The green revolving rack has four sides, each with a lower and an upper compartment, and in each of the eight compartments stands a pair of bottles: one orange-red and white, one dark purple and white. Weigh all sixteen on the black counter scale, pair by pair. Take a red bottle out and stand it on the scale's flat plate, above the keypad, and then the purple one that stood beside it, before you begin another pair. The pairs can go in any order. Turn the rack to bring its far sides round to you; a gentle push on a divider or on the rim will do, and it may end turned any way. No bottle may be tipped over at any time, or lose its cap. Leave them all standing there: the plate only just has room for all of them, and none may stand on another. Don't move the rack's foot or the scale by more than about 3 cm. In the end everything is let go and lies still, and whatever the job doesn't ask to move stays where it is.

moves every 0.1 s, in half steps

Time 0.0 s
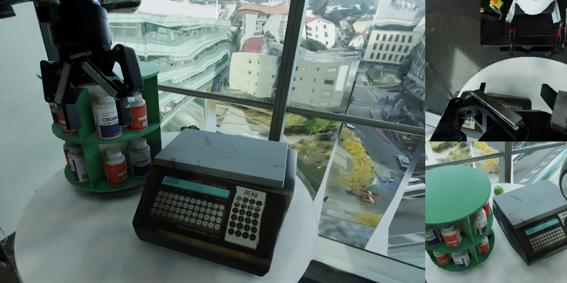C528 R461543330516594471406524525085e414465236

R501500498499498497476
R499498497499494493476
R502494496498488486479
R504492495496482480488
R509486495493476471500
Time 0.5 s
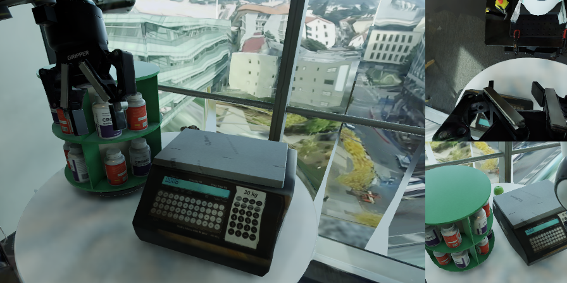C528 R462543330523593470406529520061e414465236

R512480492493470466500
R514474493492460459500
R514470493492454455500
R514466498489444451500
R514462502486438448500
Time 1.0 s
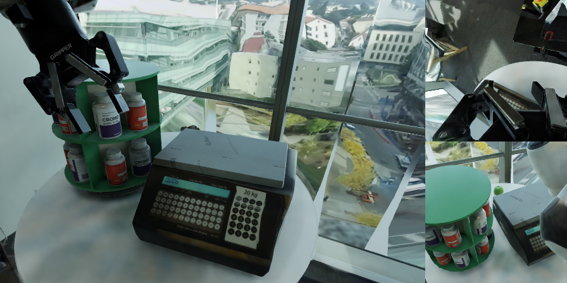C528 R464538330553580473416554494061e411466232

R512460508485432445500
R509458513485430447500
R505458522482426448500
R501456527482424448500
R494458537479424449500
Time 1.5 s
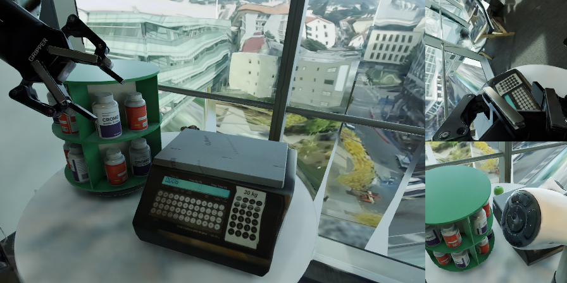C528 R465531337584554496450574455061e409470222

R487460543478422451500
R477464551477422450500
R469468558474422451500
R455476565472420450500
R445482572472420450500
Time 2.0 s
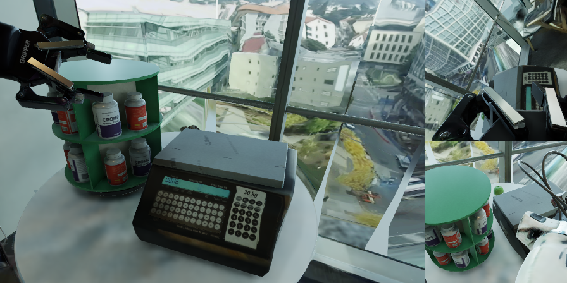C528 R459526350589528535504573432061e410474213

R433494580471420452500
R424504584469422453500
R412520588467422452500
R403532592467422452500
R393554596466424454500
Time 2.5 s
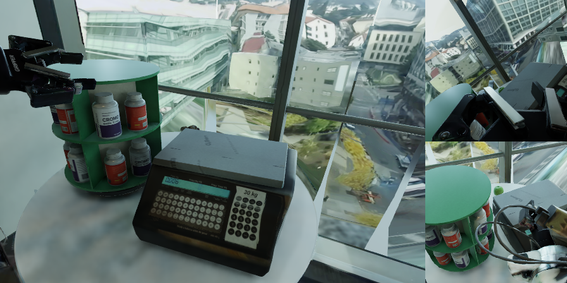C528 R443528367567512574561549437061e411474214

R387570600463424455500
R386588598466428458500
R386594598469432462500
R395596591471440467500
R403596583473448472500
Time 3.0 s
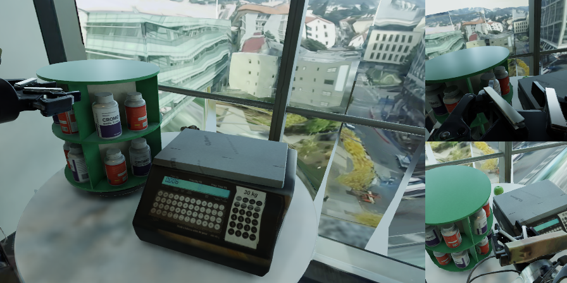C528 R423543381532513594593514466061e414467229

R420586571477456479500
R432576559481464483500
R451558546486472487500
R464542536491480491500
R479520528495488498500
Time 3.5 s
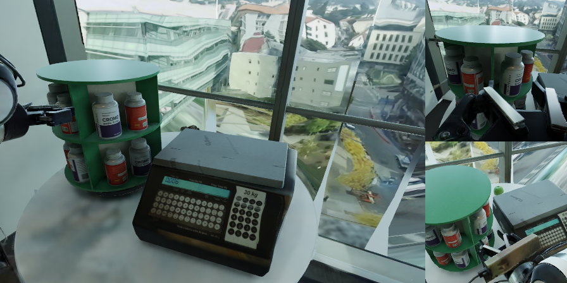C528 R412556388515521597599499485061e416464245

R486506520497494501500
R493498515
R495494511
R496494509
R496494509
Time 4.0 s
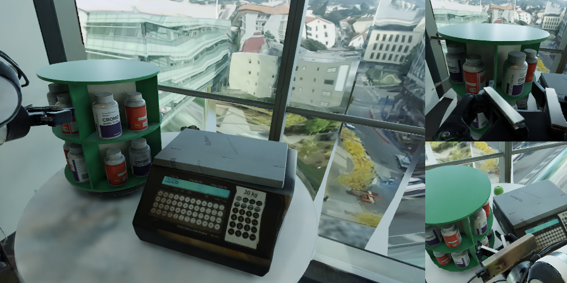C528 R411557390514521597599498486061e416463247

R497496507
R498500505
R498502504
hold
hold
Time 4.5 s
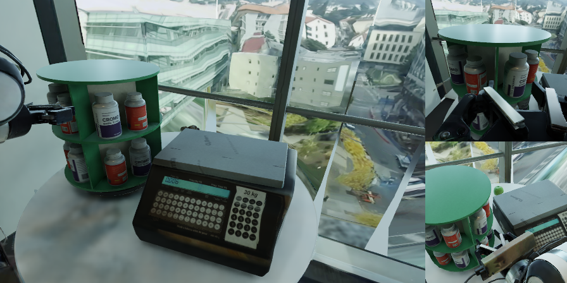C528 R411556391513521597599500487061e417463248

hold
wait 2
R497502516
R496506533
R495508559
R497512580499500502500
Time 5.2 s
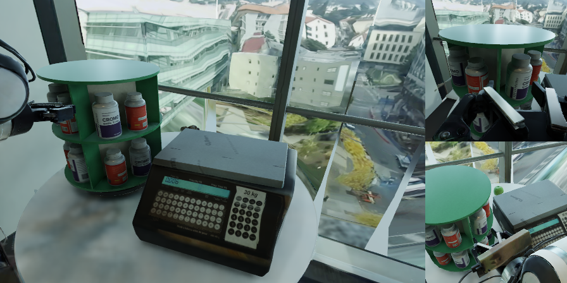C528 R410556395512522597599501487061e417463252

R502514597
R507516606
R509518596501502498500
R510516584
R514512561502502495500
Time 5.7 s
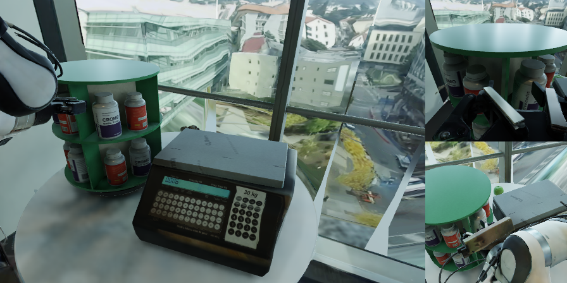C528 R410558410512523597599503488061e419464267

R519506546503502493500
R532500526503504493500
R542496510503506493500
R558494502503508493500
R569492498502510495500
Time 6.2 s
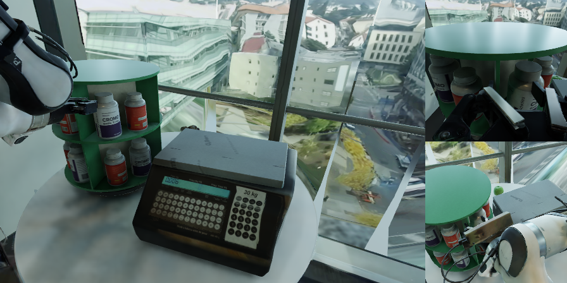C528 R415559414514523596599502486061e420465272

R586492504502512495500
R604494508503516497500
R622494518503520497500
R629494525503522499500
R619494534503520499500
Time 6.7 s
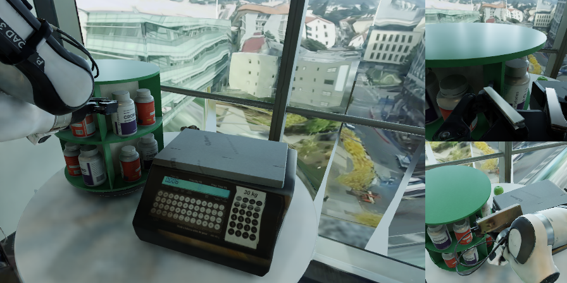C528 R429559415520522595598500479062e422465273

R604494536503518499500
R577496528501514498500
R556498517499510497500
R534500487499506497500
R521502459
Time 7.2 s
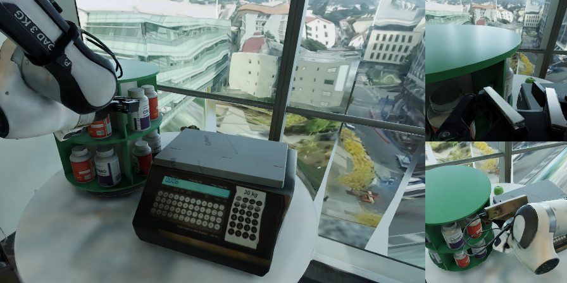C528 R443559419528522594596501471062e424466276

R510500434
R505498410499504497500
R488486409
R475478414505504498500
R448472426507502499500
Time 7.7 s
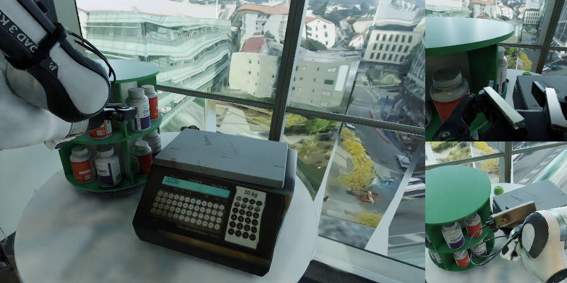C528 R442561409528524593596499471062e423465270

R425472438507500499500
R399474446508492497500
R386476446507488494500
R392478451507488494500
R404478454507492494500
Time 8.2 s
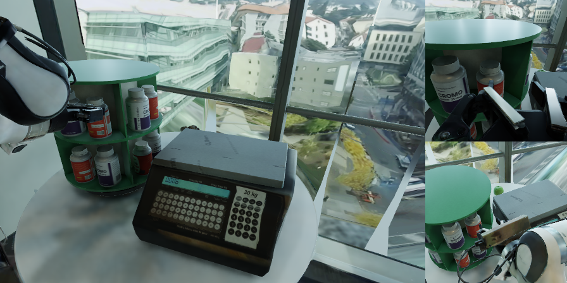C528 R422560403519524595598502480062e419464263

R431480462507496494500
R451482467508500493500
R479484473506502492500
R496486479506504492500
R506486481505506494500
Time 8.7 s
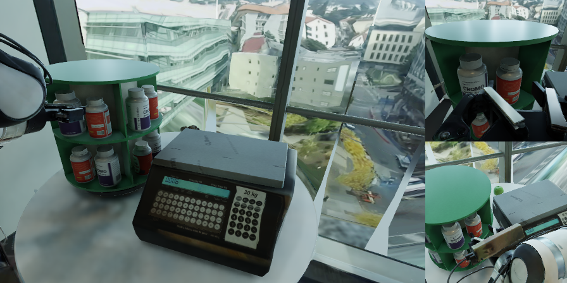C528 R413559401516524596599502483062e418463260

R508486482505506494500
R508486482505506494500
R508486482506506492500
R507488484505504494500
R504490486504502495500
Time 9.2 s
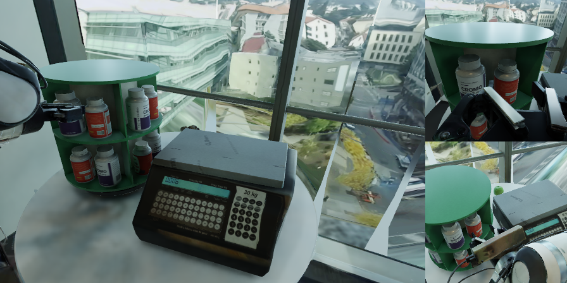C528 R413558399518522596598500481062e418463258

R504494491
R503496497
hold
R503502503
R502504505
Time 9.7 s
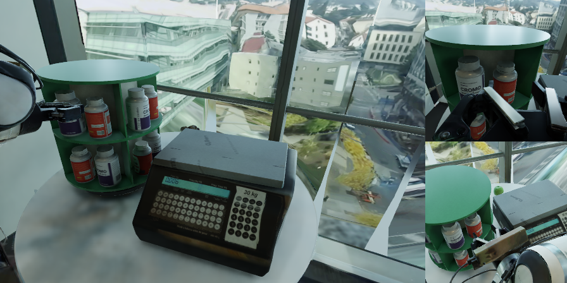C528 R414557398519520596598500481062e417463256

R502504505
R500504504
R498504504
R498504504
R498504504
R498504504
R498508528497500501509
R497512549497500503509
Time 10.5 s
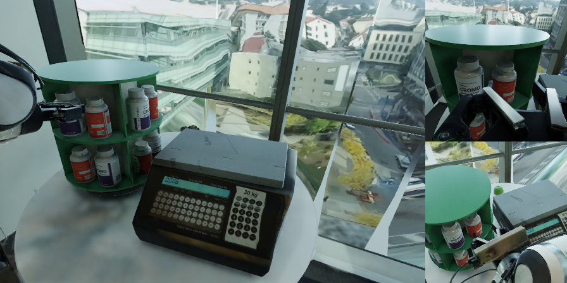C528 R414557398519520596598500481067e417463258

R502516582498500504507
R507520606
R513520622
R518522629
R520520612
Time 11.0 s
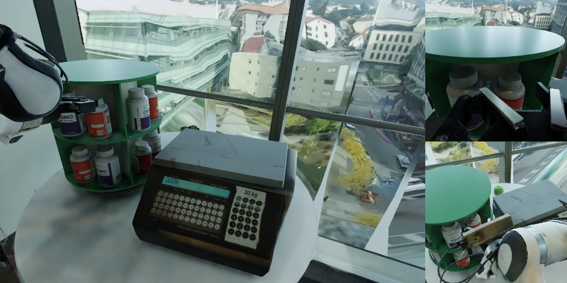C528 R416558414520520596598502479070e419465271

R519518594497496497500
R515516564497496497500
R509512544495496496500
R504508526496496498500
R500504515496496498500
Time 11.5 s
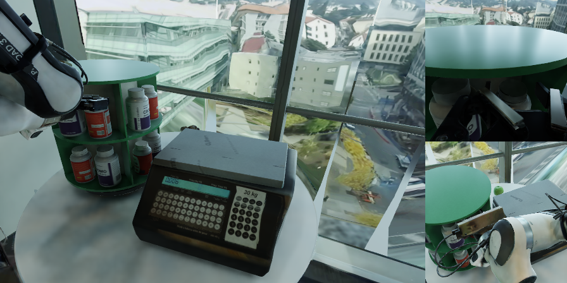C528 R419560424520520596598501479070e421468281

R498504510496496498500
R499504506496496498500
R499504506496496498500
R499504506496496498500
R499504506
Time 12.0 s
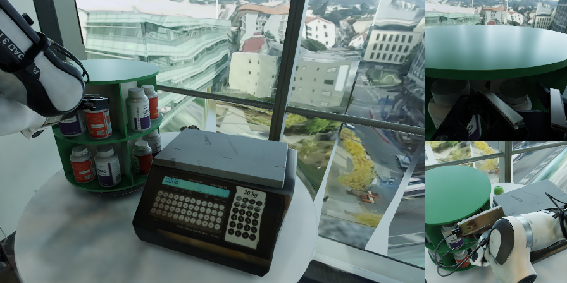C528 R419560424520520596598501480070e422468281

R498504505
R497502503
R495502502
R496500500
R496500500
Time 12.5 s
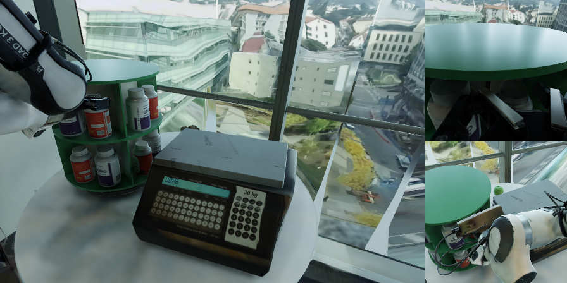C528 R418560425519521596598500481070e422468282

hold
hold
hold
hold
R501500498500500500460
R501500498500500500460
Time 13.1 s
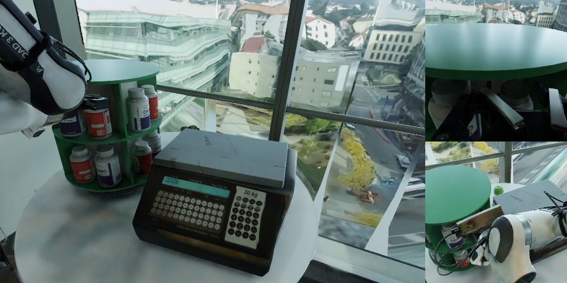C528 R418560425519521596598500481068e422468282

R501500498500500500460
R501498498500500500460
R500496500500500500460
R500492500500500500460
R501482498501500498460
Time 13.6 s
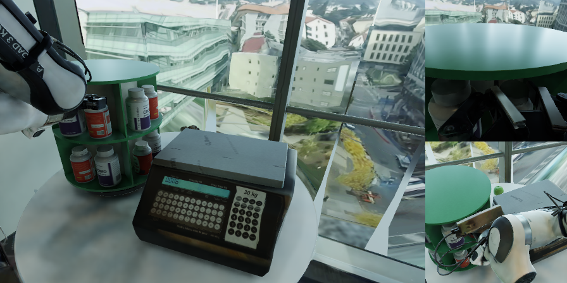C528 R418560425519521596598500481046e422468281

R502472495501500498460
R501470478
R498468460
R497466435
R494466412
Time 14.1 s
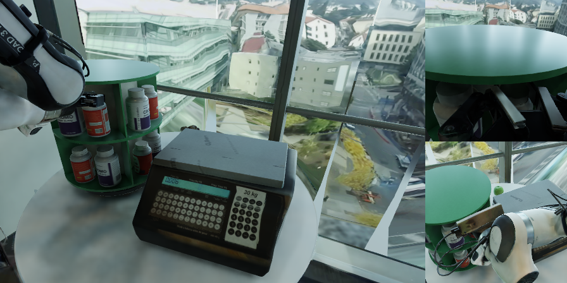C528 R418558424518522596598499482045e421467279

R491468393
R487470382
R491474395
R497480411503504503490
R519480438505508504490
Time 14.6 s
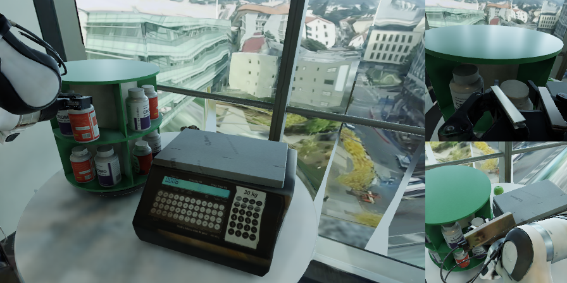C528 R415556410517522596599497483045e419464266

R539480458505510504490
R573488480504516506490
R603496496502522505490
R638504510502528505490
R658508523503532503490
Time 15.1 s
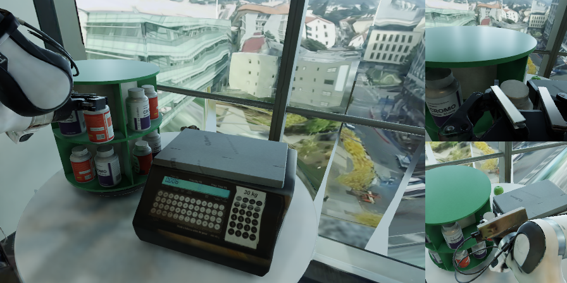C528 R430555407526522594596498474045e420464264

R671514535501534503490
R675520544500534500490
R677522550499532497490
R679522550499532497490
R678518552501530498490
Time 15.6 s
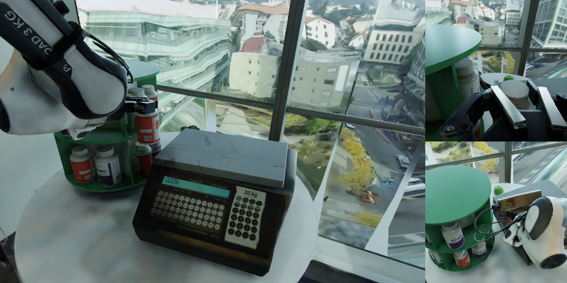C528 R459557412542523588590498457045e425465273

R678514552503530497490
R678512552503528497490
R678510552503528497490
R678510552503526499490
R678512552503524499490
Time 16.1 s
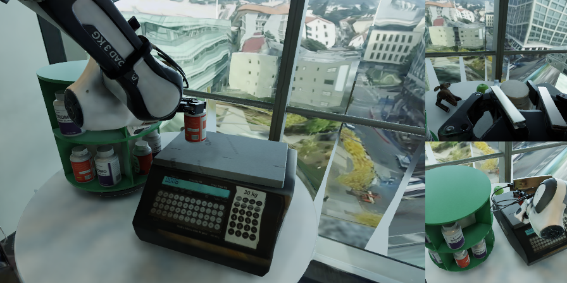C528 R493558420558520579581497442045e434471286

R678514552502522501490
R678516554501520503490
R678516554501518503490
R678514554502516501490
R670516551501512503490
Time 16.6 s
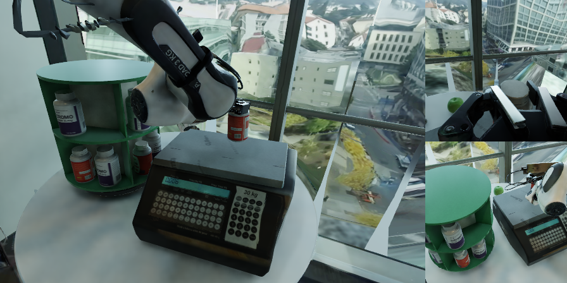C528 R526559426567519571573497432045e445480298

R665518548501508503490
R642518540501506503490
R624518532501506503490
R589518521498506504490
R564516514498504504490
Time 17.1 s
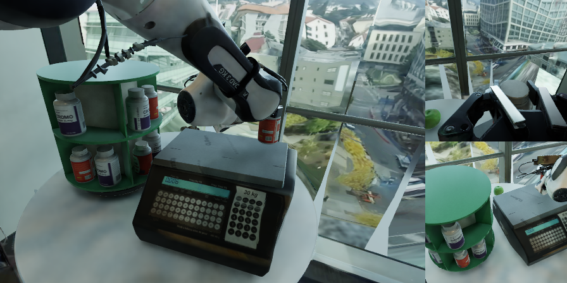C528 R552563430571521567569496428045e457493306

R537508510
R521502507
R513500506
R509498504503504503490
R508500501503504503490
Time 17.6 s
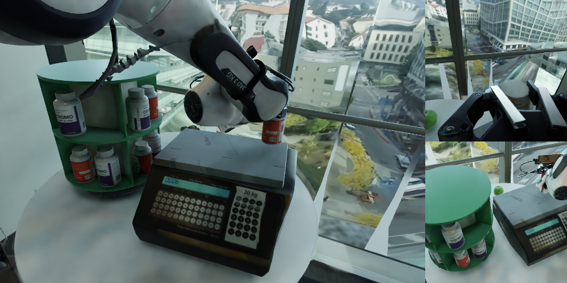C528 R555564431571521567570495428045e458496308

R509500500503504503490
R509502500
R507502499
hold
hold
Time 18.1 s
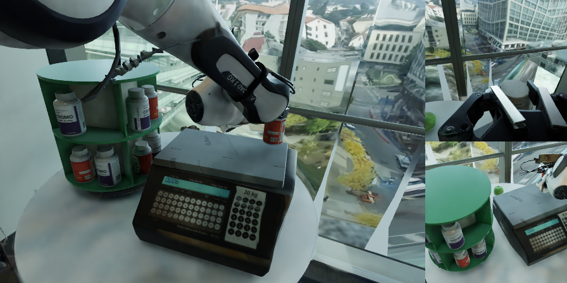C528 R556564431572521566568497427045e459497308

hold
R497498503
hold
hold
hold
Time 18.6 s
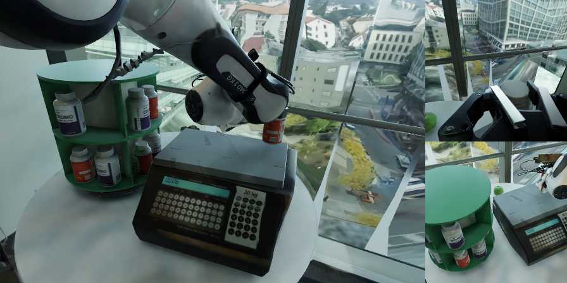C528 R556564432572521566568497427045e459497308

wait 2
R507506508
R516514518
R521520522
R523524526
R520528520
R515526516
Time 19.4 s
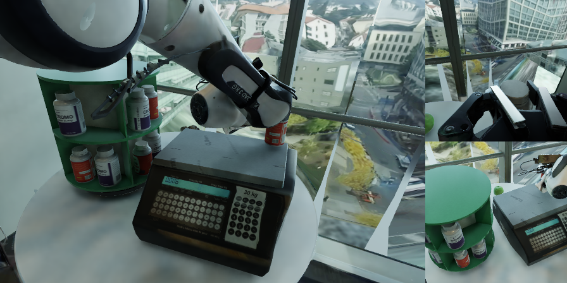C528 R559567434572522566568497427045e461501310

R508520510
R503512508
R501504507
R500504504
R498504504
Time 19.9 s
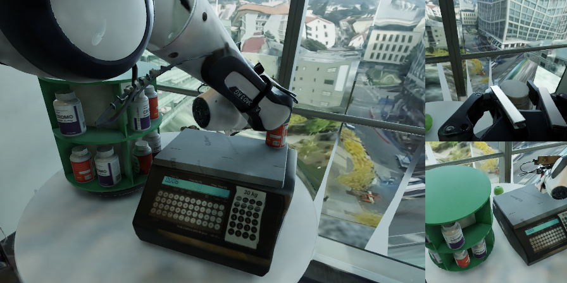C528 R560569435572521566568497427045e462503311

R498504504
R498504504
R498504504
R499504502
R499504502
R499504502
R497504501
R497504501
R498504499
R498504499
R498506499499500502516
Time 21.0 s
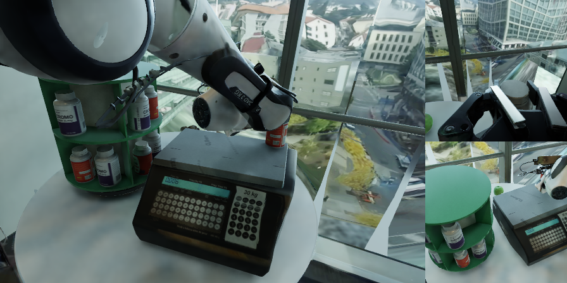C528 R560569435572521566568497427045e462504311

R499506497499500502516
R498502499499500502516
R500496500502500501510
R499484497
R499476493
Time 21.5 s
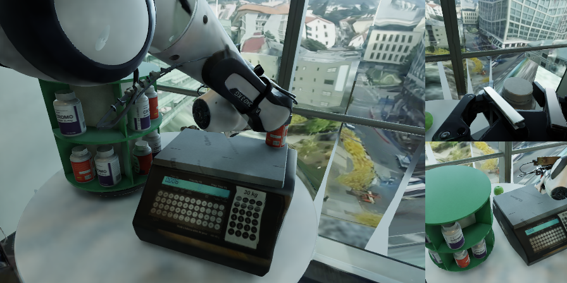C528 R560570435572522566569497427061e463504311

R484468477499500502500
R470460460
R443450432498502504500
R419444408
R381442394
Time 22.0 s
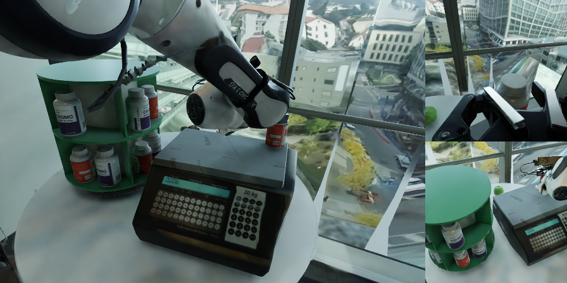C528 R554568431571525566569497428061e459497308

R355442384
R330456390503500497500
R316468397504496495500
R313474404507492494500
R315472410507490494500
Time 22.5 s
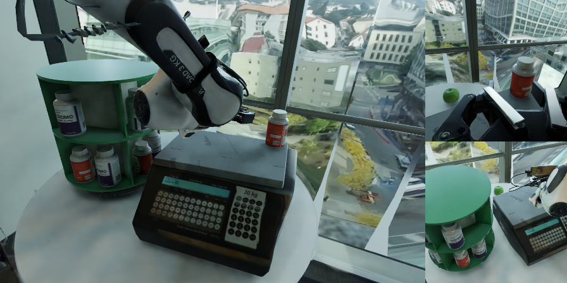C528 R525565421567526570573496432061e445479296

R319466414510488493500
R325460416510486493500
R327456417510484493500
R329456418510484493500
R332456420511482494500
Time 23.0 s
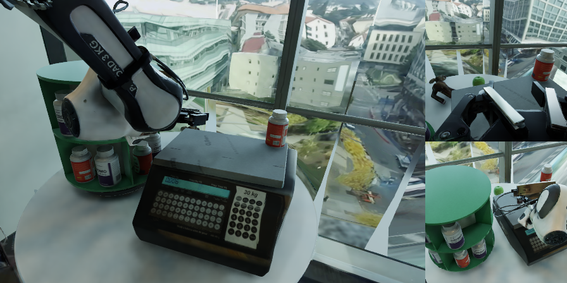C528 R491564413558524578581496441061e434470284

R334458420511480494500
R335460423513478495500
R337460428513478495500
R336460435515478496500
R336460441514476498500
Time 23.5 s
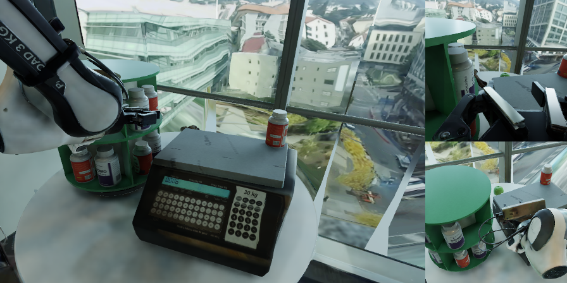C528 R457562407543521588590497456061e425465272

R337460448516476498500
R339460453515478500500
R340460461513476499500
R339462467513476501500
R346464472511476500500
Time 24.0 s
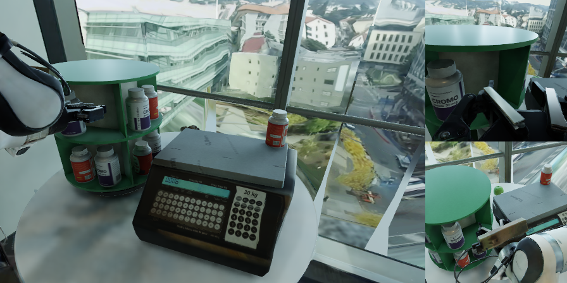C528 R421559405523518596597499477061e419464265

R350466476510476502500
R371470479508478501500
R392472482507480503500
R425474486505486502500
R449478486505490502500
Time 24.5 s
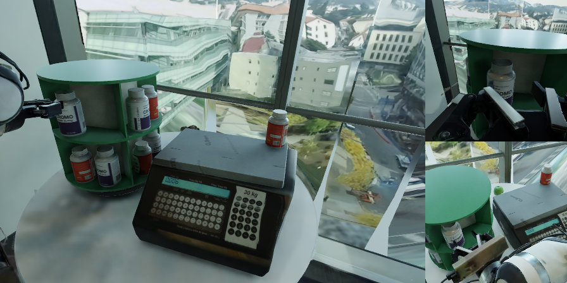C528 R396557403507516598600499493061e416464263

R477482487504496502500
R494484489
R504484491
R508484493
R509484491
R509486491
R509486491
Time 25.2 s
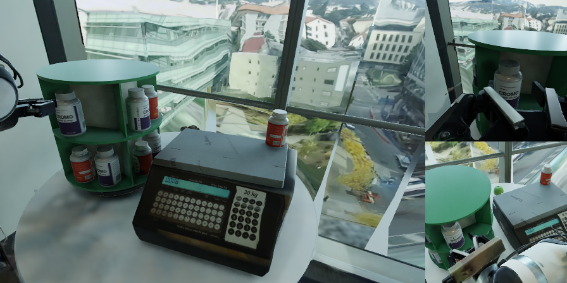C528 R393556403505516599600499495061e416464263

R509488491
R509492491
R507496490
R506502492
R503502493
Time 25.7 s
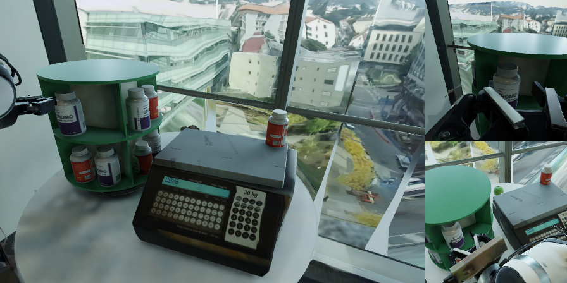C528 R394555402505514599600500495061e416464261

R502502496
hold
hold
hold
hold
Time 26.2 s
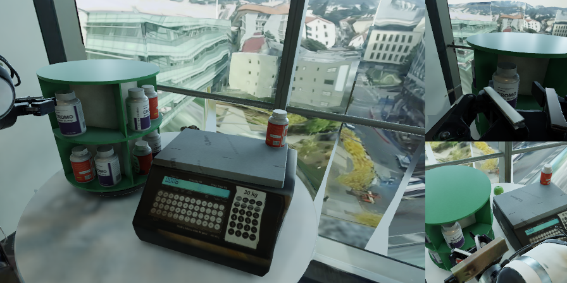C528 R394555402506515599600500494061e416464261

R498512523500500500509
R495522544499500502509
R498524578499500502507
R496524610
R500524632502500501500
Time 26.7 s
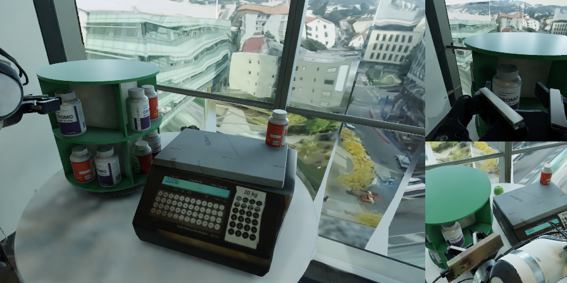C528 R394555406506515599600502493070e416464265

R505524640
R508522627
R510520608501498494500
R506518579500496491500
R503516556497496492500
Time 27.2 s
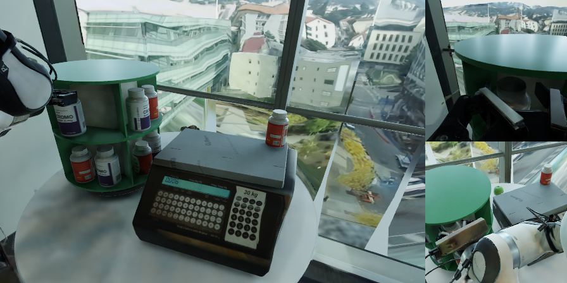C528 R396556424507514599600503492070e418468280

R501514538497496492500
R500512529498496495500
R501512522498496495500
R501514522498496495500
R502514521498496495500
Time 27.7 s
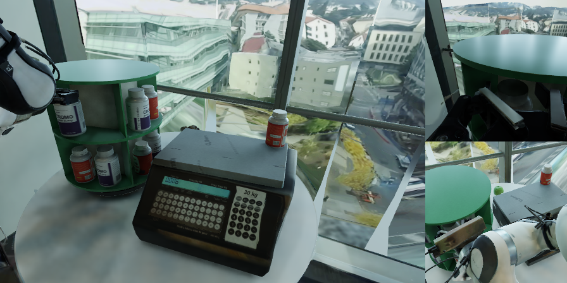C528 R396556426507514599600502493070e418468282

R502514521498496495500
R501514518
R498512514
R496506509
R494502504
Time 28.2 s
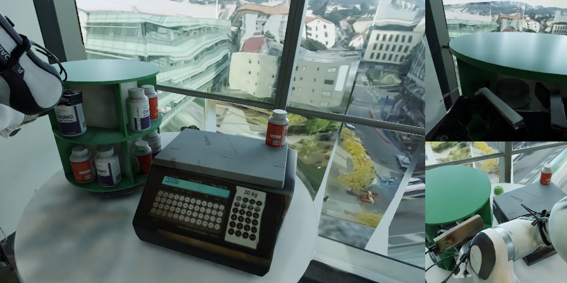C528 R396558428506514599600500494070e419470285

R494498499
R497496497
R500496496
R502496495
R502496495
R502496495
R500496496
R500496496
R500496496
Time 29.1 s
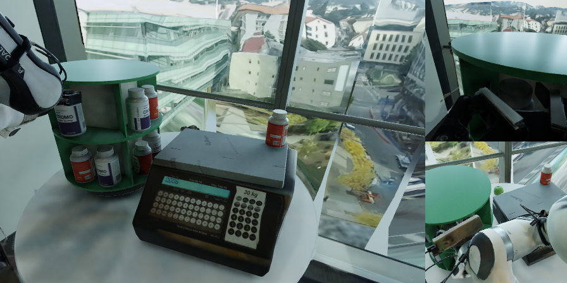C528 R395558429506514599600500494070e419470286

R502496495500500500460
R503496493500500500460
R502496495500500500460
R502498496500500500460
R502496496500500500460
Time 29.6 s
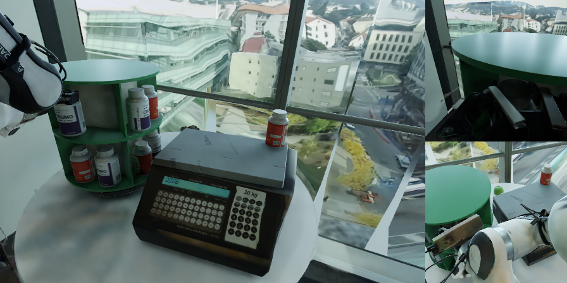C528 R395557429505515599600500494050e419470285

R502494496502500501460
R502484495503500499460
R503474493
R502472477
R503474460
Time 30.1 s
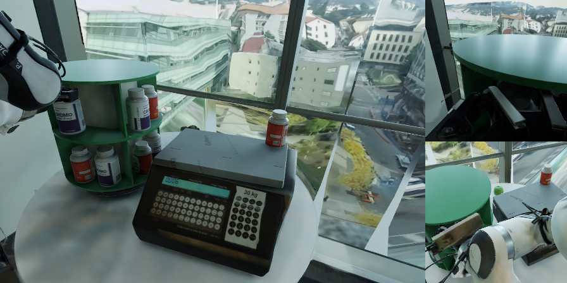C528 R395556428505514599600500495050e419469284

R505476436501502498490
R506476419
R506474395
R506474375
R505476368
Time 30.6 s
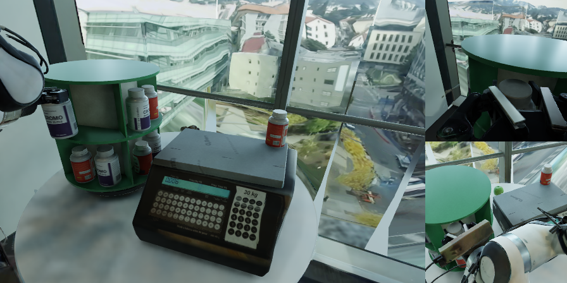C528 R395553414505516599600497496050e417465271

R503480367
R507484387505504504490
R514488410504506506490
R534488441504510506490
R548488462505512509490
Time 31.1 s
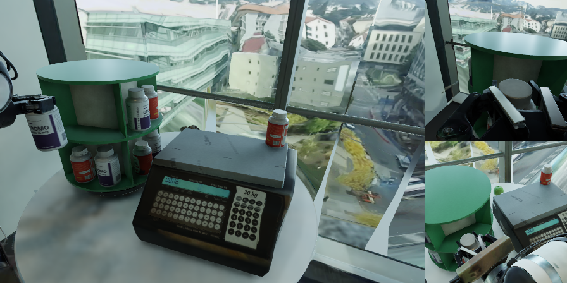C528 R397553398506516598600496494050e415463255

R574492492505516509490
R602498513503520508490
R634504534503526508490
R651508549503528508490
R659514561504530506490
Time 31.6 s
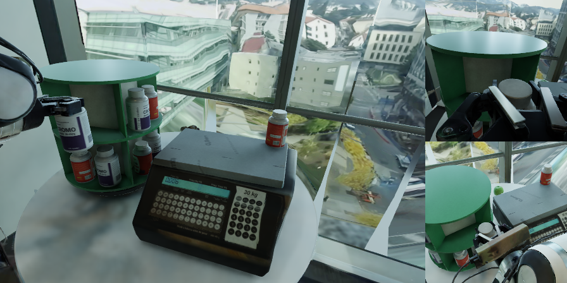C528 R418553399520516597598497480050e417463255

R661516571505530504490
R662514578505530504490
R665512581504530502490
R667512582503530499490
R669512583502528496490
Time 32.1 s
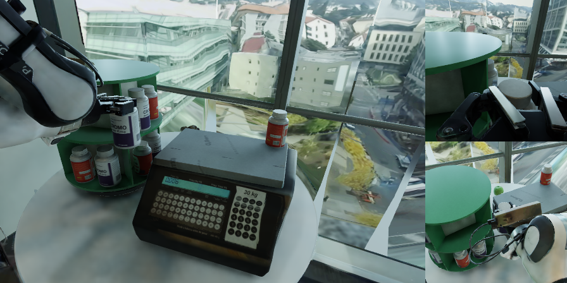C528 R449554408538516591592499461050e422464267

R670516581502528496490
R670518579502526496490
R670520579502526496490
R670520579502524496490
R672522580502522496490
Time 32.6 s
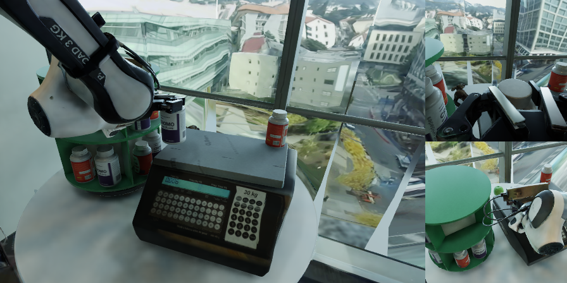C528 R478555417552515584585499447050e430468279

R671522582502520496490
R670526586501518498490
R668530589501516498490
R658534593499510497490
R648538595499508497490
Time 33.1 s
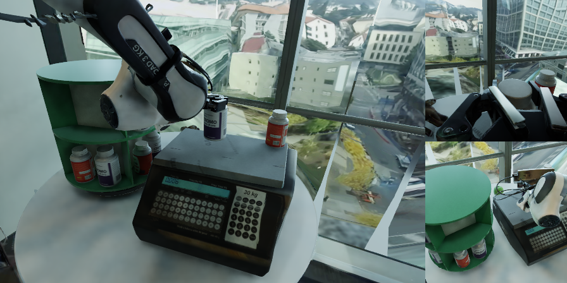C528 R511557428563513576577499436050e441477295

R623540591
R601542583496502498490
R569538566
R545534551496500500490
R525524538
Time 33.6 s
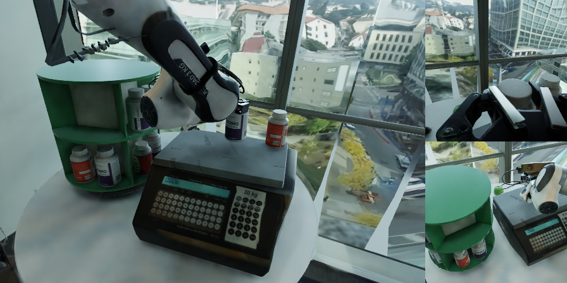C528 R527562437565515574575499434050e449487304

R512518527
R508512521
R506512516
R507512514
R505514513
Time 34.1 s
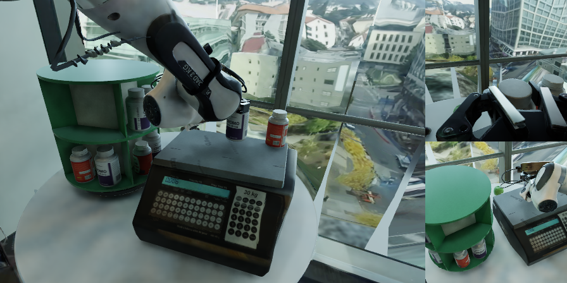C528 R527562438565515575576499435050e450488305

R505514513
R502510510
R501504507
R498500504
R498496499
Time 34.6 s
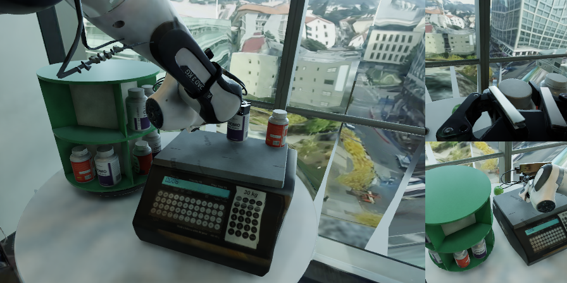C528 R528564440565515575576498435050e450490307

R499496497
R500498496
R500498496
R500498496
R499498497
R497498497
R497498497
R497498497
R508502510
R519506522
R523514526
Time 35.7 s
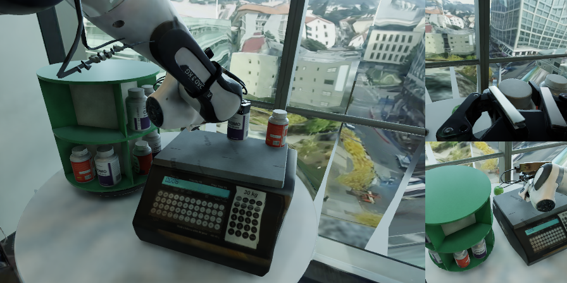C528 R529563441565515574576498434050e450491308

R526522529
R522528523
R519530517
R515522511
R511514509
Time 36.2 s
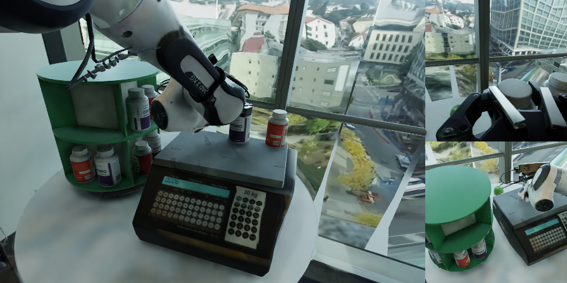C528 R531566443565516574575497434050e451494310

R512508508
R510508507
R510508507
R510508507
R510508507
R506506505
R503506503
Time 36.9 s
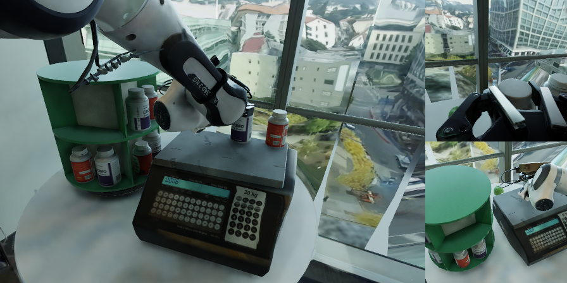C528 R532566444566515574575498434050e452495311

R499506502
R496506500
R496506500
R496506500
R496506500
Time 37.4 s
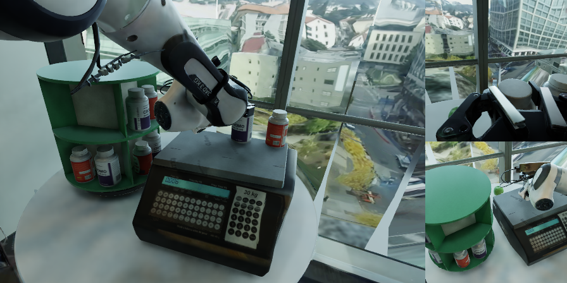C528 R533566444566515574575498434050e452495311

R496506500
R496506500
R496506500
R496506500
R496508498500498500514
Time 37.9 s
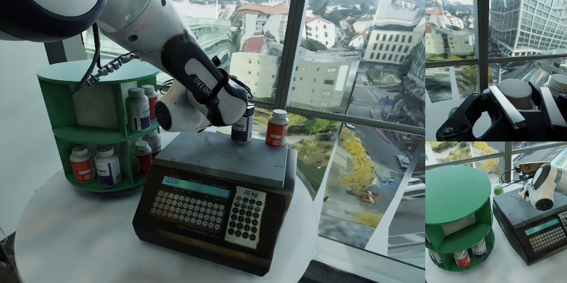C528 R532566444565515574575497434050e452495311

R496508498500498500511
R496506498500500500511
R501496498502500501505
R501486494
R500478491
R488472473499502502500
R474464455
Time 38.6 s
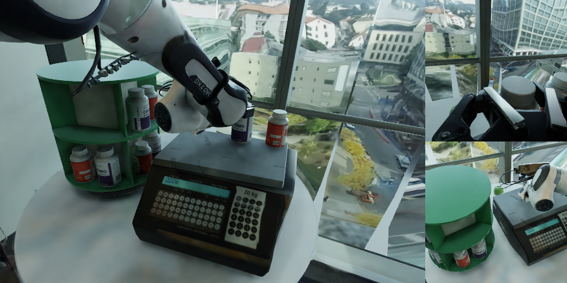C528 R531567444564515575576497435061e452495310

R451458425
R429454400497502503500
R398450381
R375448369500502500500
R355452373503498499500
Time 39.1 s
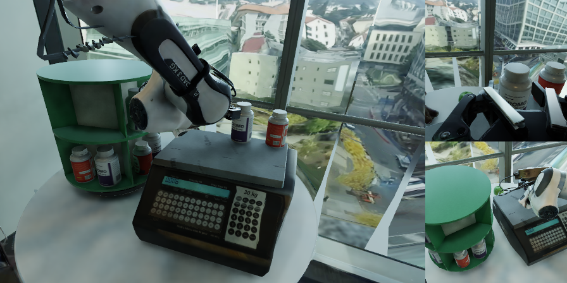C528 R517567433562521576578496438061e446484302

R344460379505496498500
R341462386506494496500
R341462391508492497500
R346458395508490497500
R349452397508490497500
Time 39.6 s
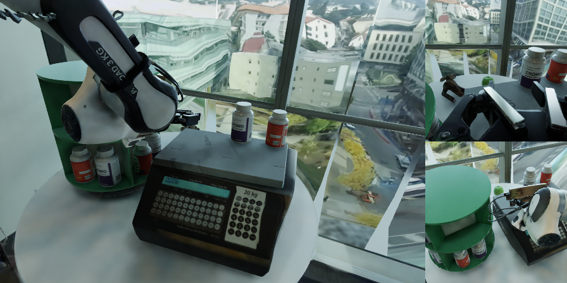C528 R485567419553523582584496446061e434472288

R353450398508488497500
R353450398508486497500
R354454401510484498500
R355456404511482500500
R355464408511482500500
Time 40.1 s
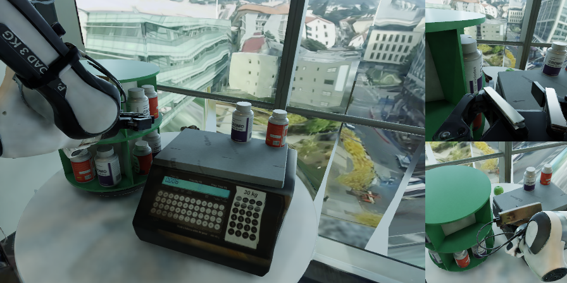C528 R456566408541525588591497458061e425466274

R355470413510480502500
R355490423508478501500
R355510432508478501500
R358540449505478502500
R363566462504480502500
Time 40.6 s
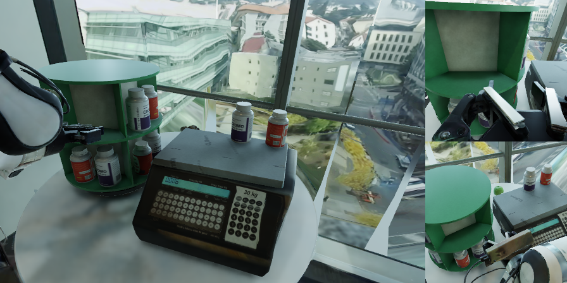C528 R424571397523527594597498477061e419464266

R375594485503482503500
R384616504503486503500
R403626524505490502500
R418630540505494502500
R439608552508500501500
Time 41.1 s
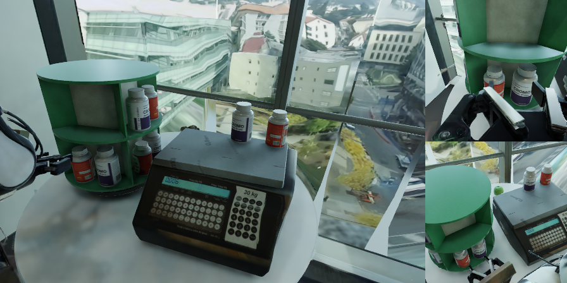C528 R399594395509527596600500490061e417470286

R455584556511502500500
R472546551512502499500
R484514541512502497500
R495490531513502495500
R504476521511502494500
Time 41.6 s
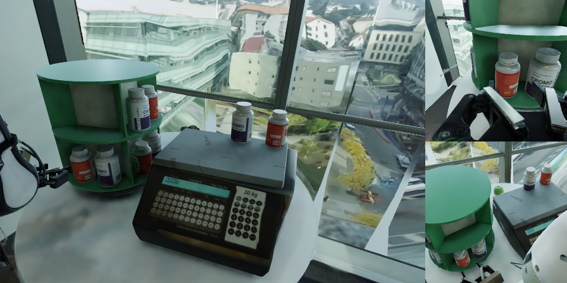C528 R392605400509526596600502490061e416480302

R507474514510502493500
R510474511510502493500
R511474509508502493500
R509474509508502493500
R508480506507502494500
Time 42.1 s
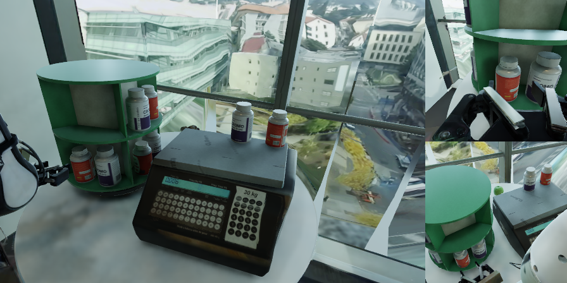C528 R392604402509523597600501490061e416480303

R509484504504502495500
R508488501
R507492499
R505492498
R503494497
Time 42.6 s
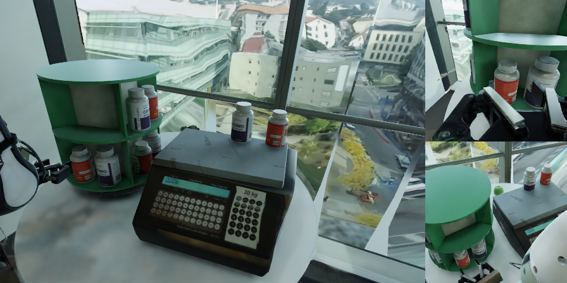C528 R393602403510521597599500490061e416480302

R503496497
R502498496
R502502496
R502502495
R501504494
R500502496
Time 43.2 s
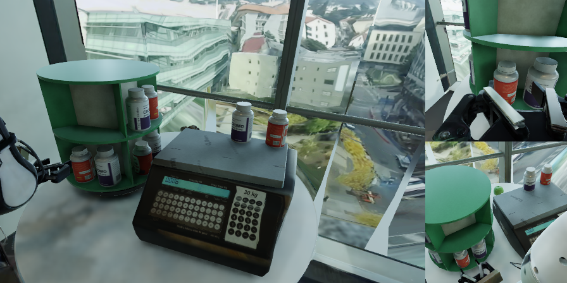C528 R393602403511521597599500489061e415479302

hold
hold
hold
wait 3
R498502523501500503509
R499502546501500503509
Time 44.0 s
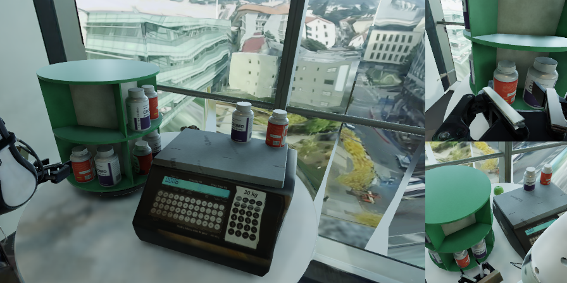C528 R393602402510521597599499489063e415479301

R501506580503502503507
R503512609
R507522624
R509534629
R511540612
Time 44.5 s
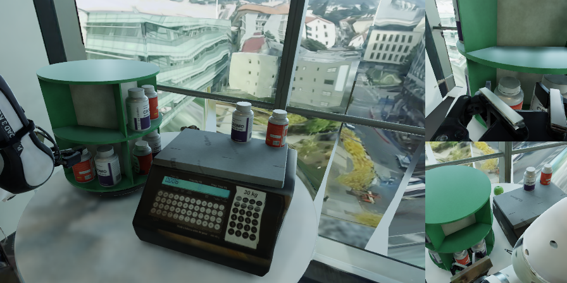C528 R394598416512519597599501488070e416482305

R513544593496496498500e500554559
R510544566496496498500e496544547
R505540546497496497500
R497534531497494497500
R492530523498494499500
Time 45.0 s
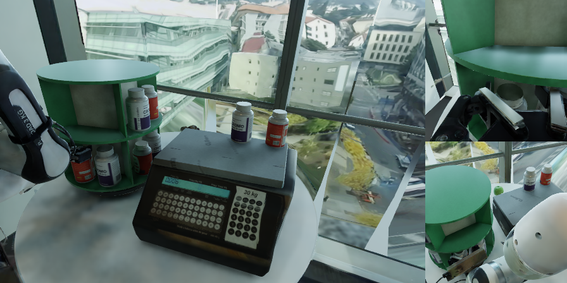C528 R397601426512521597599501487070e416486310

R494526519
R496524518
R497524516
R497524516
R498524514
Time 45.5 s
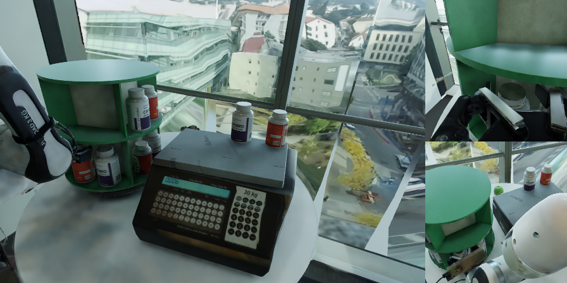C528 R396603428511521597599500489070e416487311

R500518511
R499510508
hold
R500496500
R501494498
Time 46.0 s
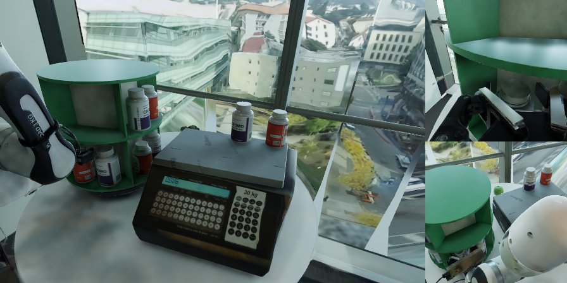C528 R396605429510522597599500490070e416490313

R502494496
R500494496
R500494496
R502494496
R500494496
R500494496
R502494496
R501494494501500498460
R501494494501500498460
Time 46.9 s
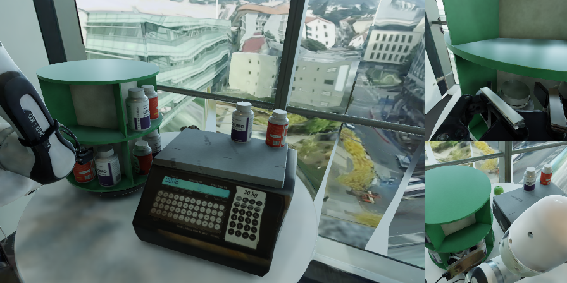C528 R396605429510521597599500490063e416489313

R501496494501500498460
R500498496501500498460
R502496496501500498460
R501492498501500498460
R501482498501500498460e484488486
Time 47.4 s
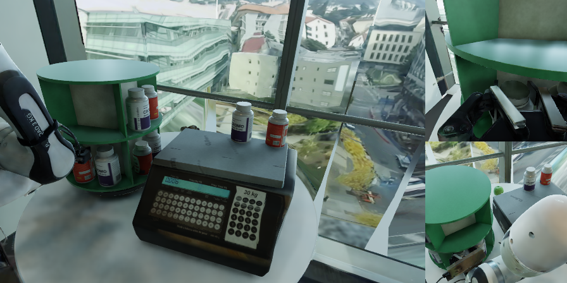C528 R396604429510521597599500490046e416489312

R502472496501500498460e485482480
R501472478
R499476462
R499478438496502500490
R502476422
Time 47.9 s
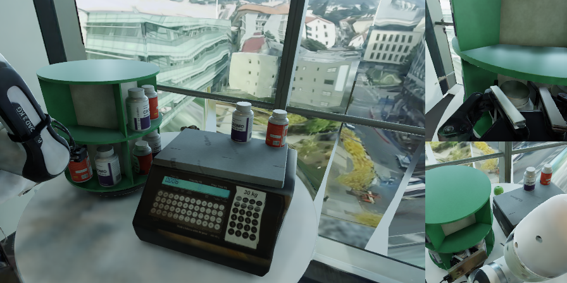C528 R395601425509521597600499491046e415485309

R503462401498500499490
R504446383501496498490
R507422369504494500490
R506400360509492500490
R505382368511496500490
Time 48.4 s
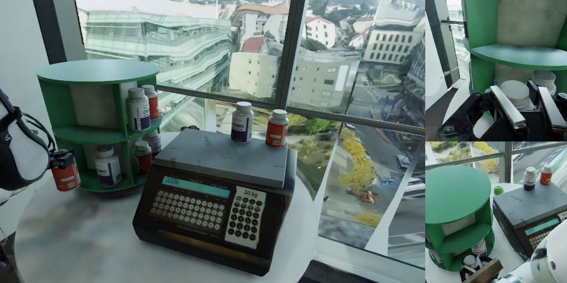C528 R396593403505523597600498495046e415474292

R504370379513500501490
R513360398513504501490
R522356413512506503490
R537364427507506503490
R547372436505506504490
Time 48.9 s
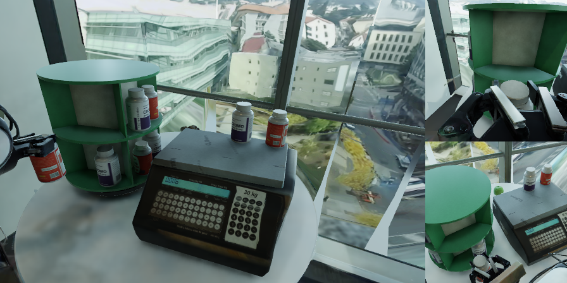C528 R398572387505518598600499495046e417464263

R559396452501508503490
R567416469499512502490
R586438495497518501490
R600454517496522500490
R627472544495528498490
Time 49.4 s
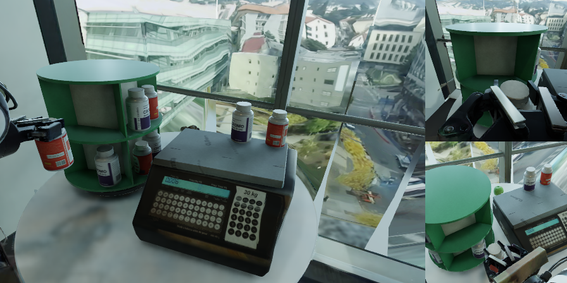C528 R410560381511519598599502489046e420464243

R644484565495534498490
R656494588495536498490
R659506605492536499490
R661516615492536499490
R662520622490536498490
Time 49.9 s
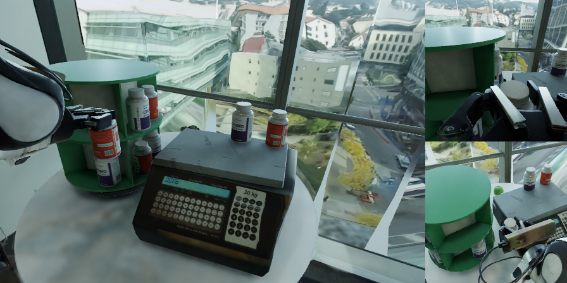C528 R440557392533519592594501466046e422463252

R664524623491538496490
R666526623491540496490
R665526625493544497490
R666528628495544498490
R663528635495542496490
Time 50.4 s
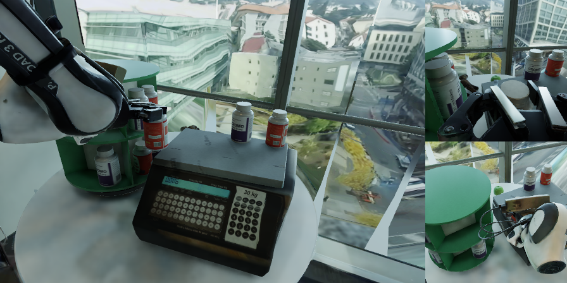C528 R470558408556521581582501443046e426466273

R660530641497540497490
R653532648498534495490
R646534652498530495490
R634538651497524497490
R624542648497518497490
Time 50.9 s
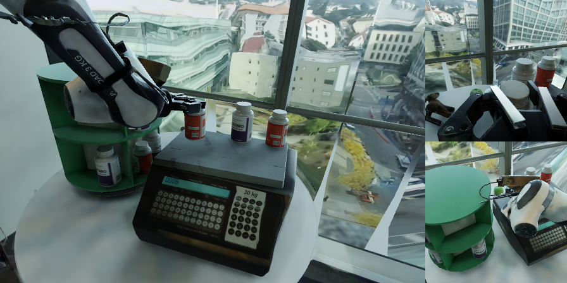C528 R495560428571519568569500428046e433476295

R603542632495512498490
R583542617494506499490
R561538589491504500490
R543532565490502502490
R525526546493500501490
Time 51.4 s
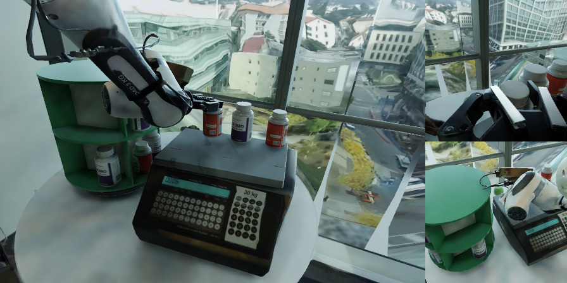C528 R507564442574520565566499425046e438486308

R516520533495500502490
R510518526
R510516522
R511516520
R509518519
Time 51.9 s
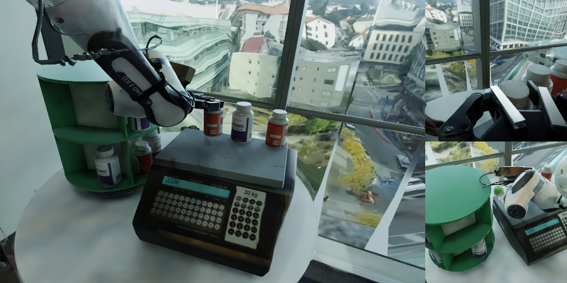C528 R508565444573521565566499425046e439488310

R510516518
R507512514
R505506509
R503500503
R500496500
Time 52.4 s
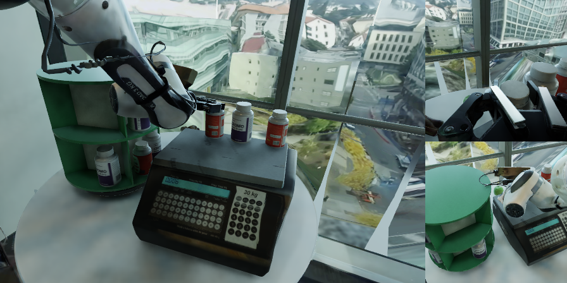C528 R509567446574522564566498425046e439491312

R499494497
R498496495
R498498495
R498498495
R498498495
R498498495
R498498495
R498498495
R505500504
R514504513
R520506520
R525510527
R523518528
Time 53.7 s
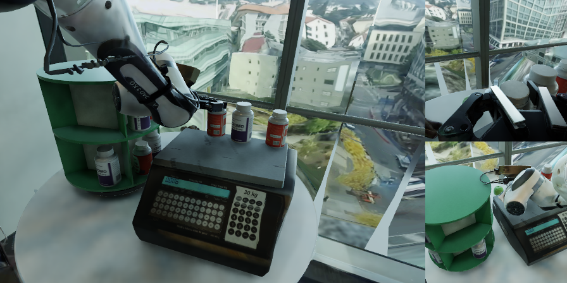C528 R511567447574522564566498425046e440491312

R519526526
R512528521
R507524519
R505516518
R505510518
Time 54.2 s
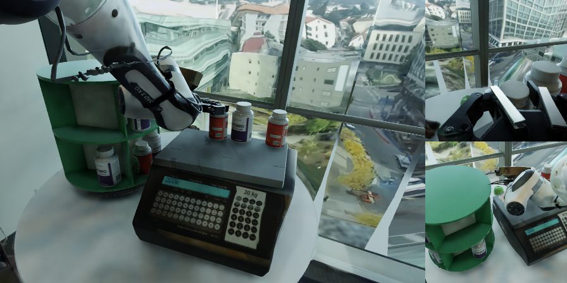C528 R513570448574522564566497425046e441493314

R503506517
R504508515
R504508515
R505508513
R504506511
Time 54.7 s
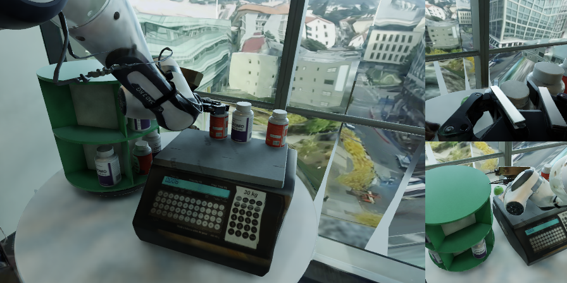C528 R513570449574522564566498425046e441494314

R501506507
R499506502
R498506499
R498506499
R498506499
R499506497
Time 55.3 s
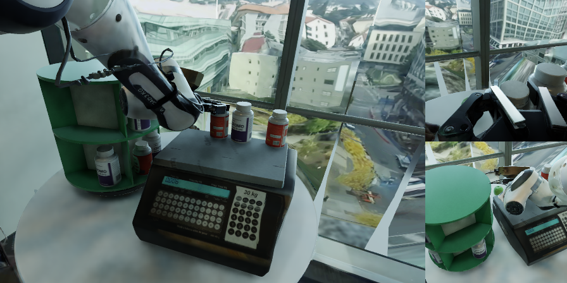C528 R514570450574521564566497425046e442495315

R499506497
R499506497
R499506497
R499506497
R499506497
R497506497500500500515
R497506497497500501515
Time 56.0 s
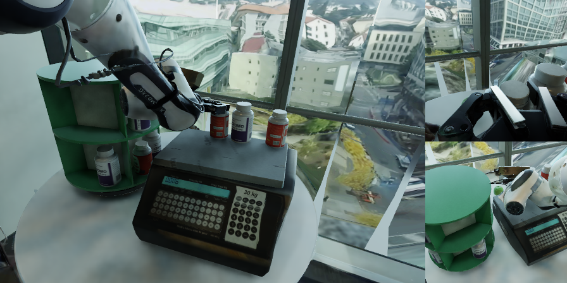C528 R514570450573521564566498425049e442495315

R497504497500500500515
R499496497500502500509
R500484496
R499476493
R488462479
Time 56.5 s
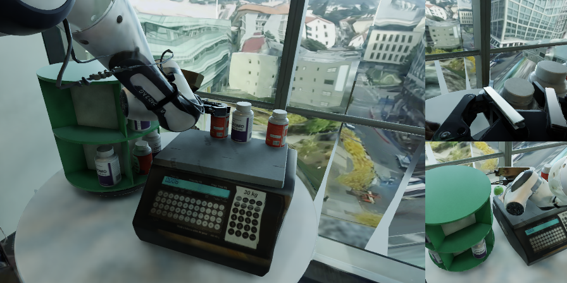C528 R513571450573522565567497425061e442495315

R478448466
R456428443
R434410422
R406404396500498500500
R385406376498496499500
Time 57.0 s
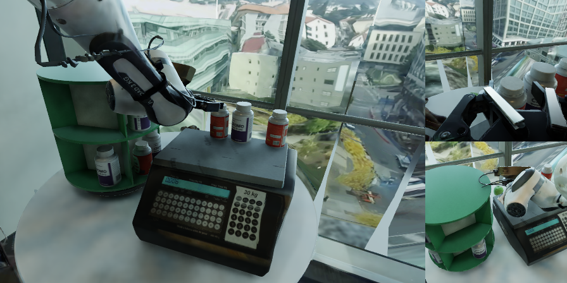C528 R505565443571524566568497427061e438487308

R366430360499488497500
R356450353502480495500
R351464354505474494500
R352468356508470493500
R353460363510468492500
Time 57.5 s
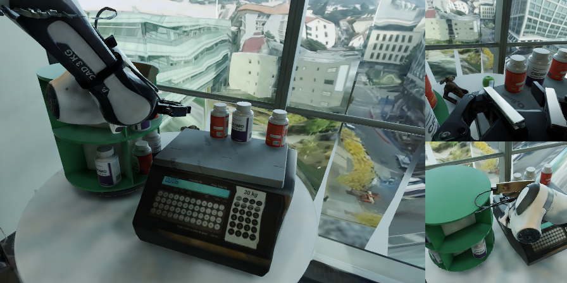C528 R478564424559526577580497440061e430472289

R353454368512468492500
R354456372514468493500
R354460377514468493500
R354480386516468494500
R356498395516470494500
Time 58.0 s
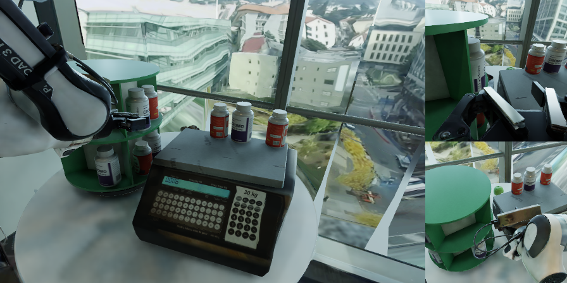C528 R450567405540525588591498459061e424465273

R362528416513474495500
R368550434511476496500
R378574460511480496500
R386594479511482496500
R404610505511486496500
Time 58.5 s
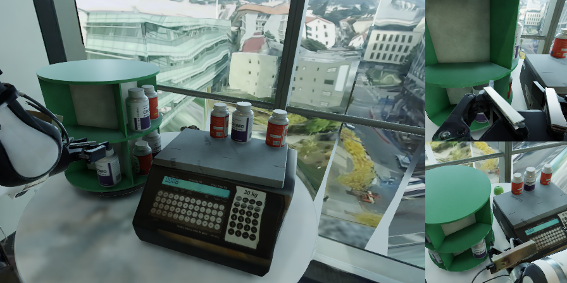C528 R426583393527523594596499473061e420466276

R415618523511488496500
R436600535512494497500
R449578545514498498500
R464538545514500498500
R476506539516502498500
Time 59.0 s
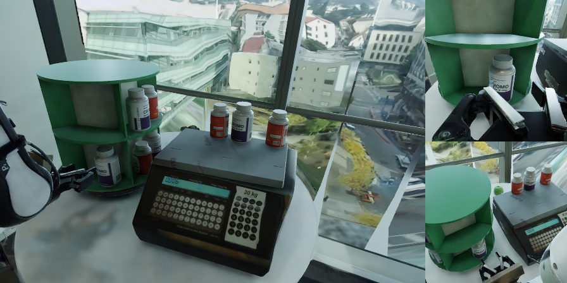C528 R414602396522520595597500478061e416476297

R486482531514502498500
R495470522512502497500
R498466514511502496500
R499466513511502496500
R500466511511502496500
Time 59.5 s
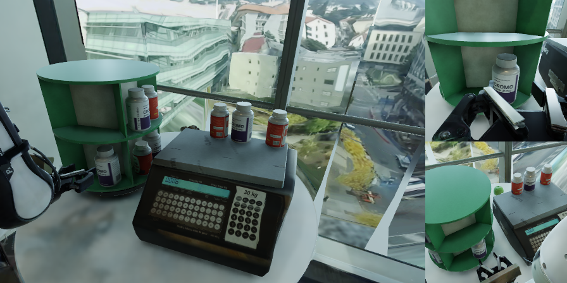C528 R413603398522519596598501478061e416478301

R500468511509502495500
R499474508506502496500
R500480504
R502484501
R503488497
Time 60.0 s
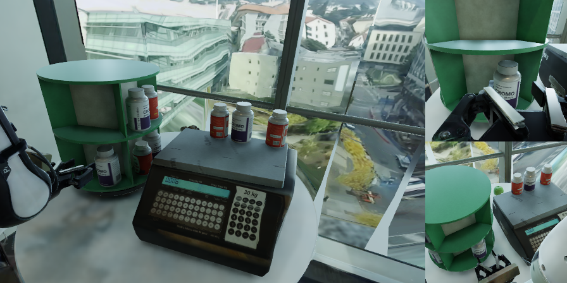C528 R413600400522515596597501477061e415478300

R503492497
R503494497
R504498495
R502500495
R502502495
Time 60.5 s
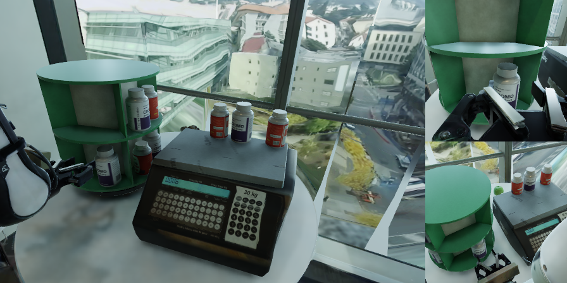C528 R413599400523514596597500477061e415478300

R502502495
R502502496
hold
hold
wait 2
R501510522501500503510
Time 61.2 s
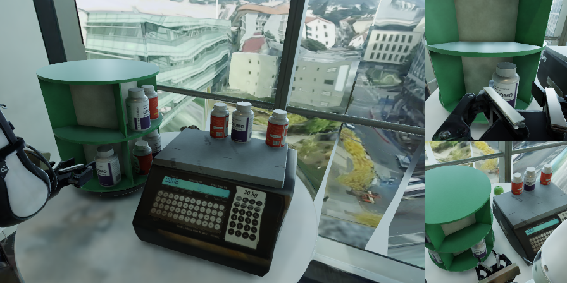C528 R413599399523514596597499477062e415478300

R502520545501500503510
R508520578503500503507
R513524607
R517530622502500501500
R524534627
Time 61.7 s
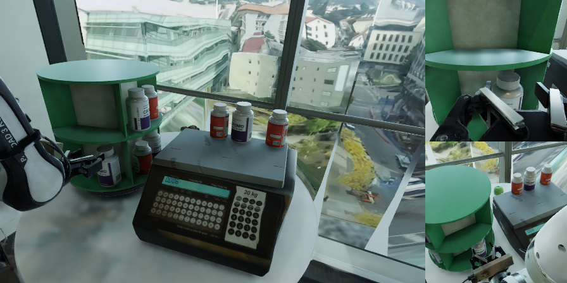C528 R415597409524512596597501475070e416480302

R523536609
R520534592496496498500e500546553
R515534564496496500500e498536539
R508532545494496499500
R498528530496494500500
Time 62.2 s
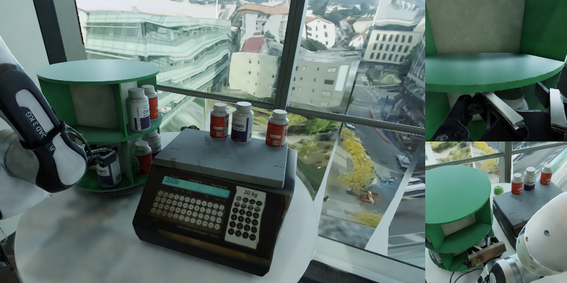C528 R420598422526514596597500474070e417484308

R493526521498494499500
R492526518
R493526516
R493526516
R493524516
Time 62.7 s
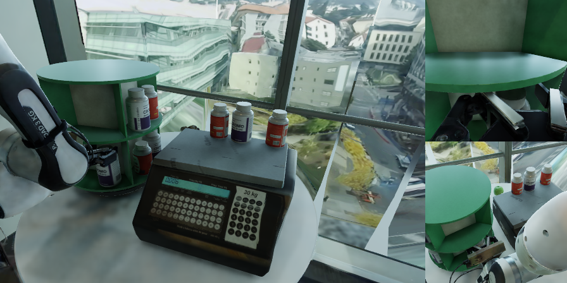C528 R420599423524514596597500476070e417485308

R496522514
R498516510
R498508505
hold
R498496499
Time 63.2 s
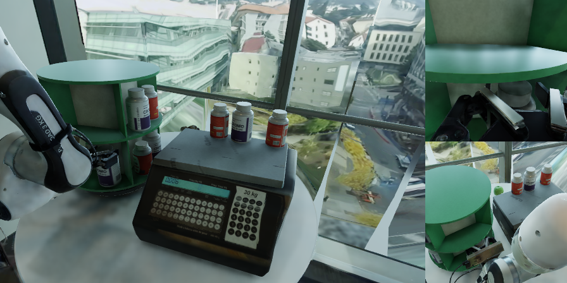C528 R419603425523515596597499477070e417487311

R499494497
R501494498
R502494496
R502494496
R502494496
R502494496
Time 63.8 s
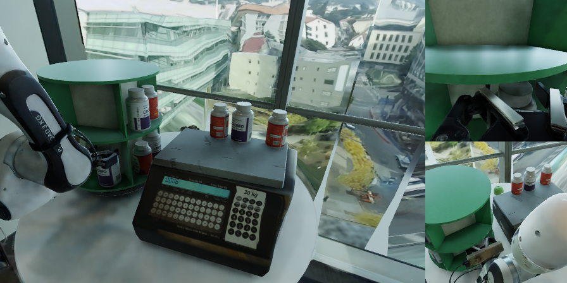C528 R419603425523515596597500477070e416487311

R502494496
R502494496
R502494496500500500460
R501494494500500500460
R500496496500500500460
R500498496500500500460
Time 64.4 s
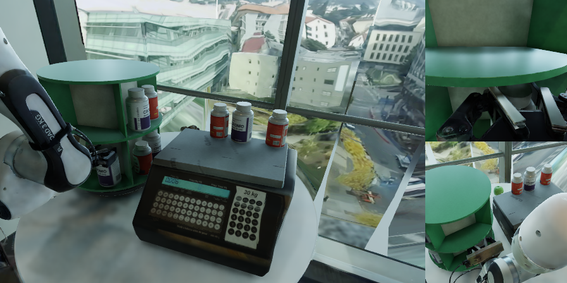C528 R419602425523514596597500477049e416487311

R500496496500500500460
R501492498500500500460
R500482496500500500460e487488485
R501472494500500500460e486482478
R497472477
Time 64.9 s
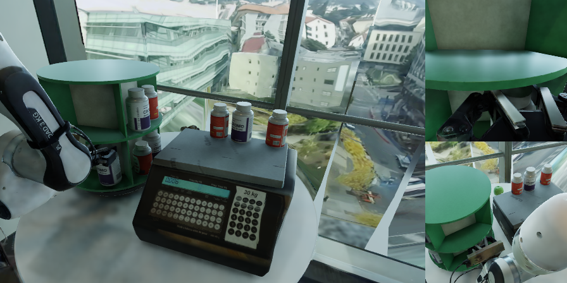C528 R420600425523513596597500477049e416486309

R491476461
R489480436496502500490
R489482418494502499490
R488482391494504499490
R483480372
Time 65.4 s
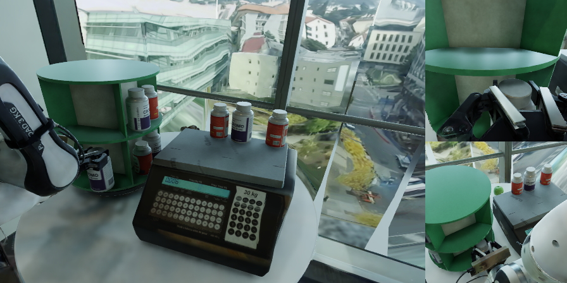C528 R417598413522516596598499478049e414480302

R479478363
R471478360
R476466384504504500490
R482454408509504500490
R498428446511504500490
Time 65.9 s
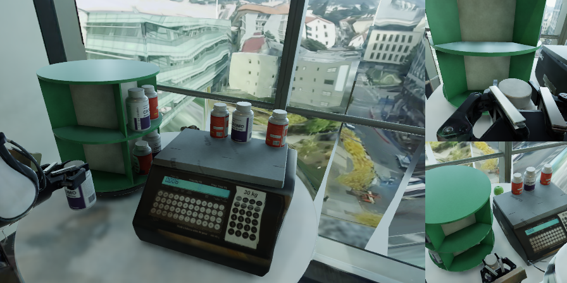C528 R413596391522516596598499478049e413473291

R510408474513504501490
R527380503513504501490
R542360523511506500490
R567354541506508501490
R585352556501508498490
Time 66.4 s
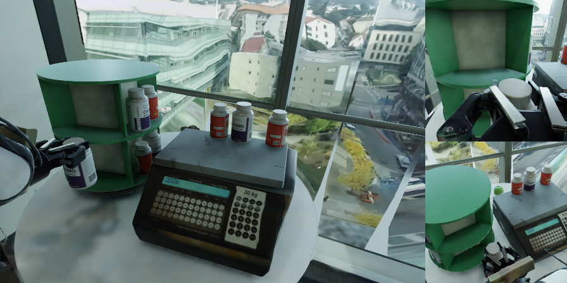C528 R418576392524509597597504476049e417466276

R607370568497514497490
R621390581494518495490
R634420591492520494490
R641444601488522492490
R647470611488522492490
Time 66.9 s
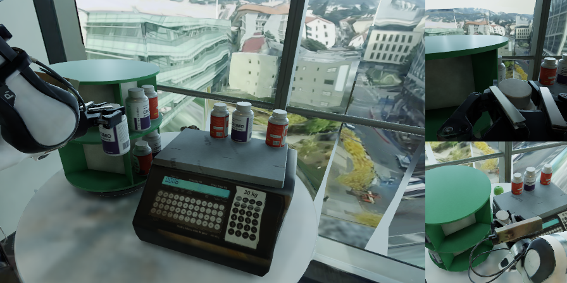C528 R442557404536510593593504464049e423464267

R651486621486522492490
R649504636488520492490
R646514647488518492490
R637522659490514493490
R631526667492512494490
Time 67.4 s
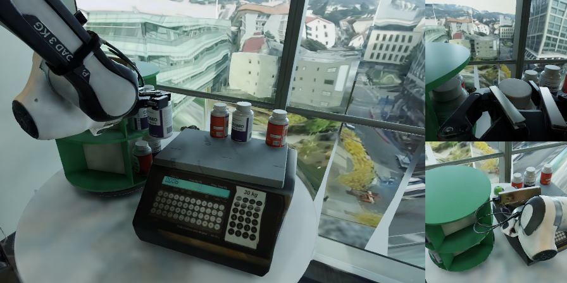C528 R470553422548511587587501451049e427469282

R619530668491504496490
R611534667491498496490
R594538646492494499490
R581538627493492501490
R556540594492492503490
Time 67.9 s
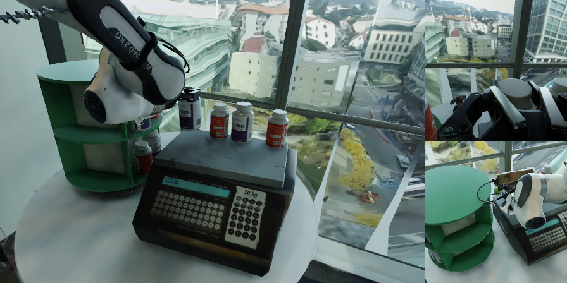C528 R488556443549512587587498451049e431479301

R539536568492492503490
R521530547494494504490
R510522535494496504490
R503516528
R502514525
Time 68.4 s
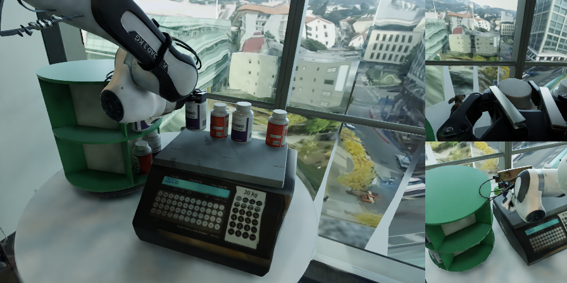C528 R492558448547514587588498453049e434483306

R501514522
R502516521
R502514521
R502510516
R501504512
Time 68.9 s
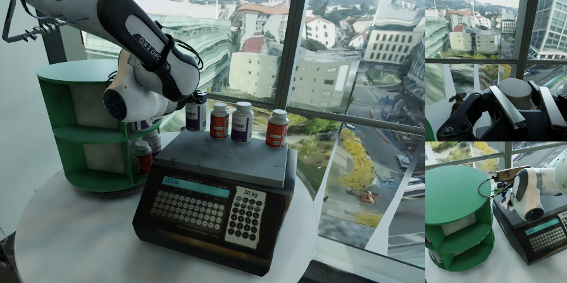C528 R492560450546516587589498454049e434485307

R500500504
hold
R499496497
R497496497
R497496497
R498498495
R500498496
R500496496
R500496496
R500498496
R505508502
R513516510
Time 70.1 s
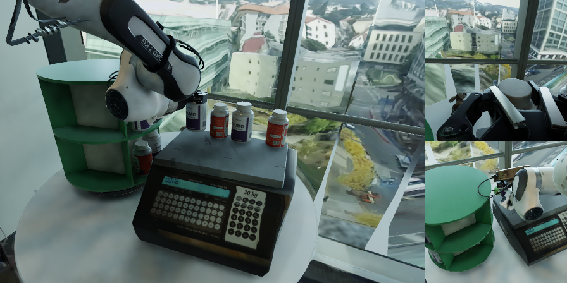C528 R492560451546516588589498454049e435485308

R512532508
R511546509
R506548511
R503542512
R504526515
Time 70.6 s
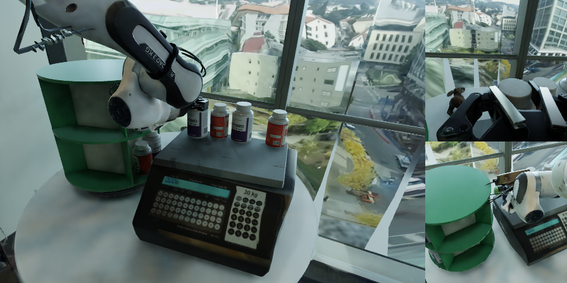C528 R493567450546518587589497454049e435487310

R504514515507500499490
R504506515507500499490
R505506513507500499490
R505506513506502501490
R505506513
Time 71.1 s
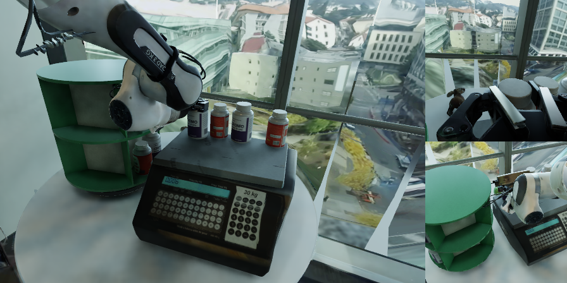C528 R493567451546517587589497454049e435488310

R503506512
R502506510
R502506505
R502506501
R501506498
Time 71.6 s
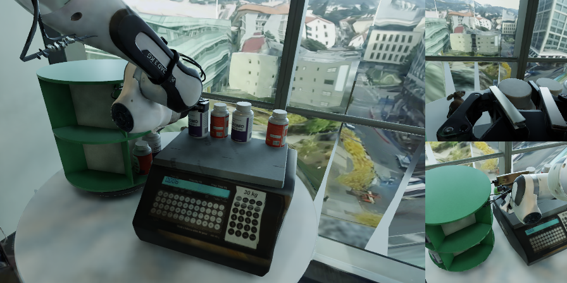C528 R494567452546515588589498454049e436489312

R499506497
R499506497
R499506497
R499506497
R499506497
R499506497
R499506497
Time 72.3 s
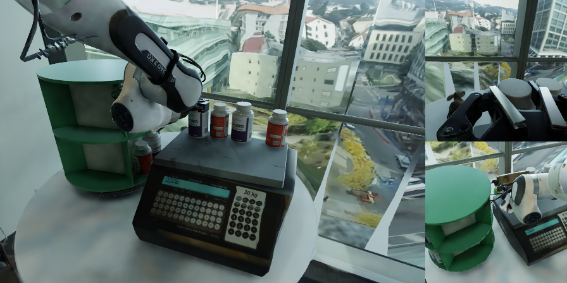C528 R494567452546515587589498454049e436489312

R499506497498500499514
R499506497498500499513
R499504497498500499513
R498498499499498497507
R497482497
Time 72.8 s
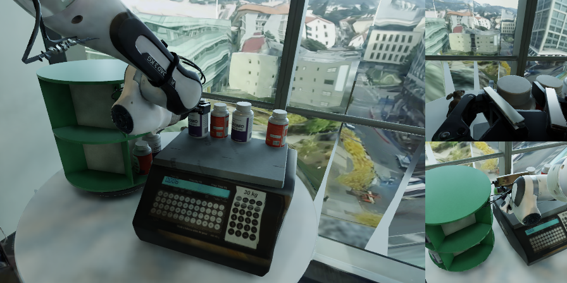C528 R494569452546515587588499453062e436490312

R497476492
R490468474498498499500
R482462457
R468454424496500500500
R454446398496502500500
R432442368497508501500
R417438348498512499500
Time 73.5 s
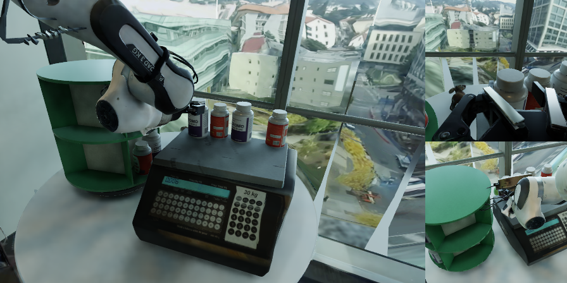C528 R488567442548519586587499451062e433482304

R400446338499508497500
R391458334499504497500
R386464334501496498500
R386468339501492498500
R383462346503488497500
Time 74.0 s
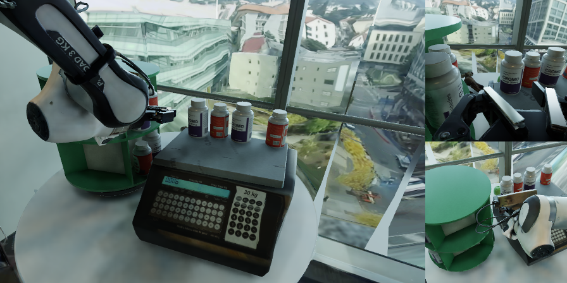C528 R470566421548523585587498452062e427470287

R382458354505486498500
R374454366507486499500
R371454378507484499500
R363456396507486499500
R360456411508488497500
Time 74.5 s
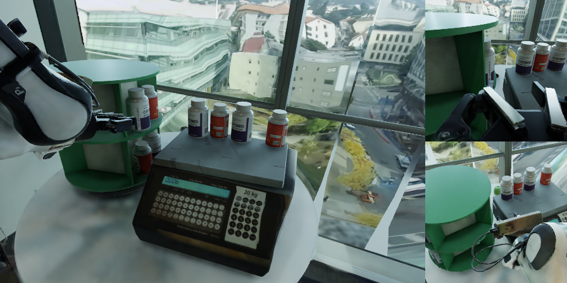C528 R442564400538525589592500461062e423464266

R352458433508492497500
R347462450508492497500
R340464476508492497500
R338468495508492497500
R341470522508492497500
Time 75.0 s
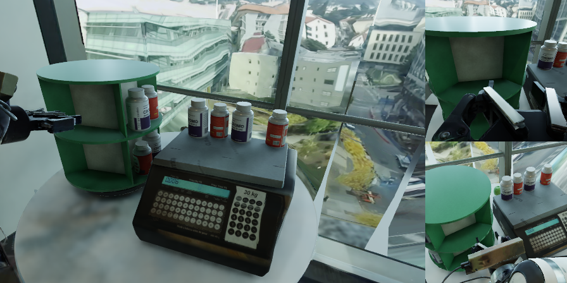C528 R414562394533524591594501466062e420463259

R339474550507494499500
R348480583505494498500
R354488605504494500500
R372492618503494499500
R388494625
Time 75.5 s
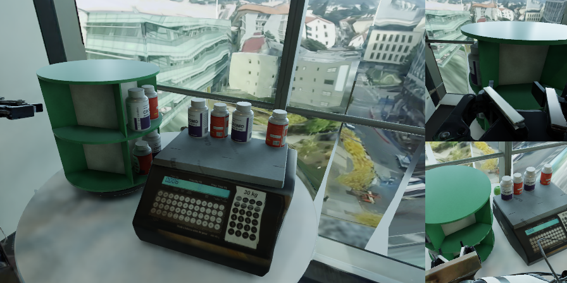C528 R383559406527523594596502472062e413466272

R414494613503496497500
R430492600
R453490571504498495500
R467486549502498495500
R481482529
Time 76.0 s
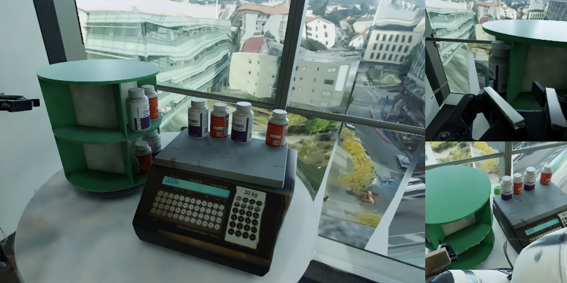C528 R372561419526523594596500474062e408471285

R488478517
R493476510
R495476506
R498478505
R501484503
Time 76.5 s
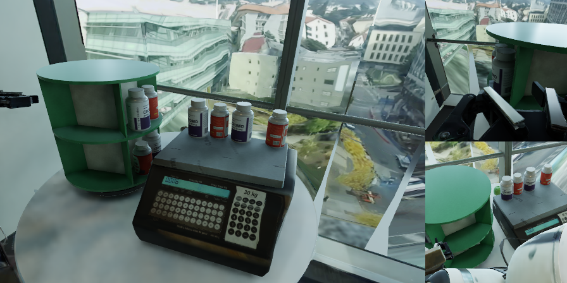C528 R370559421525522594597500474062e408471286

R504490500
R505494498
R504496495
R504498495
R504498495
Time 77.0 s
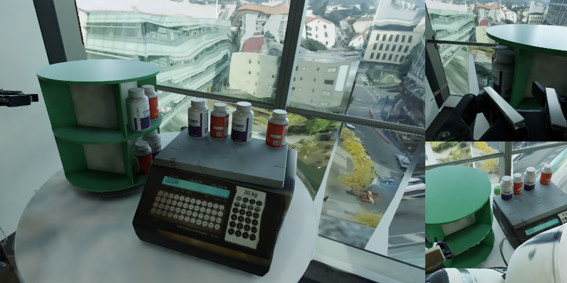C528 R371559422526521594597499474062e408471286

R504498495
R504498495
R502498495
R502498495
R502500495
R502502496
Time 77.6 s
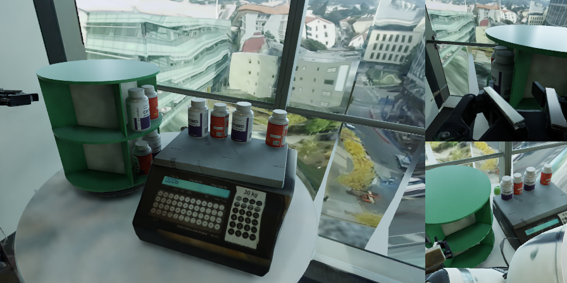C528 R371558421526521594597499474062e408471286

hold
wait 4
R506500511
R512498523
R525498542501500503500
R533496559
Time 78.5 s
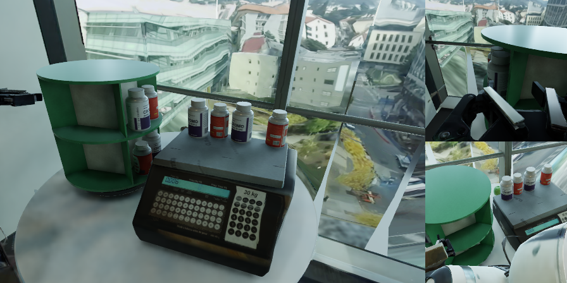C528 R373558422527521594596499472062e408471286

R535500568
R535506573
R532516565499494502500
R526520554497494501500
R523522528497494503500
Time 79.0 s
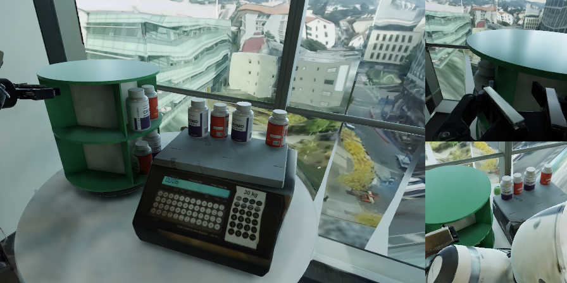C528 R383556429528520594596498471062e410472288

R522520505497494503500
R532518484498496504500
R545518463
R567518445
R582518430
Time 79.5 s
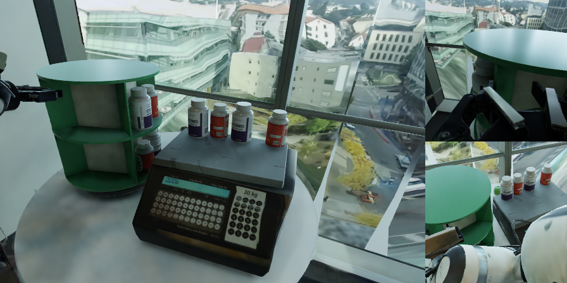C528 R385557427527520594596499473062e411471286

R597516427
R606514430
R613512439497502503500
R615510449
R617508461
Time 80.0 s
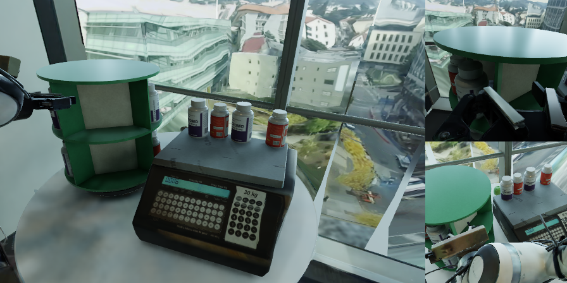C528 R402558415527520594596498472062e416466275

R616506471498502504500
R614504486
R612502496
R610502508
R613502518500502504500
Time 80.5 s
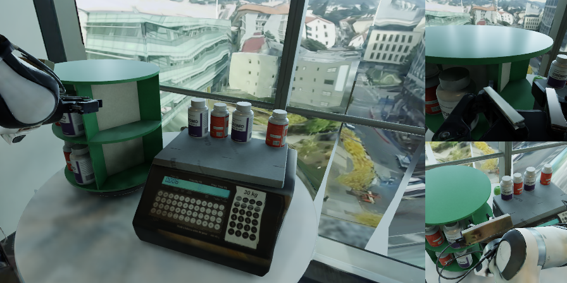C528 R422558413528520594596499471062e420465271

R612502529
R610502539
R596504546
R585506550
R564512542497500503500
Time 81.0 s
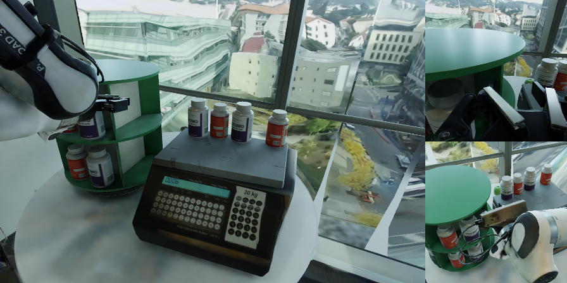C528 R439556415530519593595499469062e423465272

R549514533
R531518503495498502500
R521520477492496503500
R510518454494496504500
R502512433495496502500
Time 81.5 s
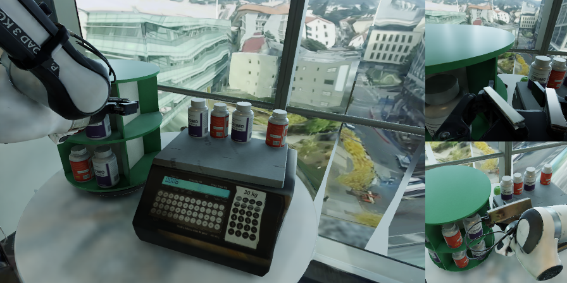C528 R444558414531521593595499468062e424465273

R481502436
R464494444501496503500
R430488462502494501500
R402488478504492500500
R368486486503484497500
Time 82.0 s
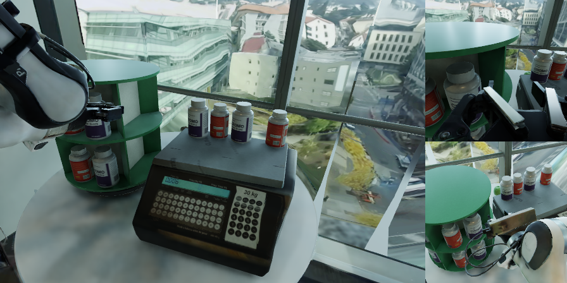C528 R436559405529523593595501470062e423464265

R349488489503476497500
R344490491502472496500
R347490490502470496500
R368492491502476496500
R383494491502480496500
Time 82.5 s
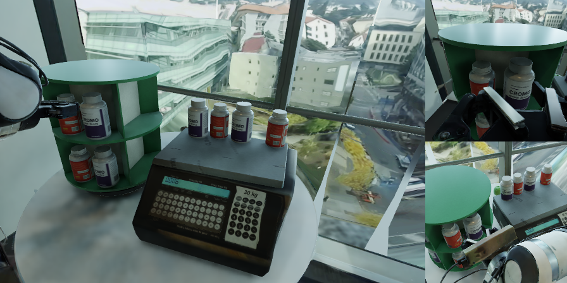C528 R407558403513522597599501487062e420463262

R413494494502486496500
R434494496502490496500
R462494501502494496500
R480494504
R493494506
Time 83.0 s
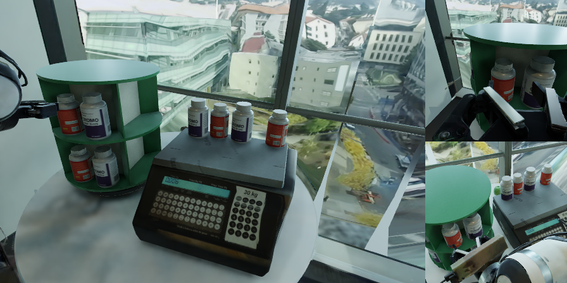C528 R395558401506522597600501494062e419463262

R497494507
R497494507
R497494507
R495496506
R498496505
R499498506
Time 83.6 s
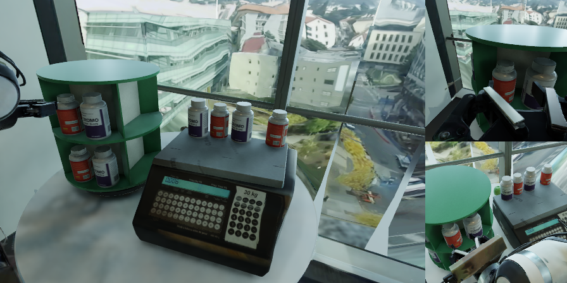C528 R394557401506521598600499494062e419463262

R502500505
R502500505
R503502503
R501504503
R499504502
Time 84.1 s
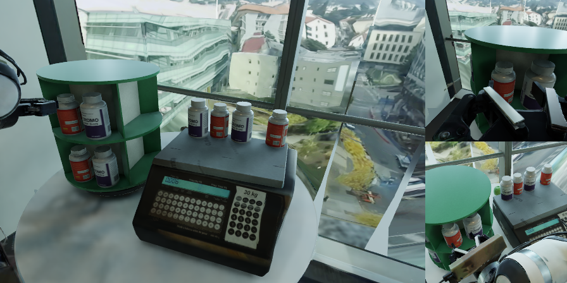C528 R394557402506521598600499494062e419463262

R497506501
R497506501
R499506502
R499504502
R499504502
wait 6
R497504521499502502509
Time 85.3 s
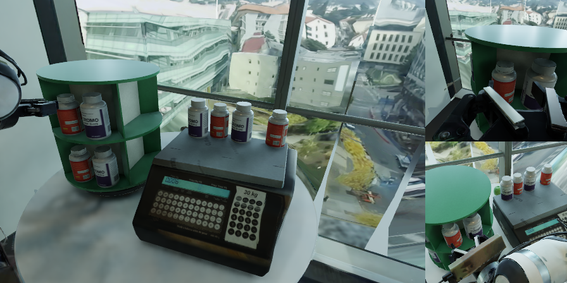C528 R394557402506521598600499494062e418464263

R494510543499504502509
R490514576499506502507
R490518601500508500500
R496520615500506500500
R502518622501506498500
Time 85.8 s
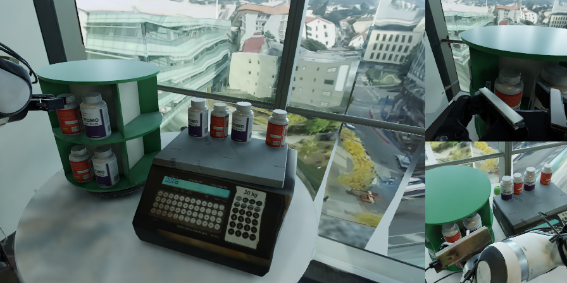C528 R393558415509521597600501490071e417466274

R509516605
R512514585
R511512558
R508508535
R505504518
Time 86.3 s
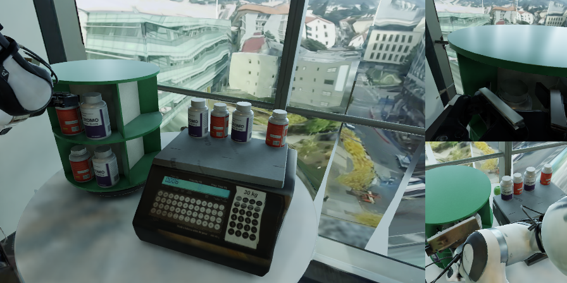C528 R395560428512520597599501488071e416470285

R500500509
hold
hold
hold
hold
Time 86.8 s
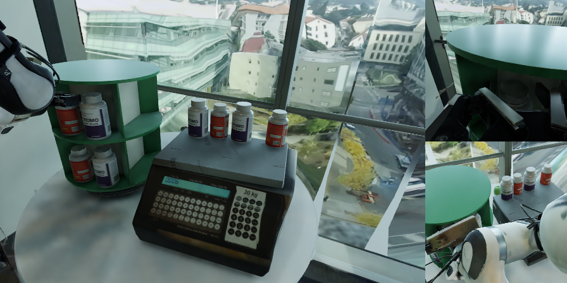C528 R395560429512521597599501488071e416470286

hold
hold
hold
R496500498
hold
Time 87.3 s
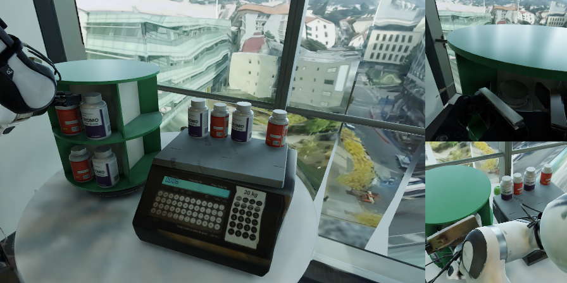C528 R395560429511521597599500489071e416470286

hold
hold
hold
hold
R501500498500500500460
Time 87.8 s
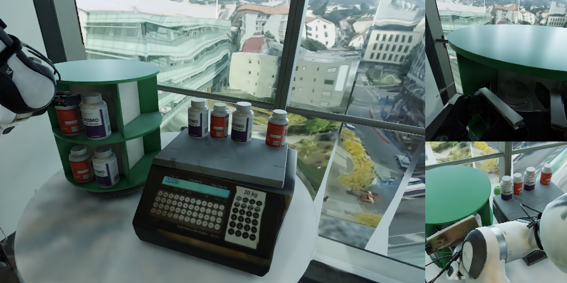C528 R395560429511521597599500489070e416470286

R500498500500500500460
R500498500500500500460
R501500498500500500460
R500496500500500500460
R500494500500500500460
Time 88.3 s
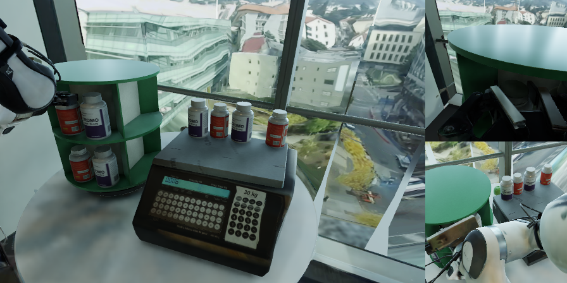C528 R395560429511521597599500489046e416470286

R501484498500500500460
R500474496500500500460
R501470478
R502468461
R502468437
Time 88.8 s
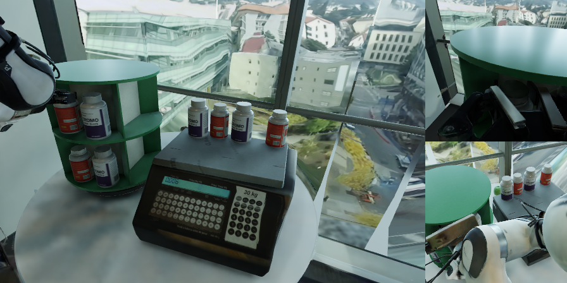C528 R394558428510521597599500490046e416469284

R504468414
R502470389
R502470374
R502472378
R503474387
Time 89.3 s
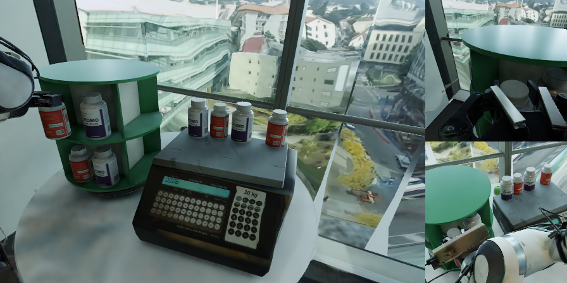C528 R392556413508523597600500491046e417465272

R520476408503508497490
R536478424503510497490
R569482444504514495490
R597488456504518495490
R636494471504524495490
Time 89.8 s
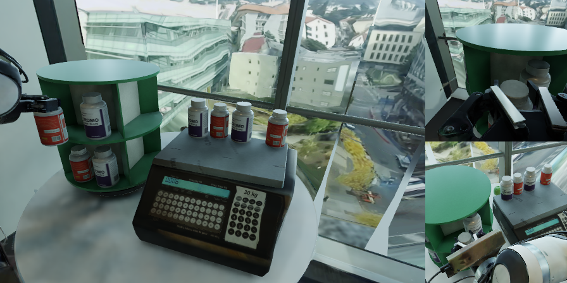C528 R399556403512524596599501487046e419463262

R660498482504528495490
R674498489504528495490
R679498493506528496490
R680494496506528496490
R677494497506528496490
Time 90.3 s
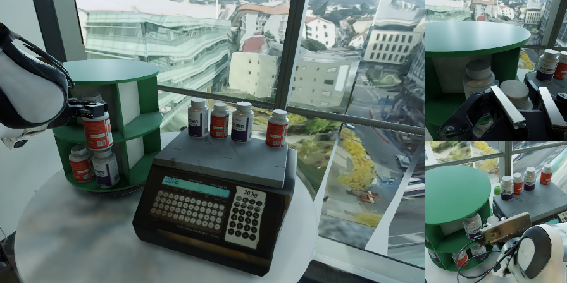C528 R431557403529524593595499470046e423463262

R674496498505530498490
R674498504503530497490
R674500508504532495490
R675502516502532495490
R675504516502532495490
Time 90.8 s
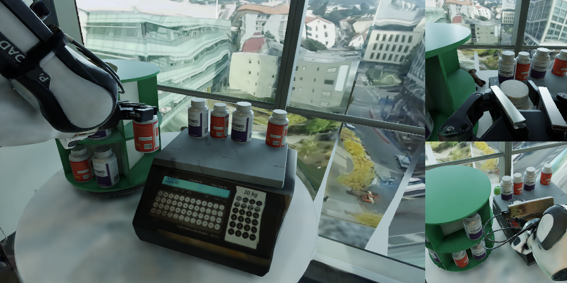C528 R461558402545523586589499454046e426464264

R676504518502530495490
R678504519502530495490
R680504520502530495490
R680506520502528496490
R680508520502526496490
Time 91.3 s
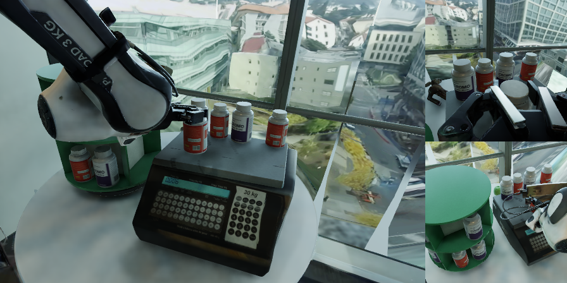C528 R498558402563521574576497436046e431467275

R679510522501524498490
R678512524503524499490
R677514532502520501490
R677518541502518501490
R668524550502512501490
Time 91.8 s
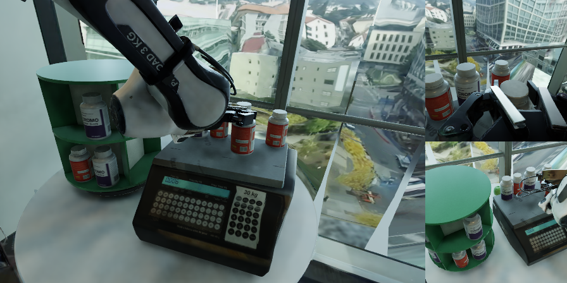C528 R527558404574520565567496426046e437472287

R661528557502508501490
R634532558501506503490e571574580
R611534559e568572568
R575532547499502506490
R551528534501502507490
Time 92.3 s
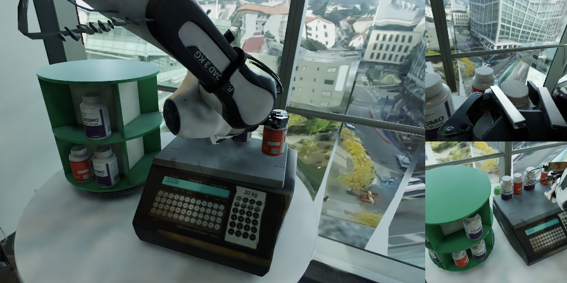C528 R552563411577520561563495422046e447483301

R527518523501500507490
R515508516504500506490
R508504512
R505502509
R506502507
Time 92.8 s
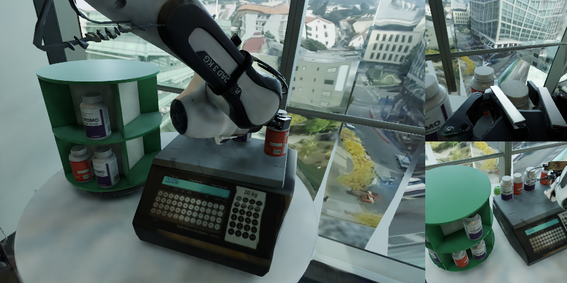C528 R554564413576521561563496423046e449486303

R505502504
R505502502
R505502502
hold
hold
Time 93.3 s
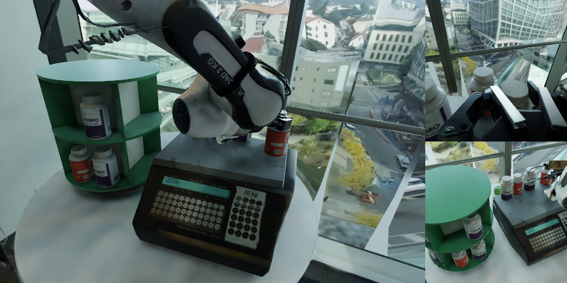C528 R555565413576521561563498422046e451486303

hold
hold
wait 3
R509504513
R518508528499500497490
R524516530
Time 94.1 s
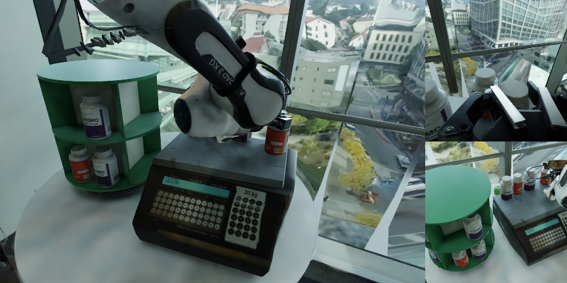C528 R555565414576521562563498423046e451487303

R524522529
R519524517
R514522508
R508514501
R506504501
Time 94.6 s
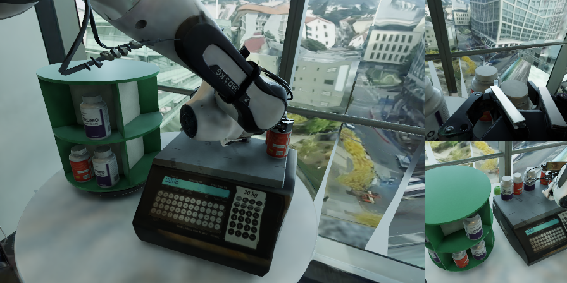C528 R558568418576521562564497423046e453491307

R503502499
hold
hold
hold
hold
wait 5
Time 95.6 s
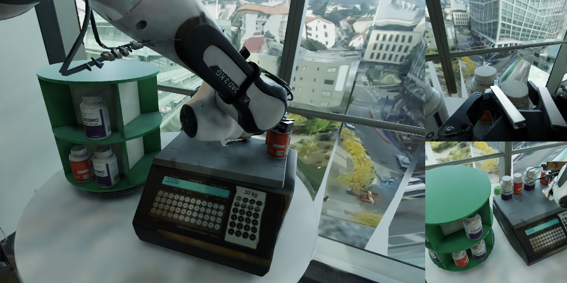C528 R558568418576521561563497422046e453491307

hold
R500502500499500502515
R500502500499500502515
R500500500500500500515
R500498500500500500510
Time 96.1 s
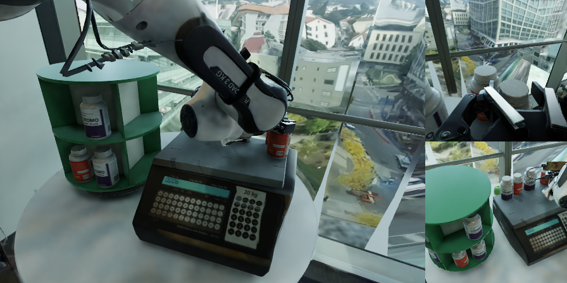C528 R558569417576521561563498422060e453491307

R499488497
R498480495
R485474480499500502500
R471470463
R446462440497502503500
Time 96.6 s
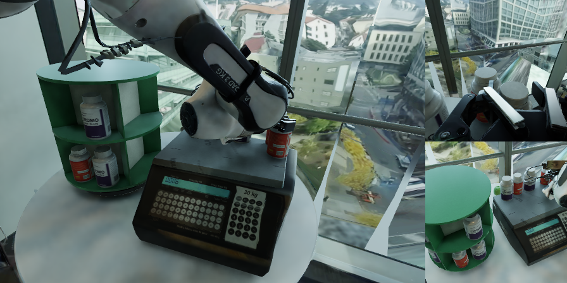C528 R558567417576521561563498422061e452490305

R420456420
R385456410497500503500
R358454405
R336464415499494497500
R323474424500490496500
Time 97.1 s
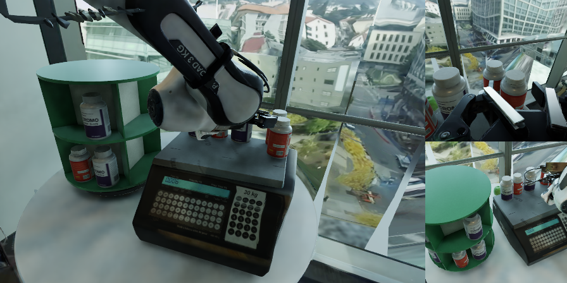C528 R539562409574525563565499424061e444478295

R318482435501486494500
R316486445502484495500
R316480450502480495500
R320474451503480493500
R324468453505478494500
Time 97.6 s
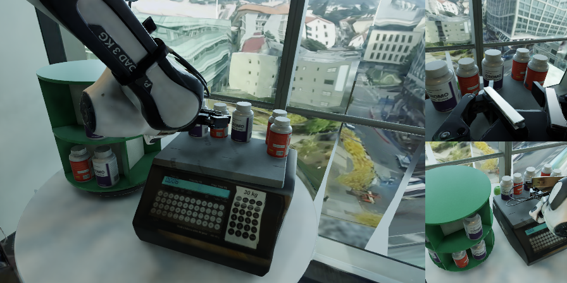C528 R506562406565526571574499433061e434469283

R324468451505476494500
R326470452505476494500
R328470453505474494500
R329472456505472494500
R329472456505472494500
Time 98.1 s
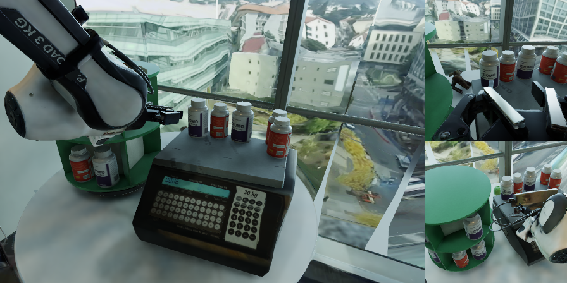C528 R477560404553526581584499445061e428465272

R330474458507470494500
R332474459509470495500
R334474460511468496500
R333474462510468498500
R338476464512466499500
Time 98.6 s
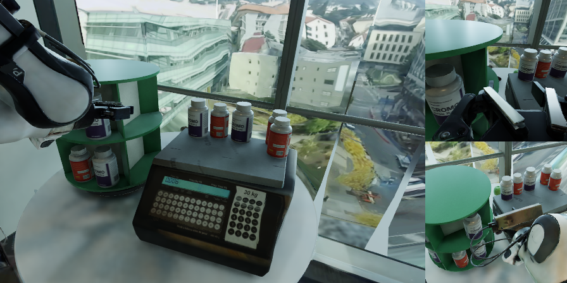C528 R441558402534525591594498466061e423463262

R342476466511466500500
R363480469509468500500
R382484469508472501500
R412488471506480501500
R434490472505484502500
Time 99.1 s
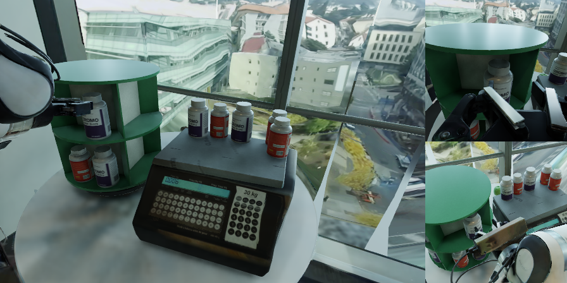C528 R418556401519523595598498481061e420463258

R461492474505490502500
R481492474505494502500
R494492475505496502500
R498492475505498502500
R498492475505498502500
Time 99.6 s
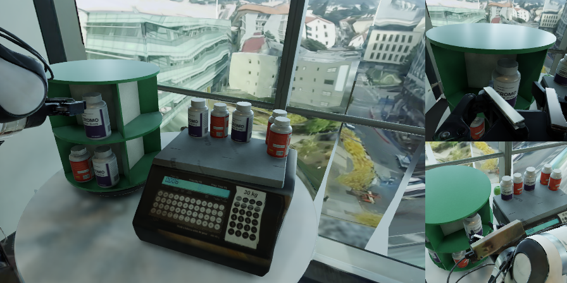C528 R413556401516523596599498484061e420463258

R498492475505498502500
R496492479505496502500
R498490484
R501492492
R505496498
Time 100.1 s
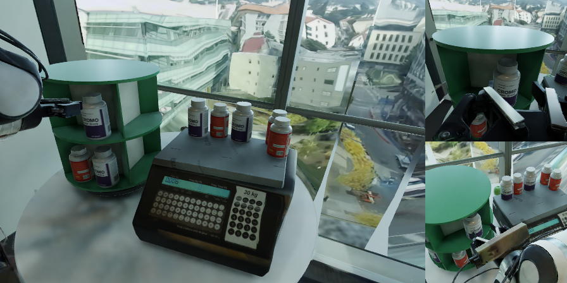C528 R413555397514521597599500486061e420463254

R503500503
R502504505
R499504506
R499504506
R499504506
R499504506
R499504506
R499504506
R499504506
R499504506
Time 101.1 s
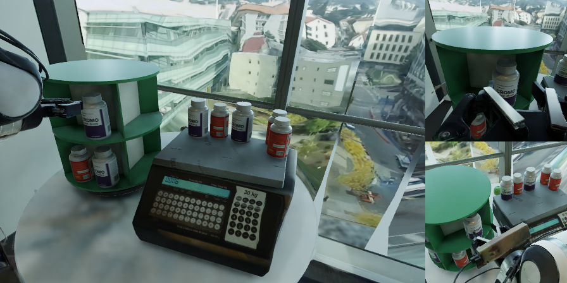C528 R413555397514521597599500486061e421463254

R499502506
R498500504
hold
hold
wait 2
R501510522500500500508
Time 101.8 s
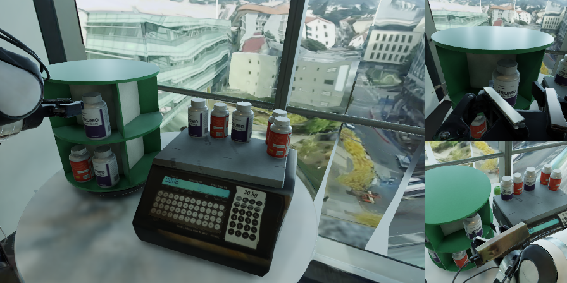C528 R413555398514521597599500486062e421463256

R501518542498500499508
R506522575500502500507
R510524599
R514522614
R518520620
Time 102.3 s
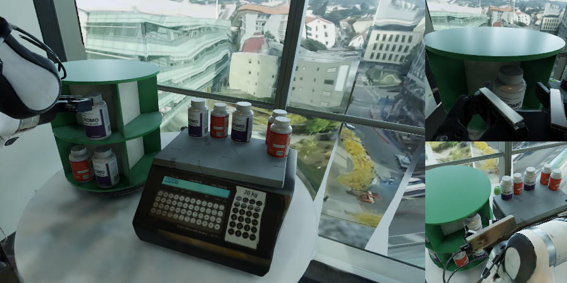C528 R414556411514520597599499485071e420464267

R519514603
R519508583
R515508555
R510506531495498502500
R507504514495498502500
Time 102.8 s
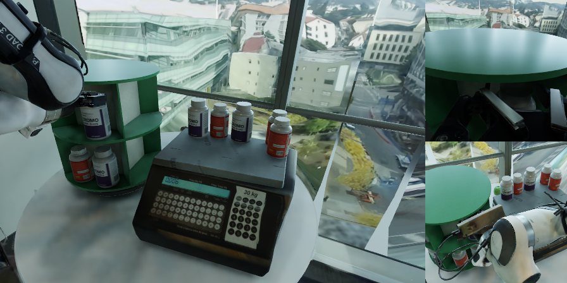C528 R417557424515519597599499485071e420467279

R505502504495498502500
R504502500494500504500
R503502497494500504500
R503504497
R503502497
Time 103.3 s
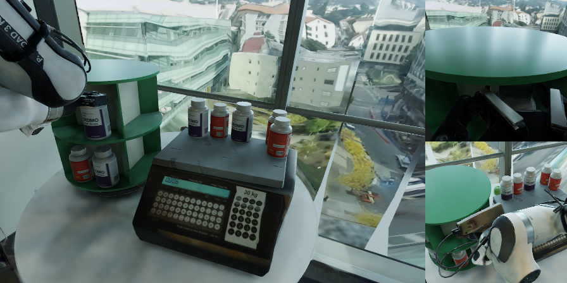C528 R417558424514521597599499485071e420467279

hold
hold
R496498498
R496498498
R496498498
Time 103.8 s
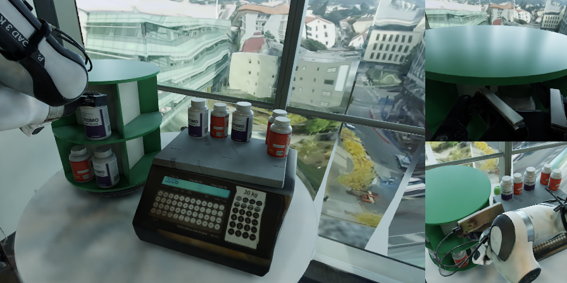C528 R417558424514522597599500485071e420467279

hold
hold
hold
hold
R501498498500500500460
R502496496500500500460
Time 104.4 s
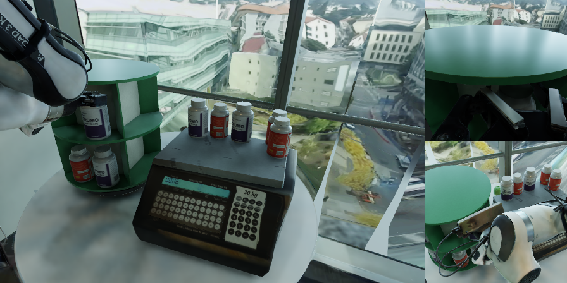C528 R417558424514522597599500486064e420467279

R501496498500500500460
R501496498501500498460
R501494498503500499460
R500490500503500499460
R501482498503500499460
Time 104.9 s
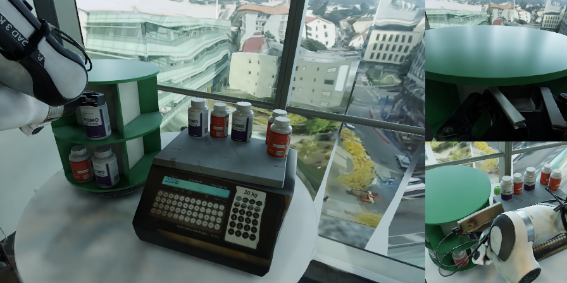C528 R417558424514522597599500486050e421467279

R500472496
R499472478
R498476462
R497478439
R497480420
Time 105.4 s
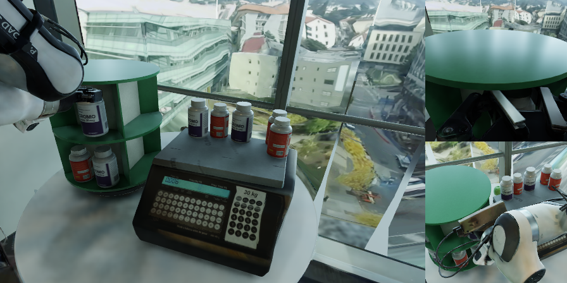C528 R416554421513521597599500486050e421466274

R494480403
R491480393
R495484405
R496486421
R515488448502506496490
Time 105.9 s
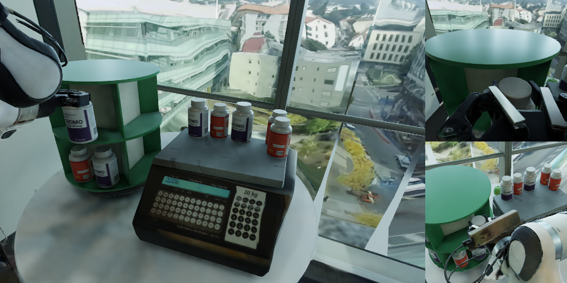C528 R415552406513522597599501486050e421463261

R533488467502510496490
R565496488500516496490
R594502501500522496490
R629510517500528496490
R652516527500534496490
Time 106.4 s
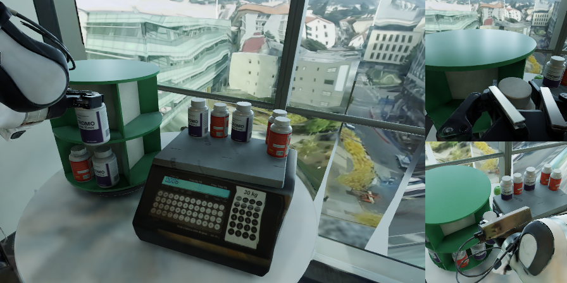C528 R428552404523522595597502476050e422463259

R667524538499536493490
R674528548497534492490
R675532555497532492490
R676532558498532490490
R678528558498530490490
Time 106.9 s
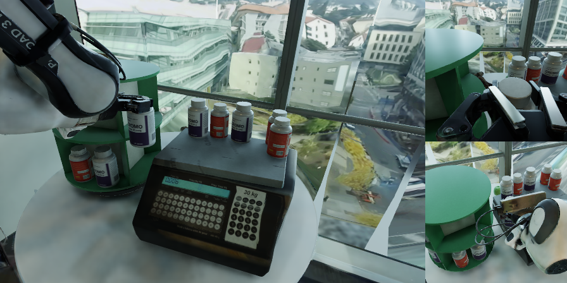C528 R460555409543523587590501456050e425465268

R676526558500530491490
R678524558500528491490
R678522558500528491490
R678524558499526493490
R678524558499524493490
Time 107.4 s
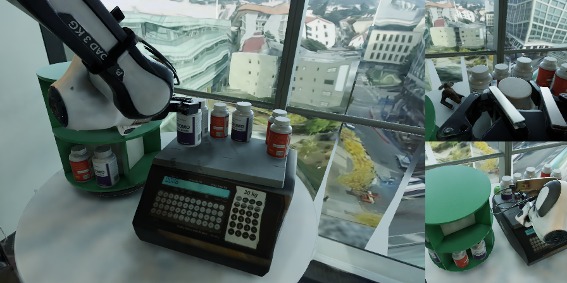C528 R492557415558521579580499440050e432469282

R676528558498520495490
R677530556497518497490
R669530553497514497490
R661530551496512498490
R638530545496508498490
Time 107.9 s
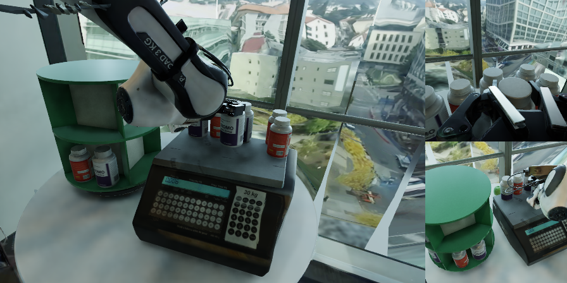C528 R524559420568520570572498431050e440477295

R619530538498508499490
R586528528498506499490
R562526519498504499490
R535522516
R519516515
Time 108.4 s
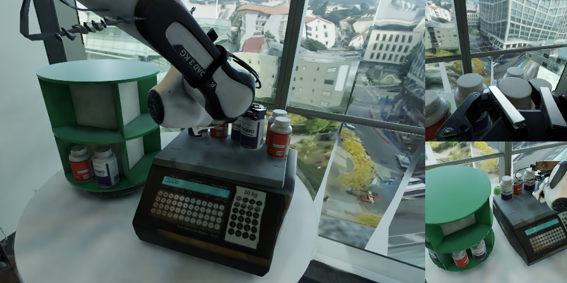C528 R537561422571521567569498428050e446483301

R510512516
R507510514
R508512512
R506512511
R507512510
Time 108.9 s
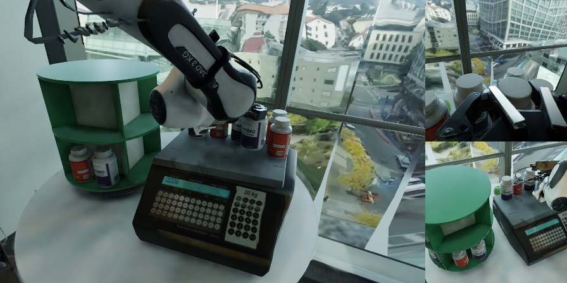C528 R538562422571521567569498428050e446483302

R503508508
R499504506
R498500505
R497496503
R498496499
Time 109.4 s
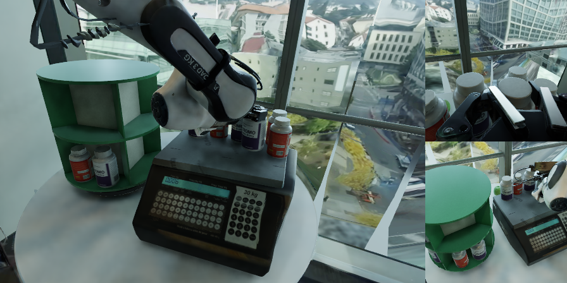C528 R539563424571521567569498428050e446485303

R499498497
R500498496
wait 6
R508502510
R518506523
R523514528
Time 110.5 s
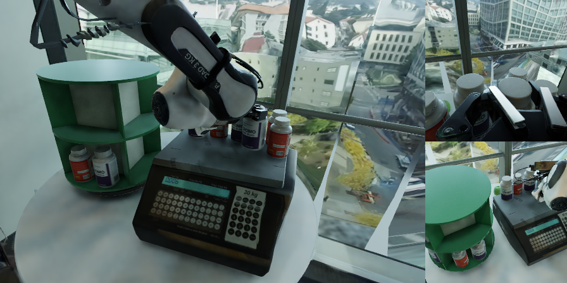C528 R539563425571521568570497428050e446485304

R528524530
R525530522
R522530514
R517522512
R513512510
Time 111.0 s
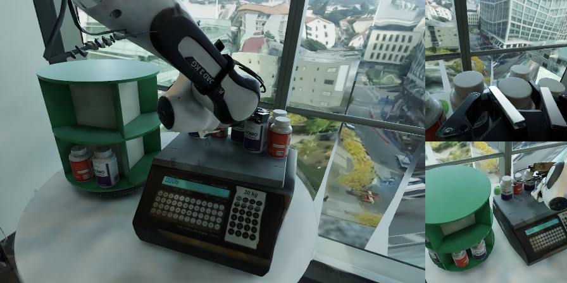C528 R541566426571521567569497428050e448488306

R511506509
R512504508
R510504507
R508506506
R506506507
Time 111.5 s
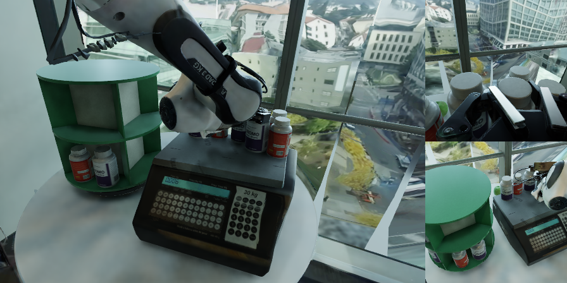C528 R543566427571521567569497428050e448489307

R502506505
R498504504
R497504501
R496504500
R496504498
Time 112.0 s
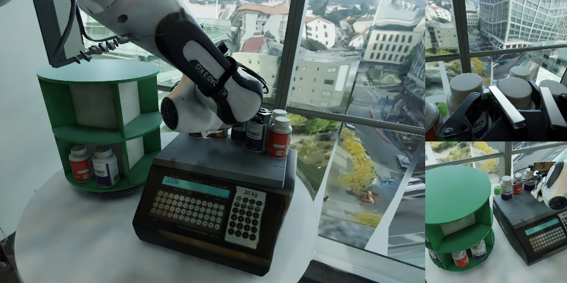C528 R543566428571521567569498428050e449490307

R496502498
R496502498
R496502498
R496502498
R496502498
R496502498
R496502498497500501514
R497502497497500501511
R496500498497500501511
R501496498500502500505
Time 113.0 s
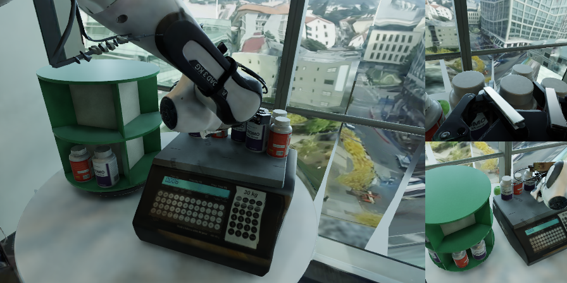C528 R542567428570522568570498428061e449489307

R504486495
R502478490
R490472474
R478468457497502501500
R452466432
R427464414
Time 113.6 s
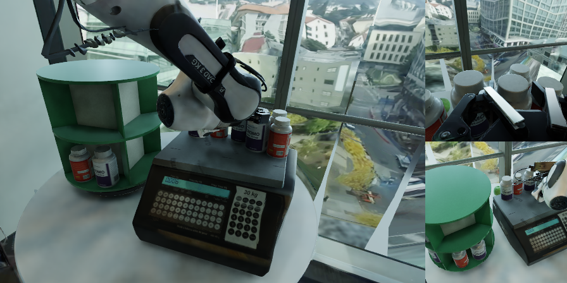C528 R541566426570523567570498428061e448487305

R395466406
R375468404501500498500
R355480417502496496500
R345494430502492496500
R338500442502488495500
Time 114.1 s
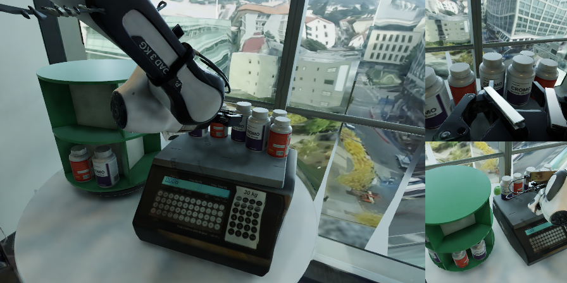C528 R515566415565527571574498433061e438475293

R336504450503486493500
R335498456505484494500
R336492459505484494500
R340486461507482494500
R343484460507482494500
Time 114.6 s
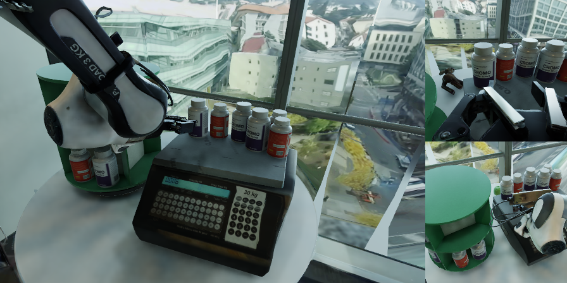C528 R482570412554527580583497444061e430470285

R345486460507480494500
R346488461506480496500
R346490463508478497500
R347490466512478499500
R346490467513476501500
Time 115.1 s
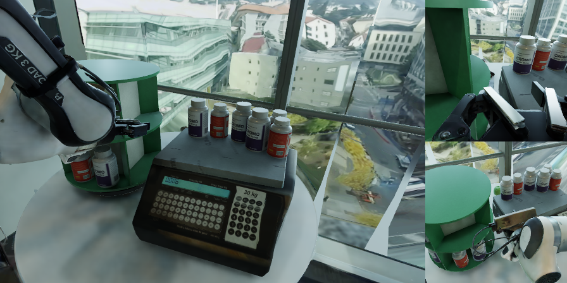C528 R449572409539526588592497460061e424467278

R344490471512476503500
R345496474510476502500
R344500476510476502500
R349518475508478501500
R351536474505480502500
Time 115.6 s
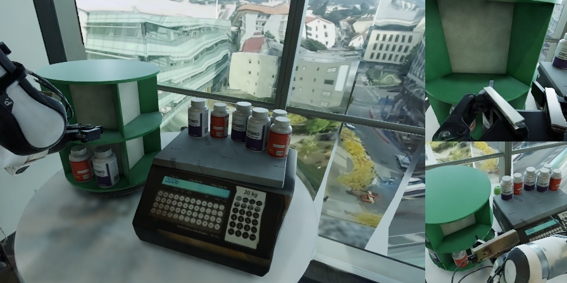C528 R416576405521526594598497479061e419467278

R370564476505484502500
R386588481503486503500
R412610486503492503500
R431622493503494503500
R455612502505498502500
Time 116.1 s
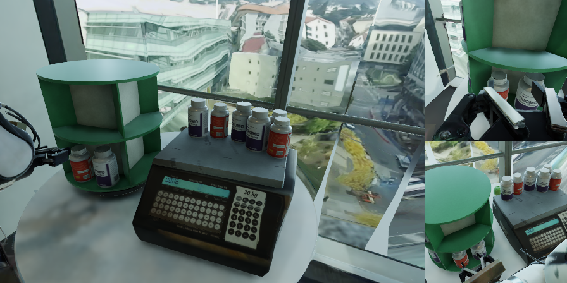C528 R395592400510527596599497490061e414471288

R471598511507500503500
R486560520511502505500
R493528525514502504500
R498504523514500504500
R498492519511500505500
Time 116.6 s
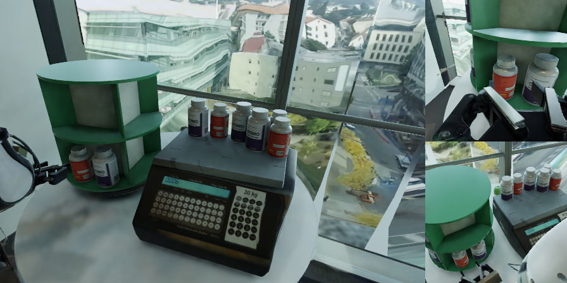C528 R392604401510525596600498490061e411479300

R501488513509500504500
R502486510507500503500
R503488508507500503500
R503488508507500503500
R504492506505502502500
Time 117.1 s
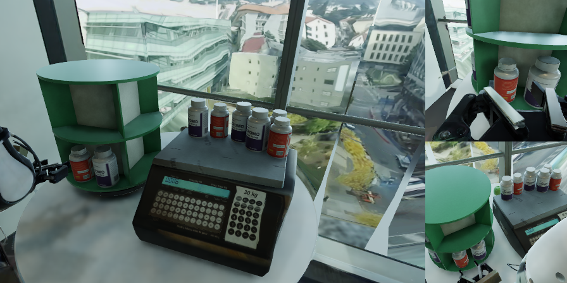C528 R392602402510523597600500490061e411479300

R503496503
hold
hold
hold
hold
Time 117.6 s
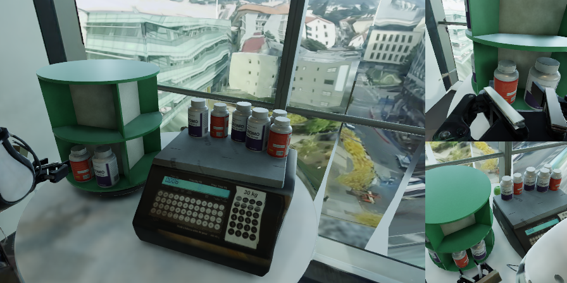C528 R392602403510521597600500490061e410479300

hold
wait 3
R501500522502500501509
R499502546502500501509
R502506578502500501507
R502510602502500501500
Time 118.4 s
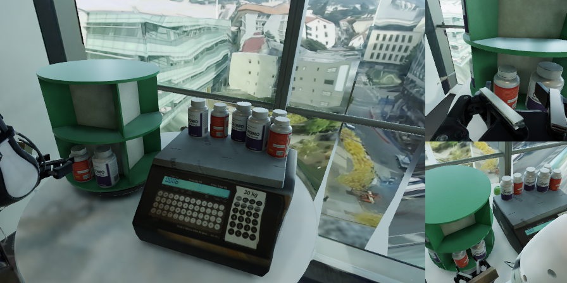C528 R392601409511519598599501489070e410481303

R504518612
R509522616
R510524599493496497500
R512524580492496494500e503534537
R509522552492496494500e500524524
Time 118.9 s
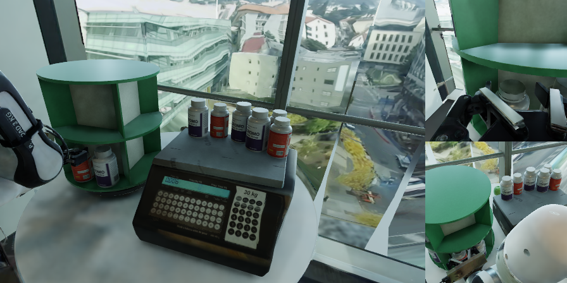C528 R395602426512518598599503487070e411487310

R505520533492494494500
R497516516492494494500
R494512508494494495500
R491508505494494495500
R492506503494494495500
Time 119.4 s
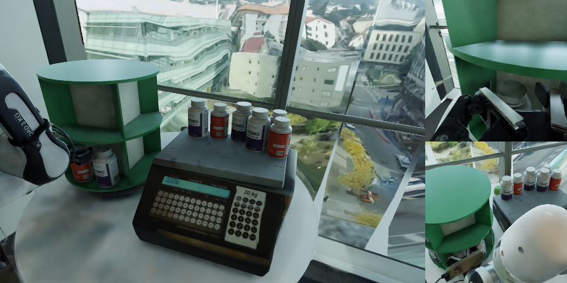C528 R395604429512519597599502487070e410489312

R495504502494494495500
R495504502494494495500
R497502503495496496500
hold
hold
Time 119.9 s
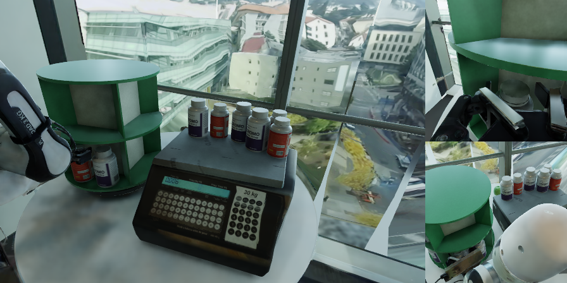C528 R395605429510521597599500490070e410489312

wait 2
R503498499
R503498499
R503498499
R503498499
R503496497499500502460
R503496497500500500460
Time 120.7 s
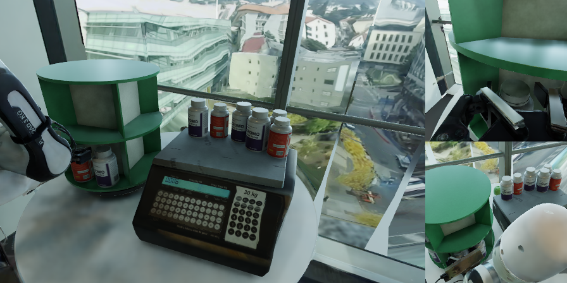C528 R395605430510521597599499490063e410489312

R501496498500500500460
R501496498502500501460
R499492497502500501460
R498490499502500501460
R500480496502500501460
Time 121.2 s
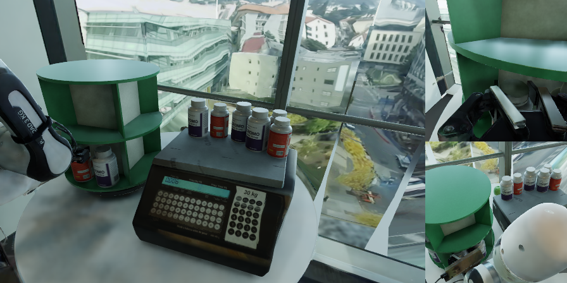C528 R395605430510521597599499490046e410489312

R501470494502500501460e490480478
R500470476e490472469
R500472456497500501490
R496476430
R498476411
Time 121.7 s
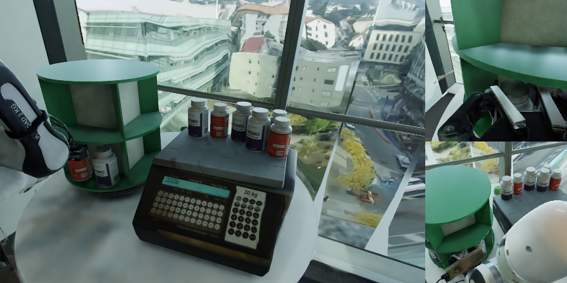C528 R395602426509523597600498491046e410485308

R498476387499502502490
R499474370
R497470365504504502490
R495466366507504503490
R497454389510506502490
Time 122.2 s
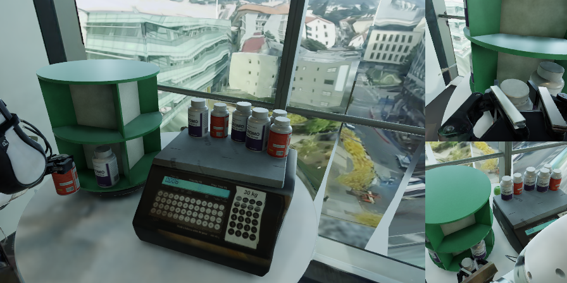C528 R393601406508526596600497493046e410478298

R505442410514506504490
R519412438515506505490
R532390458517506506490
R553362476515508505490
R572346486515510507490
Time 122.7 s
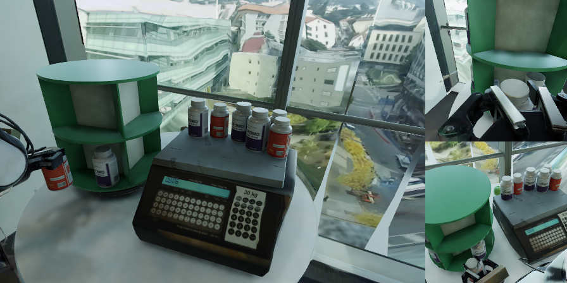C528 R396587398509520598600499491046e412470284

R595346493509514504490
R608350494505516502490
R623374494502520501490
R634398495500522500490
R648430499498526499490
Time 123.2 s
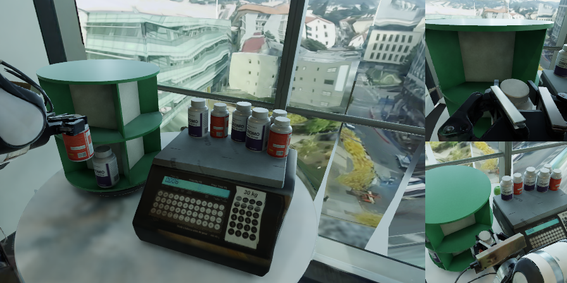C528 R414565400518519596598501481046e420464265

R659454504496528498490
R667476510496530498490
R669488519495532496490
R670494527495532496490
R671502534495532496490
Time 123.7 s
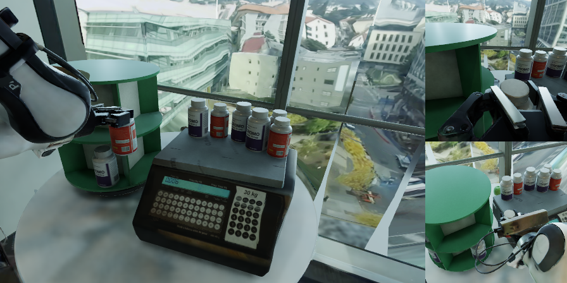C528 R449559399539521590592499460046e425464262

R674508543495532496490
R674514552497532497490
R673518569497530497490
R671522582496528498490
R666526599498524499490
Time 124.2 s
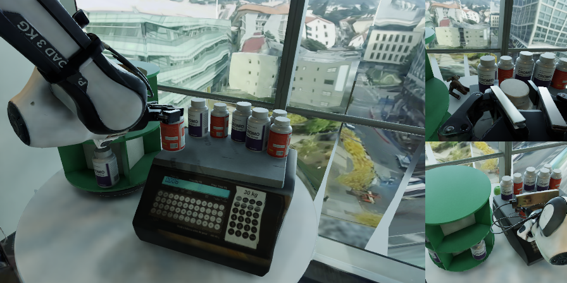C528 R478559405554520582584498445046e428465272

R662530613498522499490
R646534619500516500490
R633540624501514503490
R607540612501510503490
R588540601500506504490
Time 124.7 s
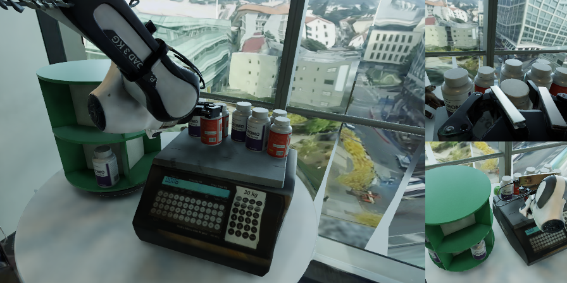C528 R505561420562520576578495437046e433474292

R563536575502504505490
R545530551501504507490
R526522534502502505490
R513514525
R506510520
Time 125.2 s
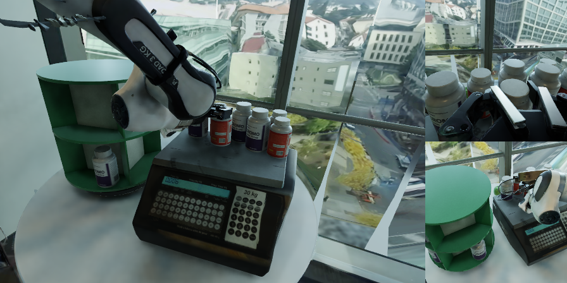C528 R513565428563522574577495436046e437480301

R503508517
R503508517
R504510515
R502510514
R502508510
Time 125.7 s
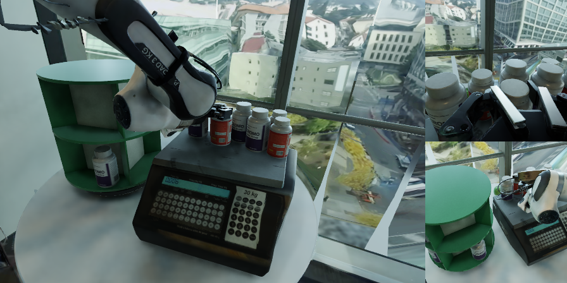C528 R513566429563522575577497436046e437481302

R501504507
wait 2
R499496497
R497498497
R497498497
R497498497
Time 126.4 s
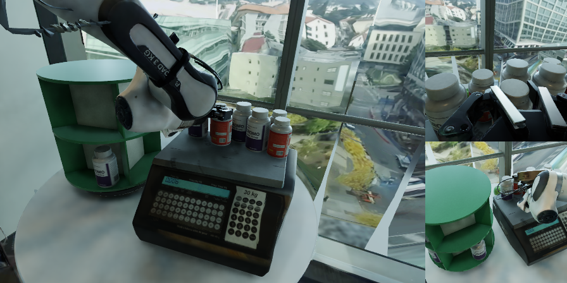C528 R514566430563522575577497436046e437482303

R497498497
R497500497
R498500495
R500500496
R500500496
R509504509
R517508521
R523514526
R527522528
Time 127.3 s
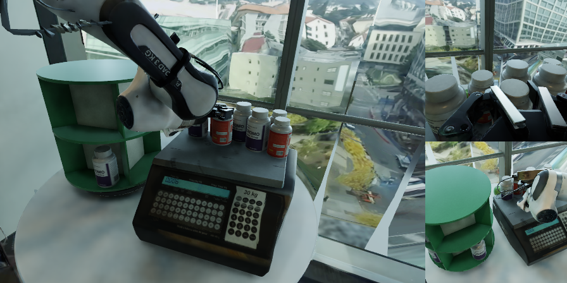C528 R515566431563521574577497436046e437482304

R522526523
R519528517
R516520514
R512512512
R512506512
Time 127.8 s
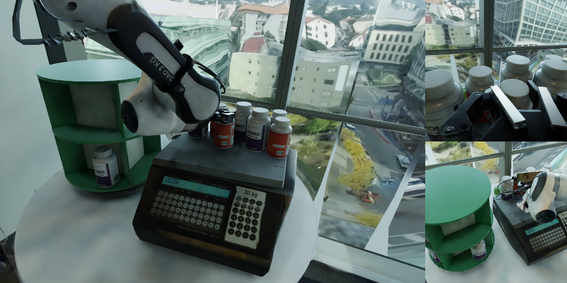C528 R516569432564522574576497436046e438484306

R510502511
R510502511
R510504511
R508506510
R505506509
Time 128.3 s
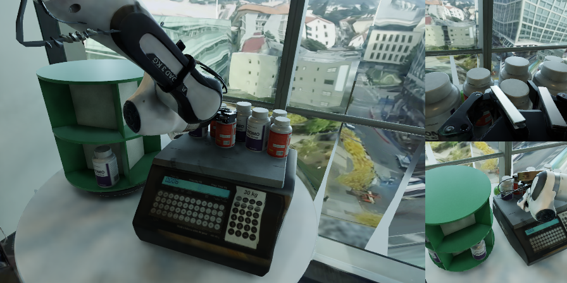C528 R518569433564521574576497435046e438485307

R499504506
R496502505
R495500502
R496500500
hold
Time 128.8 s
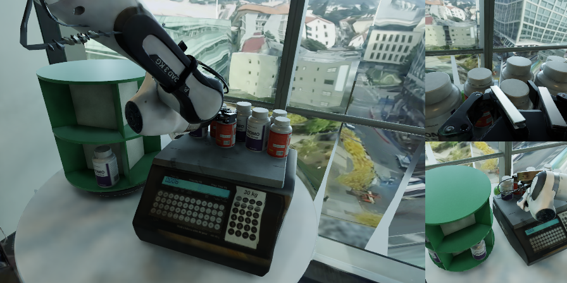C528 R518570434563521574577497436046e439486307

hold
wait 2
R499500497499500502515
R499500497499500502515
R499498497500500500515
R500494500500500500510
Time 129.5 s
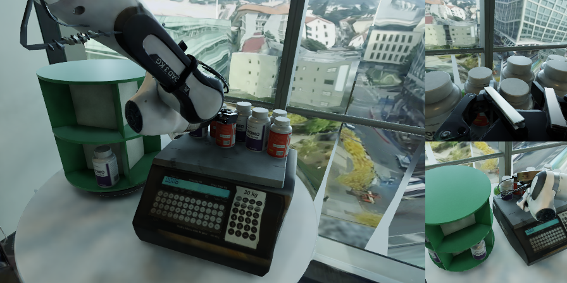C528 R517570434563522575577497436060e439486307

R500486496
R499478493
R487470475
R478460457499502502500
R456454427
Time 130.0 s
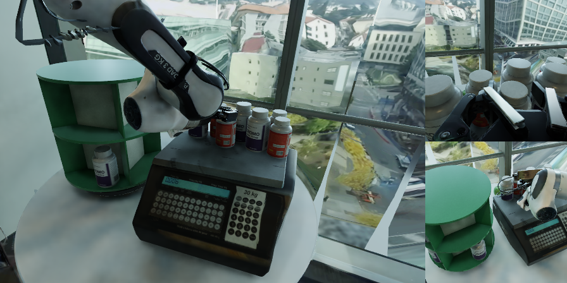C528 R517567432563522575577498436061e438484305

R434452404
R401456389498500499500
R377460383499496497500
R355474393501492494500
R341486404501488492500
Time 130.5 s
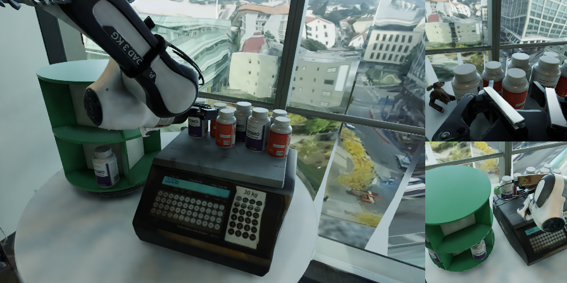C528 R498563420558525578580500440061e433473291

R332494415502484490500
R331496423505482489500
R332496426506480487500
R334494429506478487500
R336508430507478490500
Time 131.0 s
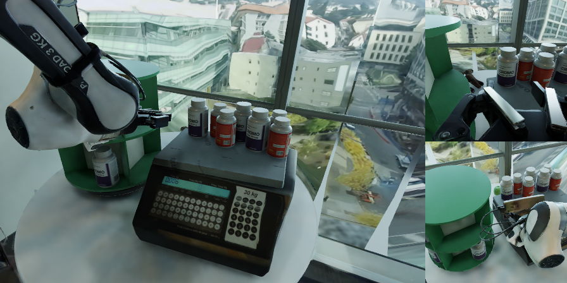C528 R464566411546523586588500453061e426467279

R340522432506476492500
R348546433508476493500
R354566439507478494500
R365590445507480494500
R372608453506480496500
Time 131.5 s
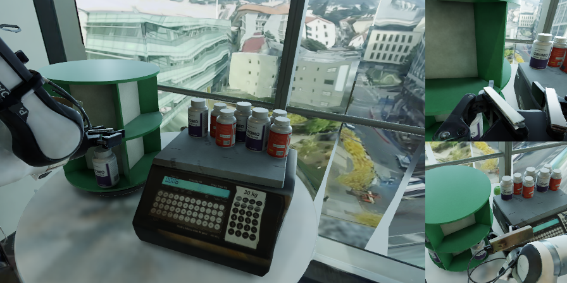C528 R433577402531521593595498469061e421467278

R389620465506482496500
R401626475506484496500
R423610485508490497500
R438592492510494498500
R459554499512500499500
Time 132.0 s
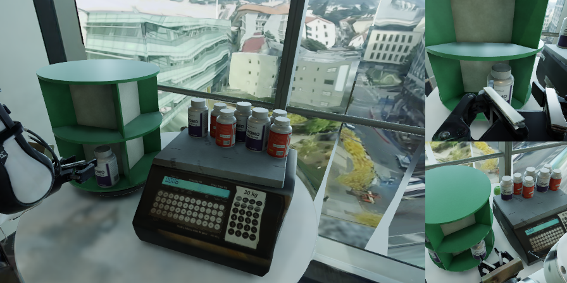C528 R414598397521519596598499479061e414474293

R473524506512502499500
R492504507510506498500
R504492506508506497500
R513490501506508496500
R514490498506508496500
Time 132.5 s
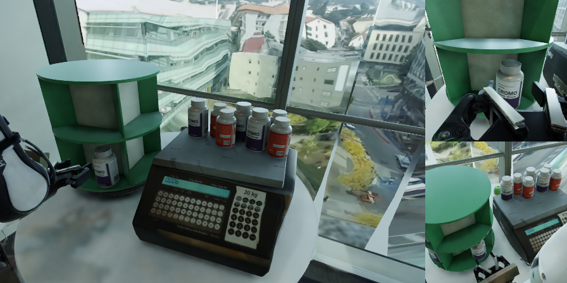C528 R410600399519517597598501480061e412477298

R515492496506508496500
R513492495506506496500
R509496495504504495500
R507500494
R507500494
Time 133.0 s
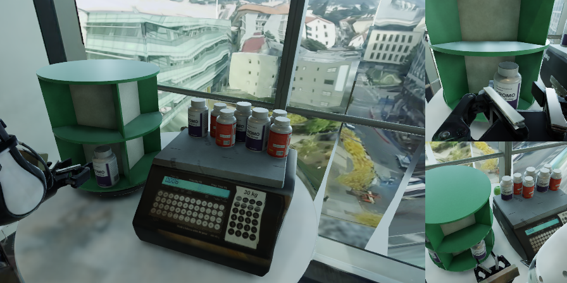C528 R411599399522514596597501478061e411478298

R507500494
R506498496
R503498497
hold
R498496499
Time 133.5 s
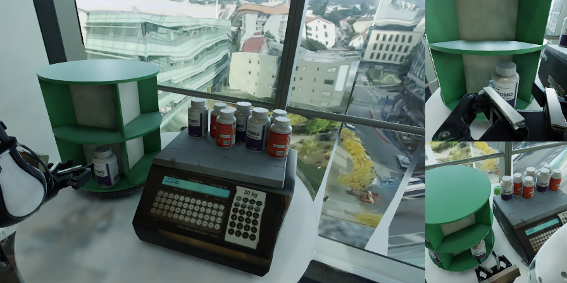C528 R412600398523514596597500477061e411478299

R498496499
R498496499
R498496499
R500496500
R500496500
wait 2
R501504522500500500508
R500510544502500501508
R507514578502500501507
R512520604
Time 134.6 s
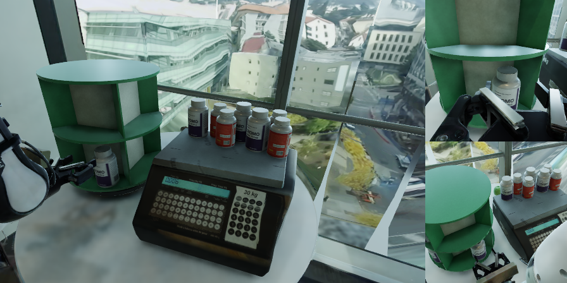C528 R412598403523512597597500477070e411479300

R520530621
R526538626497500501500
R527538609
R523538590493498501500
R516538562490498502500e497532536
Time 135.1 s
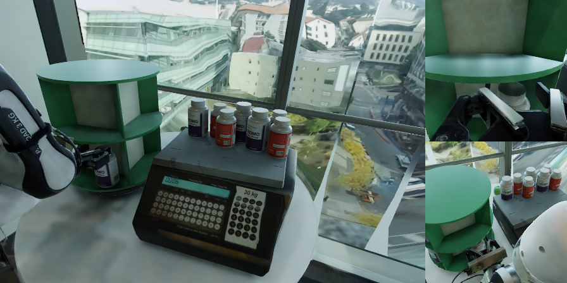C528 R417598419524510597597500476071e412483306

R513536543490498502500e495524526
R507532529491498500500
R497530521493496501500
R493530516495496502500
R493528515495496502500
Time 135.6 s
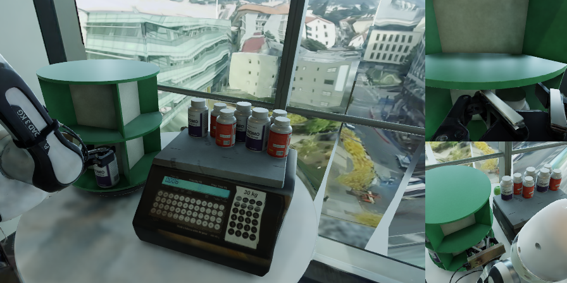C528 R419598422524512596597499476071e412485308

R495528515495496502500
R495528515495498502500
R498524514
R498518510
R498510505
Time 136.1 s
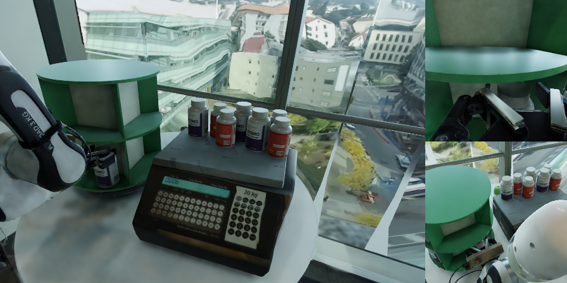C528 R418602424523514596597499477071e411486309

hold
hold
R501496498
R502496496
R502496496
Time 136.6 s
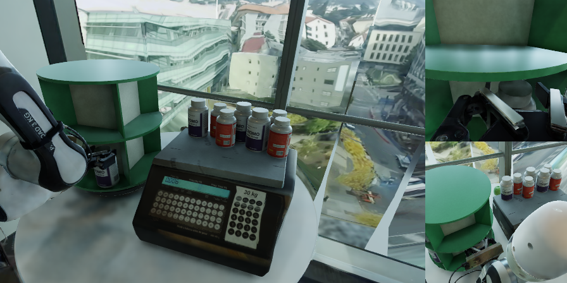C528 R418602424523514596597499477071e411487310

R500496496
R499496497
R499496497
R500496496
R502496496
R502496496500500500460
R501494494500500500460
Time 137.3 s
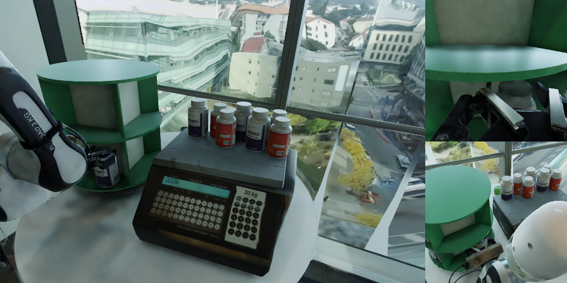C528 R418602424523514596597500477068e411487310

R500494496500500500460
R500496496500500500460
R500494496500500500460
R499490497500500500460
R501480494500500500460
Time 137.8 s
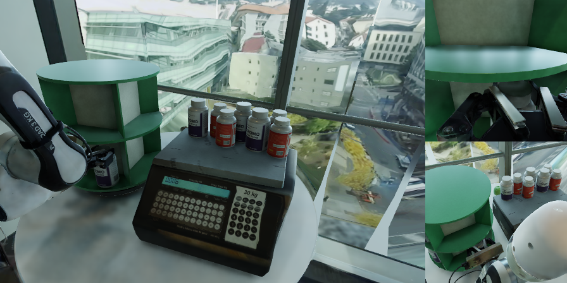C528 R418602424523514596597500477049e411486309

R501470492500500500460e491480476
R500468476e491472467
R497470459
R492474435498500499490
R493476418
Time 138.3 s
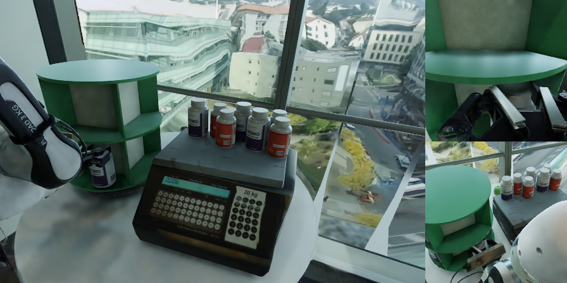C528 R417599419521516596598499478049e410482305

R491474395
R487472378
R484468376504504500490
R481466382507504499490
R487452408510504498490
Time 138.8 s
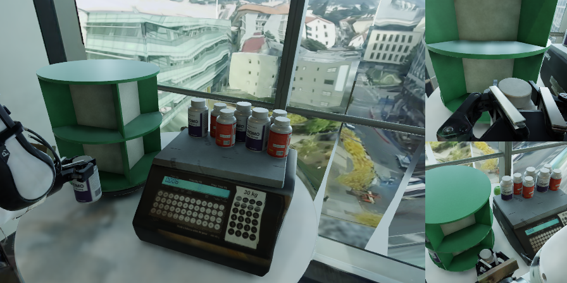C528 R413598399520519596598499479049e410475295

R494440431512504499490
R511410461515506500490
R525384483517506501490
R547356504516508498490
R568342520514510498490
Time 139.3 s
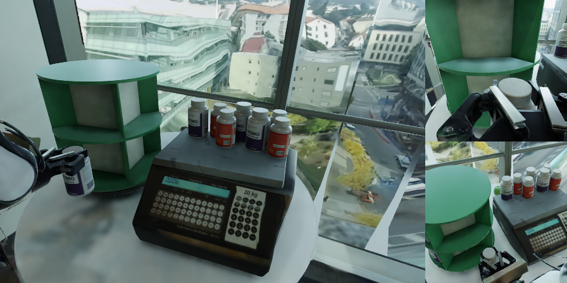C528 R414584394521513597598503478049e414469282

R593344531509512495490
R608352538502514495490
R628376547499518493490
R639398556497522492490
R652428567496524489490
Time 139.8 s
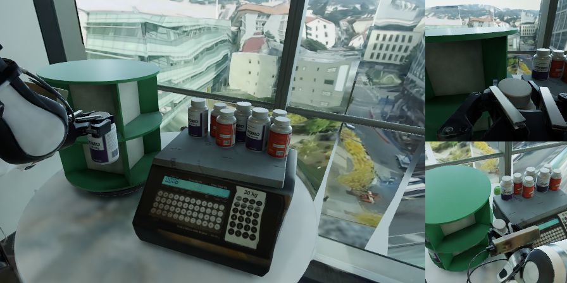C528 R435562400532512594594505468049e423464267

R660454574492526488490
R665480581492526488490
R671498588491528487490
R671514597492526488490
R670522605493524490490
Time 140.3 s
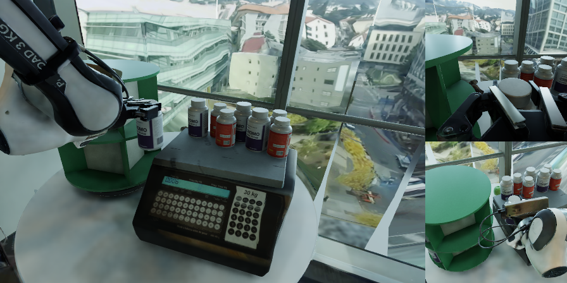C528 R462557409546514588588501453049e426465272

R661528610493522490490
R653530613494518493490
R628532606497514497490
R609534598499512497490
R578534575498508499490
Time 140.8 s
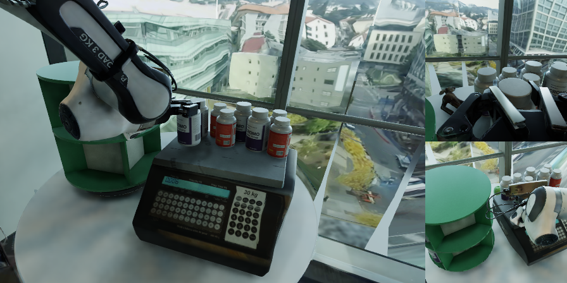C528 R490560423557514581582498443049e428472291

R556530556
R535522540
R524514530
R515508524
R512506521
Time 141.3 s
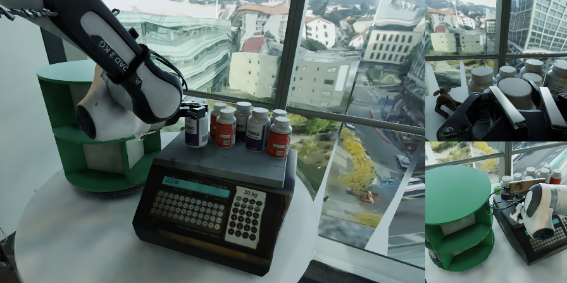C528 R494563427558515580581498442049e428476296

R512506521
R513506519
R511506518
R507506514
R502504510
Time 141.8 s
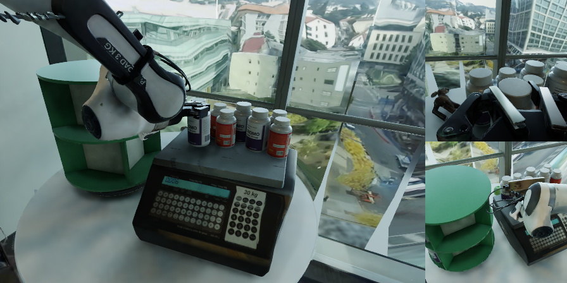C528 R496563429558515580581497442049e429477298

R498502504
hold
R497498497
R499496497
R500496496
R500496496
R500496496
R497496497
R497496497
R497496497
R500496496
R500496496
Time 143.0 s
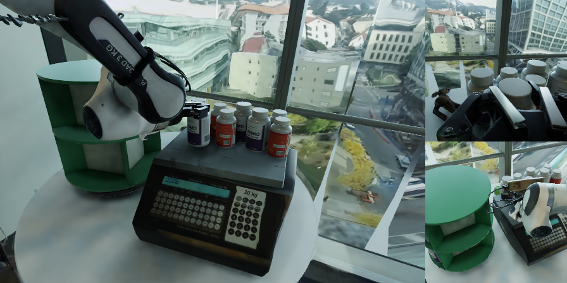C528 R495564430558515580581497442049e429477299

R500498496
R500500496
R500502496
R500502496
R500502496
R509504509
R518508523
R523514528
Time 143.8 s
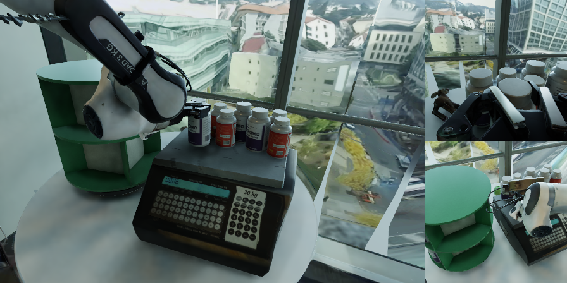C528 R496563429558515580581498441049e429477299

R525522533
R518528532
R513532530
R507526527
R506520527
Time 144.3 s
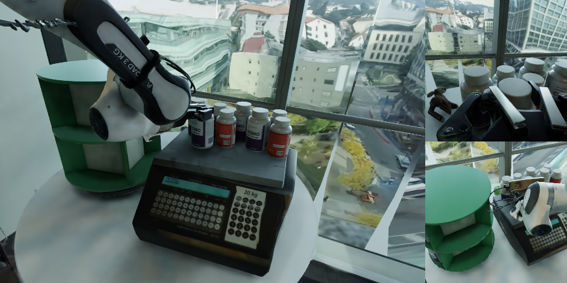C528 R499566430559515579580497441049e430479301

R505512524
R505510524
R505510524
R505510524
R504510521
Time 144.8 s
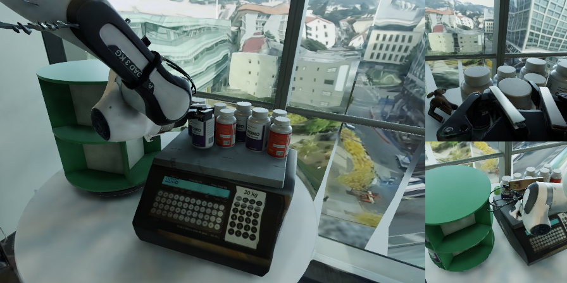C528 R499566431559515579580497441049e430480302

R502508516
R500506509
R498502504
hold
R499502497
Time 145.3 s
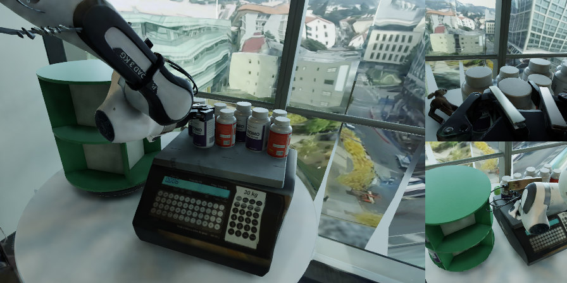C528 R499567434558514580581497442049e430481304

R497502497
R498502495
R500502496
R498502495
R500502496
R498502495
R498502495
R498502495499500502514
R498502495499500502512
R498500495499500502512
R499494497500500500506
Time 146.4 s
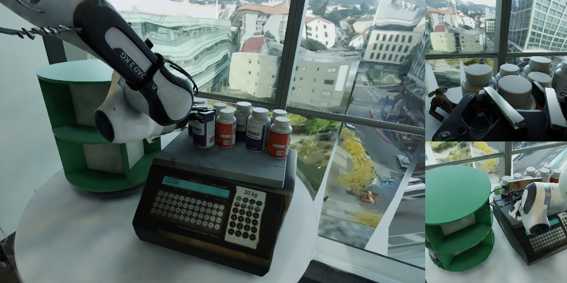C528 R499568433558516580581497442061e430481304

R500482496
R501474494
R489466475502502501500
R480460456
R459456426499502502500
R438454404
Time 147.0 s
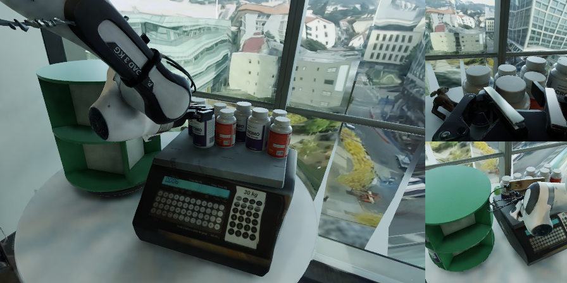C528 R498566430558516580581499442061e430479301

R406454392498500499500
R385454386498498499500
R363464396499496497500
R350474406500496496500
R343480416501494494500
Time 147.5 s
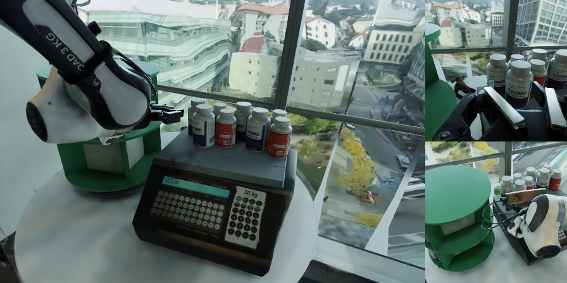C528 R473563414552521583585500447061e426468282

R342484422501494494500
R346480428502496495500
R349474432504496495500
R349470445504496495500
R349468456504496495500
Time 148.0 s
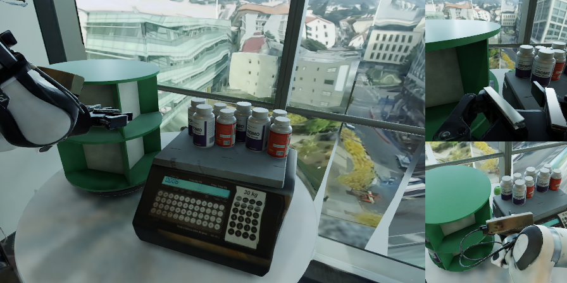C528 R440563405545521587589501454061e422465270

R345470474502494495500
R342472490501494494500
R340476513500494496500
R340478533500494496500
R342482558500494496500
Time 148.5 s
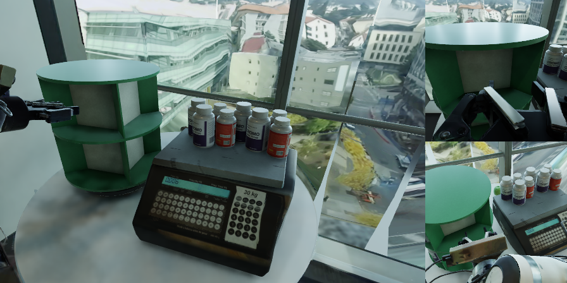C528 R406559404536521591593503462061e417465269

R341490580500494496500
R351500593500496496500
R360506601501496494500
R384510592499498493500
R401512583499500493500
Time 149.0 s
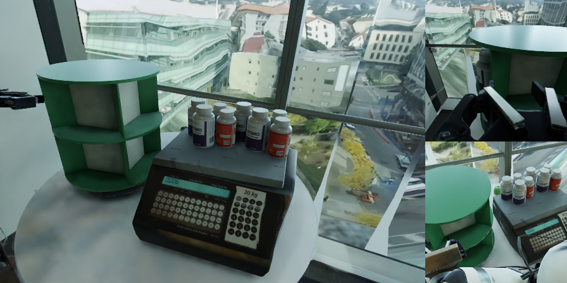C528 R379557415528521594595503470061e409468279

R433510560499502493500
R455508541497502492500
R478506525498504495500
R493502516498506495500
R500500511498506495500
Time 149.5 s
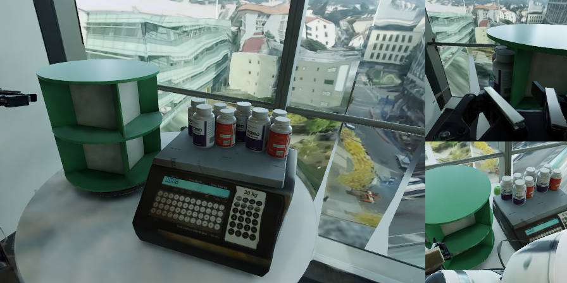C528 R370558422526521594596502473061e405472286

R502500510498506495500
R503500508498506495500
R503500508498508495500
R501500507500506496500
R501500507
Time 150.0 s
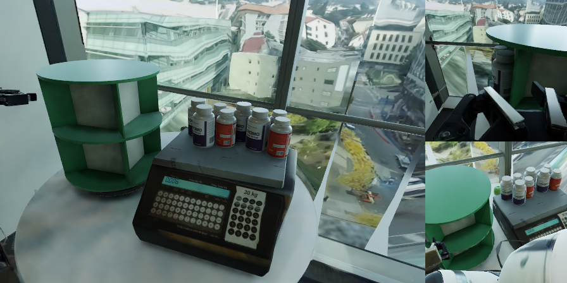C528 R369558422528522594596500471061e405472286

R502502505
R505502502
R504500502
R503498499
R501496498
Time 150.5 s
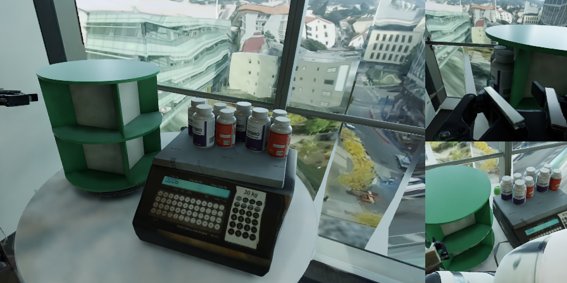C528 R370559423529521593595499470061e404473287

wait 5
R509496509
R515494520
R529496537
R538498552
R542506558
R543512561497494501500
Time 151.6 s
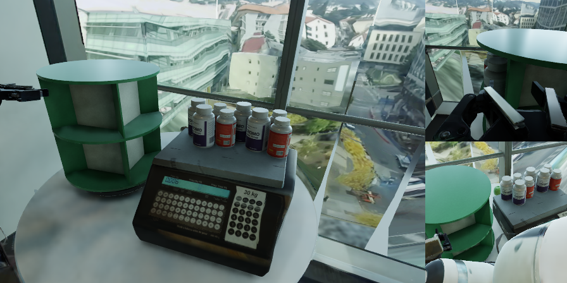C528 R377556429532519593595500467061e405473289

R539516550496494500500
R535518538495494502500
R531516510495492502500
R528516486495492502500
R531514461497492503500
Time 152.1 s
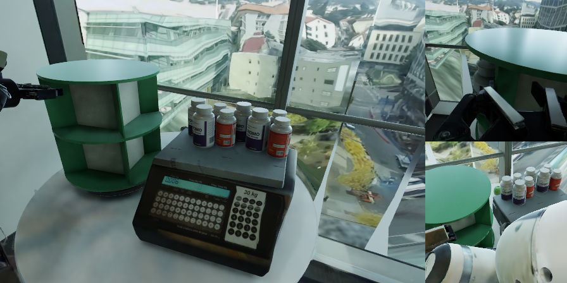C528 R383557433532520593595498468061e407473290

R545512439497494503500
R565512420496496505500
R581512407496496505500
R595510407498498505500
R605508409
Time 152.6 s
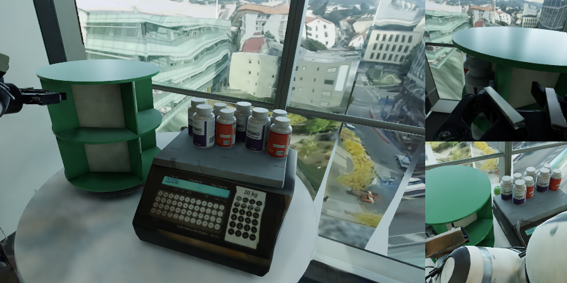C528 R391558423530520593595498470061e411470283

R611508421
R615506429
R618504444
R618502452
R619502466
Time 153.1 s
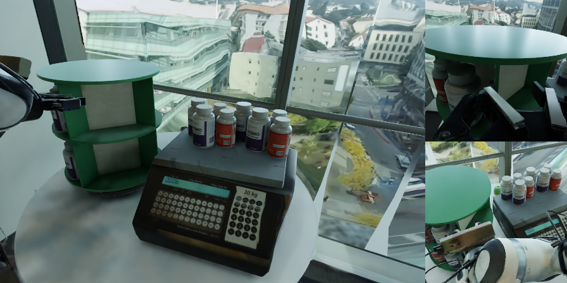C528 R409558415531520593595498469061e417466275

R616502476
R617500489
R619500499500498504500
R616502511
R614502519
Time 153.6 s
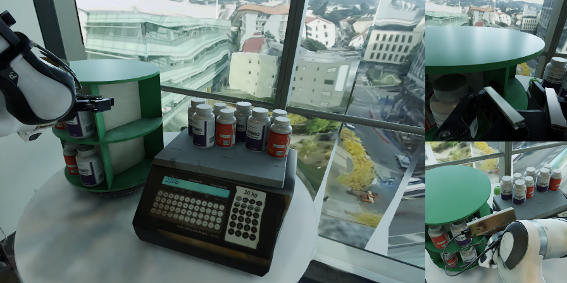C528 R429557416530519593595498470061e421465273

R600504526
R587508531498500505500
R566514523495498506500
R551518514493498506500
R532522484493498506500
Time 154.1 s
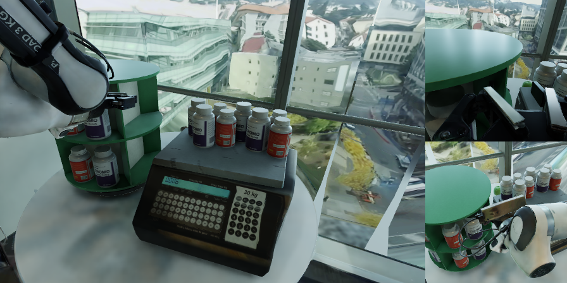C528 R442556419531519593595498469061e423466275

R522522457493496506500
R508522433493496506500
R500516412495496506500
R479506416498496505500
R462496424500496504500
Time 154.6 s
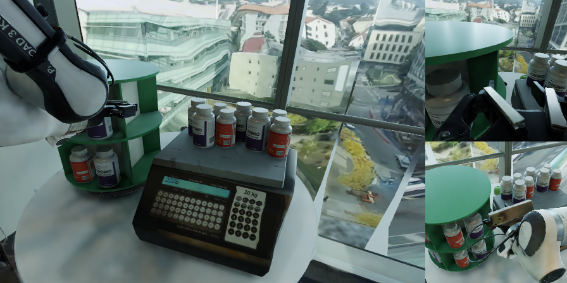C528 R443560411531522592595499469061e424465271

R430490442503494503500
R403488458502492501500
R369490465502484501500
R349492469501476498500
R345494469501472498500
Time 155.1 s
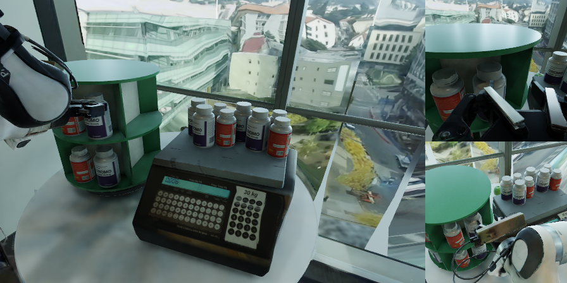C528 R425558407524522595597501475061e423464266

R347494470501470498500
R368494471501476498500
R387496473501480498500
R418498474501486498500
R440498477501490498500
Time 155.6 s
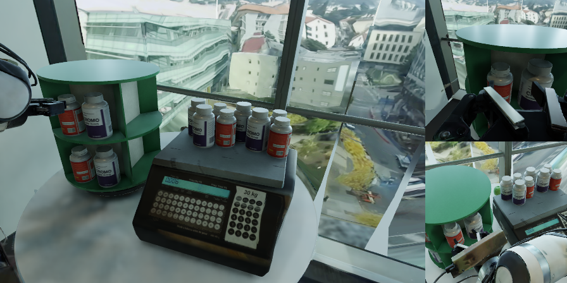C528 R398557404508521597600501491061e420464264

R469498482
R488500483
R498500486
R502500486
R502500486
R502500486
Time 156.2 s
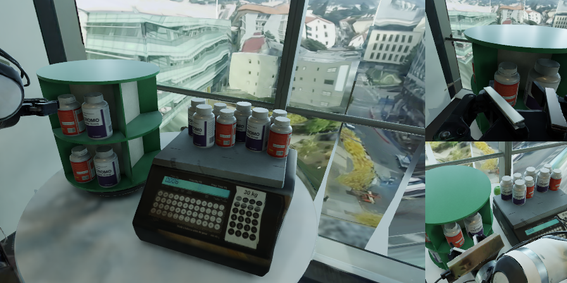C528 R394557404506521598600500494061e420464264

R501500487
R503498488
R505498494
R506498496
R504498500
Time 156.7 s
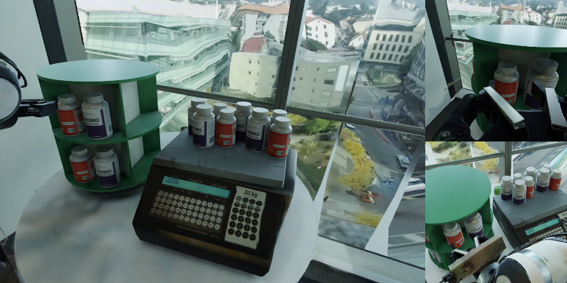C528 R394557402506521598600500494061e420464263

hold
hold
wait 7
R498506523
R497510545
R498514578
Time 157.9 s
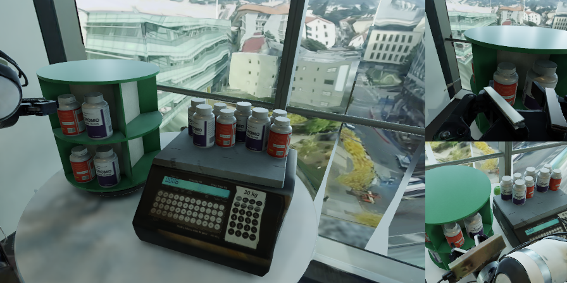C528 R394557402506521598600500493061e420464263

R499518605
R499524623
R501528630
R502528613
R502528593495496502500
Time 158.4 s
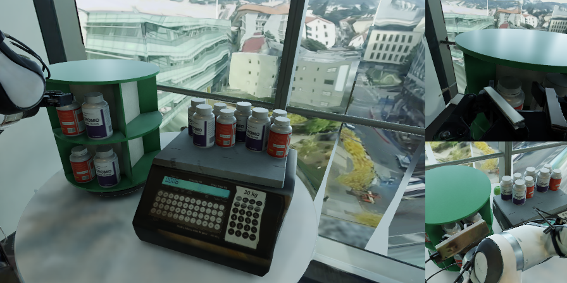C528 R396557420509519598600498491061e416467277

R501526566495496502500
R499522546494494504500
R498518530496494505500
R497514521496494505500
R497512516496494505500
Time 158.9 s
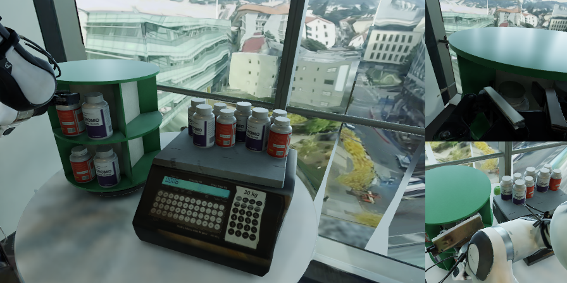C528 R397558426509520598600498491061e415469283

R496512514497494503500
R496512514497494503500
R497514512497496503500
R497512512
R496510509
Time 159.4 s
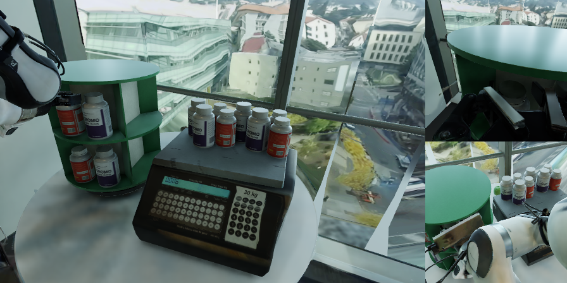C528 R397559427507521598600499493061e415469283

R493506506
R493502501
R495498498
R497496497
R500496496
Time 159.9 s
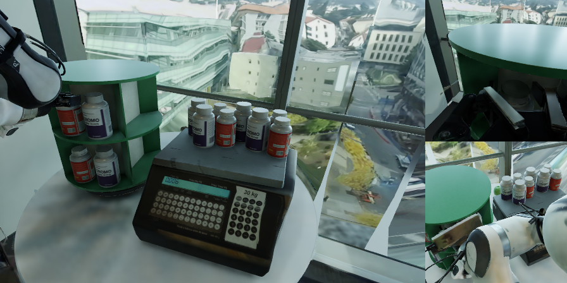C528 R396560428506521597600500494061e415470285

R502496496
R502496496
R502496496
R502498496
R502498496
R502498496
R502496496500500500460
R502496496500500500460
R502496496500500500460
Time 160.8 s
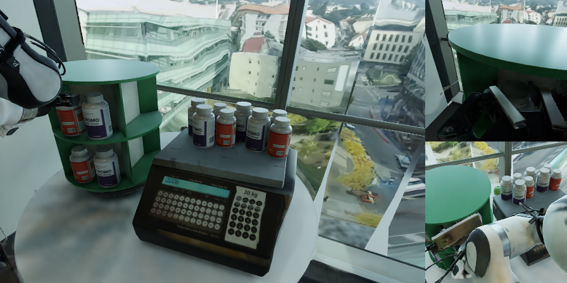C528 R396560428506521598600500493049e415470285

R502496496500500500460
R501494498500500500460
R501492498502500501460
R502482496502500501460
R501476492
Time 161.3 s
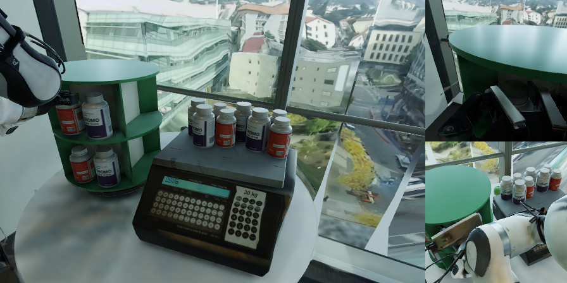C528 R396559428506521598600500494046e415469284

R503476475
R504478458498500499490
R504482434
R503482416
R501482395
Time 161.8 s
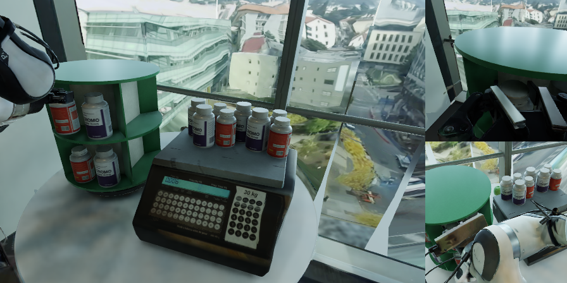C528 R395556420505522597600501495046e417467277

R501480382
R502482389
R503482401504504495490
R521484424504508495490
R539486443505510494490
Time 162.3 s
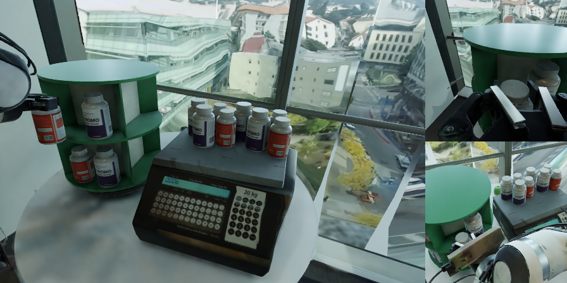C528 R395555404505524597600503495046e421464263

R573492465505516494490
R604498479505520494490
R643506494503528493490
R668510503503532493490
R679510511504534491490
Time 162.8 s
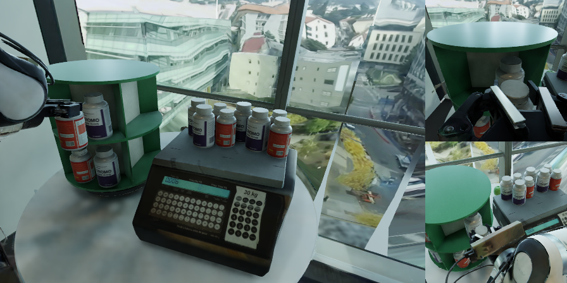C528 R416557401518524595598503481046e424463259

R682510514504534491490
R683508517504534491490
R682510521502534490490
R682510525500534489490
R683510532499534487490
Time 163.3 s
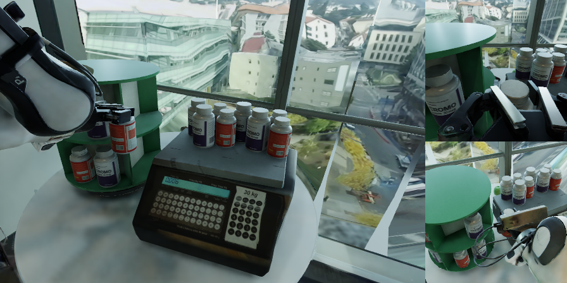C528 R450558400539524589591502460046e426464262

R684512535499532487490
R686514536497532488490
R688516537499532488490
R688518537499530488490
R688518537498530490490
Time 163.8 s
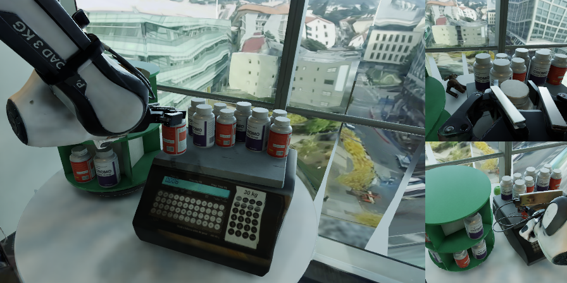C528 R484559402557522579581499441046e429466272

R687520538499528493490
R687522538500526496490
R685524538499524497490
R679528535499518497490
R674528533498514499490
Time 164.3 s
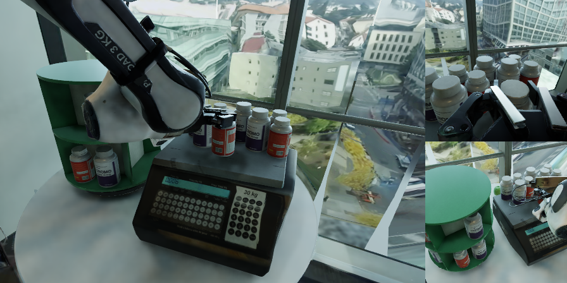C528 R514560404569520569571498429046e432470284

R652530527498510499490e551552582
R632530523497508501490e552548570
R597528518497508501490
R569526513498506504490
R536522516
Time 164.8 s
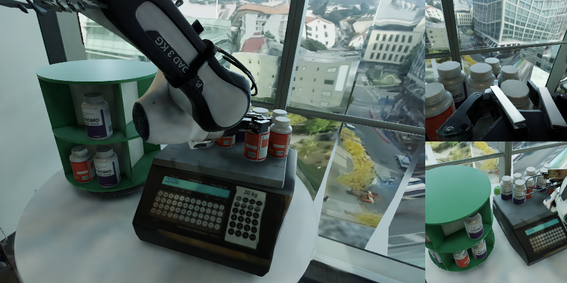C528 R538563403575521563565497424046e439476294

R518520519
R509516519
R507516519
R508514517
R509514515
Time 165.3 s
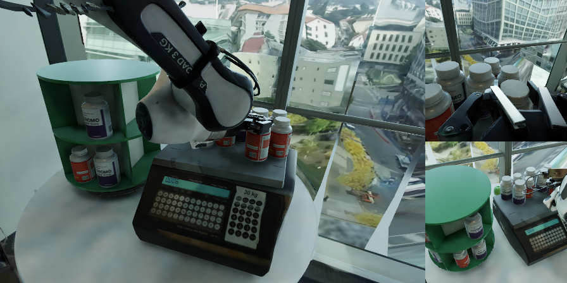C528 R539563404575521563565498424046e440477295

R509514513
R507510510
R504506506
hold
hold
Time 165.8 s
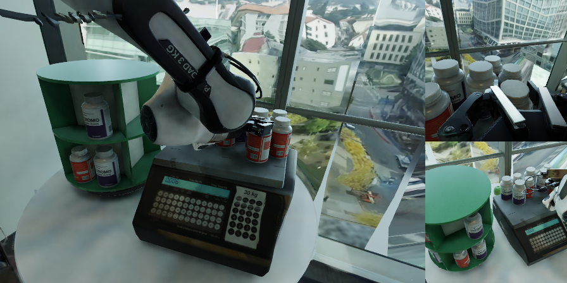C528 R540565406574522563565498424046e441478297

R499496497
R499496497
R499496497
R499498497
R497498497
R499498497
R499498497
R497498497
R508502510
R518506523499500497490
R523512528
R526524529
R521530522
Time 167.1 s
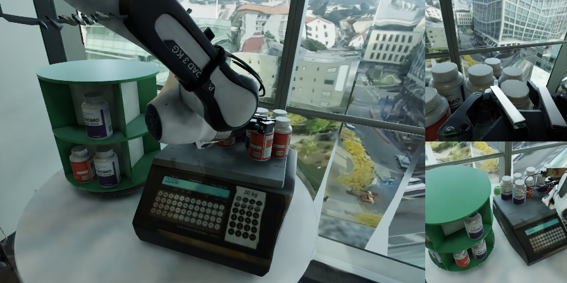C528 R542565408575521563565497424046e442479298

R514530517
R509524513
R506514511
R506508511
R505506509
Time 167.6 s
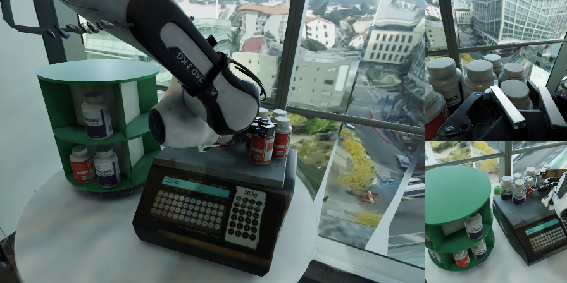C528 R543568408575522563565497424046e443481300

R505506509
R505508509
R503508508
R503506508
R502502505
hold
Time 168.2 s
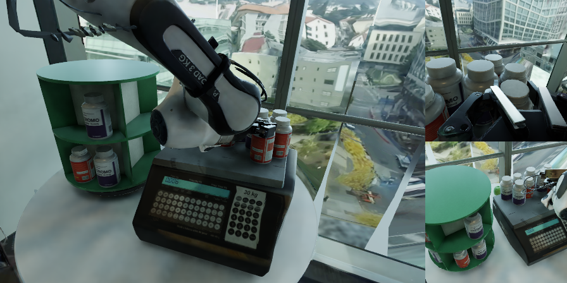C528 R543568410575521563565497424046e443482301

hold
hold
hold
R499502497501500503516
R499502497501500503516
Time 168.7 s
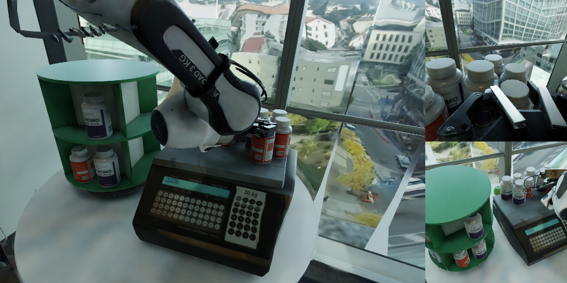C528 R544568410575521563565497424049e443482302

R499500497499500502516
R498496499500500500510
R497490497
R496482494
R483474479499500502500
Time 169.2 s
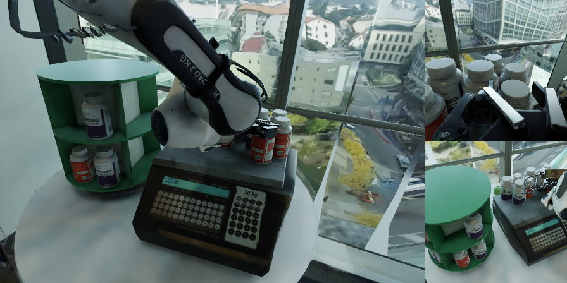C528 R544568410575521563565497424062e443482301

R472466465
R447458443500502504500
R424452422
R392452414
R369452410497498501500
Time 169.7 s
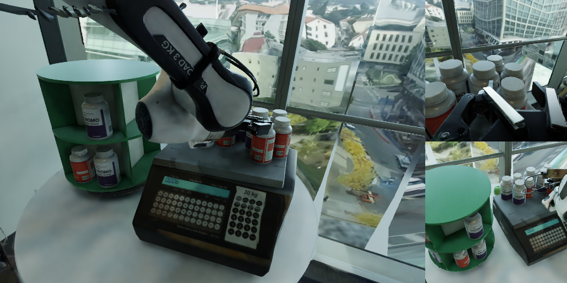C528 R535564404573523564566500425062e440476293

R351462422498494499500
R341472435497490497500
R332480448498486495500
R329486460500484496500
R327484466501482494500
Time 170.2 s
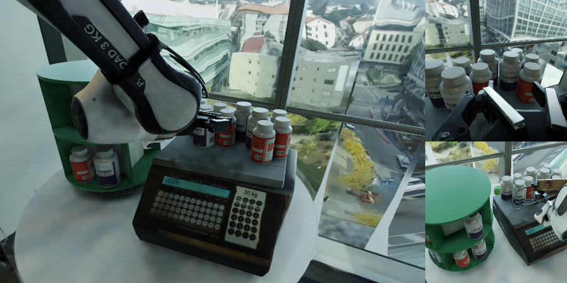C528 R506561400565524572574500433062e432468278

R330478467501480494500
R332476468501478494500
R335472467502478495500
R337472468502478495500
R337474468502476496500
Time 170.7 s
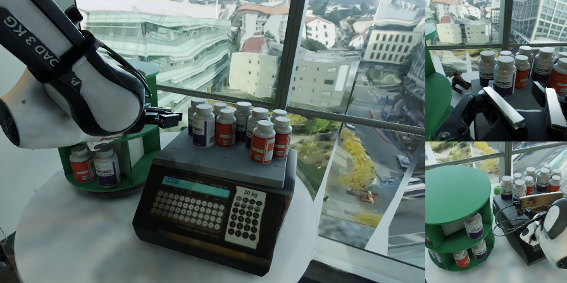C528 R473559401551524583585500448062e427464267

R339476469503476497500
R340478471503474497500
R341478472503472497500
R341478474505472498500
R346480476505468498500
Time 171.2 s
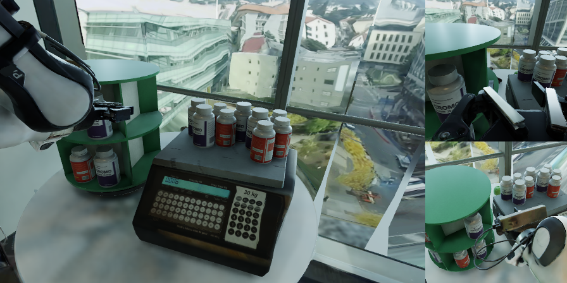C528 R445557401535523591593500464062e425463260

R350482478505466498500
R371484479503468499500
R388488480503470499500
R416492477502478501500
R436496477499484502500
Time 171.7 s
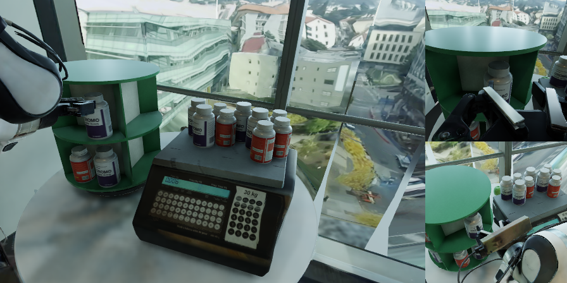C528 R420555401515521597599499485062e423463257

R462498476499492502500
R481496478
R492496479
R496496479
R496496479
R496496479
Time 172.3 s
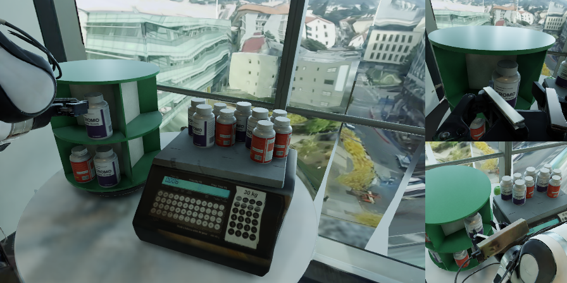C528 R415555400512521597599499488062e423463257

R498496479
R500496485
R504496491
R505498498
R504500502
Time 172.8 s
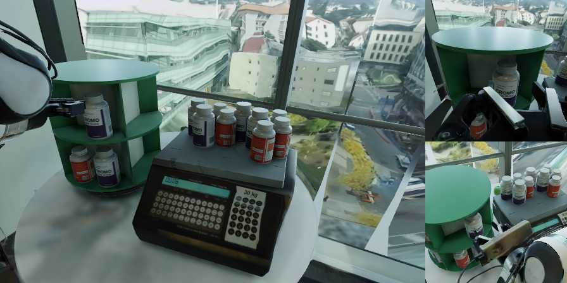C528 R415554397511521597599500488062e423463254

R503504503
R500504504
R500504504
R498504504
R500504504
R500504504
R500504504
R500504504
R500518524500502500509
R500532544501504498509
R502530578507510499507
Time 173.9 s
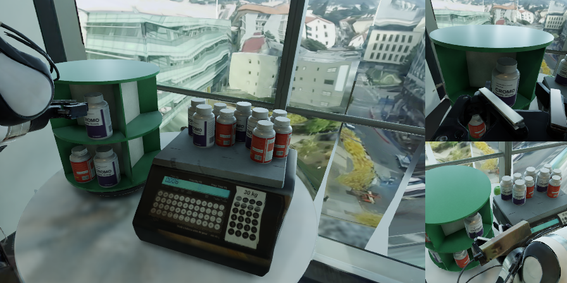C528 R415556398512522597599499488071e423463255

R504524607512514497500
R506514623514512498500
R507508630512508499500
R508500613507504499500
R513496593506504501500
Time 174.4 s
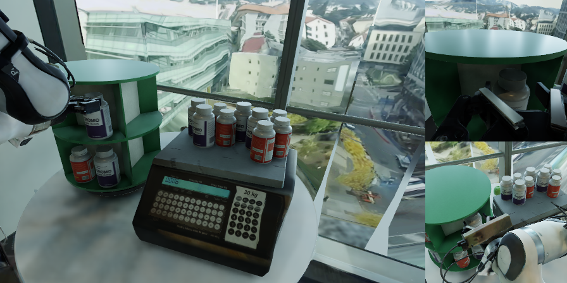C528 R416558417518515597598499482071e420466274

R515494564
R516496542502502501500
R513498525
R509498515
R506500511
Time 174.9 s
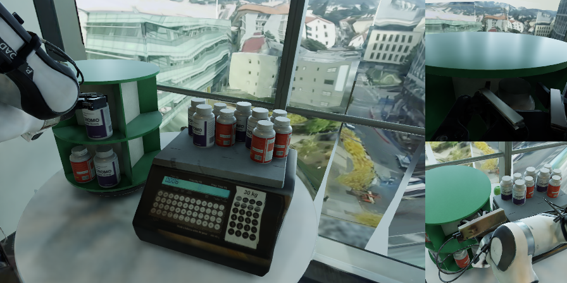C528 R418557423519514597598499481071e419467279

R505500509
R505500509
R505500509
R503500508
R499500506
R496500505
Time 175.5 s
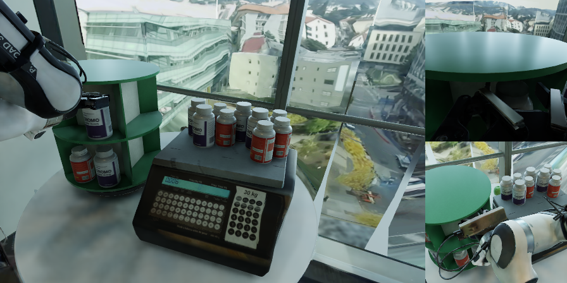C528 R419557424520514597598500480071e419468280

R493500501
R494500499
hold
hold
hold
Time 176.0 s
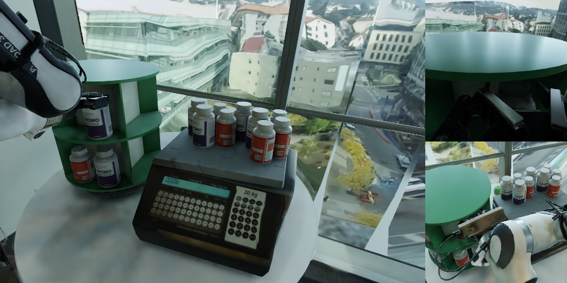C528 R418557424519514597598500481071e419468280

hold
R501498498500500500460
R501498498500500500460
R501498498500500500460
R501498498500500500460
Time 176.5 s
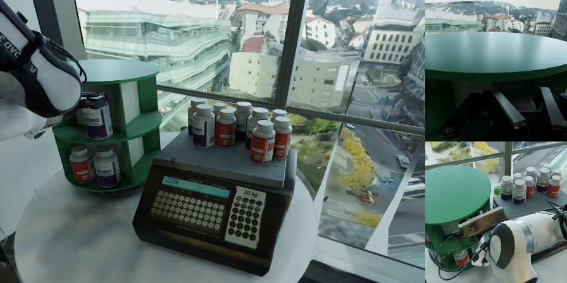C528 R418557424519514597598500481051e419468280

R501494498500500500460
R500492500500500500460
R502482496500500500460
R501472494
R499470478
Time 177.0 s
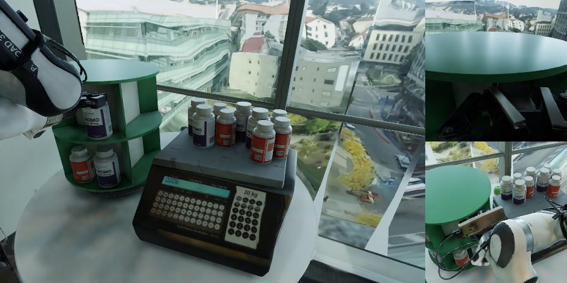C528 R418557424519515597598500481050e419467279

R497468459
R495466434
R492468411
R489468394
R488468385
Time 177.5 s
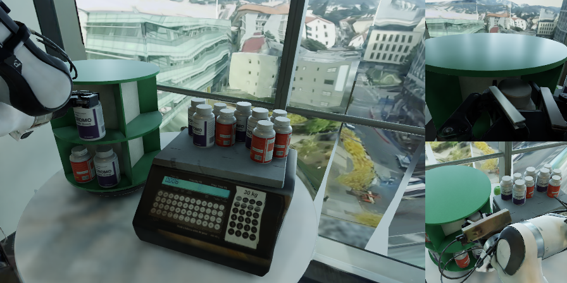C528 R416555417517516597599501483050e420465273

R493472398
R501476415502506496490
R525478439504510495490
R548480458504512495490
R584488479502518495490
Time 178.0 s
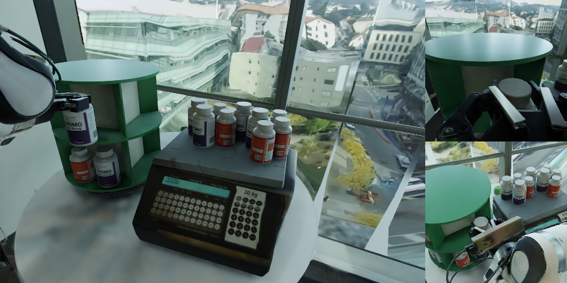C528 R417553405518516597598502481050e422463261

R618496492502524495490
R652504503501530494490
R671512511501534494490
R680518520500534491490
R682522530500534489490
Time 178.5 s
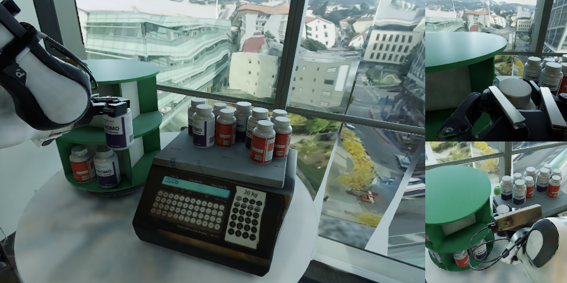C528 R446555405536517592593501464050e424464264

R681522536500534489490
R682520539500534489490
R681516540500532489490
R681514540501530492490
R682512539501530492490
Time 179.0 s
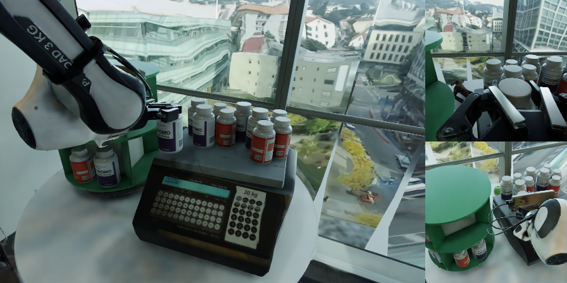C528 R480558409554516582584498445050e428467276

R682514539501528494490
R677516536502524496490
R669518535501520498490
R647518529501514498490
R627514525501512498490
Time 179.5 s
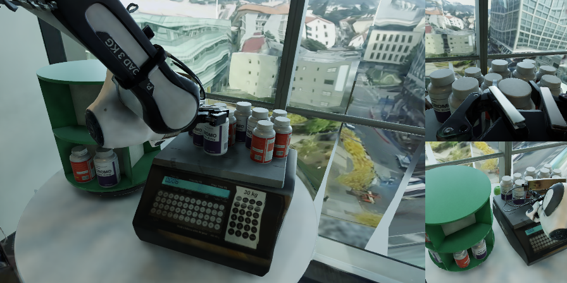C528 R509561412565515574575497434050e433472289

R595512514500510500490
R567508508499508502490
R536502508
R518498508
R507494508
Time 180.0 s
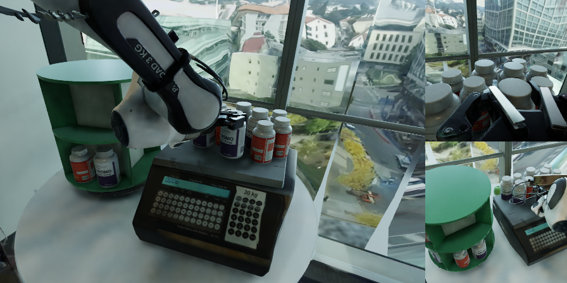C528 R522563412569516571572498431050e436475294

R506494507
R504494506
R504494506
R505496504
R503498503
hold
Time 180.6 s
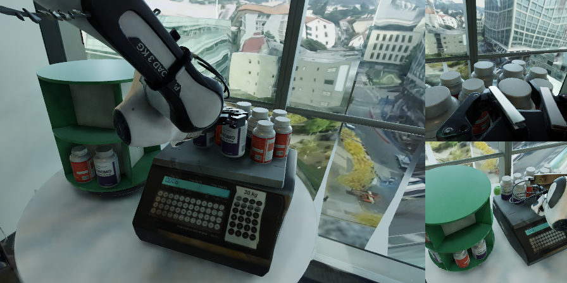C528 R523562413569515571572498430050e437476294

hold
hold
hold
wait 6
R510504511
R520508524
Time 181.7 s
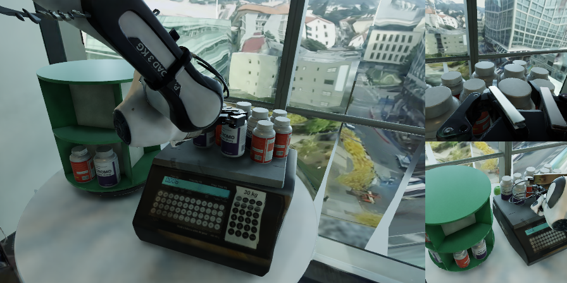C528 R522562414569515571572498431050e436476295

R523516526
R526524525
R521526516
R516524509
R512514503
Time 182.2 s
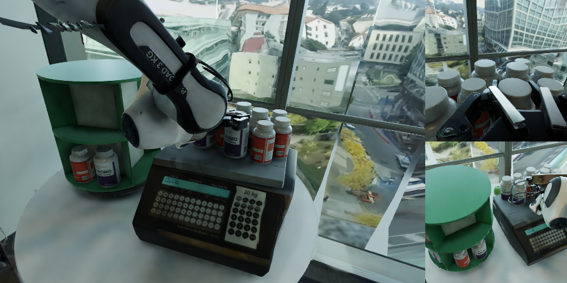C528 R525566417569515571572497430050e437479299

R508506501
R507500499
R507502499
R507502499
R507502499
R507502499
hold
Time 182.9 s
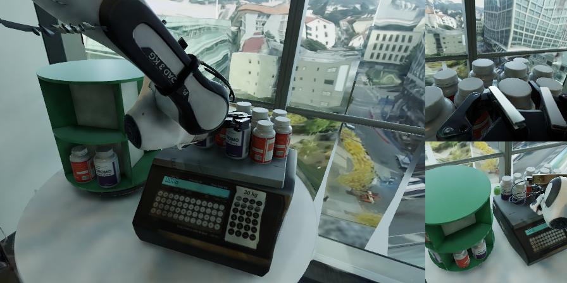C528 R526566417570515570571498430050e438479300

hold
R496502505
R494502504
R495502502
hold
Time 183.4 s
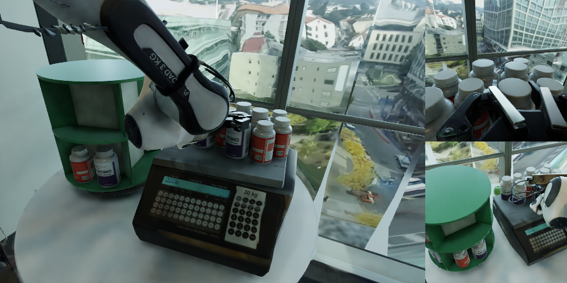C528 R526566417569515571572498430050e438479300

hold
hold
R499502497500500500514
R499502497500500500512
R499498497500500500512
R500496500501500498506
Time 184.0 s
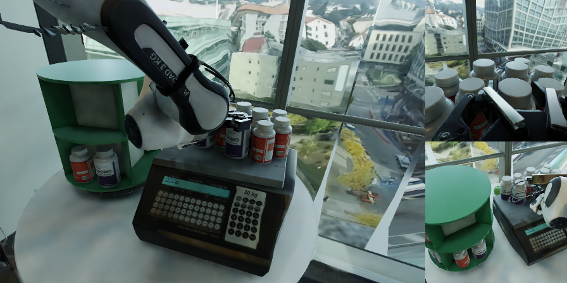C528 R526566417569515571572498430062e438479299

R500488496
R499482493
R485476476500500500500
R473468457499500502500
R447464432
R422462410
R389462406497498501500
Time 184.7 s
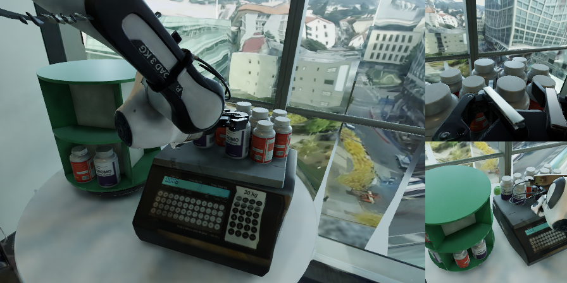C528 R521564412568517571572499431062e436475294

R368462408498496499500
R348470424499492497500
R338480442500488496500
R330488454500484496500
R327492461500480496500
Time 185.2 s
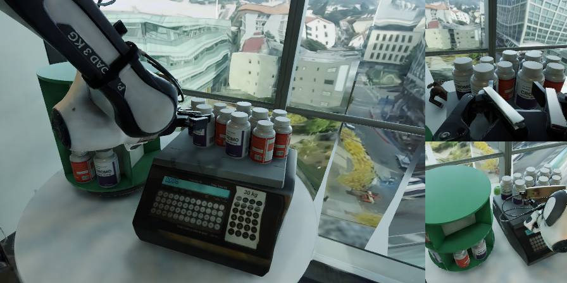C528 R492563406559520578580499440062e430468280

R327488466500478496500
R330482467500478496500
R332480468502476496500
R332482468502476496500
R334492469502476496500
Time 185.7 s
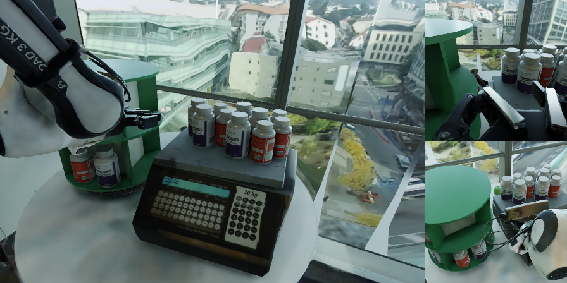C528 R458563406542522588590500457062e425465271

R334500469501476498500
R338522470501476498500
R341538472499476497500
R349566474499478497500
R355590476498480499500
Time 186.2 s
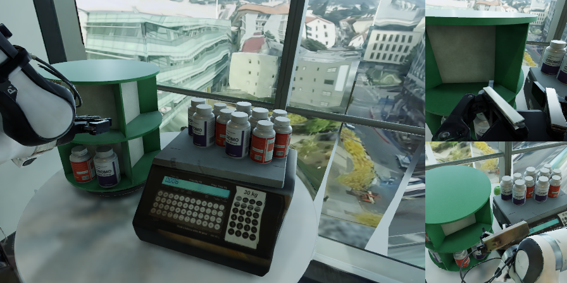C528 R424569403523524594597499477062e421465271

R368618482498482499500
R377636486498484499500
R396642492501488498500
R408640496503490499500
R428618505504494500500
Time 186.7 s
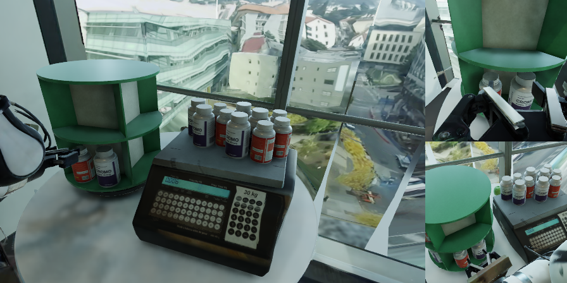C528 R402590400511526596599498489062e414470286

R440594510506498501500
R460556515509502500500
R475526513511504500500
R490504508509506500500
R500494504507506499500
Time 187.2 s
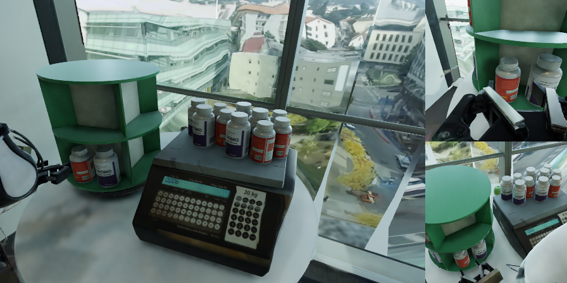C528 R392603402507524597600500492062e408478299

R508490501507508499500
R512490499505508498500
R511492496505506498500
R509494495505506498500
R507496494503504497500
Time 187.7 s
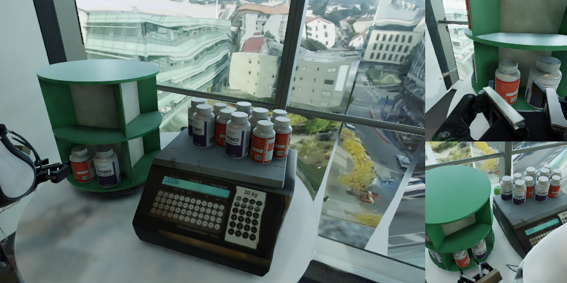C528 R392602403509522597600501491062e408479299

R507498494
R509498495
R509498495
R508498497
R503498497
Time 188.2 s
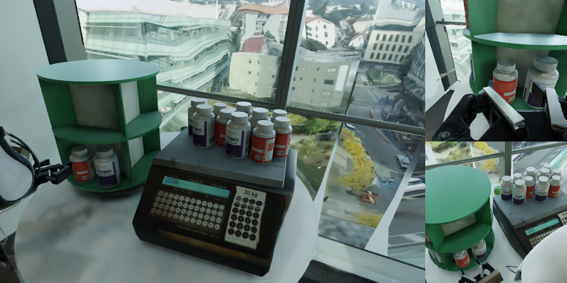C528 R393603402511521597599500489062e407479299

R501496498
R498496499
R498496499
R498496499
R498496499
R500496500
R500496500
R500496500
R500496500
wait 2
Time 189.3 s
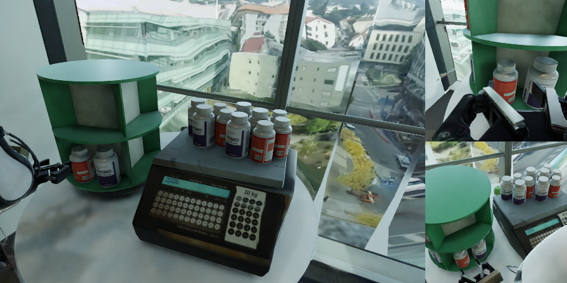C528 R393602402510521597599500489062e407479299

hold
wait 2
R499500522502500501508
R495500544502500501508
R497504580504500502507
R499510609
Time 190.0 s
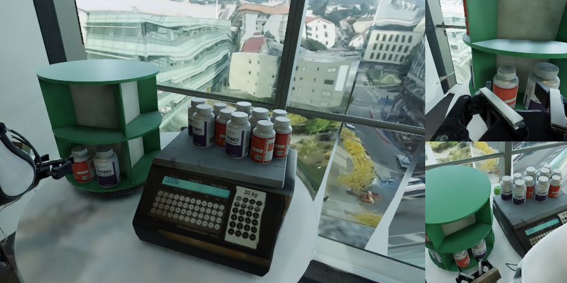C528 R393600405511519598599500489070e407479299

R504526622
R509538629
R511544611494500499500
R511546593493498501500
R507546567491498500500
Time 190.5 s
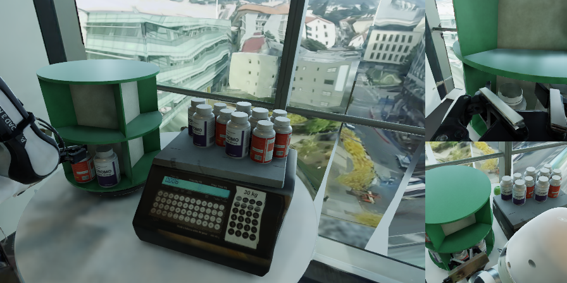C528 R395599423512518598599500488070e408484306

R505544546491496500500e491536535
R501540531494498499500e490528526
R496534523494496499500
R490530517495496502500
R491528516495496502500
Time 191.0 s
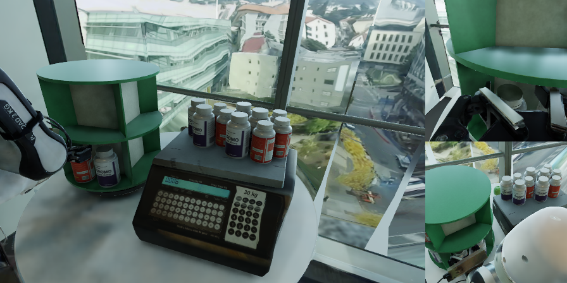C528 R397601426512519597599499488070e407486308

R493526516
R493526516
R493524515
R495520511
R498512505
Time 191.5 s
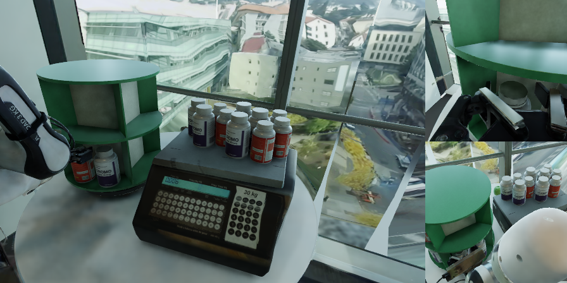C528 R396604428510521597599499490070e407488310

R497504501
hold
R499494497
R501494498
R502494496
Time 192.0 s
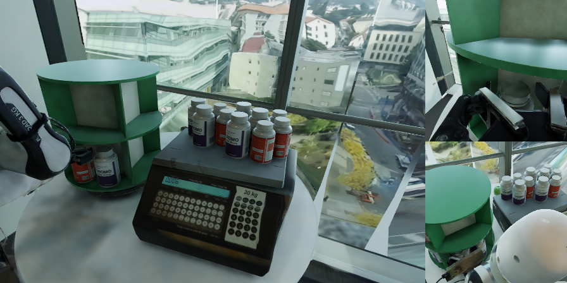C528 R396605429510522597599500490070e407489311

R502496496
R502496496
R502496496
R502496496
R502496496
R502494496500500500460
R501494494500500500460
R500494496500500500460
R502496496500500500460
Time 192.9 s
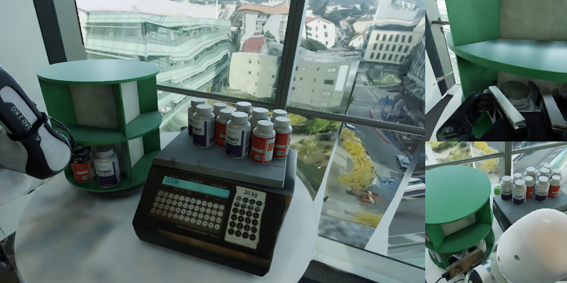C528 R396604429510521597599500490050e407489311

R502496496500500500460
R502492496501500498460
R502482495501500498460
R502472490500500500460e492480479
R503470473e492472468
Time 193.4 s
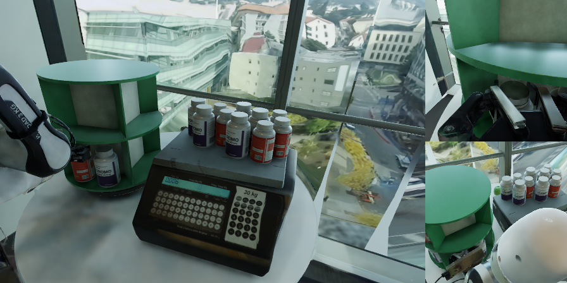C528 R396603429510522597599500490046e406487309

R501472454
R500476428498502499490
R502478409
R504476385
R503472367501504498490
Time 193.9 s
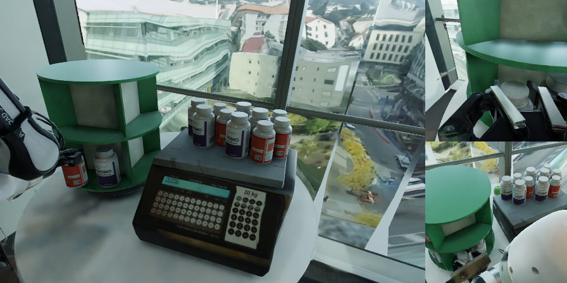C528 R394601416508525596600500492046e406481302

R501468367505504498490
R499464372507504499490
R504448399512506499490
R511434422513506499490
R529402451515506500490
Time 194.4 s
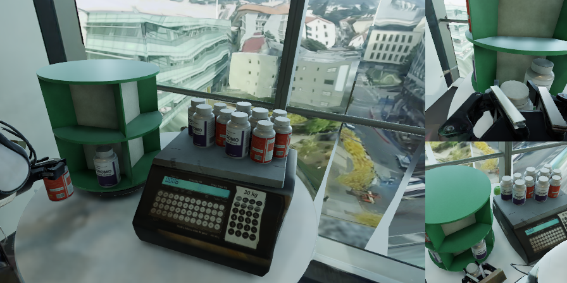C528 R393597398508524597600500492046e407474290

R544378470515506500490
R569354489515510500490
R590344501512512499490
R614354505506516496490
R630368508501520494490
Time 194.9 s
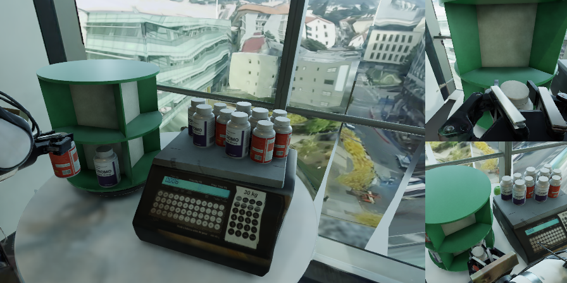C528 R406575398514519597599504485046e417466274

R650398509499524493490
R660422511497528492490
R672450518495530491490
R677470525495532491490
R682484534494532489490
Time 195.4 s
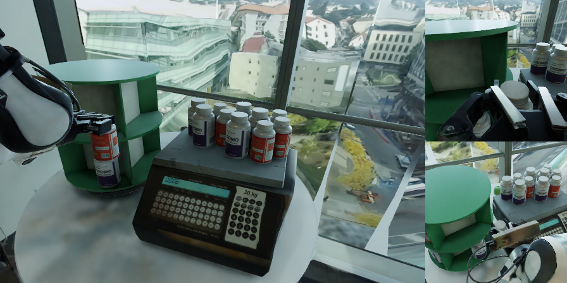C528 R433564399530520593595504469046e424464264

R684492539494534489490
R683500546492532488490
R685508551492532488490
R681512556493530490490
R678516558493528490490
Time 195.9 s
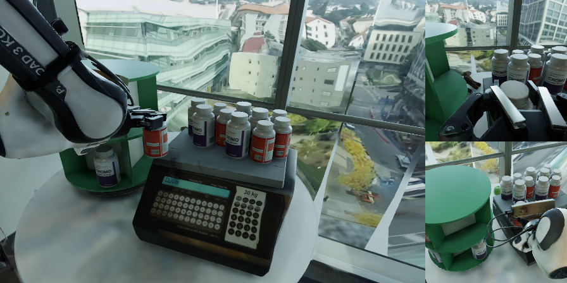C528 R470562403551521584585501448046e427465271

R654520559494522493490
R634524558494520493490
R596524550495514496490
R567524541496510498490
R540518533
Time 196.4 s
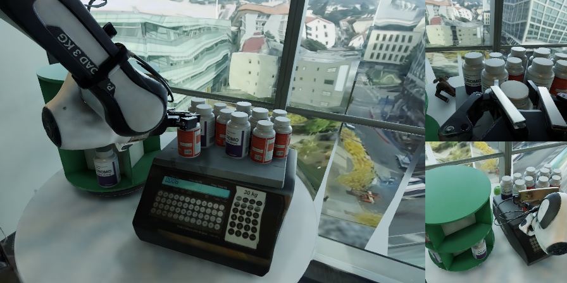C528 R490564409559522578580498440046e428468282

R524512524
R518508519
R515506516
R515504516
R516504514
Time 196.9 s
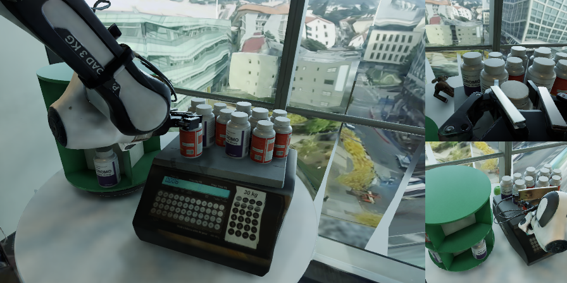C528 R491565410559522578580498440046e429469284

R512506512
R508506510
R501504507
R498502504
hold
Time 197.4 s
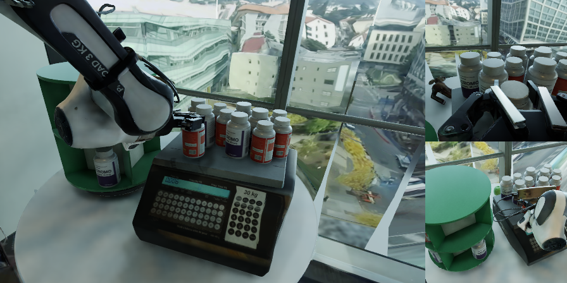C528 R493566412560522577579498439046e429470287

R499496497
R500496496
R500496496
R499496497
R497496497
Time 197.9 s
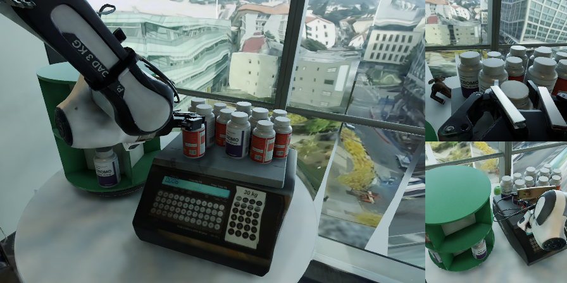C528 R493566412560522577579497439046e429470287

R497496497
R497496497
R499496497
R499496497
R508500510
R519504522
R523512526
R526524529
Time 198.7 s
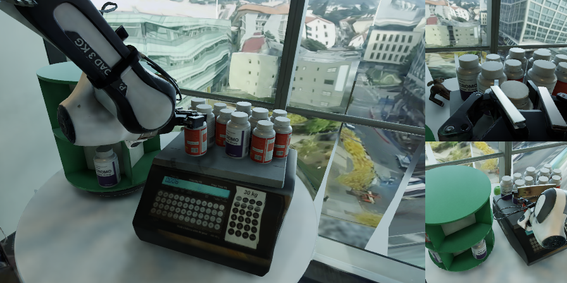C528 R494565413561522576578497438046e429471287

R519532526
R511534520
R505530518
R502522516
R502516516
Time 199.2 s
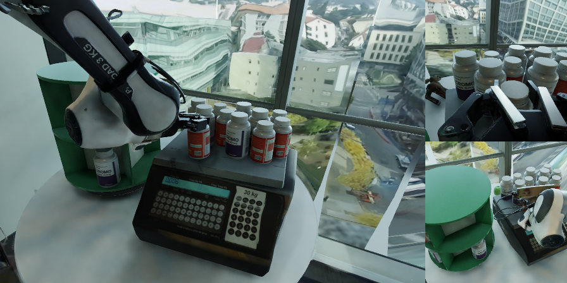C528 R496568414562522576578495438046e429472290

R502512514
R502512514
R502514514
R501512512
R502510510
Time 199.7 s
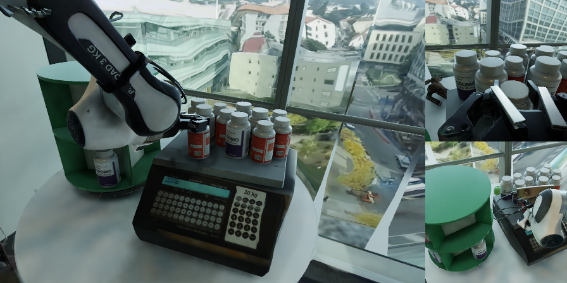C528 R496569415561522576578497438046e429473291

R501506507
R499504502
R498504499
R499504497
R499504497
R499504497
R499504497
R497504497
R499504497
R499504497
R499504497
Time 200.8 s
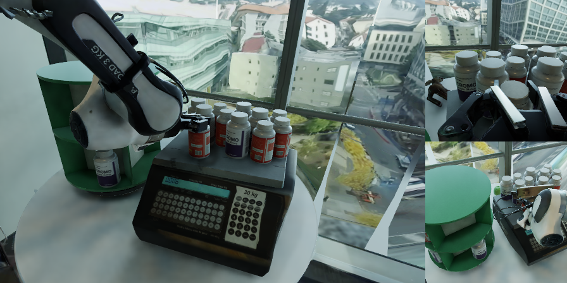C528 R497569416560522577579497439046e429473292

R497504497500500500516
R498506495499500502516
R497502497500500500516
R498496499502500501510
R499478497
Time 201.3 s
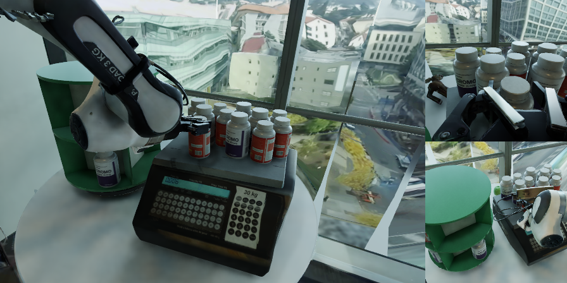C528 R496571416560523576579497439062e429473292

R497470497
R489458480
R479448464
R460436438504500502500
R440428418
R414428408503494499500
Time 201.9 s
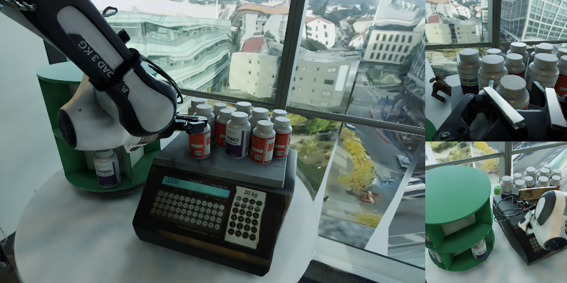C528 R492568411559524577580499440061e429470286

R398432405502492496500
R381448420502488495500
R371460435503484493500
R357476453507480490500
R347488466509476491500
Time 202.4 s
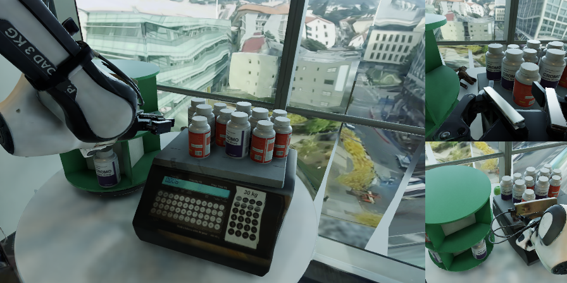C528 R468565401549525584587499450061e427465271

R341506472510474492500
R343518477510474492500
R351540481512476492500
R358560484511476494500
R372586488511478496500
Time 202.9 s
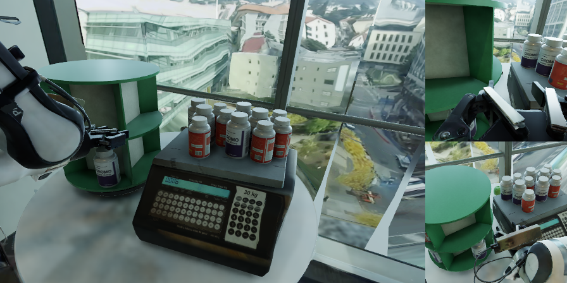C528 R438575398534522591594498466061e422466273

R382604495509480495500
R396608501509482495500
R406608508510484498500
R424586514512490499500
R436566519513496499500
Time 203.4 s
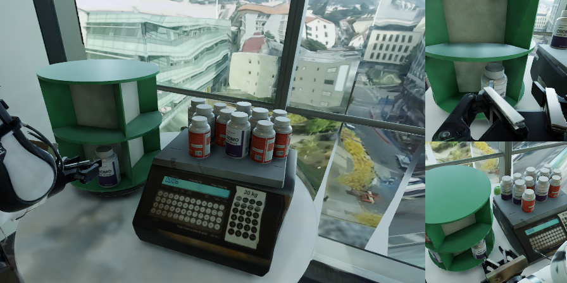C528 R418597396522521595597498477061e413473290

R454532523513500499500
R468506523513504499500
R485486519513504499500
R498476514512506499500
R506472511510506498500
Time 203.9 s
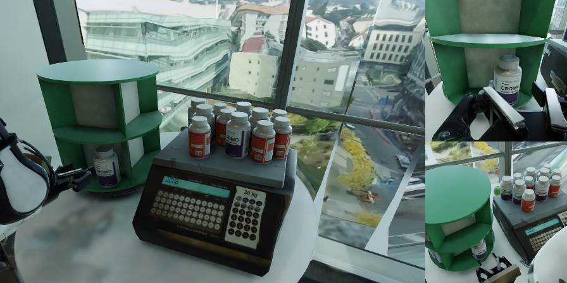C528 R412602398520518596598500479061e408478298

R507472508508506497500
R507472508508506497500
R508474506508506497500
R505476504508504497500
R502482501506502496500
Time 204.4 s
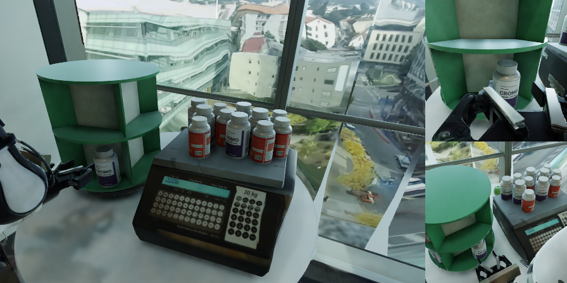C528 R413600399522515596597501477061e408478298

R502488501
R503494499
R503496497
R503498497
R503498497
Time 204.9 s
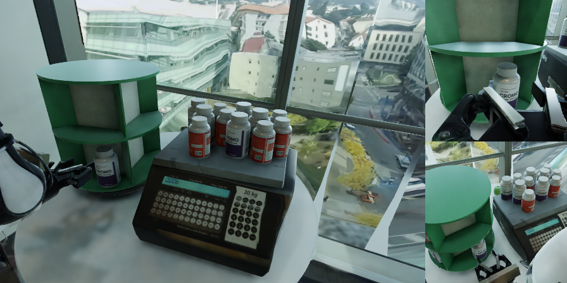C528 R413599399523514596597500477061e408478298

hold
hold
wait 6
R501506522500500500509
R502514545502500501509
R507516578502500501507
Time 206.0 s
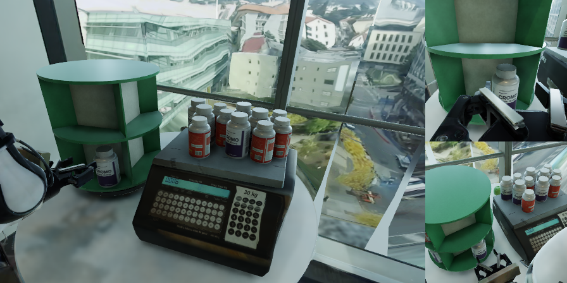C528 R413598400523513596597500476071e408478298

R509524605
R517532622
R524540627
R527540611493498501500
R524540592493498501500
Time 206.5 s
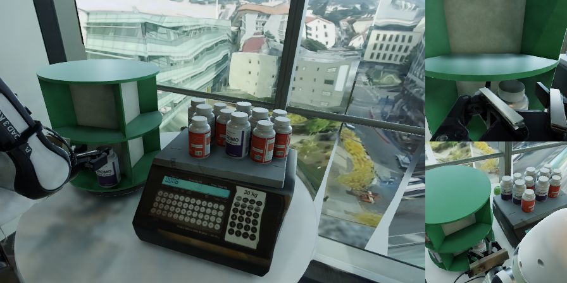C528 R416597416524510597597501476070e408482304

R519540564491498500500
R513538543491498500500
R507538529491496500500e494524524
R503534523491496500500e493520521
R500532520493496501500
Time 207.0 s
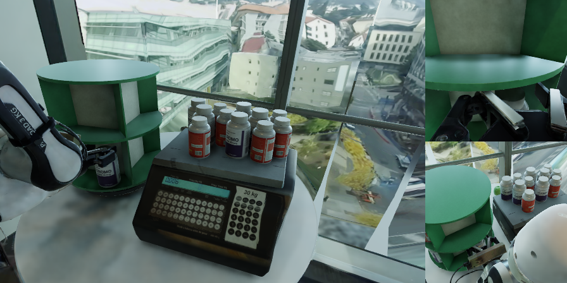C528 R420598422525512596597500475070e408484307

R494530517495496502500
R494532517495496502500
R494532517495496502500
R497528516495496502500
R499520513
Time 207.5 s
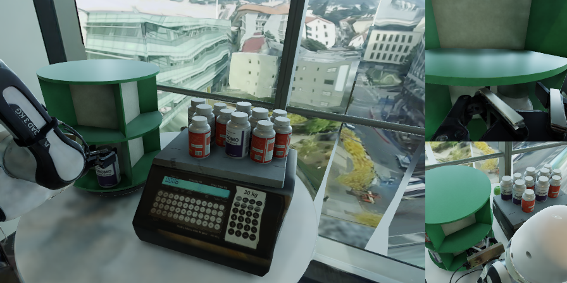C528 R419600423524513596597498476070e408486308

R499510506
hold
hold
R502496496
R502496496
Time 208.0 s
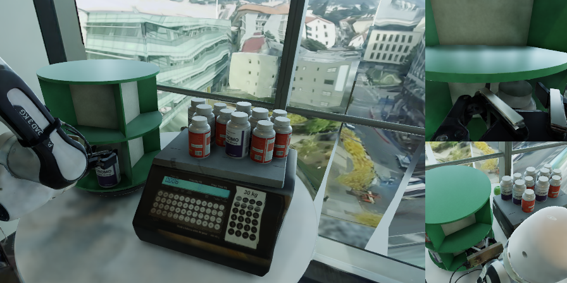C528 R419602424523514596597499477070e407487309

R502496496
R502496496
R502496496
R502496496
R502496496
R502496496
R502496496500500500460
R502494496500500500460
R502494496500500500460
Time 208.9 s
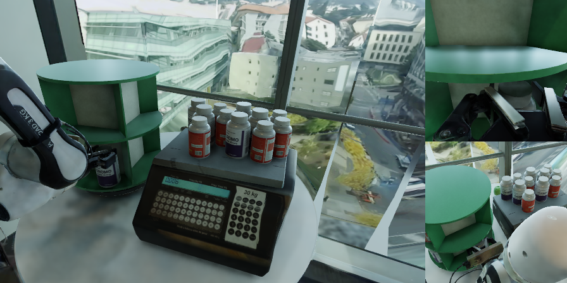C528 R419602425523514596597499477059e408487309

R500496496500500500460
R500494496500500500460
R499492497502500501460
R500480496502500501460
R500472496502500501460e492482479
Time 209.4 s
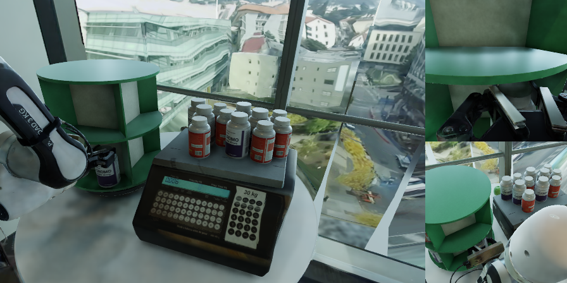C528 R419602424523515596597500477049e408486309

R498470479e493476471
R495472463500500500490
R488476440498500499490
R483476422
R480476399
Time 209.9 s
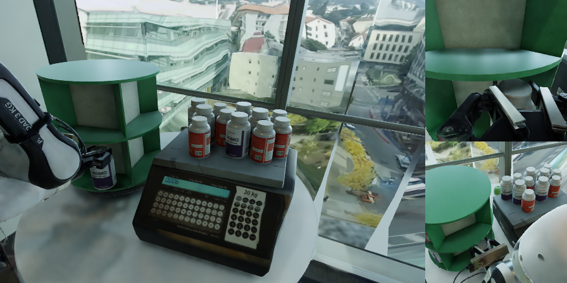C528 R419599418522516596597500478049e408482304

R478472383501502498490
R478470378
R475468381507504499490
R481456406510504498490
R486446430512504499490
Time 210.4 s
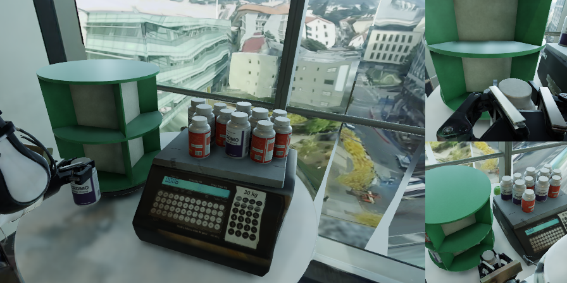C528 R414598398521519596598500479049e408475293

R503416460515504500490
R516392479517506501490
R537362501518508499490
R557344515514508498490
R581340526509510495490
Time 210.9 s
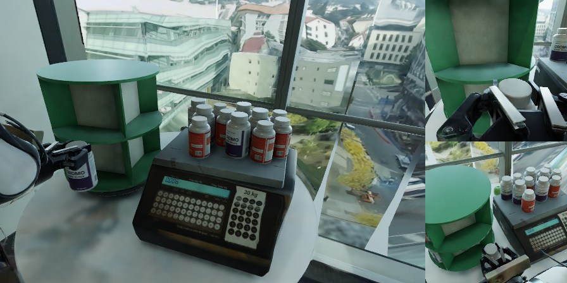C528 R417580395523512597597504477049e415468279

R595340532504512495490
R606360533501514494490
R607378535499516493490
R603418540497516492490
R597452544493518490490
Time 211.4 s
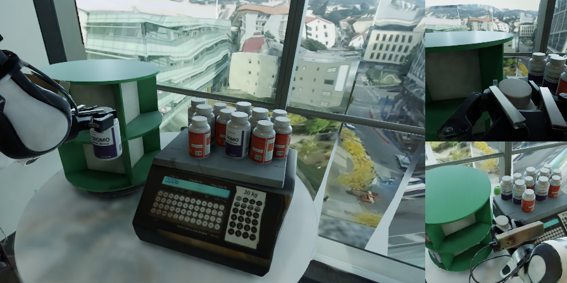C528 R435559399531512594595504468049e426463262

R597486562493518490490
R601504578493520490490
R612518608493520490490
R621526631493520490490
R621532645493514490490
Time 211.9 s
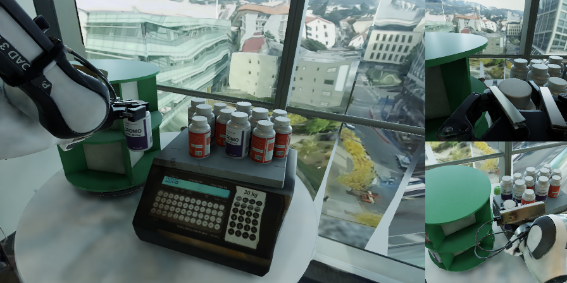C528 R454557407541514590591500458049e426465269

R617536649494510493490
R597538634497504497490
R582536619499498497490
R559532588498498499490
R543526565
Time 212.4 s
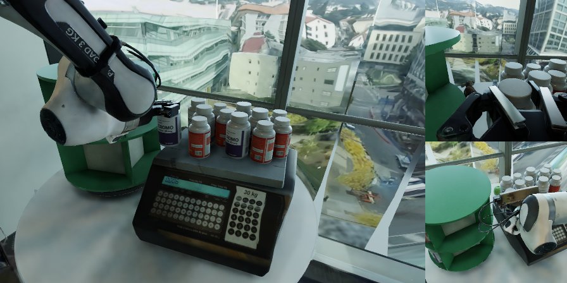C528 R474562425545515588589497455049e424471289

R522518547
R508510536
R501506531
R500502529
R498502528
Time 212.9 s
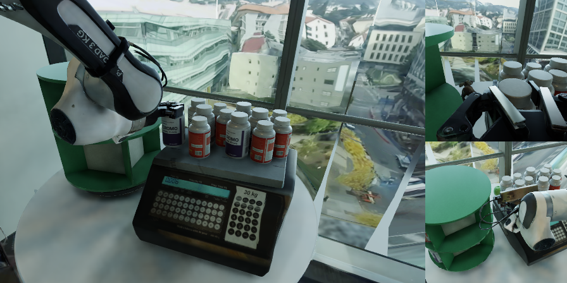C528 R476563427545516588589497455049e424473292

R499502526
R500504524
R499506517
R500506511
R498502505
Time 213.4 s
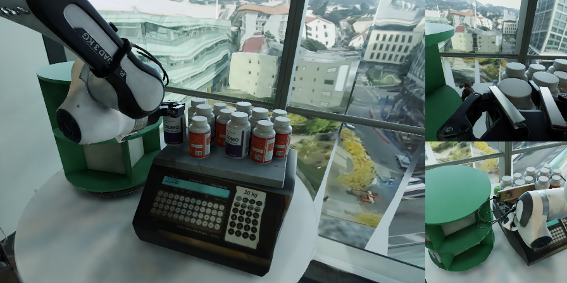C528 R476564430545515588589497455049e424474295

hold
R496496498
R497496497
R498496495
R500496496
R501496494
R500496496
R500498496
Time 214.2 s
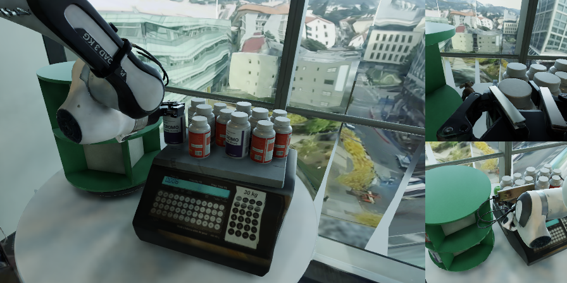C528 R476564431545515588589497455049e424475296

R498498495
R498498495
R505500504
R513502515
R519506522
R523512528
R523522526
R522530525
R518532519
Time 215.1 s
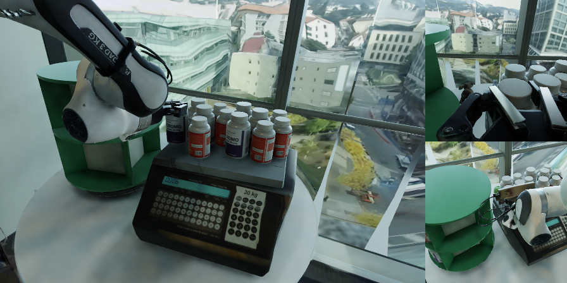C528 R478564433545515588589497455049e424476297

R514528517
R512520517
R510514516
R510510516
R511510514
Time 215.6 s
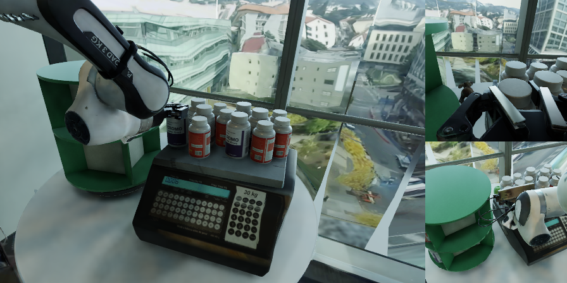C528 R478566433545515588589497455049e424477299

R511512514
R509512513
R504510511
R499506506
R497502503
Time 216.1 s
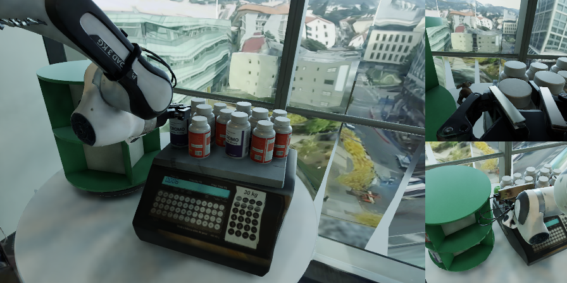C528 R480567435545515588589497455049e424478301

R496502500
R496502498
R497502497
R497502497
R497502497
R497502497
R497502497
R497502497
R497502497
R498502495499500502514
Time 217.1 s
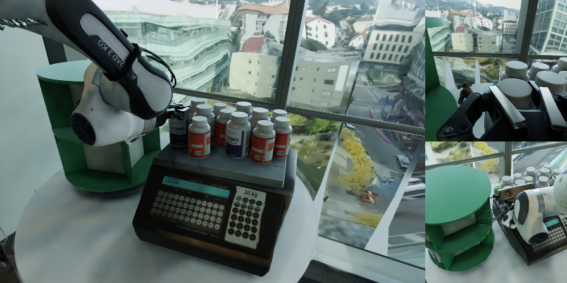C528 R480567435545515588589497455049e424478301

R500502496499500502512
R500500496499500502512
R502496496501500503506
R504484495
R505474494
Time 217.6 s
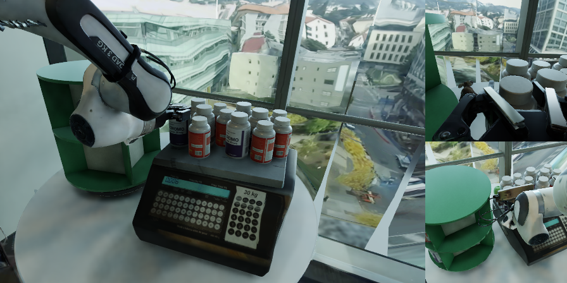C528 R479568435544516588589498455061e424478300

R497466472
R488458453501502503500
R472454421
R455450396498504504500
R426450377497506501500
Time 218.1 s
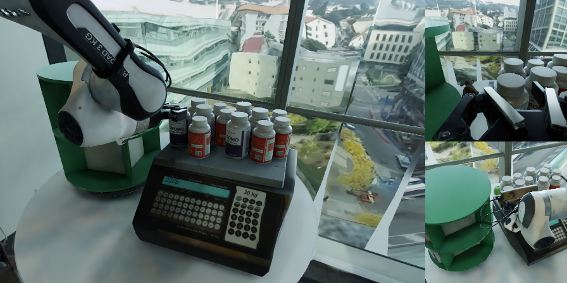C528 R476565427544517588589500455061e425473293

R405450365498508499500
R379462370498500499500
R360474377498492499500
R354480390498490499500
R355480399498490499500
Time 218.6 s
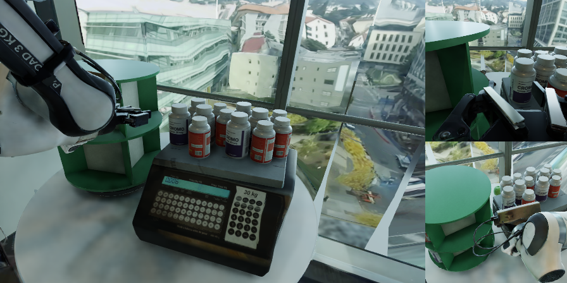C528 R451563409539520590591501460061e424466273

R353476418498494499500
R351472432499494497500
R345472454500496496500
R340474469500496496500
R335478496500496496500
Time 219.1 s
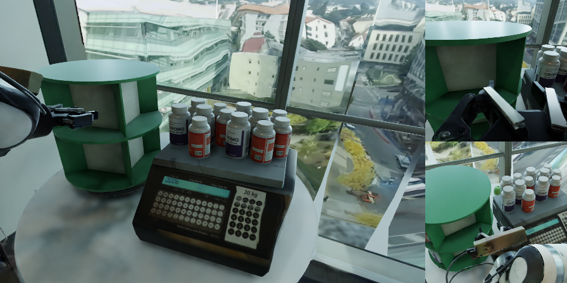C528 R419561400533521592594501466061e422464264

R332480516502496496500
R334482548501496498500
R336488577499496497500
R347496600499496497500
R360504615
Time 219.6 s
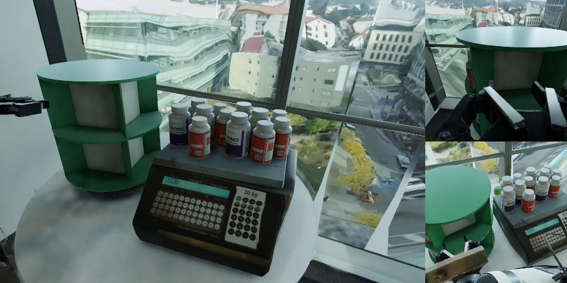C528 R386556406527519594596502473061e414465270

R386510611497500497500
R408512601495500496500
R437512577495500496500
R460510554493500497500
R476506533495502498500
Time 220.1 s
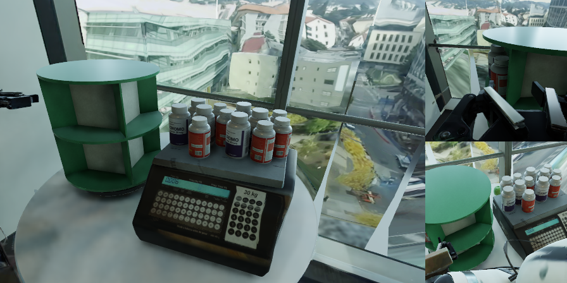C528 R372558419525519595597501475061e406470283

R486502520494502499500
R492500514494502499500
R493500510494502499500
R494500508494502499500
R494500508494502499500
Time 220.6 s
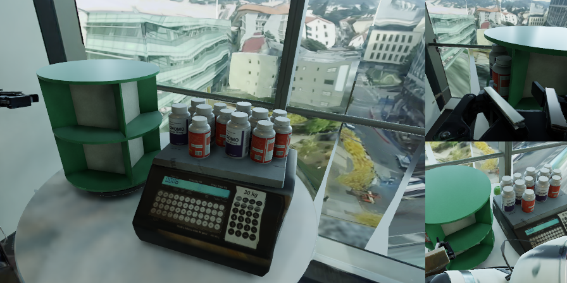C528 R372558420525520595597501474061e405471284

R494500508
R497502507
R500504504
R503504503
hold
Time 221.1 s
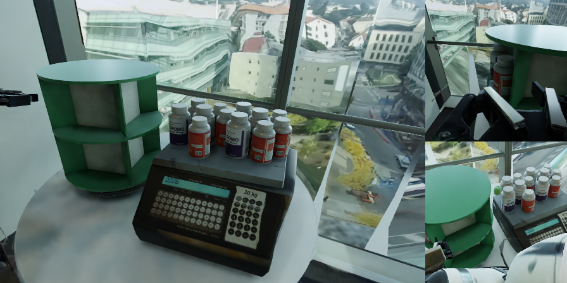C528 R371558421525521594597500474061e405471284

hold
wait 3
R507496510
R512496521
R527496538
R535498553
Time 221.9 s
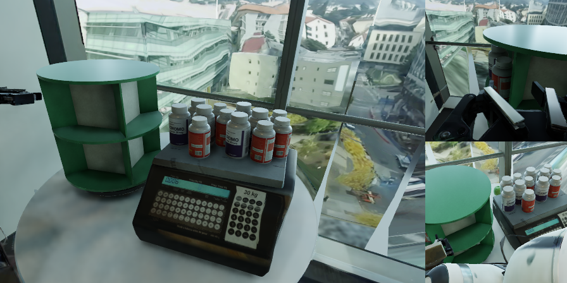C528 R373558424526522594596501473061e405471285

R543502559
R546504563
R544506548
R539506535
R534506507
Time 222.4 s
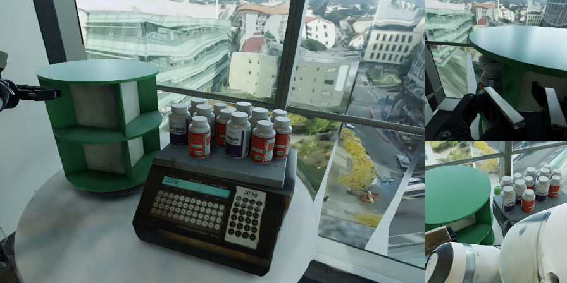C528 R382558432527522594596499472061e406473289

R533506486502496501500
R537506462
R544504441501498503500
R562502421
R581498407
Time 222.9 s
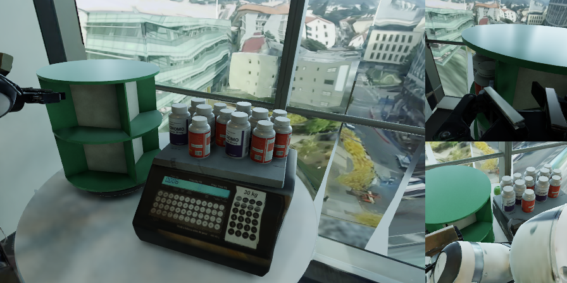C528 R385559429526522594596498474061e407472288

R596496405
R606494407
R614494418503504503500
R618492428503504503500
R621490441505504504500
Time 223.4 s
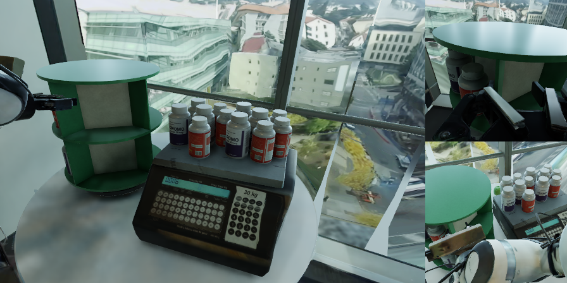C528 R399560418527523594596498473061e414467278

R621490451505504504500
R621488465505504504500
R619488475505502504500
R617488489505502504500
R619488499505502504500
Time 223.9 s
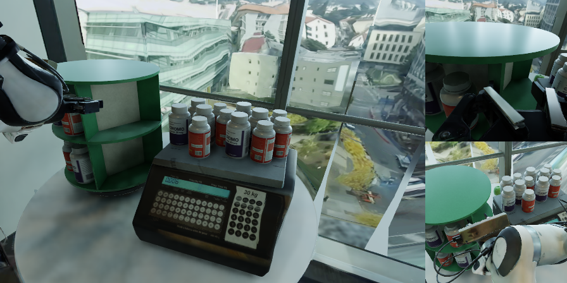C528 R419559415528522593596498472061e420466274

R617488509505502502500
R614488521
R599490525
R585496530503502503500
R564500523
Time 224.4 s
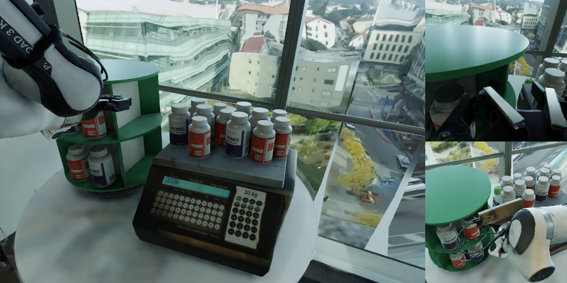C528 R438558417530521593595497470061e423466275

R546506514500500504500
R528508486499498506500
R516510459499498506500
R507506435499498506500
R502504413499498506500
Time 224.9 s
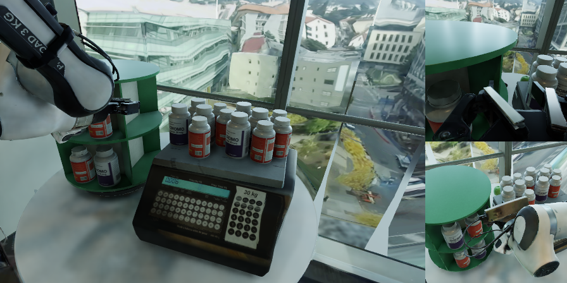C528 R444560416531523592595498468061e423466275

R486492410502498505500
R471482414505498502500
R444476429508496501500
R422474440509494500500
R394476448509488500500
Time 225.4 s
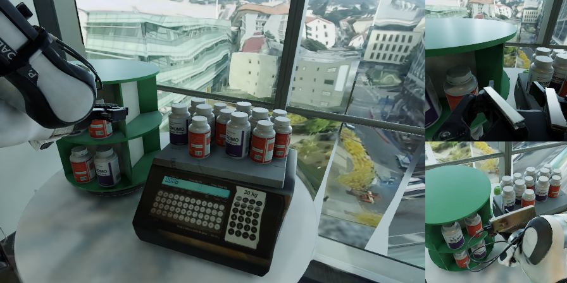C528 R437560406529525593596500470061e425464266

R380478450508482497500
R387478453508484497500
R399478456508486497500
R425480462508492497500
R446480469508494497500
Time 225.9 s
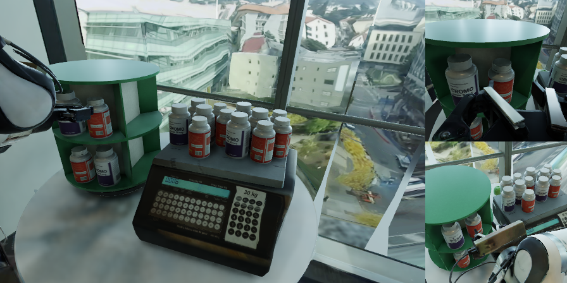C528 R416559401519524595598501480061e424463261

R472482474508498497500
R489484480508500497500
R499484482506500496500
R501484483505500498500
R501484483505500498500
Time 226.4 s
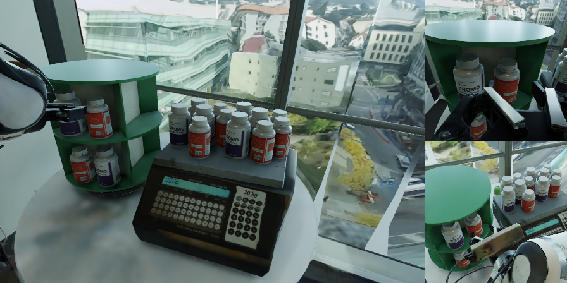C528 R414559401519524595598500481061e424463261

R501486483507500499500
R501486483505500498500
R500490485
R501494492
R503496497
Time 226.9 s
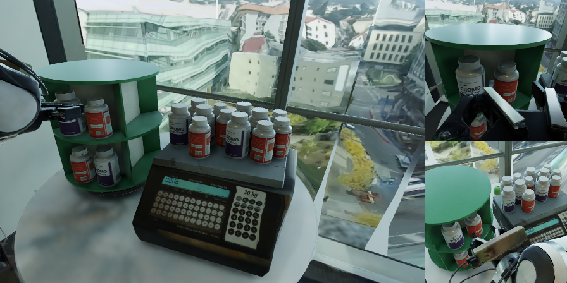C528 R413557398518521596598500481061e425463257

R504500502
R503502503
R502504505
R500504504
R498504504
R498504504
R498504504
R498504504
R500504504
R501508527500500500510
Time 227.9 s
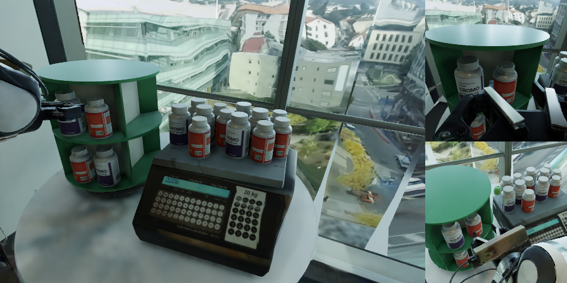C528 R414557398519521596598500481062e425463258

R502510549501500498510
R507512582501500498508
R510516608
R515516623
R517520626
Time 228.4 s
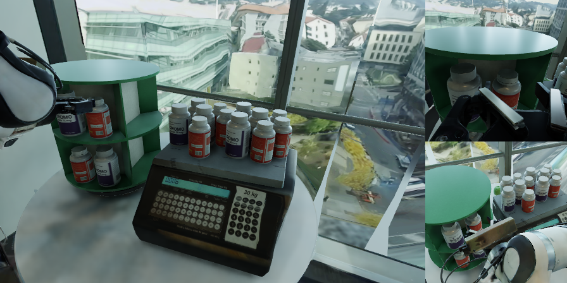C528 R416557410521519596598498479071e421464268

R516522610
R514522590498496505500
R511518564495496506500
R507516543495496506500
R504510526495496506500
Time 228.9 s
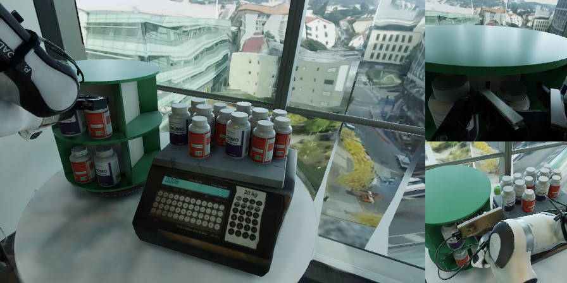C528 R419559423521519596598497479071e418467279

R500506515497496507500
R500504511498496505500
R499504508498496505500
R499504508498496505500
R499504506498498505500
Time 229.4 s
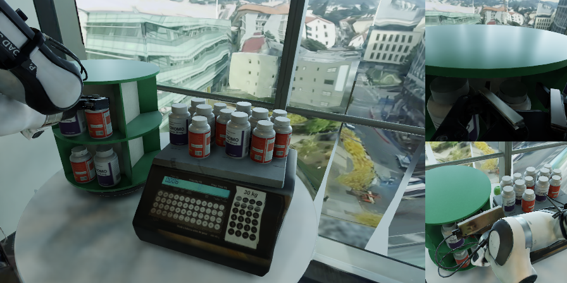C528 R419560424520520596598499480071e418468280

R499502506
R497502503
R495502502
R496502500
R496500498
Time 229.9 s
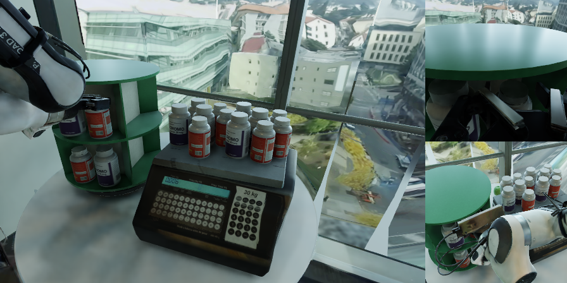C528 R419560425519521596598500480071e418468281

hold
hold
hold
hold
R501498498501500498460
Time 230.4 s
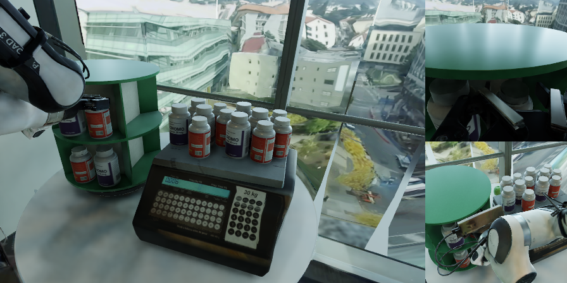C528 R419560425519521596598500480070e418468281

R501498498500500500460
R501498498501500498460
R501498498501500498460
R500494500501500498460
R500492500501500498460
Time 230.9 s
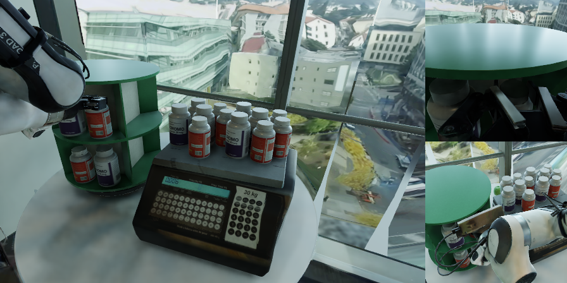C528 R419560425519521596598500480046e418468281

R499482497501500498460
R500472496500500500460
R499470478
R498470460
R494470436
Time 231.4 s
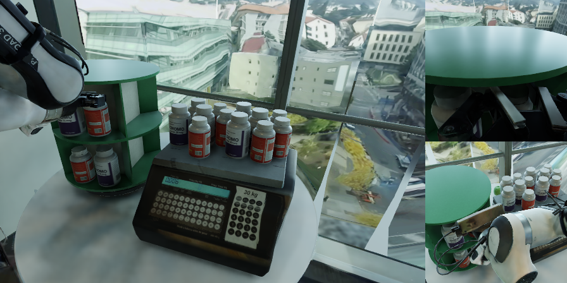C528 R418558424518521596598501481046e419467279

R493474413
R489474394
R489474383
R492474396
R499476410502504496490
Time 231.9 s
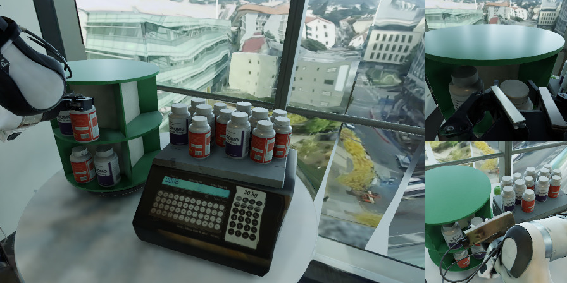C528 R415556410517523596598502482046e422464267

R523478429504508495490
R545480444504512495490
R582488454503518493490
R617494461503524493490
R652502465501530494490
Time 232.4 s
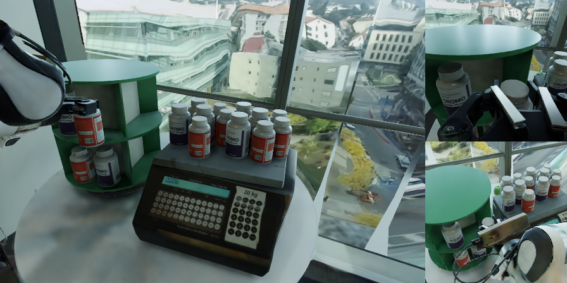C528 R425556403523523594597502476046e426463260

R670508469501534494490
R678508471501536492490
R681510474500536491490
R680510476500536489490
R680510480500536489490
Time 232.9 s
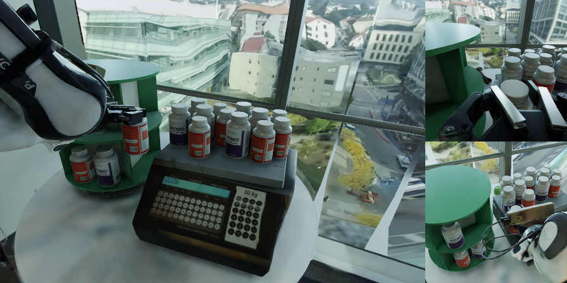C528 R458558398544523587589501455046e428464261

R680508485500534491490
R680508491500534491490
R682506495500534491490
R682508497500532491490
R682510497500532491490
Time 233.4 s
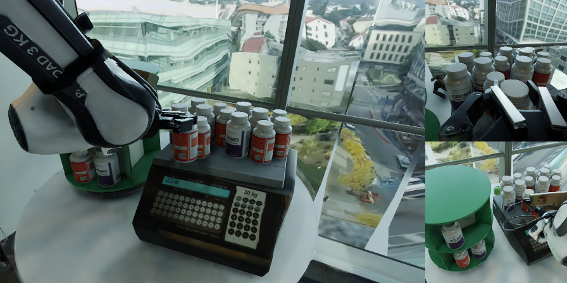C528 R492560394562522575577498437046e430465267

R681512498501530494490
R681514498500528496490
R680516500502528496490
R673520497501522498490
R666522498500518500490
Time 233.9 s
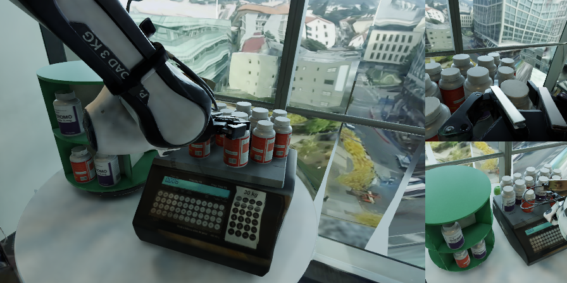C528 R524561391576519563564496424046e433468280

R645524495499516502490
R626522493498514504490e539534559
R591520493500512504490e534526542
R565518492499510506490
R537514497500506504490
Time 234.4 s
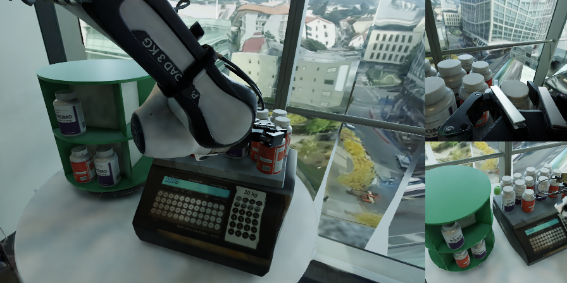C528 R544563387581520556557496418046e438473289

R516510503
R506506507
R504506506
R505506504
R505506502
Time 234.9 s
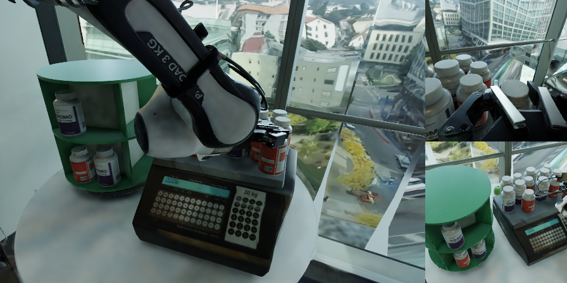C528 R545563387581520555557496418046e439473289

R505506502
R504504502
R502504501
hold
hold
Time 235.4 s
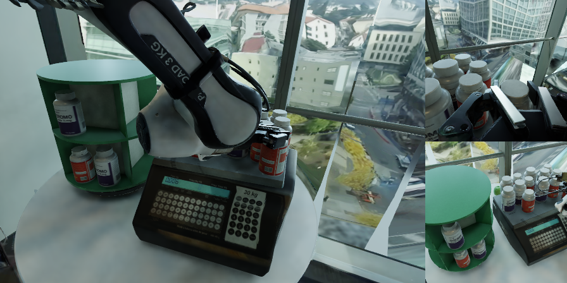C528 R546564388581521555557497418046e439474290

hold
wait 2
R510502511
R522506525
R524514529
R523522526
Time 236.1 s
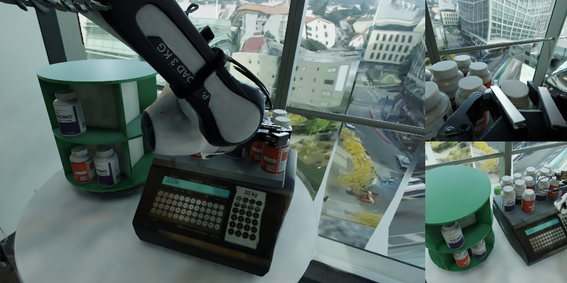C528 R548565390581521555556497417046e440475292

R516526518
R508524510
R505514504
R503504503
hold
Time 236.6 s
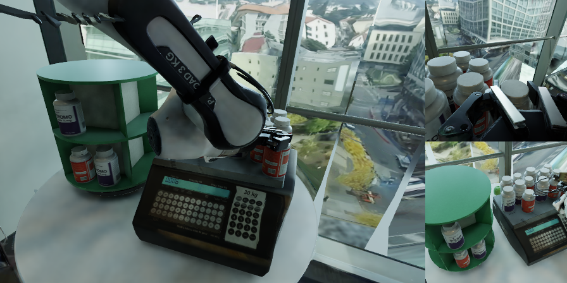C528 R549568391581521554556497417046e441477296

hold
hold
R502500501502500501516
R500500500500500500516
R500498500500498500516
R499496502500498500510
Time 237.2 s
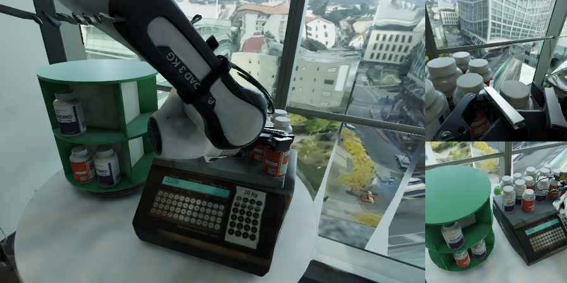C528 R550568392581521554556497417061e441477295

R498490499
R495484496
R480478482501500503500
R467472467
R438466448
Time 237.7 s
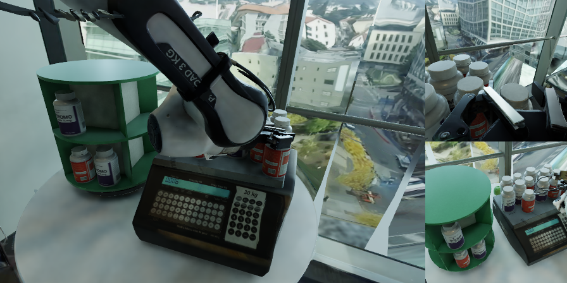C528 R550566392581521555556498417062e441477295

R413462430500500504500
R379462428498496504500
R359460428498494499500
R343468444499490497500
R334480460498486495500
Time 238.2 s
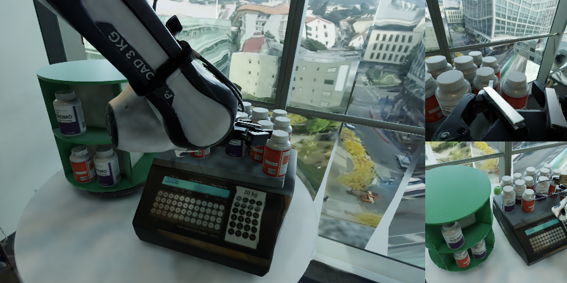C528 R530562385578524558560501420062e436469279

R324490477499482493500
R321494487500480491500
R323490494502480490500
R324486495502480490500
R328482497504480491500
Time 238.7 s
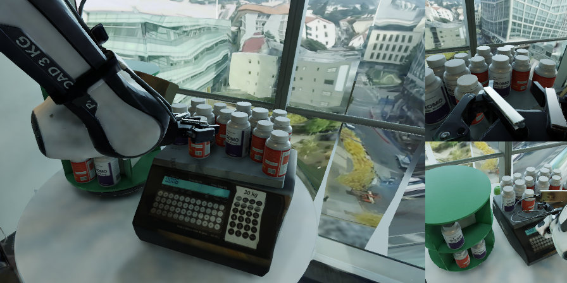C528 R498562389569522569571500430062e430465269

R331480496504480491500
R333480495503480493500
R335482496501480492500
R335482496501480492500
R337482496504478491500
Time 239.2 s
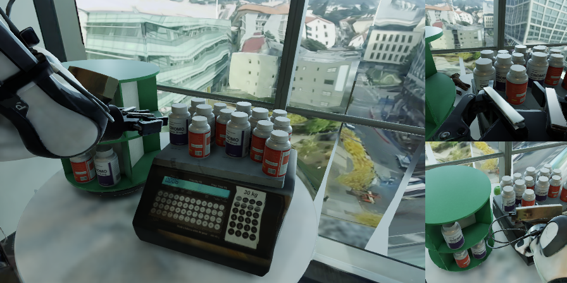C528 R466560395557519580581501442062e426464263

R336482498506476492500
R339482497505476494500
R340480500505474494500
R342478501505470494500
R341478503505466494500
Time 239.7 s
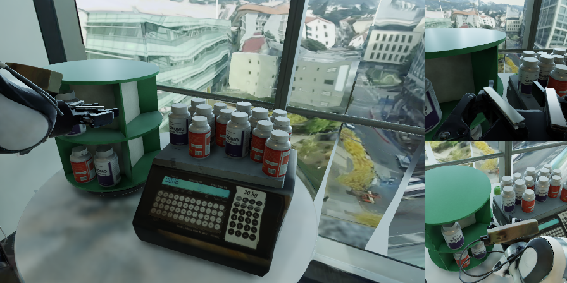C528 R433558399540517590591501459062e423463262

R341478503505464494500
R344478506504462495500
R346480510503458497500
R364484509503460499500
R383492506501464498500
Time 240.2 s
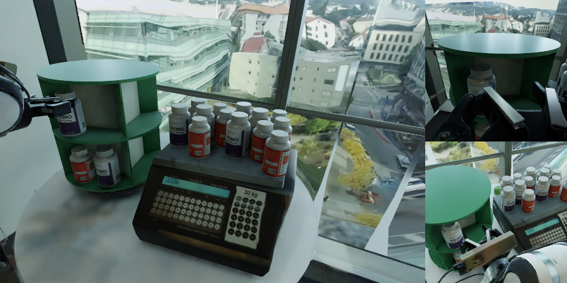C528 R404554402517514598598500482062e421463261

R413500502500472500500
R432506500498478499500
R457510498498486499500
R475510497498490499500
R486508496498494499500
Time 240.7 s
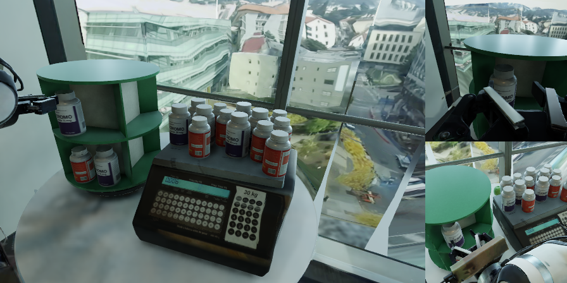C528 R395554402508513599600500492062e420463262

R491508496
R491506496
R491506496
R493506497
R497504497
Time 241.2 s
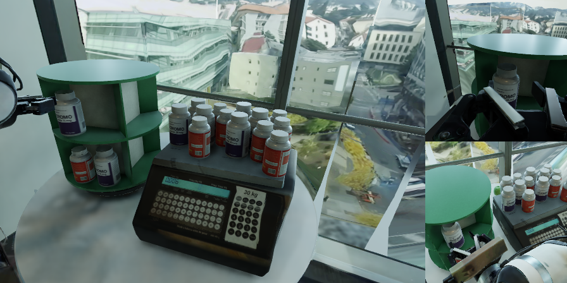C528 R393554402506514599600499494062e420463262

R501504498
R503502497
hold
hold
hold
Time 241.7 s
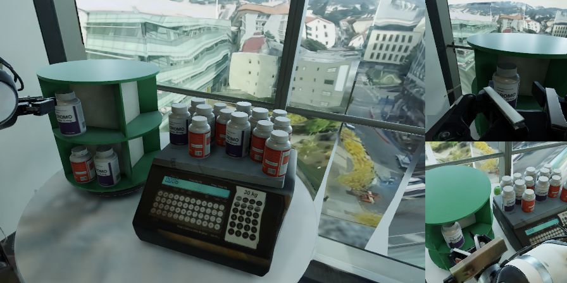C528 R394555402506514599600499494062e420463262

hold
R500508520500500500509
R499516541500500500509
R499518574500500500507
R499518605
R502516622502502501500
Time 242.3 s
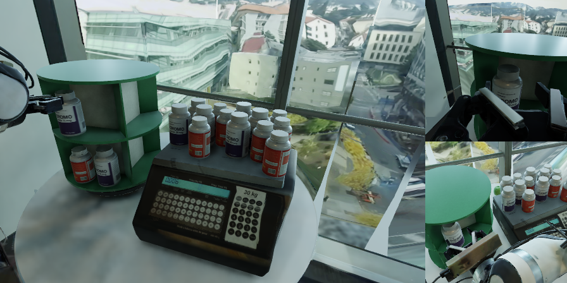C528 R394556410506513599600500495071e418465269

R504516627
R505514610
R506510593
R508506565
R507504543497500501500
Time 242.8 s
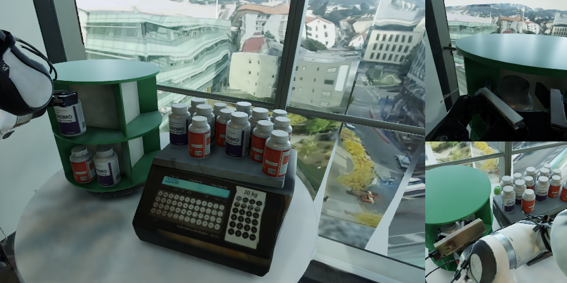C528 R395557425506513599600499494071e415469282

R506502527
R503500517
R501500512
R502500510
R502500510
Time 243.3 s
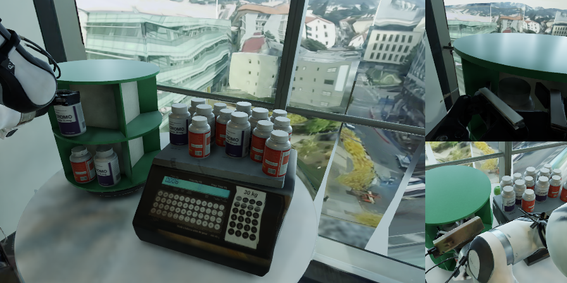C528 R395557427506514599600499494071e414469283

R503500508
R499500506
R497502503
R496502500
R496500498
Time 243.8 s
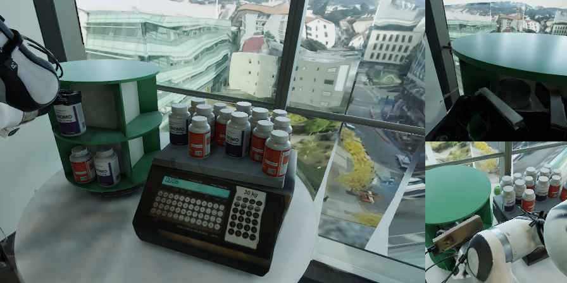C528 R396557428506514599600500494071e414469284

hold
hold
hold
hold
R501498498500500500460
R501498498500500500460
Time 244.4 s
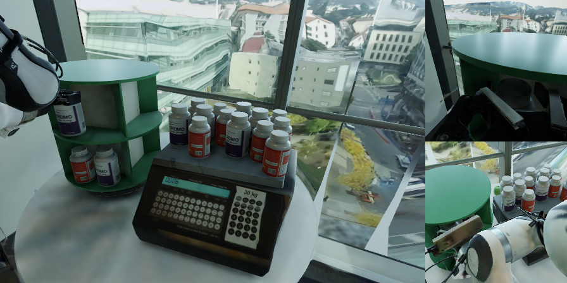C528 R395558428506514599600500494064e414469284

R501498498500500500460
R501498498500500500460
R500494500500500500460
R500492500500500500460
R501482498500500500460
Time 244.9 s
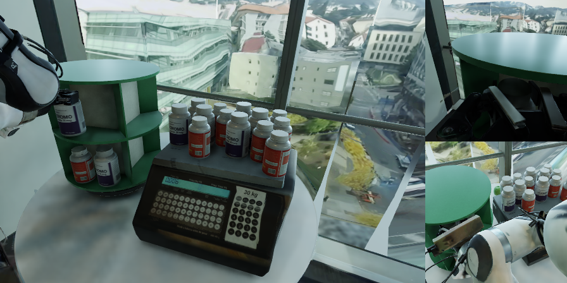C528 R395557428506514599600500494050e414469284

R501472494
R502470477
R503470460
R505470436
R504472414
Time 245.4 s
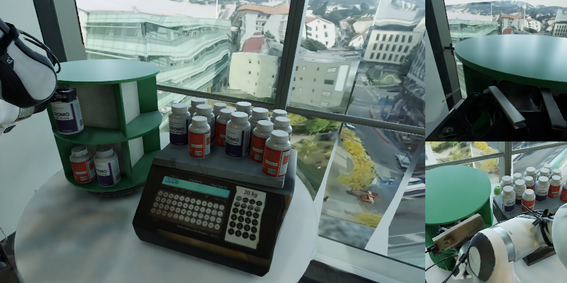C528 R395555425505515599600501495050e415468280

R504472394
R503470383
R507474391
R510476406502504496490
R533480423504510495490
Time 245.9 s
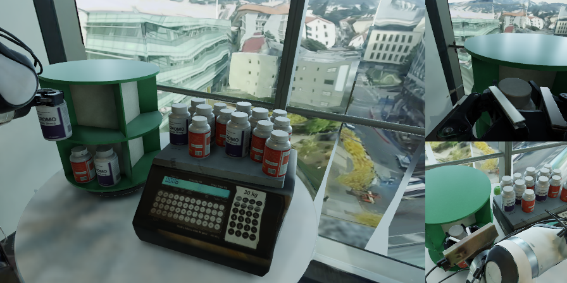C528 R395553411504516599600502496050e419464268

R556482435504514495490
R590490446504520495490
R624498453504526495490
R657504459502532495490
R674508460502536495490
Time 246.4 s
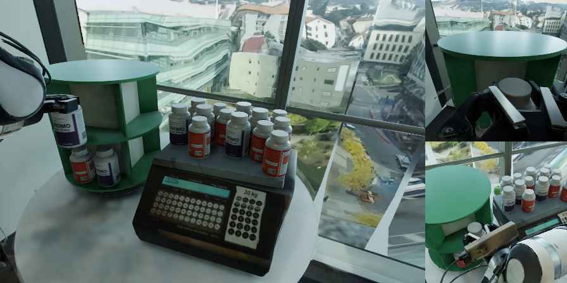C528 R412555404515517597599501485050e422463262

R681504463504538495490
R680500465505538494490
R680496467505536494490
R678494466503536493490
R677494468501536492490
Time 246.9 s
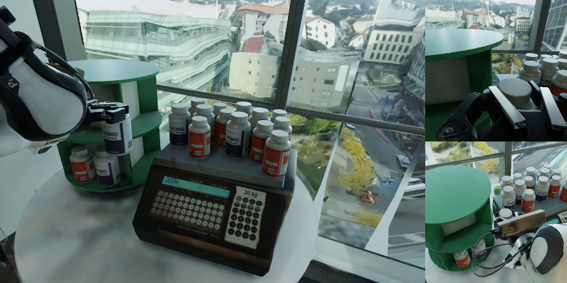C528 R446557400536517592593501463050e425463261

R677496468502536490490
R675498472502536490490
R675502476500534491490
R677506481500534491490
R681506488500534491490
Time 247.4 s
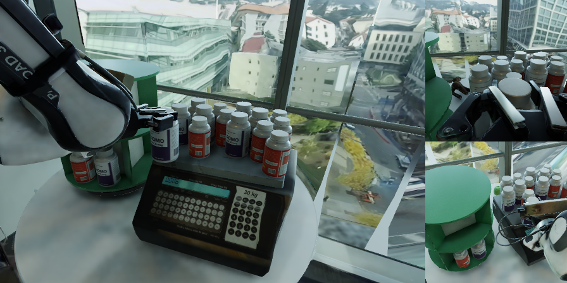C528 R479557394556517581582500443050e428464263

R681508492498532490490
R682510497498532490490
R676512503500528491490
R670516507499526493490
R647520516500520496490
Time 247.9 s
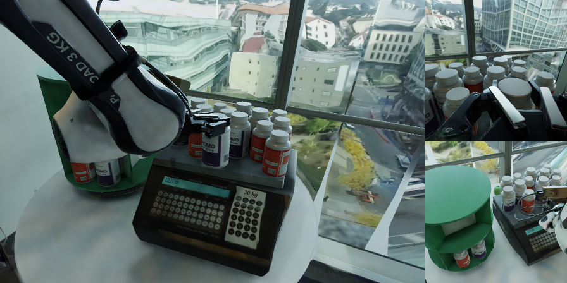C528 R511559391571514568569497428050e432466273

R624522521499516497490
R587520522500510500490
R559518520500506500490
R535512516
R519506511
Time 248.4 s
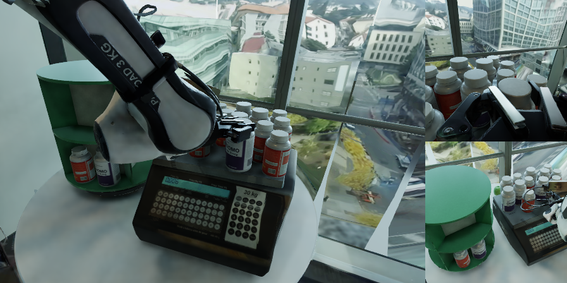C528 R525562393576514564565497424050e435470283

R512500508
R509498504
R508496501
R506498501
hold
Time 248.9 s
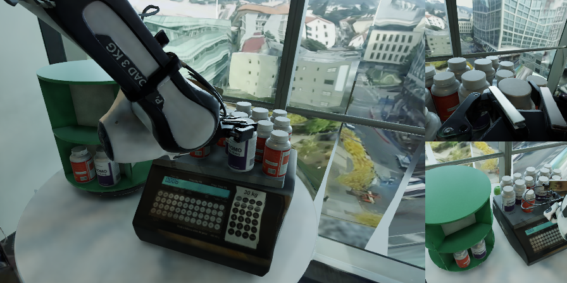C528 R526562393576514564565497424050e435470284

hold
R496500505
R496500505
R497500503
hold
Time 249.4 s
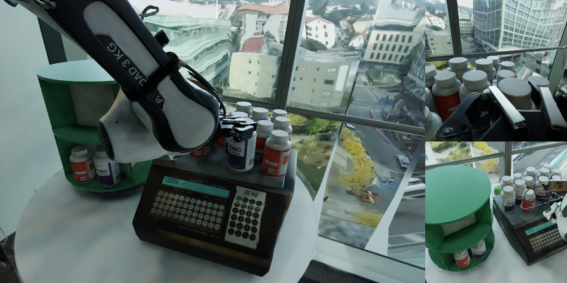C528 R526562394575514564565497424050e435470285

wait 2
R510504511
R520508524
R524516529
R525524527
R519526517
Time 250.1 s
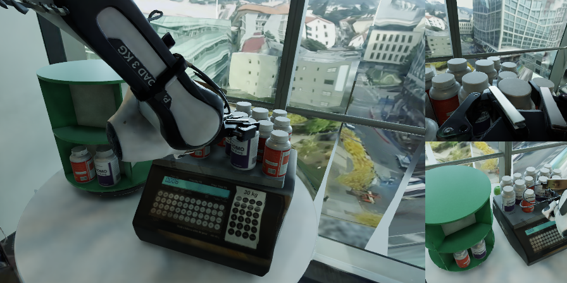C528 R528563397576514564565497424050e435472288

R512522508
R507514503
R506504501
R505500498
R505500498
R503500497
R503500497
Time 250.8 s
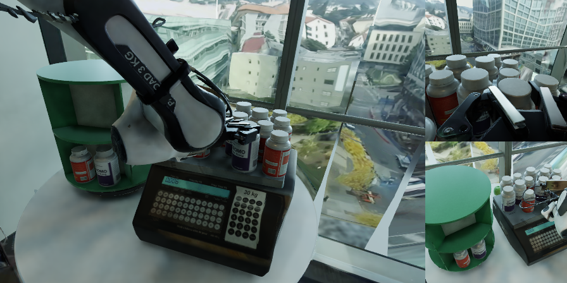C528 R530566398576514564565497424050e435474291

hold
hold
hold
hold
hold
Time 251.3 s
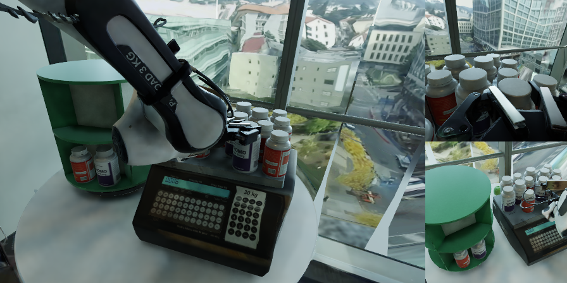C528 R530566398576514564565497424050e436474291

hold
hold
hold
hold
R501498498500500500514
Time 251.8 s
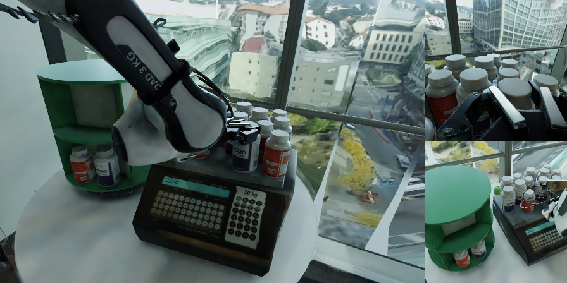C528 R530566398576514564565497424050e436474291

R501498498500500500511
R500496500500500500511
R500496500500500500506
R497490497
R496484494501502503500
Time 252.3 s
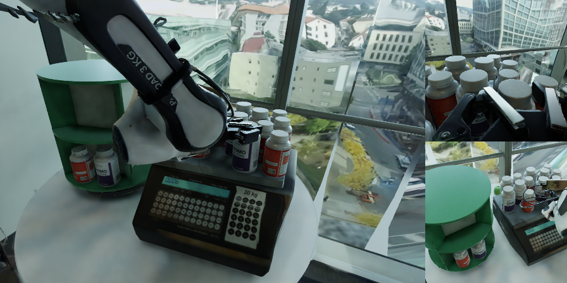C528 R530565398576514564565497424061e436473291

R481480478
R468476464
R443476441498500504500
R420476424
R392476423497496503500
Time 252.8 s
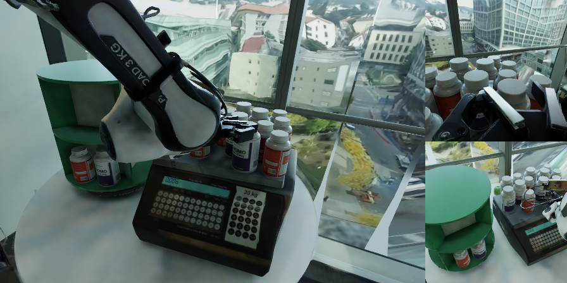C528 R524562394575515565566499425062e435470284

R374474425497492501500
R356480446498488499500
R348488462498484499500
R338496479498480499500
R335502491499478497500
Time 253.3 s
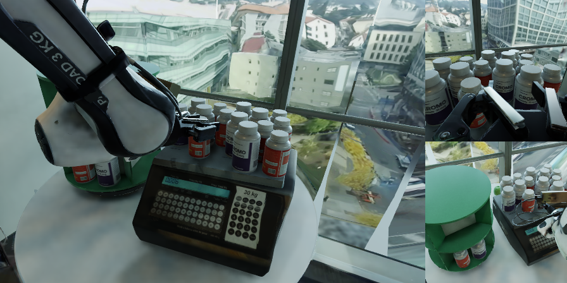C528 R498561391565518574575500434062e431465269

R334500497499476497500
R335498500499476497500
R337494501499474497500
R337492501499474497500
R337494501499474497500
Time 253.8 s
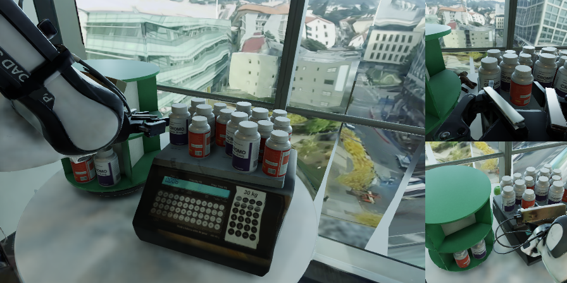C528 R466561395548519585587500451062e427464263

R337498501498472499500
R339512502496472498500
R340526500494472499500
R342548501494474499500
R345568502491476500500
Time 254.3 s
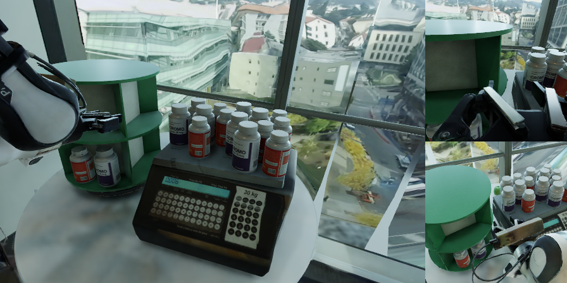C528 R434563398529520594596499471062e424464263

R353596504491478500500
R362618510493480501500
R374636511496484500500
R383648515496486500500
R399648520498488499500
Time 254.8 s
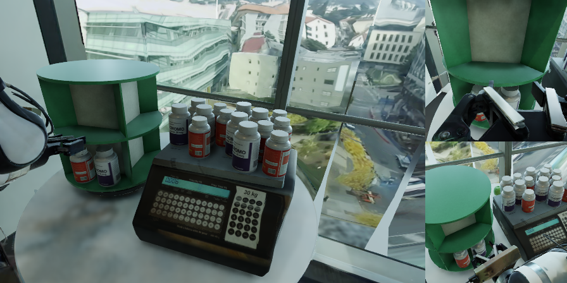C528 R410580398515524596599498485062e417466275

R410644523500490500500
R430622523504496502500
R442600522
R459566517505502502500
R472536514506504501500e475534546
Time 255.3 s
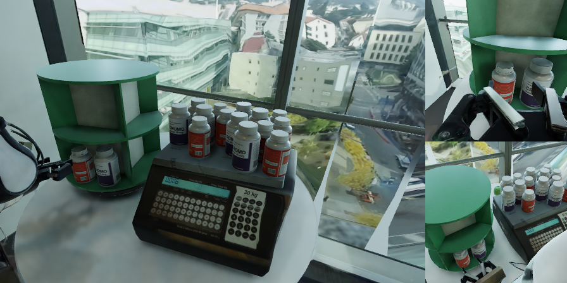C528 R394601401508523597600499492062e408476295

R488516508506506501500
R500506504504506500500
R510504502503508499500
R515504500503508499500
R514506498503508499500
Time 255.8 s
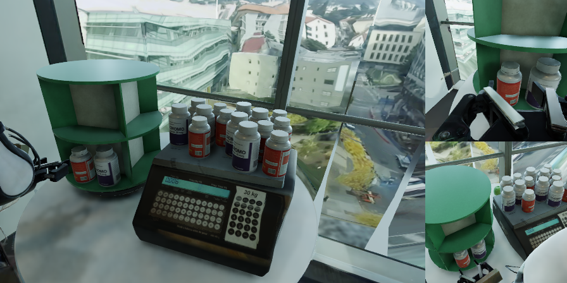C528 R392601402508522597600500492062e406478298

R512506497501506498500
R511508496
R506506496
R503502497
hold
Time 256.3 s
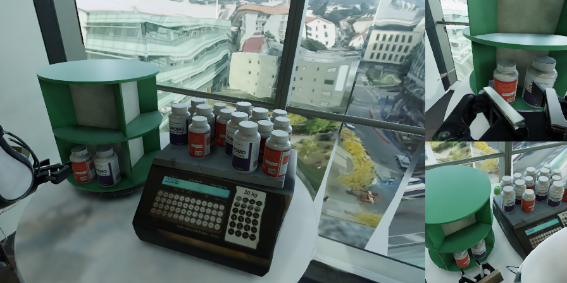C528 R393602402510521597599500489062e406479298

hold
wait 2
R497498521503500499508
R495498544503500499508
R498502576504500502507
R502510602
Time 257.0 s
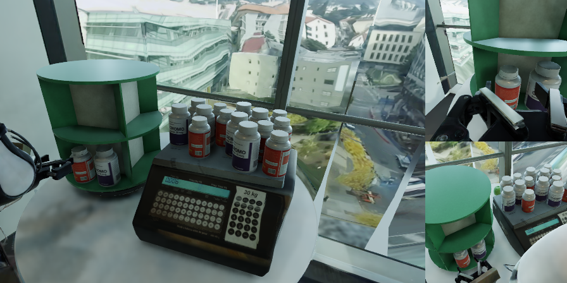C528 R393600407511519598599501489070e406480300

R512518615
R515526621
R517528604495496498500
R514528585493496497500
R509526557492494499500
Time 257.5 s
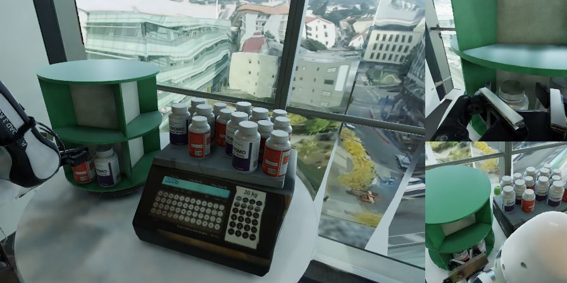C528 R396602424513518598599501487071e406486308

R505524537492494499500
R504520521492494499500e491512509
R502514514492494499500e489506504
R498510510494494499500
R494508508496494500500
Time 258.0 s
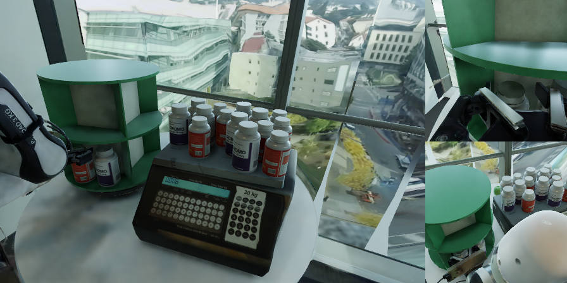C528 R397603427513519597599500487071e406488310

R492508507496494500500
R495508506496494500500
R495506506
R498504505
R499504502
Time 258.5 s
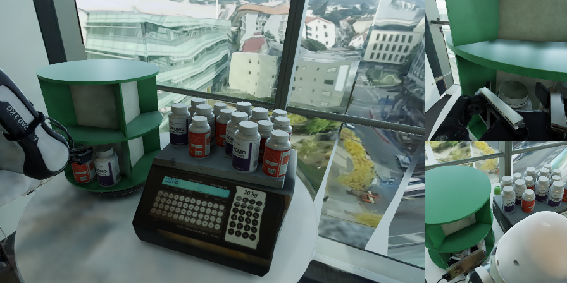C528 R396604428511521597599499489071e405488310

hold
hold
hold
hold
hold
hold
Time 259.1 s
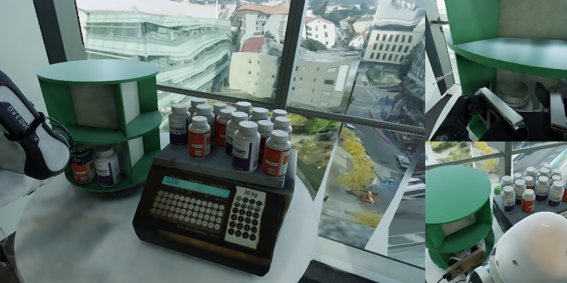C528 R396605428510521597599500489071e405488310

R500498500500500500460
R500496500500500500460
R500496500500500500460
R500496500500500500460
R500494500500500500460
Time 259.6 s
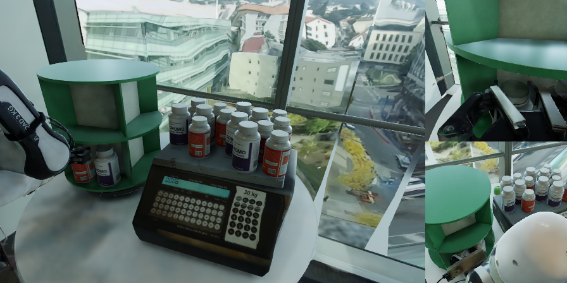C528 R396605428510521597599500489046e405488310

R500492500500500500460
R502482496500500500460
R501472494500500500460e494482480
R502468477e494472469
R502466457
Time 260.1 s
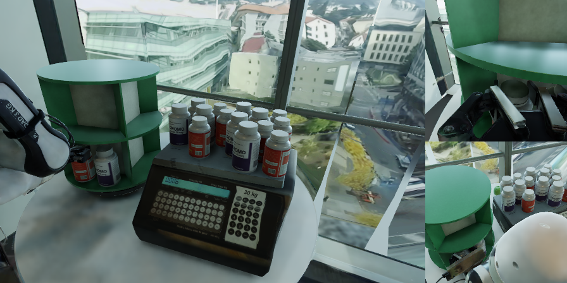C528 R396603428510521597599500490046e404487308

R500468428498502499490
R504470403
R505468377
R505464357500504500490
R504460355
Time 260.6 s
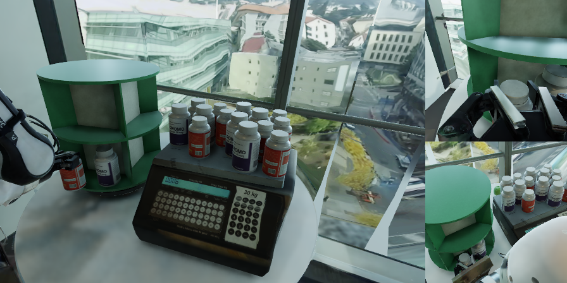C528 R394602413509525596600499491046e404481301

R502456360507504499490
R508438385511504500490
R514426405513504501490
R535394432514506502490
R549370450514508502490
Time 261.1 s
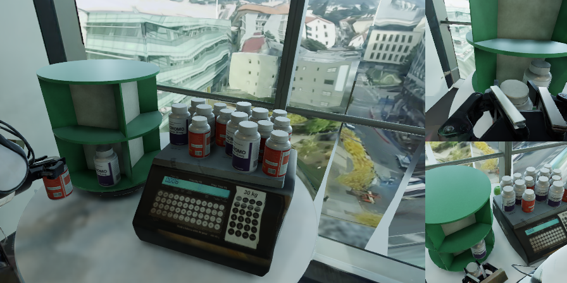C528 R394595397508523597600501492046e408473288

R575346466514510502490
R595336475511514500490
R621346476506518496490
R636360476502520495490
R653390473499524493490
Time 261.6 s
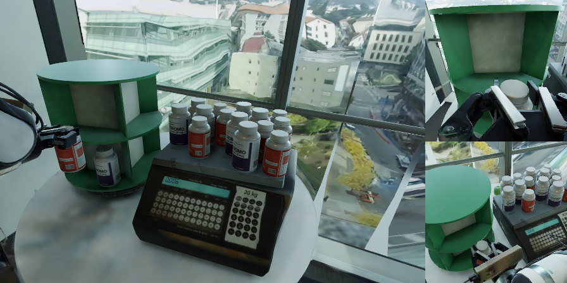C528 R411571397517519597598504482046e419465269

R664418471497526492490
R674448474495530491490
R679468478495532491490
R683484484495534491490
R683494488493536490490
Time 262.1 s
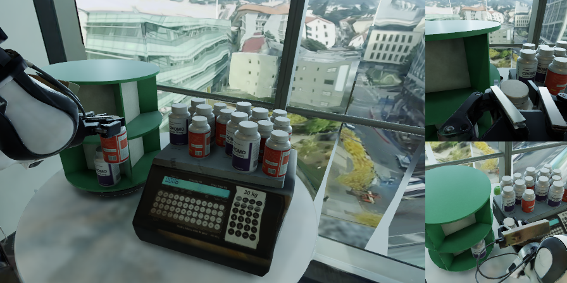C528 R441563395535520591593503464046e426463260

R683494497493534490490
R685496503494534493490
R687498510494534493490
R689502515495534491490
R683508522493530490490
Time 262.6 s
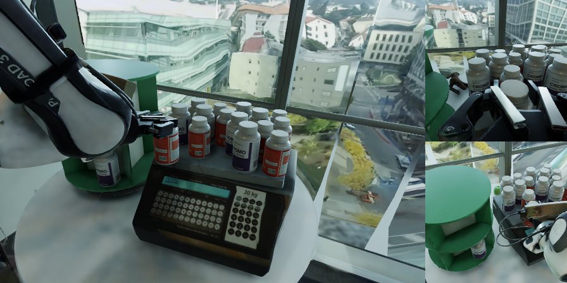C528 R479561393557520580581501442046e429464265

R677512525493528492490
R653518530492524494490
R632520533495520496490
R592522530496514498490
R561522525497510501490
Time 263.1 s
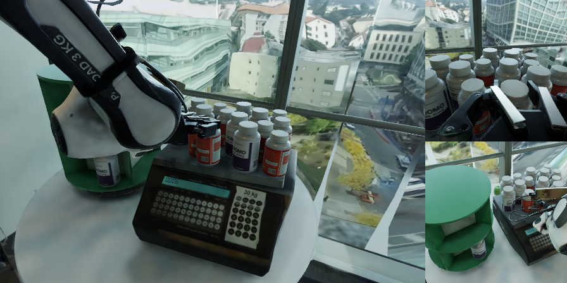C528 R503563396567520571573497432046e431467276

R533518519498506504490
R519510511
R513504506
R513502501
R513500499
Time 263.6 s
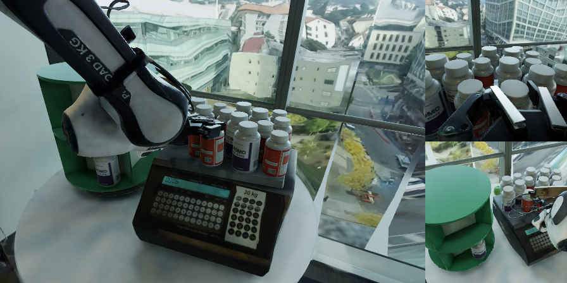C528 R506565399568521570572498431046e431468281

R512502499
R509502500
R506502501
hold
hold
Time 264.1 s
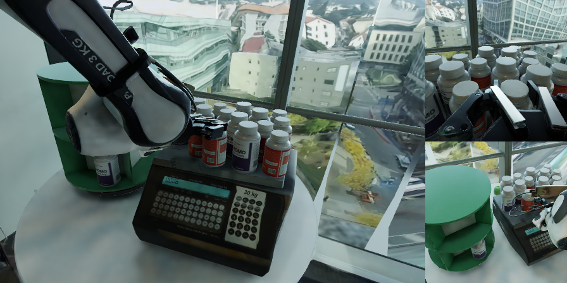C528 R508565398569522569571498430046e431468281

hold
hold
hold
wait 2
R508502512
R516508527497500497490
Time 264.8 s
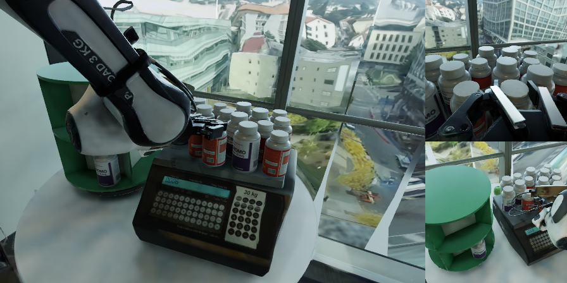C528 R508565399569522569571498430046e431469282

R518516532
R519524531
R512526521
R508522512
R503514508
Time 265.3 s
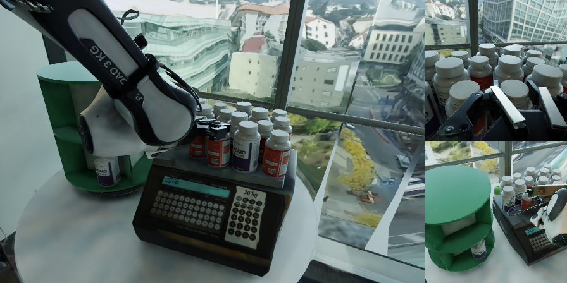C528 R510568403569522569571495430046e431471288

R500506504
R501502503505500504490
R499502502505500504490
hold
hold
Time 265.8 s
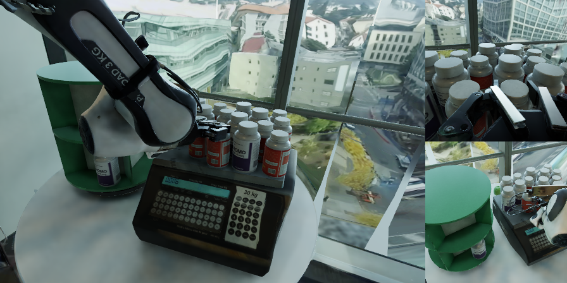C528 R511569403569522569571496430046e431471288

hold
hold
hold
hold
R500500500501498498515
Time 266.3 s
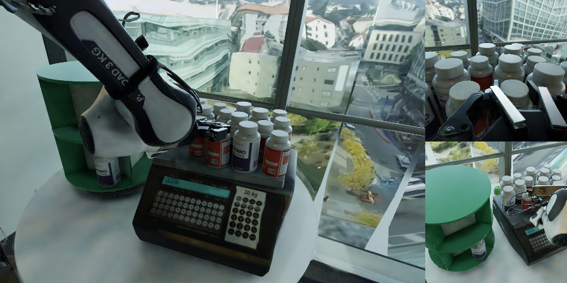C528 R511569403569522569571498429046e431471288

R500500500501498498515
R500498500501500498515
R500496500501500498509
R499488497
R498480495
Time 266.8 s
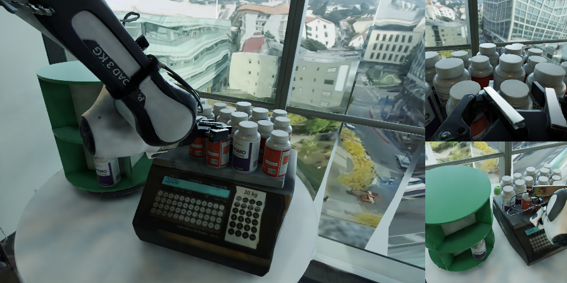C528 R511569403569522569571498430061e431471288

R487472481502500501500
R474464464
R450456440
R429452420499500502500
R401452413499496502500
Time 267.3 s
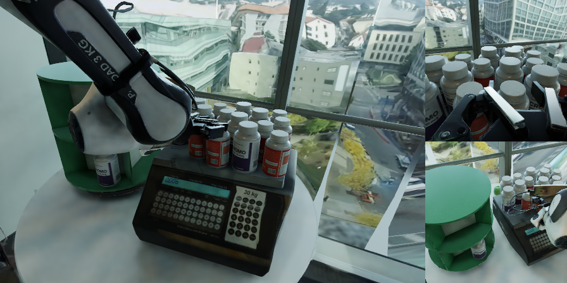C528 R506565400568522570572499431061e431469282

R386454413498492499500
R368466432500486496500
R361478448501480494500
R348492466503476493500
R337502481503472493500
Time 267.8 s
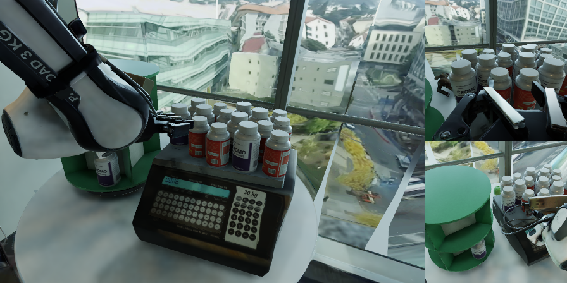C528 R482562394558523578580500440061e429464266

R330506491504468491500
R329508495504468491500
R332524497505468494500
R337538496506470496500
R346562496506472496500
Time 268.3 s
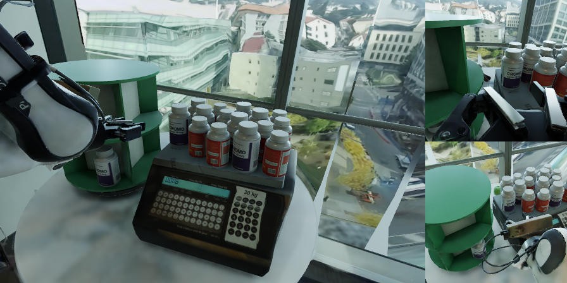C528 R450567396541520589591498459061e425464267

R353586499504474495500
R365610503504476495500
R374626507503478497500
R390628510503480497500
R403626511505484498500
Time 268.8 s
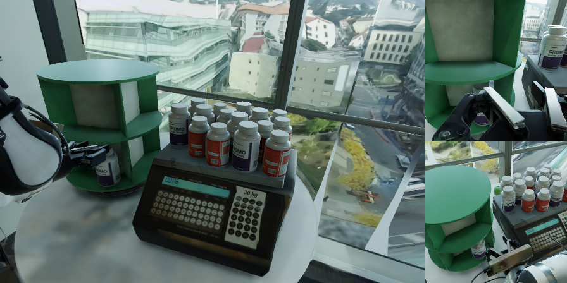C528 R424586397527519595596498473061e417469282

R422604517507490499500
R436584519507494499500
R456550515507500499500
R471524511509504500500
R489502506507504499500
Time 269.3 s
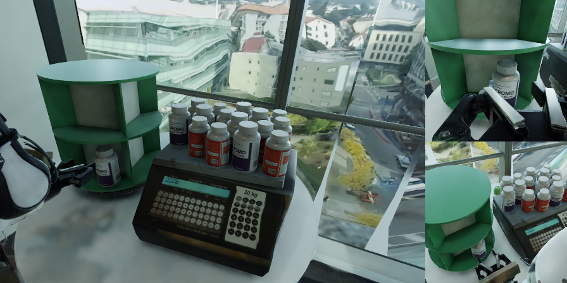C528 R412600399521517596598500479061e408477297

R499492502507504499500
R508490497505506498500
R509488495503506497500
R509490495503506497500
R510490493503506497500
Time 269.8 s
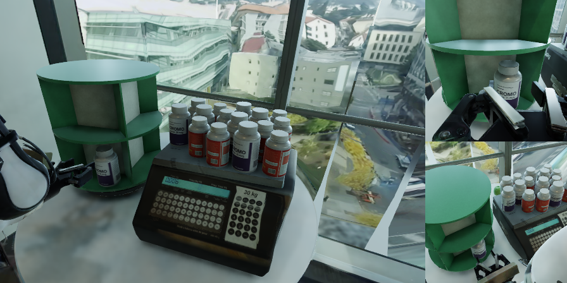C528 R412600400521516596598501478061e407478298

R505492494504504495500
R502494495
R503498493
R505500494
R507500494
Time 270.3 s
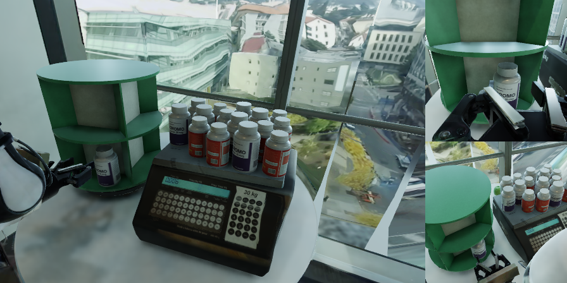C528 R412599400523514596597501477061e407478298

R505498498
hold
hold
hold
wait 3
R499506522500500500510
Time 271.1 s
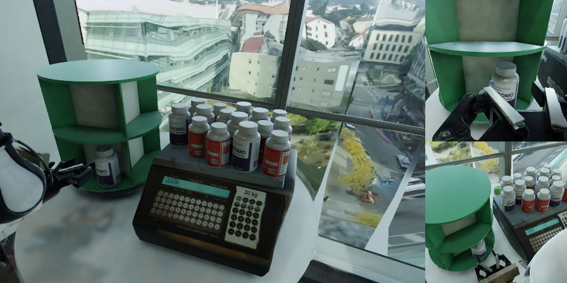C528 R413599399523514596597499477062e406478298

R500512544502500501510
R507516578502500501508
R512520604
R519526618
R525532623
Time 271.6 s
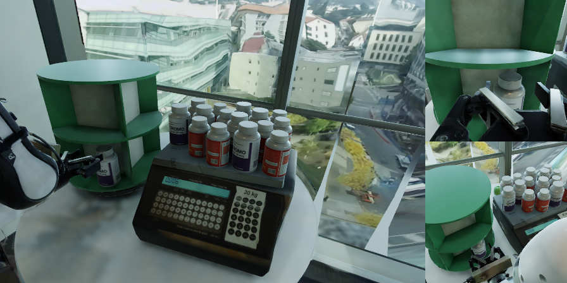C528 R414598411524510596597500476071e406481302

R526530606495498502500
R524528588493496501500
R518528561493496501500
R514528542490496502500
R508526526490498502500e496514514
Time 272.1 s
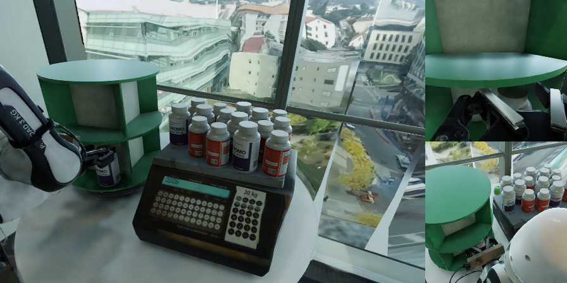C528 R419599423524511596597500476071e407486308

R503522517492498503500e495512511
R498520514493498501500
R494520513495496502500
R495520511495496502500
R498516510
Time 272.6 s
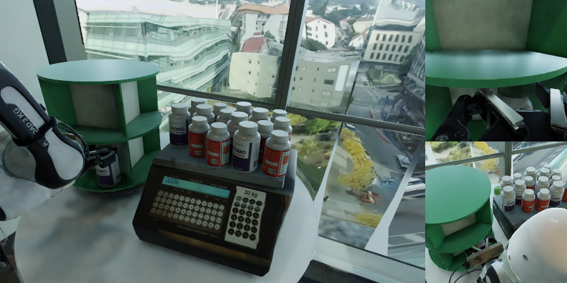C528 R419600424524513596597499476071e406486308

R499512508
R500506504
hold
hold
hold
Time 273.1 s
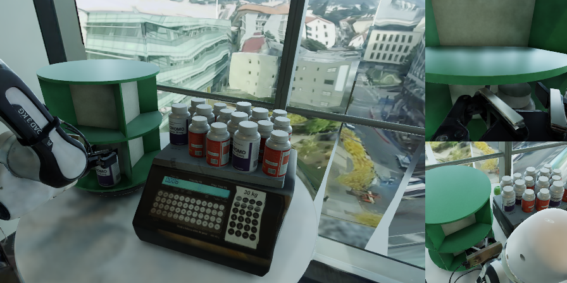C528 R419602425523514596597499477071e406487309

hold
hold
R501498498499502502460
R501498498500502500460
R501496498500502500460
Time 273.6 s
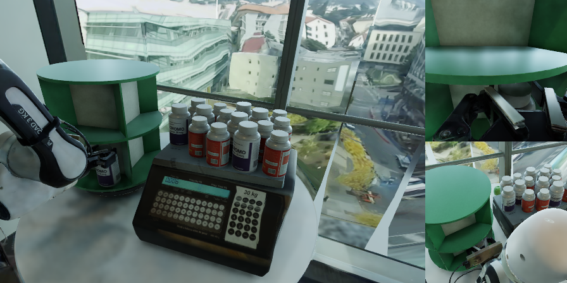C528 R419602425523514596597500477055e406487309

R501496498500502500460
R501494498500502500460
R500490500502502501460
R502480496502502501460
R501470494500502500460e495482478
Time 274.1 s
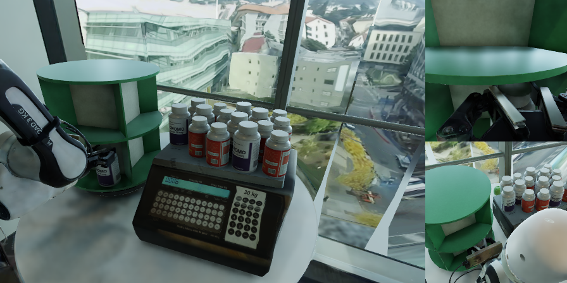C528 R419602425523514596597500477050e406487309

R499468478e495472467
R498466460
R494468431499502502490
R493470409
R489470383497502501490
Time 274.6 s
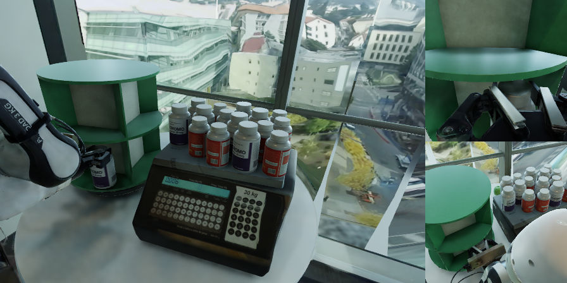C528 R417600418522517596597499478050e406483304

R486466366
R482460365
R481458368507502499490
R485446392510502498490
R492436415512502499490
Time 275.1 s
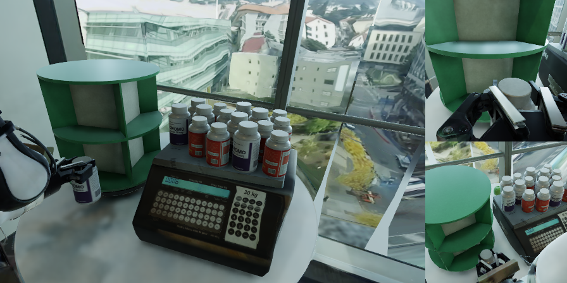C528 R413598399522519596597500478050e407475293

R510408445513502499490
R523382464515502500490
R548356487516506498490
R568338500514506498490
R593340509509510495490
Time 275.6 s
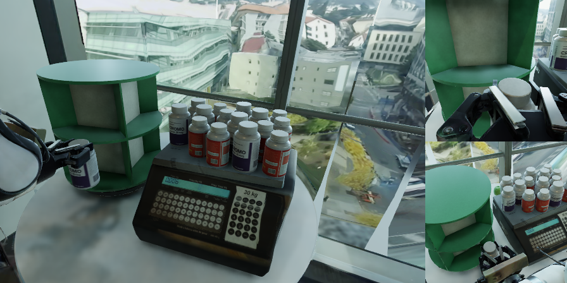C528 R418580397524512596597504475050e414468280

R611346513504512495490
R627372516499516493490
R633396521497518492490
R639432528494520489490
R640462535492522488490
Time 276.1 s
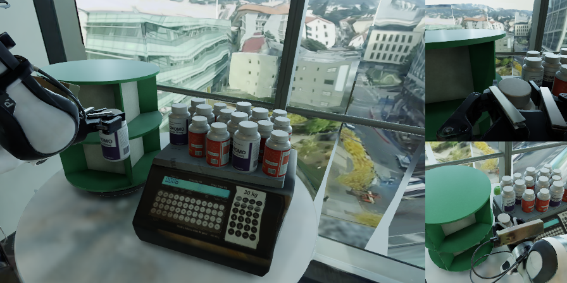C528 R440562400535513593593504464050e425464266

R643488543492522488490
R648504552490524489490
R633516556492522490490
R616522559493520490490
R583524551494514493490
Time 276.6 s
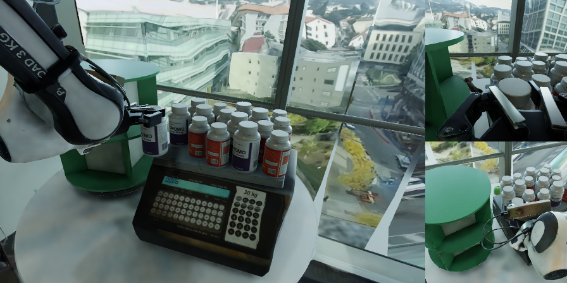C528 R465560406549514586587500451050e426465272

R557522539497508497490
R534516526
R520508518
R512502512
R509498509
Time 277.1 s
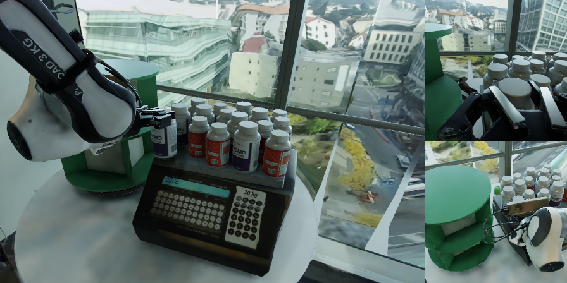C528 R471563410552515584585498448050e425467279

R510498507
R510498507
R508500506
R506500505
R502502505
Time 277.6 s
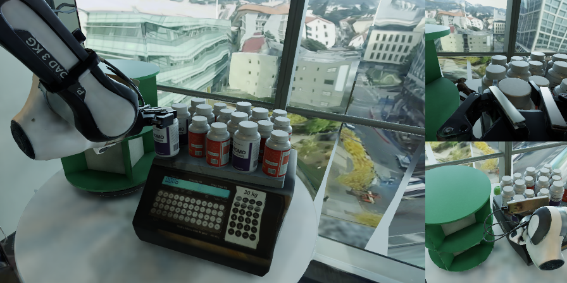C528 R473563411552515584585498448050e425467280

hold
hold
hold
R496498498
R496498498
R496498498
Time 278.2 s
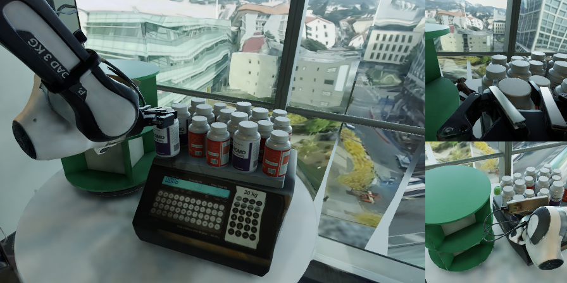C528 R473563411552515584585498448050e425468281

hold
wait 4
R508502510
R516506523
R521514527
R523524528498500499490
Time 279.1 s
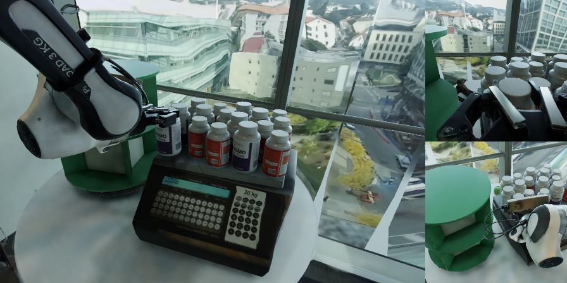C528 R474563412552514584585498447050e425468281

R516528523
R510526518
R503520512
R501512512
R500506509
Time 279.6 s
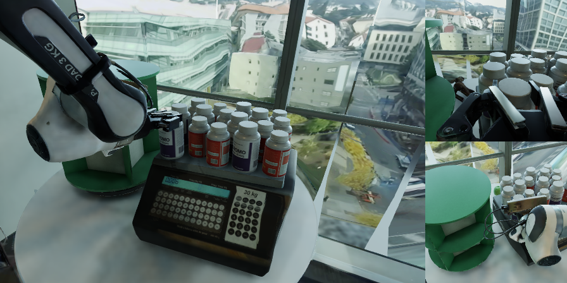C528 R476566414553515584585497447050e424470286

R500504509
R500502509
R500504509
R501504507
R500504504
hold
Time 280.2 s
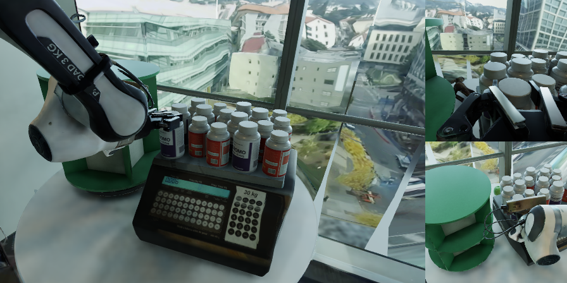C528 R476567415552515584585497448050e424470286

hold
hold
hold
hold
R499498497500500500514
R499498497500500500512
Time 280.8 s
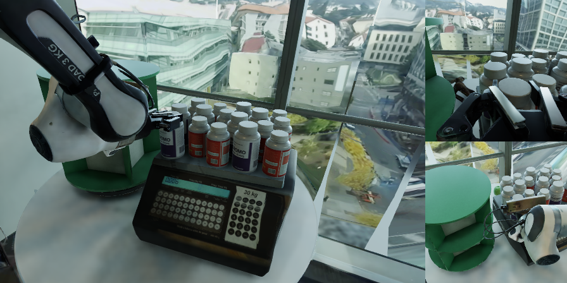C528 R476567415552515584585497448052e424470287

R498496499502500501512
R498496499502500501506
R499490497
R498484495
R492466483501500503500
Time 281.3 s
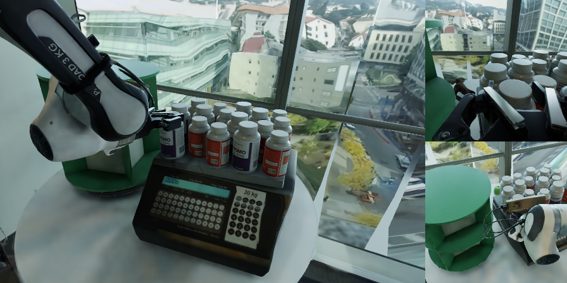C528 R476566415552515584585498448062e424470287

R486448472503500503500
R475420454502500505500
R466398434
R455388410492502507500
R448386391487502509500
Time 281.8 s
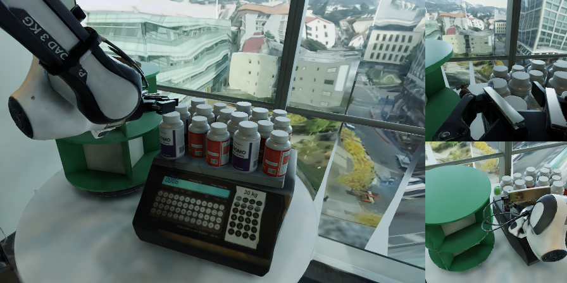C528 R472552411551516584585501448062e427466272

R448408391480502511500
R450430398478500510500
R460466418477500507500
R473494437479502504500
R487510457482502501500
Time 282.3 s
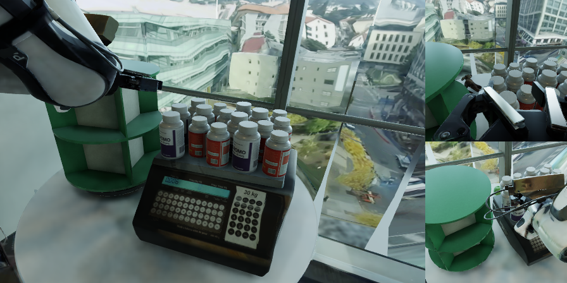C528 R465540399549528582586501448061e432464250

R493516471487502499500
R498514479492502499500
R499512482495502498500
R499510482495502498500
R501508483495504498500
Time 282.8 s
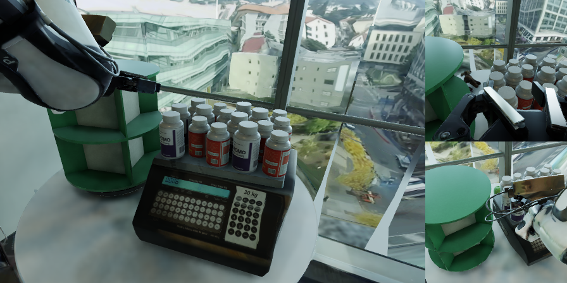C528 R464541398549530582586500449061e432464249

R500506485
R500500489
R501498492
R504496495
R503498497
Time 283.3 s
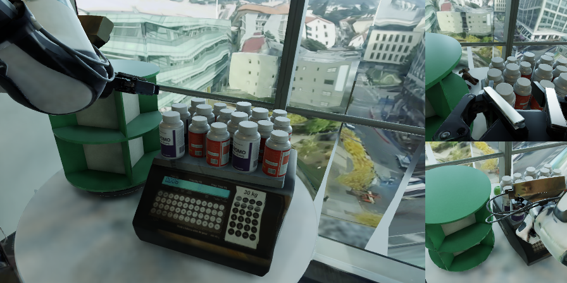C528 R464542396550532580585498448061e431464248

hold
hold
hold
hold
hold
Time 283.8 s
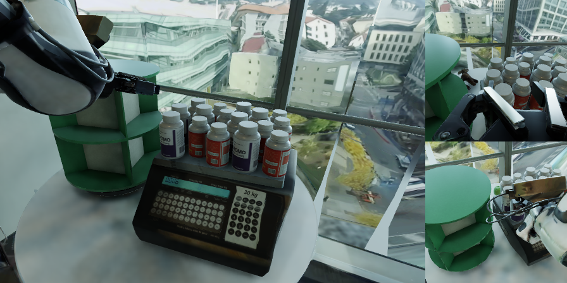C528 R464542395551532580585498447061e431464247

hold
hold
hold
hold
hold
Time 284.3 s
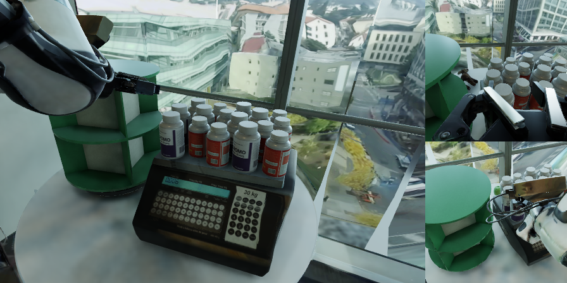C528 R464542395551532580585498447061e431464247

hold
hold
hold
hold
hold
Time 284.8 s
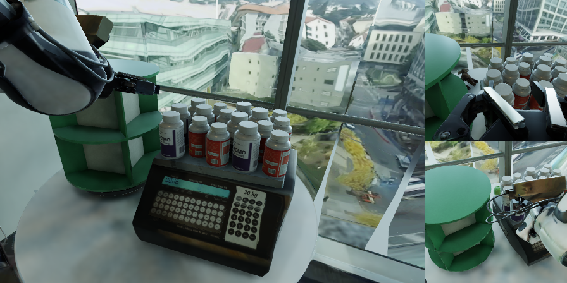C528 R464542395551532580585498447061e431464247

done
